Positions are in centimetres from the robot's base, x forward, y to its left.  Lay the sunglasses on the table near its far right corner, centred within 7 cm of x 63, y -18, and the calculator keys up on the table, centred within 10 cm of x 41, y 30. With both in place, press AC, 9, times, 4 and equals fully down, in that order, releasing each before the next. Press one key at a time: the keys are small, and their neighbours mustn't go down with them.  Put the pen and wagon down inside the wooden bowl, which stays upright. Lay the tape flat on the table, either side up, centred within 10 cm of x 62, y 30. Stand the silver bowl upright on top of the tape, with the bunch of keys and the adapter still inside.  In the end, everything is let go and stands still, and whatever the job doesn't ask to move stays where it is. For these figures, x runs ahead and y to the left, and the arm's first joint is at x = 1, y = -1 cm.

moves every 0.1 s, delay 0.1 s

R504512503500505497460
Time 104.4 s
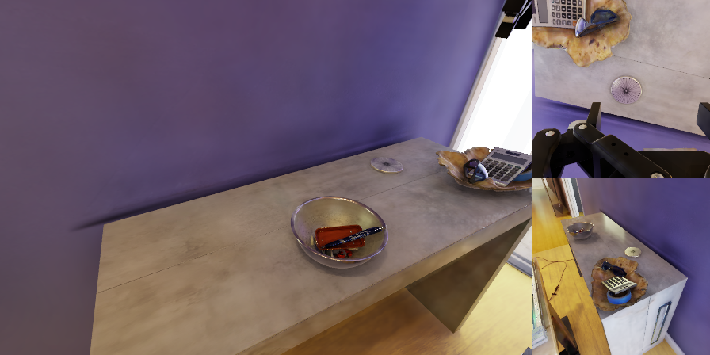C532 R624515400501598518421512440087e695433293

R508523506499509494460
R513536510499514491460
R516544514499517489460
R515542516500516490470
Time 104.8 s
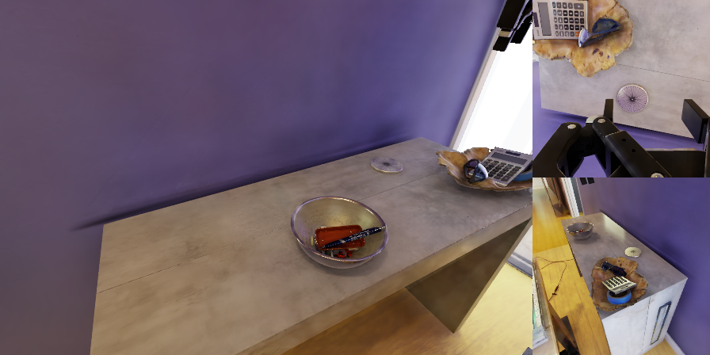C532 R626521400507598516417514446060e692432295

R515542517500516489479
R516542517500517489489
R514538516501516490500
R514540517501517490500
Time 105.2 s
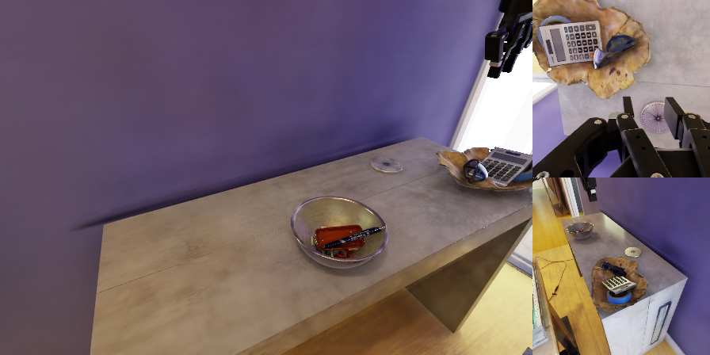C532 R630534403519597512411523460034e685430303

R514541518500517489500
R512537518500516490500
R511538519500516490500
R510539521500517490500
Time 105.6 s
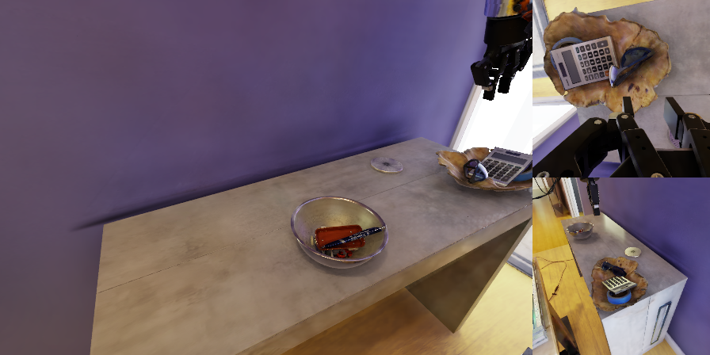C532 R635546405531595508409532474034e678429314

R509537520500516490500
R509539520499517490500
R510541519499518489500
R511537518498517489500
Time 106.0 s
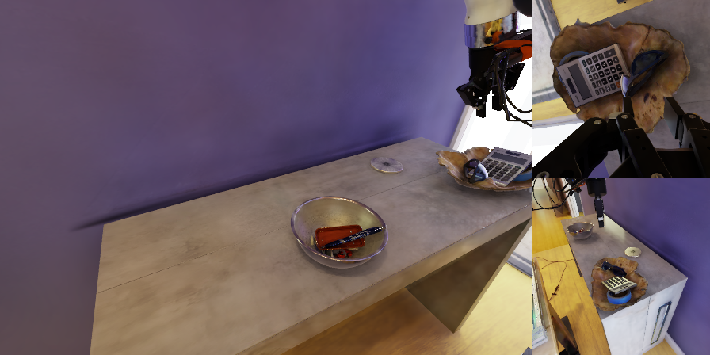C532 R639557409540592502409540489034e673430328

R512539517498517488500
R512540518498518488500
R512537518498516489500
R512537518498516489500
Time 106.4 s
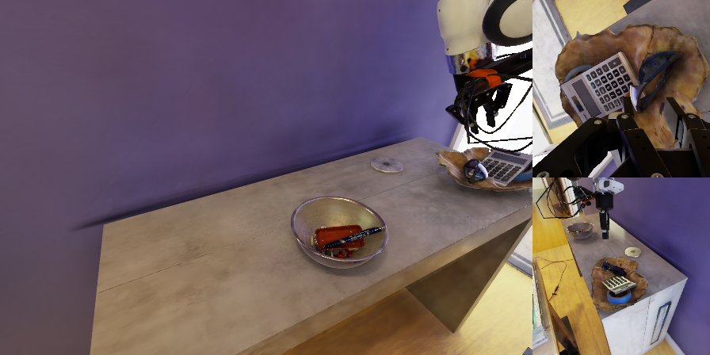C532 R642569412548587494413549503034e668434344

R512534517498515489500
R511530516499514490500
R509526515499512491500
R506517512500508493500
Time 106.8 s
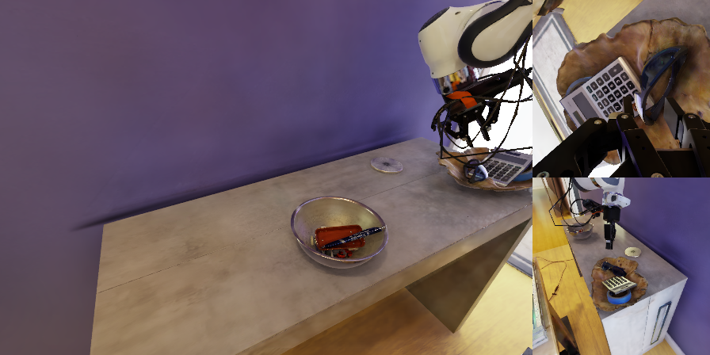C532 R646580414554583485418556514034e665441357

R505513511500507493500
R505509509500506494500
R505507508500505494500
R505507508500505494500
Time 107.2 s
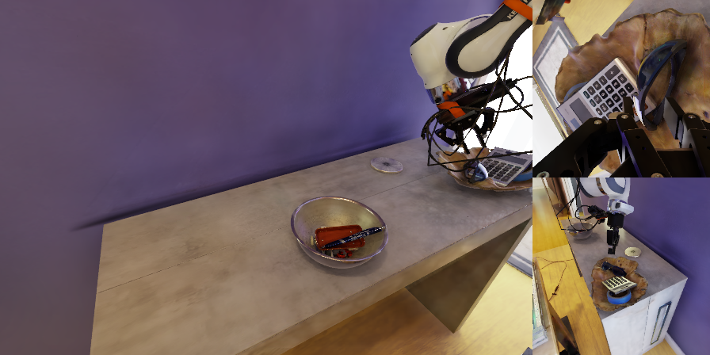C532 R647585416555581480421559519034e663446363

R505507508500504494500
R505507507500504494500
R505507507500504494500
R504505507500503495500
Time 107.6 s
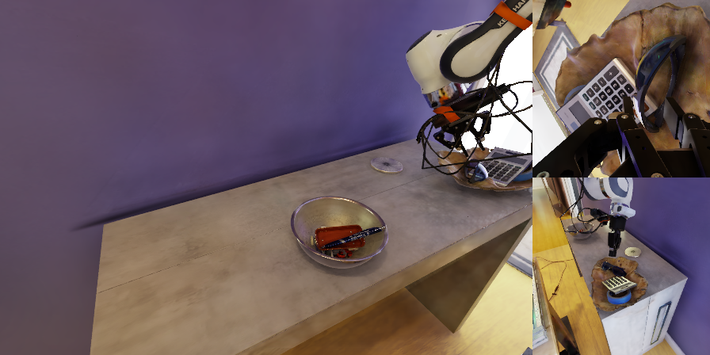C532 R648588417557579478424561522034e662448366

R503502506500502496500
R503500505500501496500
R503498505500501496500
R503497504500501496500
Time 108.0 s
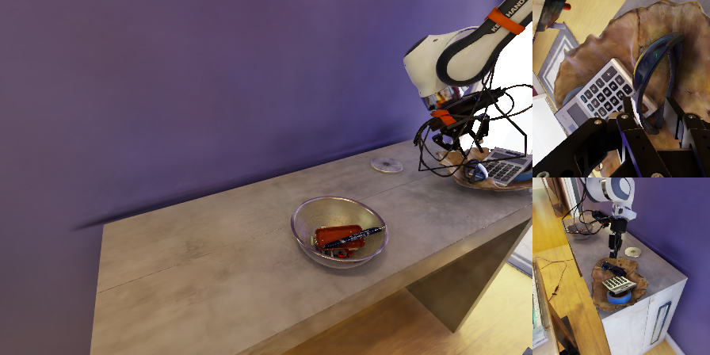C532 R648590418557579476425562523034e662450368

R503497504500500497500
R502497504
R501499502
hold
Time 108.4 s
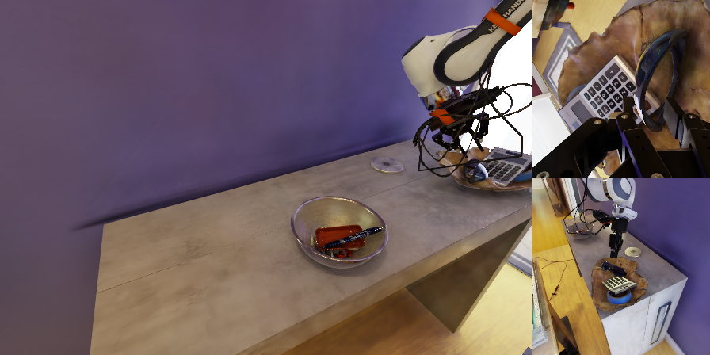C532 R649589418559577476426563524034e661450369

hold
hold
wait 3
R508506498500504499500
R514512496500506499500
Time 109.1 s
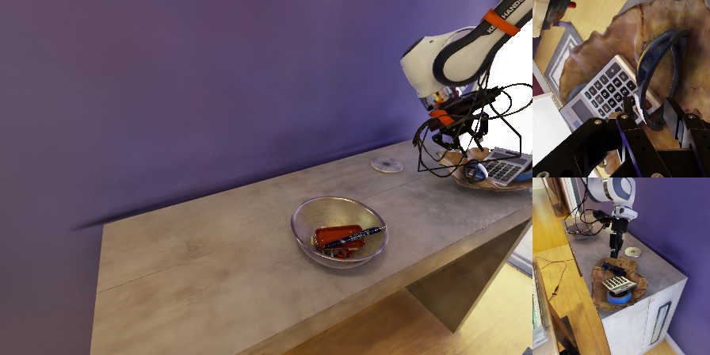C532 R649589419559577476427564524034e661451369

R514513496500506499500
R513516494499505500500
R510516494500503501500
R508515494500502502500
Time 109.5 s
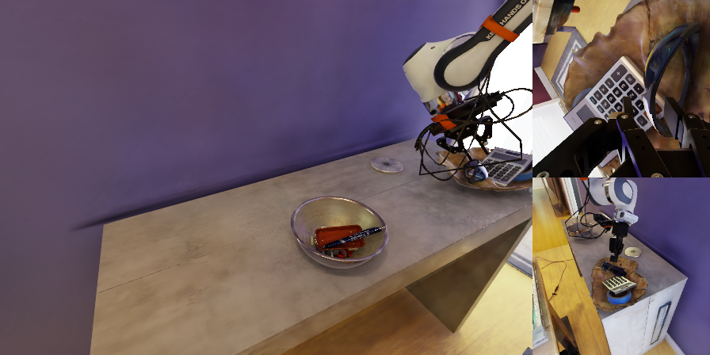C532 R654592418561575473430566527034e661452371

R506512496501502503500
R505511496501501503500
R506511495501501503500
R506511494501500503500
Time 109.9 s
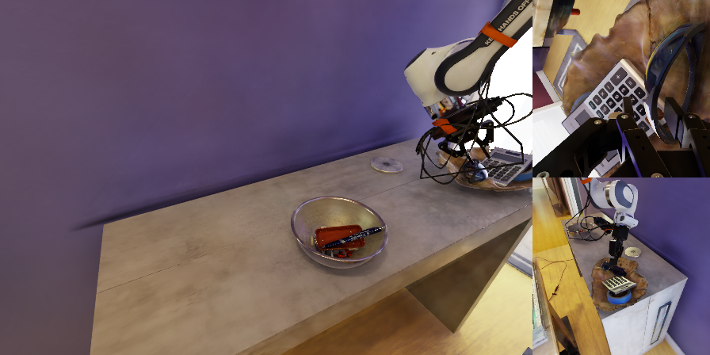C532 R655594417560574472431567527034e661454372

R507512494501500503500
R507513494501500503500
R506511495501500503500
R504508495501500503500
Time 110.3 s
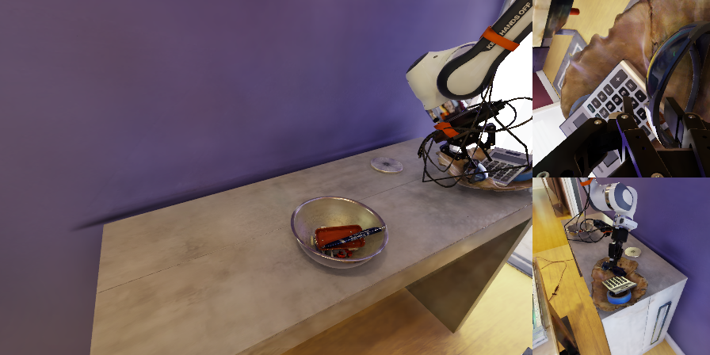C532 R657597416561574472431567527034e661454373

R502506496501500503500
R501505497501501503500
R501504497501501503500
R501504497501500503500
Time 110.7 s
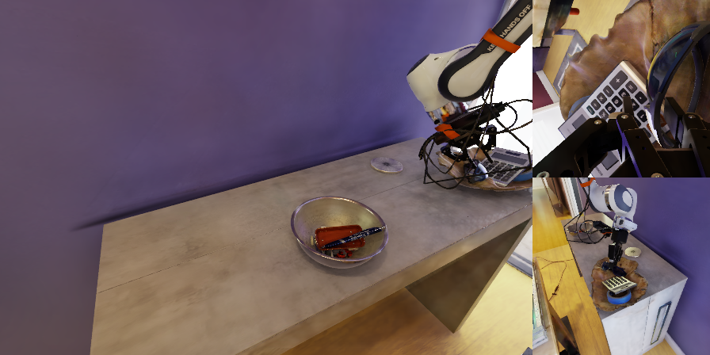C532 R657597416561574472431567527034e661454373

R501503497501500503500
R501501497
R500499497
R499497498
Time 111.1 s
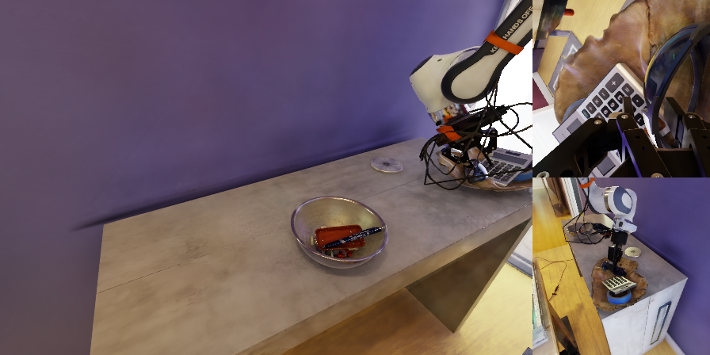C532 R658599416559576472429565528034e662454373

R499495499
R499496500
R500497500
hold
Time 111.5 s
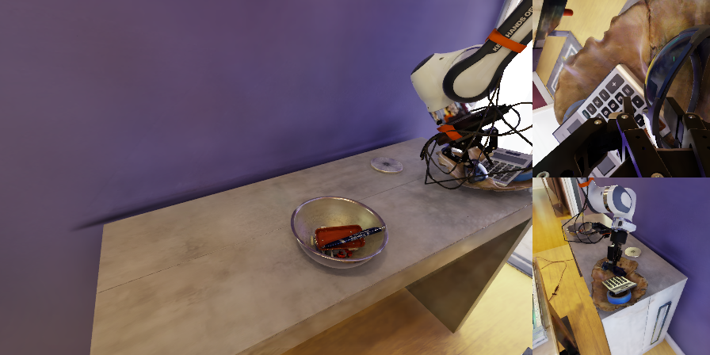C532 R658599415558576472429564528034e662454373

hold
hold
hold
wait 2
R500501501500500500466
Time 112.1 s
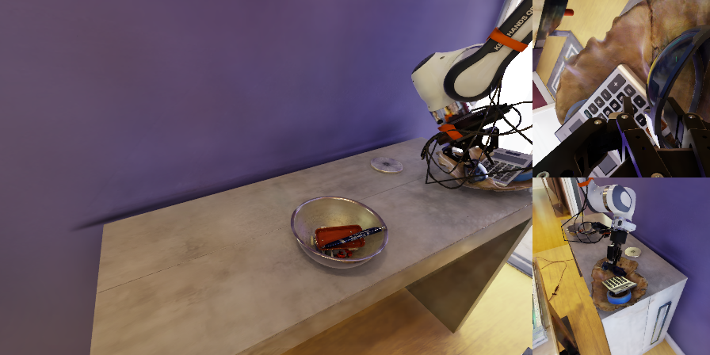C532 R658598415558576473429564528034e662453372

R500501501500500500466
R500501501500500500469
R500501501500500500479
R500501501500500500488
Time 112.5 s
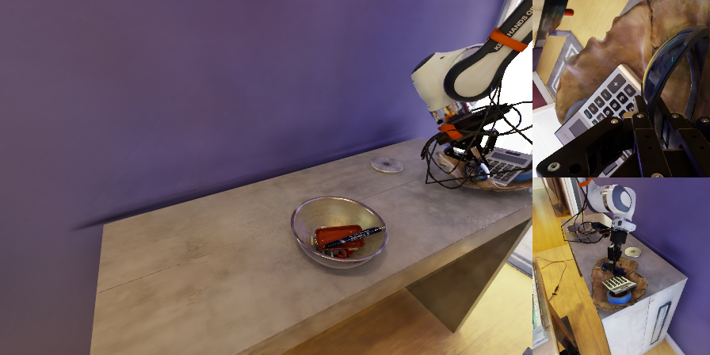C532 R658598415558576473429564528011e662453372

R500501501500500500491
R500501501500500500491
R500501501500500500491
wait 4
R500489501
R500478501
R500467501
R500457499
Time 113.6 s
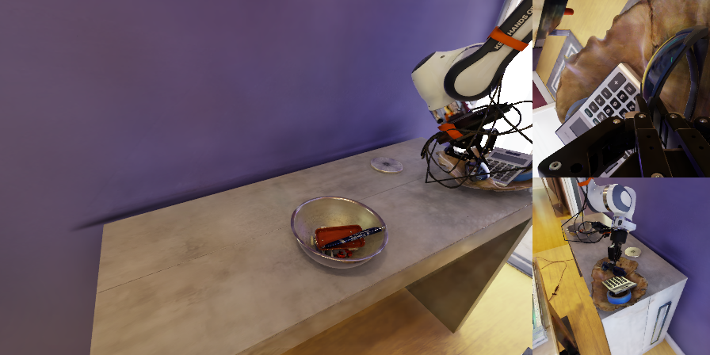C532 R658597416558577473429564529010e663452371

R500463496
R499473492
R499483488496501501491
R499490486495501501491
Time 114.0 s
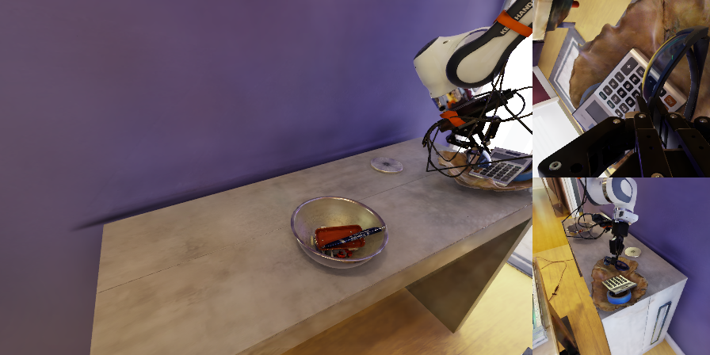C532 R658589419559577476429564530010e664449368

R499492486495501501491
R498493490496501501491
R499494494
R499495498
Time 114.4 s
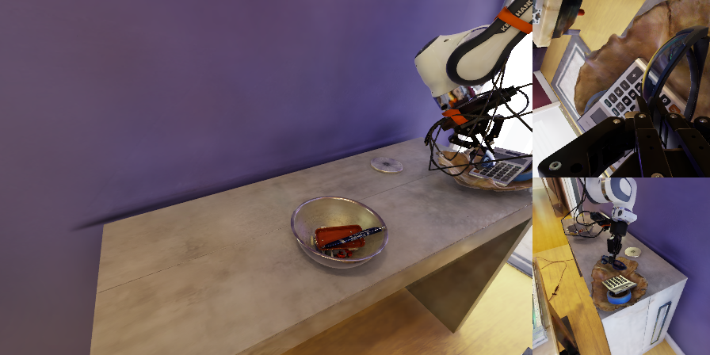C532 R658588416559576472429565528010e664448367

R500498500
hold
hold
hold
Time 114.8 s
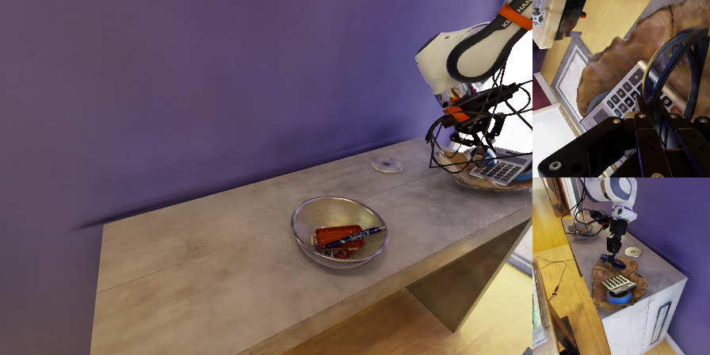C532 R658587415558576472429565528010e664447366

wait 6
R499490509503500502491
R499479518505500504491
R498464534509501508491
R497452547512501511491
R497455553513502513491
R498463554513502514491
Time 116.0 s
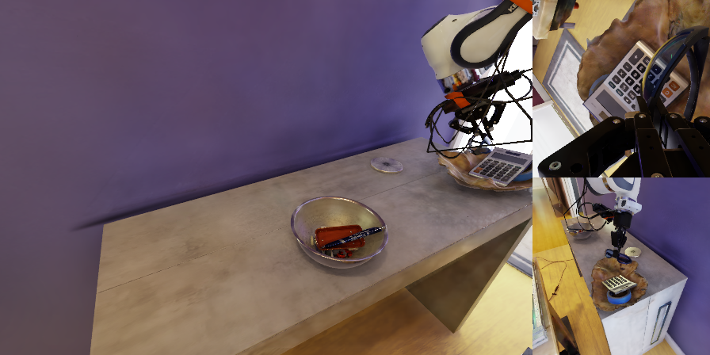C532 R657578424553581477426558533010e667444362

R498474551513501513491
R498491551512501512491
R497503551511501512491
R496510551511501512491
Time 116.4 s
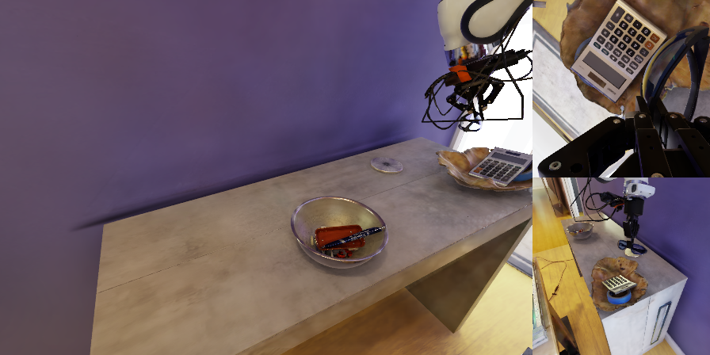C532 R657570438542590487420544542010e671441358

R496522548510501512491
R496533546510501511491
R496540543510501510491
R496546538509501510491
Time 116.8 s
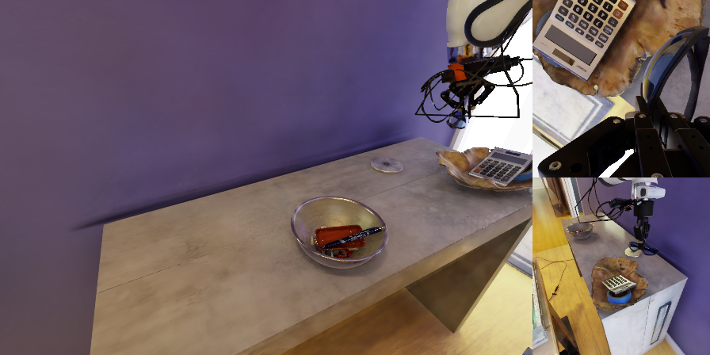C532 R657575450531595496417529547010e673443362

R496549534509501509491
R497550532509502508491
R497550529509502507491
R497547525508502506491
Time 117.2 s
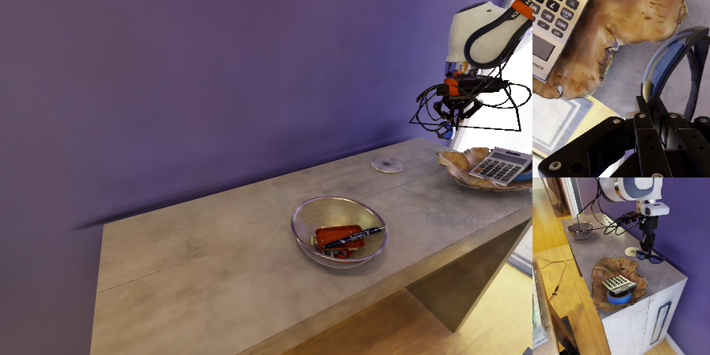C532 R657587457521598503415517550010e673448369

R498541522507501504491
R498530519506500502491
R499525516504500500491
R499521513504500499491
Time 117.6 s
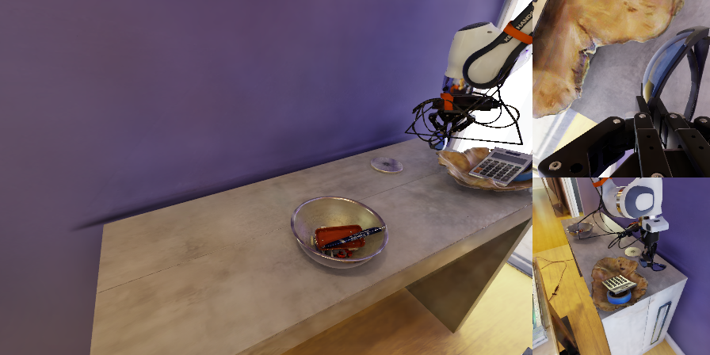C532 R656598461516598507415510552010e673454376

R499520512503500499491
R499519511503499499491
R499517510503499498491
R499516510503499498491
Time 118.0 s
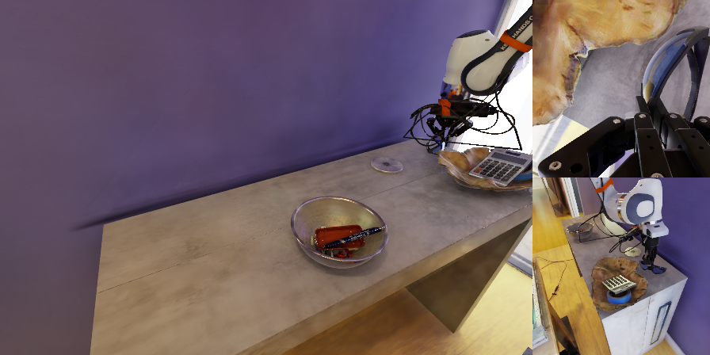C532 R656603461515599508415509552010e673456378

R499515509503499498491
R499515509503499498491
R499514509503499498491
R499511509503499498491
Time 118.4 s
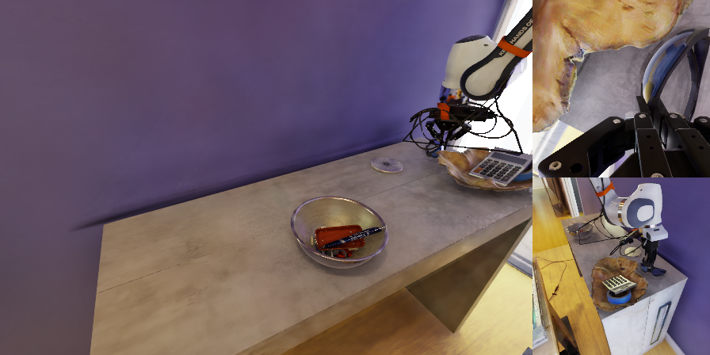C532 R656606462515599508415509552010e673458380

R498508509503499498491
R498506509503499498491
R498505509503499498491
R498505507
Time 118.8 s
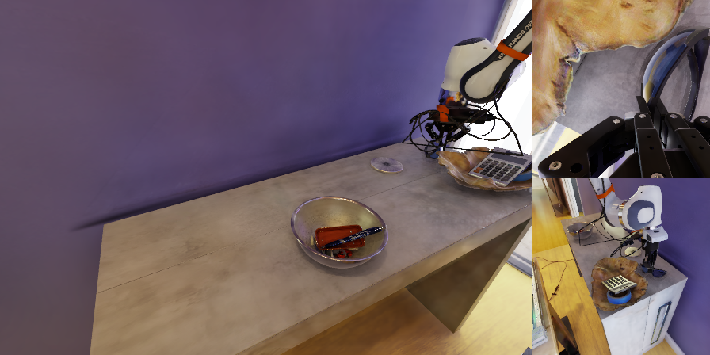C532 R656607462515598509415508552010e672459381

R499504504
R500503502
hold
hold
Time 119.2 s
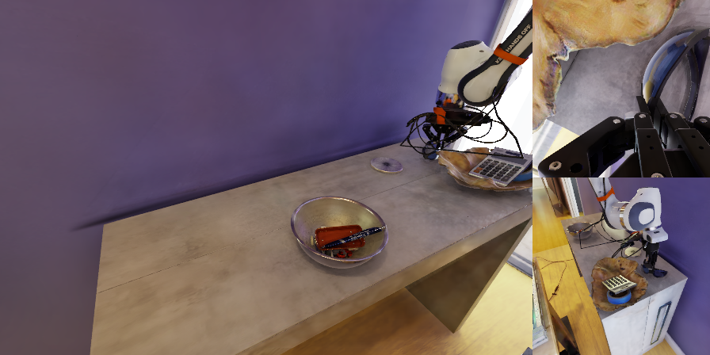C532 R656608464516598511415509552010e671461381

hold
hold
hold
hold
R500499499499500500529
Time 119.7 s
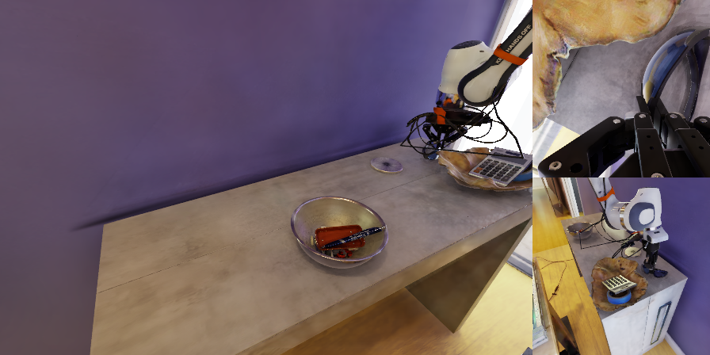C532 R656608464517598511415509552010e671461381

R500499499499500500529
R500499499499500500528
R500499499499500500519
R500499499499500500509
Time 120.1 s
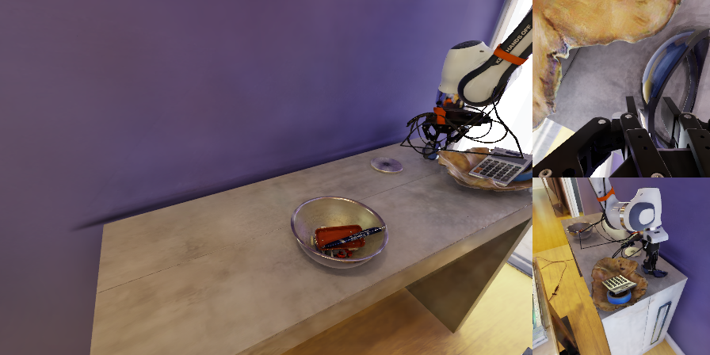C532 R656608464517598511415509552033e671461381

hold
hold
hold
hold
hold
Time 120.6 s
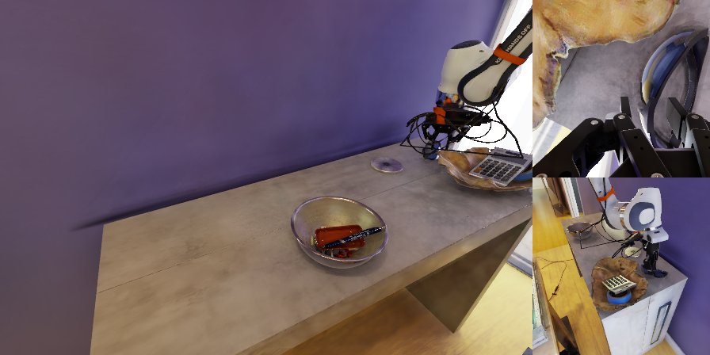C532 R656608464517598511415509552039e671461381

hold
hold
R497487501
R494475503
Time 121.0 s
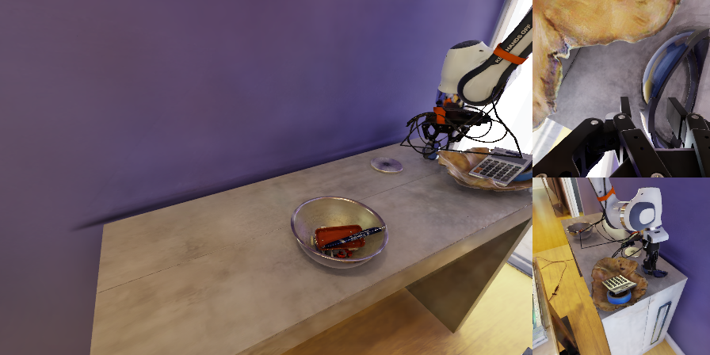C532 R656608464517598510415509552039e672460381

R496467501499497503500
R500463498499494506500
R509467492497489511500
R517473485496485514500
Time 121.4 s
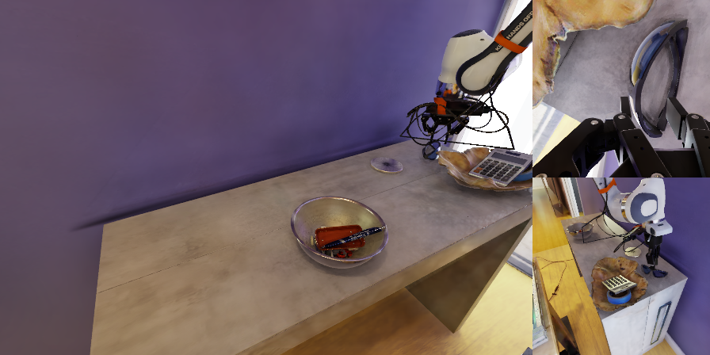C532 R654601466513599510413507548039e674457379

R522479479495483516500
R522483478495482517500
R521487477496481517500
R520489477496481517500
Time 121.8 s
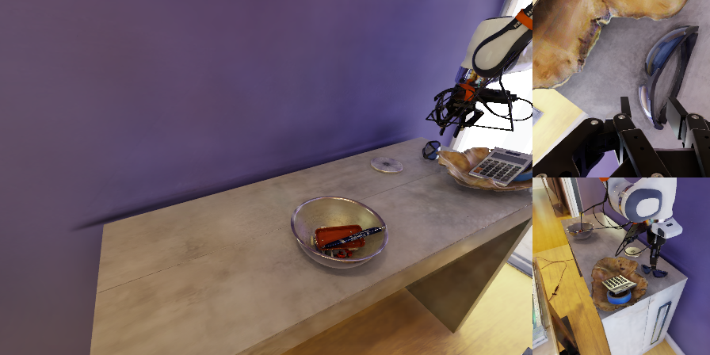C532 R660595464496600505406494533039e687453376

R521491475496481517500
R522492475496481517500
R524495475496482517500
R525498476496482517500
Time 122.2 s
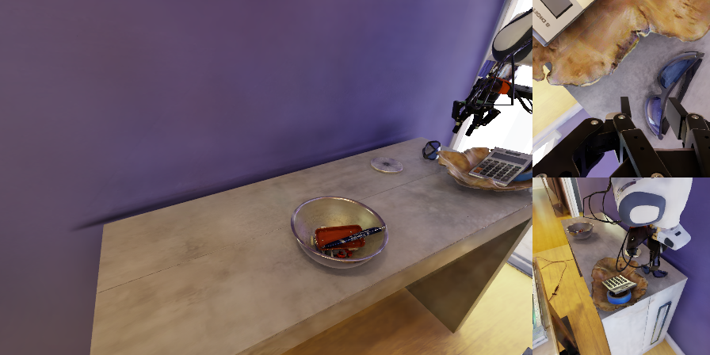C532 R667591458478598498403479515039e701452372

R524502478496482518500
R522504480496482518500
R520504484495482519500
R519503488495483519500
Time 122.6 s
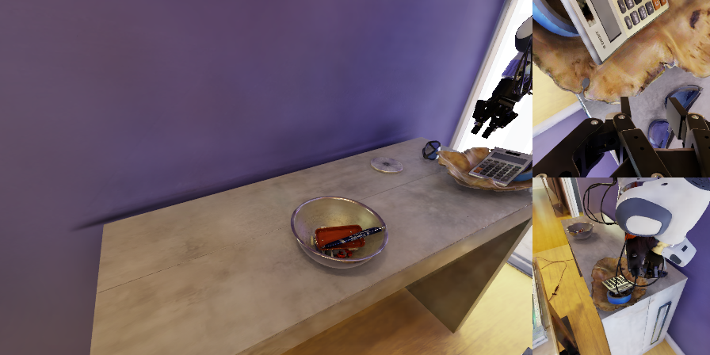C532 R676590450464592487407463497039e712453368

R519503490495483519500
R518504492496484519500
R512505496497489514500
R510505498498491513500
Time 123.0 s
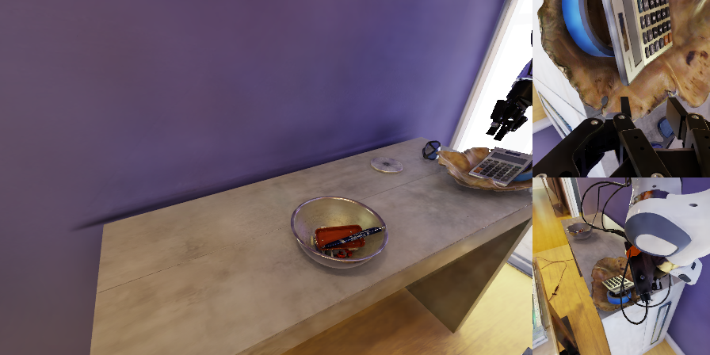C532 R683589445452584474417448483039e721459368

R508505498498492511500
R508504497497492510500
R508505498498493508500
R507506500498495505500
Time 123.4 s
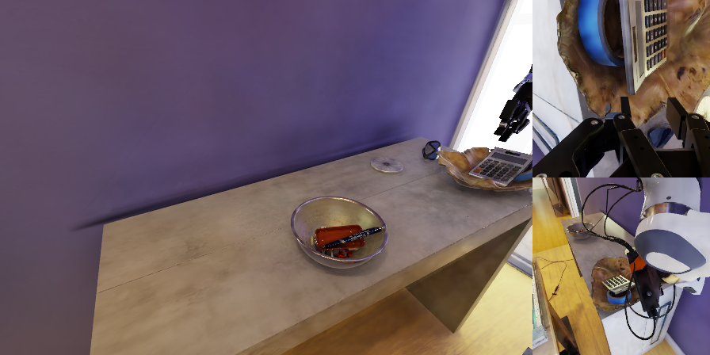C532 R686589443446578467425438477039e726464369

R507507499498495504500
R508508498498495504500
R510509497498494504500
R511510497498495504500
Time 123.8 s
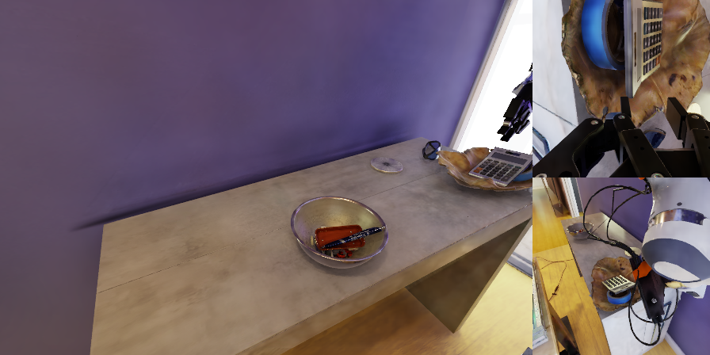C532 R687588442443573463431433473038e728467370

R510511498498497502500
R509512499
R507512499
R506511499499499497500
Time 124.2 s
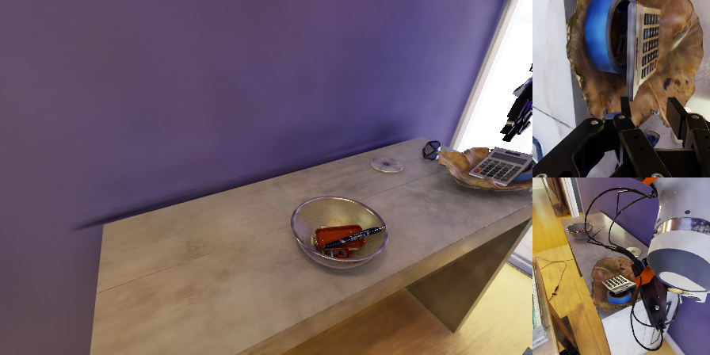C532 R689588442440570461435429472038e730469371

R505510499499499497500
R504509499499499497500
R503507500
R501505501
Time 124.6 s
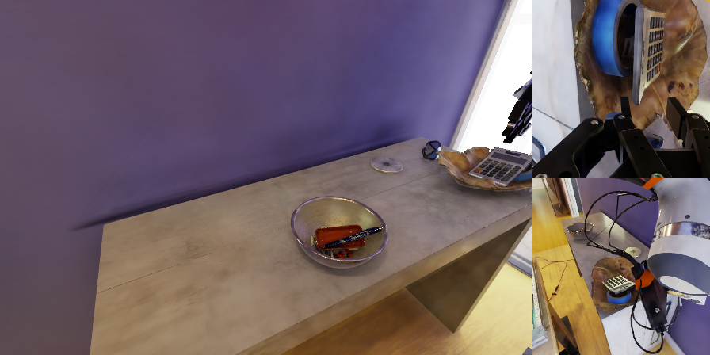C532 R690590441441571460435430472038e730470371

R500503502
hold
hold
hold
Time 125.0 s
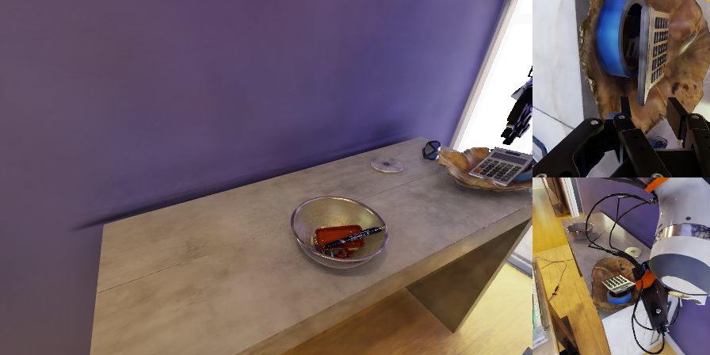C532 R690591442443571460434430471038e729471372

hold
hold
hold
hold
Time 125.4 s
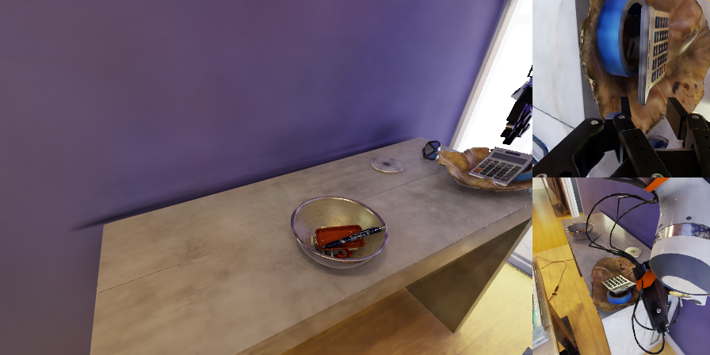C532 R690591442443571460434431472038e729471372

R493507495
R488513491501500499500
R487514490
R486516489
R487515489
R488514490
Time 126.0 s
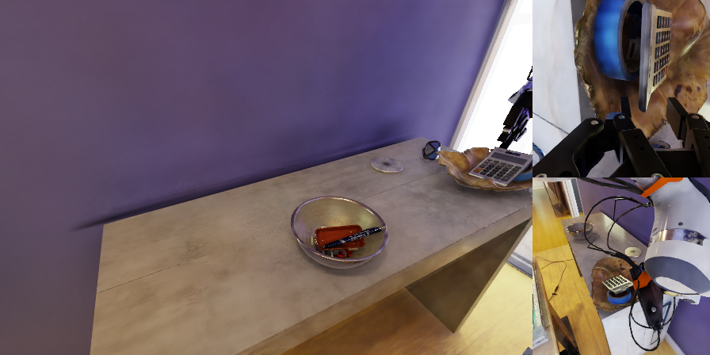C532 R687594440443571459434431472038e729471373

R491511492
R492510493
R493510493
R493510493
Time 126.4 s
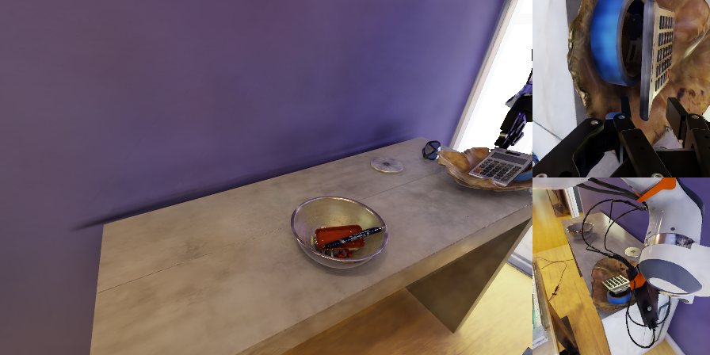C532 R685597438443571459434431472038e729472373

R492510493
R492510493
R493509494
R495507495
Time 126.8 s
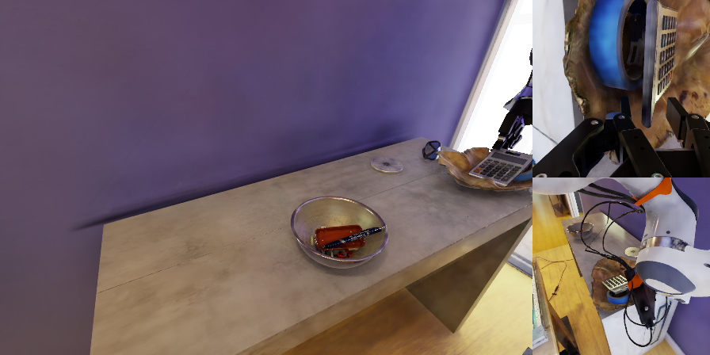C532 R683599437443571459434431472038e729472373

R496505496
R498504497
R498503498
R498503498
R498503498
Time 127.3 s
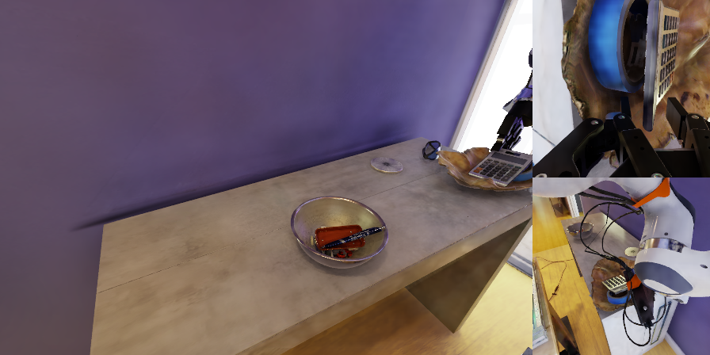C532 R683600437443571460434431472038e729472374

R498502497
R499501497
R500500498
R501498499
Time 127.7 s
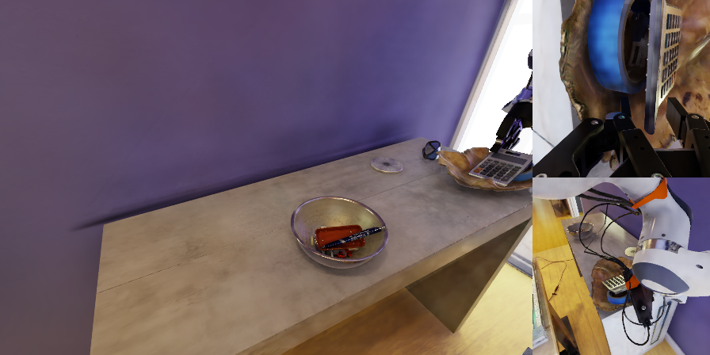C532 R682601436443572460433431472038e729472374

R501498499
R501498499
R501498499
R501498499
R501498499
hold
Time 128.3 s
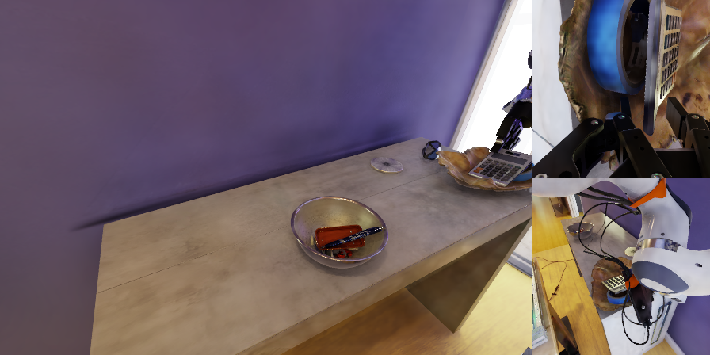C532 R682600436443572460433432471038e729472373

hold
hold
hold
hold
R500500501500501500462
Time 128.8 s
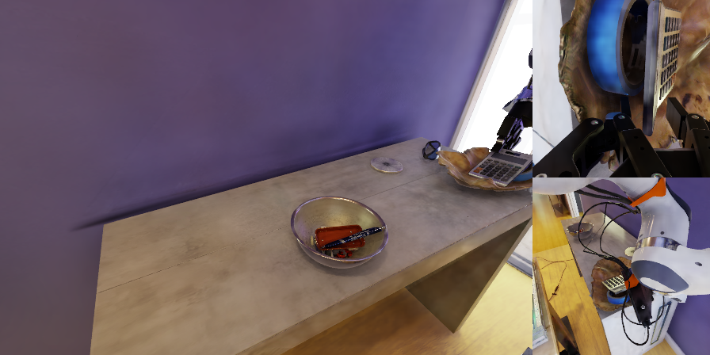C532 R682600436444572460433432471038e729471373

R499500501500501500462
R499500501500501500465
R499500501500500501475
R499500500500500501484
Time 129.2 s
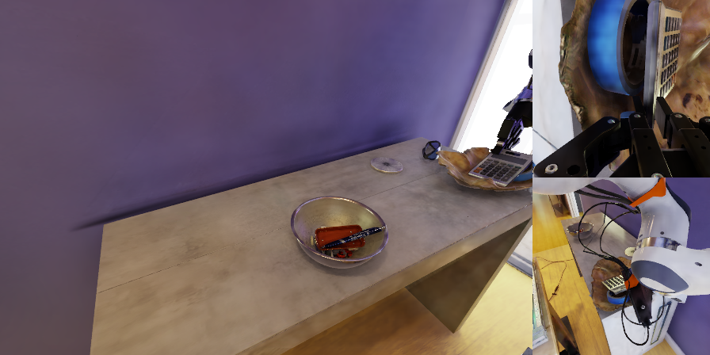C532 R682600436444572460433432471017e729471373

R499500501500500501484
R499500501500500501484
R499500501
R499500501
R499500501
R499500501
R493492498
R487483495
R485468494
R486456493
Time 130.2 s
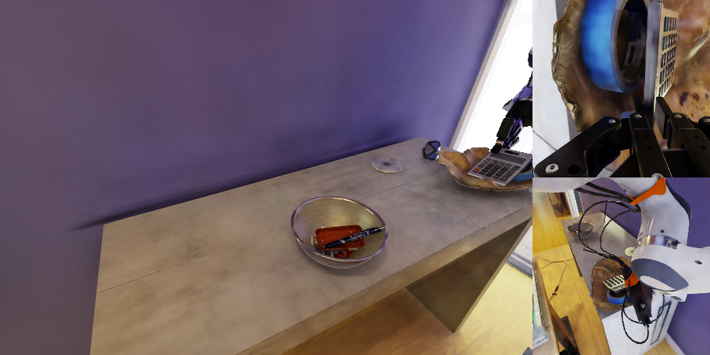C532 R681599436443572461433431471015e728470373

R491450492500500499487
R497448491499500499489
R500460490498501499489
R501473490498501499489
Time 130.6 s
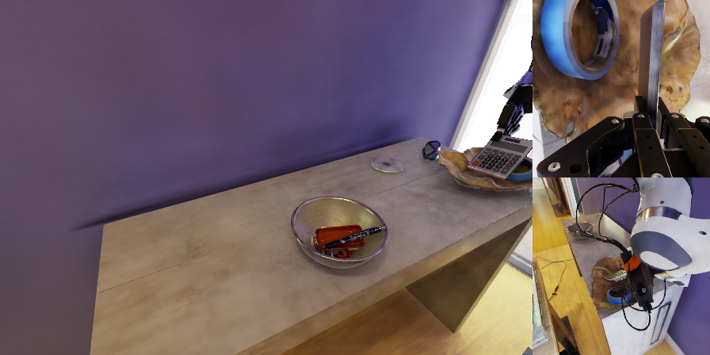C532 R678588436443573461433432470012e725463370

R501484491
R499490492
R498492493
R498492494
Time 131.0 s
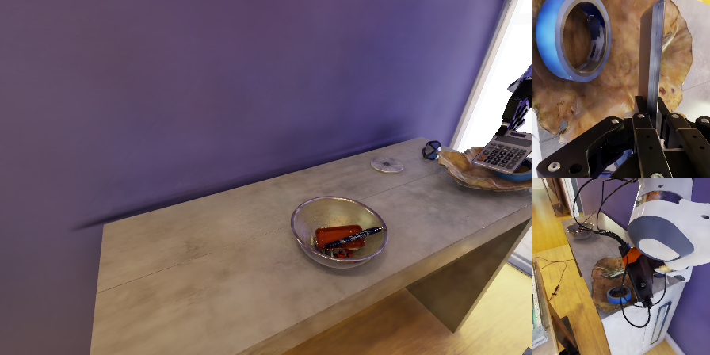C532 R678584435444573461432433470012e723460368

R499492495
R500493497
R500495499
R500497500
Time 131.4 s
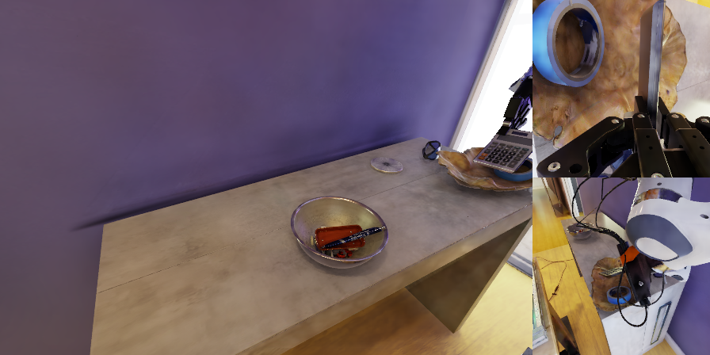C532 R678583434443572461433432472012e724459367

hold
hold
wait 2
R486499495500498501490
R472496490501496501490
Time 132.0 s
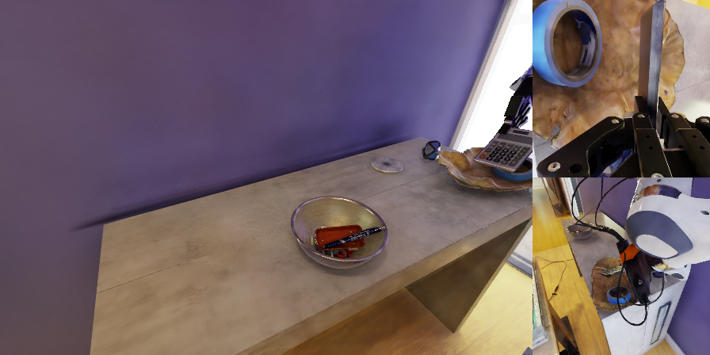C532 R678582434443572460433432472012e723458366

R473496490501496501490
R468495488502495500490
R466496488502495499490
R461496487503494499490
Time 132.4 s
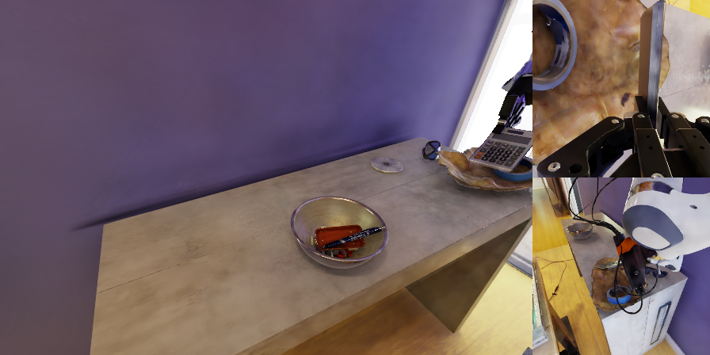C532 R669580430443570457436430470012e722457366

R469498490503495499490
R467499490504495498490
R466499490504495499490
R461498488504494499490
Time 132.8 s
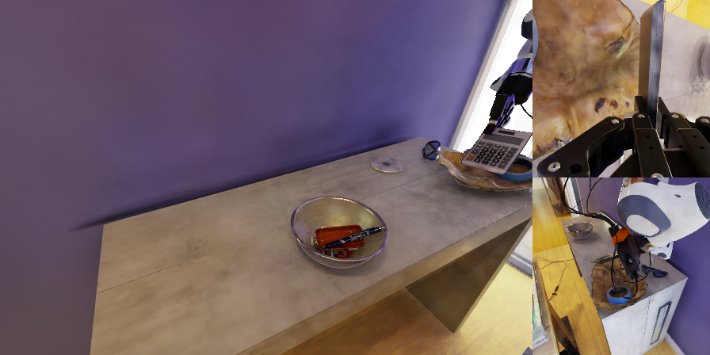C532 R658578425445570454438429466012e718454366

R469499492504495499490
R467500491504495499490
R465500491504495499490
R460500489504495499490
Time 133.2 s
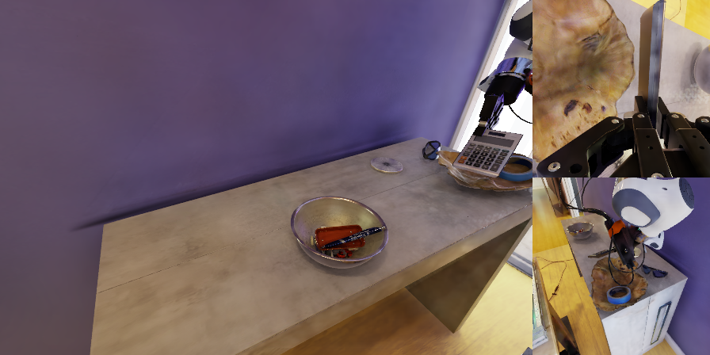C532 R648577421447570451441429462012e714453367

R467501493504496499490
R466501493504496499490
R464501492504495499490
R459501491504495500490
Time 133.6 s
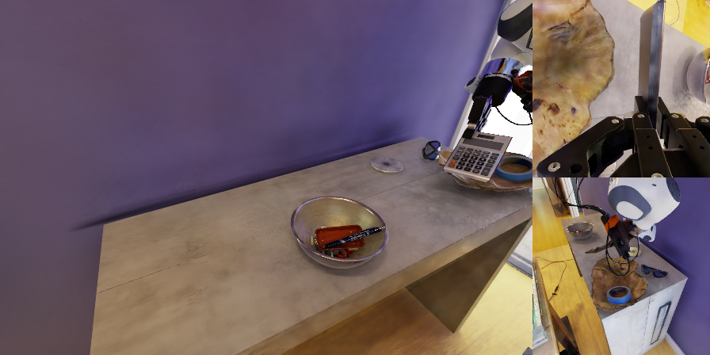C532 R637577416450570449444429458012e710452368

R467501494504496499490
R464501493504496499490
R463502493504496500490
R458502491504495500490
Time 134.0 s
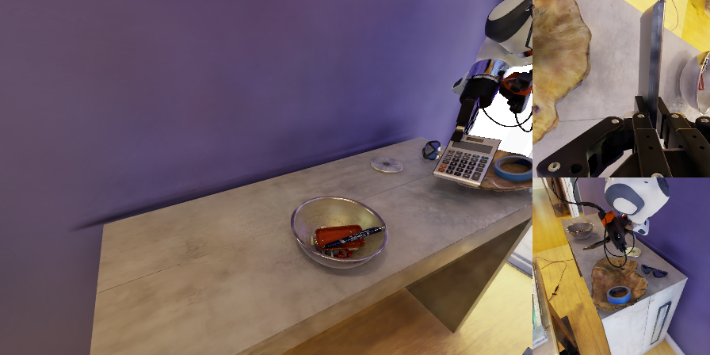C532 R626577411452570447446429455012e706451369

R465502495504496500490
R462503494504496500490
R459504494503496501490
R455505492503496502490
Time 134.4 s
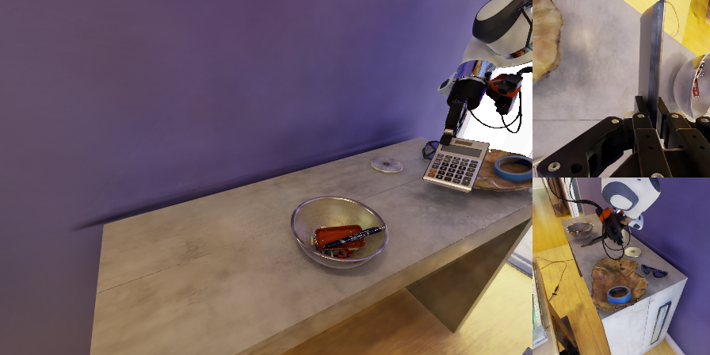C532 R616577407456571445449430451012e701451371

R461505495503497502490
R459507495503496502490
R456508494502496503490
R451510493502495503490
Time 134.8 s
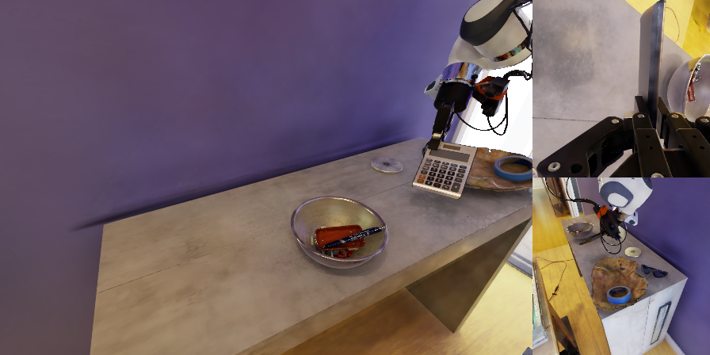C532 R606578402458572444451430447012e697452373

R459509497502496503490
R457512499502495503490
R457515500502495502490
R453519499503494502490
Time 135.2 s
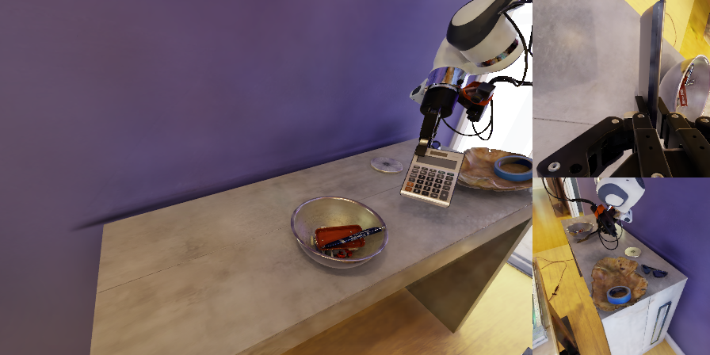C532 R596579397460571442455430444012e692455377

R461518502503495502490
R461524501503495502490
R464527502503495502490
R466529503502495501490
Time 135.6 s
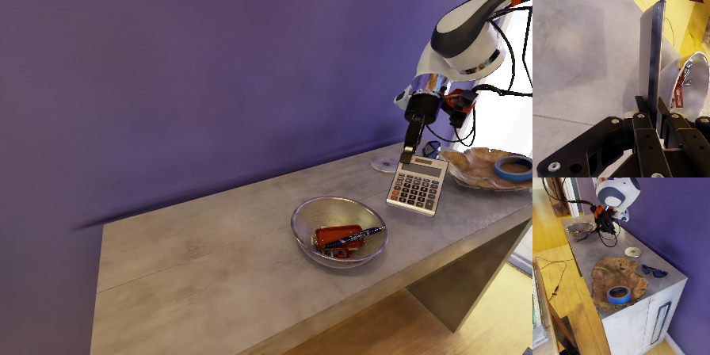C532 R585583393462571441459430442012e686459381

R471525504502496501490
R478526507502498501490
R485527510
R490527512
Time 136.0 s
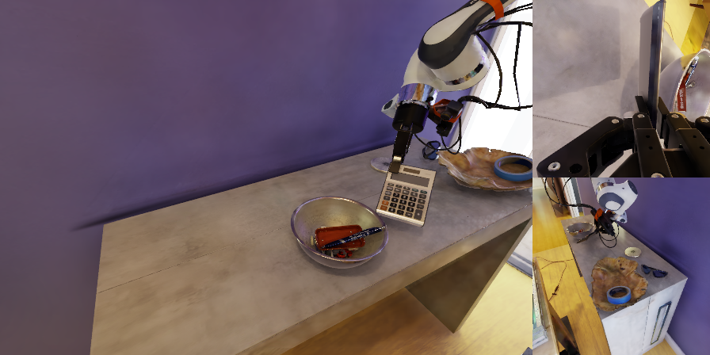C532 R579588391464571439462429440012e682464385

R492526511
R491524510
R491519510503498501490
R491518509503498501490
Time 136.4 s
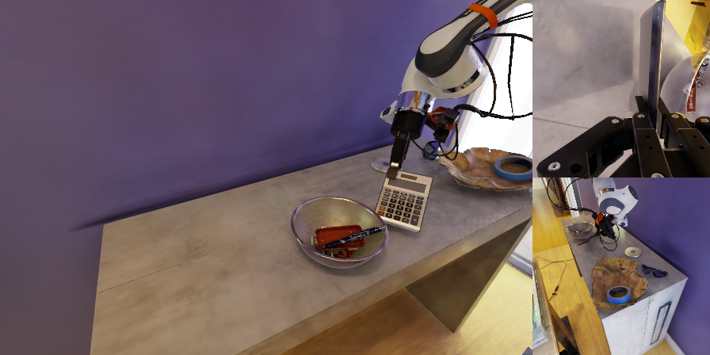C532 R579592391463571439461429441012e681467387

R491518509503498501490
R492520509503498501490
R492521509503498501490
R492519509503498501490
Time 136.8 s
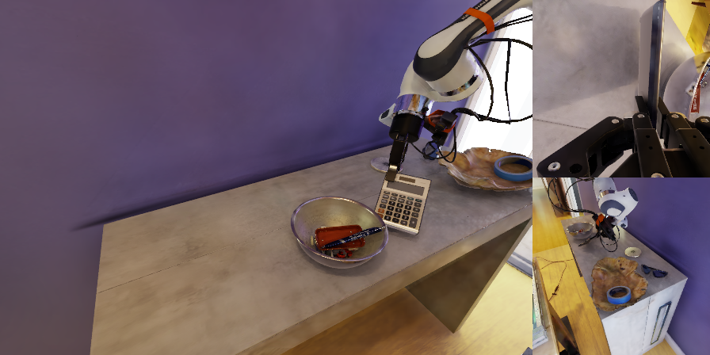C532 R579594391464571439461429441012e680468387

R492516509503498501490
R492514509503498501490
R493512509503498501490
R493512508503498501490
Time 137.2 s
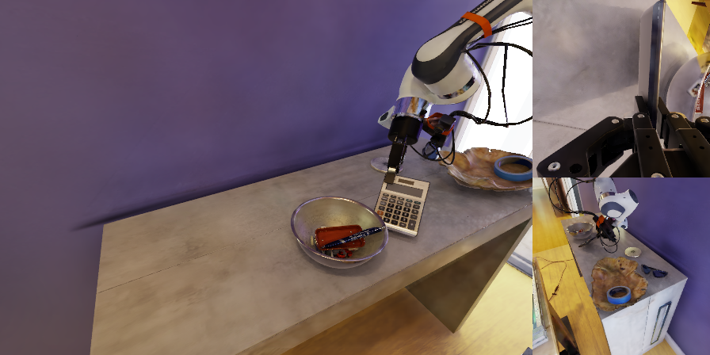C532 R578596391463570439461429441012e680470388

R493512508503498501490
R493511506503499501490
R495508504
R497504502
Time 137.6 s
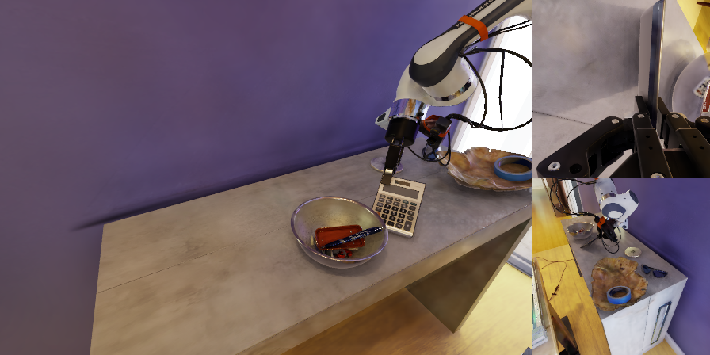C532 R577598393464572440462430439012e679471389

hold
hold
hold
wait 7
R501501501500500500534
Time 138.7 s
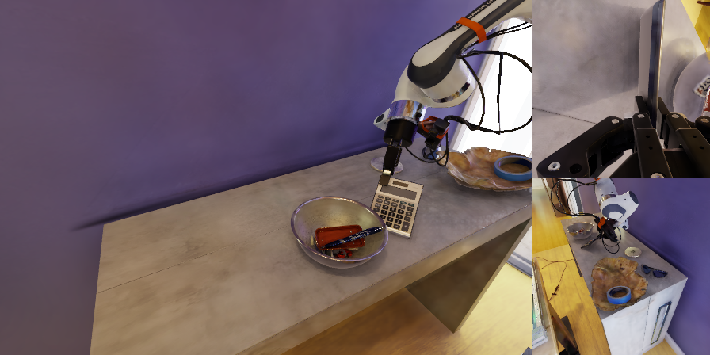C532 R576598393464572441463430439012e679472390

R501501501500500500534
R501501500500500500533
R500498497498500500524
R499496496498500500514
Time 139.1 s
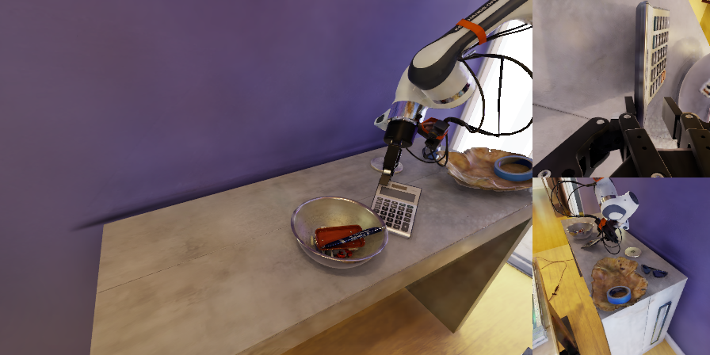C532 R577600394464573442462431438036e679472390

R498495496498499500505
R498495496
R499495496
R499495497
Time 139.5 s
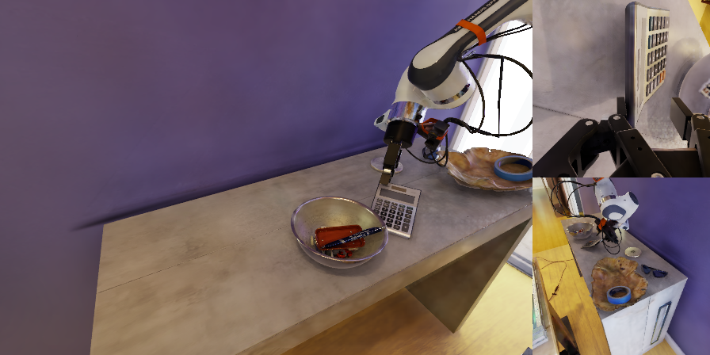C532 R577600394464573442462431438045e679472390

R499496498
R500497500
R500498500
hold
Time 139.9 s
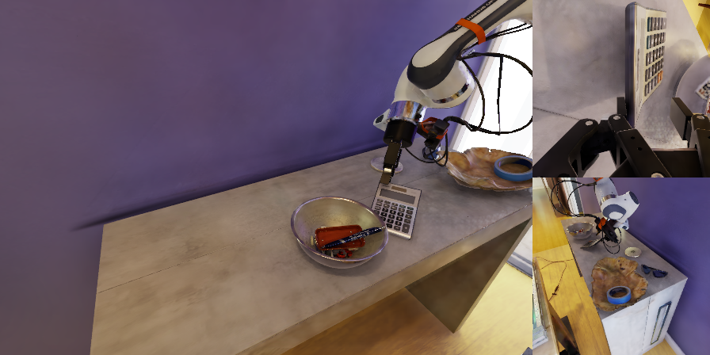C532 R577599393465572440463431438045e679472390

R501505501502501499500
R502512503504501497500
R503518505507501496500
R503524507510501494500
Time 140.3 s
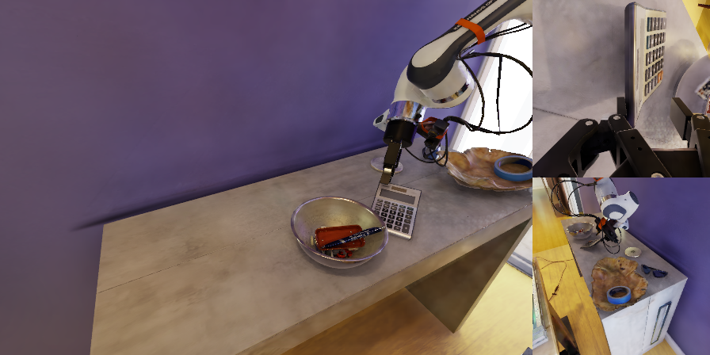C532 R577599393465572441463431438045e678472390

R504525507513501493500
R506524507515500491500
R510514510512500492500
R514503512509500494500
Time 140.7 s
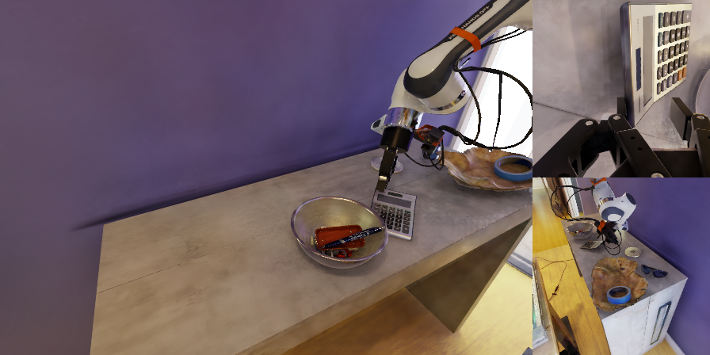C532 R576606395467578446460437434045e674473389

R517493515507500495500
R519488517506500496500
R518479513505500497500
R517472507503500497500
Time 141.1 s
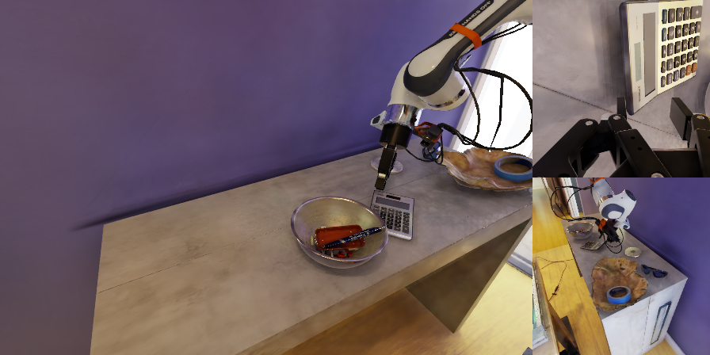C532 R577604399469581450458441431045e672470388

R515476502502500497500
R513484497502500497500
R512493495
R511498493
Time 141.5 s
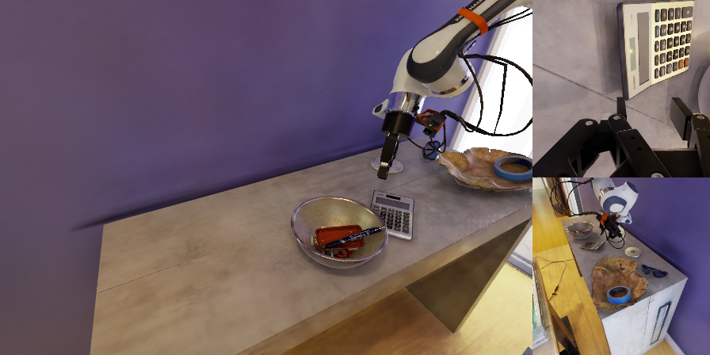C532 R578598402470582452458443429045e674466385

R510500494
R509500495
R508499497
R506499499
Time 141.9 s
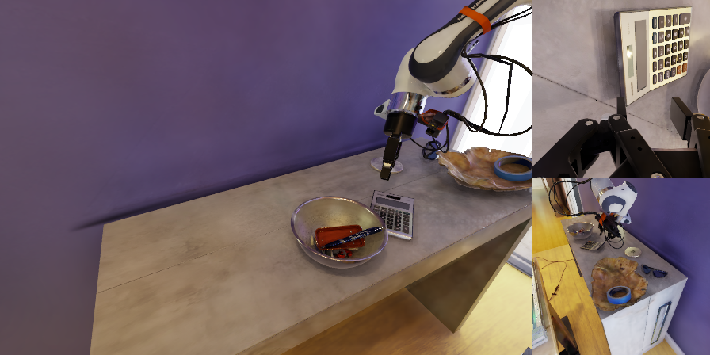C532 R580598400471582451457443430045e674464385

R503499501
hold
R498501502
R497501501
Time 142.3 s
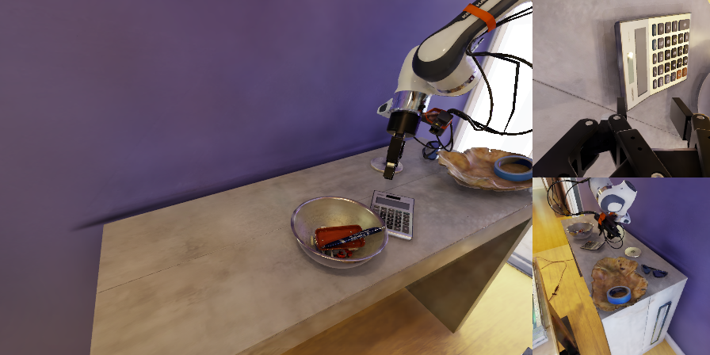C532 R581597400471583452456444429045e675463384

R498502501
R499502501
R499502501
hold
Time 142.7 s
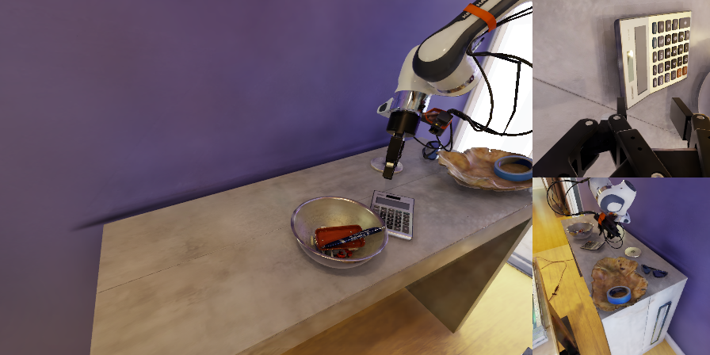C532 R581597400471583453456444429045e675463384

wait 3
R495502495501496502460
R492503489502492504460
R486505480503485508460
R482506473505480511468
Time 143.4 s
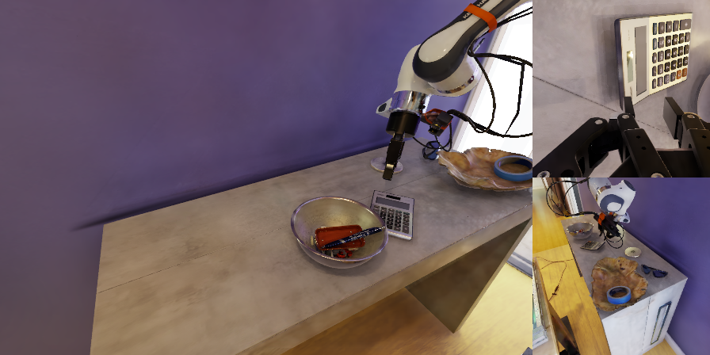C532 R580597399472584453460445427028e674463384

R479507469506477512477
R478508467506476513487
R478507467506476513500
R478507468507476513500
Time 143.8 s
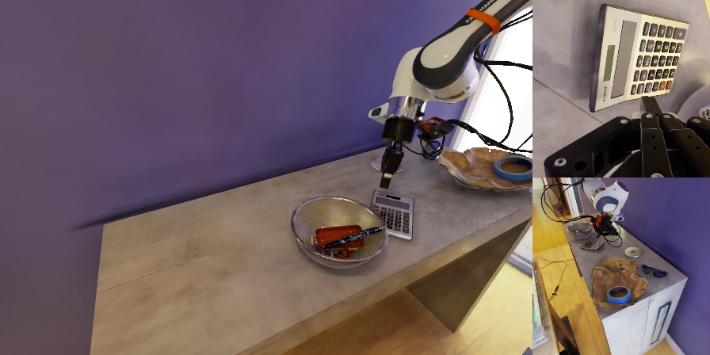C532 R575599390474583452482446418000e673465385

R479507469507476513500
R479507470507476513500
R479507469506475514500
R480507471506476513500
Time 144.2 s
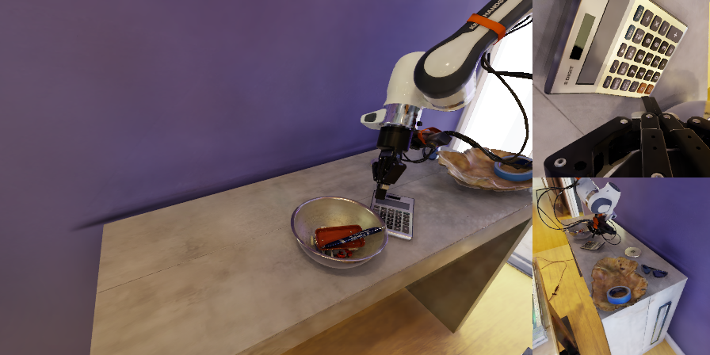C532 R569600380475584452507452413000e670467386

R484506479504482510500
R486507482504484509500
R488507486504486508500
R490507489503488508500
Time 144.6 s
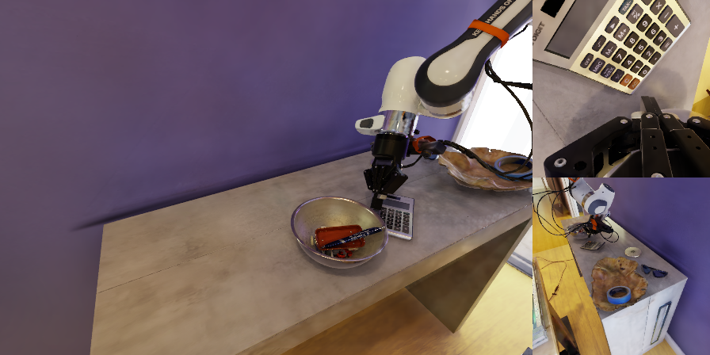C532 R565602373477584451527457414000e667470387

R492509492502491506500
R494511495501494504500
R496512498501496503500
R497513500501497502500
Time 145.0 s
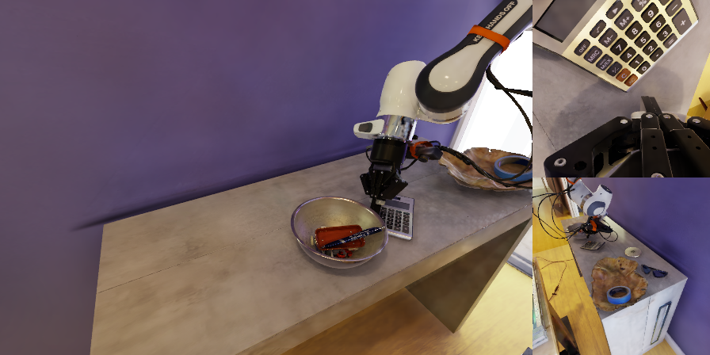C532 R563603370477584451535460415000e666472387

R497514501
R497514502
R497513503
R497510503
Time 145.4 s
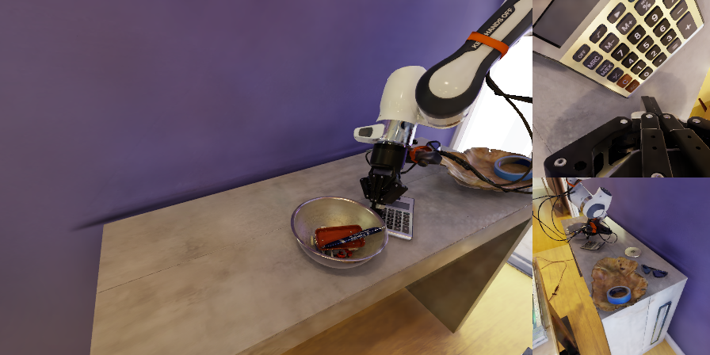C532 R563606369477584451536461415000e665473388

R496508504
R496506505
R496506505
R496505505
R496506505
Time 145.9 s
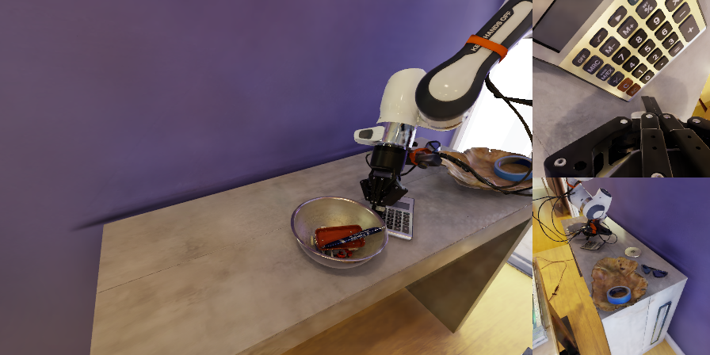C532 R563607369477584451536461415000e665474388

R496505504
R497504502
R498502500
hold
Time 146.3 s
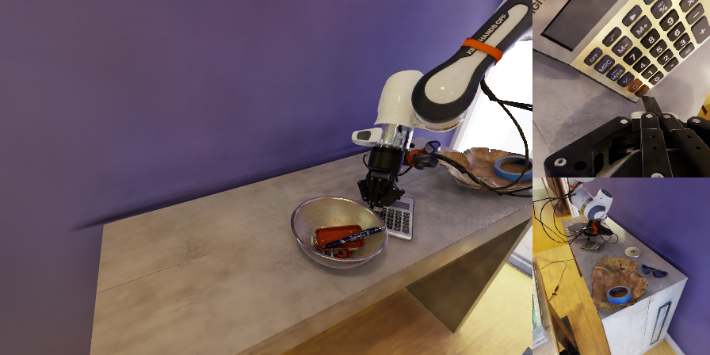C532 R562608370477584451538462416000e664475388

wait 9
R502501499
R503503499
R503506499
R502509499
R501508498
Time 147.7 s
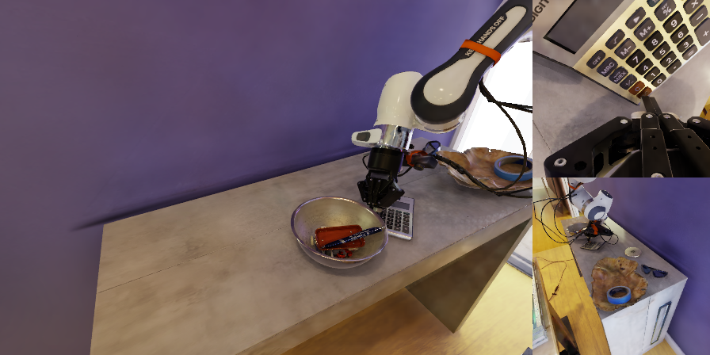C532 R563609371477584451538462416000e663475389

R500507498
R499506498
R499506498
R499506498
R499506498
R499506498
R499506498
R499506498
R499506498
R499506498
R499506498
R499506498
R499506498
R499490498
R499474498
R504470499
R511468501
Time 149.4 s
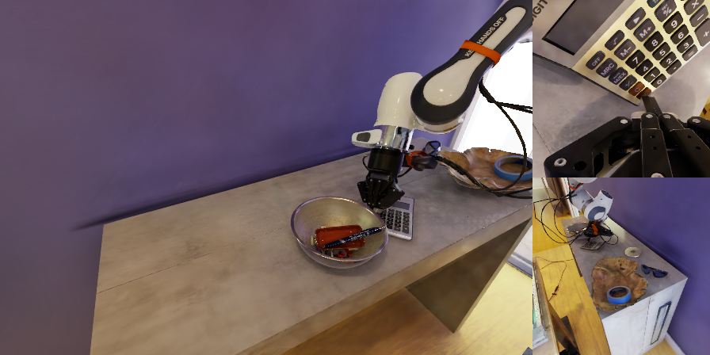C532 R562608370476584451538462416000e664475389

R527474504
R539481505
R546487505
R546489504
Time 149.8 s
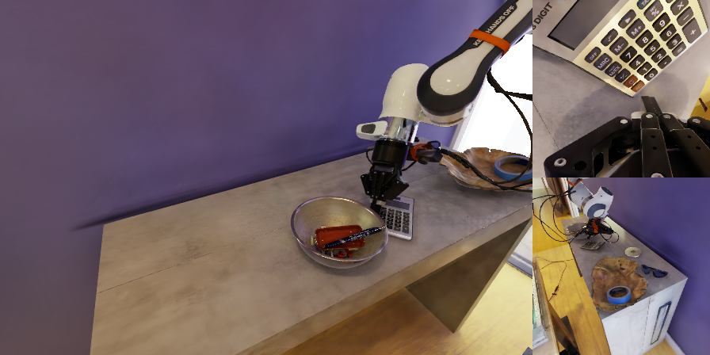C532 R565605372475584452538463415000e668472388

R538489501
R531489500
R525490499
R519489498
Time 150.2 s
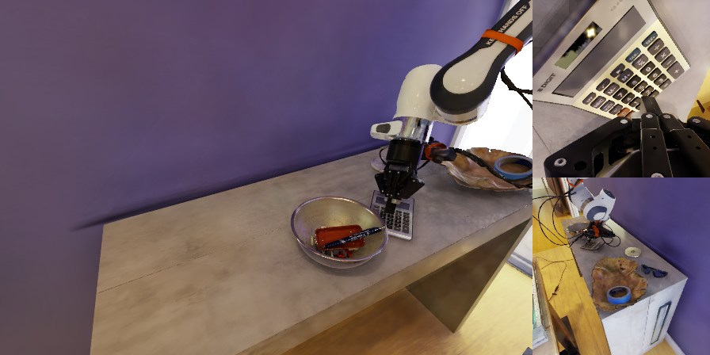C532 R575606374475583451538462416000e674470388

R514493498
R511495498
R509498498
R508498499
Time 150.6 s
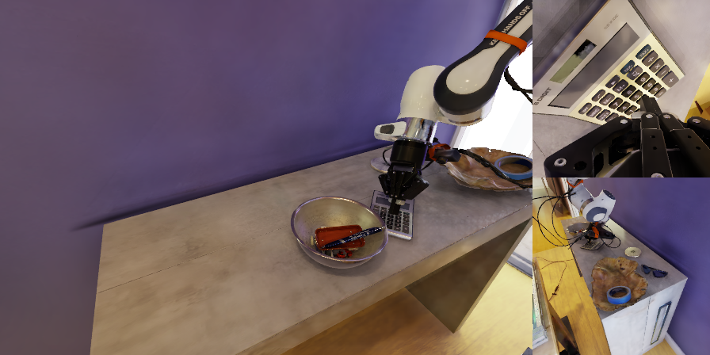C532 R577606374475583451538461416000e675470388

R507501500
R505502500
R504503499
R502501499
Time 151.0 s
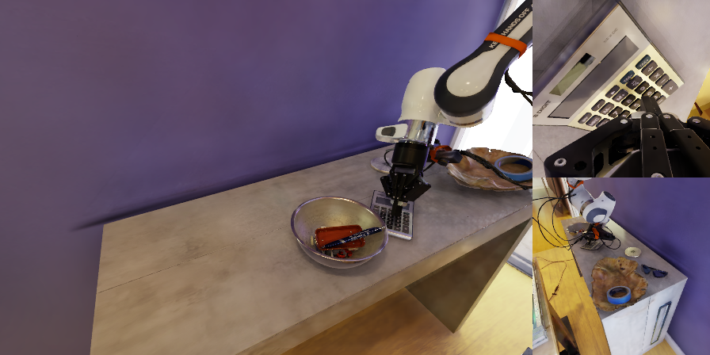C532 R578608374476583450538461416000e675470388

hold
R500497500
R500496501
R501496501
R501496500
R501496500
R501497500
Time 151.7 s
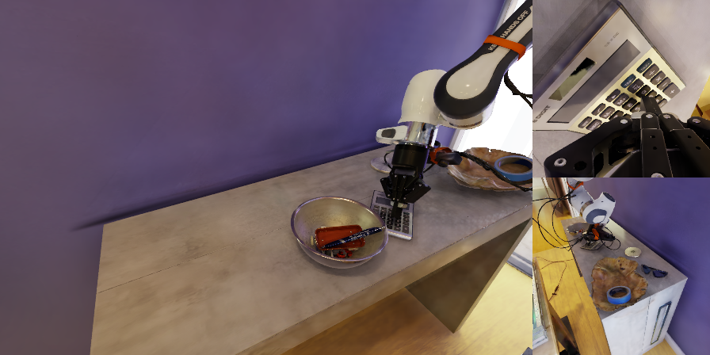C532 R578608373476584451538461416000e674471388

R502497501
R503498501
R503498500
R503499500
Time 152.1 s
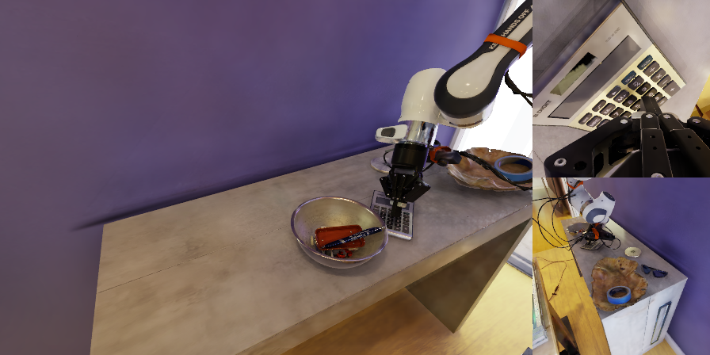C532 R578608374476584451538462416000e674470388

R502499499
hold
hold
hold
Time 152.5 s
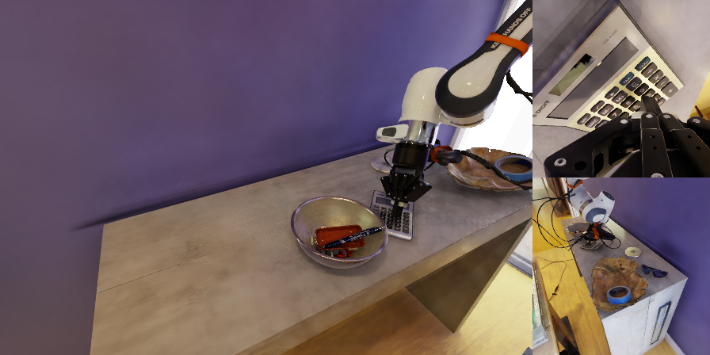C532 R579608374477584451539462416000e674470388

hold
hold
hold
hold
hold
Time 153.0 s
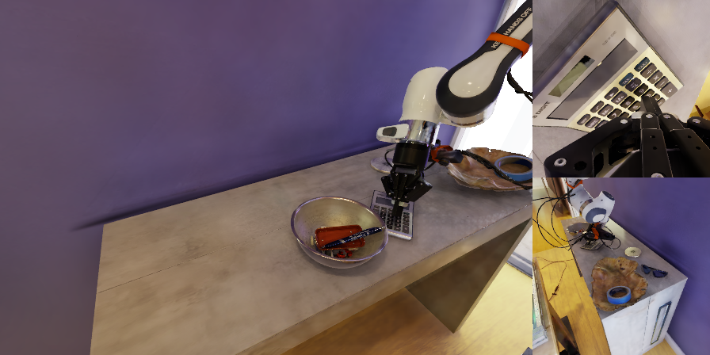C532 R579608374477584451538462416000e675470388

R501503499
R503505498
R503508499
R502510500
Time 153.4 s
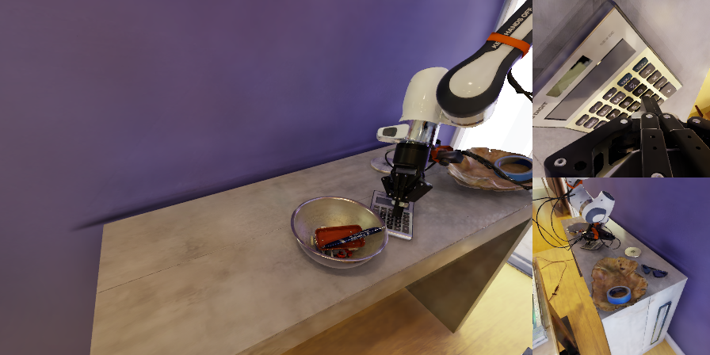C532 R579608373477584451538462416000e675470388

R501510501
R500509501
R498508500
R497507500
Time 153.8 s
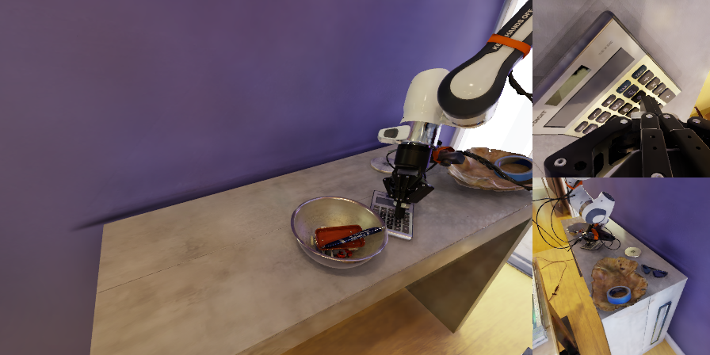C532 R580608373477584451538461416000e675470388

R497507500
R497507500
R497506500
R497505500
R497504500
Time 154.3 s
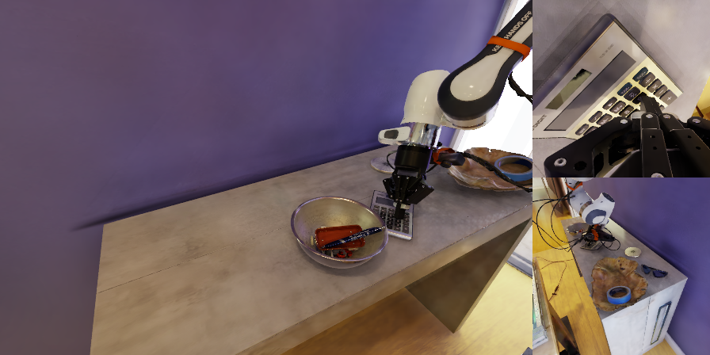C532 R580609373477584451538462416000e675470388

R497504500
R497504500
R498504500
R498504500
R498504500
R498504500
R498504500
R498504500
R499504500
R499489500
R499475501
R502472499
R507470498
R516479496
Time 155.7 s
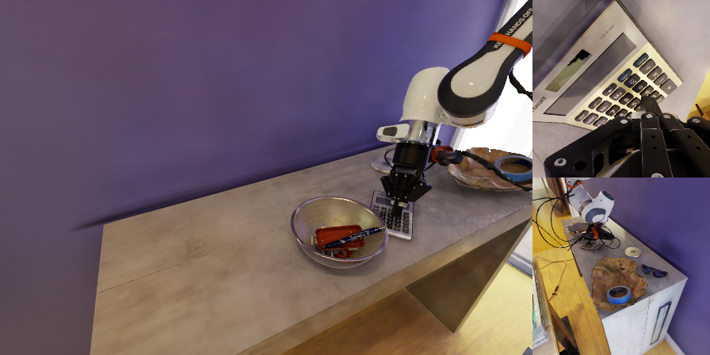C532 R578607373475584452539463416000e676470388

R521488494498500497500
R520495494498500497500
R515498495
R512500498
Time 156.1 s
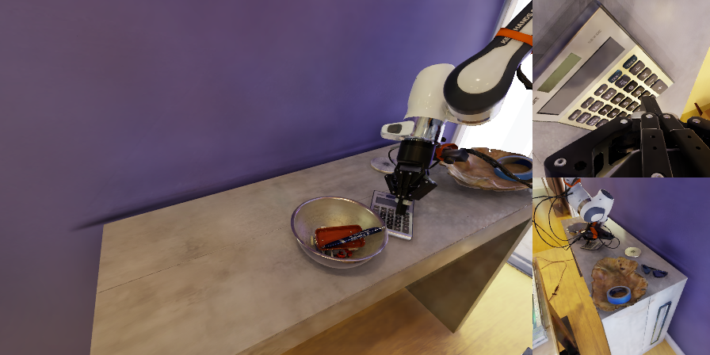C532 R580605372475584451538462416000e678468387

R509499499
R507501499
R505502499
R503503499
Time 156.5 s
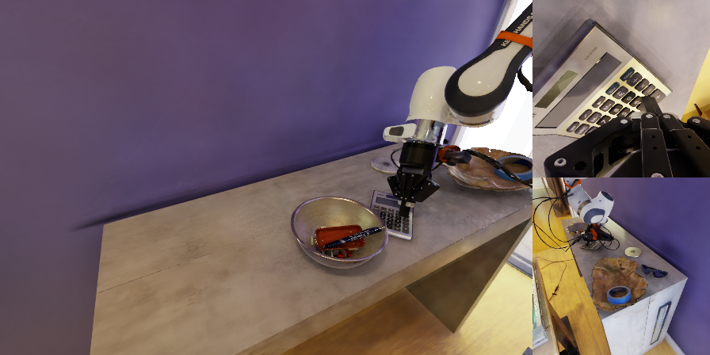C532 R582607372476584451537461416000e678469388

R502501499
hold
R501497501
R501497502
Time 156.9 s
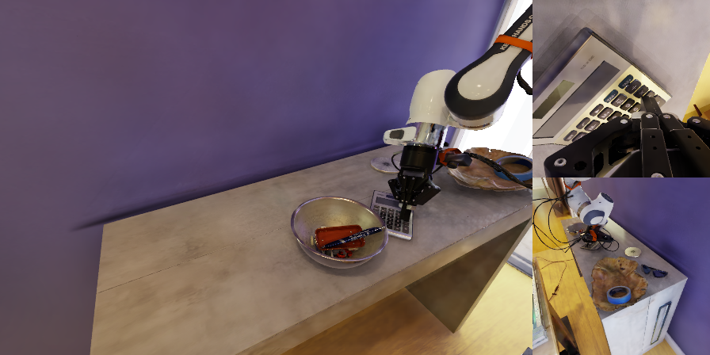C532 R583608371476584450537461416000e677469388

R501496502
R501496502
R501496502
R501496502
R501497502
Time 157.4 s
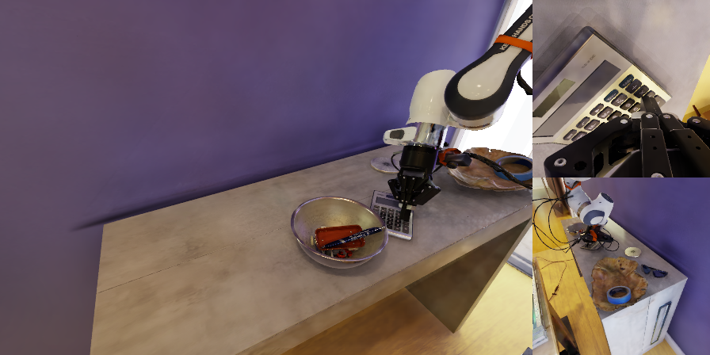C532 R583608371476584451538461416000e677469388

R501497502
R501497501
R501497500
R501498499
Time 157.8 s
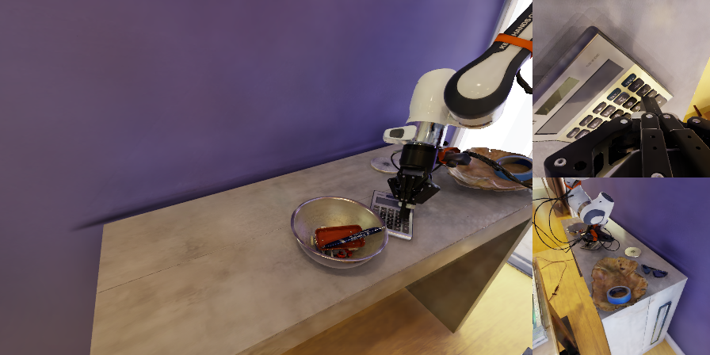C532 R583608372476584451538462416000e677469388

R501499498
R501499497
R501499497
R501499497
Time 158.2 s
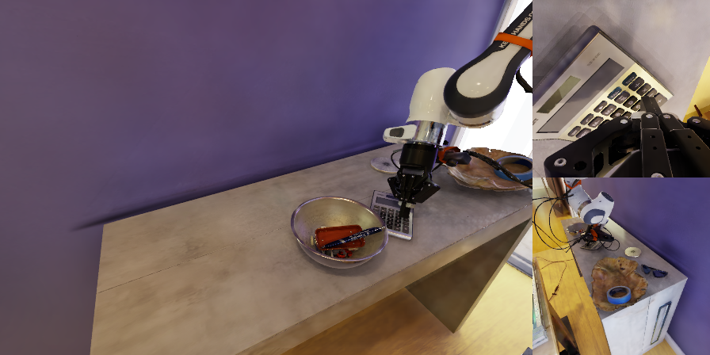C532 R583608372476584451538462416000e677468387

R501500498
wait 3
R502503499
R503505498
R503505498
R503508498
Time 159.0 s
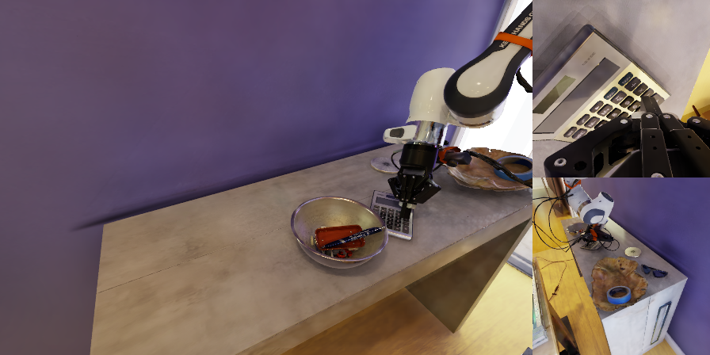C532 R583608371477584450538461416000e677468387

R502510500
R501510500
R500509500
R498508500
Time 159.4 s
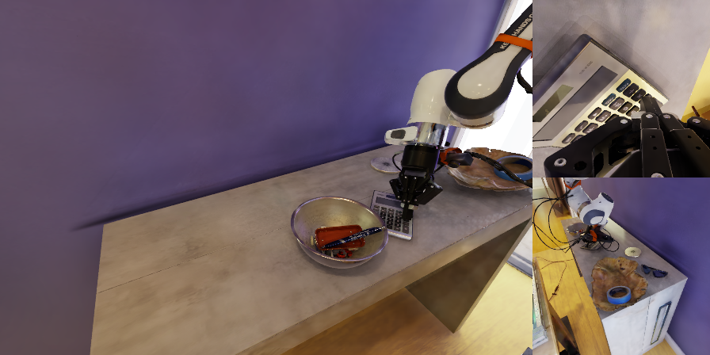C532 R584608371477584450538460416000e677469388

R498507499
R497507500
R497507500
R497506500
R496505500
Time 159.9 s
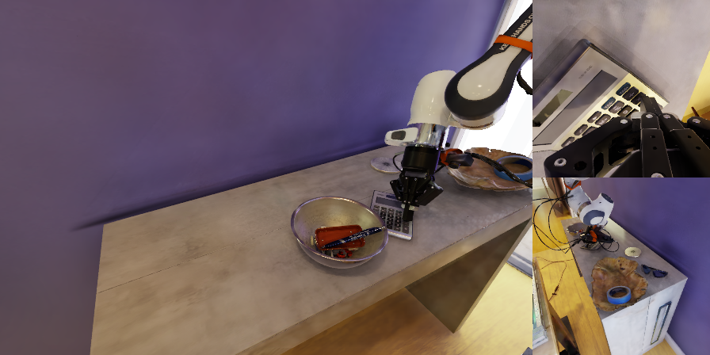C532 R584609371478584450538460416000e677469388

R497504501
R497504501
R498504501
R498504501
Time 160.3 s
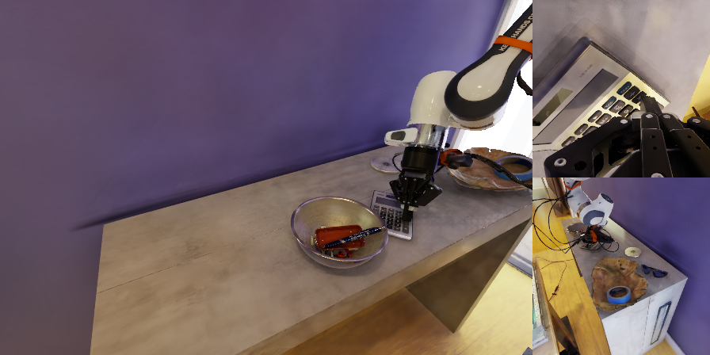C532 R584609371477584450538461416000e677469388

R498504501
R498504501
R498504501
R498504501
R498504501
R498504501
R498504501
R498489501
R498475501
R494471502
R492470503
R488477505
R483484506
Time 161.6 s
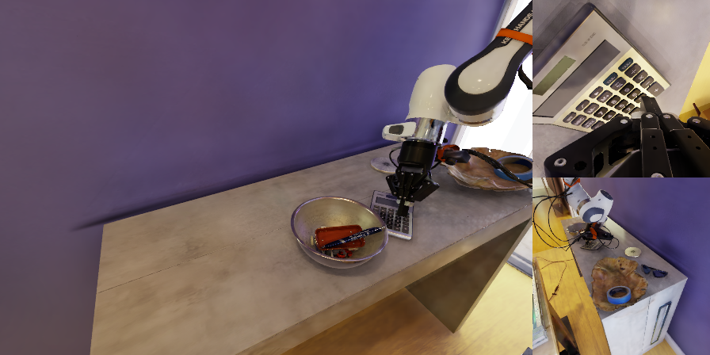C532 R580605371475584451539463416000e677468387

R478489507499501497500
R474492507498501496500
R478494505498501496500
R481497505497501497500
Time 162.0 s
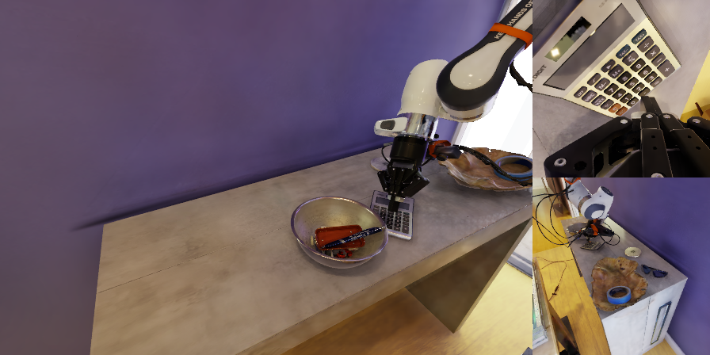C532 R574603373475584452540464416000e674468387

R485499505497502497500
R491499504497502497500
R495502503497502497500
R498503502497502497500
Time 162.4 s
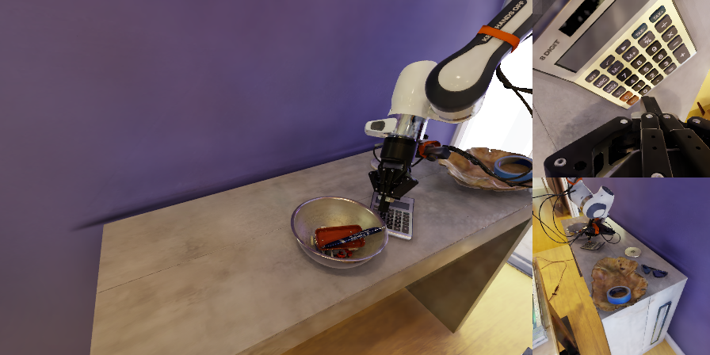C532 R570604374475584452540464416000e671470387

R499505502497501497500
R499503502498501497500
R499504502498501497500
R499504502498501498500
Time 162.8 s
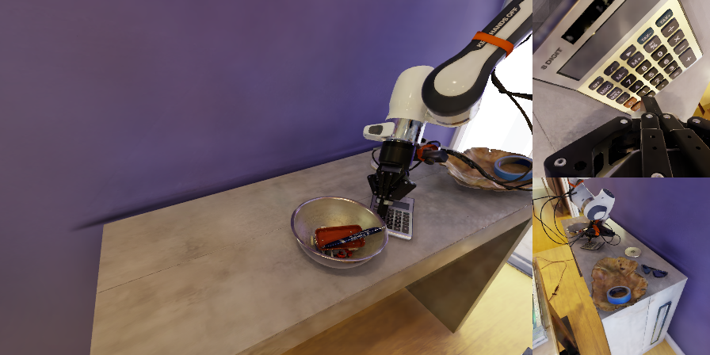C532 R569607374475584452539463416000e669472388

R499504502
R499501503
R499499503
R499497504
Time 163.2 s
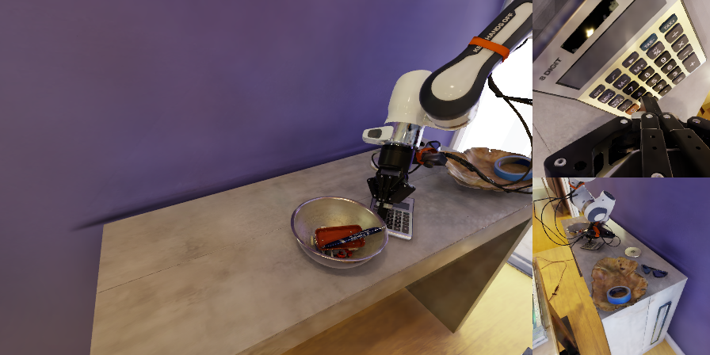C532 R570609373475583451539462416000e669473389

R499496504
R499496503
R499496503
R499496502
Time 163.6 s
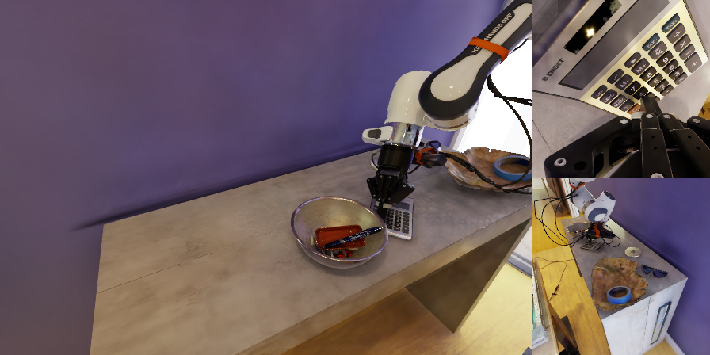C532 R569609374475583451538462416000e669474389

R500497501
R500497500
R500497499
R500497498
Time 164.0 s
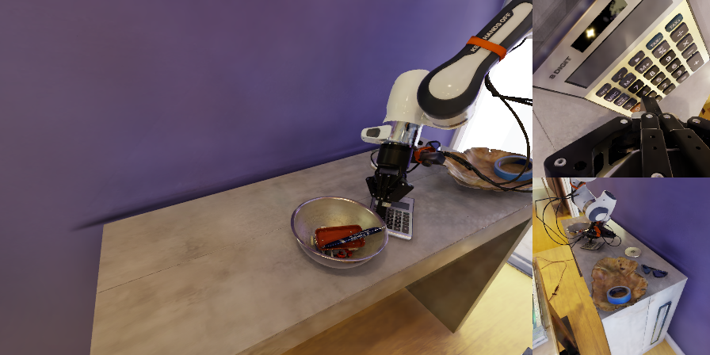C532 R569608375476584451538462416000e669473389

R500498498
hold
hold
hold
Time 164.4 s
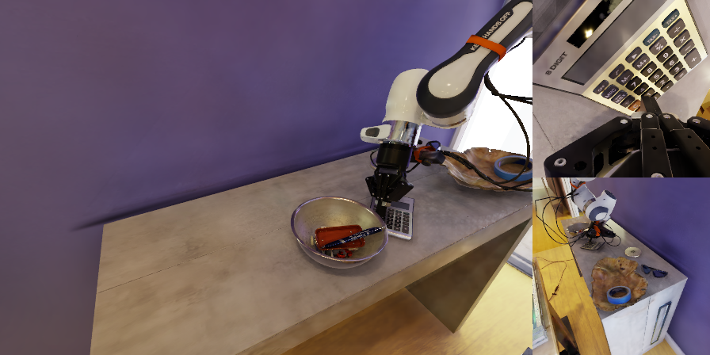C532 R569608374476583450538461416000e669473389

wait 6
R503502500
R504505499
R504505499
R504508499
R503510499
R502510499
R501509499
R500508498
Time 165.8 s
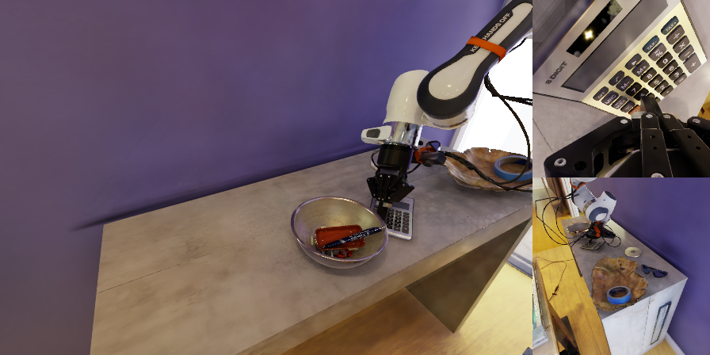C532 R570609374476583450537460416000e669474389

R499507498
R499506499
R499506499
R499505500
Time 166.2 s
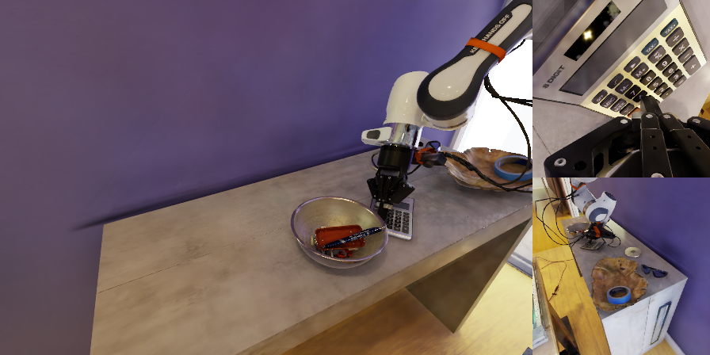C532 R570609374477583450537460416000e669474389

R499505500
R499505500
R499505500
R499505500
R499505500
R499505500
R499505500
R499505500
R499505500
R499491500
R499476500
R501473495
R505471491
R513477483
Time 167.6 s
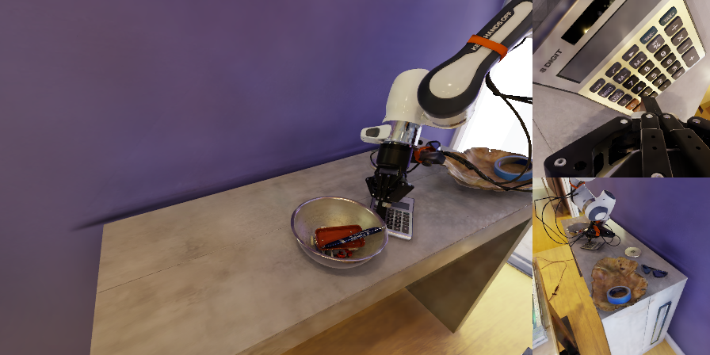C532 R569607373476583450539461416000e669473389

R518484478
R517488480
R515491482
R513492486
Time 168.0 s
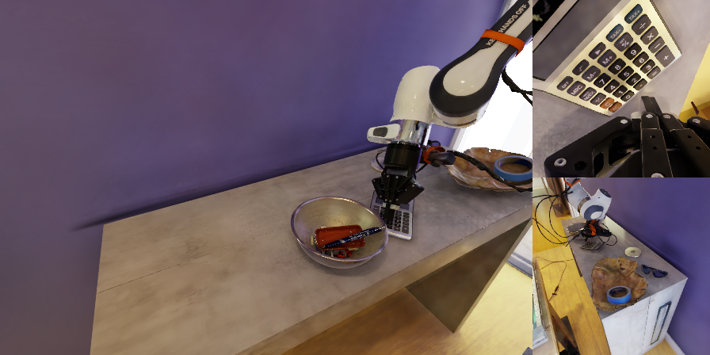C532 R571605367476583450540461417000e670470388

R510491491
R508494495
R507496500
R506499502
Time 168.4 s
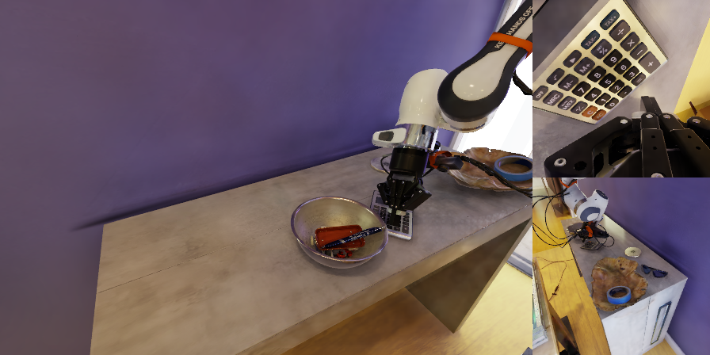C532 R573606364476583449540461417000e671470387

R505499503
R504501503
R502502502
R501503501
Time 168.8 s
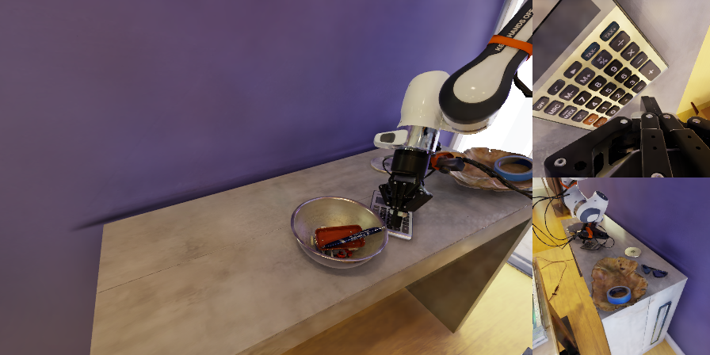C532 R574607364476583450539461417000e671470388

hold
hold
R498498501
R498497501
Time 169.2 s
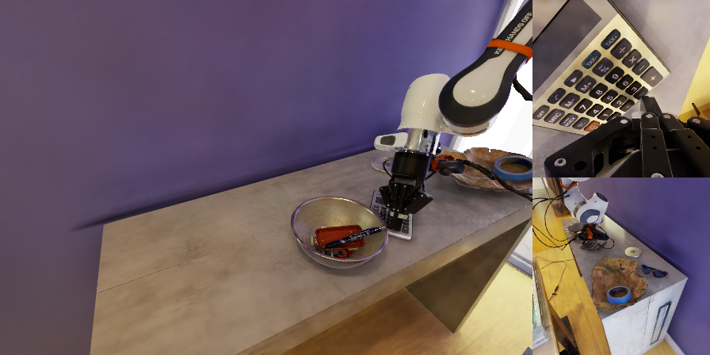C532 R575609364476583450538461416000e670471388

R499497501
R499497501
R499497501
R499497501
R500497501
R500497500
R500497500
R500497501
R500498501
R501498501
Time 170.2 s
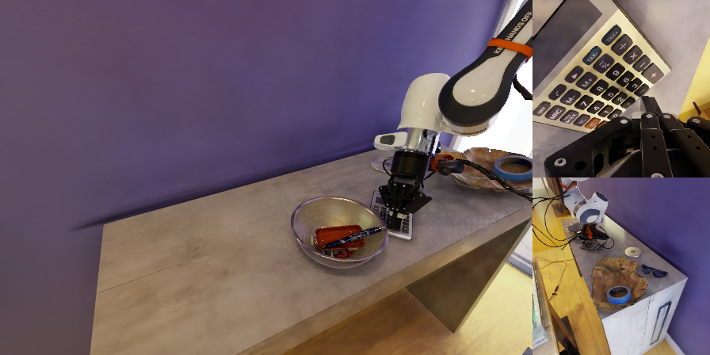C532 R574608364476583450538461416000e670470388

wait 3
R502500499
R502500499
R503503498
R504505498
R504508498
R504511498
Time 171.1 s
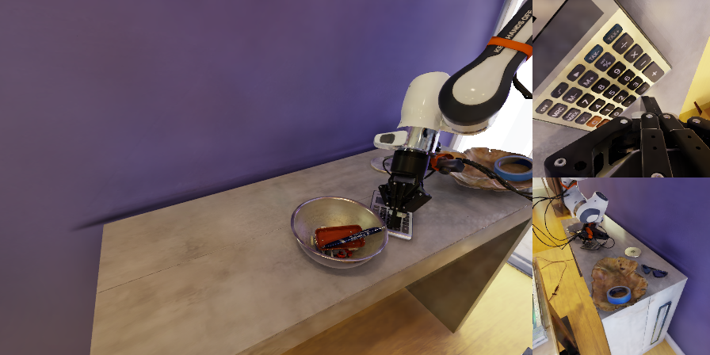C532 R574608364476584451538461416000e670470387

R503511499
R502510498
R500509498
R499508497
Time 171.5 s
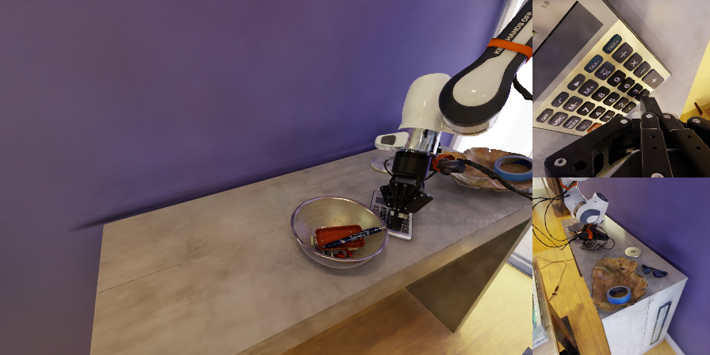C532 R575609365476584451537461416000e670470387

R498508498
R498508498
R498507498
R498506499
R498506500
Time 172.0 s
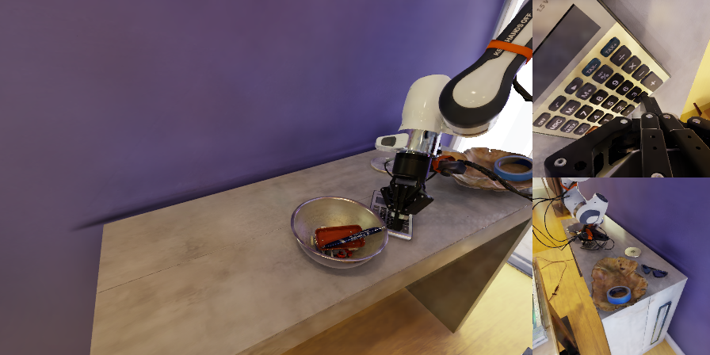C532 R575609364477584450537460416000e670470387

R498506500
R498506500
R498505500
R498505500
R498505500
R498505500
R498505500
R498505500
R498490500
R498476500
R512472506503499498500
R528471513505499496500
R545473518506499493500
R556477520507499491500
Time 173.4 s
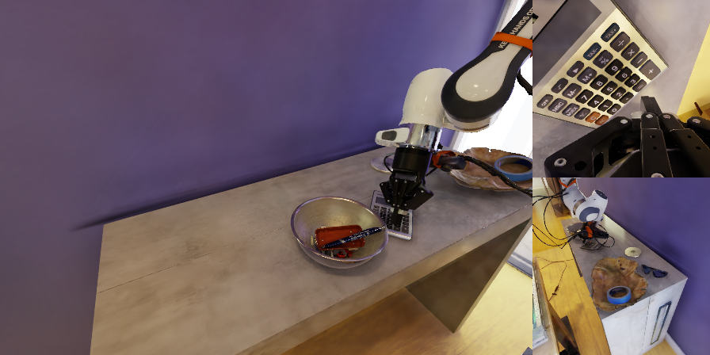C532 R576606366476584452538463415000e671467386

R560480519507498490500
R561483518508497489500
R548485512506497491500
R548486513507497492500
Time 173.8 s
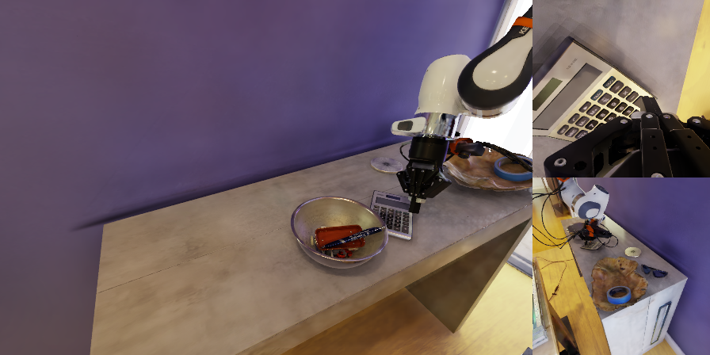C532 R588603372481588456535464413000e676459381

R550486514508496491500
R556487517508496491500
R548488514507496492500
R550488515507496491500
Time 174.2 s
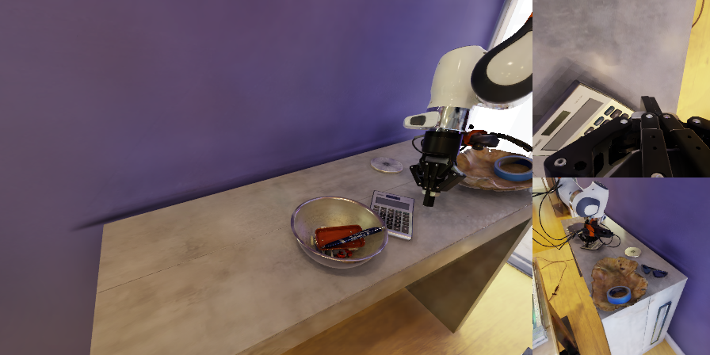C532 R598601376486591461533467412000e678453375

R552488515507496491500
R557488517508496490500
R548490514507497491500
R551490515507497490500
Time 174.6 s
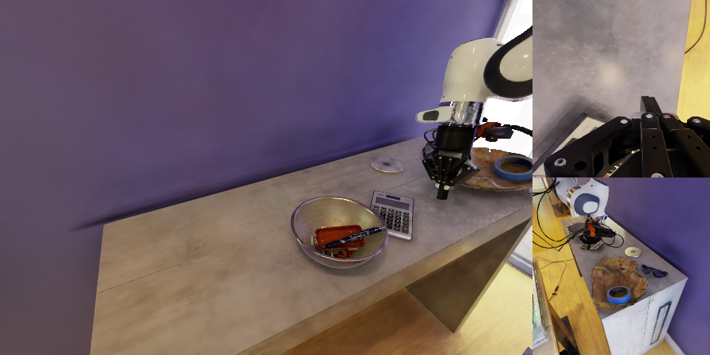C532 R609600380492594466533470410000e680448370

R553490515507497490500
R558489518508496489500
R549490514506497491500
R551489514507497491500
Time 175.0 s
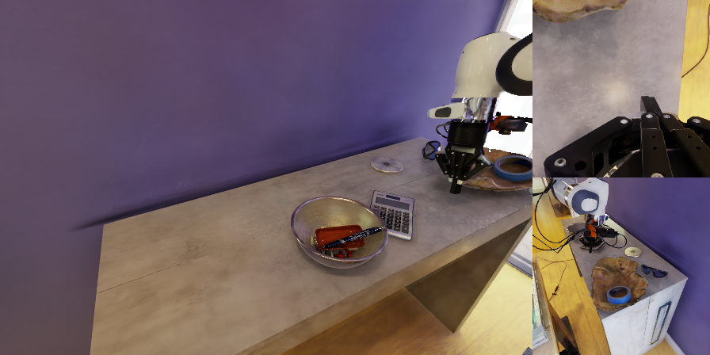C532 R620599385497596471532473409000e680443364

R553489515507497490500
R558489517508497489500
R548490513506497491500
R549489513506497491500
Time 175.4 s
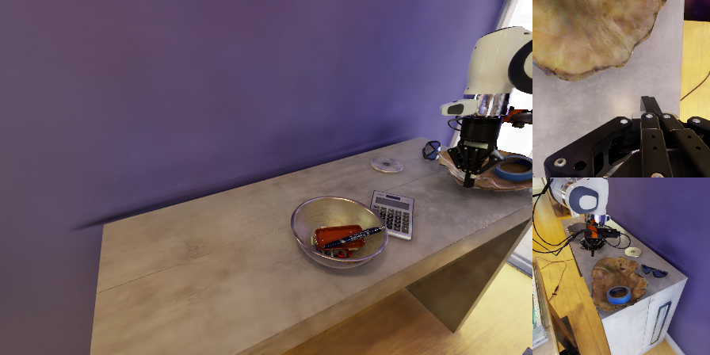C532 R631598390503597477531477408000e681440359

R551489514506497491500
R557489516507497490500
R548490512506497491500
R549490512506497491500
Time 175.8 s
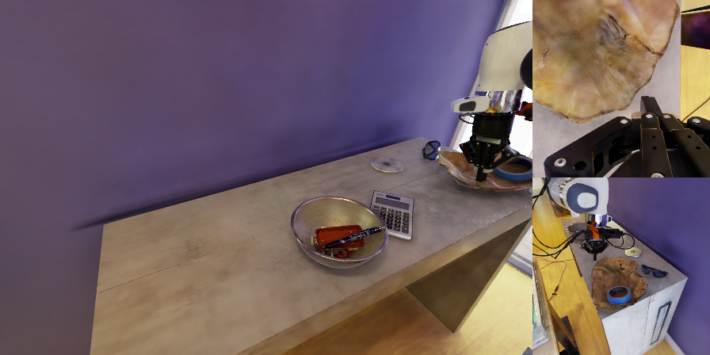C532 R641596395509598482531480407000e681438355

R550490513506497491500
R555490515507498490500
R545491511506499492500
R546491511506499492500
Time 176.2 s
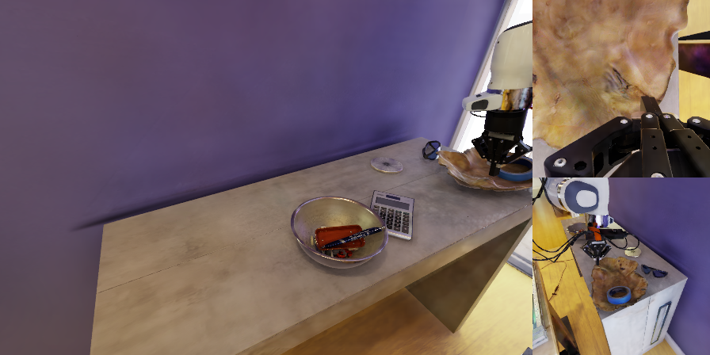C532 R653595399516598487532483407000e681436352

R546490512507500492500
R552490515508500491500
R542491511507500493500
R542491511507500493500
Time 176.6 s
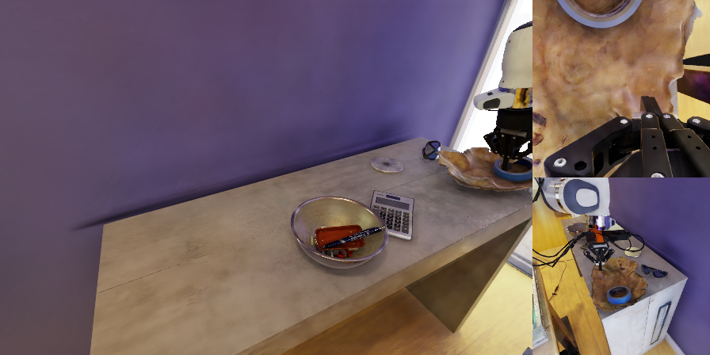C532 R664594404522597492533485407000e682435350

R541491510507500493500
R541491511507501493500
R539492509507501494500
R530493506505501495500
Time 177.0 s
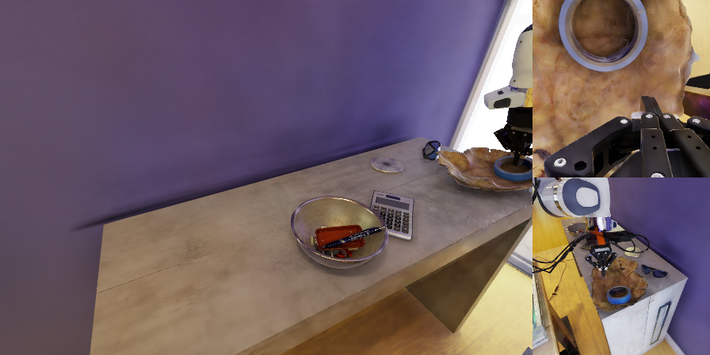C532 R674593408528596498533488406000e683435349

R525493504505501496500
R522493504504501496500
R521493504504501496500
R520493504504501497500
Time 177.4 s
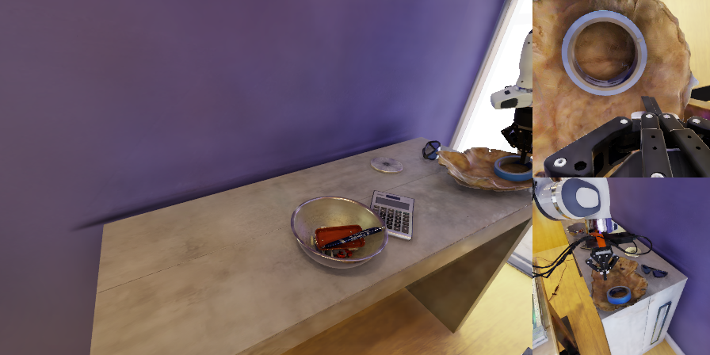C532 R680592410531595500533490406000e685435349

R519493504504501497500
R518493504504501497500
R518493504504501497500
R517493504503501497500
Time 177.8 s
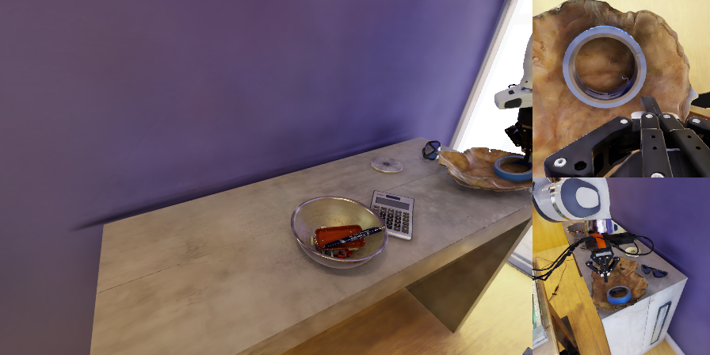C532 R683592411532595502533491406000e685435348

R515494503503501498500
R512494503503501498500
R510494502503501498500
R509494502
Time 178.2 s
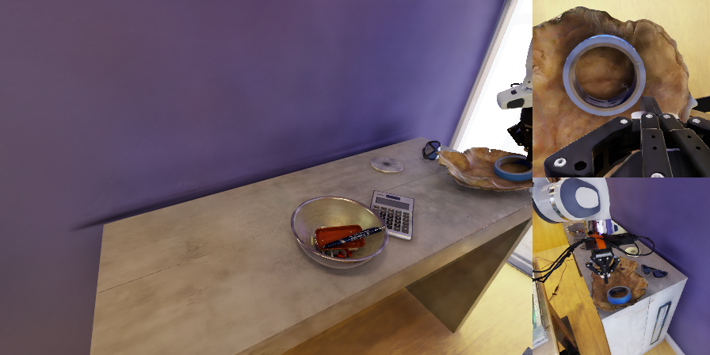C532 R685592412533594503533491406000e685434348

R508494502
R508495502
R507495501
R504497499
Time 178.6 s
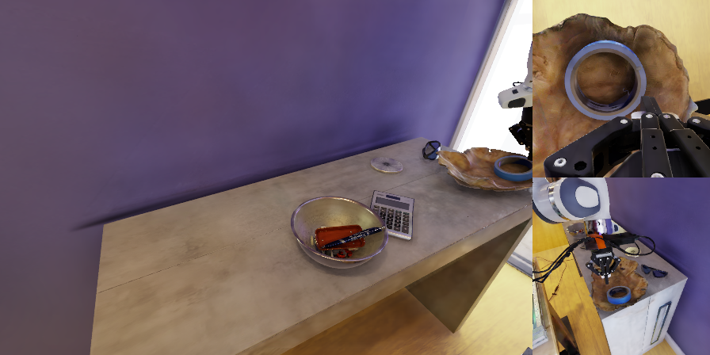C532 R687591412534594504532492406000e686434348

R501498498
R499499497
R499500496
R499500497
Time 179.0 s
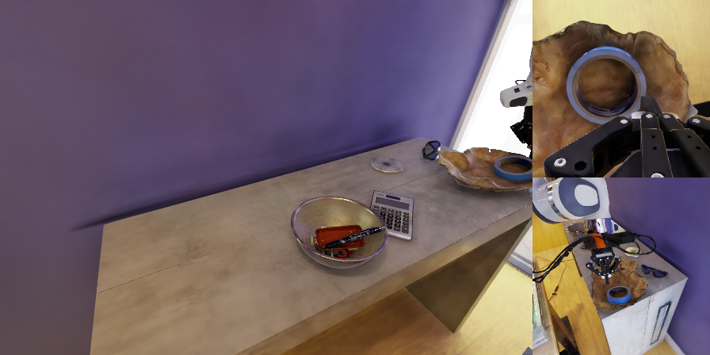C532 R687590413535594505532493405000e686434347

hold
hold
hold
hold
R503507501499500501534
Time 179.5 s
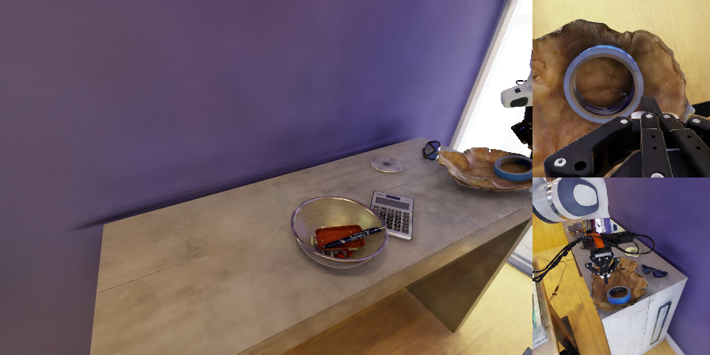C532 R687590412535594505532493405000e685434346

R505513502499500501534
R508519502499500502531
R508525503499500503522
R508528504498501503513
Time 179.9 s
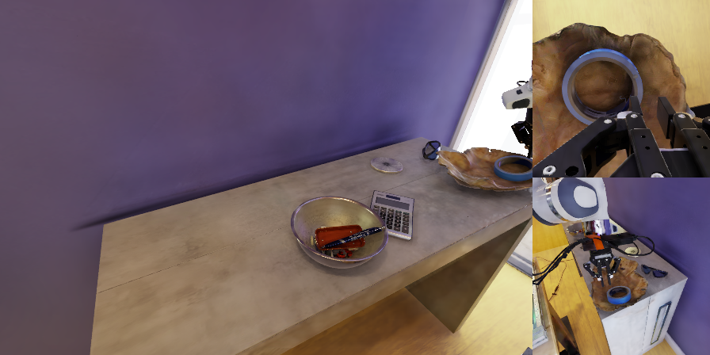C532 R689591412535593506532493406026e686434348

R507529506498501503500
R506528508
R504527508
R504525508
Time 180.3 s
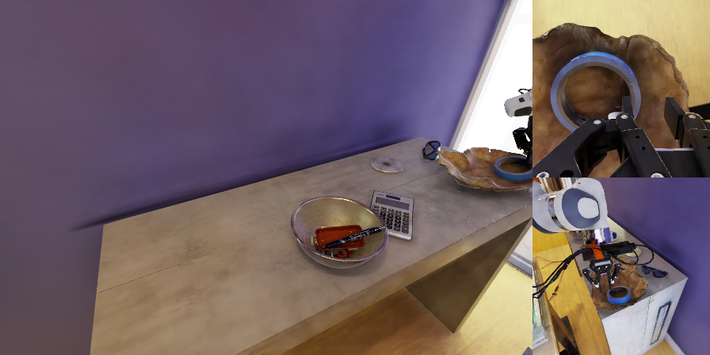C532 R692597411534594505532493406035e690437353

R503523508
R503520508
R502519508
R502518507
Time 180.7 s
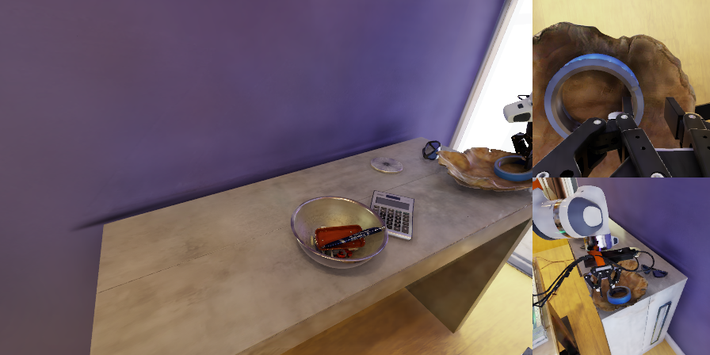C532 R693601411533594504532493405035e692439357

R502519507
R502516506
R501514506
R500511506
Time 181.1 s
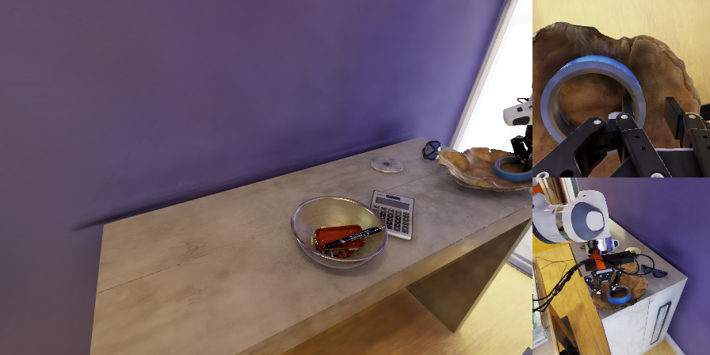C532 R693603411533594504532493405035e694441359

R500510507
R500509506
R500509506
R499509505
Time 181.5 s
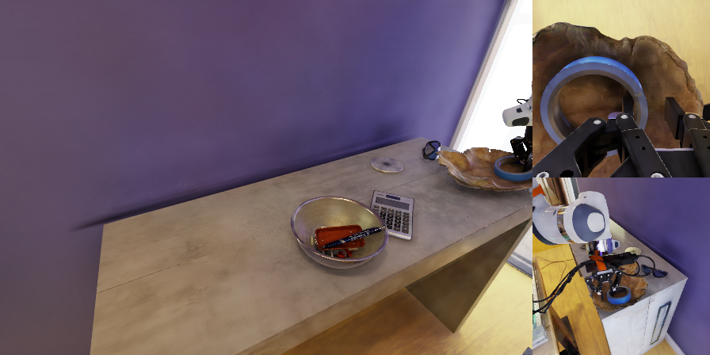C532 R694604412533594504532493405035e694442360

R499507504
R499504502
hold
hold
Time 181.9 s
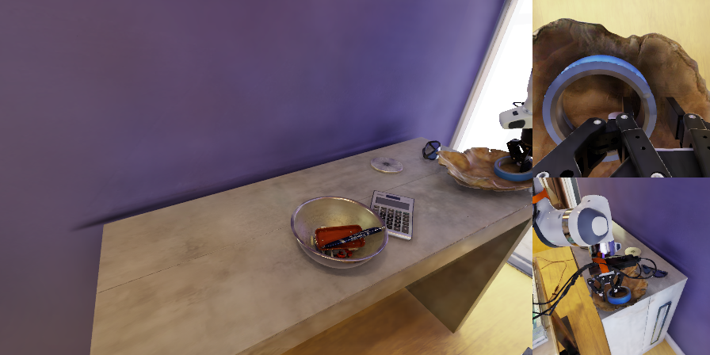C532 R693606413532595504532493405035e695443363

R501498499
R501497499
R501497499
R501497499
R501497499
R501497499
R501497499
R501497499
R501498499500500499466
R500498498500500499466
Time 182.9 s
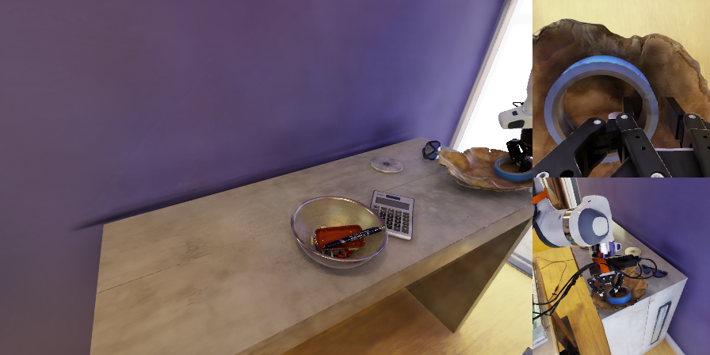C532 R693606414532595504532493405033e695443363

R500499498500500500469
R500499497500500500479
R500500497500500500487
R501500498500500500489
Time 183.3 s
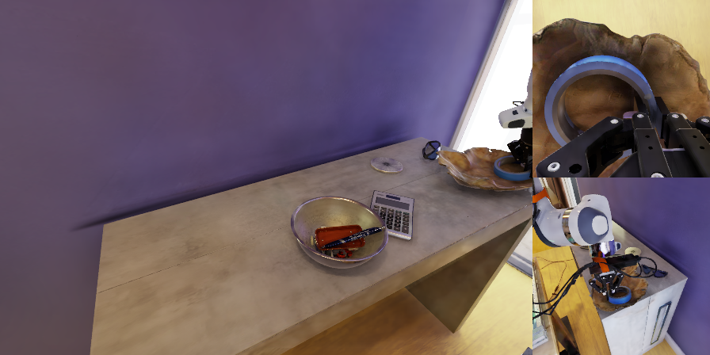C532 R693606413533594504532493406012e694443363

R501501499500500500489
R501500500500500500489
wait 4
R501488501
R501475501
R500463500
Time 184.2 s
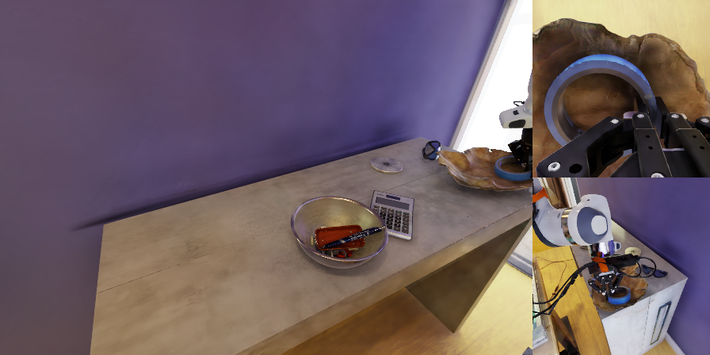C532 R693605413533594504532493405012e694442361

R499455499
R499464497
R500477495
R500489493
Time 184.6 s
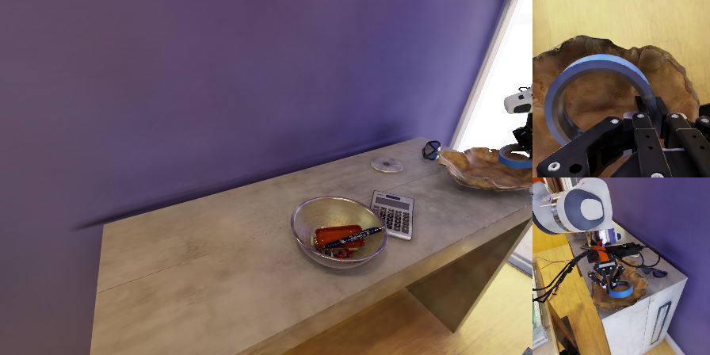C532 R693595415533594505531494405012e690437353

R500497493
R499500495
R498500497
R498500499
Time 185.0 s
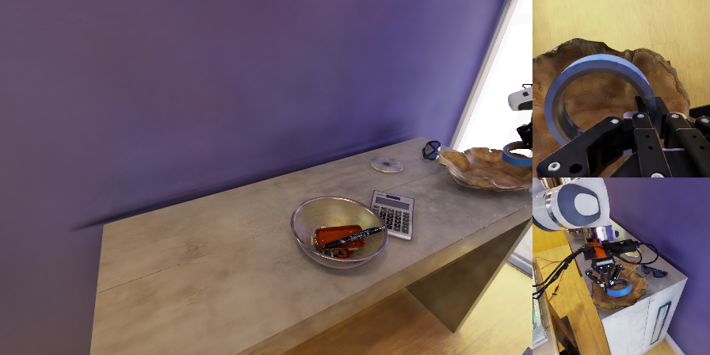C532 R694593413533594505532494405012e689435350

hold
hold
hold
hold
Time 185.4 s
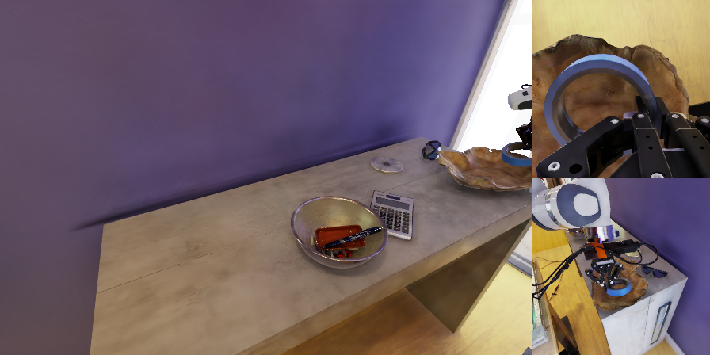C532 R693593413532595504532493406012e689435350

hold
R486497499
R471495498500499501490
R471495498
R465493496500498502490
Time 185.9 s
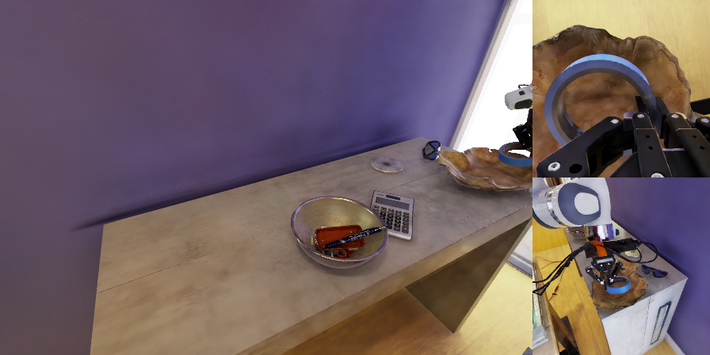C532 R689593413531595504532493406012e688435350

R462493495
R456492494500498502490
R464493496
R463493496500498502490
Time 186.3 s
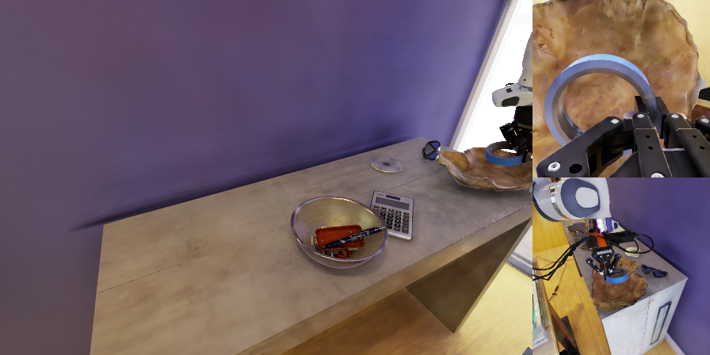C532 R678592412528596503534493406012e685434348

R462493496500498502490
R456493496499498502490
R464494497
R462495498500498501490
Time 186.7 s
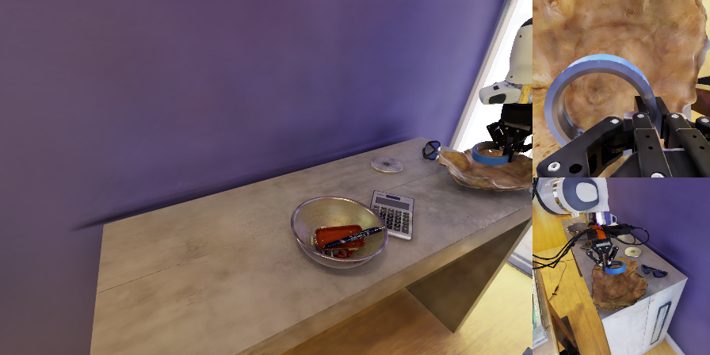C532 R666590410525597503535494407012e681434347

R460495500500498502490
R454495501500499503490
R461496503
R459497503500499502490
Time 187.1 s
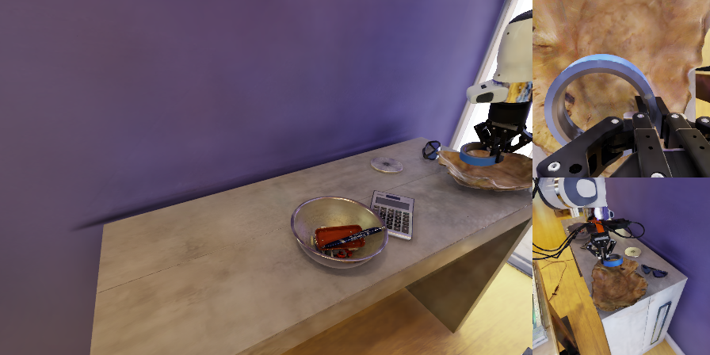C532 R655589408523597503537494407012e678434346

R456498502500499502490
R449499501500500503490
R456501501
R454502501499501503490
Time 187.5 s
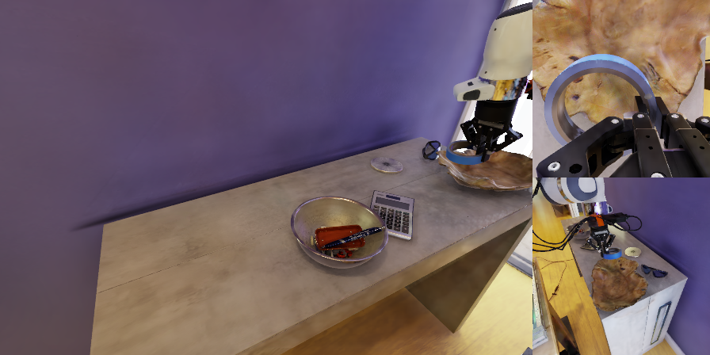C532 R644588407521598504540495409012e676434345

R452504501499501503490
R447504501498501504490
R454505501498501503490
R453505500498502503490
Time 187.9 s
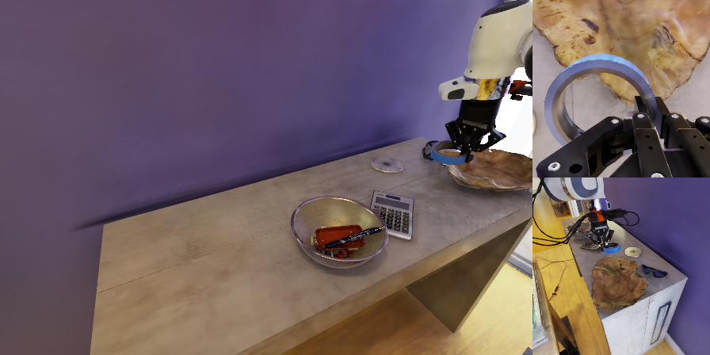C532 R633587406518598504542496409012e674435348

R451505500498502503490
R445505499498502504490
R454505500498502503490
R452506500498502503490
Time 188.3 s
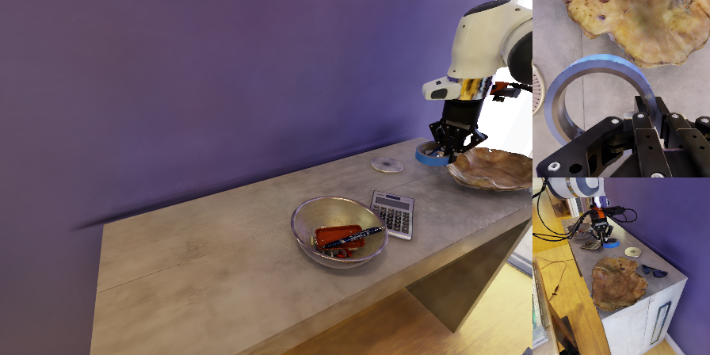C532 R621587405515599504544497410012e672437351

R451507500498502503490
R446507499498501503490
R454507499499501503490
R453509499499501503490
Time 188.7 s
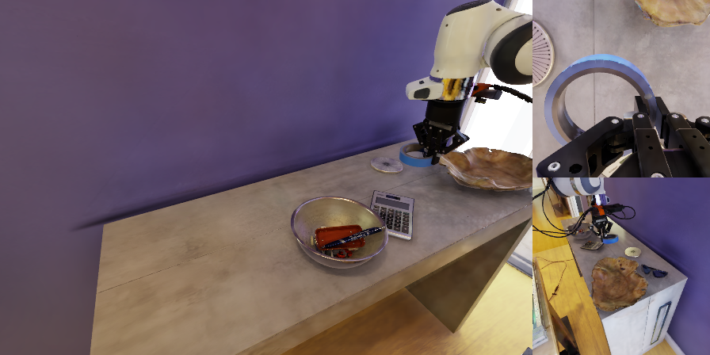C532 R609587404512599503545497411012e670439355

R452512500499502503490
R448513501499501502490
R457513502
R456517503499501501490
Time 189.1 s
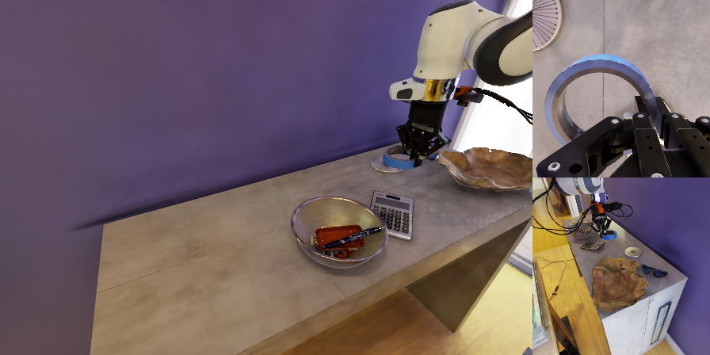C532 R596588401508600502546498411012e667442359

R456520504500501502490
R452523505500501502490
R460521505
R458524505500501502490
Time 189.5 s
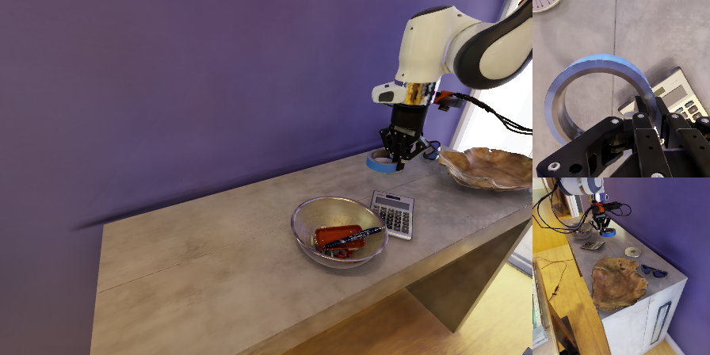C532 R585589400505600500547498412012e663446364

R457526505500500502490
R453529505
R461527505
R461532504501501501490
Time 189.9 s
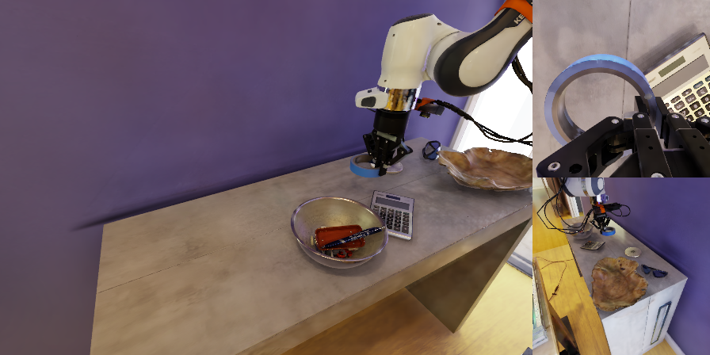C532 R573593399502600499548499412012e658452369

R463534504
R464536505501501501490
R471532505
R479534506
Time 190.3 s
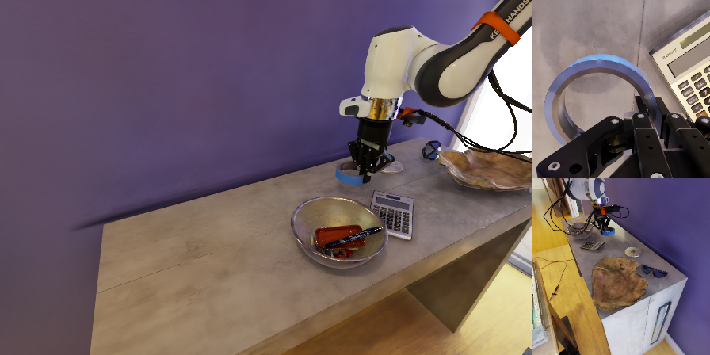C532 R564598398500600498549499413012e652458372

R487534507
R492534508503501499490
R494533507503501499490
R493530506503501500490
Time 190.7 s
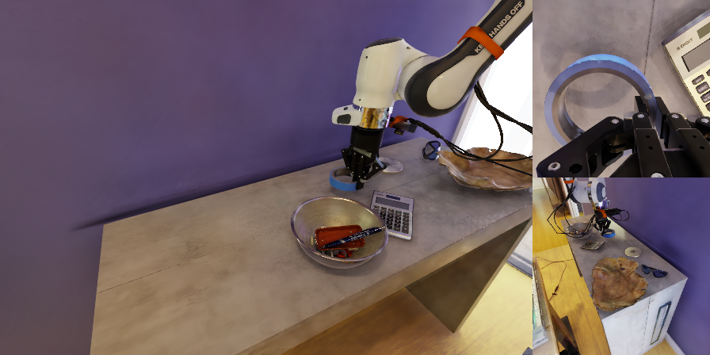C532 R561603398500600498549498413012e649463375

R493525505503502500490
R493524505503502500490
R494524505503502500490
R494525504503501500490
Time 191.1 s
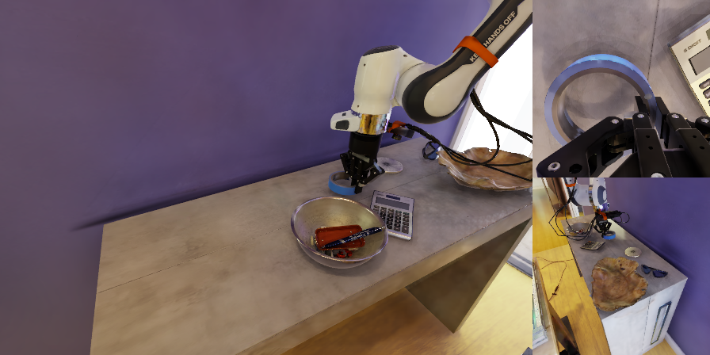C532 R561606399500600498549498413012e648465376

R495526504
R495524504
R495521504
R495519504503502500490
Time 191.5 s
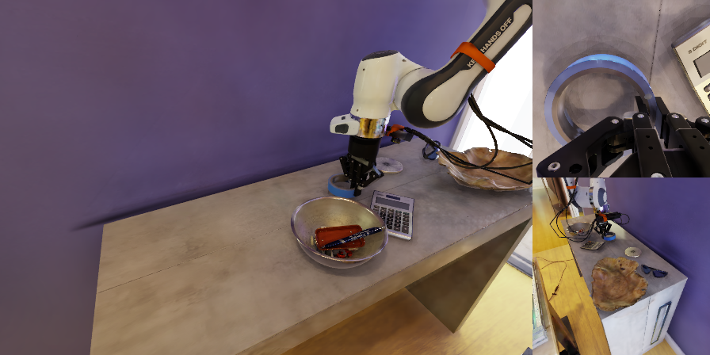C532 R561608399500600498549498413012e647467376

R495517504503502500490
R496515503
R497511501
R498506501
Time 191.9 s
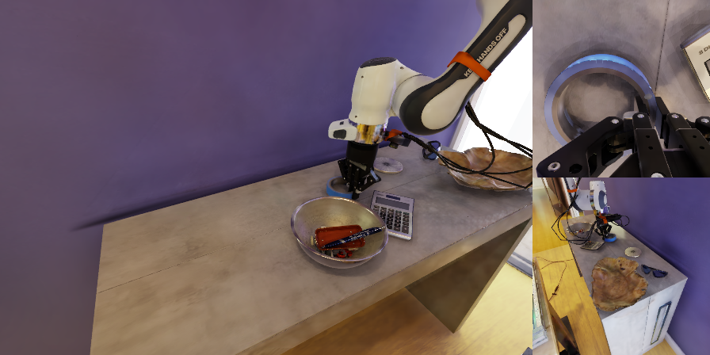C532 R560612399500600500548500412012e645469377

R499501502
hold
hold
hold
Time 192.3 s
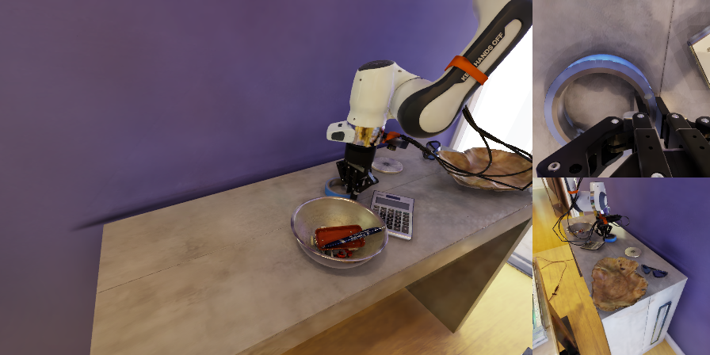C532 R559613400500600500548501412012e644470377

R502500499
R502500499
R502500499
R502500499
R502500499
R502500499
R502500499499500500525
R502500499499500500525
R502500499499500500524
R501499499500500500515
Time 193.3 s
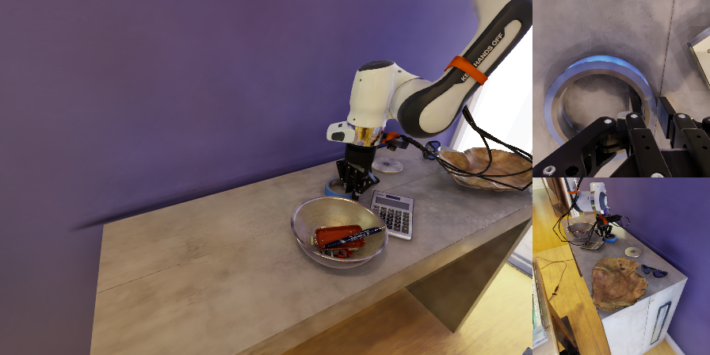C532 R559613400500600500548500412026e644470377

R500498499500499500506
R500498499
R500498499
R500498499
R500498499
R500498499
R500498499
R500498500
R501485500
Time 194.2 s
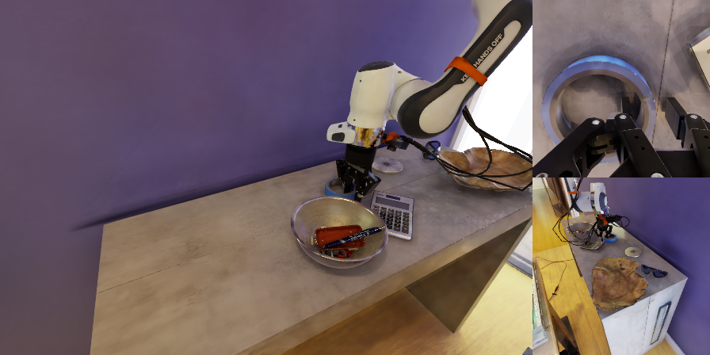C532 R559613400500600500548500412037e644470377

R501473500
R501460493500503500500
R502451484499506499500
R502448466499511497500
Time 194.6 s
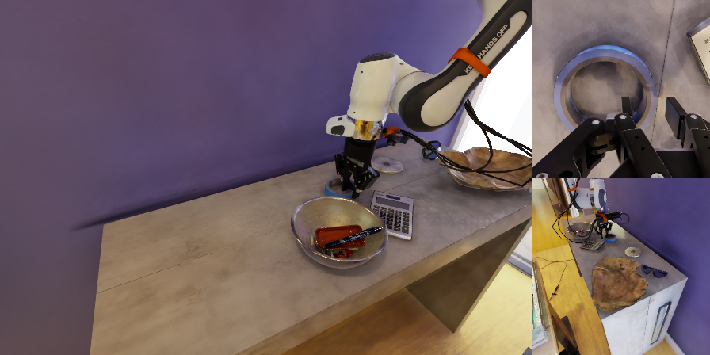C532 R557607400497600501548502412037e646467376

R501448452499515497500
R501460446500517497500
R501471445500516496500
R502481449500515496500
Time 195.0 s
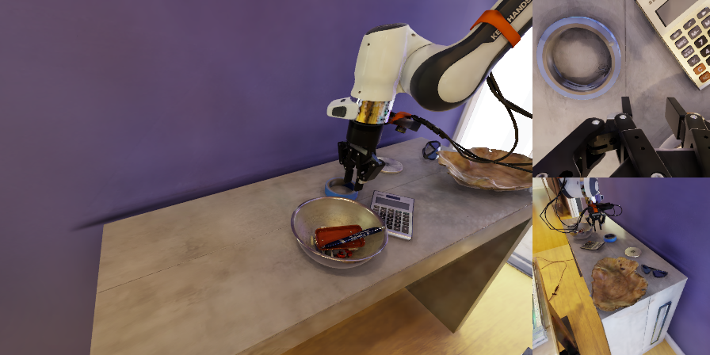C532 R554594388497600500539501408037e648458369

R501487451500515497500
R499490452500515497500
R497491453500515498500
R495488453500515499500
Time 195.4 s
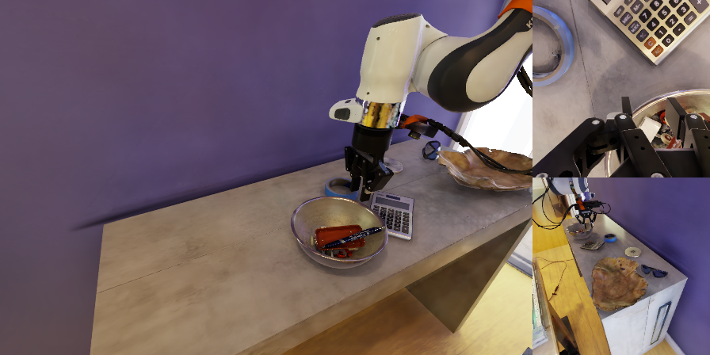C532 R553591373499600500529500404037e646453362

R495486456500514499500
R495485462500513499500
R496486469500512500500
R498488480500510499500
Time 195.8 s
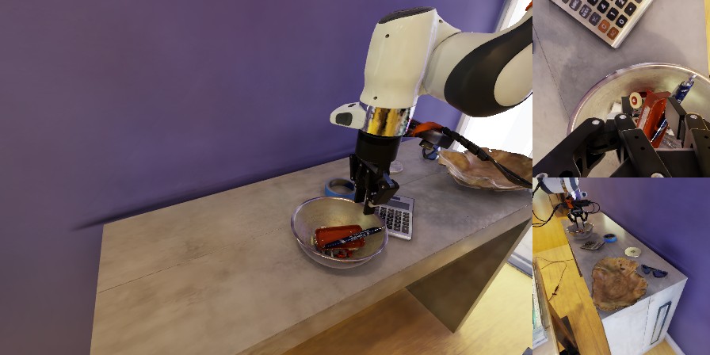C532 R551589359500600500519500402037e643450356

R499489484500508499500
R500490486500508499500
R500490486500507499500
R500490487500507499500
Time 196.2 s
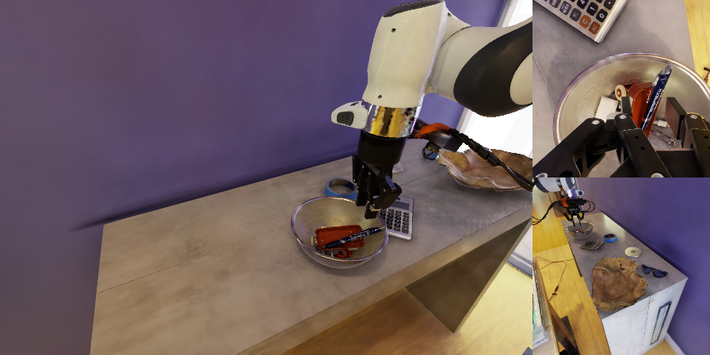C532 R550588355499600500514500401037e643449354

R500490487500506499500
R500490488500506499500
R500490488500506499500
R500490489500506499500
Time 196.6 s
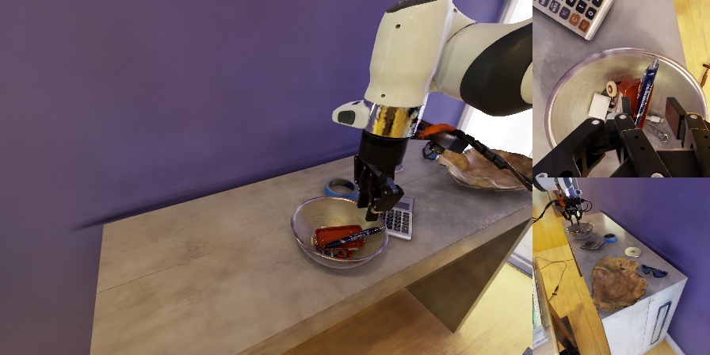C532 R550586352499600500512500401037e643448352

R501491491500506499500
R502492494500505498500
R502494496500505498500
R502494497500504498500
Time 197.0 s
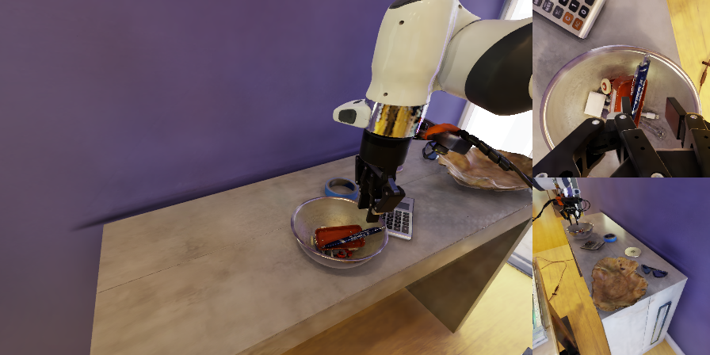C532 R549585350499600500510500401037e643448351

R502495497500504498500
R502495497500504498500
R502495498500503499500
R501496500
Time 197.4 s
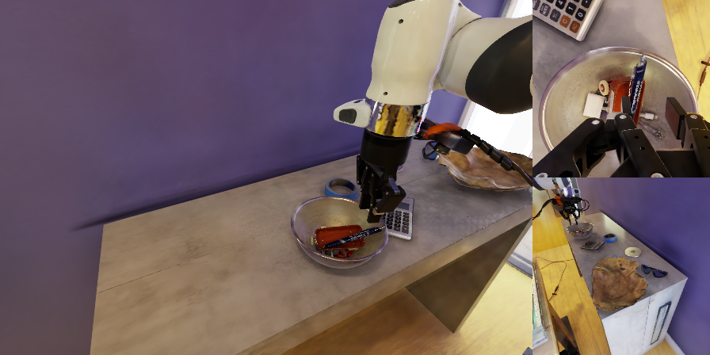C532 R550585349500600499508499400037e643447351

R501497501
R501500502
R501501501
R501502501
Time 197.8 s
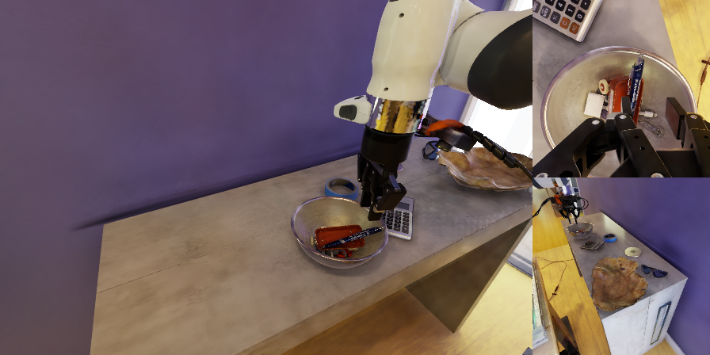C532 R550583349500600500507500400037e643446349

hold
hold
hold
hold
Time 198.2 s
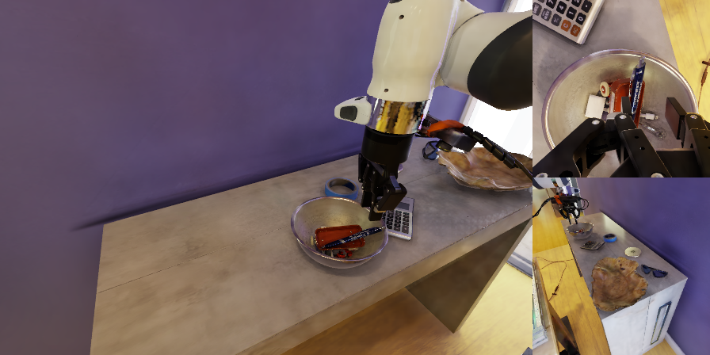C532 R550584349500600500506500400037e643446349

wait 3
R503513501500502500491
R507523502500503500491
R507524501500503500493
R505527500500503501500
R501527501
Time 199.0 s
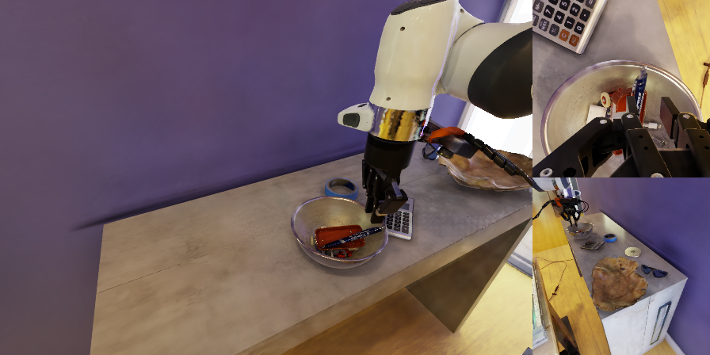C532 R553588350502600500504500400027e642447350

R499527501
R498523500500501501500
R497521500
R496518500
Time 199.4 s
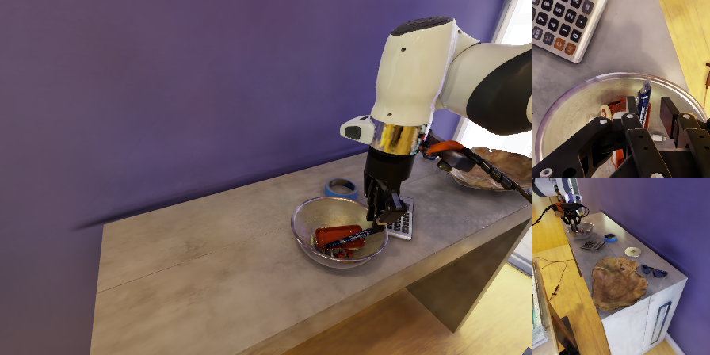C532 R554593350502600500502500400027e640449351

R495517500
R494516500
R493517500
R493517500
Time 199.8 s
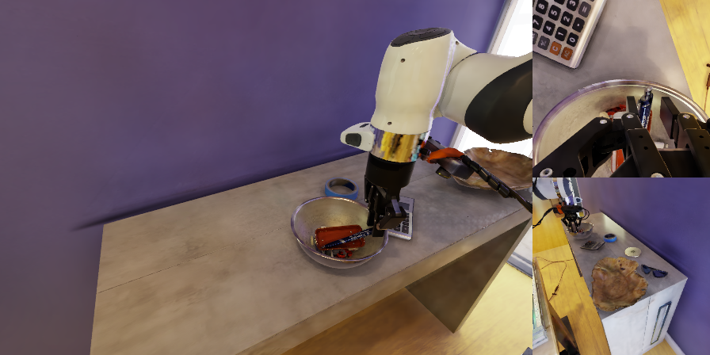C532 R555596350502600500501499400027e639451352

R493515500
R493513500
R493511501
R492509501
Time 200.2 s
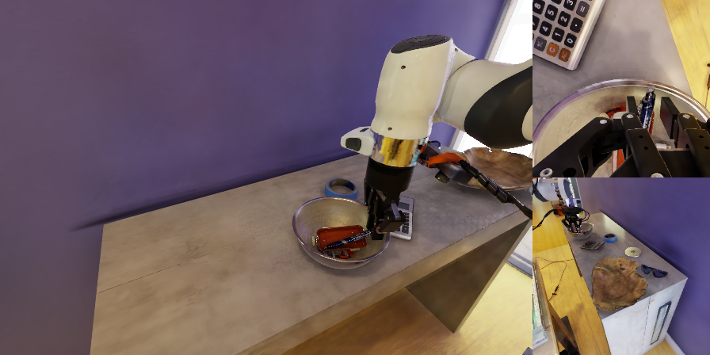C532 R555598350501600500501500400027e638452352

R493508501
R494505500
R496502500
R497500500
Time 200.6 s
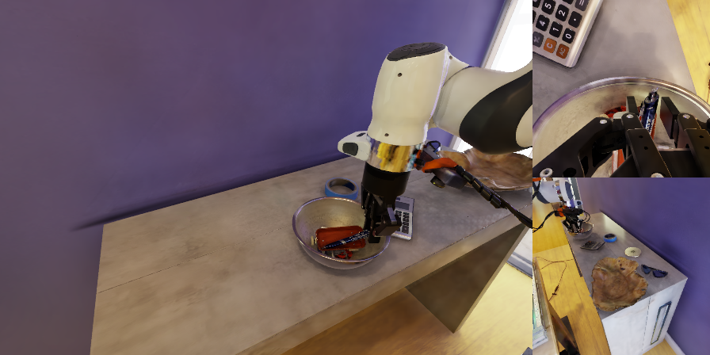C532 R554601350501600500502500400027e637454354

R499498500
R500498500
R501498500
R501498500
R501498500
R501498500
R501498500
R501498500
R501498500
R501498500500500500473
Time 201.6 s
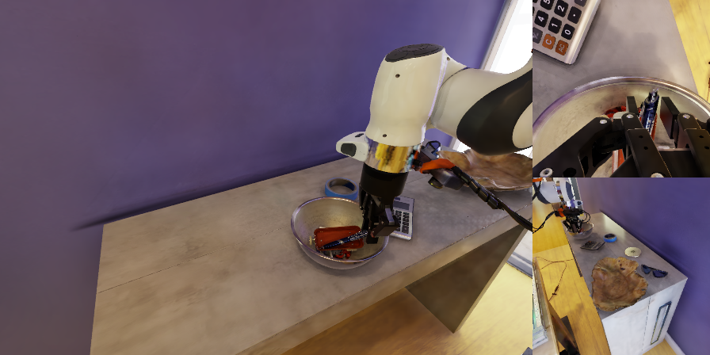C532 R553601350501600500502500400027e636454354

R501498500500500500473
R501498500500500500476
R502499500500500500485
R502499500500500500486
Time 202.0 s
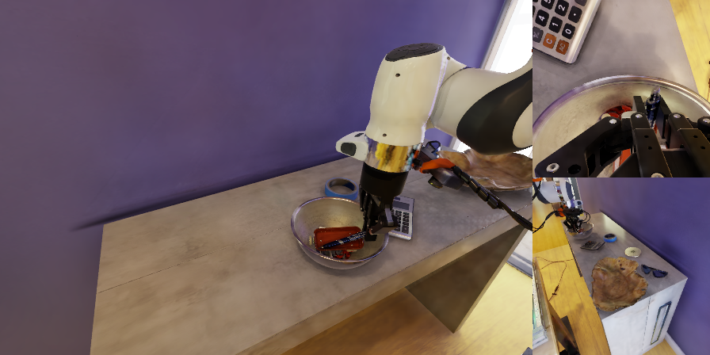C532 R553600350500600500502500400015e636454354

R502499500500500500486
R502499499
R502500499
R502500499
R502500499
R502490499
R502480499
R502466499
R503456500
R506454502
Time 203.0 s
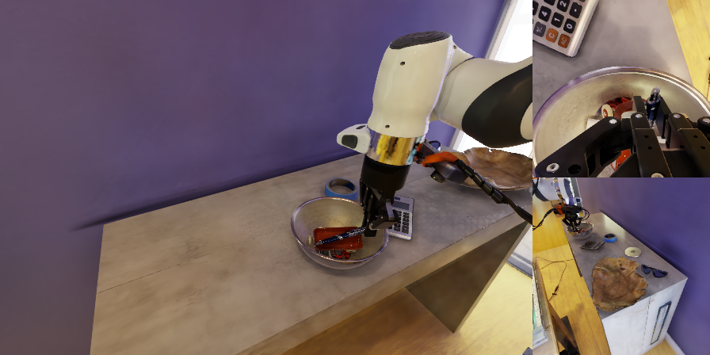C532 R551595349499600500501500400015e639451352

R508456503
R509471502
R509484501499499497490
R508495500498499497490
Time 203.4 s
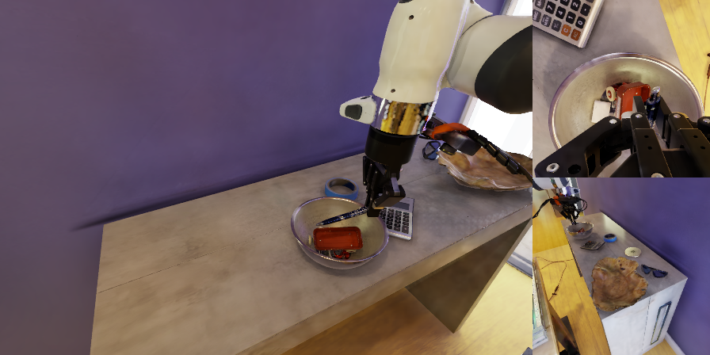C532 R551583350498600502501502400015e644445348

R507500500498499498490
R506500500497499498490
R504500501497499498490
R503499501
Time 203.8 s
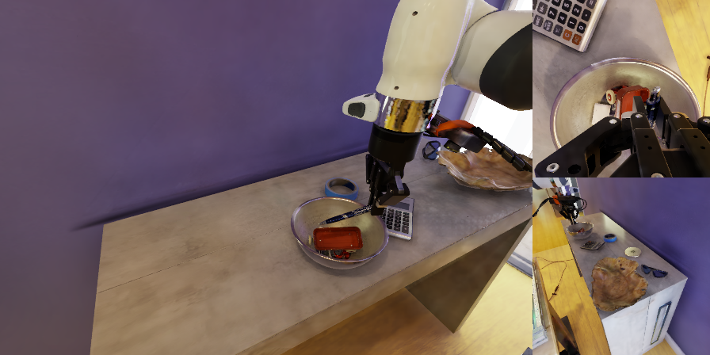C532 R553583350499600501501501400015e645444347

hold
hold
R498499499
R498499499
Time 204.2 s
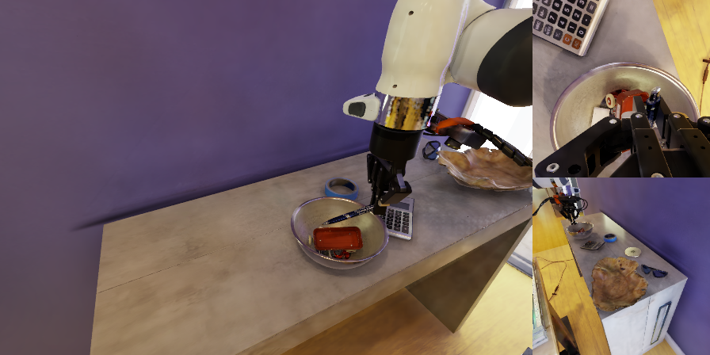C532 R554583350500600499502499400015e646444348

R497499500
R497499501
R498500501
R498500501
hold
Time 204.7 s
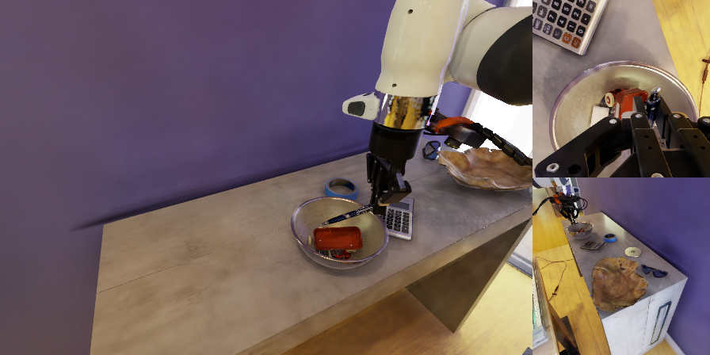C532 R553583350500600499502499400015e646444348

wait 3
R512500507500500501490
R525498515500500502490
R537496522500499504490
R546493526501499505490
R550490526502499506490
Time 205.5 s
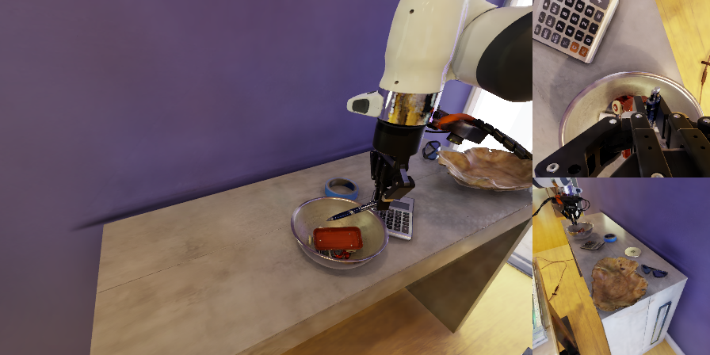C532 R558583354500600498502498400015e649443348

R540491518503500505490
R540491517503499505490
R541491517503499505490
R545491521503499506490
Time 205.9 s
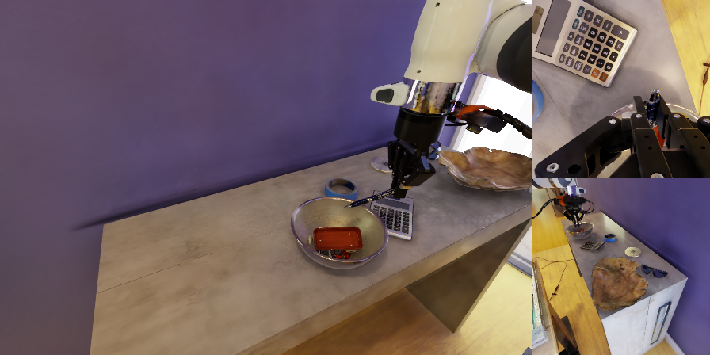C532 R568581361497600497502497400015e656438344

R537493518503499505490
R540493521504499504490
R541494521504499504490
R545493524504499505490
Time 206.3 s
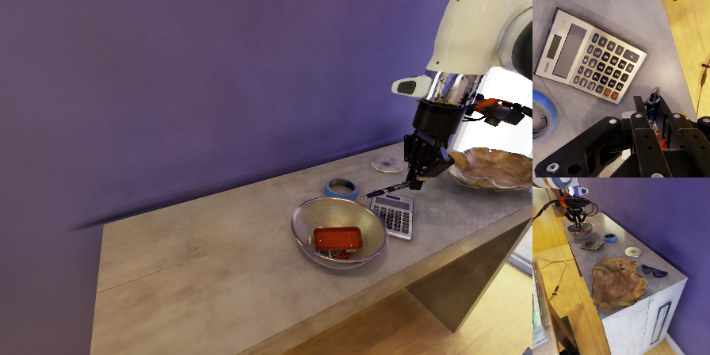C532 R578580366493600495503495400015e661435339

R537494521505500504490
R539494523506500504490
R541495524506500504490
R545495527506499504490
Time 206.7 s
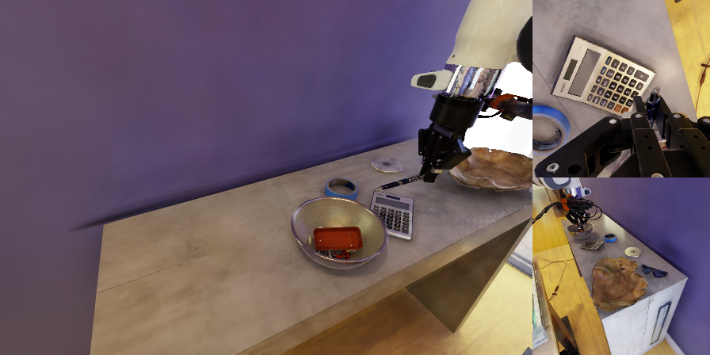C532 R588579371489599494503494400015e665432332

R538495524506499503490
R540496527506499503490
R542496528506500503490
R547497530505500503490
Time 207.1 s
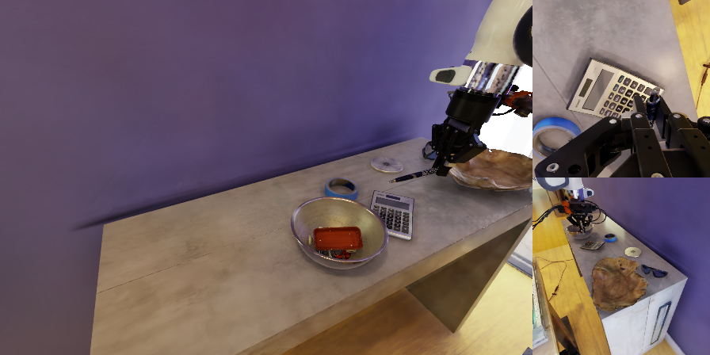C532 R597578376485599494504495400015e667431327

R539497524505500502490
R540497524505500502490
R541497524505500502490
R546497526504500502490
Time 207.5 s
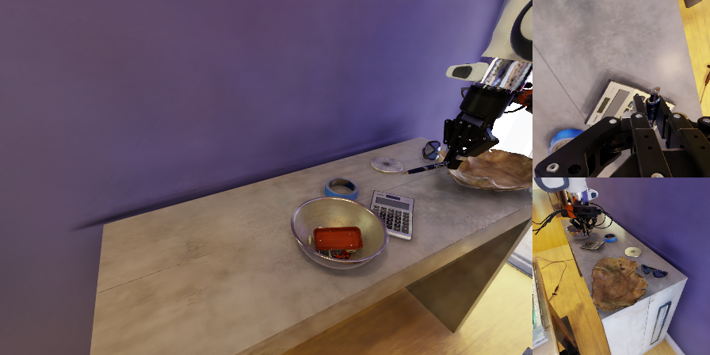C532 R607578383482598495504496400015e668430325

R538497521504500501490
R540497521503500502490
R542497521503500502490
R548497524502500502490
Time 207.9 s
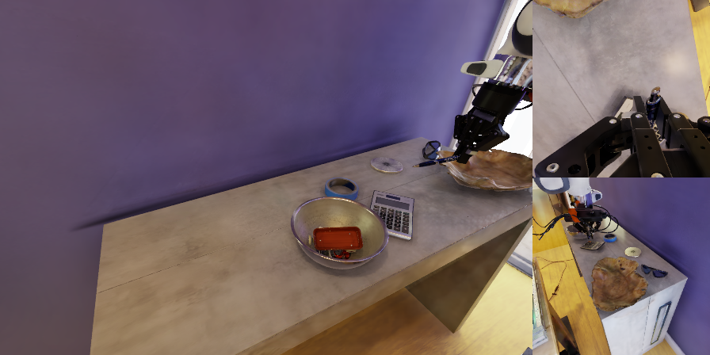C532 R617578390479598497505498400015e670430325

R540497518
R541498519502500502490
R541499519
R546499522501500503490
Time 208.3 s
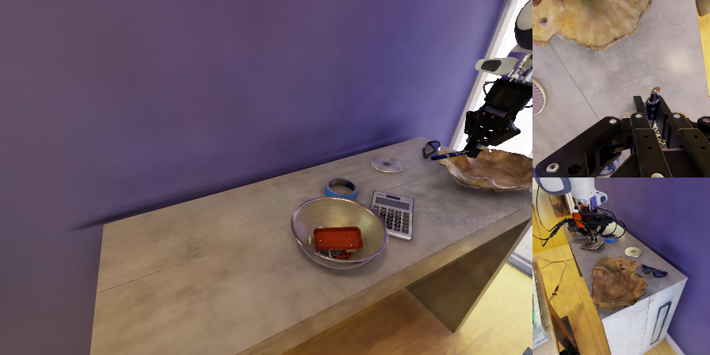C532 R627578396476597497505499400015e672430327

R539500516
R539502518500500502490
R539504520501500502490
R542506523501500503490
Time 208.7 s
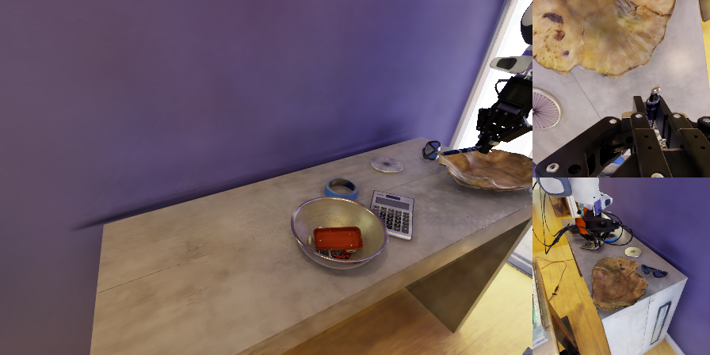C532 R638578401474596498506499400015e675430328

R534507520
R534511521499500503490
R535514523499500503490
R540517526499500504490
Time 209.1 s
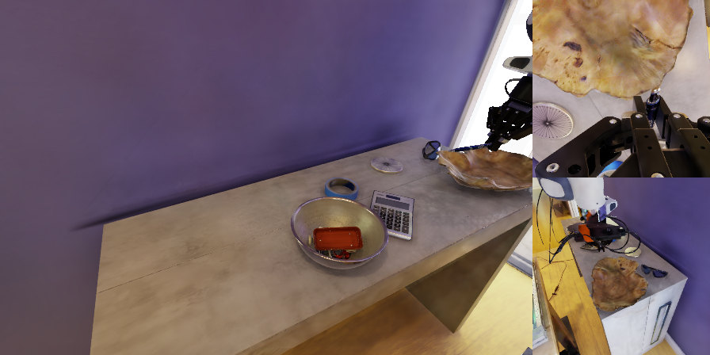C532 R648579407471596498506500400015e677430332

R533515521499500503490
R534518522499500503490
R534521522499500503490
R538523524499500504490
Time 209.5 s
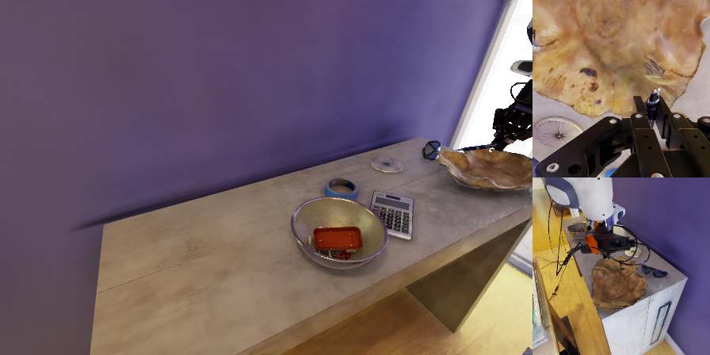C532 R657583412468595498507500400015e679432340

R531520520499501503490
R534523520499501503490
R535525521499500503490
R538527523499500503490
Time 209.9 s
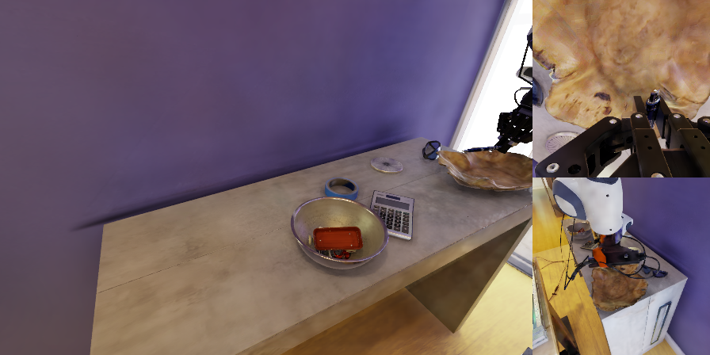C532 R666587418465594498507500400015e682435348

R532523519
R531527518499500503490
R528529516
R527530515499500502490
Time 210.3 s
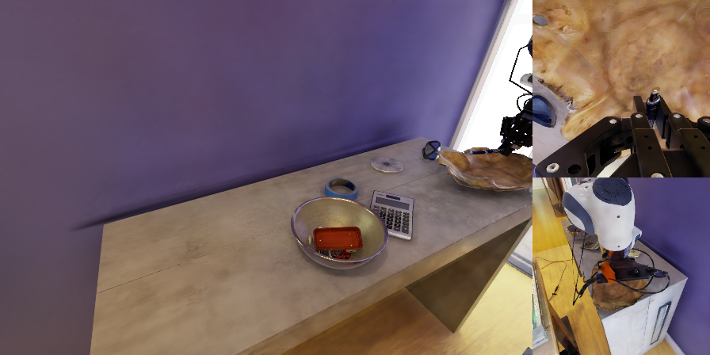C532 R674593423462593497508500400015e686439357

R523526512
R517526508
R511525504
R508524502
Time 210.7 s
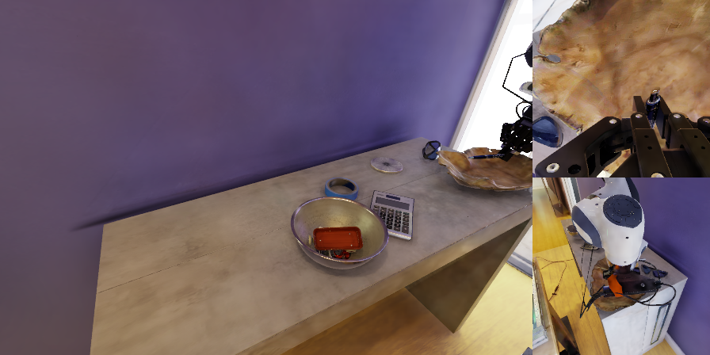C532 R678599426461592497508500400015e689443364

R507522501
R508520501
R509519502
R510518502
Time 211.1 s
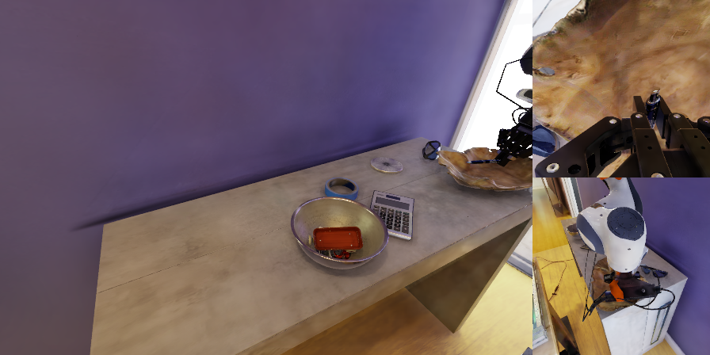C532 R678603426459591495509499400015e690446367

R509518502
R509518501
R509515501
R509512501
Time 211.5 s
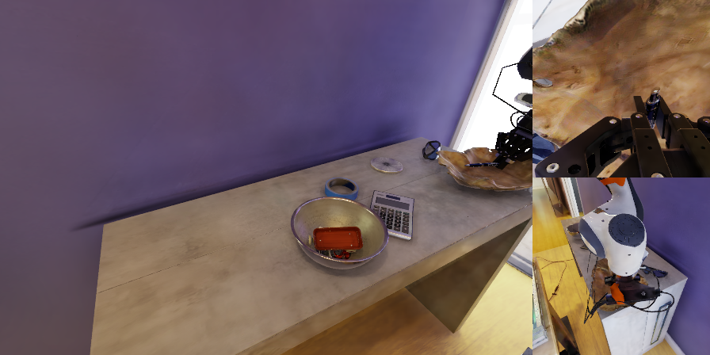C532 R678606426459591495509499400015e690448369

R509509501
R509508501
R509507501
R507507500
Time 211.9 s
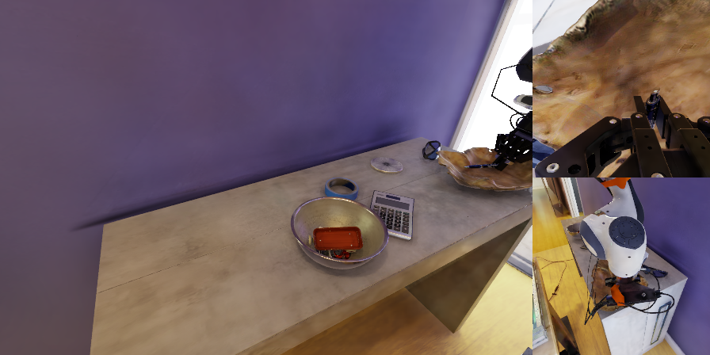C532 R679607427460591496508499400015e691448370

R505505499
R502503499
hold
hold
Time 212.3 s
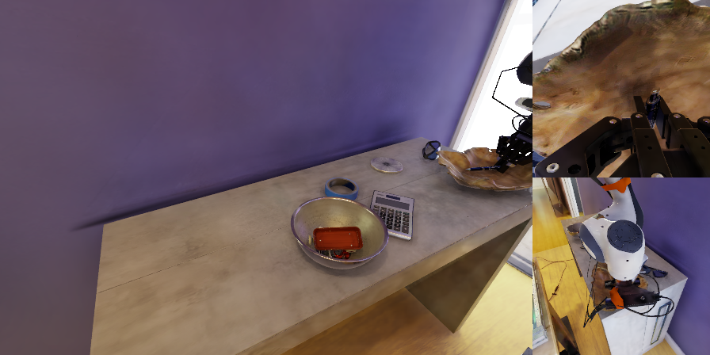C532 R681609426461592496508499400015e692449371

R499498501
hold
hold
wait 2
R500499499500500501516
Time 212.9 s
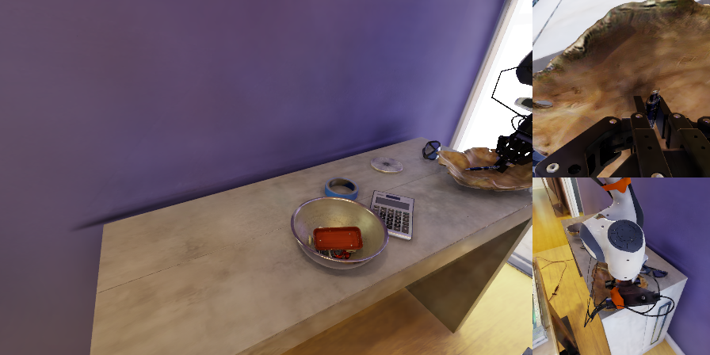C532 R680609427461592497508500400015e692449371

R500499499500500501516
R500499499500500501516
R500499499500500501508
hold
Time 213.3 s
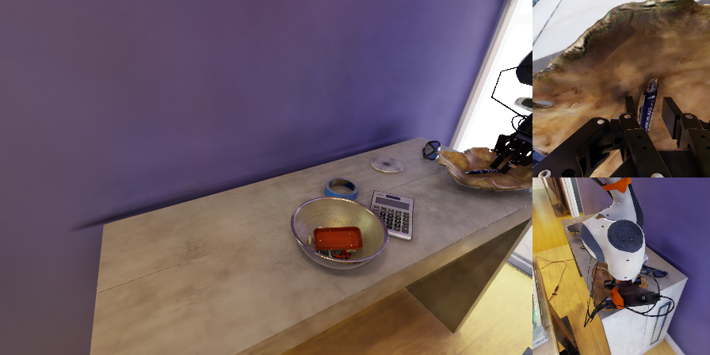C532 R680609427461592497508500400031e692449371

hold
hold
hold
R499499499
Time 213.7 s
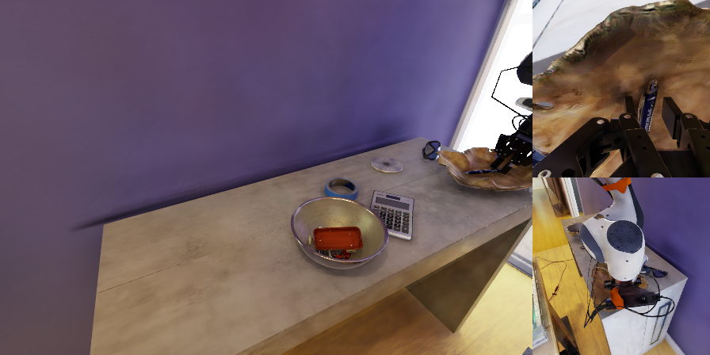C532 R681609427461592497507500400031e692449371

R499499499
hold
R504486500
R509474500
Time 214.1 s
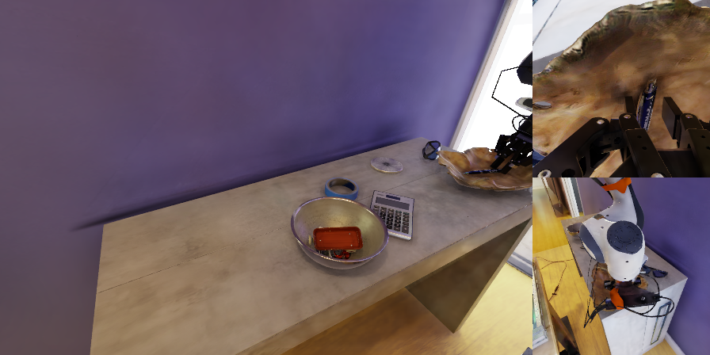C532 R680609427460592497508500400031e692449371

R497464494501501497500
R484458485502501494500
R470462474501501492500
R460467468501501491500
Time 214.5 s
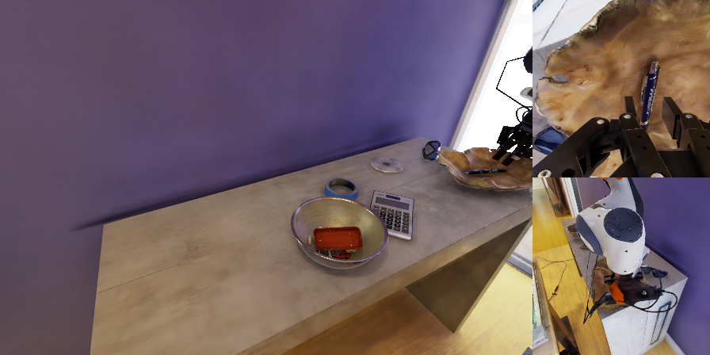C532 R679601427459591499507502400031e690445366

R459473468502502489500
R471482474502502490500
R473484476502503491500
R473484478503504491500
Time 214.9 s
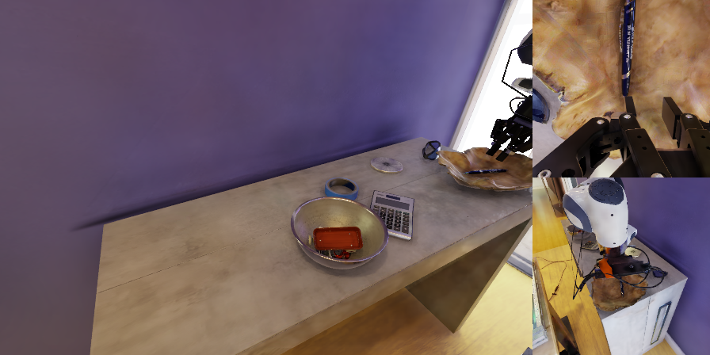C532 R666594420465594499508502400031e683438355

R468483478503504491500
R474485482503504492500
R471485481504504492500
R470485480504504492500
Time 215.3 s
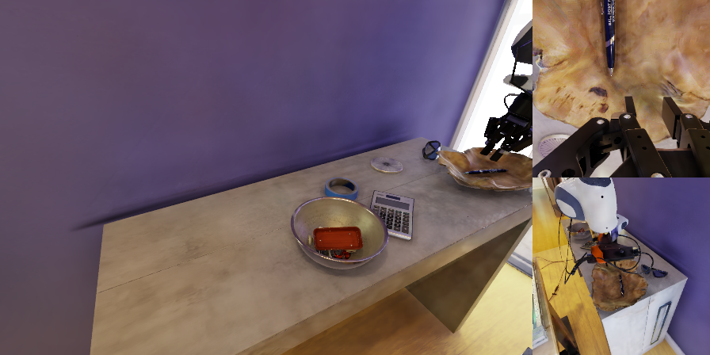C532 R657591415470595501507503400031e679435349

R466485478504504491500
R473487482504503493500
R472488482505502492500
R471489482505502492500
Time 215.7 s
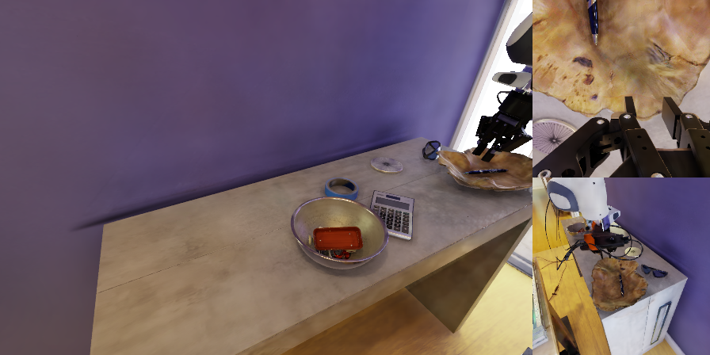C532 R646588409475597503505504400031e675433343

R466490480505503491500
R472491484505502493500
R469492483505502493500
R468492483505503493500
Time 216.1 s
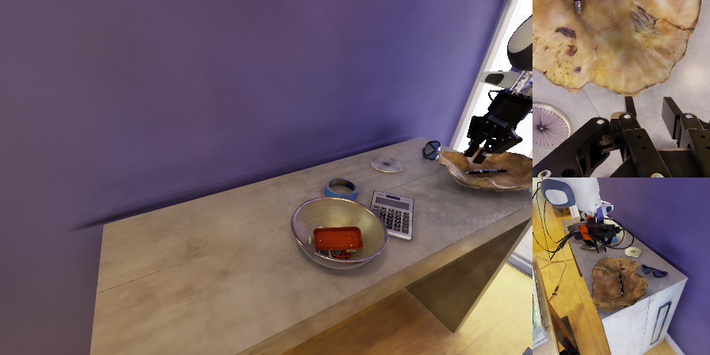C532 R636586404481598505504505400031e672432338

R463493481506503493500
R469494485506503494500
R466495483506502495500
R464495482505503495500
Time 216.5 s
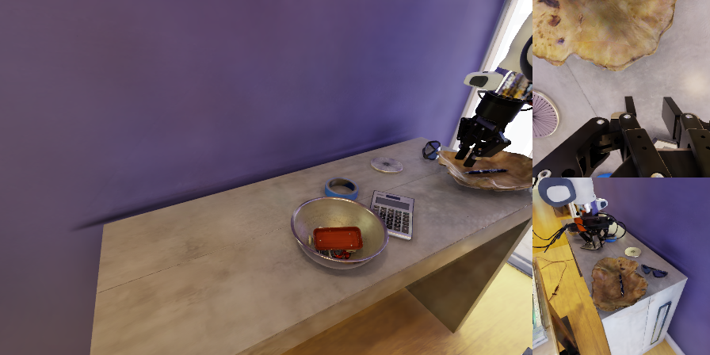C532 R627586399488599507503507400031e670432336

R458495481506503495500
R463495484505502497500
R459496484504502497500
R457497484503502496500
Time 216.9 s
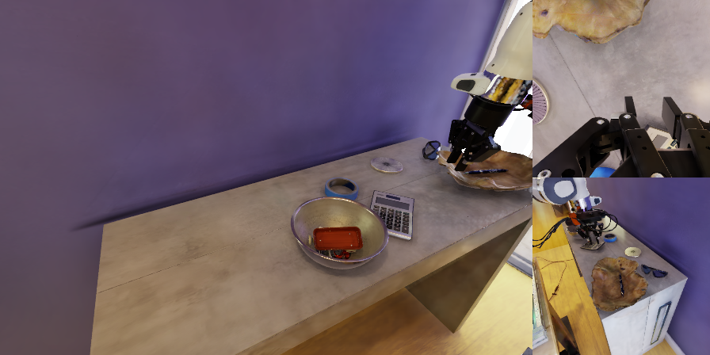C532 R618585393494599511502511401031e669432336

R451498482503502495500
R457499485503502497500
R455500484503502497500
R454501483502502496500
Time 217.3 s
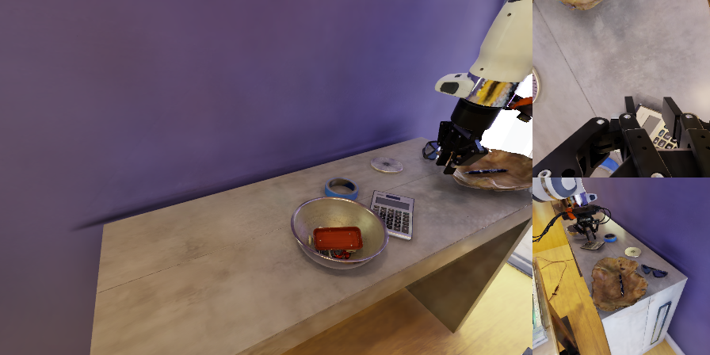C532 R608584389499599514501514401031e667432336

R450502480503502495500
R456502483502501496500
R454503483503501496500
R453504483503501496500
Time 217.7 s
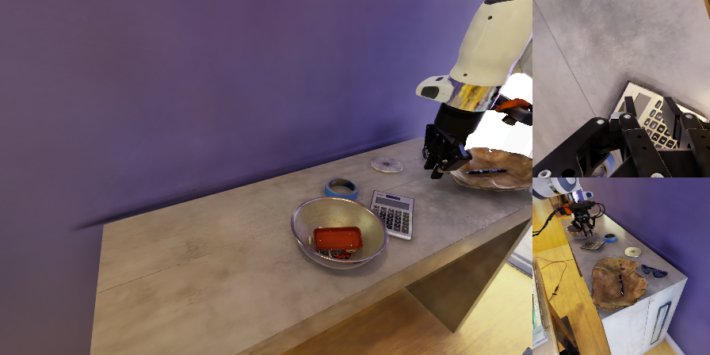C532 R598583383504599516501516401031e663434338

R449504481503502495500
R456504483502501497500
R454505483503501497500
R453506483503501496500
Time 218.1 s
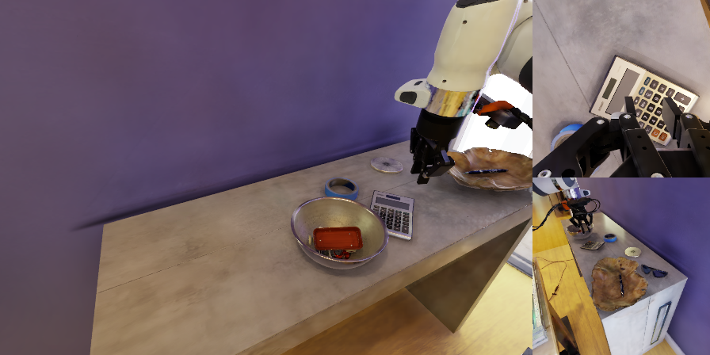C532 R587583378509598517500517401031e658436340

R449507481504502495500
R456507483503501496500
R454508482503501496500
R453509482504501496500
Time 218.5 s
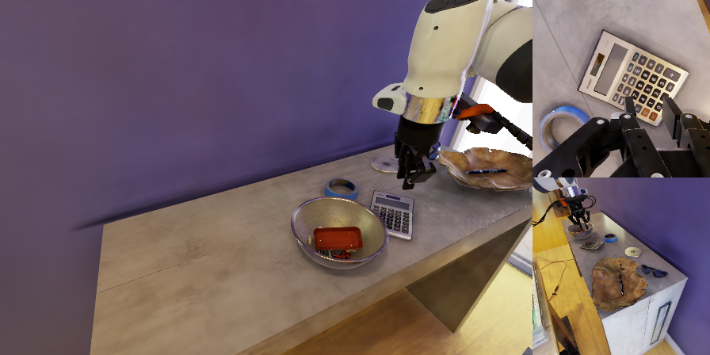C532 R577583373514597519500519402031e652439343

R448510481504502495500
R455510484504501497500
R453511483504501496500
R453512483504501496500
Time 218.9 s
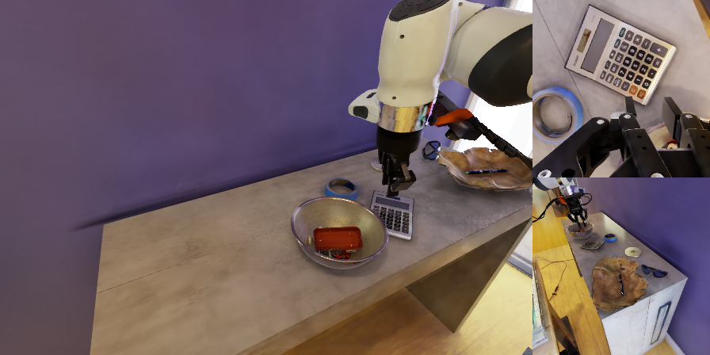C532 R566584368519596520500520402031e644444345

R448513481505502495500
R455512485505502497500
R453514484505502496500
R455515486505501496500
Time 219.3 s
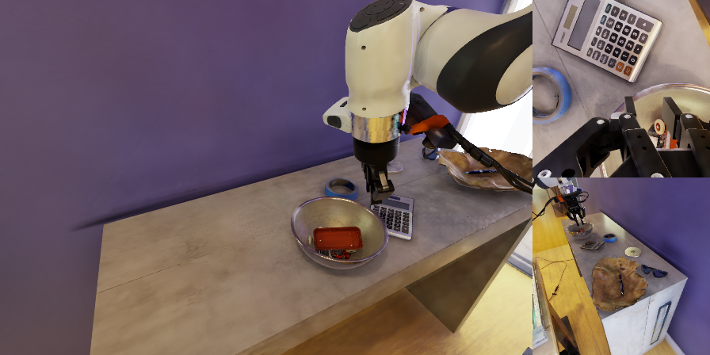C532 R556584362524595521500521402031e636450346

R455515487506501496500
R457515487506501497500
R466514491506501498500
R470513493505501498500
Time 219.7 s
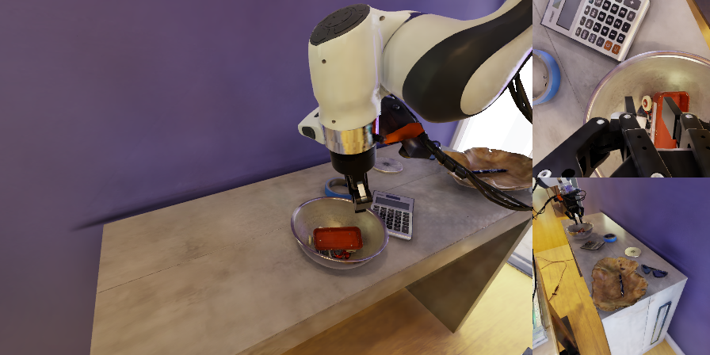C532 R546586358528593522500523403031e628457346

R473512496505501498500
R475511497505501499500
R477511496505501499500
R479511496505501499500
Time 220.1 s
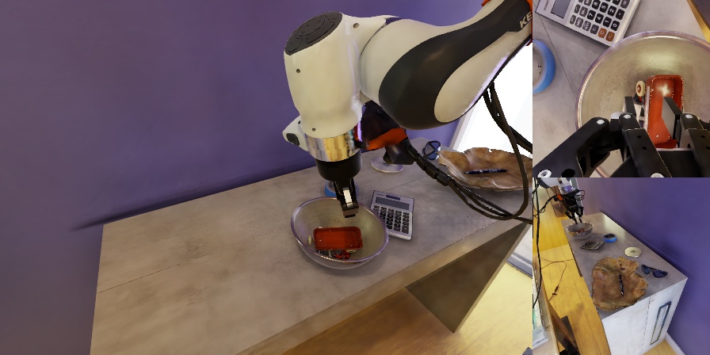C532 R541586356531593522500523403031e623462345

R480511495506501499500
R481510495506501500500
R481510495505500500500
R484510496505500500500
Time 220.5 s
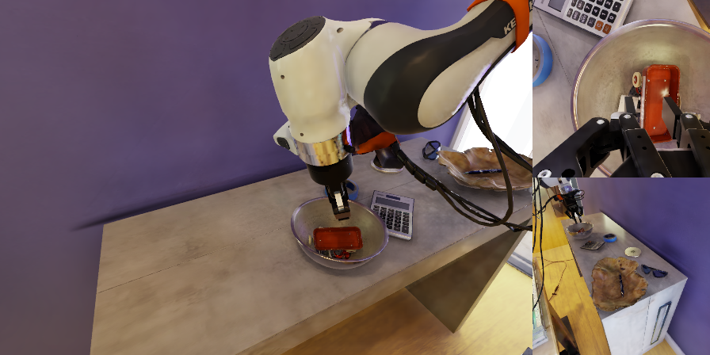C532 R538587355532592522500524403031e621465345

R487509498505500500500
R489509500505500500500
R491509500505500500500
R492509500505500501500
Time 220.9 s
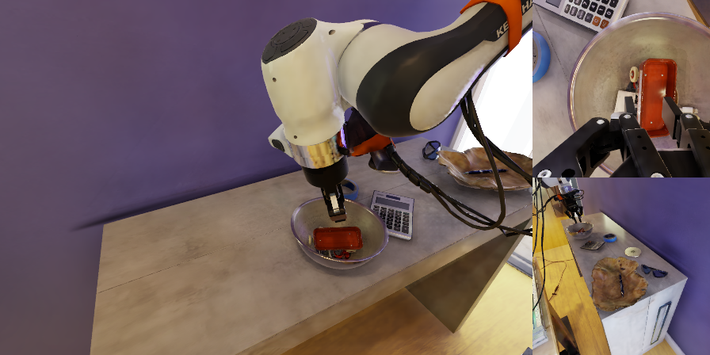C532 R536587354533592522500524403031e619467344

R492509500505500501500
R493508499505500501500
R494506499503500501500
R496503500
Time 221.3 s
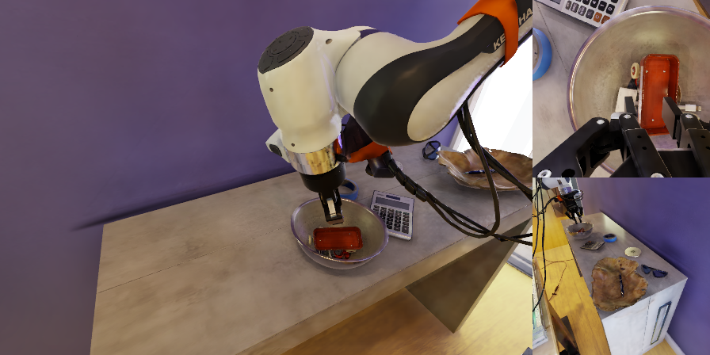C532 R535589354533591526500527404031e618469343

R498500502
R500499503
R501499502
hold
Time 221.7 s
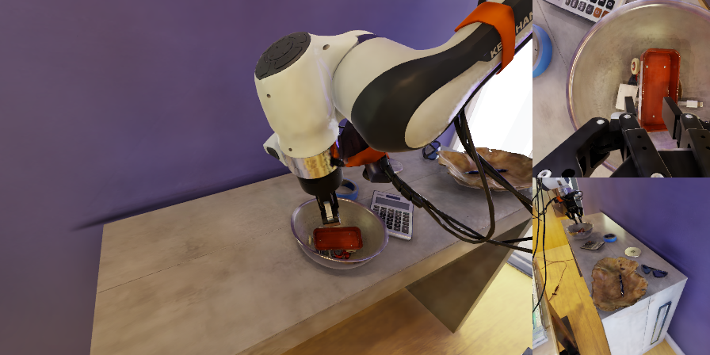C532 R534590354532591527500528404031e617470342

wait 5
R501499499
R501499498
R501499498
R501500498
R502500499
hold
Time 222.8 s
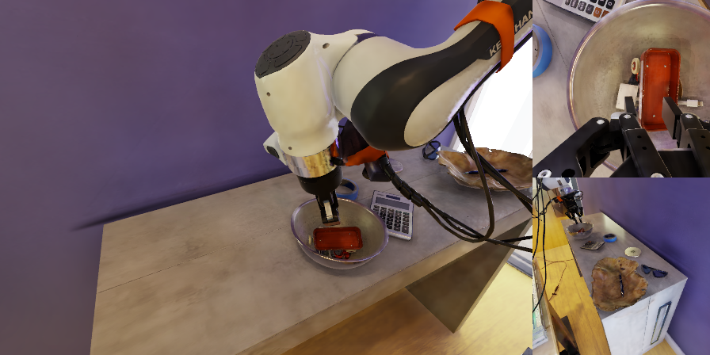C532 R534590354532591526499528404031e617470343

hold
hold
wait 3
R502509502501501501500
R504518504501502502500
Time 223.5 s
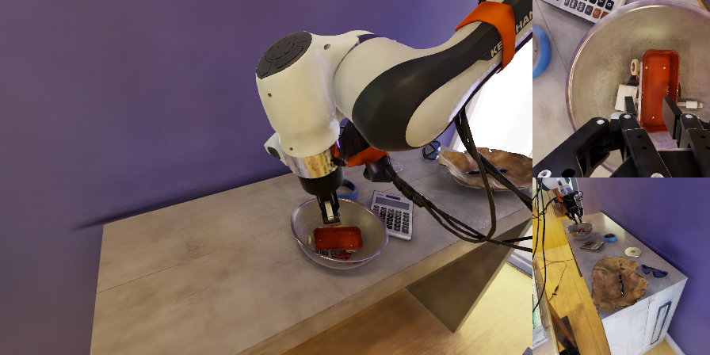C532 R534590354532591526499528404031e617469343

R504520505501502502500
R505522507502502501500
R504522507502502501500
R502521506502502501500
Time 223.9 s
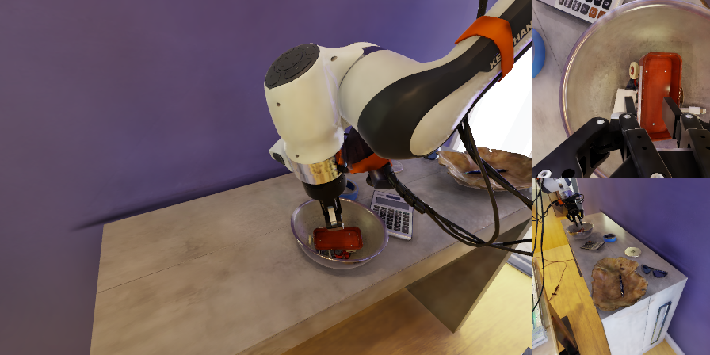C532 R536594355531592525499527404031e617470344

R500518505502502501500
R500517505502502501500
R499516505502502501500
R499516505502502501500
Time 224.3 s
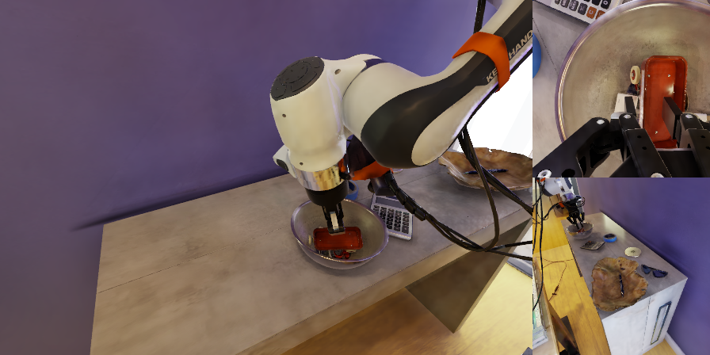C532 R537597355531592526499527404031e617470344

R500516505502502500500
R500516505
R499515505
R498513504
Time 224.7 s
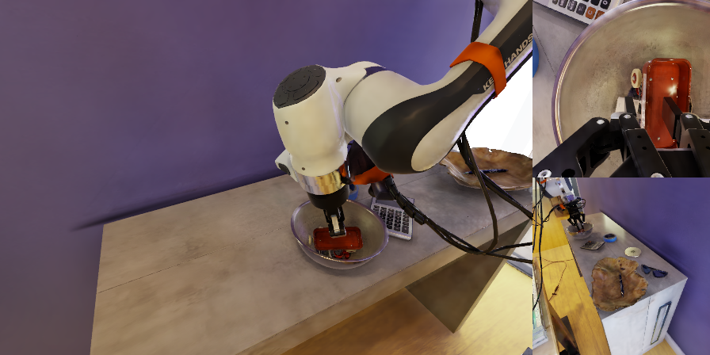C532 R538600356531591526499527404031e617471345

R497510503
R496508503
R496507503502502501500
R496507503502502501500
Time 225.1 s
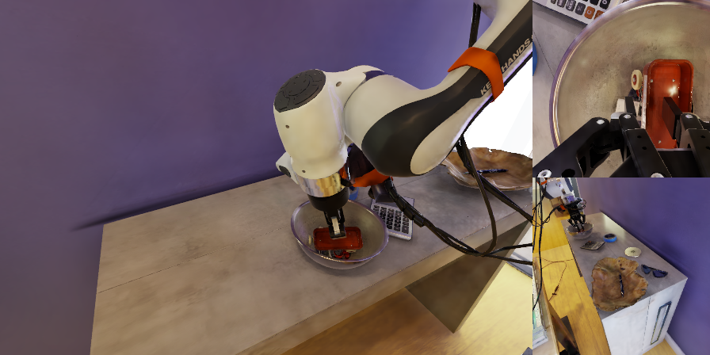C532 R539601357531591526498527404031e617472345

R496507502
R497505501
R496503501
R496501501
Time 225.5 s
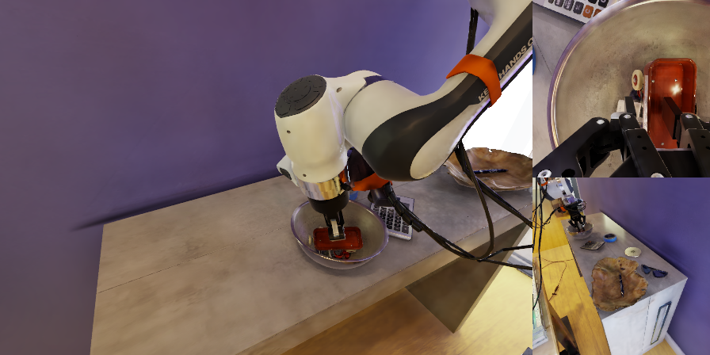C532 R539603357531591526497528404031e616473345

R496499500
R497499500
hold
hold
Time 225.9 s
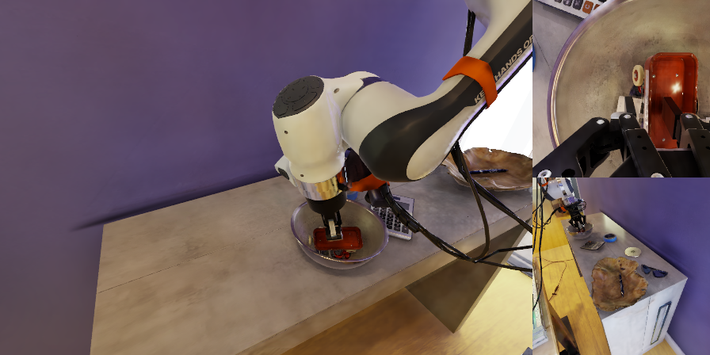C532 R537603357531592526496529404031e616473345

hold
R502499500
R502499500
R502499500
R502499500
R502499500
R502499500
hold
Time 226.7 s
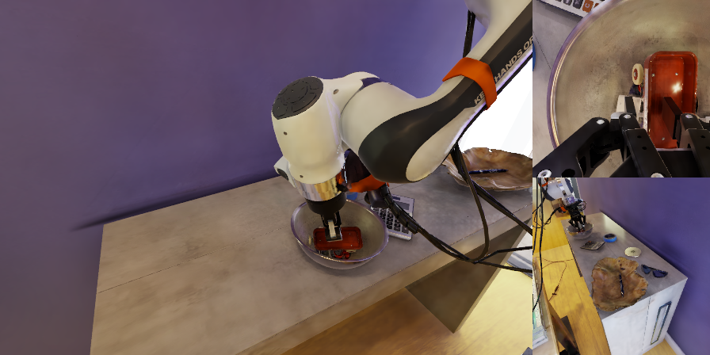C532 R537603357531591527497529404031e616473345

hold
hold
hold
R500499499500500500470
R500499499500500500470
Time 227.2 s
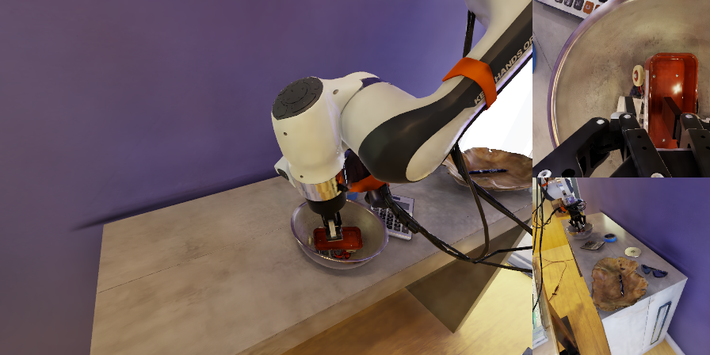C532 R538603357531591527497529404029e616473345

R500499499500500500473
R500499499500500500483
R500499499500500500492
hold
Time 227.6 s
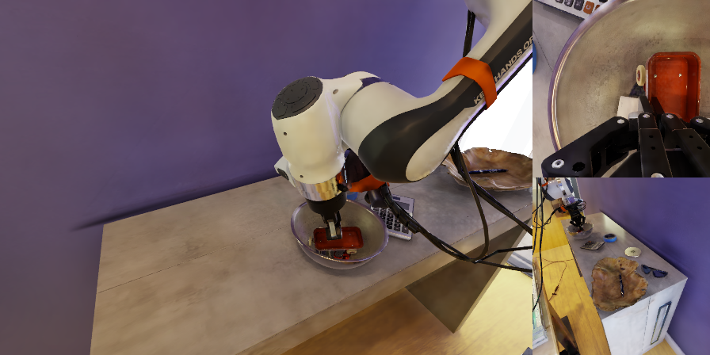C532 R538603357531591527497529404004e616473345

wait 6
R501490500
R501480500
R501469500
R501460500
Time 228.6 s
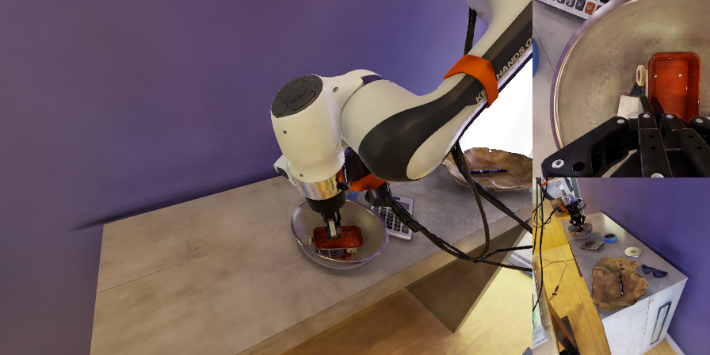C532 R537601357531591527497530405004e616472344

R502457499
R504456499
R506459499
R507462499
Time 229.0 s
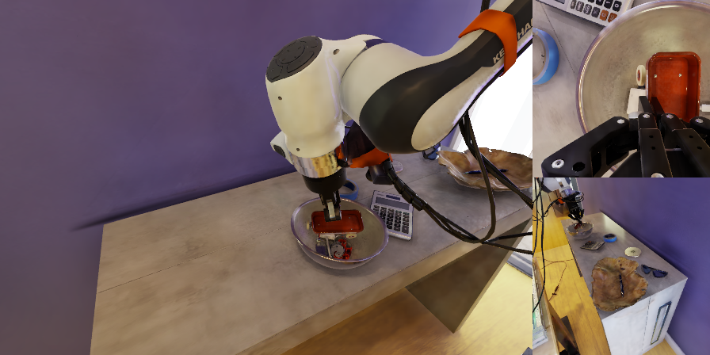C532 R536589357531591529496531405004e618467343

R508474499497499499497
R509485499497499499497
R509495499497499499497
R509500499
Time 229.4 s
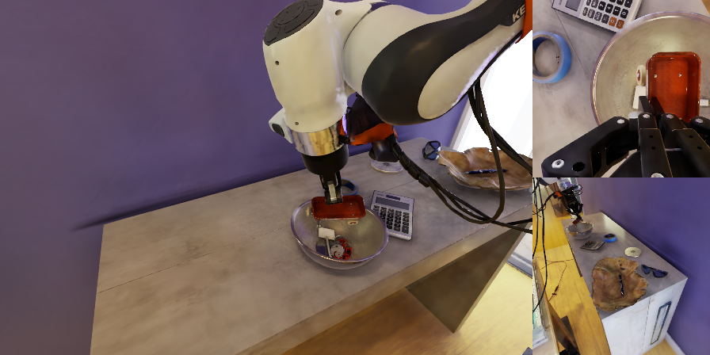C532 R535581357531591529496531405004e621464342

R509501499
R508500499
R506499500
R504498500
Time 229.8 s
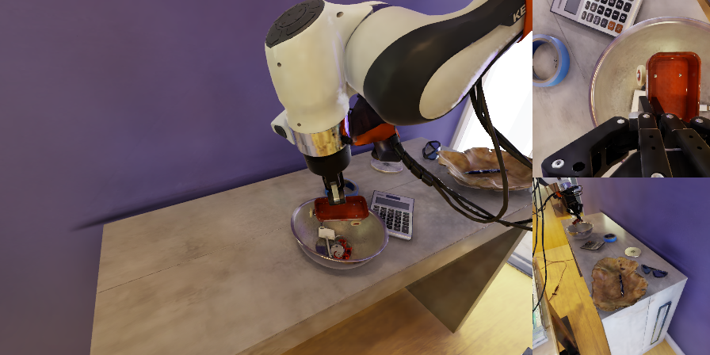C532 R537582357532591527497530405004e621463342

R501498500
hold
R498500499
R498501499
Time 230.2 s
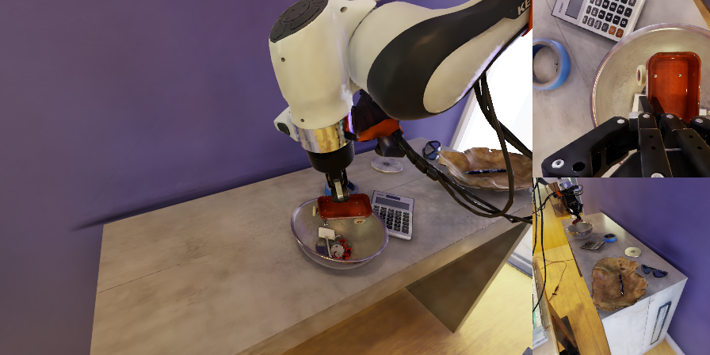C532 R538581357532591527497529404004e622462342

R498502500
R498501500
hold
hold
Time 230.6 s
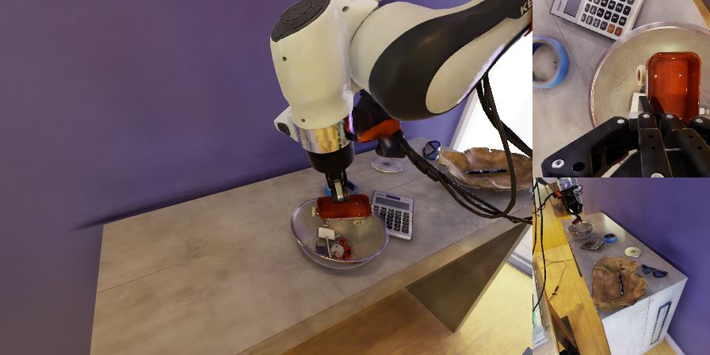C532 R538581357531591526497529404004e623462343

hold
R513499507499500501497
R526497513498500501497
R527496513
R535493516497499500497
R539491516497498500497
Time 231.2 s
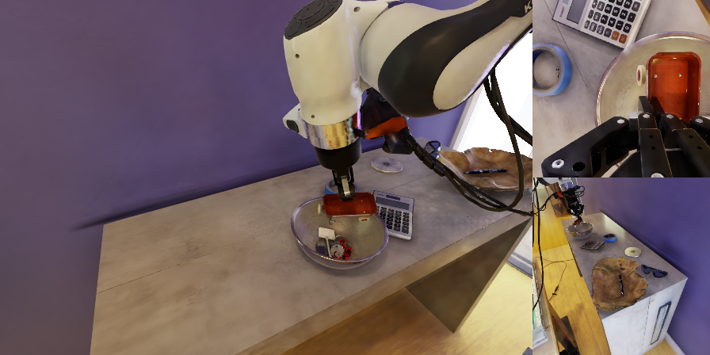C532 R542582360531592525496527404004e626459344

R545490516496498501497
R537491512497498501497
R540491512497498501497
R541491513497498500497
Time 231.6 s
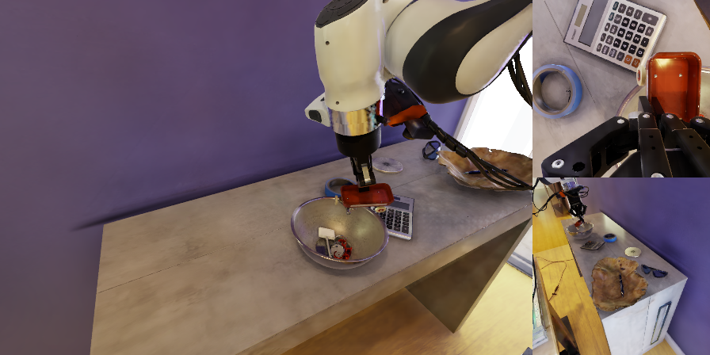C532 R553580366530593521497523403004e633452346

R545491514496498500497
R536491511497498501497
R537491512497498501497
R538491512497498501497
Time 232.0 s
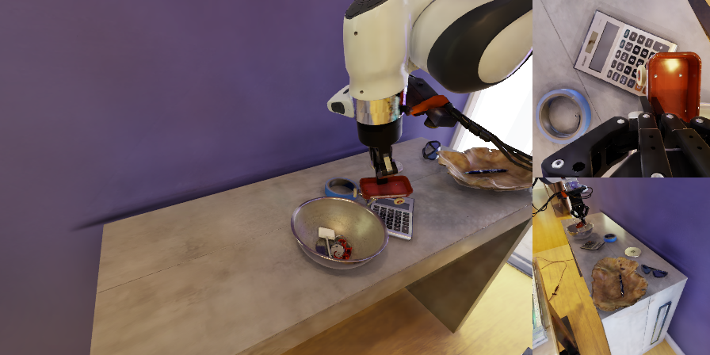C532 R564579371530594518497520402004e641446345

R542491514496498501497
R534492511497498501497
R535492513497498501497
R537492514497497501497
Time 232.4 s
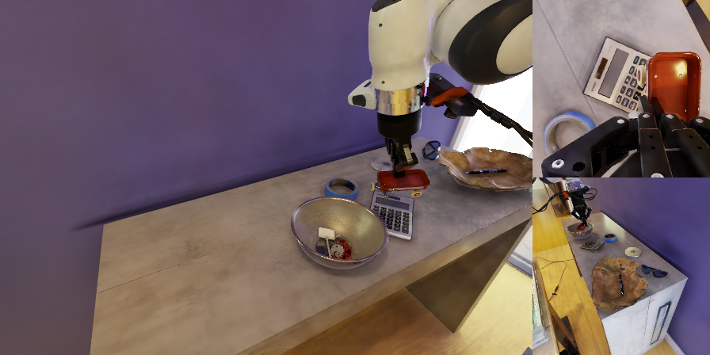C532 R575578376530594515497516401004e647442344

R541493516496497502497
R533493513498498501497
R534493515498498501497
R535493515497498501497
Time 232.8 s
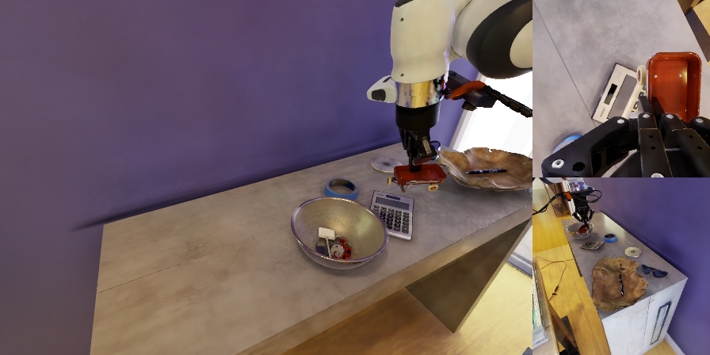C532 R586578380529595511498512401004e654438342

R539494516497497502497
R531494514498497502497
R533494515498497502497
R535494515497497501497
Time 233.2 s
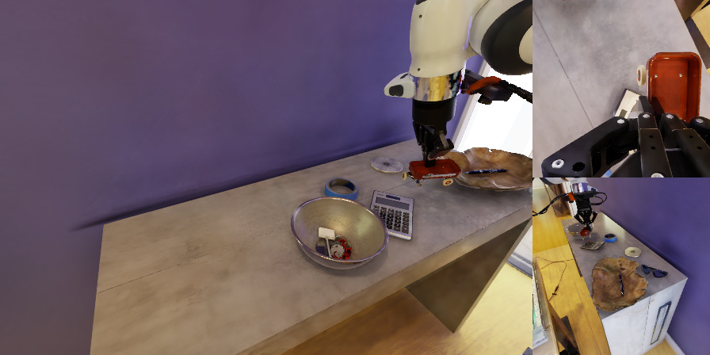C532 R597578385528596508499509400004e659436340

R539494518497497501497
R531494515498498501497
R532494516498498501497
R533494516497498501497
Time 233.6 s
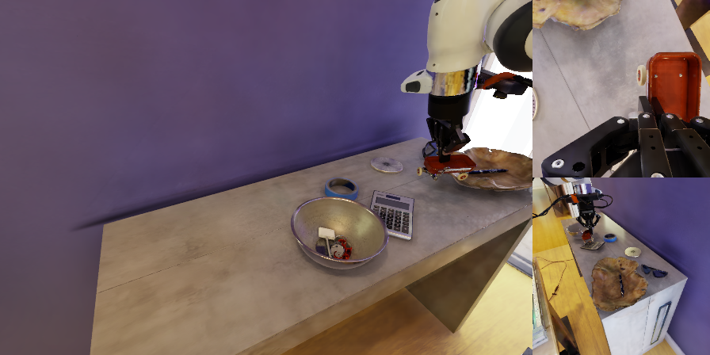C532 R608578390528596505499505400004e663434338

R537494518496497502497
R529494516497497502497
R531495517498497501497
R532495517498497501497
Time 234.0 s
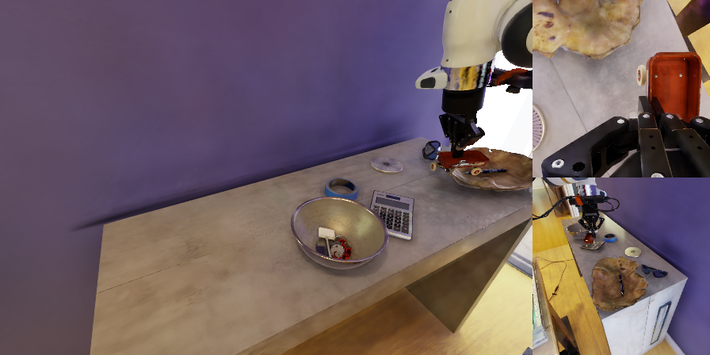C532 R619578395527596501500501400004e667433337

R537496518497497501497
R529496515497498501497
R531497517497498501497
R531499518497497501497
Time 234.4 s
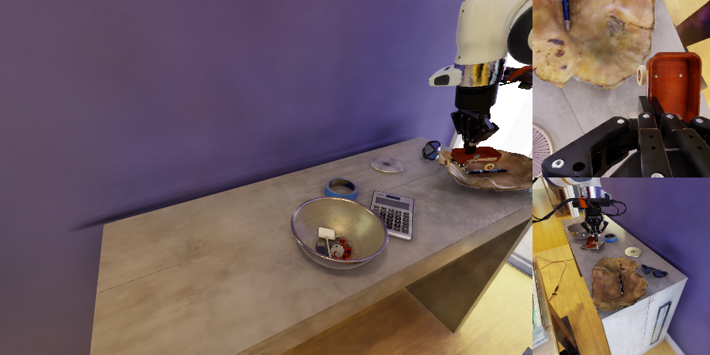C532 R629578399526596498500498400004e669432337

R536500520497497502497
R528500516498497502497
R530502517497498501497
R531504518497497501497
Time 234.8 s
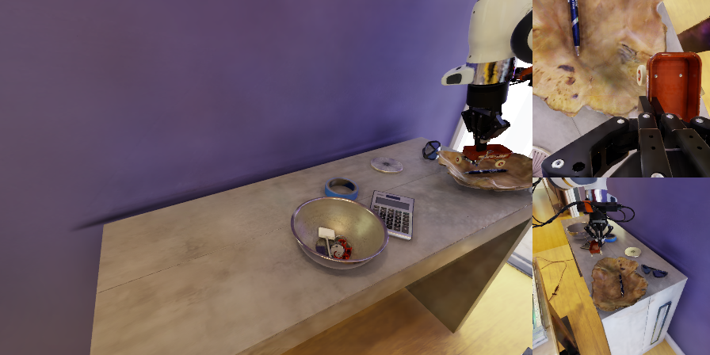C532 R640579404525597495501495400004e672432338

R535506520496497501497
R528506518497497501497
R529511519497497501497
R529514520496497501497
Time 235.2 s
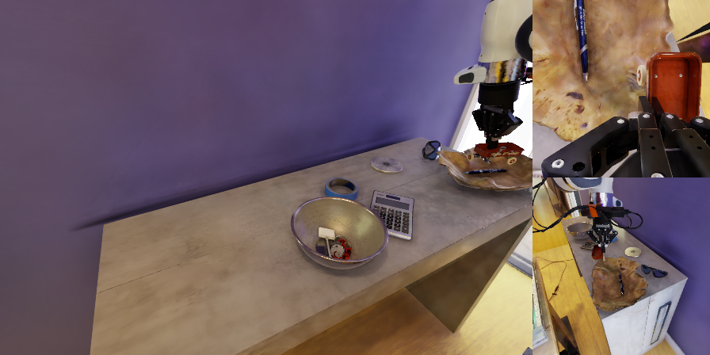C532 R651580408524597492502491400004e674432340

R534518523496497500497
R527515521496497500497
R528517524496497500497
R530518527496496499497
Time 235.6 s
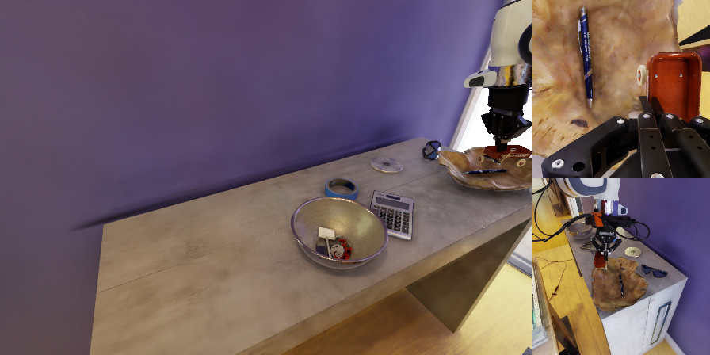C532 R660583411523597488502488401004e675433344

R534520530496496499497
R528517527497496499497
R529522528497496499497
R527524526497496499497
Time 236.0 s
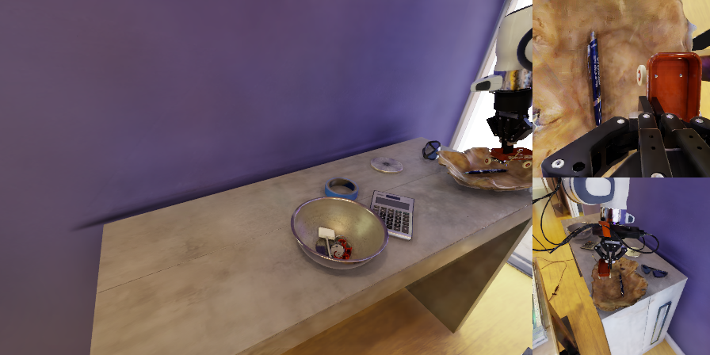C532 R669588415522596485502484401004e677436350

R526526526497495498497
R521522523497496498497
R514523520498496498497
R507523517499496498497
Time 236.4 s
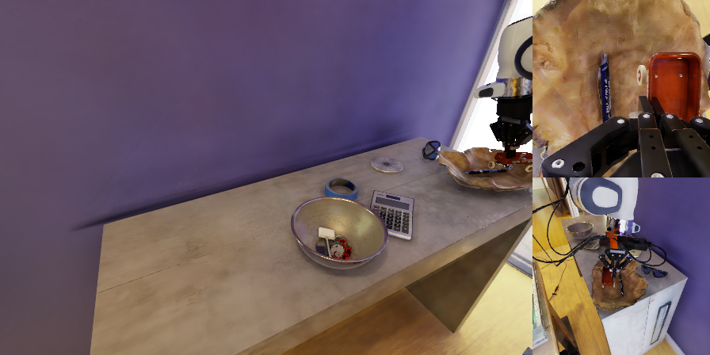C532 R676593419521596482503481402004e678439357

R504522514500496498497
R502521513500496498497
R503518512500497498497
R503516512500497498497
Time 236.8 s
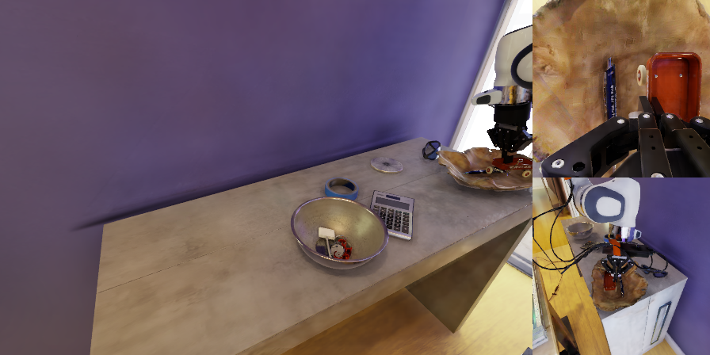C532 R677598419521596482504481402004e678442361

R503515512500497498497
R502515512501497497497
R502515512501497497497
R502512511501498497497
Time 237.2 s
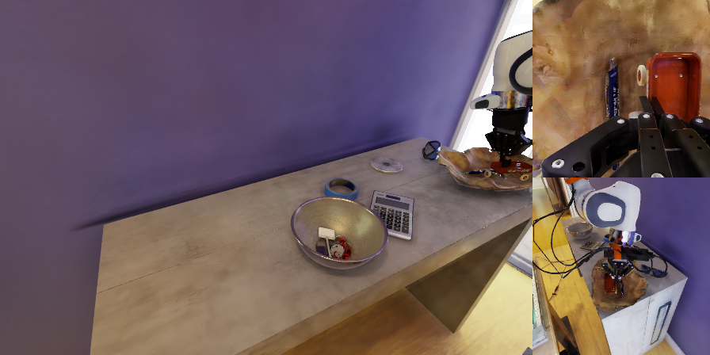C532 R677601420521596482505481402004e678443364

R501509511500498497497
R501506511
R501505512501498497497
R501504511501498497497
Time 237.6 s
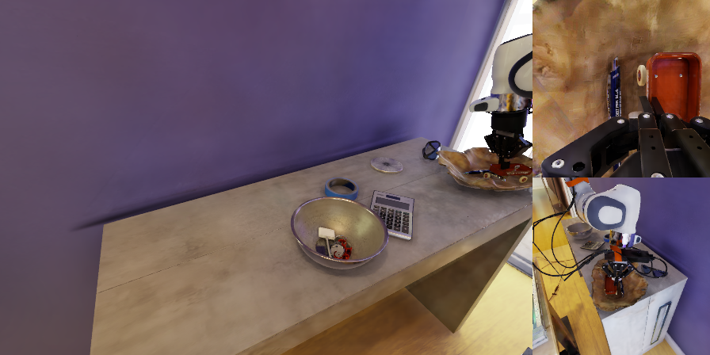C532 R678603420521596482505481402004e678444365

R501504510500499497497
R500504508
R500504505
R500502502
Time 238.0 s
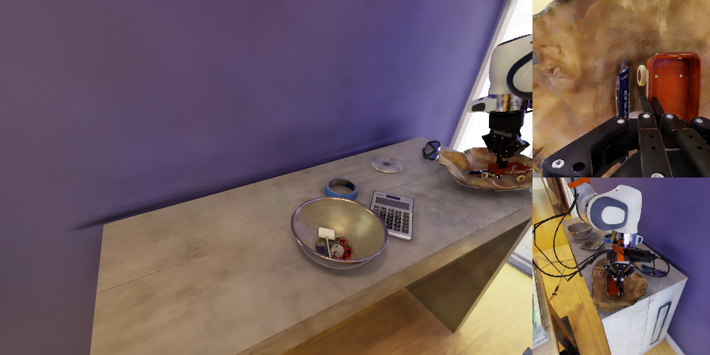C532 R678604422522596483506482402004e677445367

hold
R501498499
R501498498
R501498498
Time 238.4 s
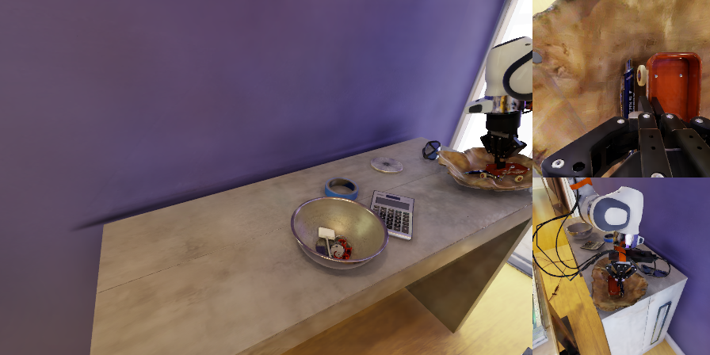C532 R678604423524596483506481402004e677446368

R500498498
R500498499
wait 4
R500498499501500501527
R500498499501500501527
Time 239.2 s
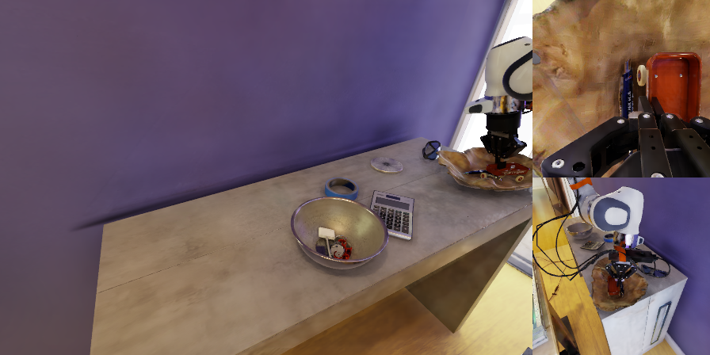C532 R678604423524595482506480402005e677446368

R500498499501500501525
R500499498500500501515
R500500497500500501506
R500501497
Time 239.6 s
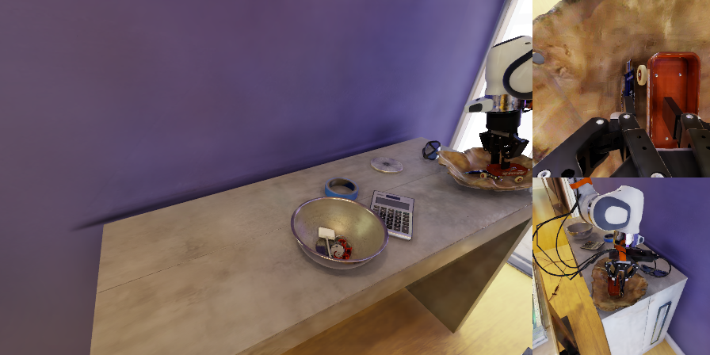C532 R678604423524596483506481402031e677446367

R500501497
hold
hold
hold
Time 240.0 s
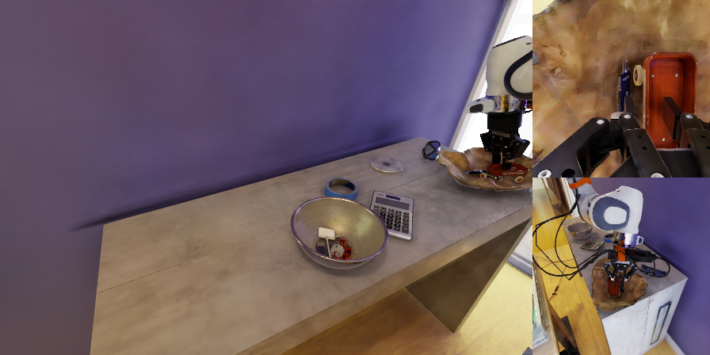C532 R678604422524596482506480402031e677446367

hold
hold
R496488503
R492475505
R479471500500501501500
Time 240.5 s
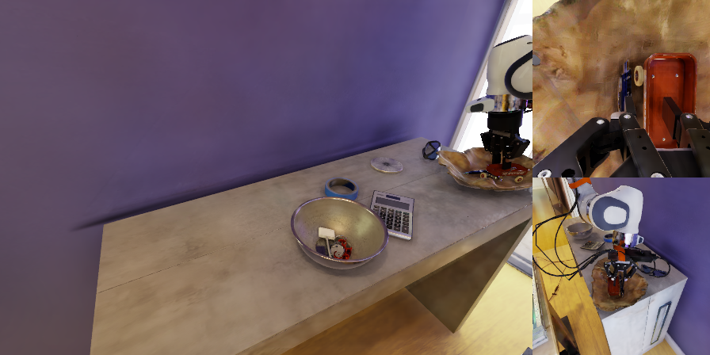C532 R678603423523596483505481402031e677445366

R467470493498503501500
R466476488497503501500
R461484483497504501500
R458491481497506501500
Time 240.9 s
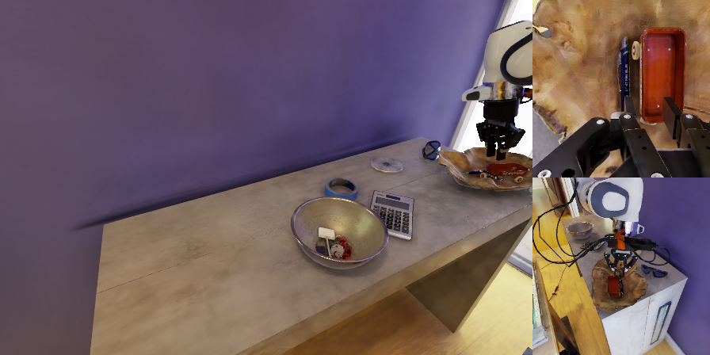C532 R670595423520596483504482402031e676442361

R454494478497507501500
R464496482497506500500
R463496482497506500500
R461495482497507500500
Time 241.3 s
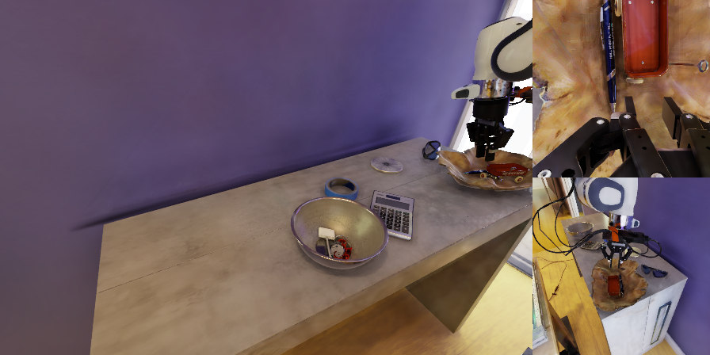C532 R658594419517597481501481402031e674440359

R456494480497508500500
R464494483497507500500
R462494483497507500500
R460494482497507500500
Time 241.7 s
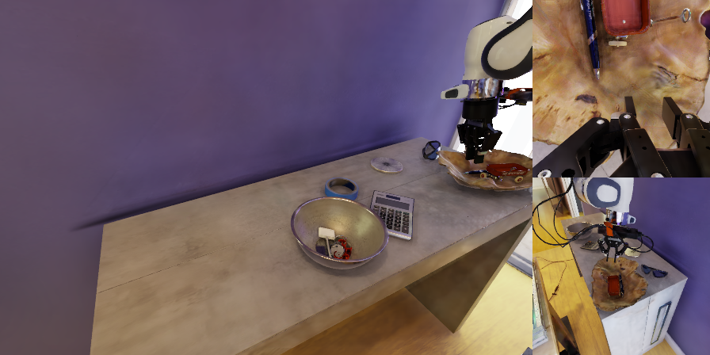C532 R647593414514597479496480402031e671440358

R455494481497508500500
R463495484497506500500
R461494484497507500500
R459494485497507500500
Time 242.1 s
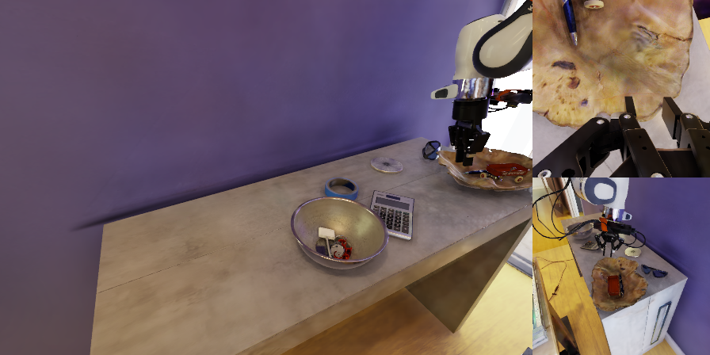C532 R637593410510597478491479403031e669440357

R454493483497508500500
R461494487497506500500
R459494486497506500500
R457495486496507500500
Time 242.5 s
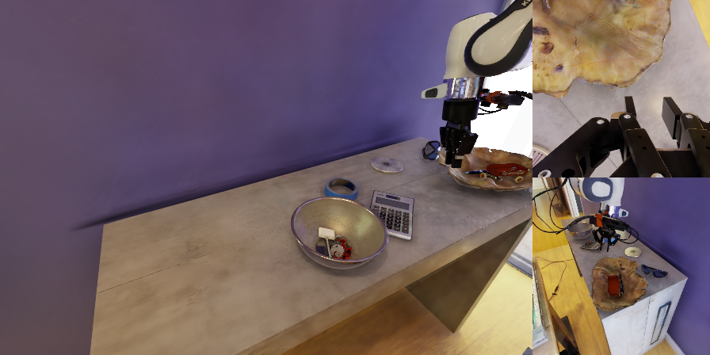C532 R626592406507597477486478403031e667440356

R452495484496508501500
R459496486496507500500
R457497485496507500500
R455498485496507500500
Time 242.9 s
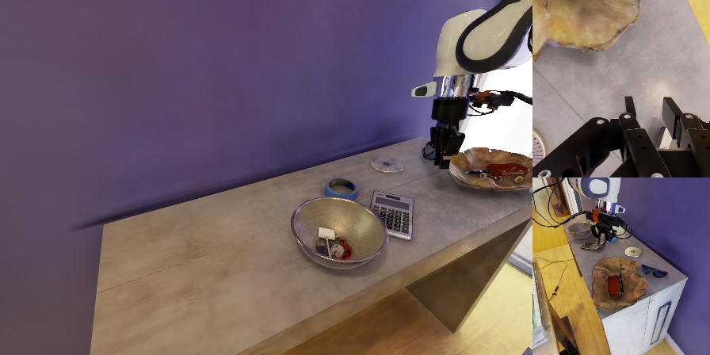C532 R615590402504597476481477404031e665440354

R450499483495508501500
R457501486495506500500
R456501485495506500500
R453501485495507501500
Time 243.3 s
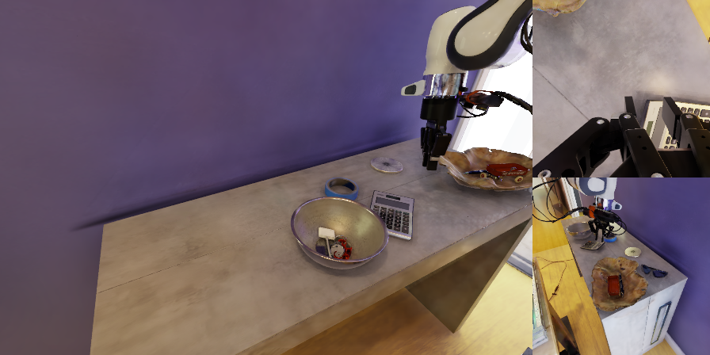C532 R605588398501597475477476406031e662440354

R448501483495508501500
R456502485496506501500
R454502485496506501500
R452502484496507501500
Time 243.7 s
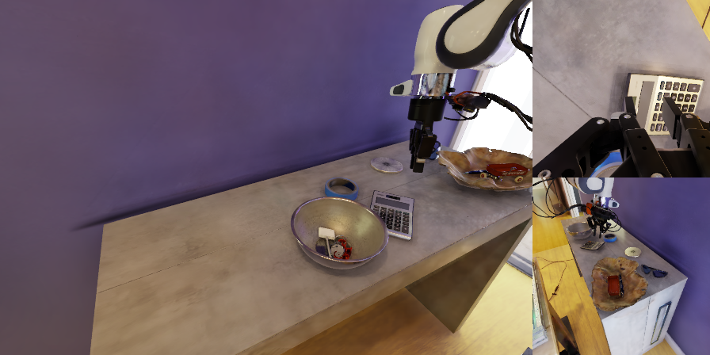C532 R594587394497597474473474407031e659441354

R446502483496508501500
R454503486496507501500
R452503486496507501500
R450503485496508502500
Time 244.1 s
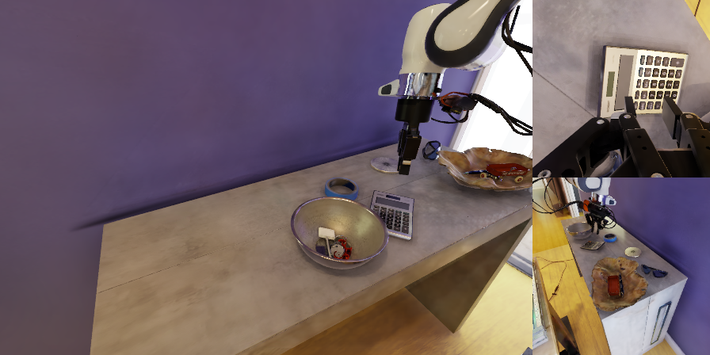C532 R583586389494596473468472409031e656443355

R445503484496508502500
R453504486496507502500
R452504485496507502500
R452505485496507502500
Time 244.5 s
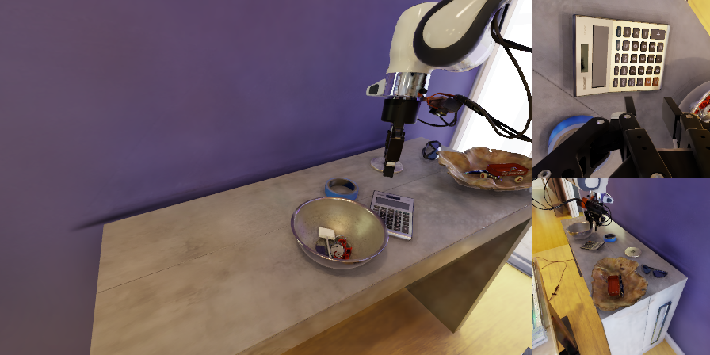C532 R572585386491596472464470411031e653444355

R452505485497507501500
R454505485497507501500
R463505488497506501500
R468505490497505501500
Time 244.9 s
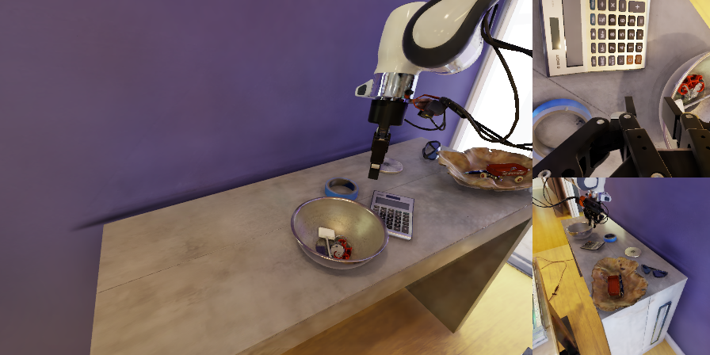C532 R562584382487595472461469413031e650446356

R472506492497505500500
R474506492497504500500
R475506491497504500500
R476506491497504500500
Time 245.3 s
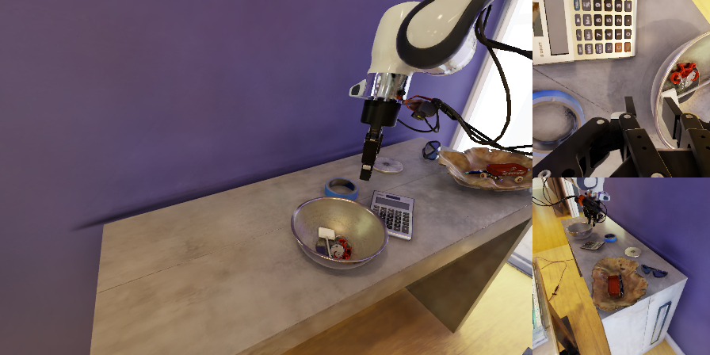C532 R557584381486595472459469415031e648447356

R477506491497504500500
R477506492497503500500
R477506492497503500500
R480506492497503500500
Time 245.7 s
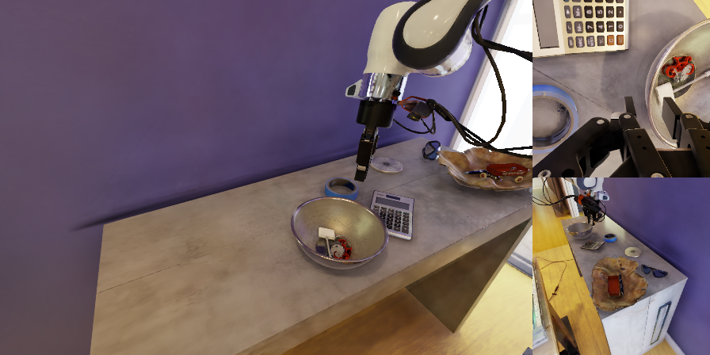C532 R554584380485595472458468415031e647448356

R483506493497503500500
R486507494497503500500
R487507494497502500500
R488507494497502499500
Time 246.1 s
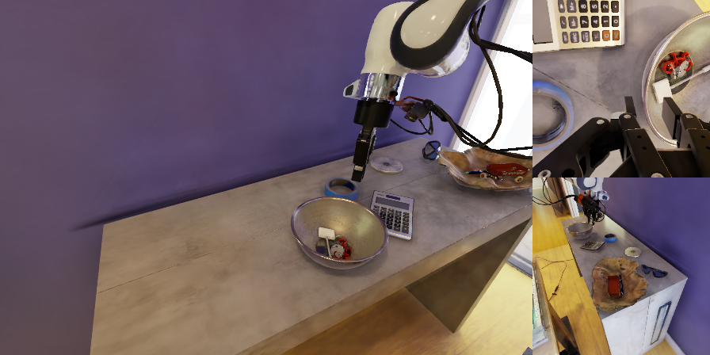C532 R553584379484595472457468416031e646449357

R488506494497502499500
R489506495497502499500
R492504496
R496502498
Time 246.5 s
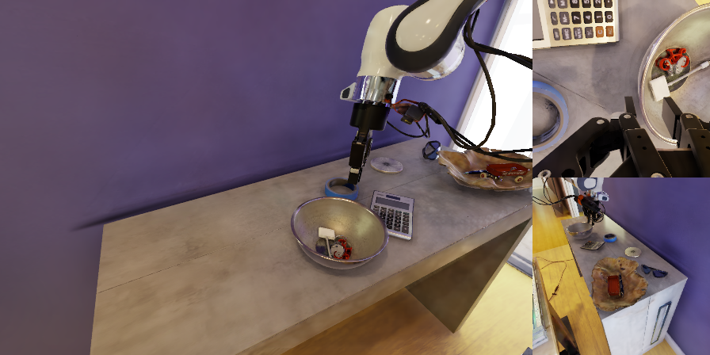C532 R550585378484594471456466417031e645450357

hold
R503498500
R504497500
R504498501
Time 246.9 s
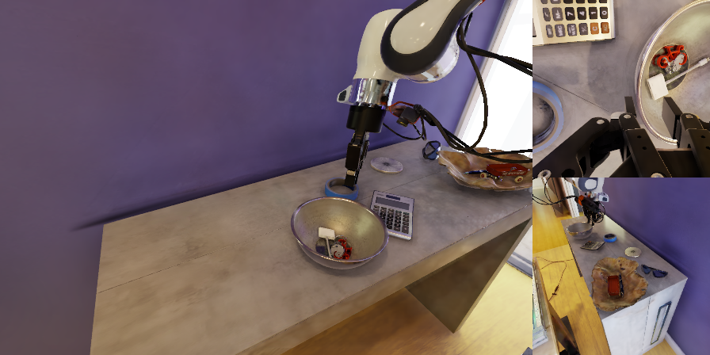C532 R549586378484594469455465418031e644452358

R504498501
R504498501
R503498501
R503498500
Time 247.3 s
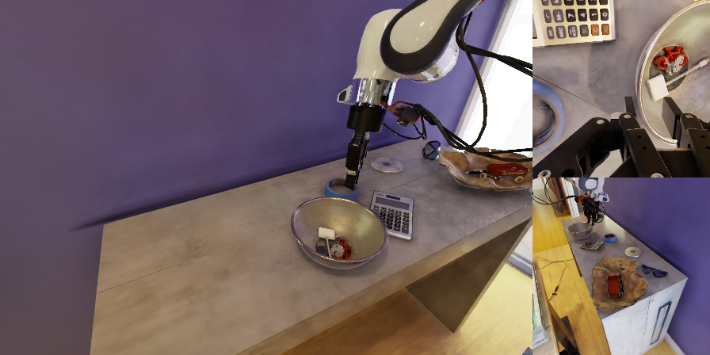C532 R549586378484594469455465418031e644451358

R502498500
R502498500
R502499500
R502499499
R502500499
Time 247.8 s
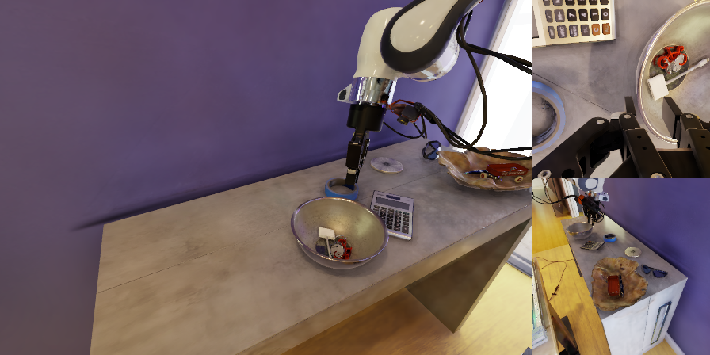C532 R549585378484594469455465418031e644451358

R502501499
R502501499
R502501499
hold
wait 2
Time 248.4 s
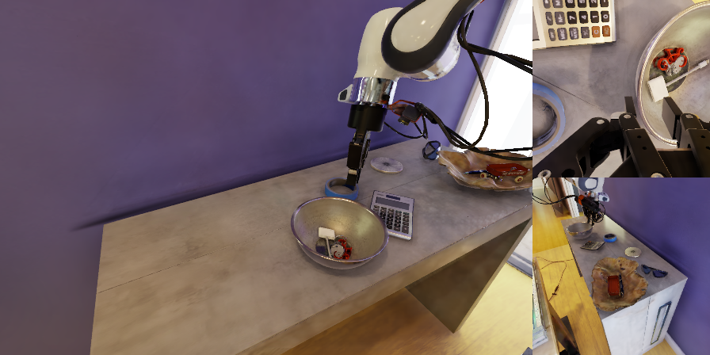C532 R550585378485594469455466418031e644451358

hold
hold
R497510498501500501512
R495519495501500501512
R493528493501500501510
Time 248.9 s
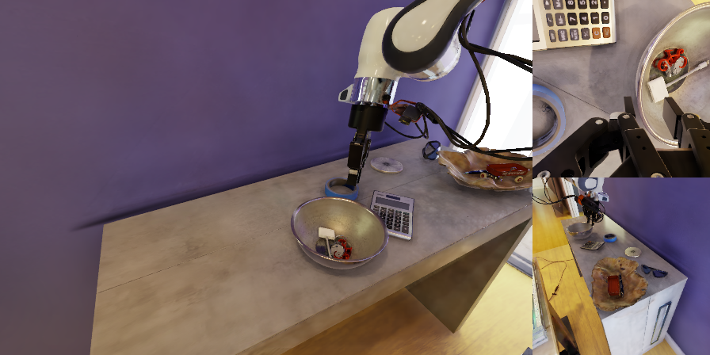C532 R550586378485594469455466418037e644451358

R490534492
R489532494
R489530496
R489526498
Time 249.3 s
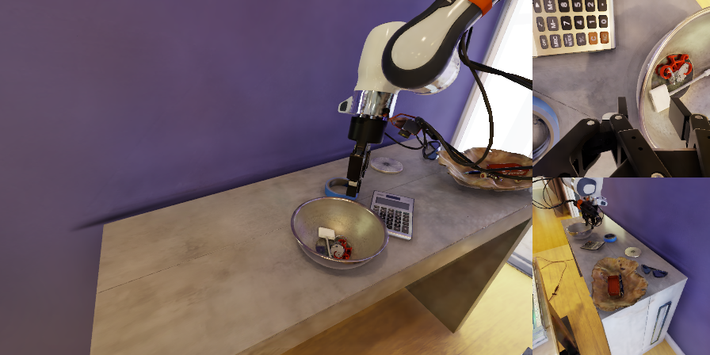C532 R550592375485594469455466417043e642453359

R489523499
R489518501
R489516501
R488516502
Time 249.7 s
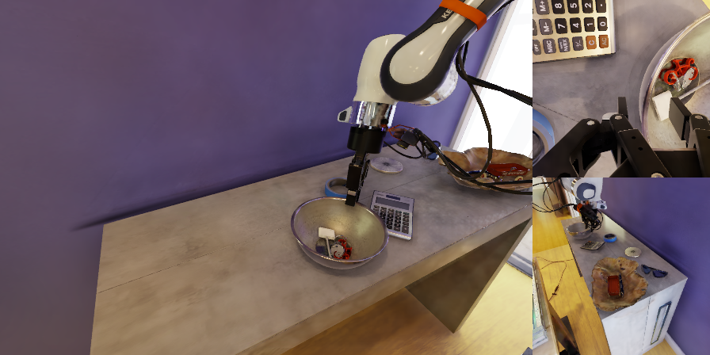C532 R550597373485594469455466418043e640456360

R488516502
R488517501
R487518501
R488516502
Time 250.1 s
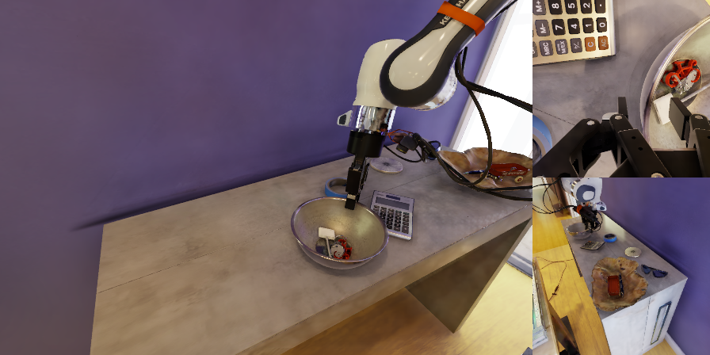C532 R549599372485594469455466418043e639457361

R488513503
R488511504
R488509505
R489509505
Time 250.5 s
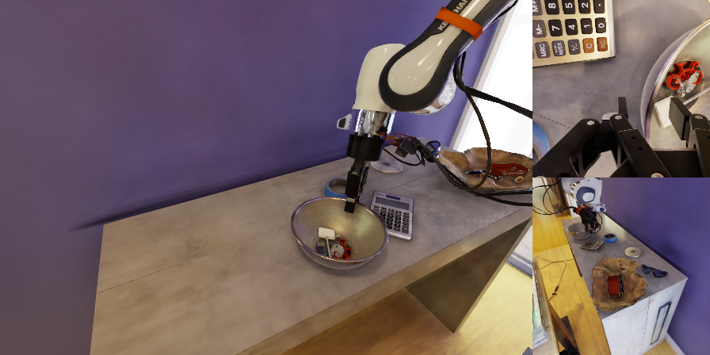C532 R549600372484594469455466418043e638458361

R491508504
R494507502
R496504501
R498501501
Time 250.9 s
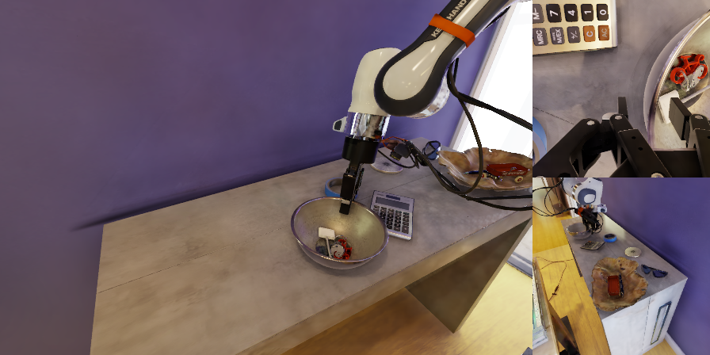C532 R547602373484594470456466417043e637460362

hold
R501498500
R502498499
R502498499
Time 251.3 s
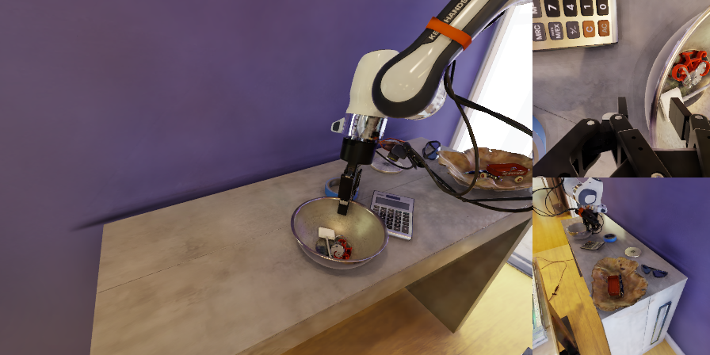C532 R546603373484594470455466417043e636461363

R502498499
R502498499
R502498499
R503498499
R503498499
R503498499500499500460
R503498499500499500460
R503498499500499500460
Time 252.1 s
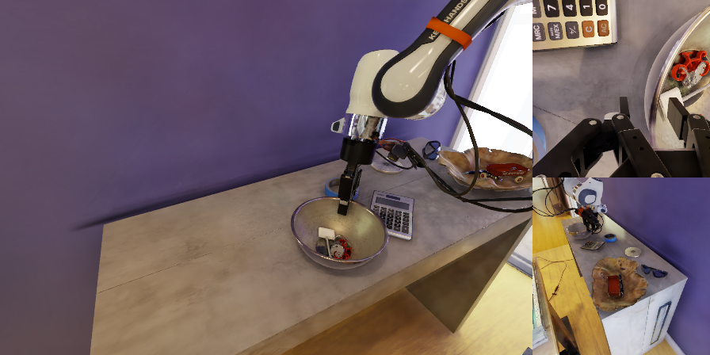C532 R546603373484594470455466417036e636461363

R503498499500499500470
R503499499500499500480
R502499499499500500490
R502500499499500500494
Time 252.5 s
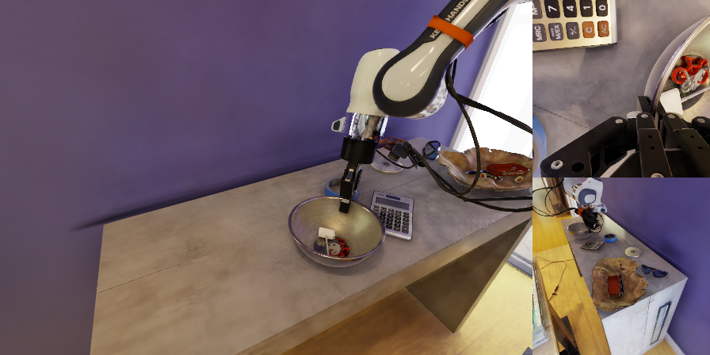C532 R546602373484594470455466417007e636461362

R501500500499500500494
R501500500499500500494
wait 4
R501490499
R500480499
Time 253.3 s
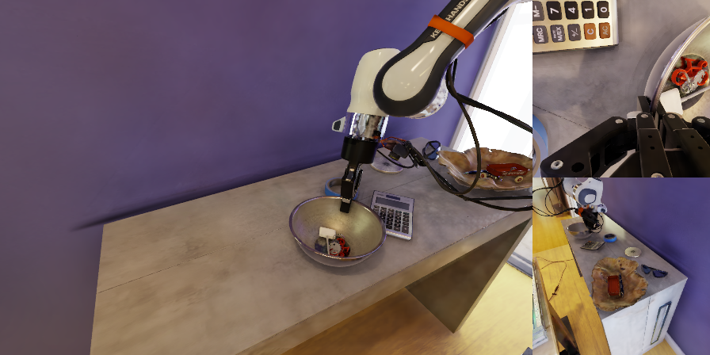C532 R547602373484594470455466417007e637460362

R499470499
R497463498
R497469498
R497478497
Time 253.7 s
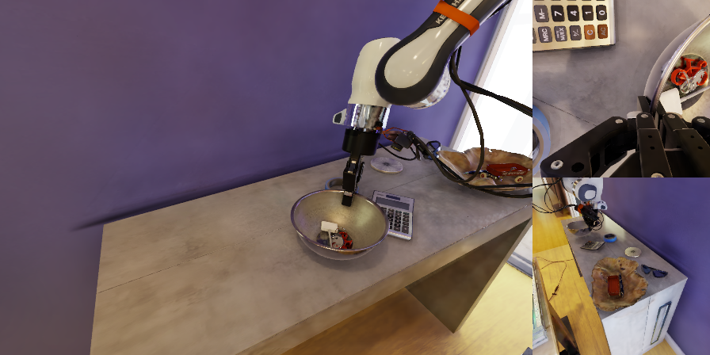C532 R547597374485594470456466417007e639457361

R498488496
R497494496
R496496496
R495496498
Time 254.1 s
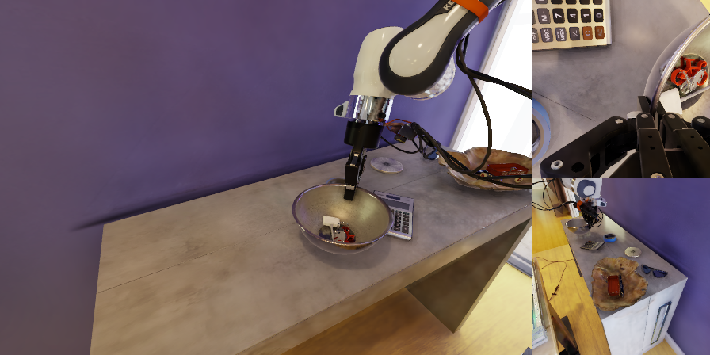C532 R548593373485594470456466417007e640455359

R496496499
R497497501
R498498501
R498499501
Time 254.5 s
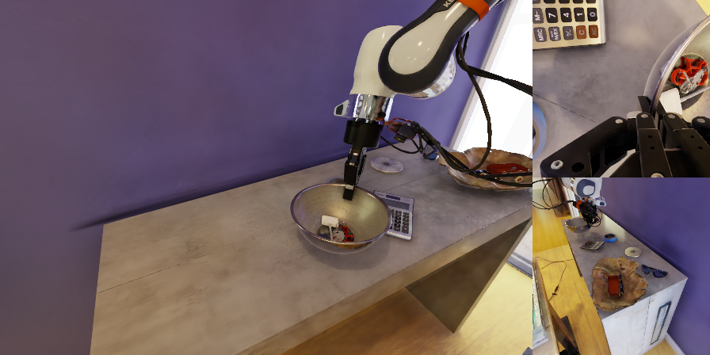C532 R547592373484594469456465417007e640455359

hold
hold
hold
R507499513501504500494
R514497526501509500494
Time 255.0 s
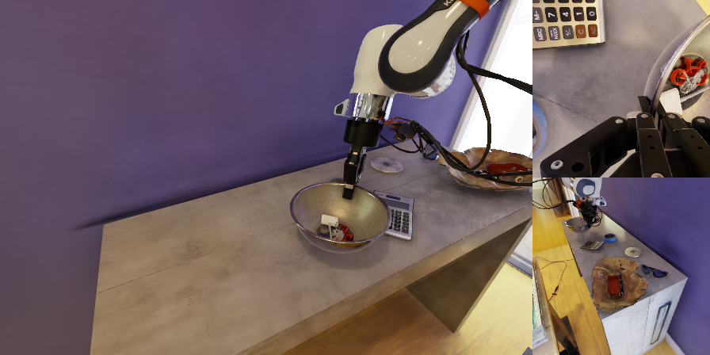C532 R547592373484594469455465418007e641454359

R514497526501509500494
R520496533501511500494
R522495535502512500494
R525494539502514501494
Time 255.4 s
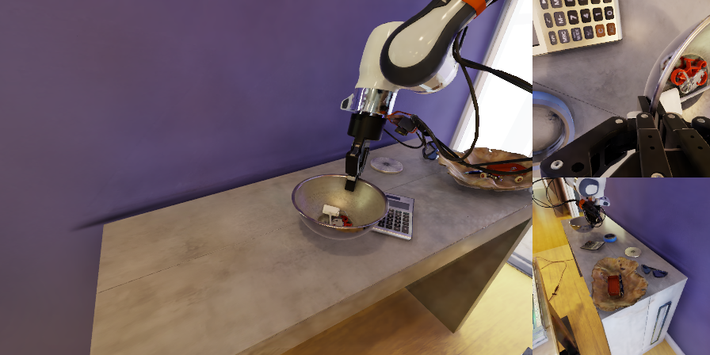C532 R550591381481594470448465423007e643453361

R521495531502511501494
R522495532502512500494
R523495533502512500494
R524494538502514500494
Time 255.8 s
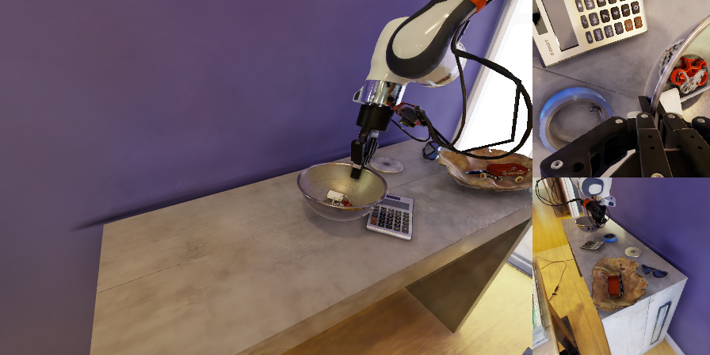C532 R556589391477594473438465430007e647452362

R520496530502511500494
R521495532502512500494
R522495534502513500494
R524494538502515500494
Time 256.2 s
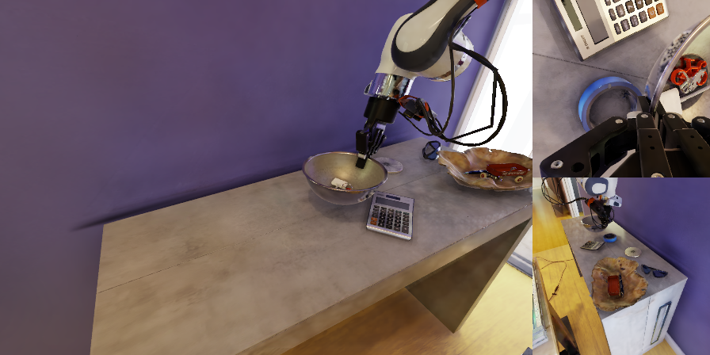C532 R562587401474594477430465438007e651450362

R520496531502511500494
R521499532502512500494
R520502530502512500494
R519504530502512500494
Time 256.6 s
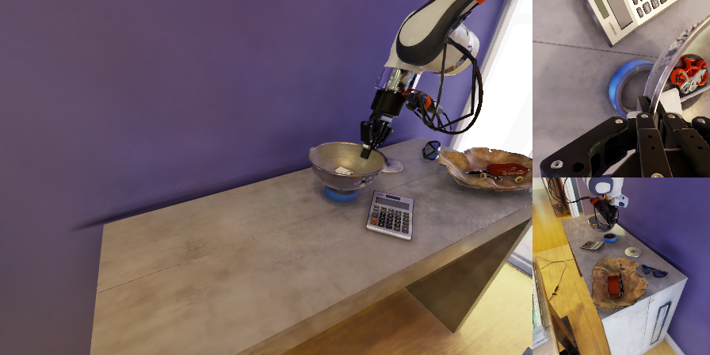C532 R568586411471594481423465447007e654449363

R515504522502509500494
R509511514501505500494
R504516507
R501520504
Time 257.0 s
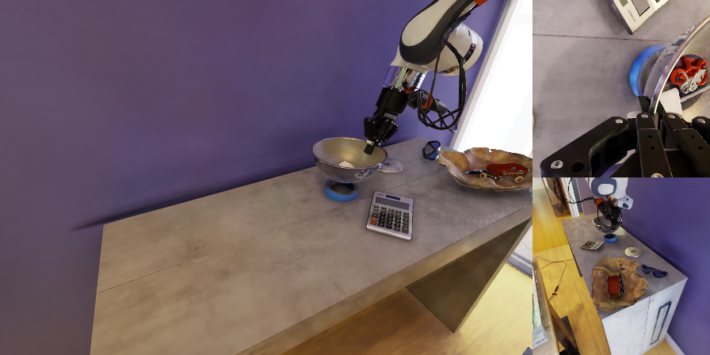C532 R573587417469594484418465454007e655450364

R500522504
R499522504
R499518505
R498516505
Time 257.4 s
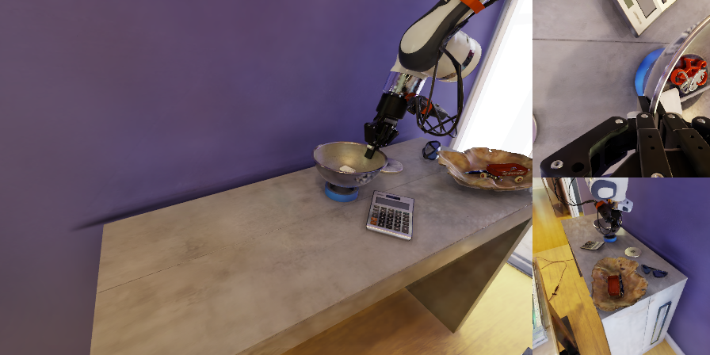C532 R573590417469594484418465455007e654451366

R498515506
R497516506
R497517506
R497515506
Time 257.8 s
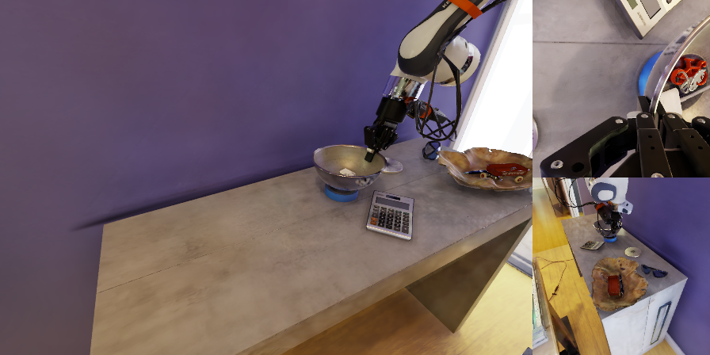C532 R574593417469594484417465456007e654452367

R496512506
R496509506
R496508507
R496507507
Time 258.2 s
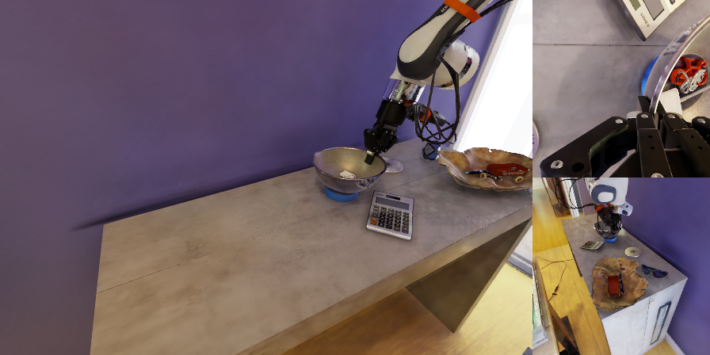C532 R574594417470594484417465456007e654453368

R496507507
R496507506
R496506505
R497504503
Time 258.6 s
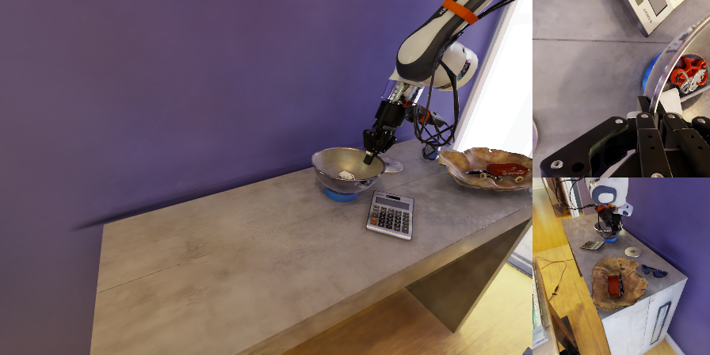C532 R573595418469594484418465455007e653454368

R498502502
hold
hold
R500499498
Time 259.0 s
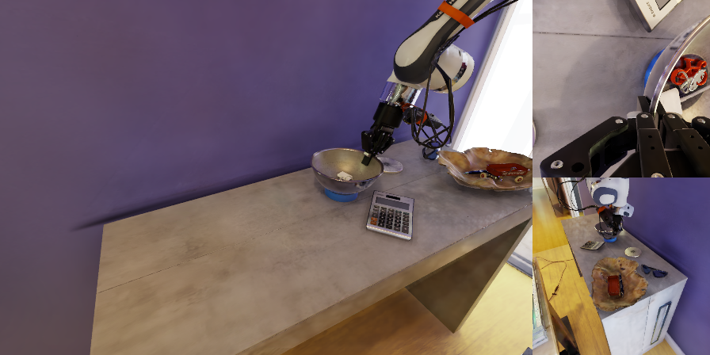C532 R573596419469594485418465454007e653455369

R501499498
R501499499
R502499499
R502499499
R502499499
R501499499
R501499499500500500536
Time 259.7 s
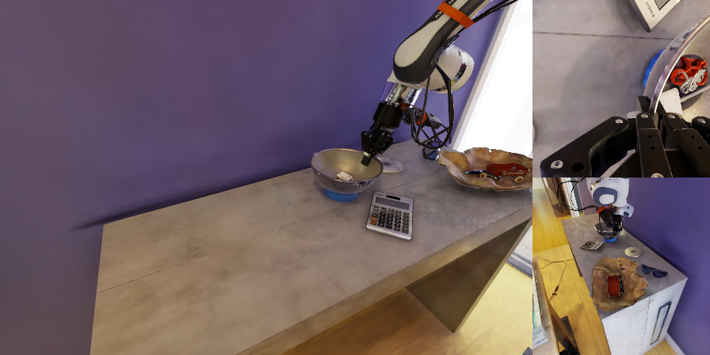C532 R573596418469594485418465454007e652455369

R501499499500500500536
R501499499500500500534
R501499499500500500525
R501499499500500500516
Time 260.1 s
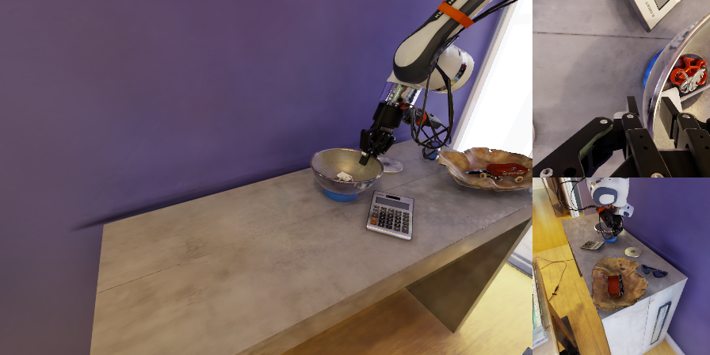C532 R572596419469594485418465454031e652455369

R502499499500500500506
R502499499
R502500498
R502500498
R502500498
R502500498
hold
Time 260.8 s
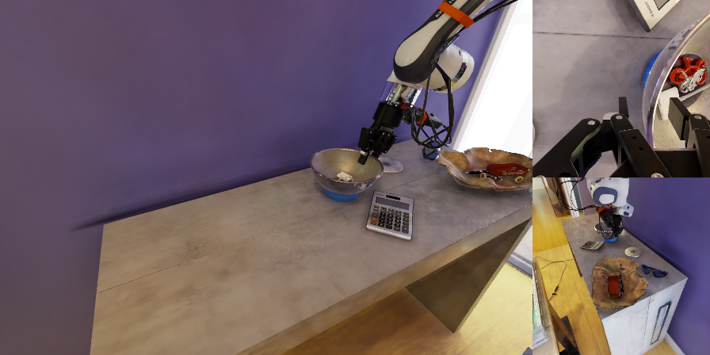C532 R573596418469594485418465454042e652455369

hold
R504489502
R507478504
R511466505
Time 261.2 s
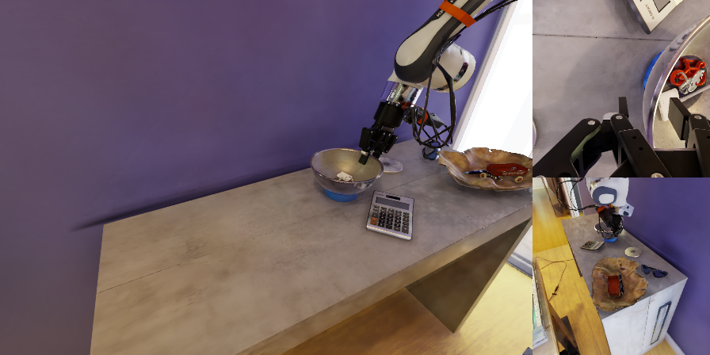C532 R573595419469594485418466454042e653454368

R514458502
R517449494
R519443487
R519445483
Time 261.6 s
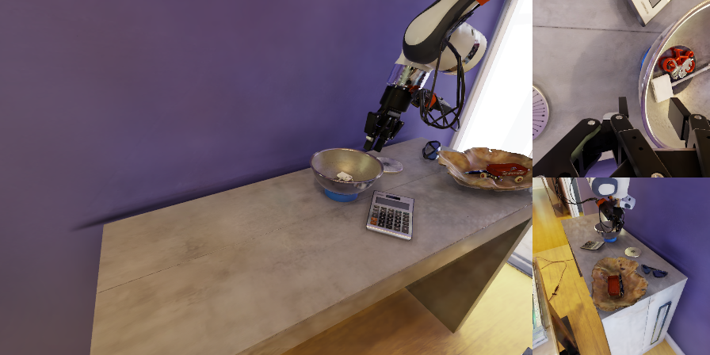C532 R576584421468594486418465454042e657448363

R518449481
R514466484
R509481489
R506493492
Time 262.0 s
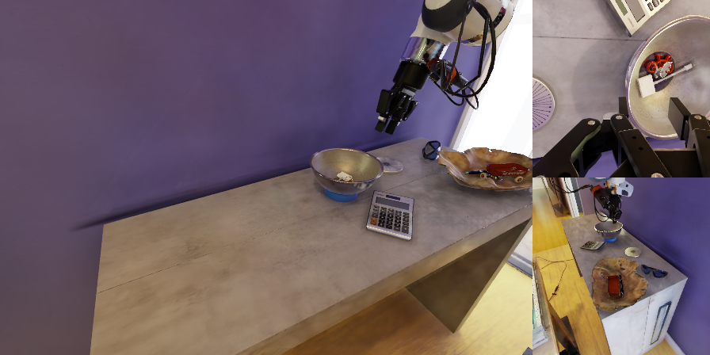C532 R580570417468594487418466454042e662440353

R503500495
R501501497
hold
hold
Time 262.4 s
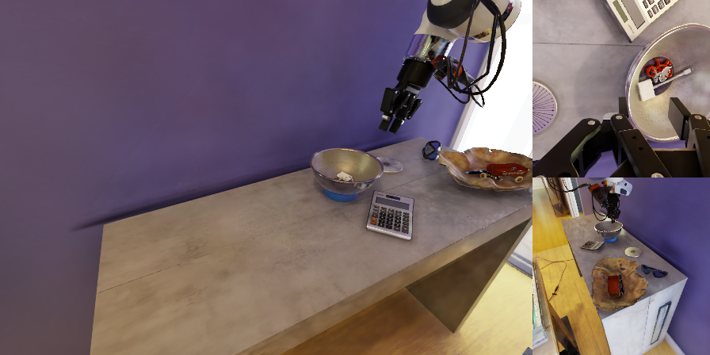C532 R582569416469594486418466454042e663439351

R498499501
R497499502
R497499502
R497499502
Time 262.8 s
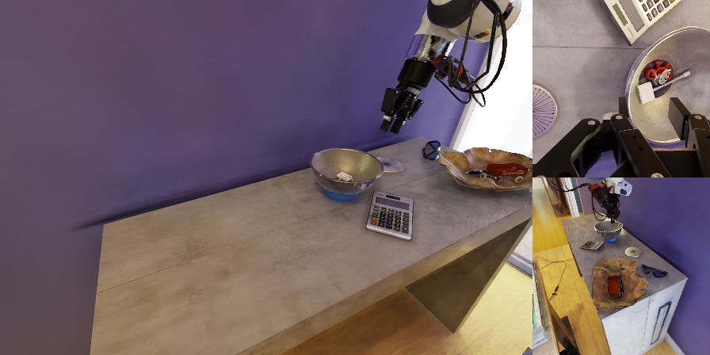C532 R582569415469594485418465454042e663439351

R497500502
R498500502
R499501501
R499502501
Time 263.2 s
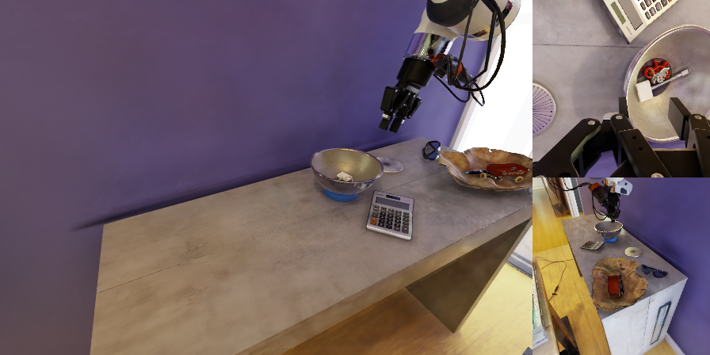C532 R581569416469594485418465454042e663439351

R500502501
R500502501
R500502501
hold
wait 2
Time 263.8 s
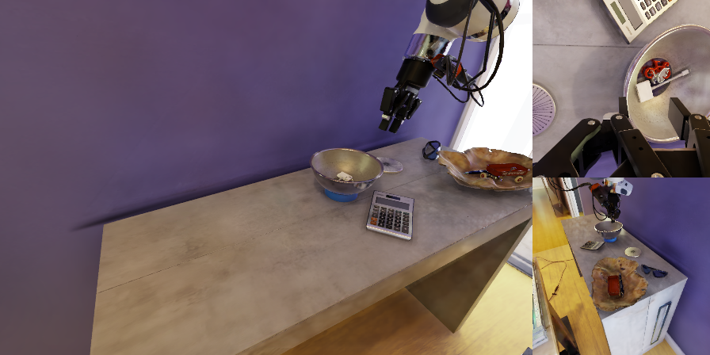C532 R581569416469594484418465454042e663439352

hold
hold
hold
hold
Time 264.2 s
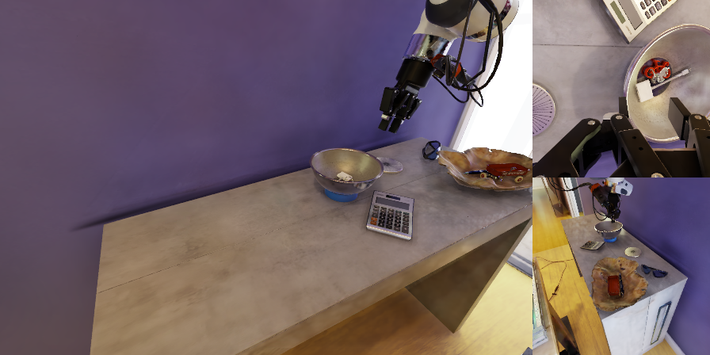C532 R581569416469594484418465454042e663439352

hold
hold
hold
hold
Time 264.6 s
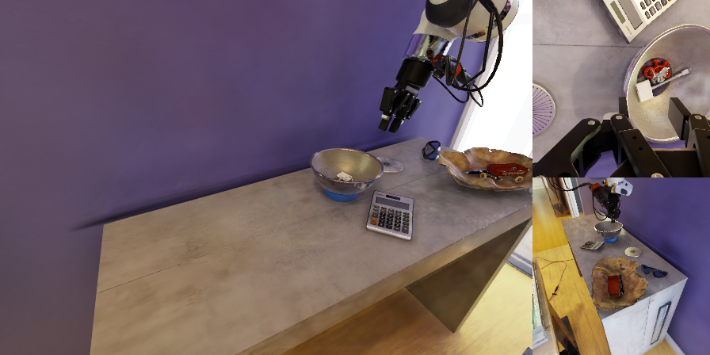C532 R581569416469594484418465454042e663439352

hold
hold
hold
hold
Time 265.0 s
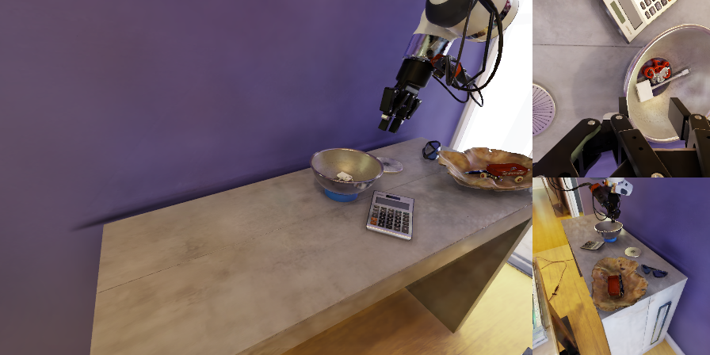C532 R581569416469594484418465454042e663439352

done
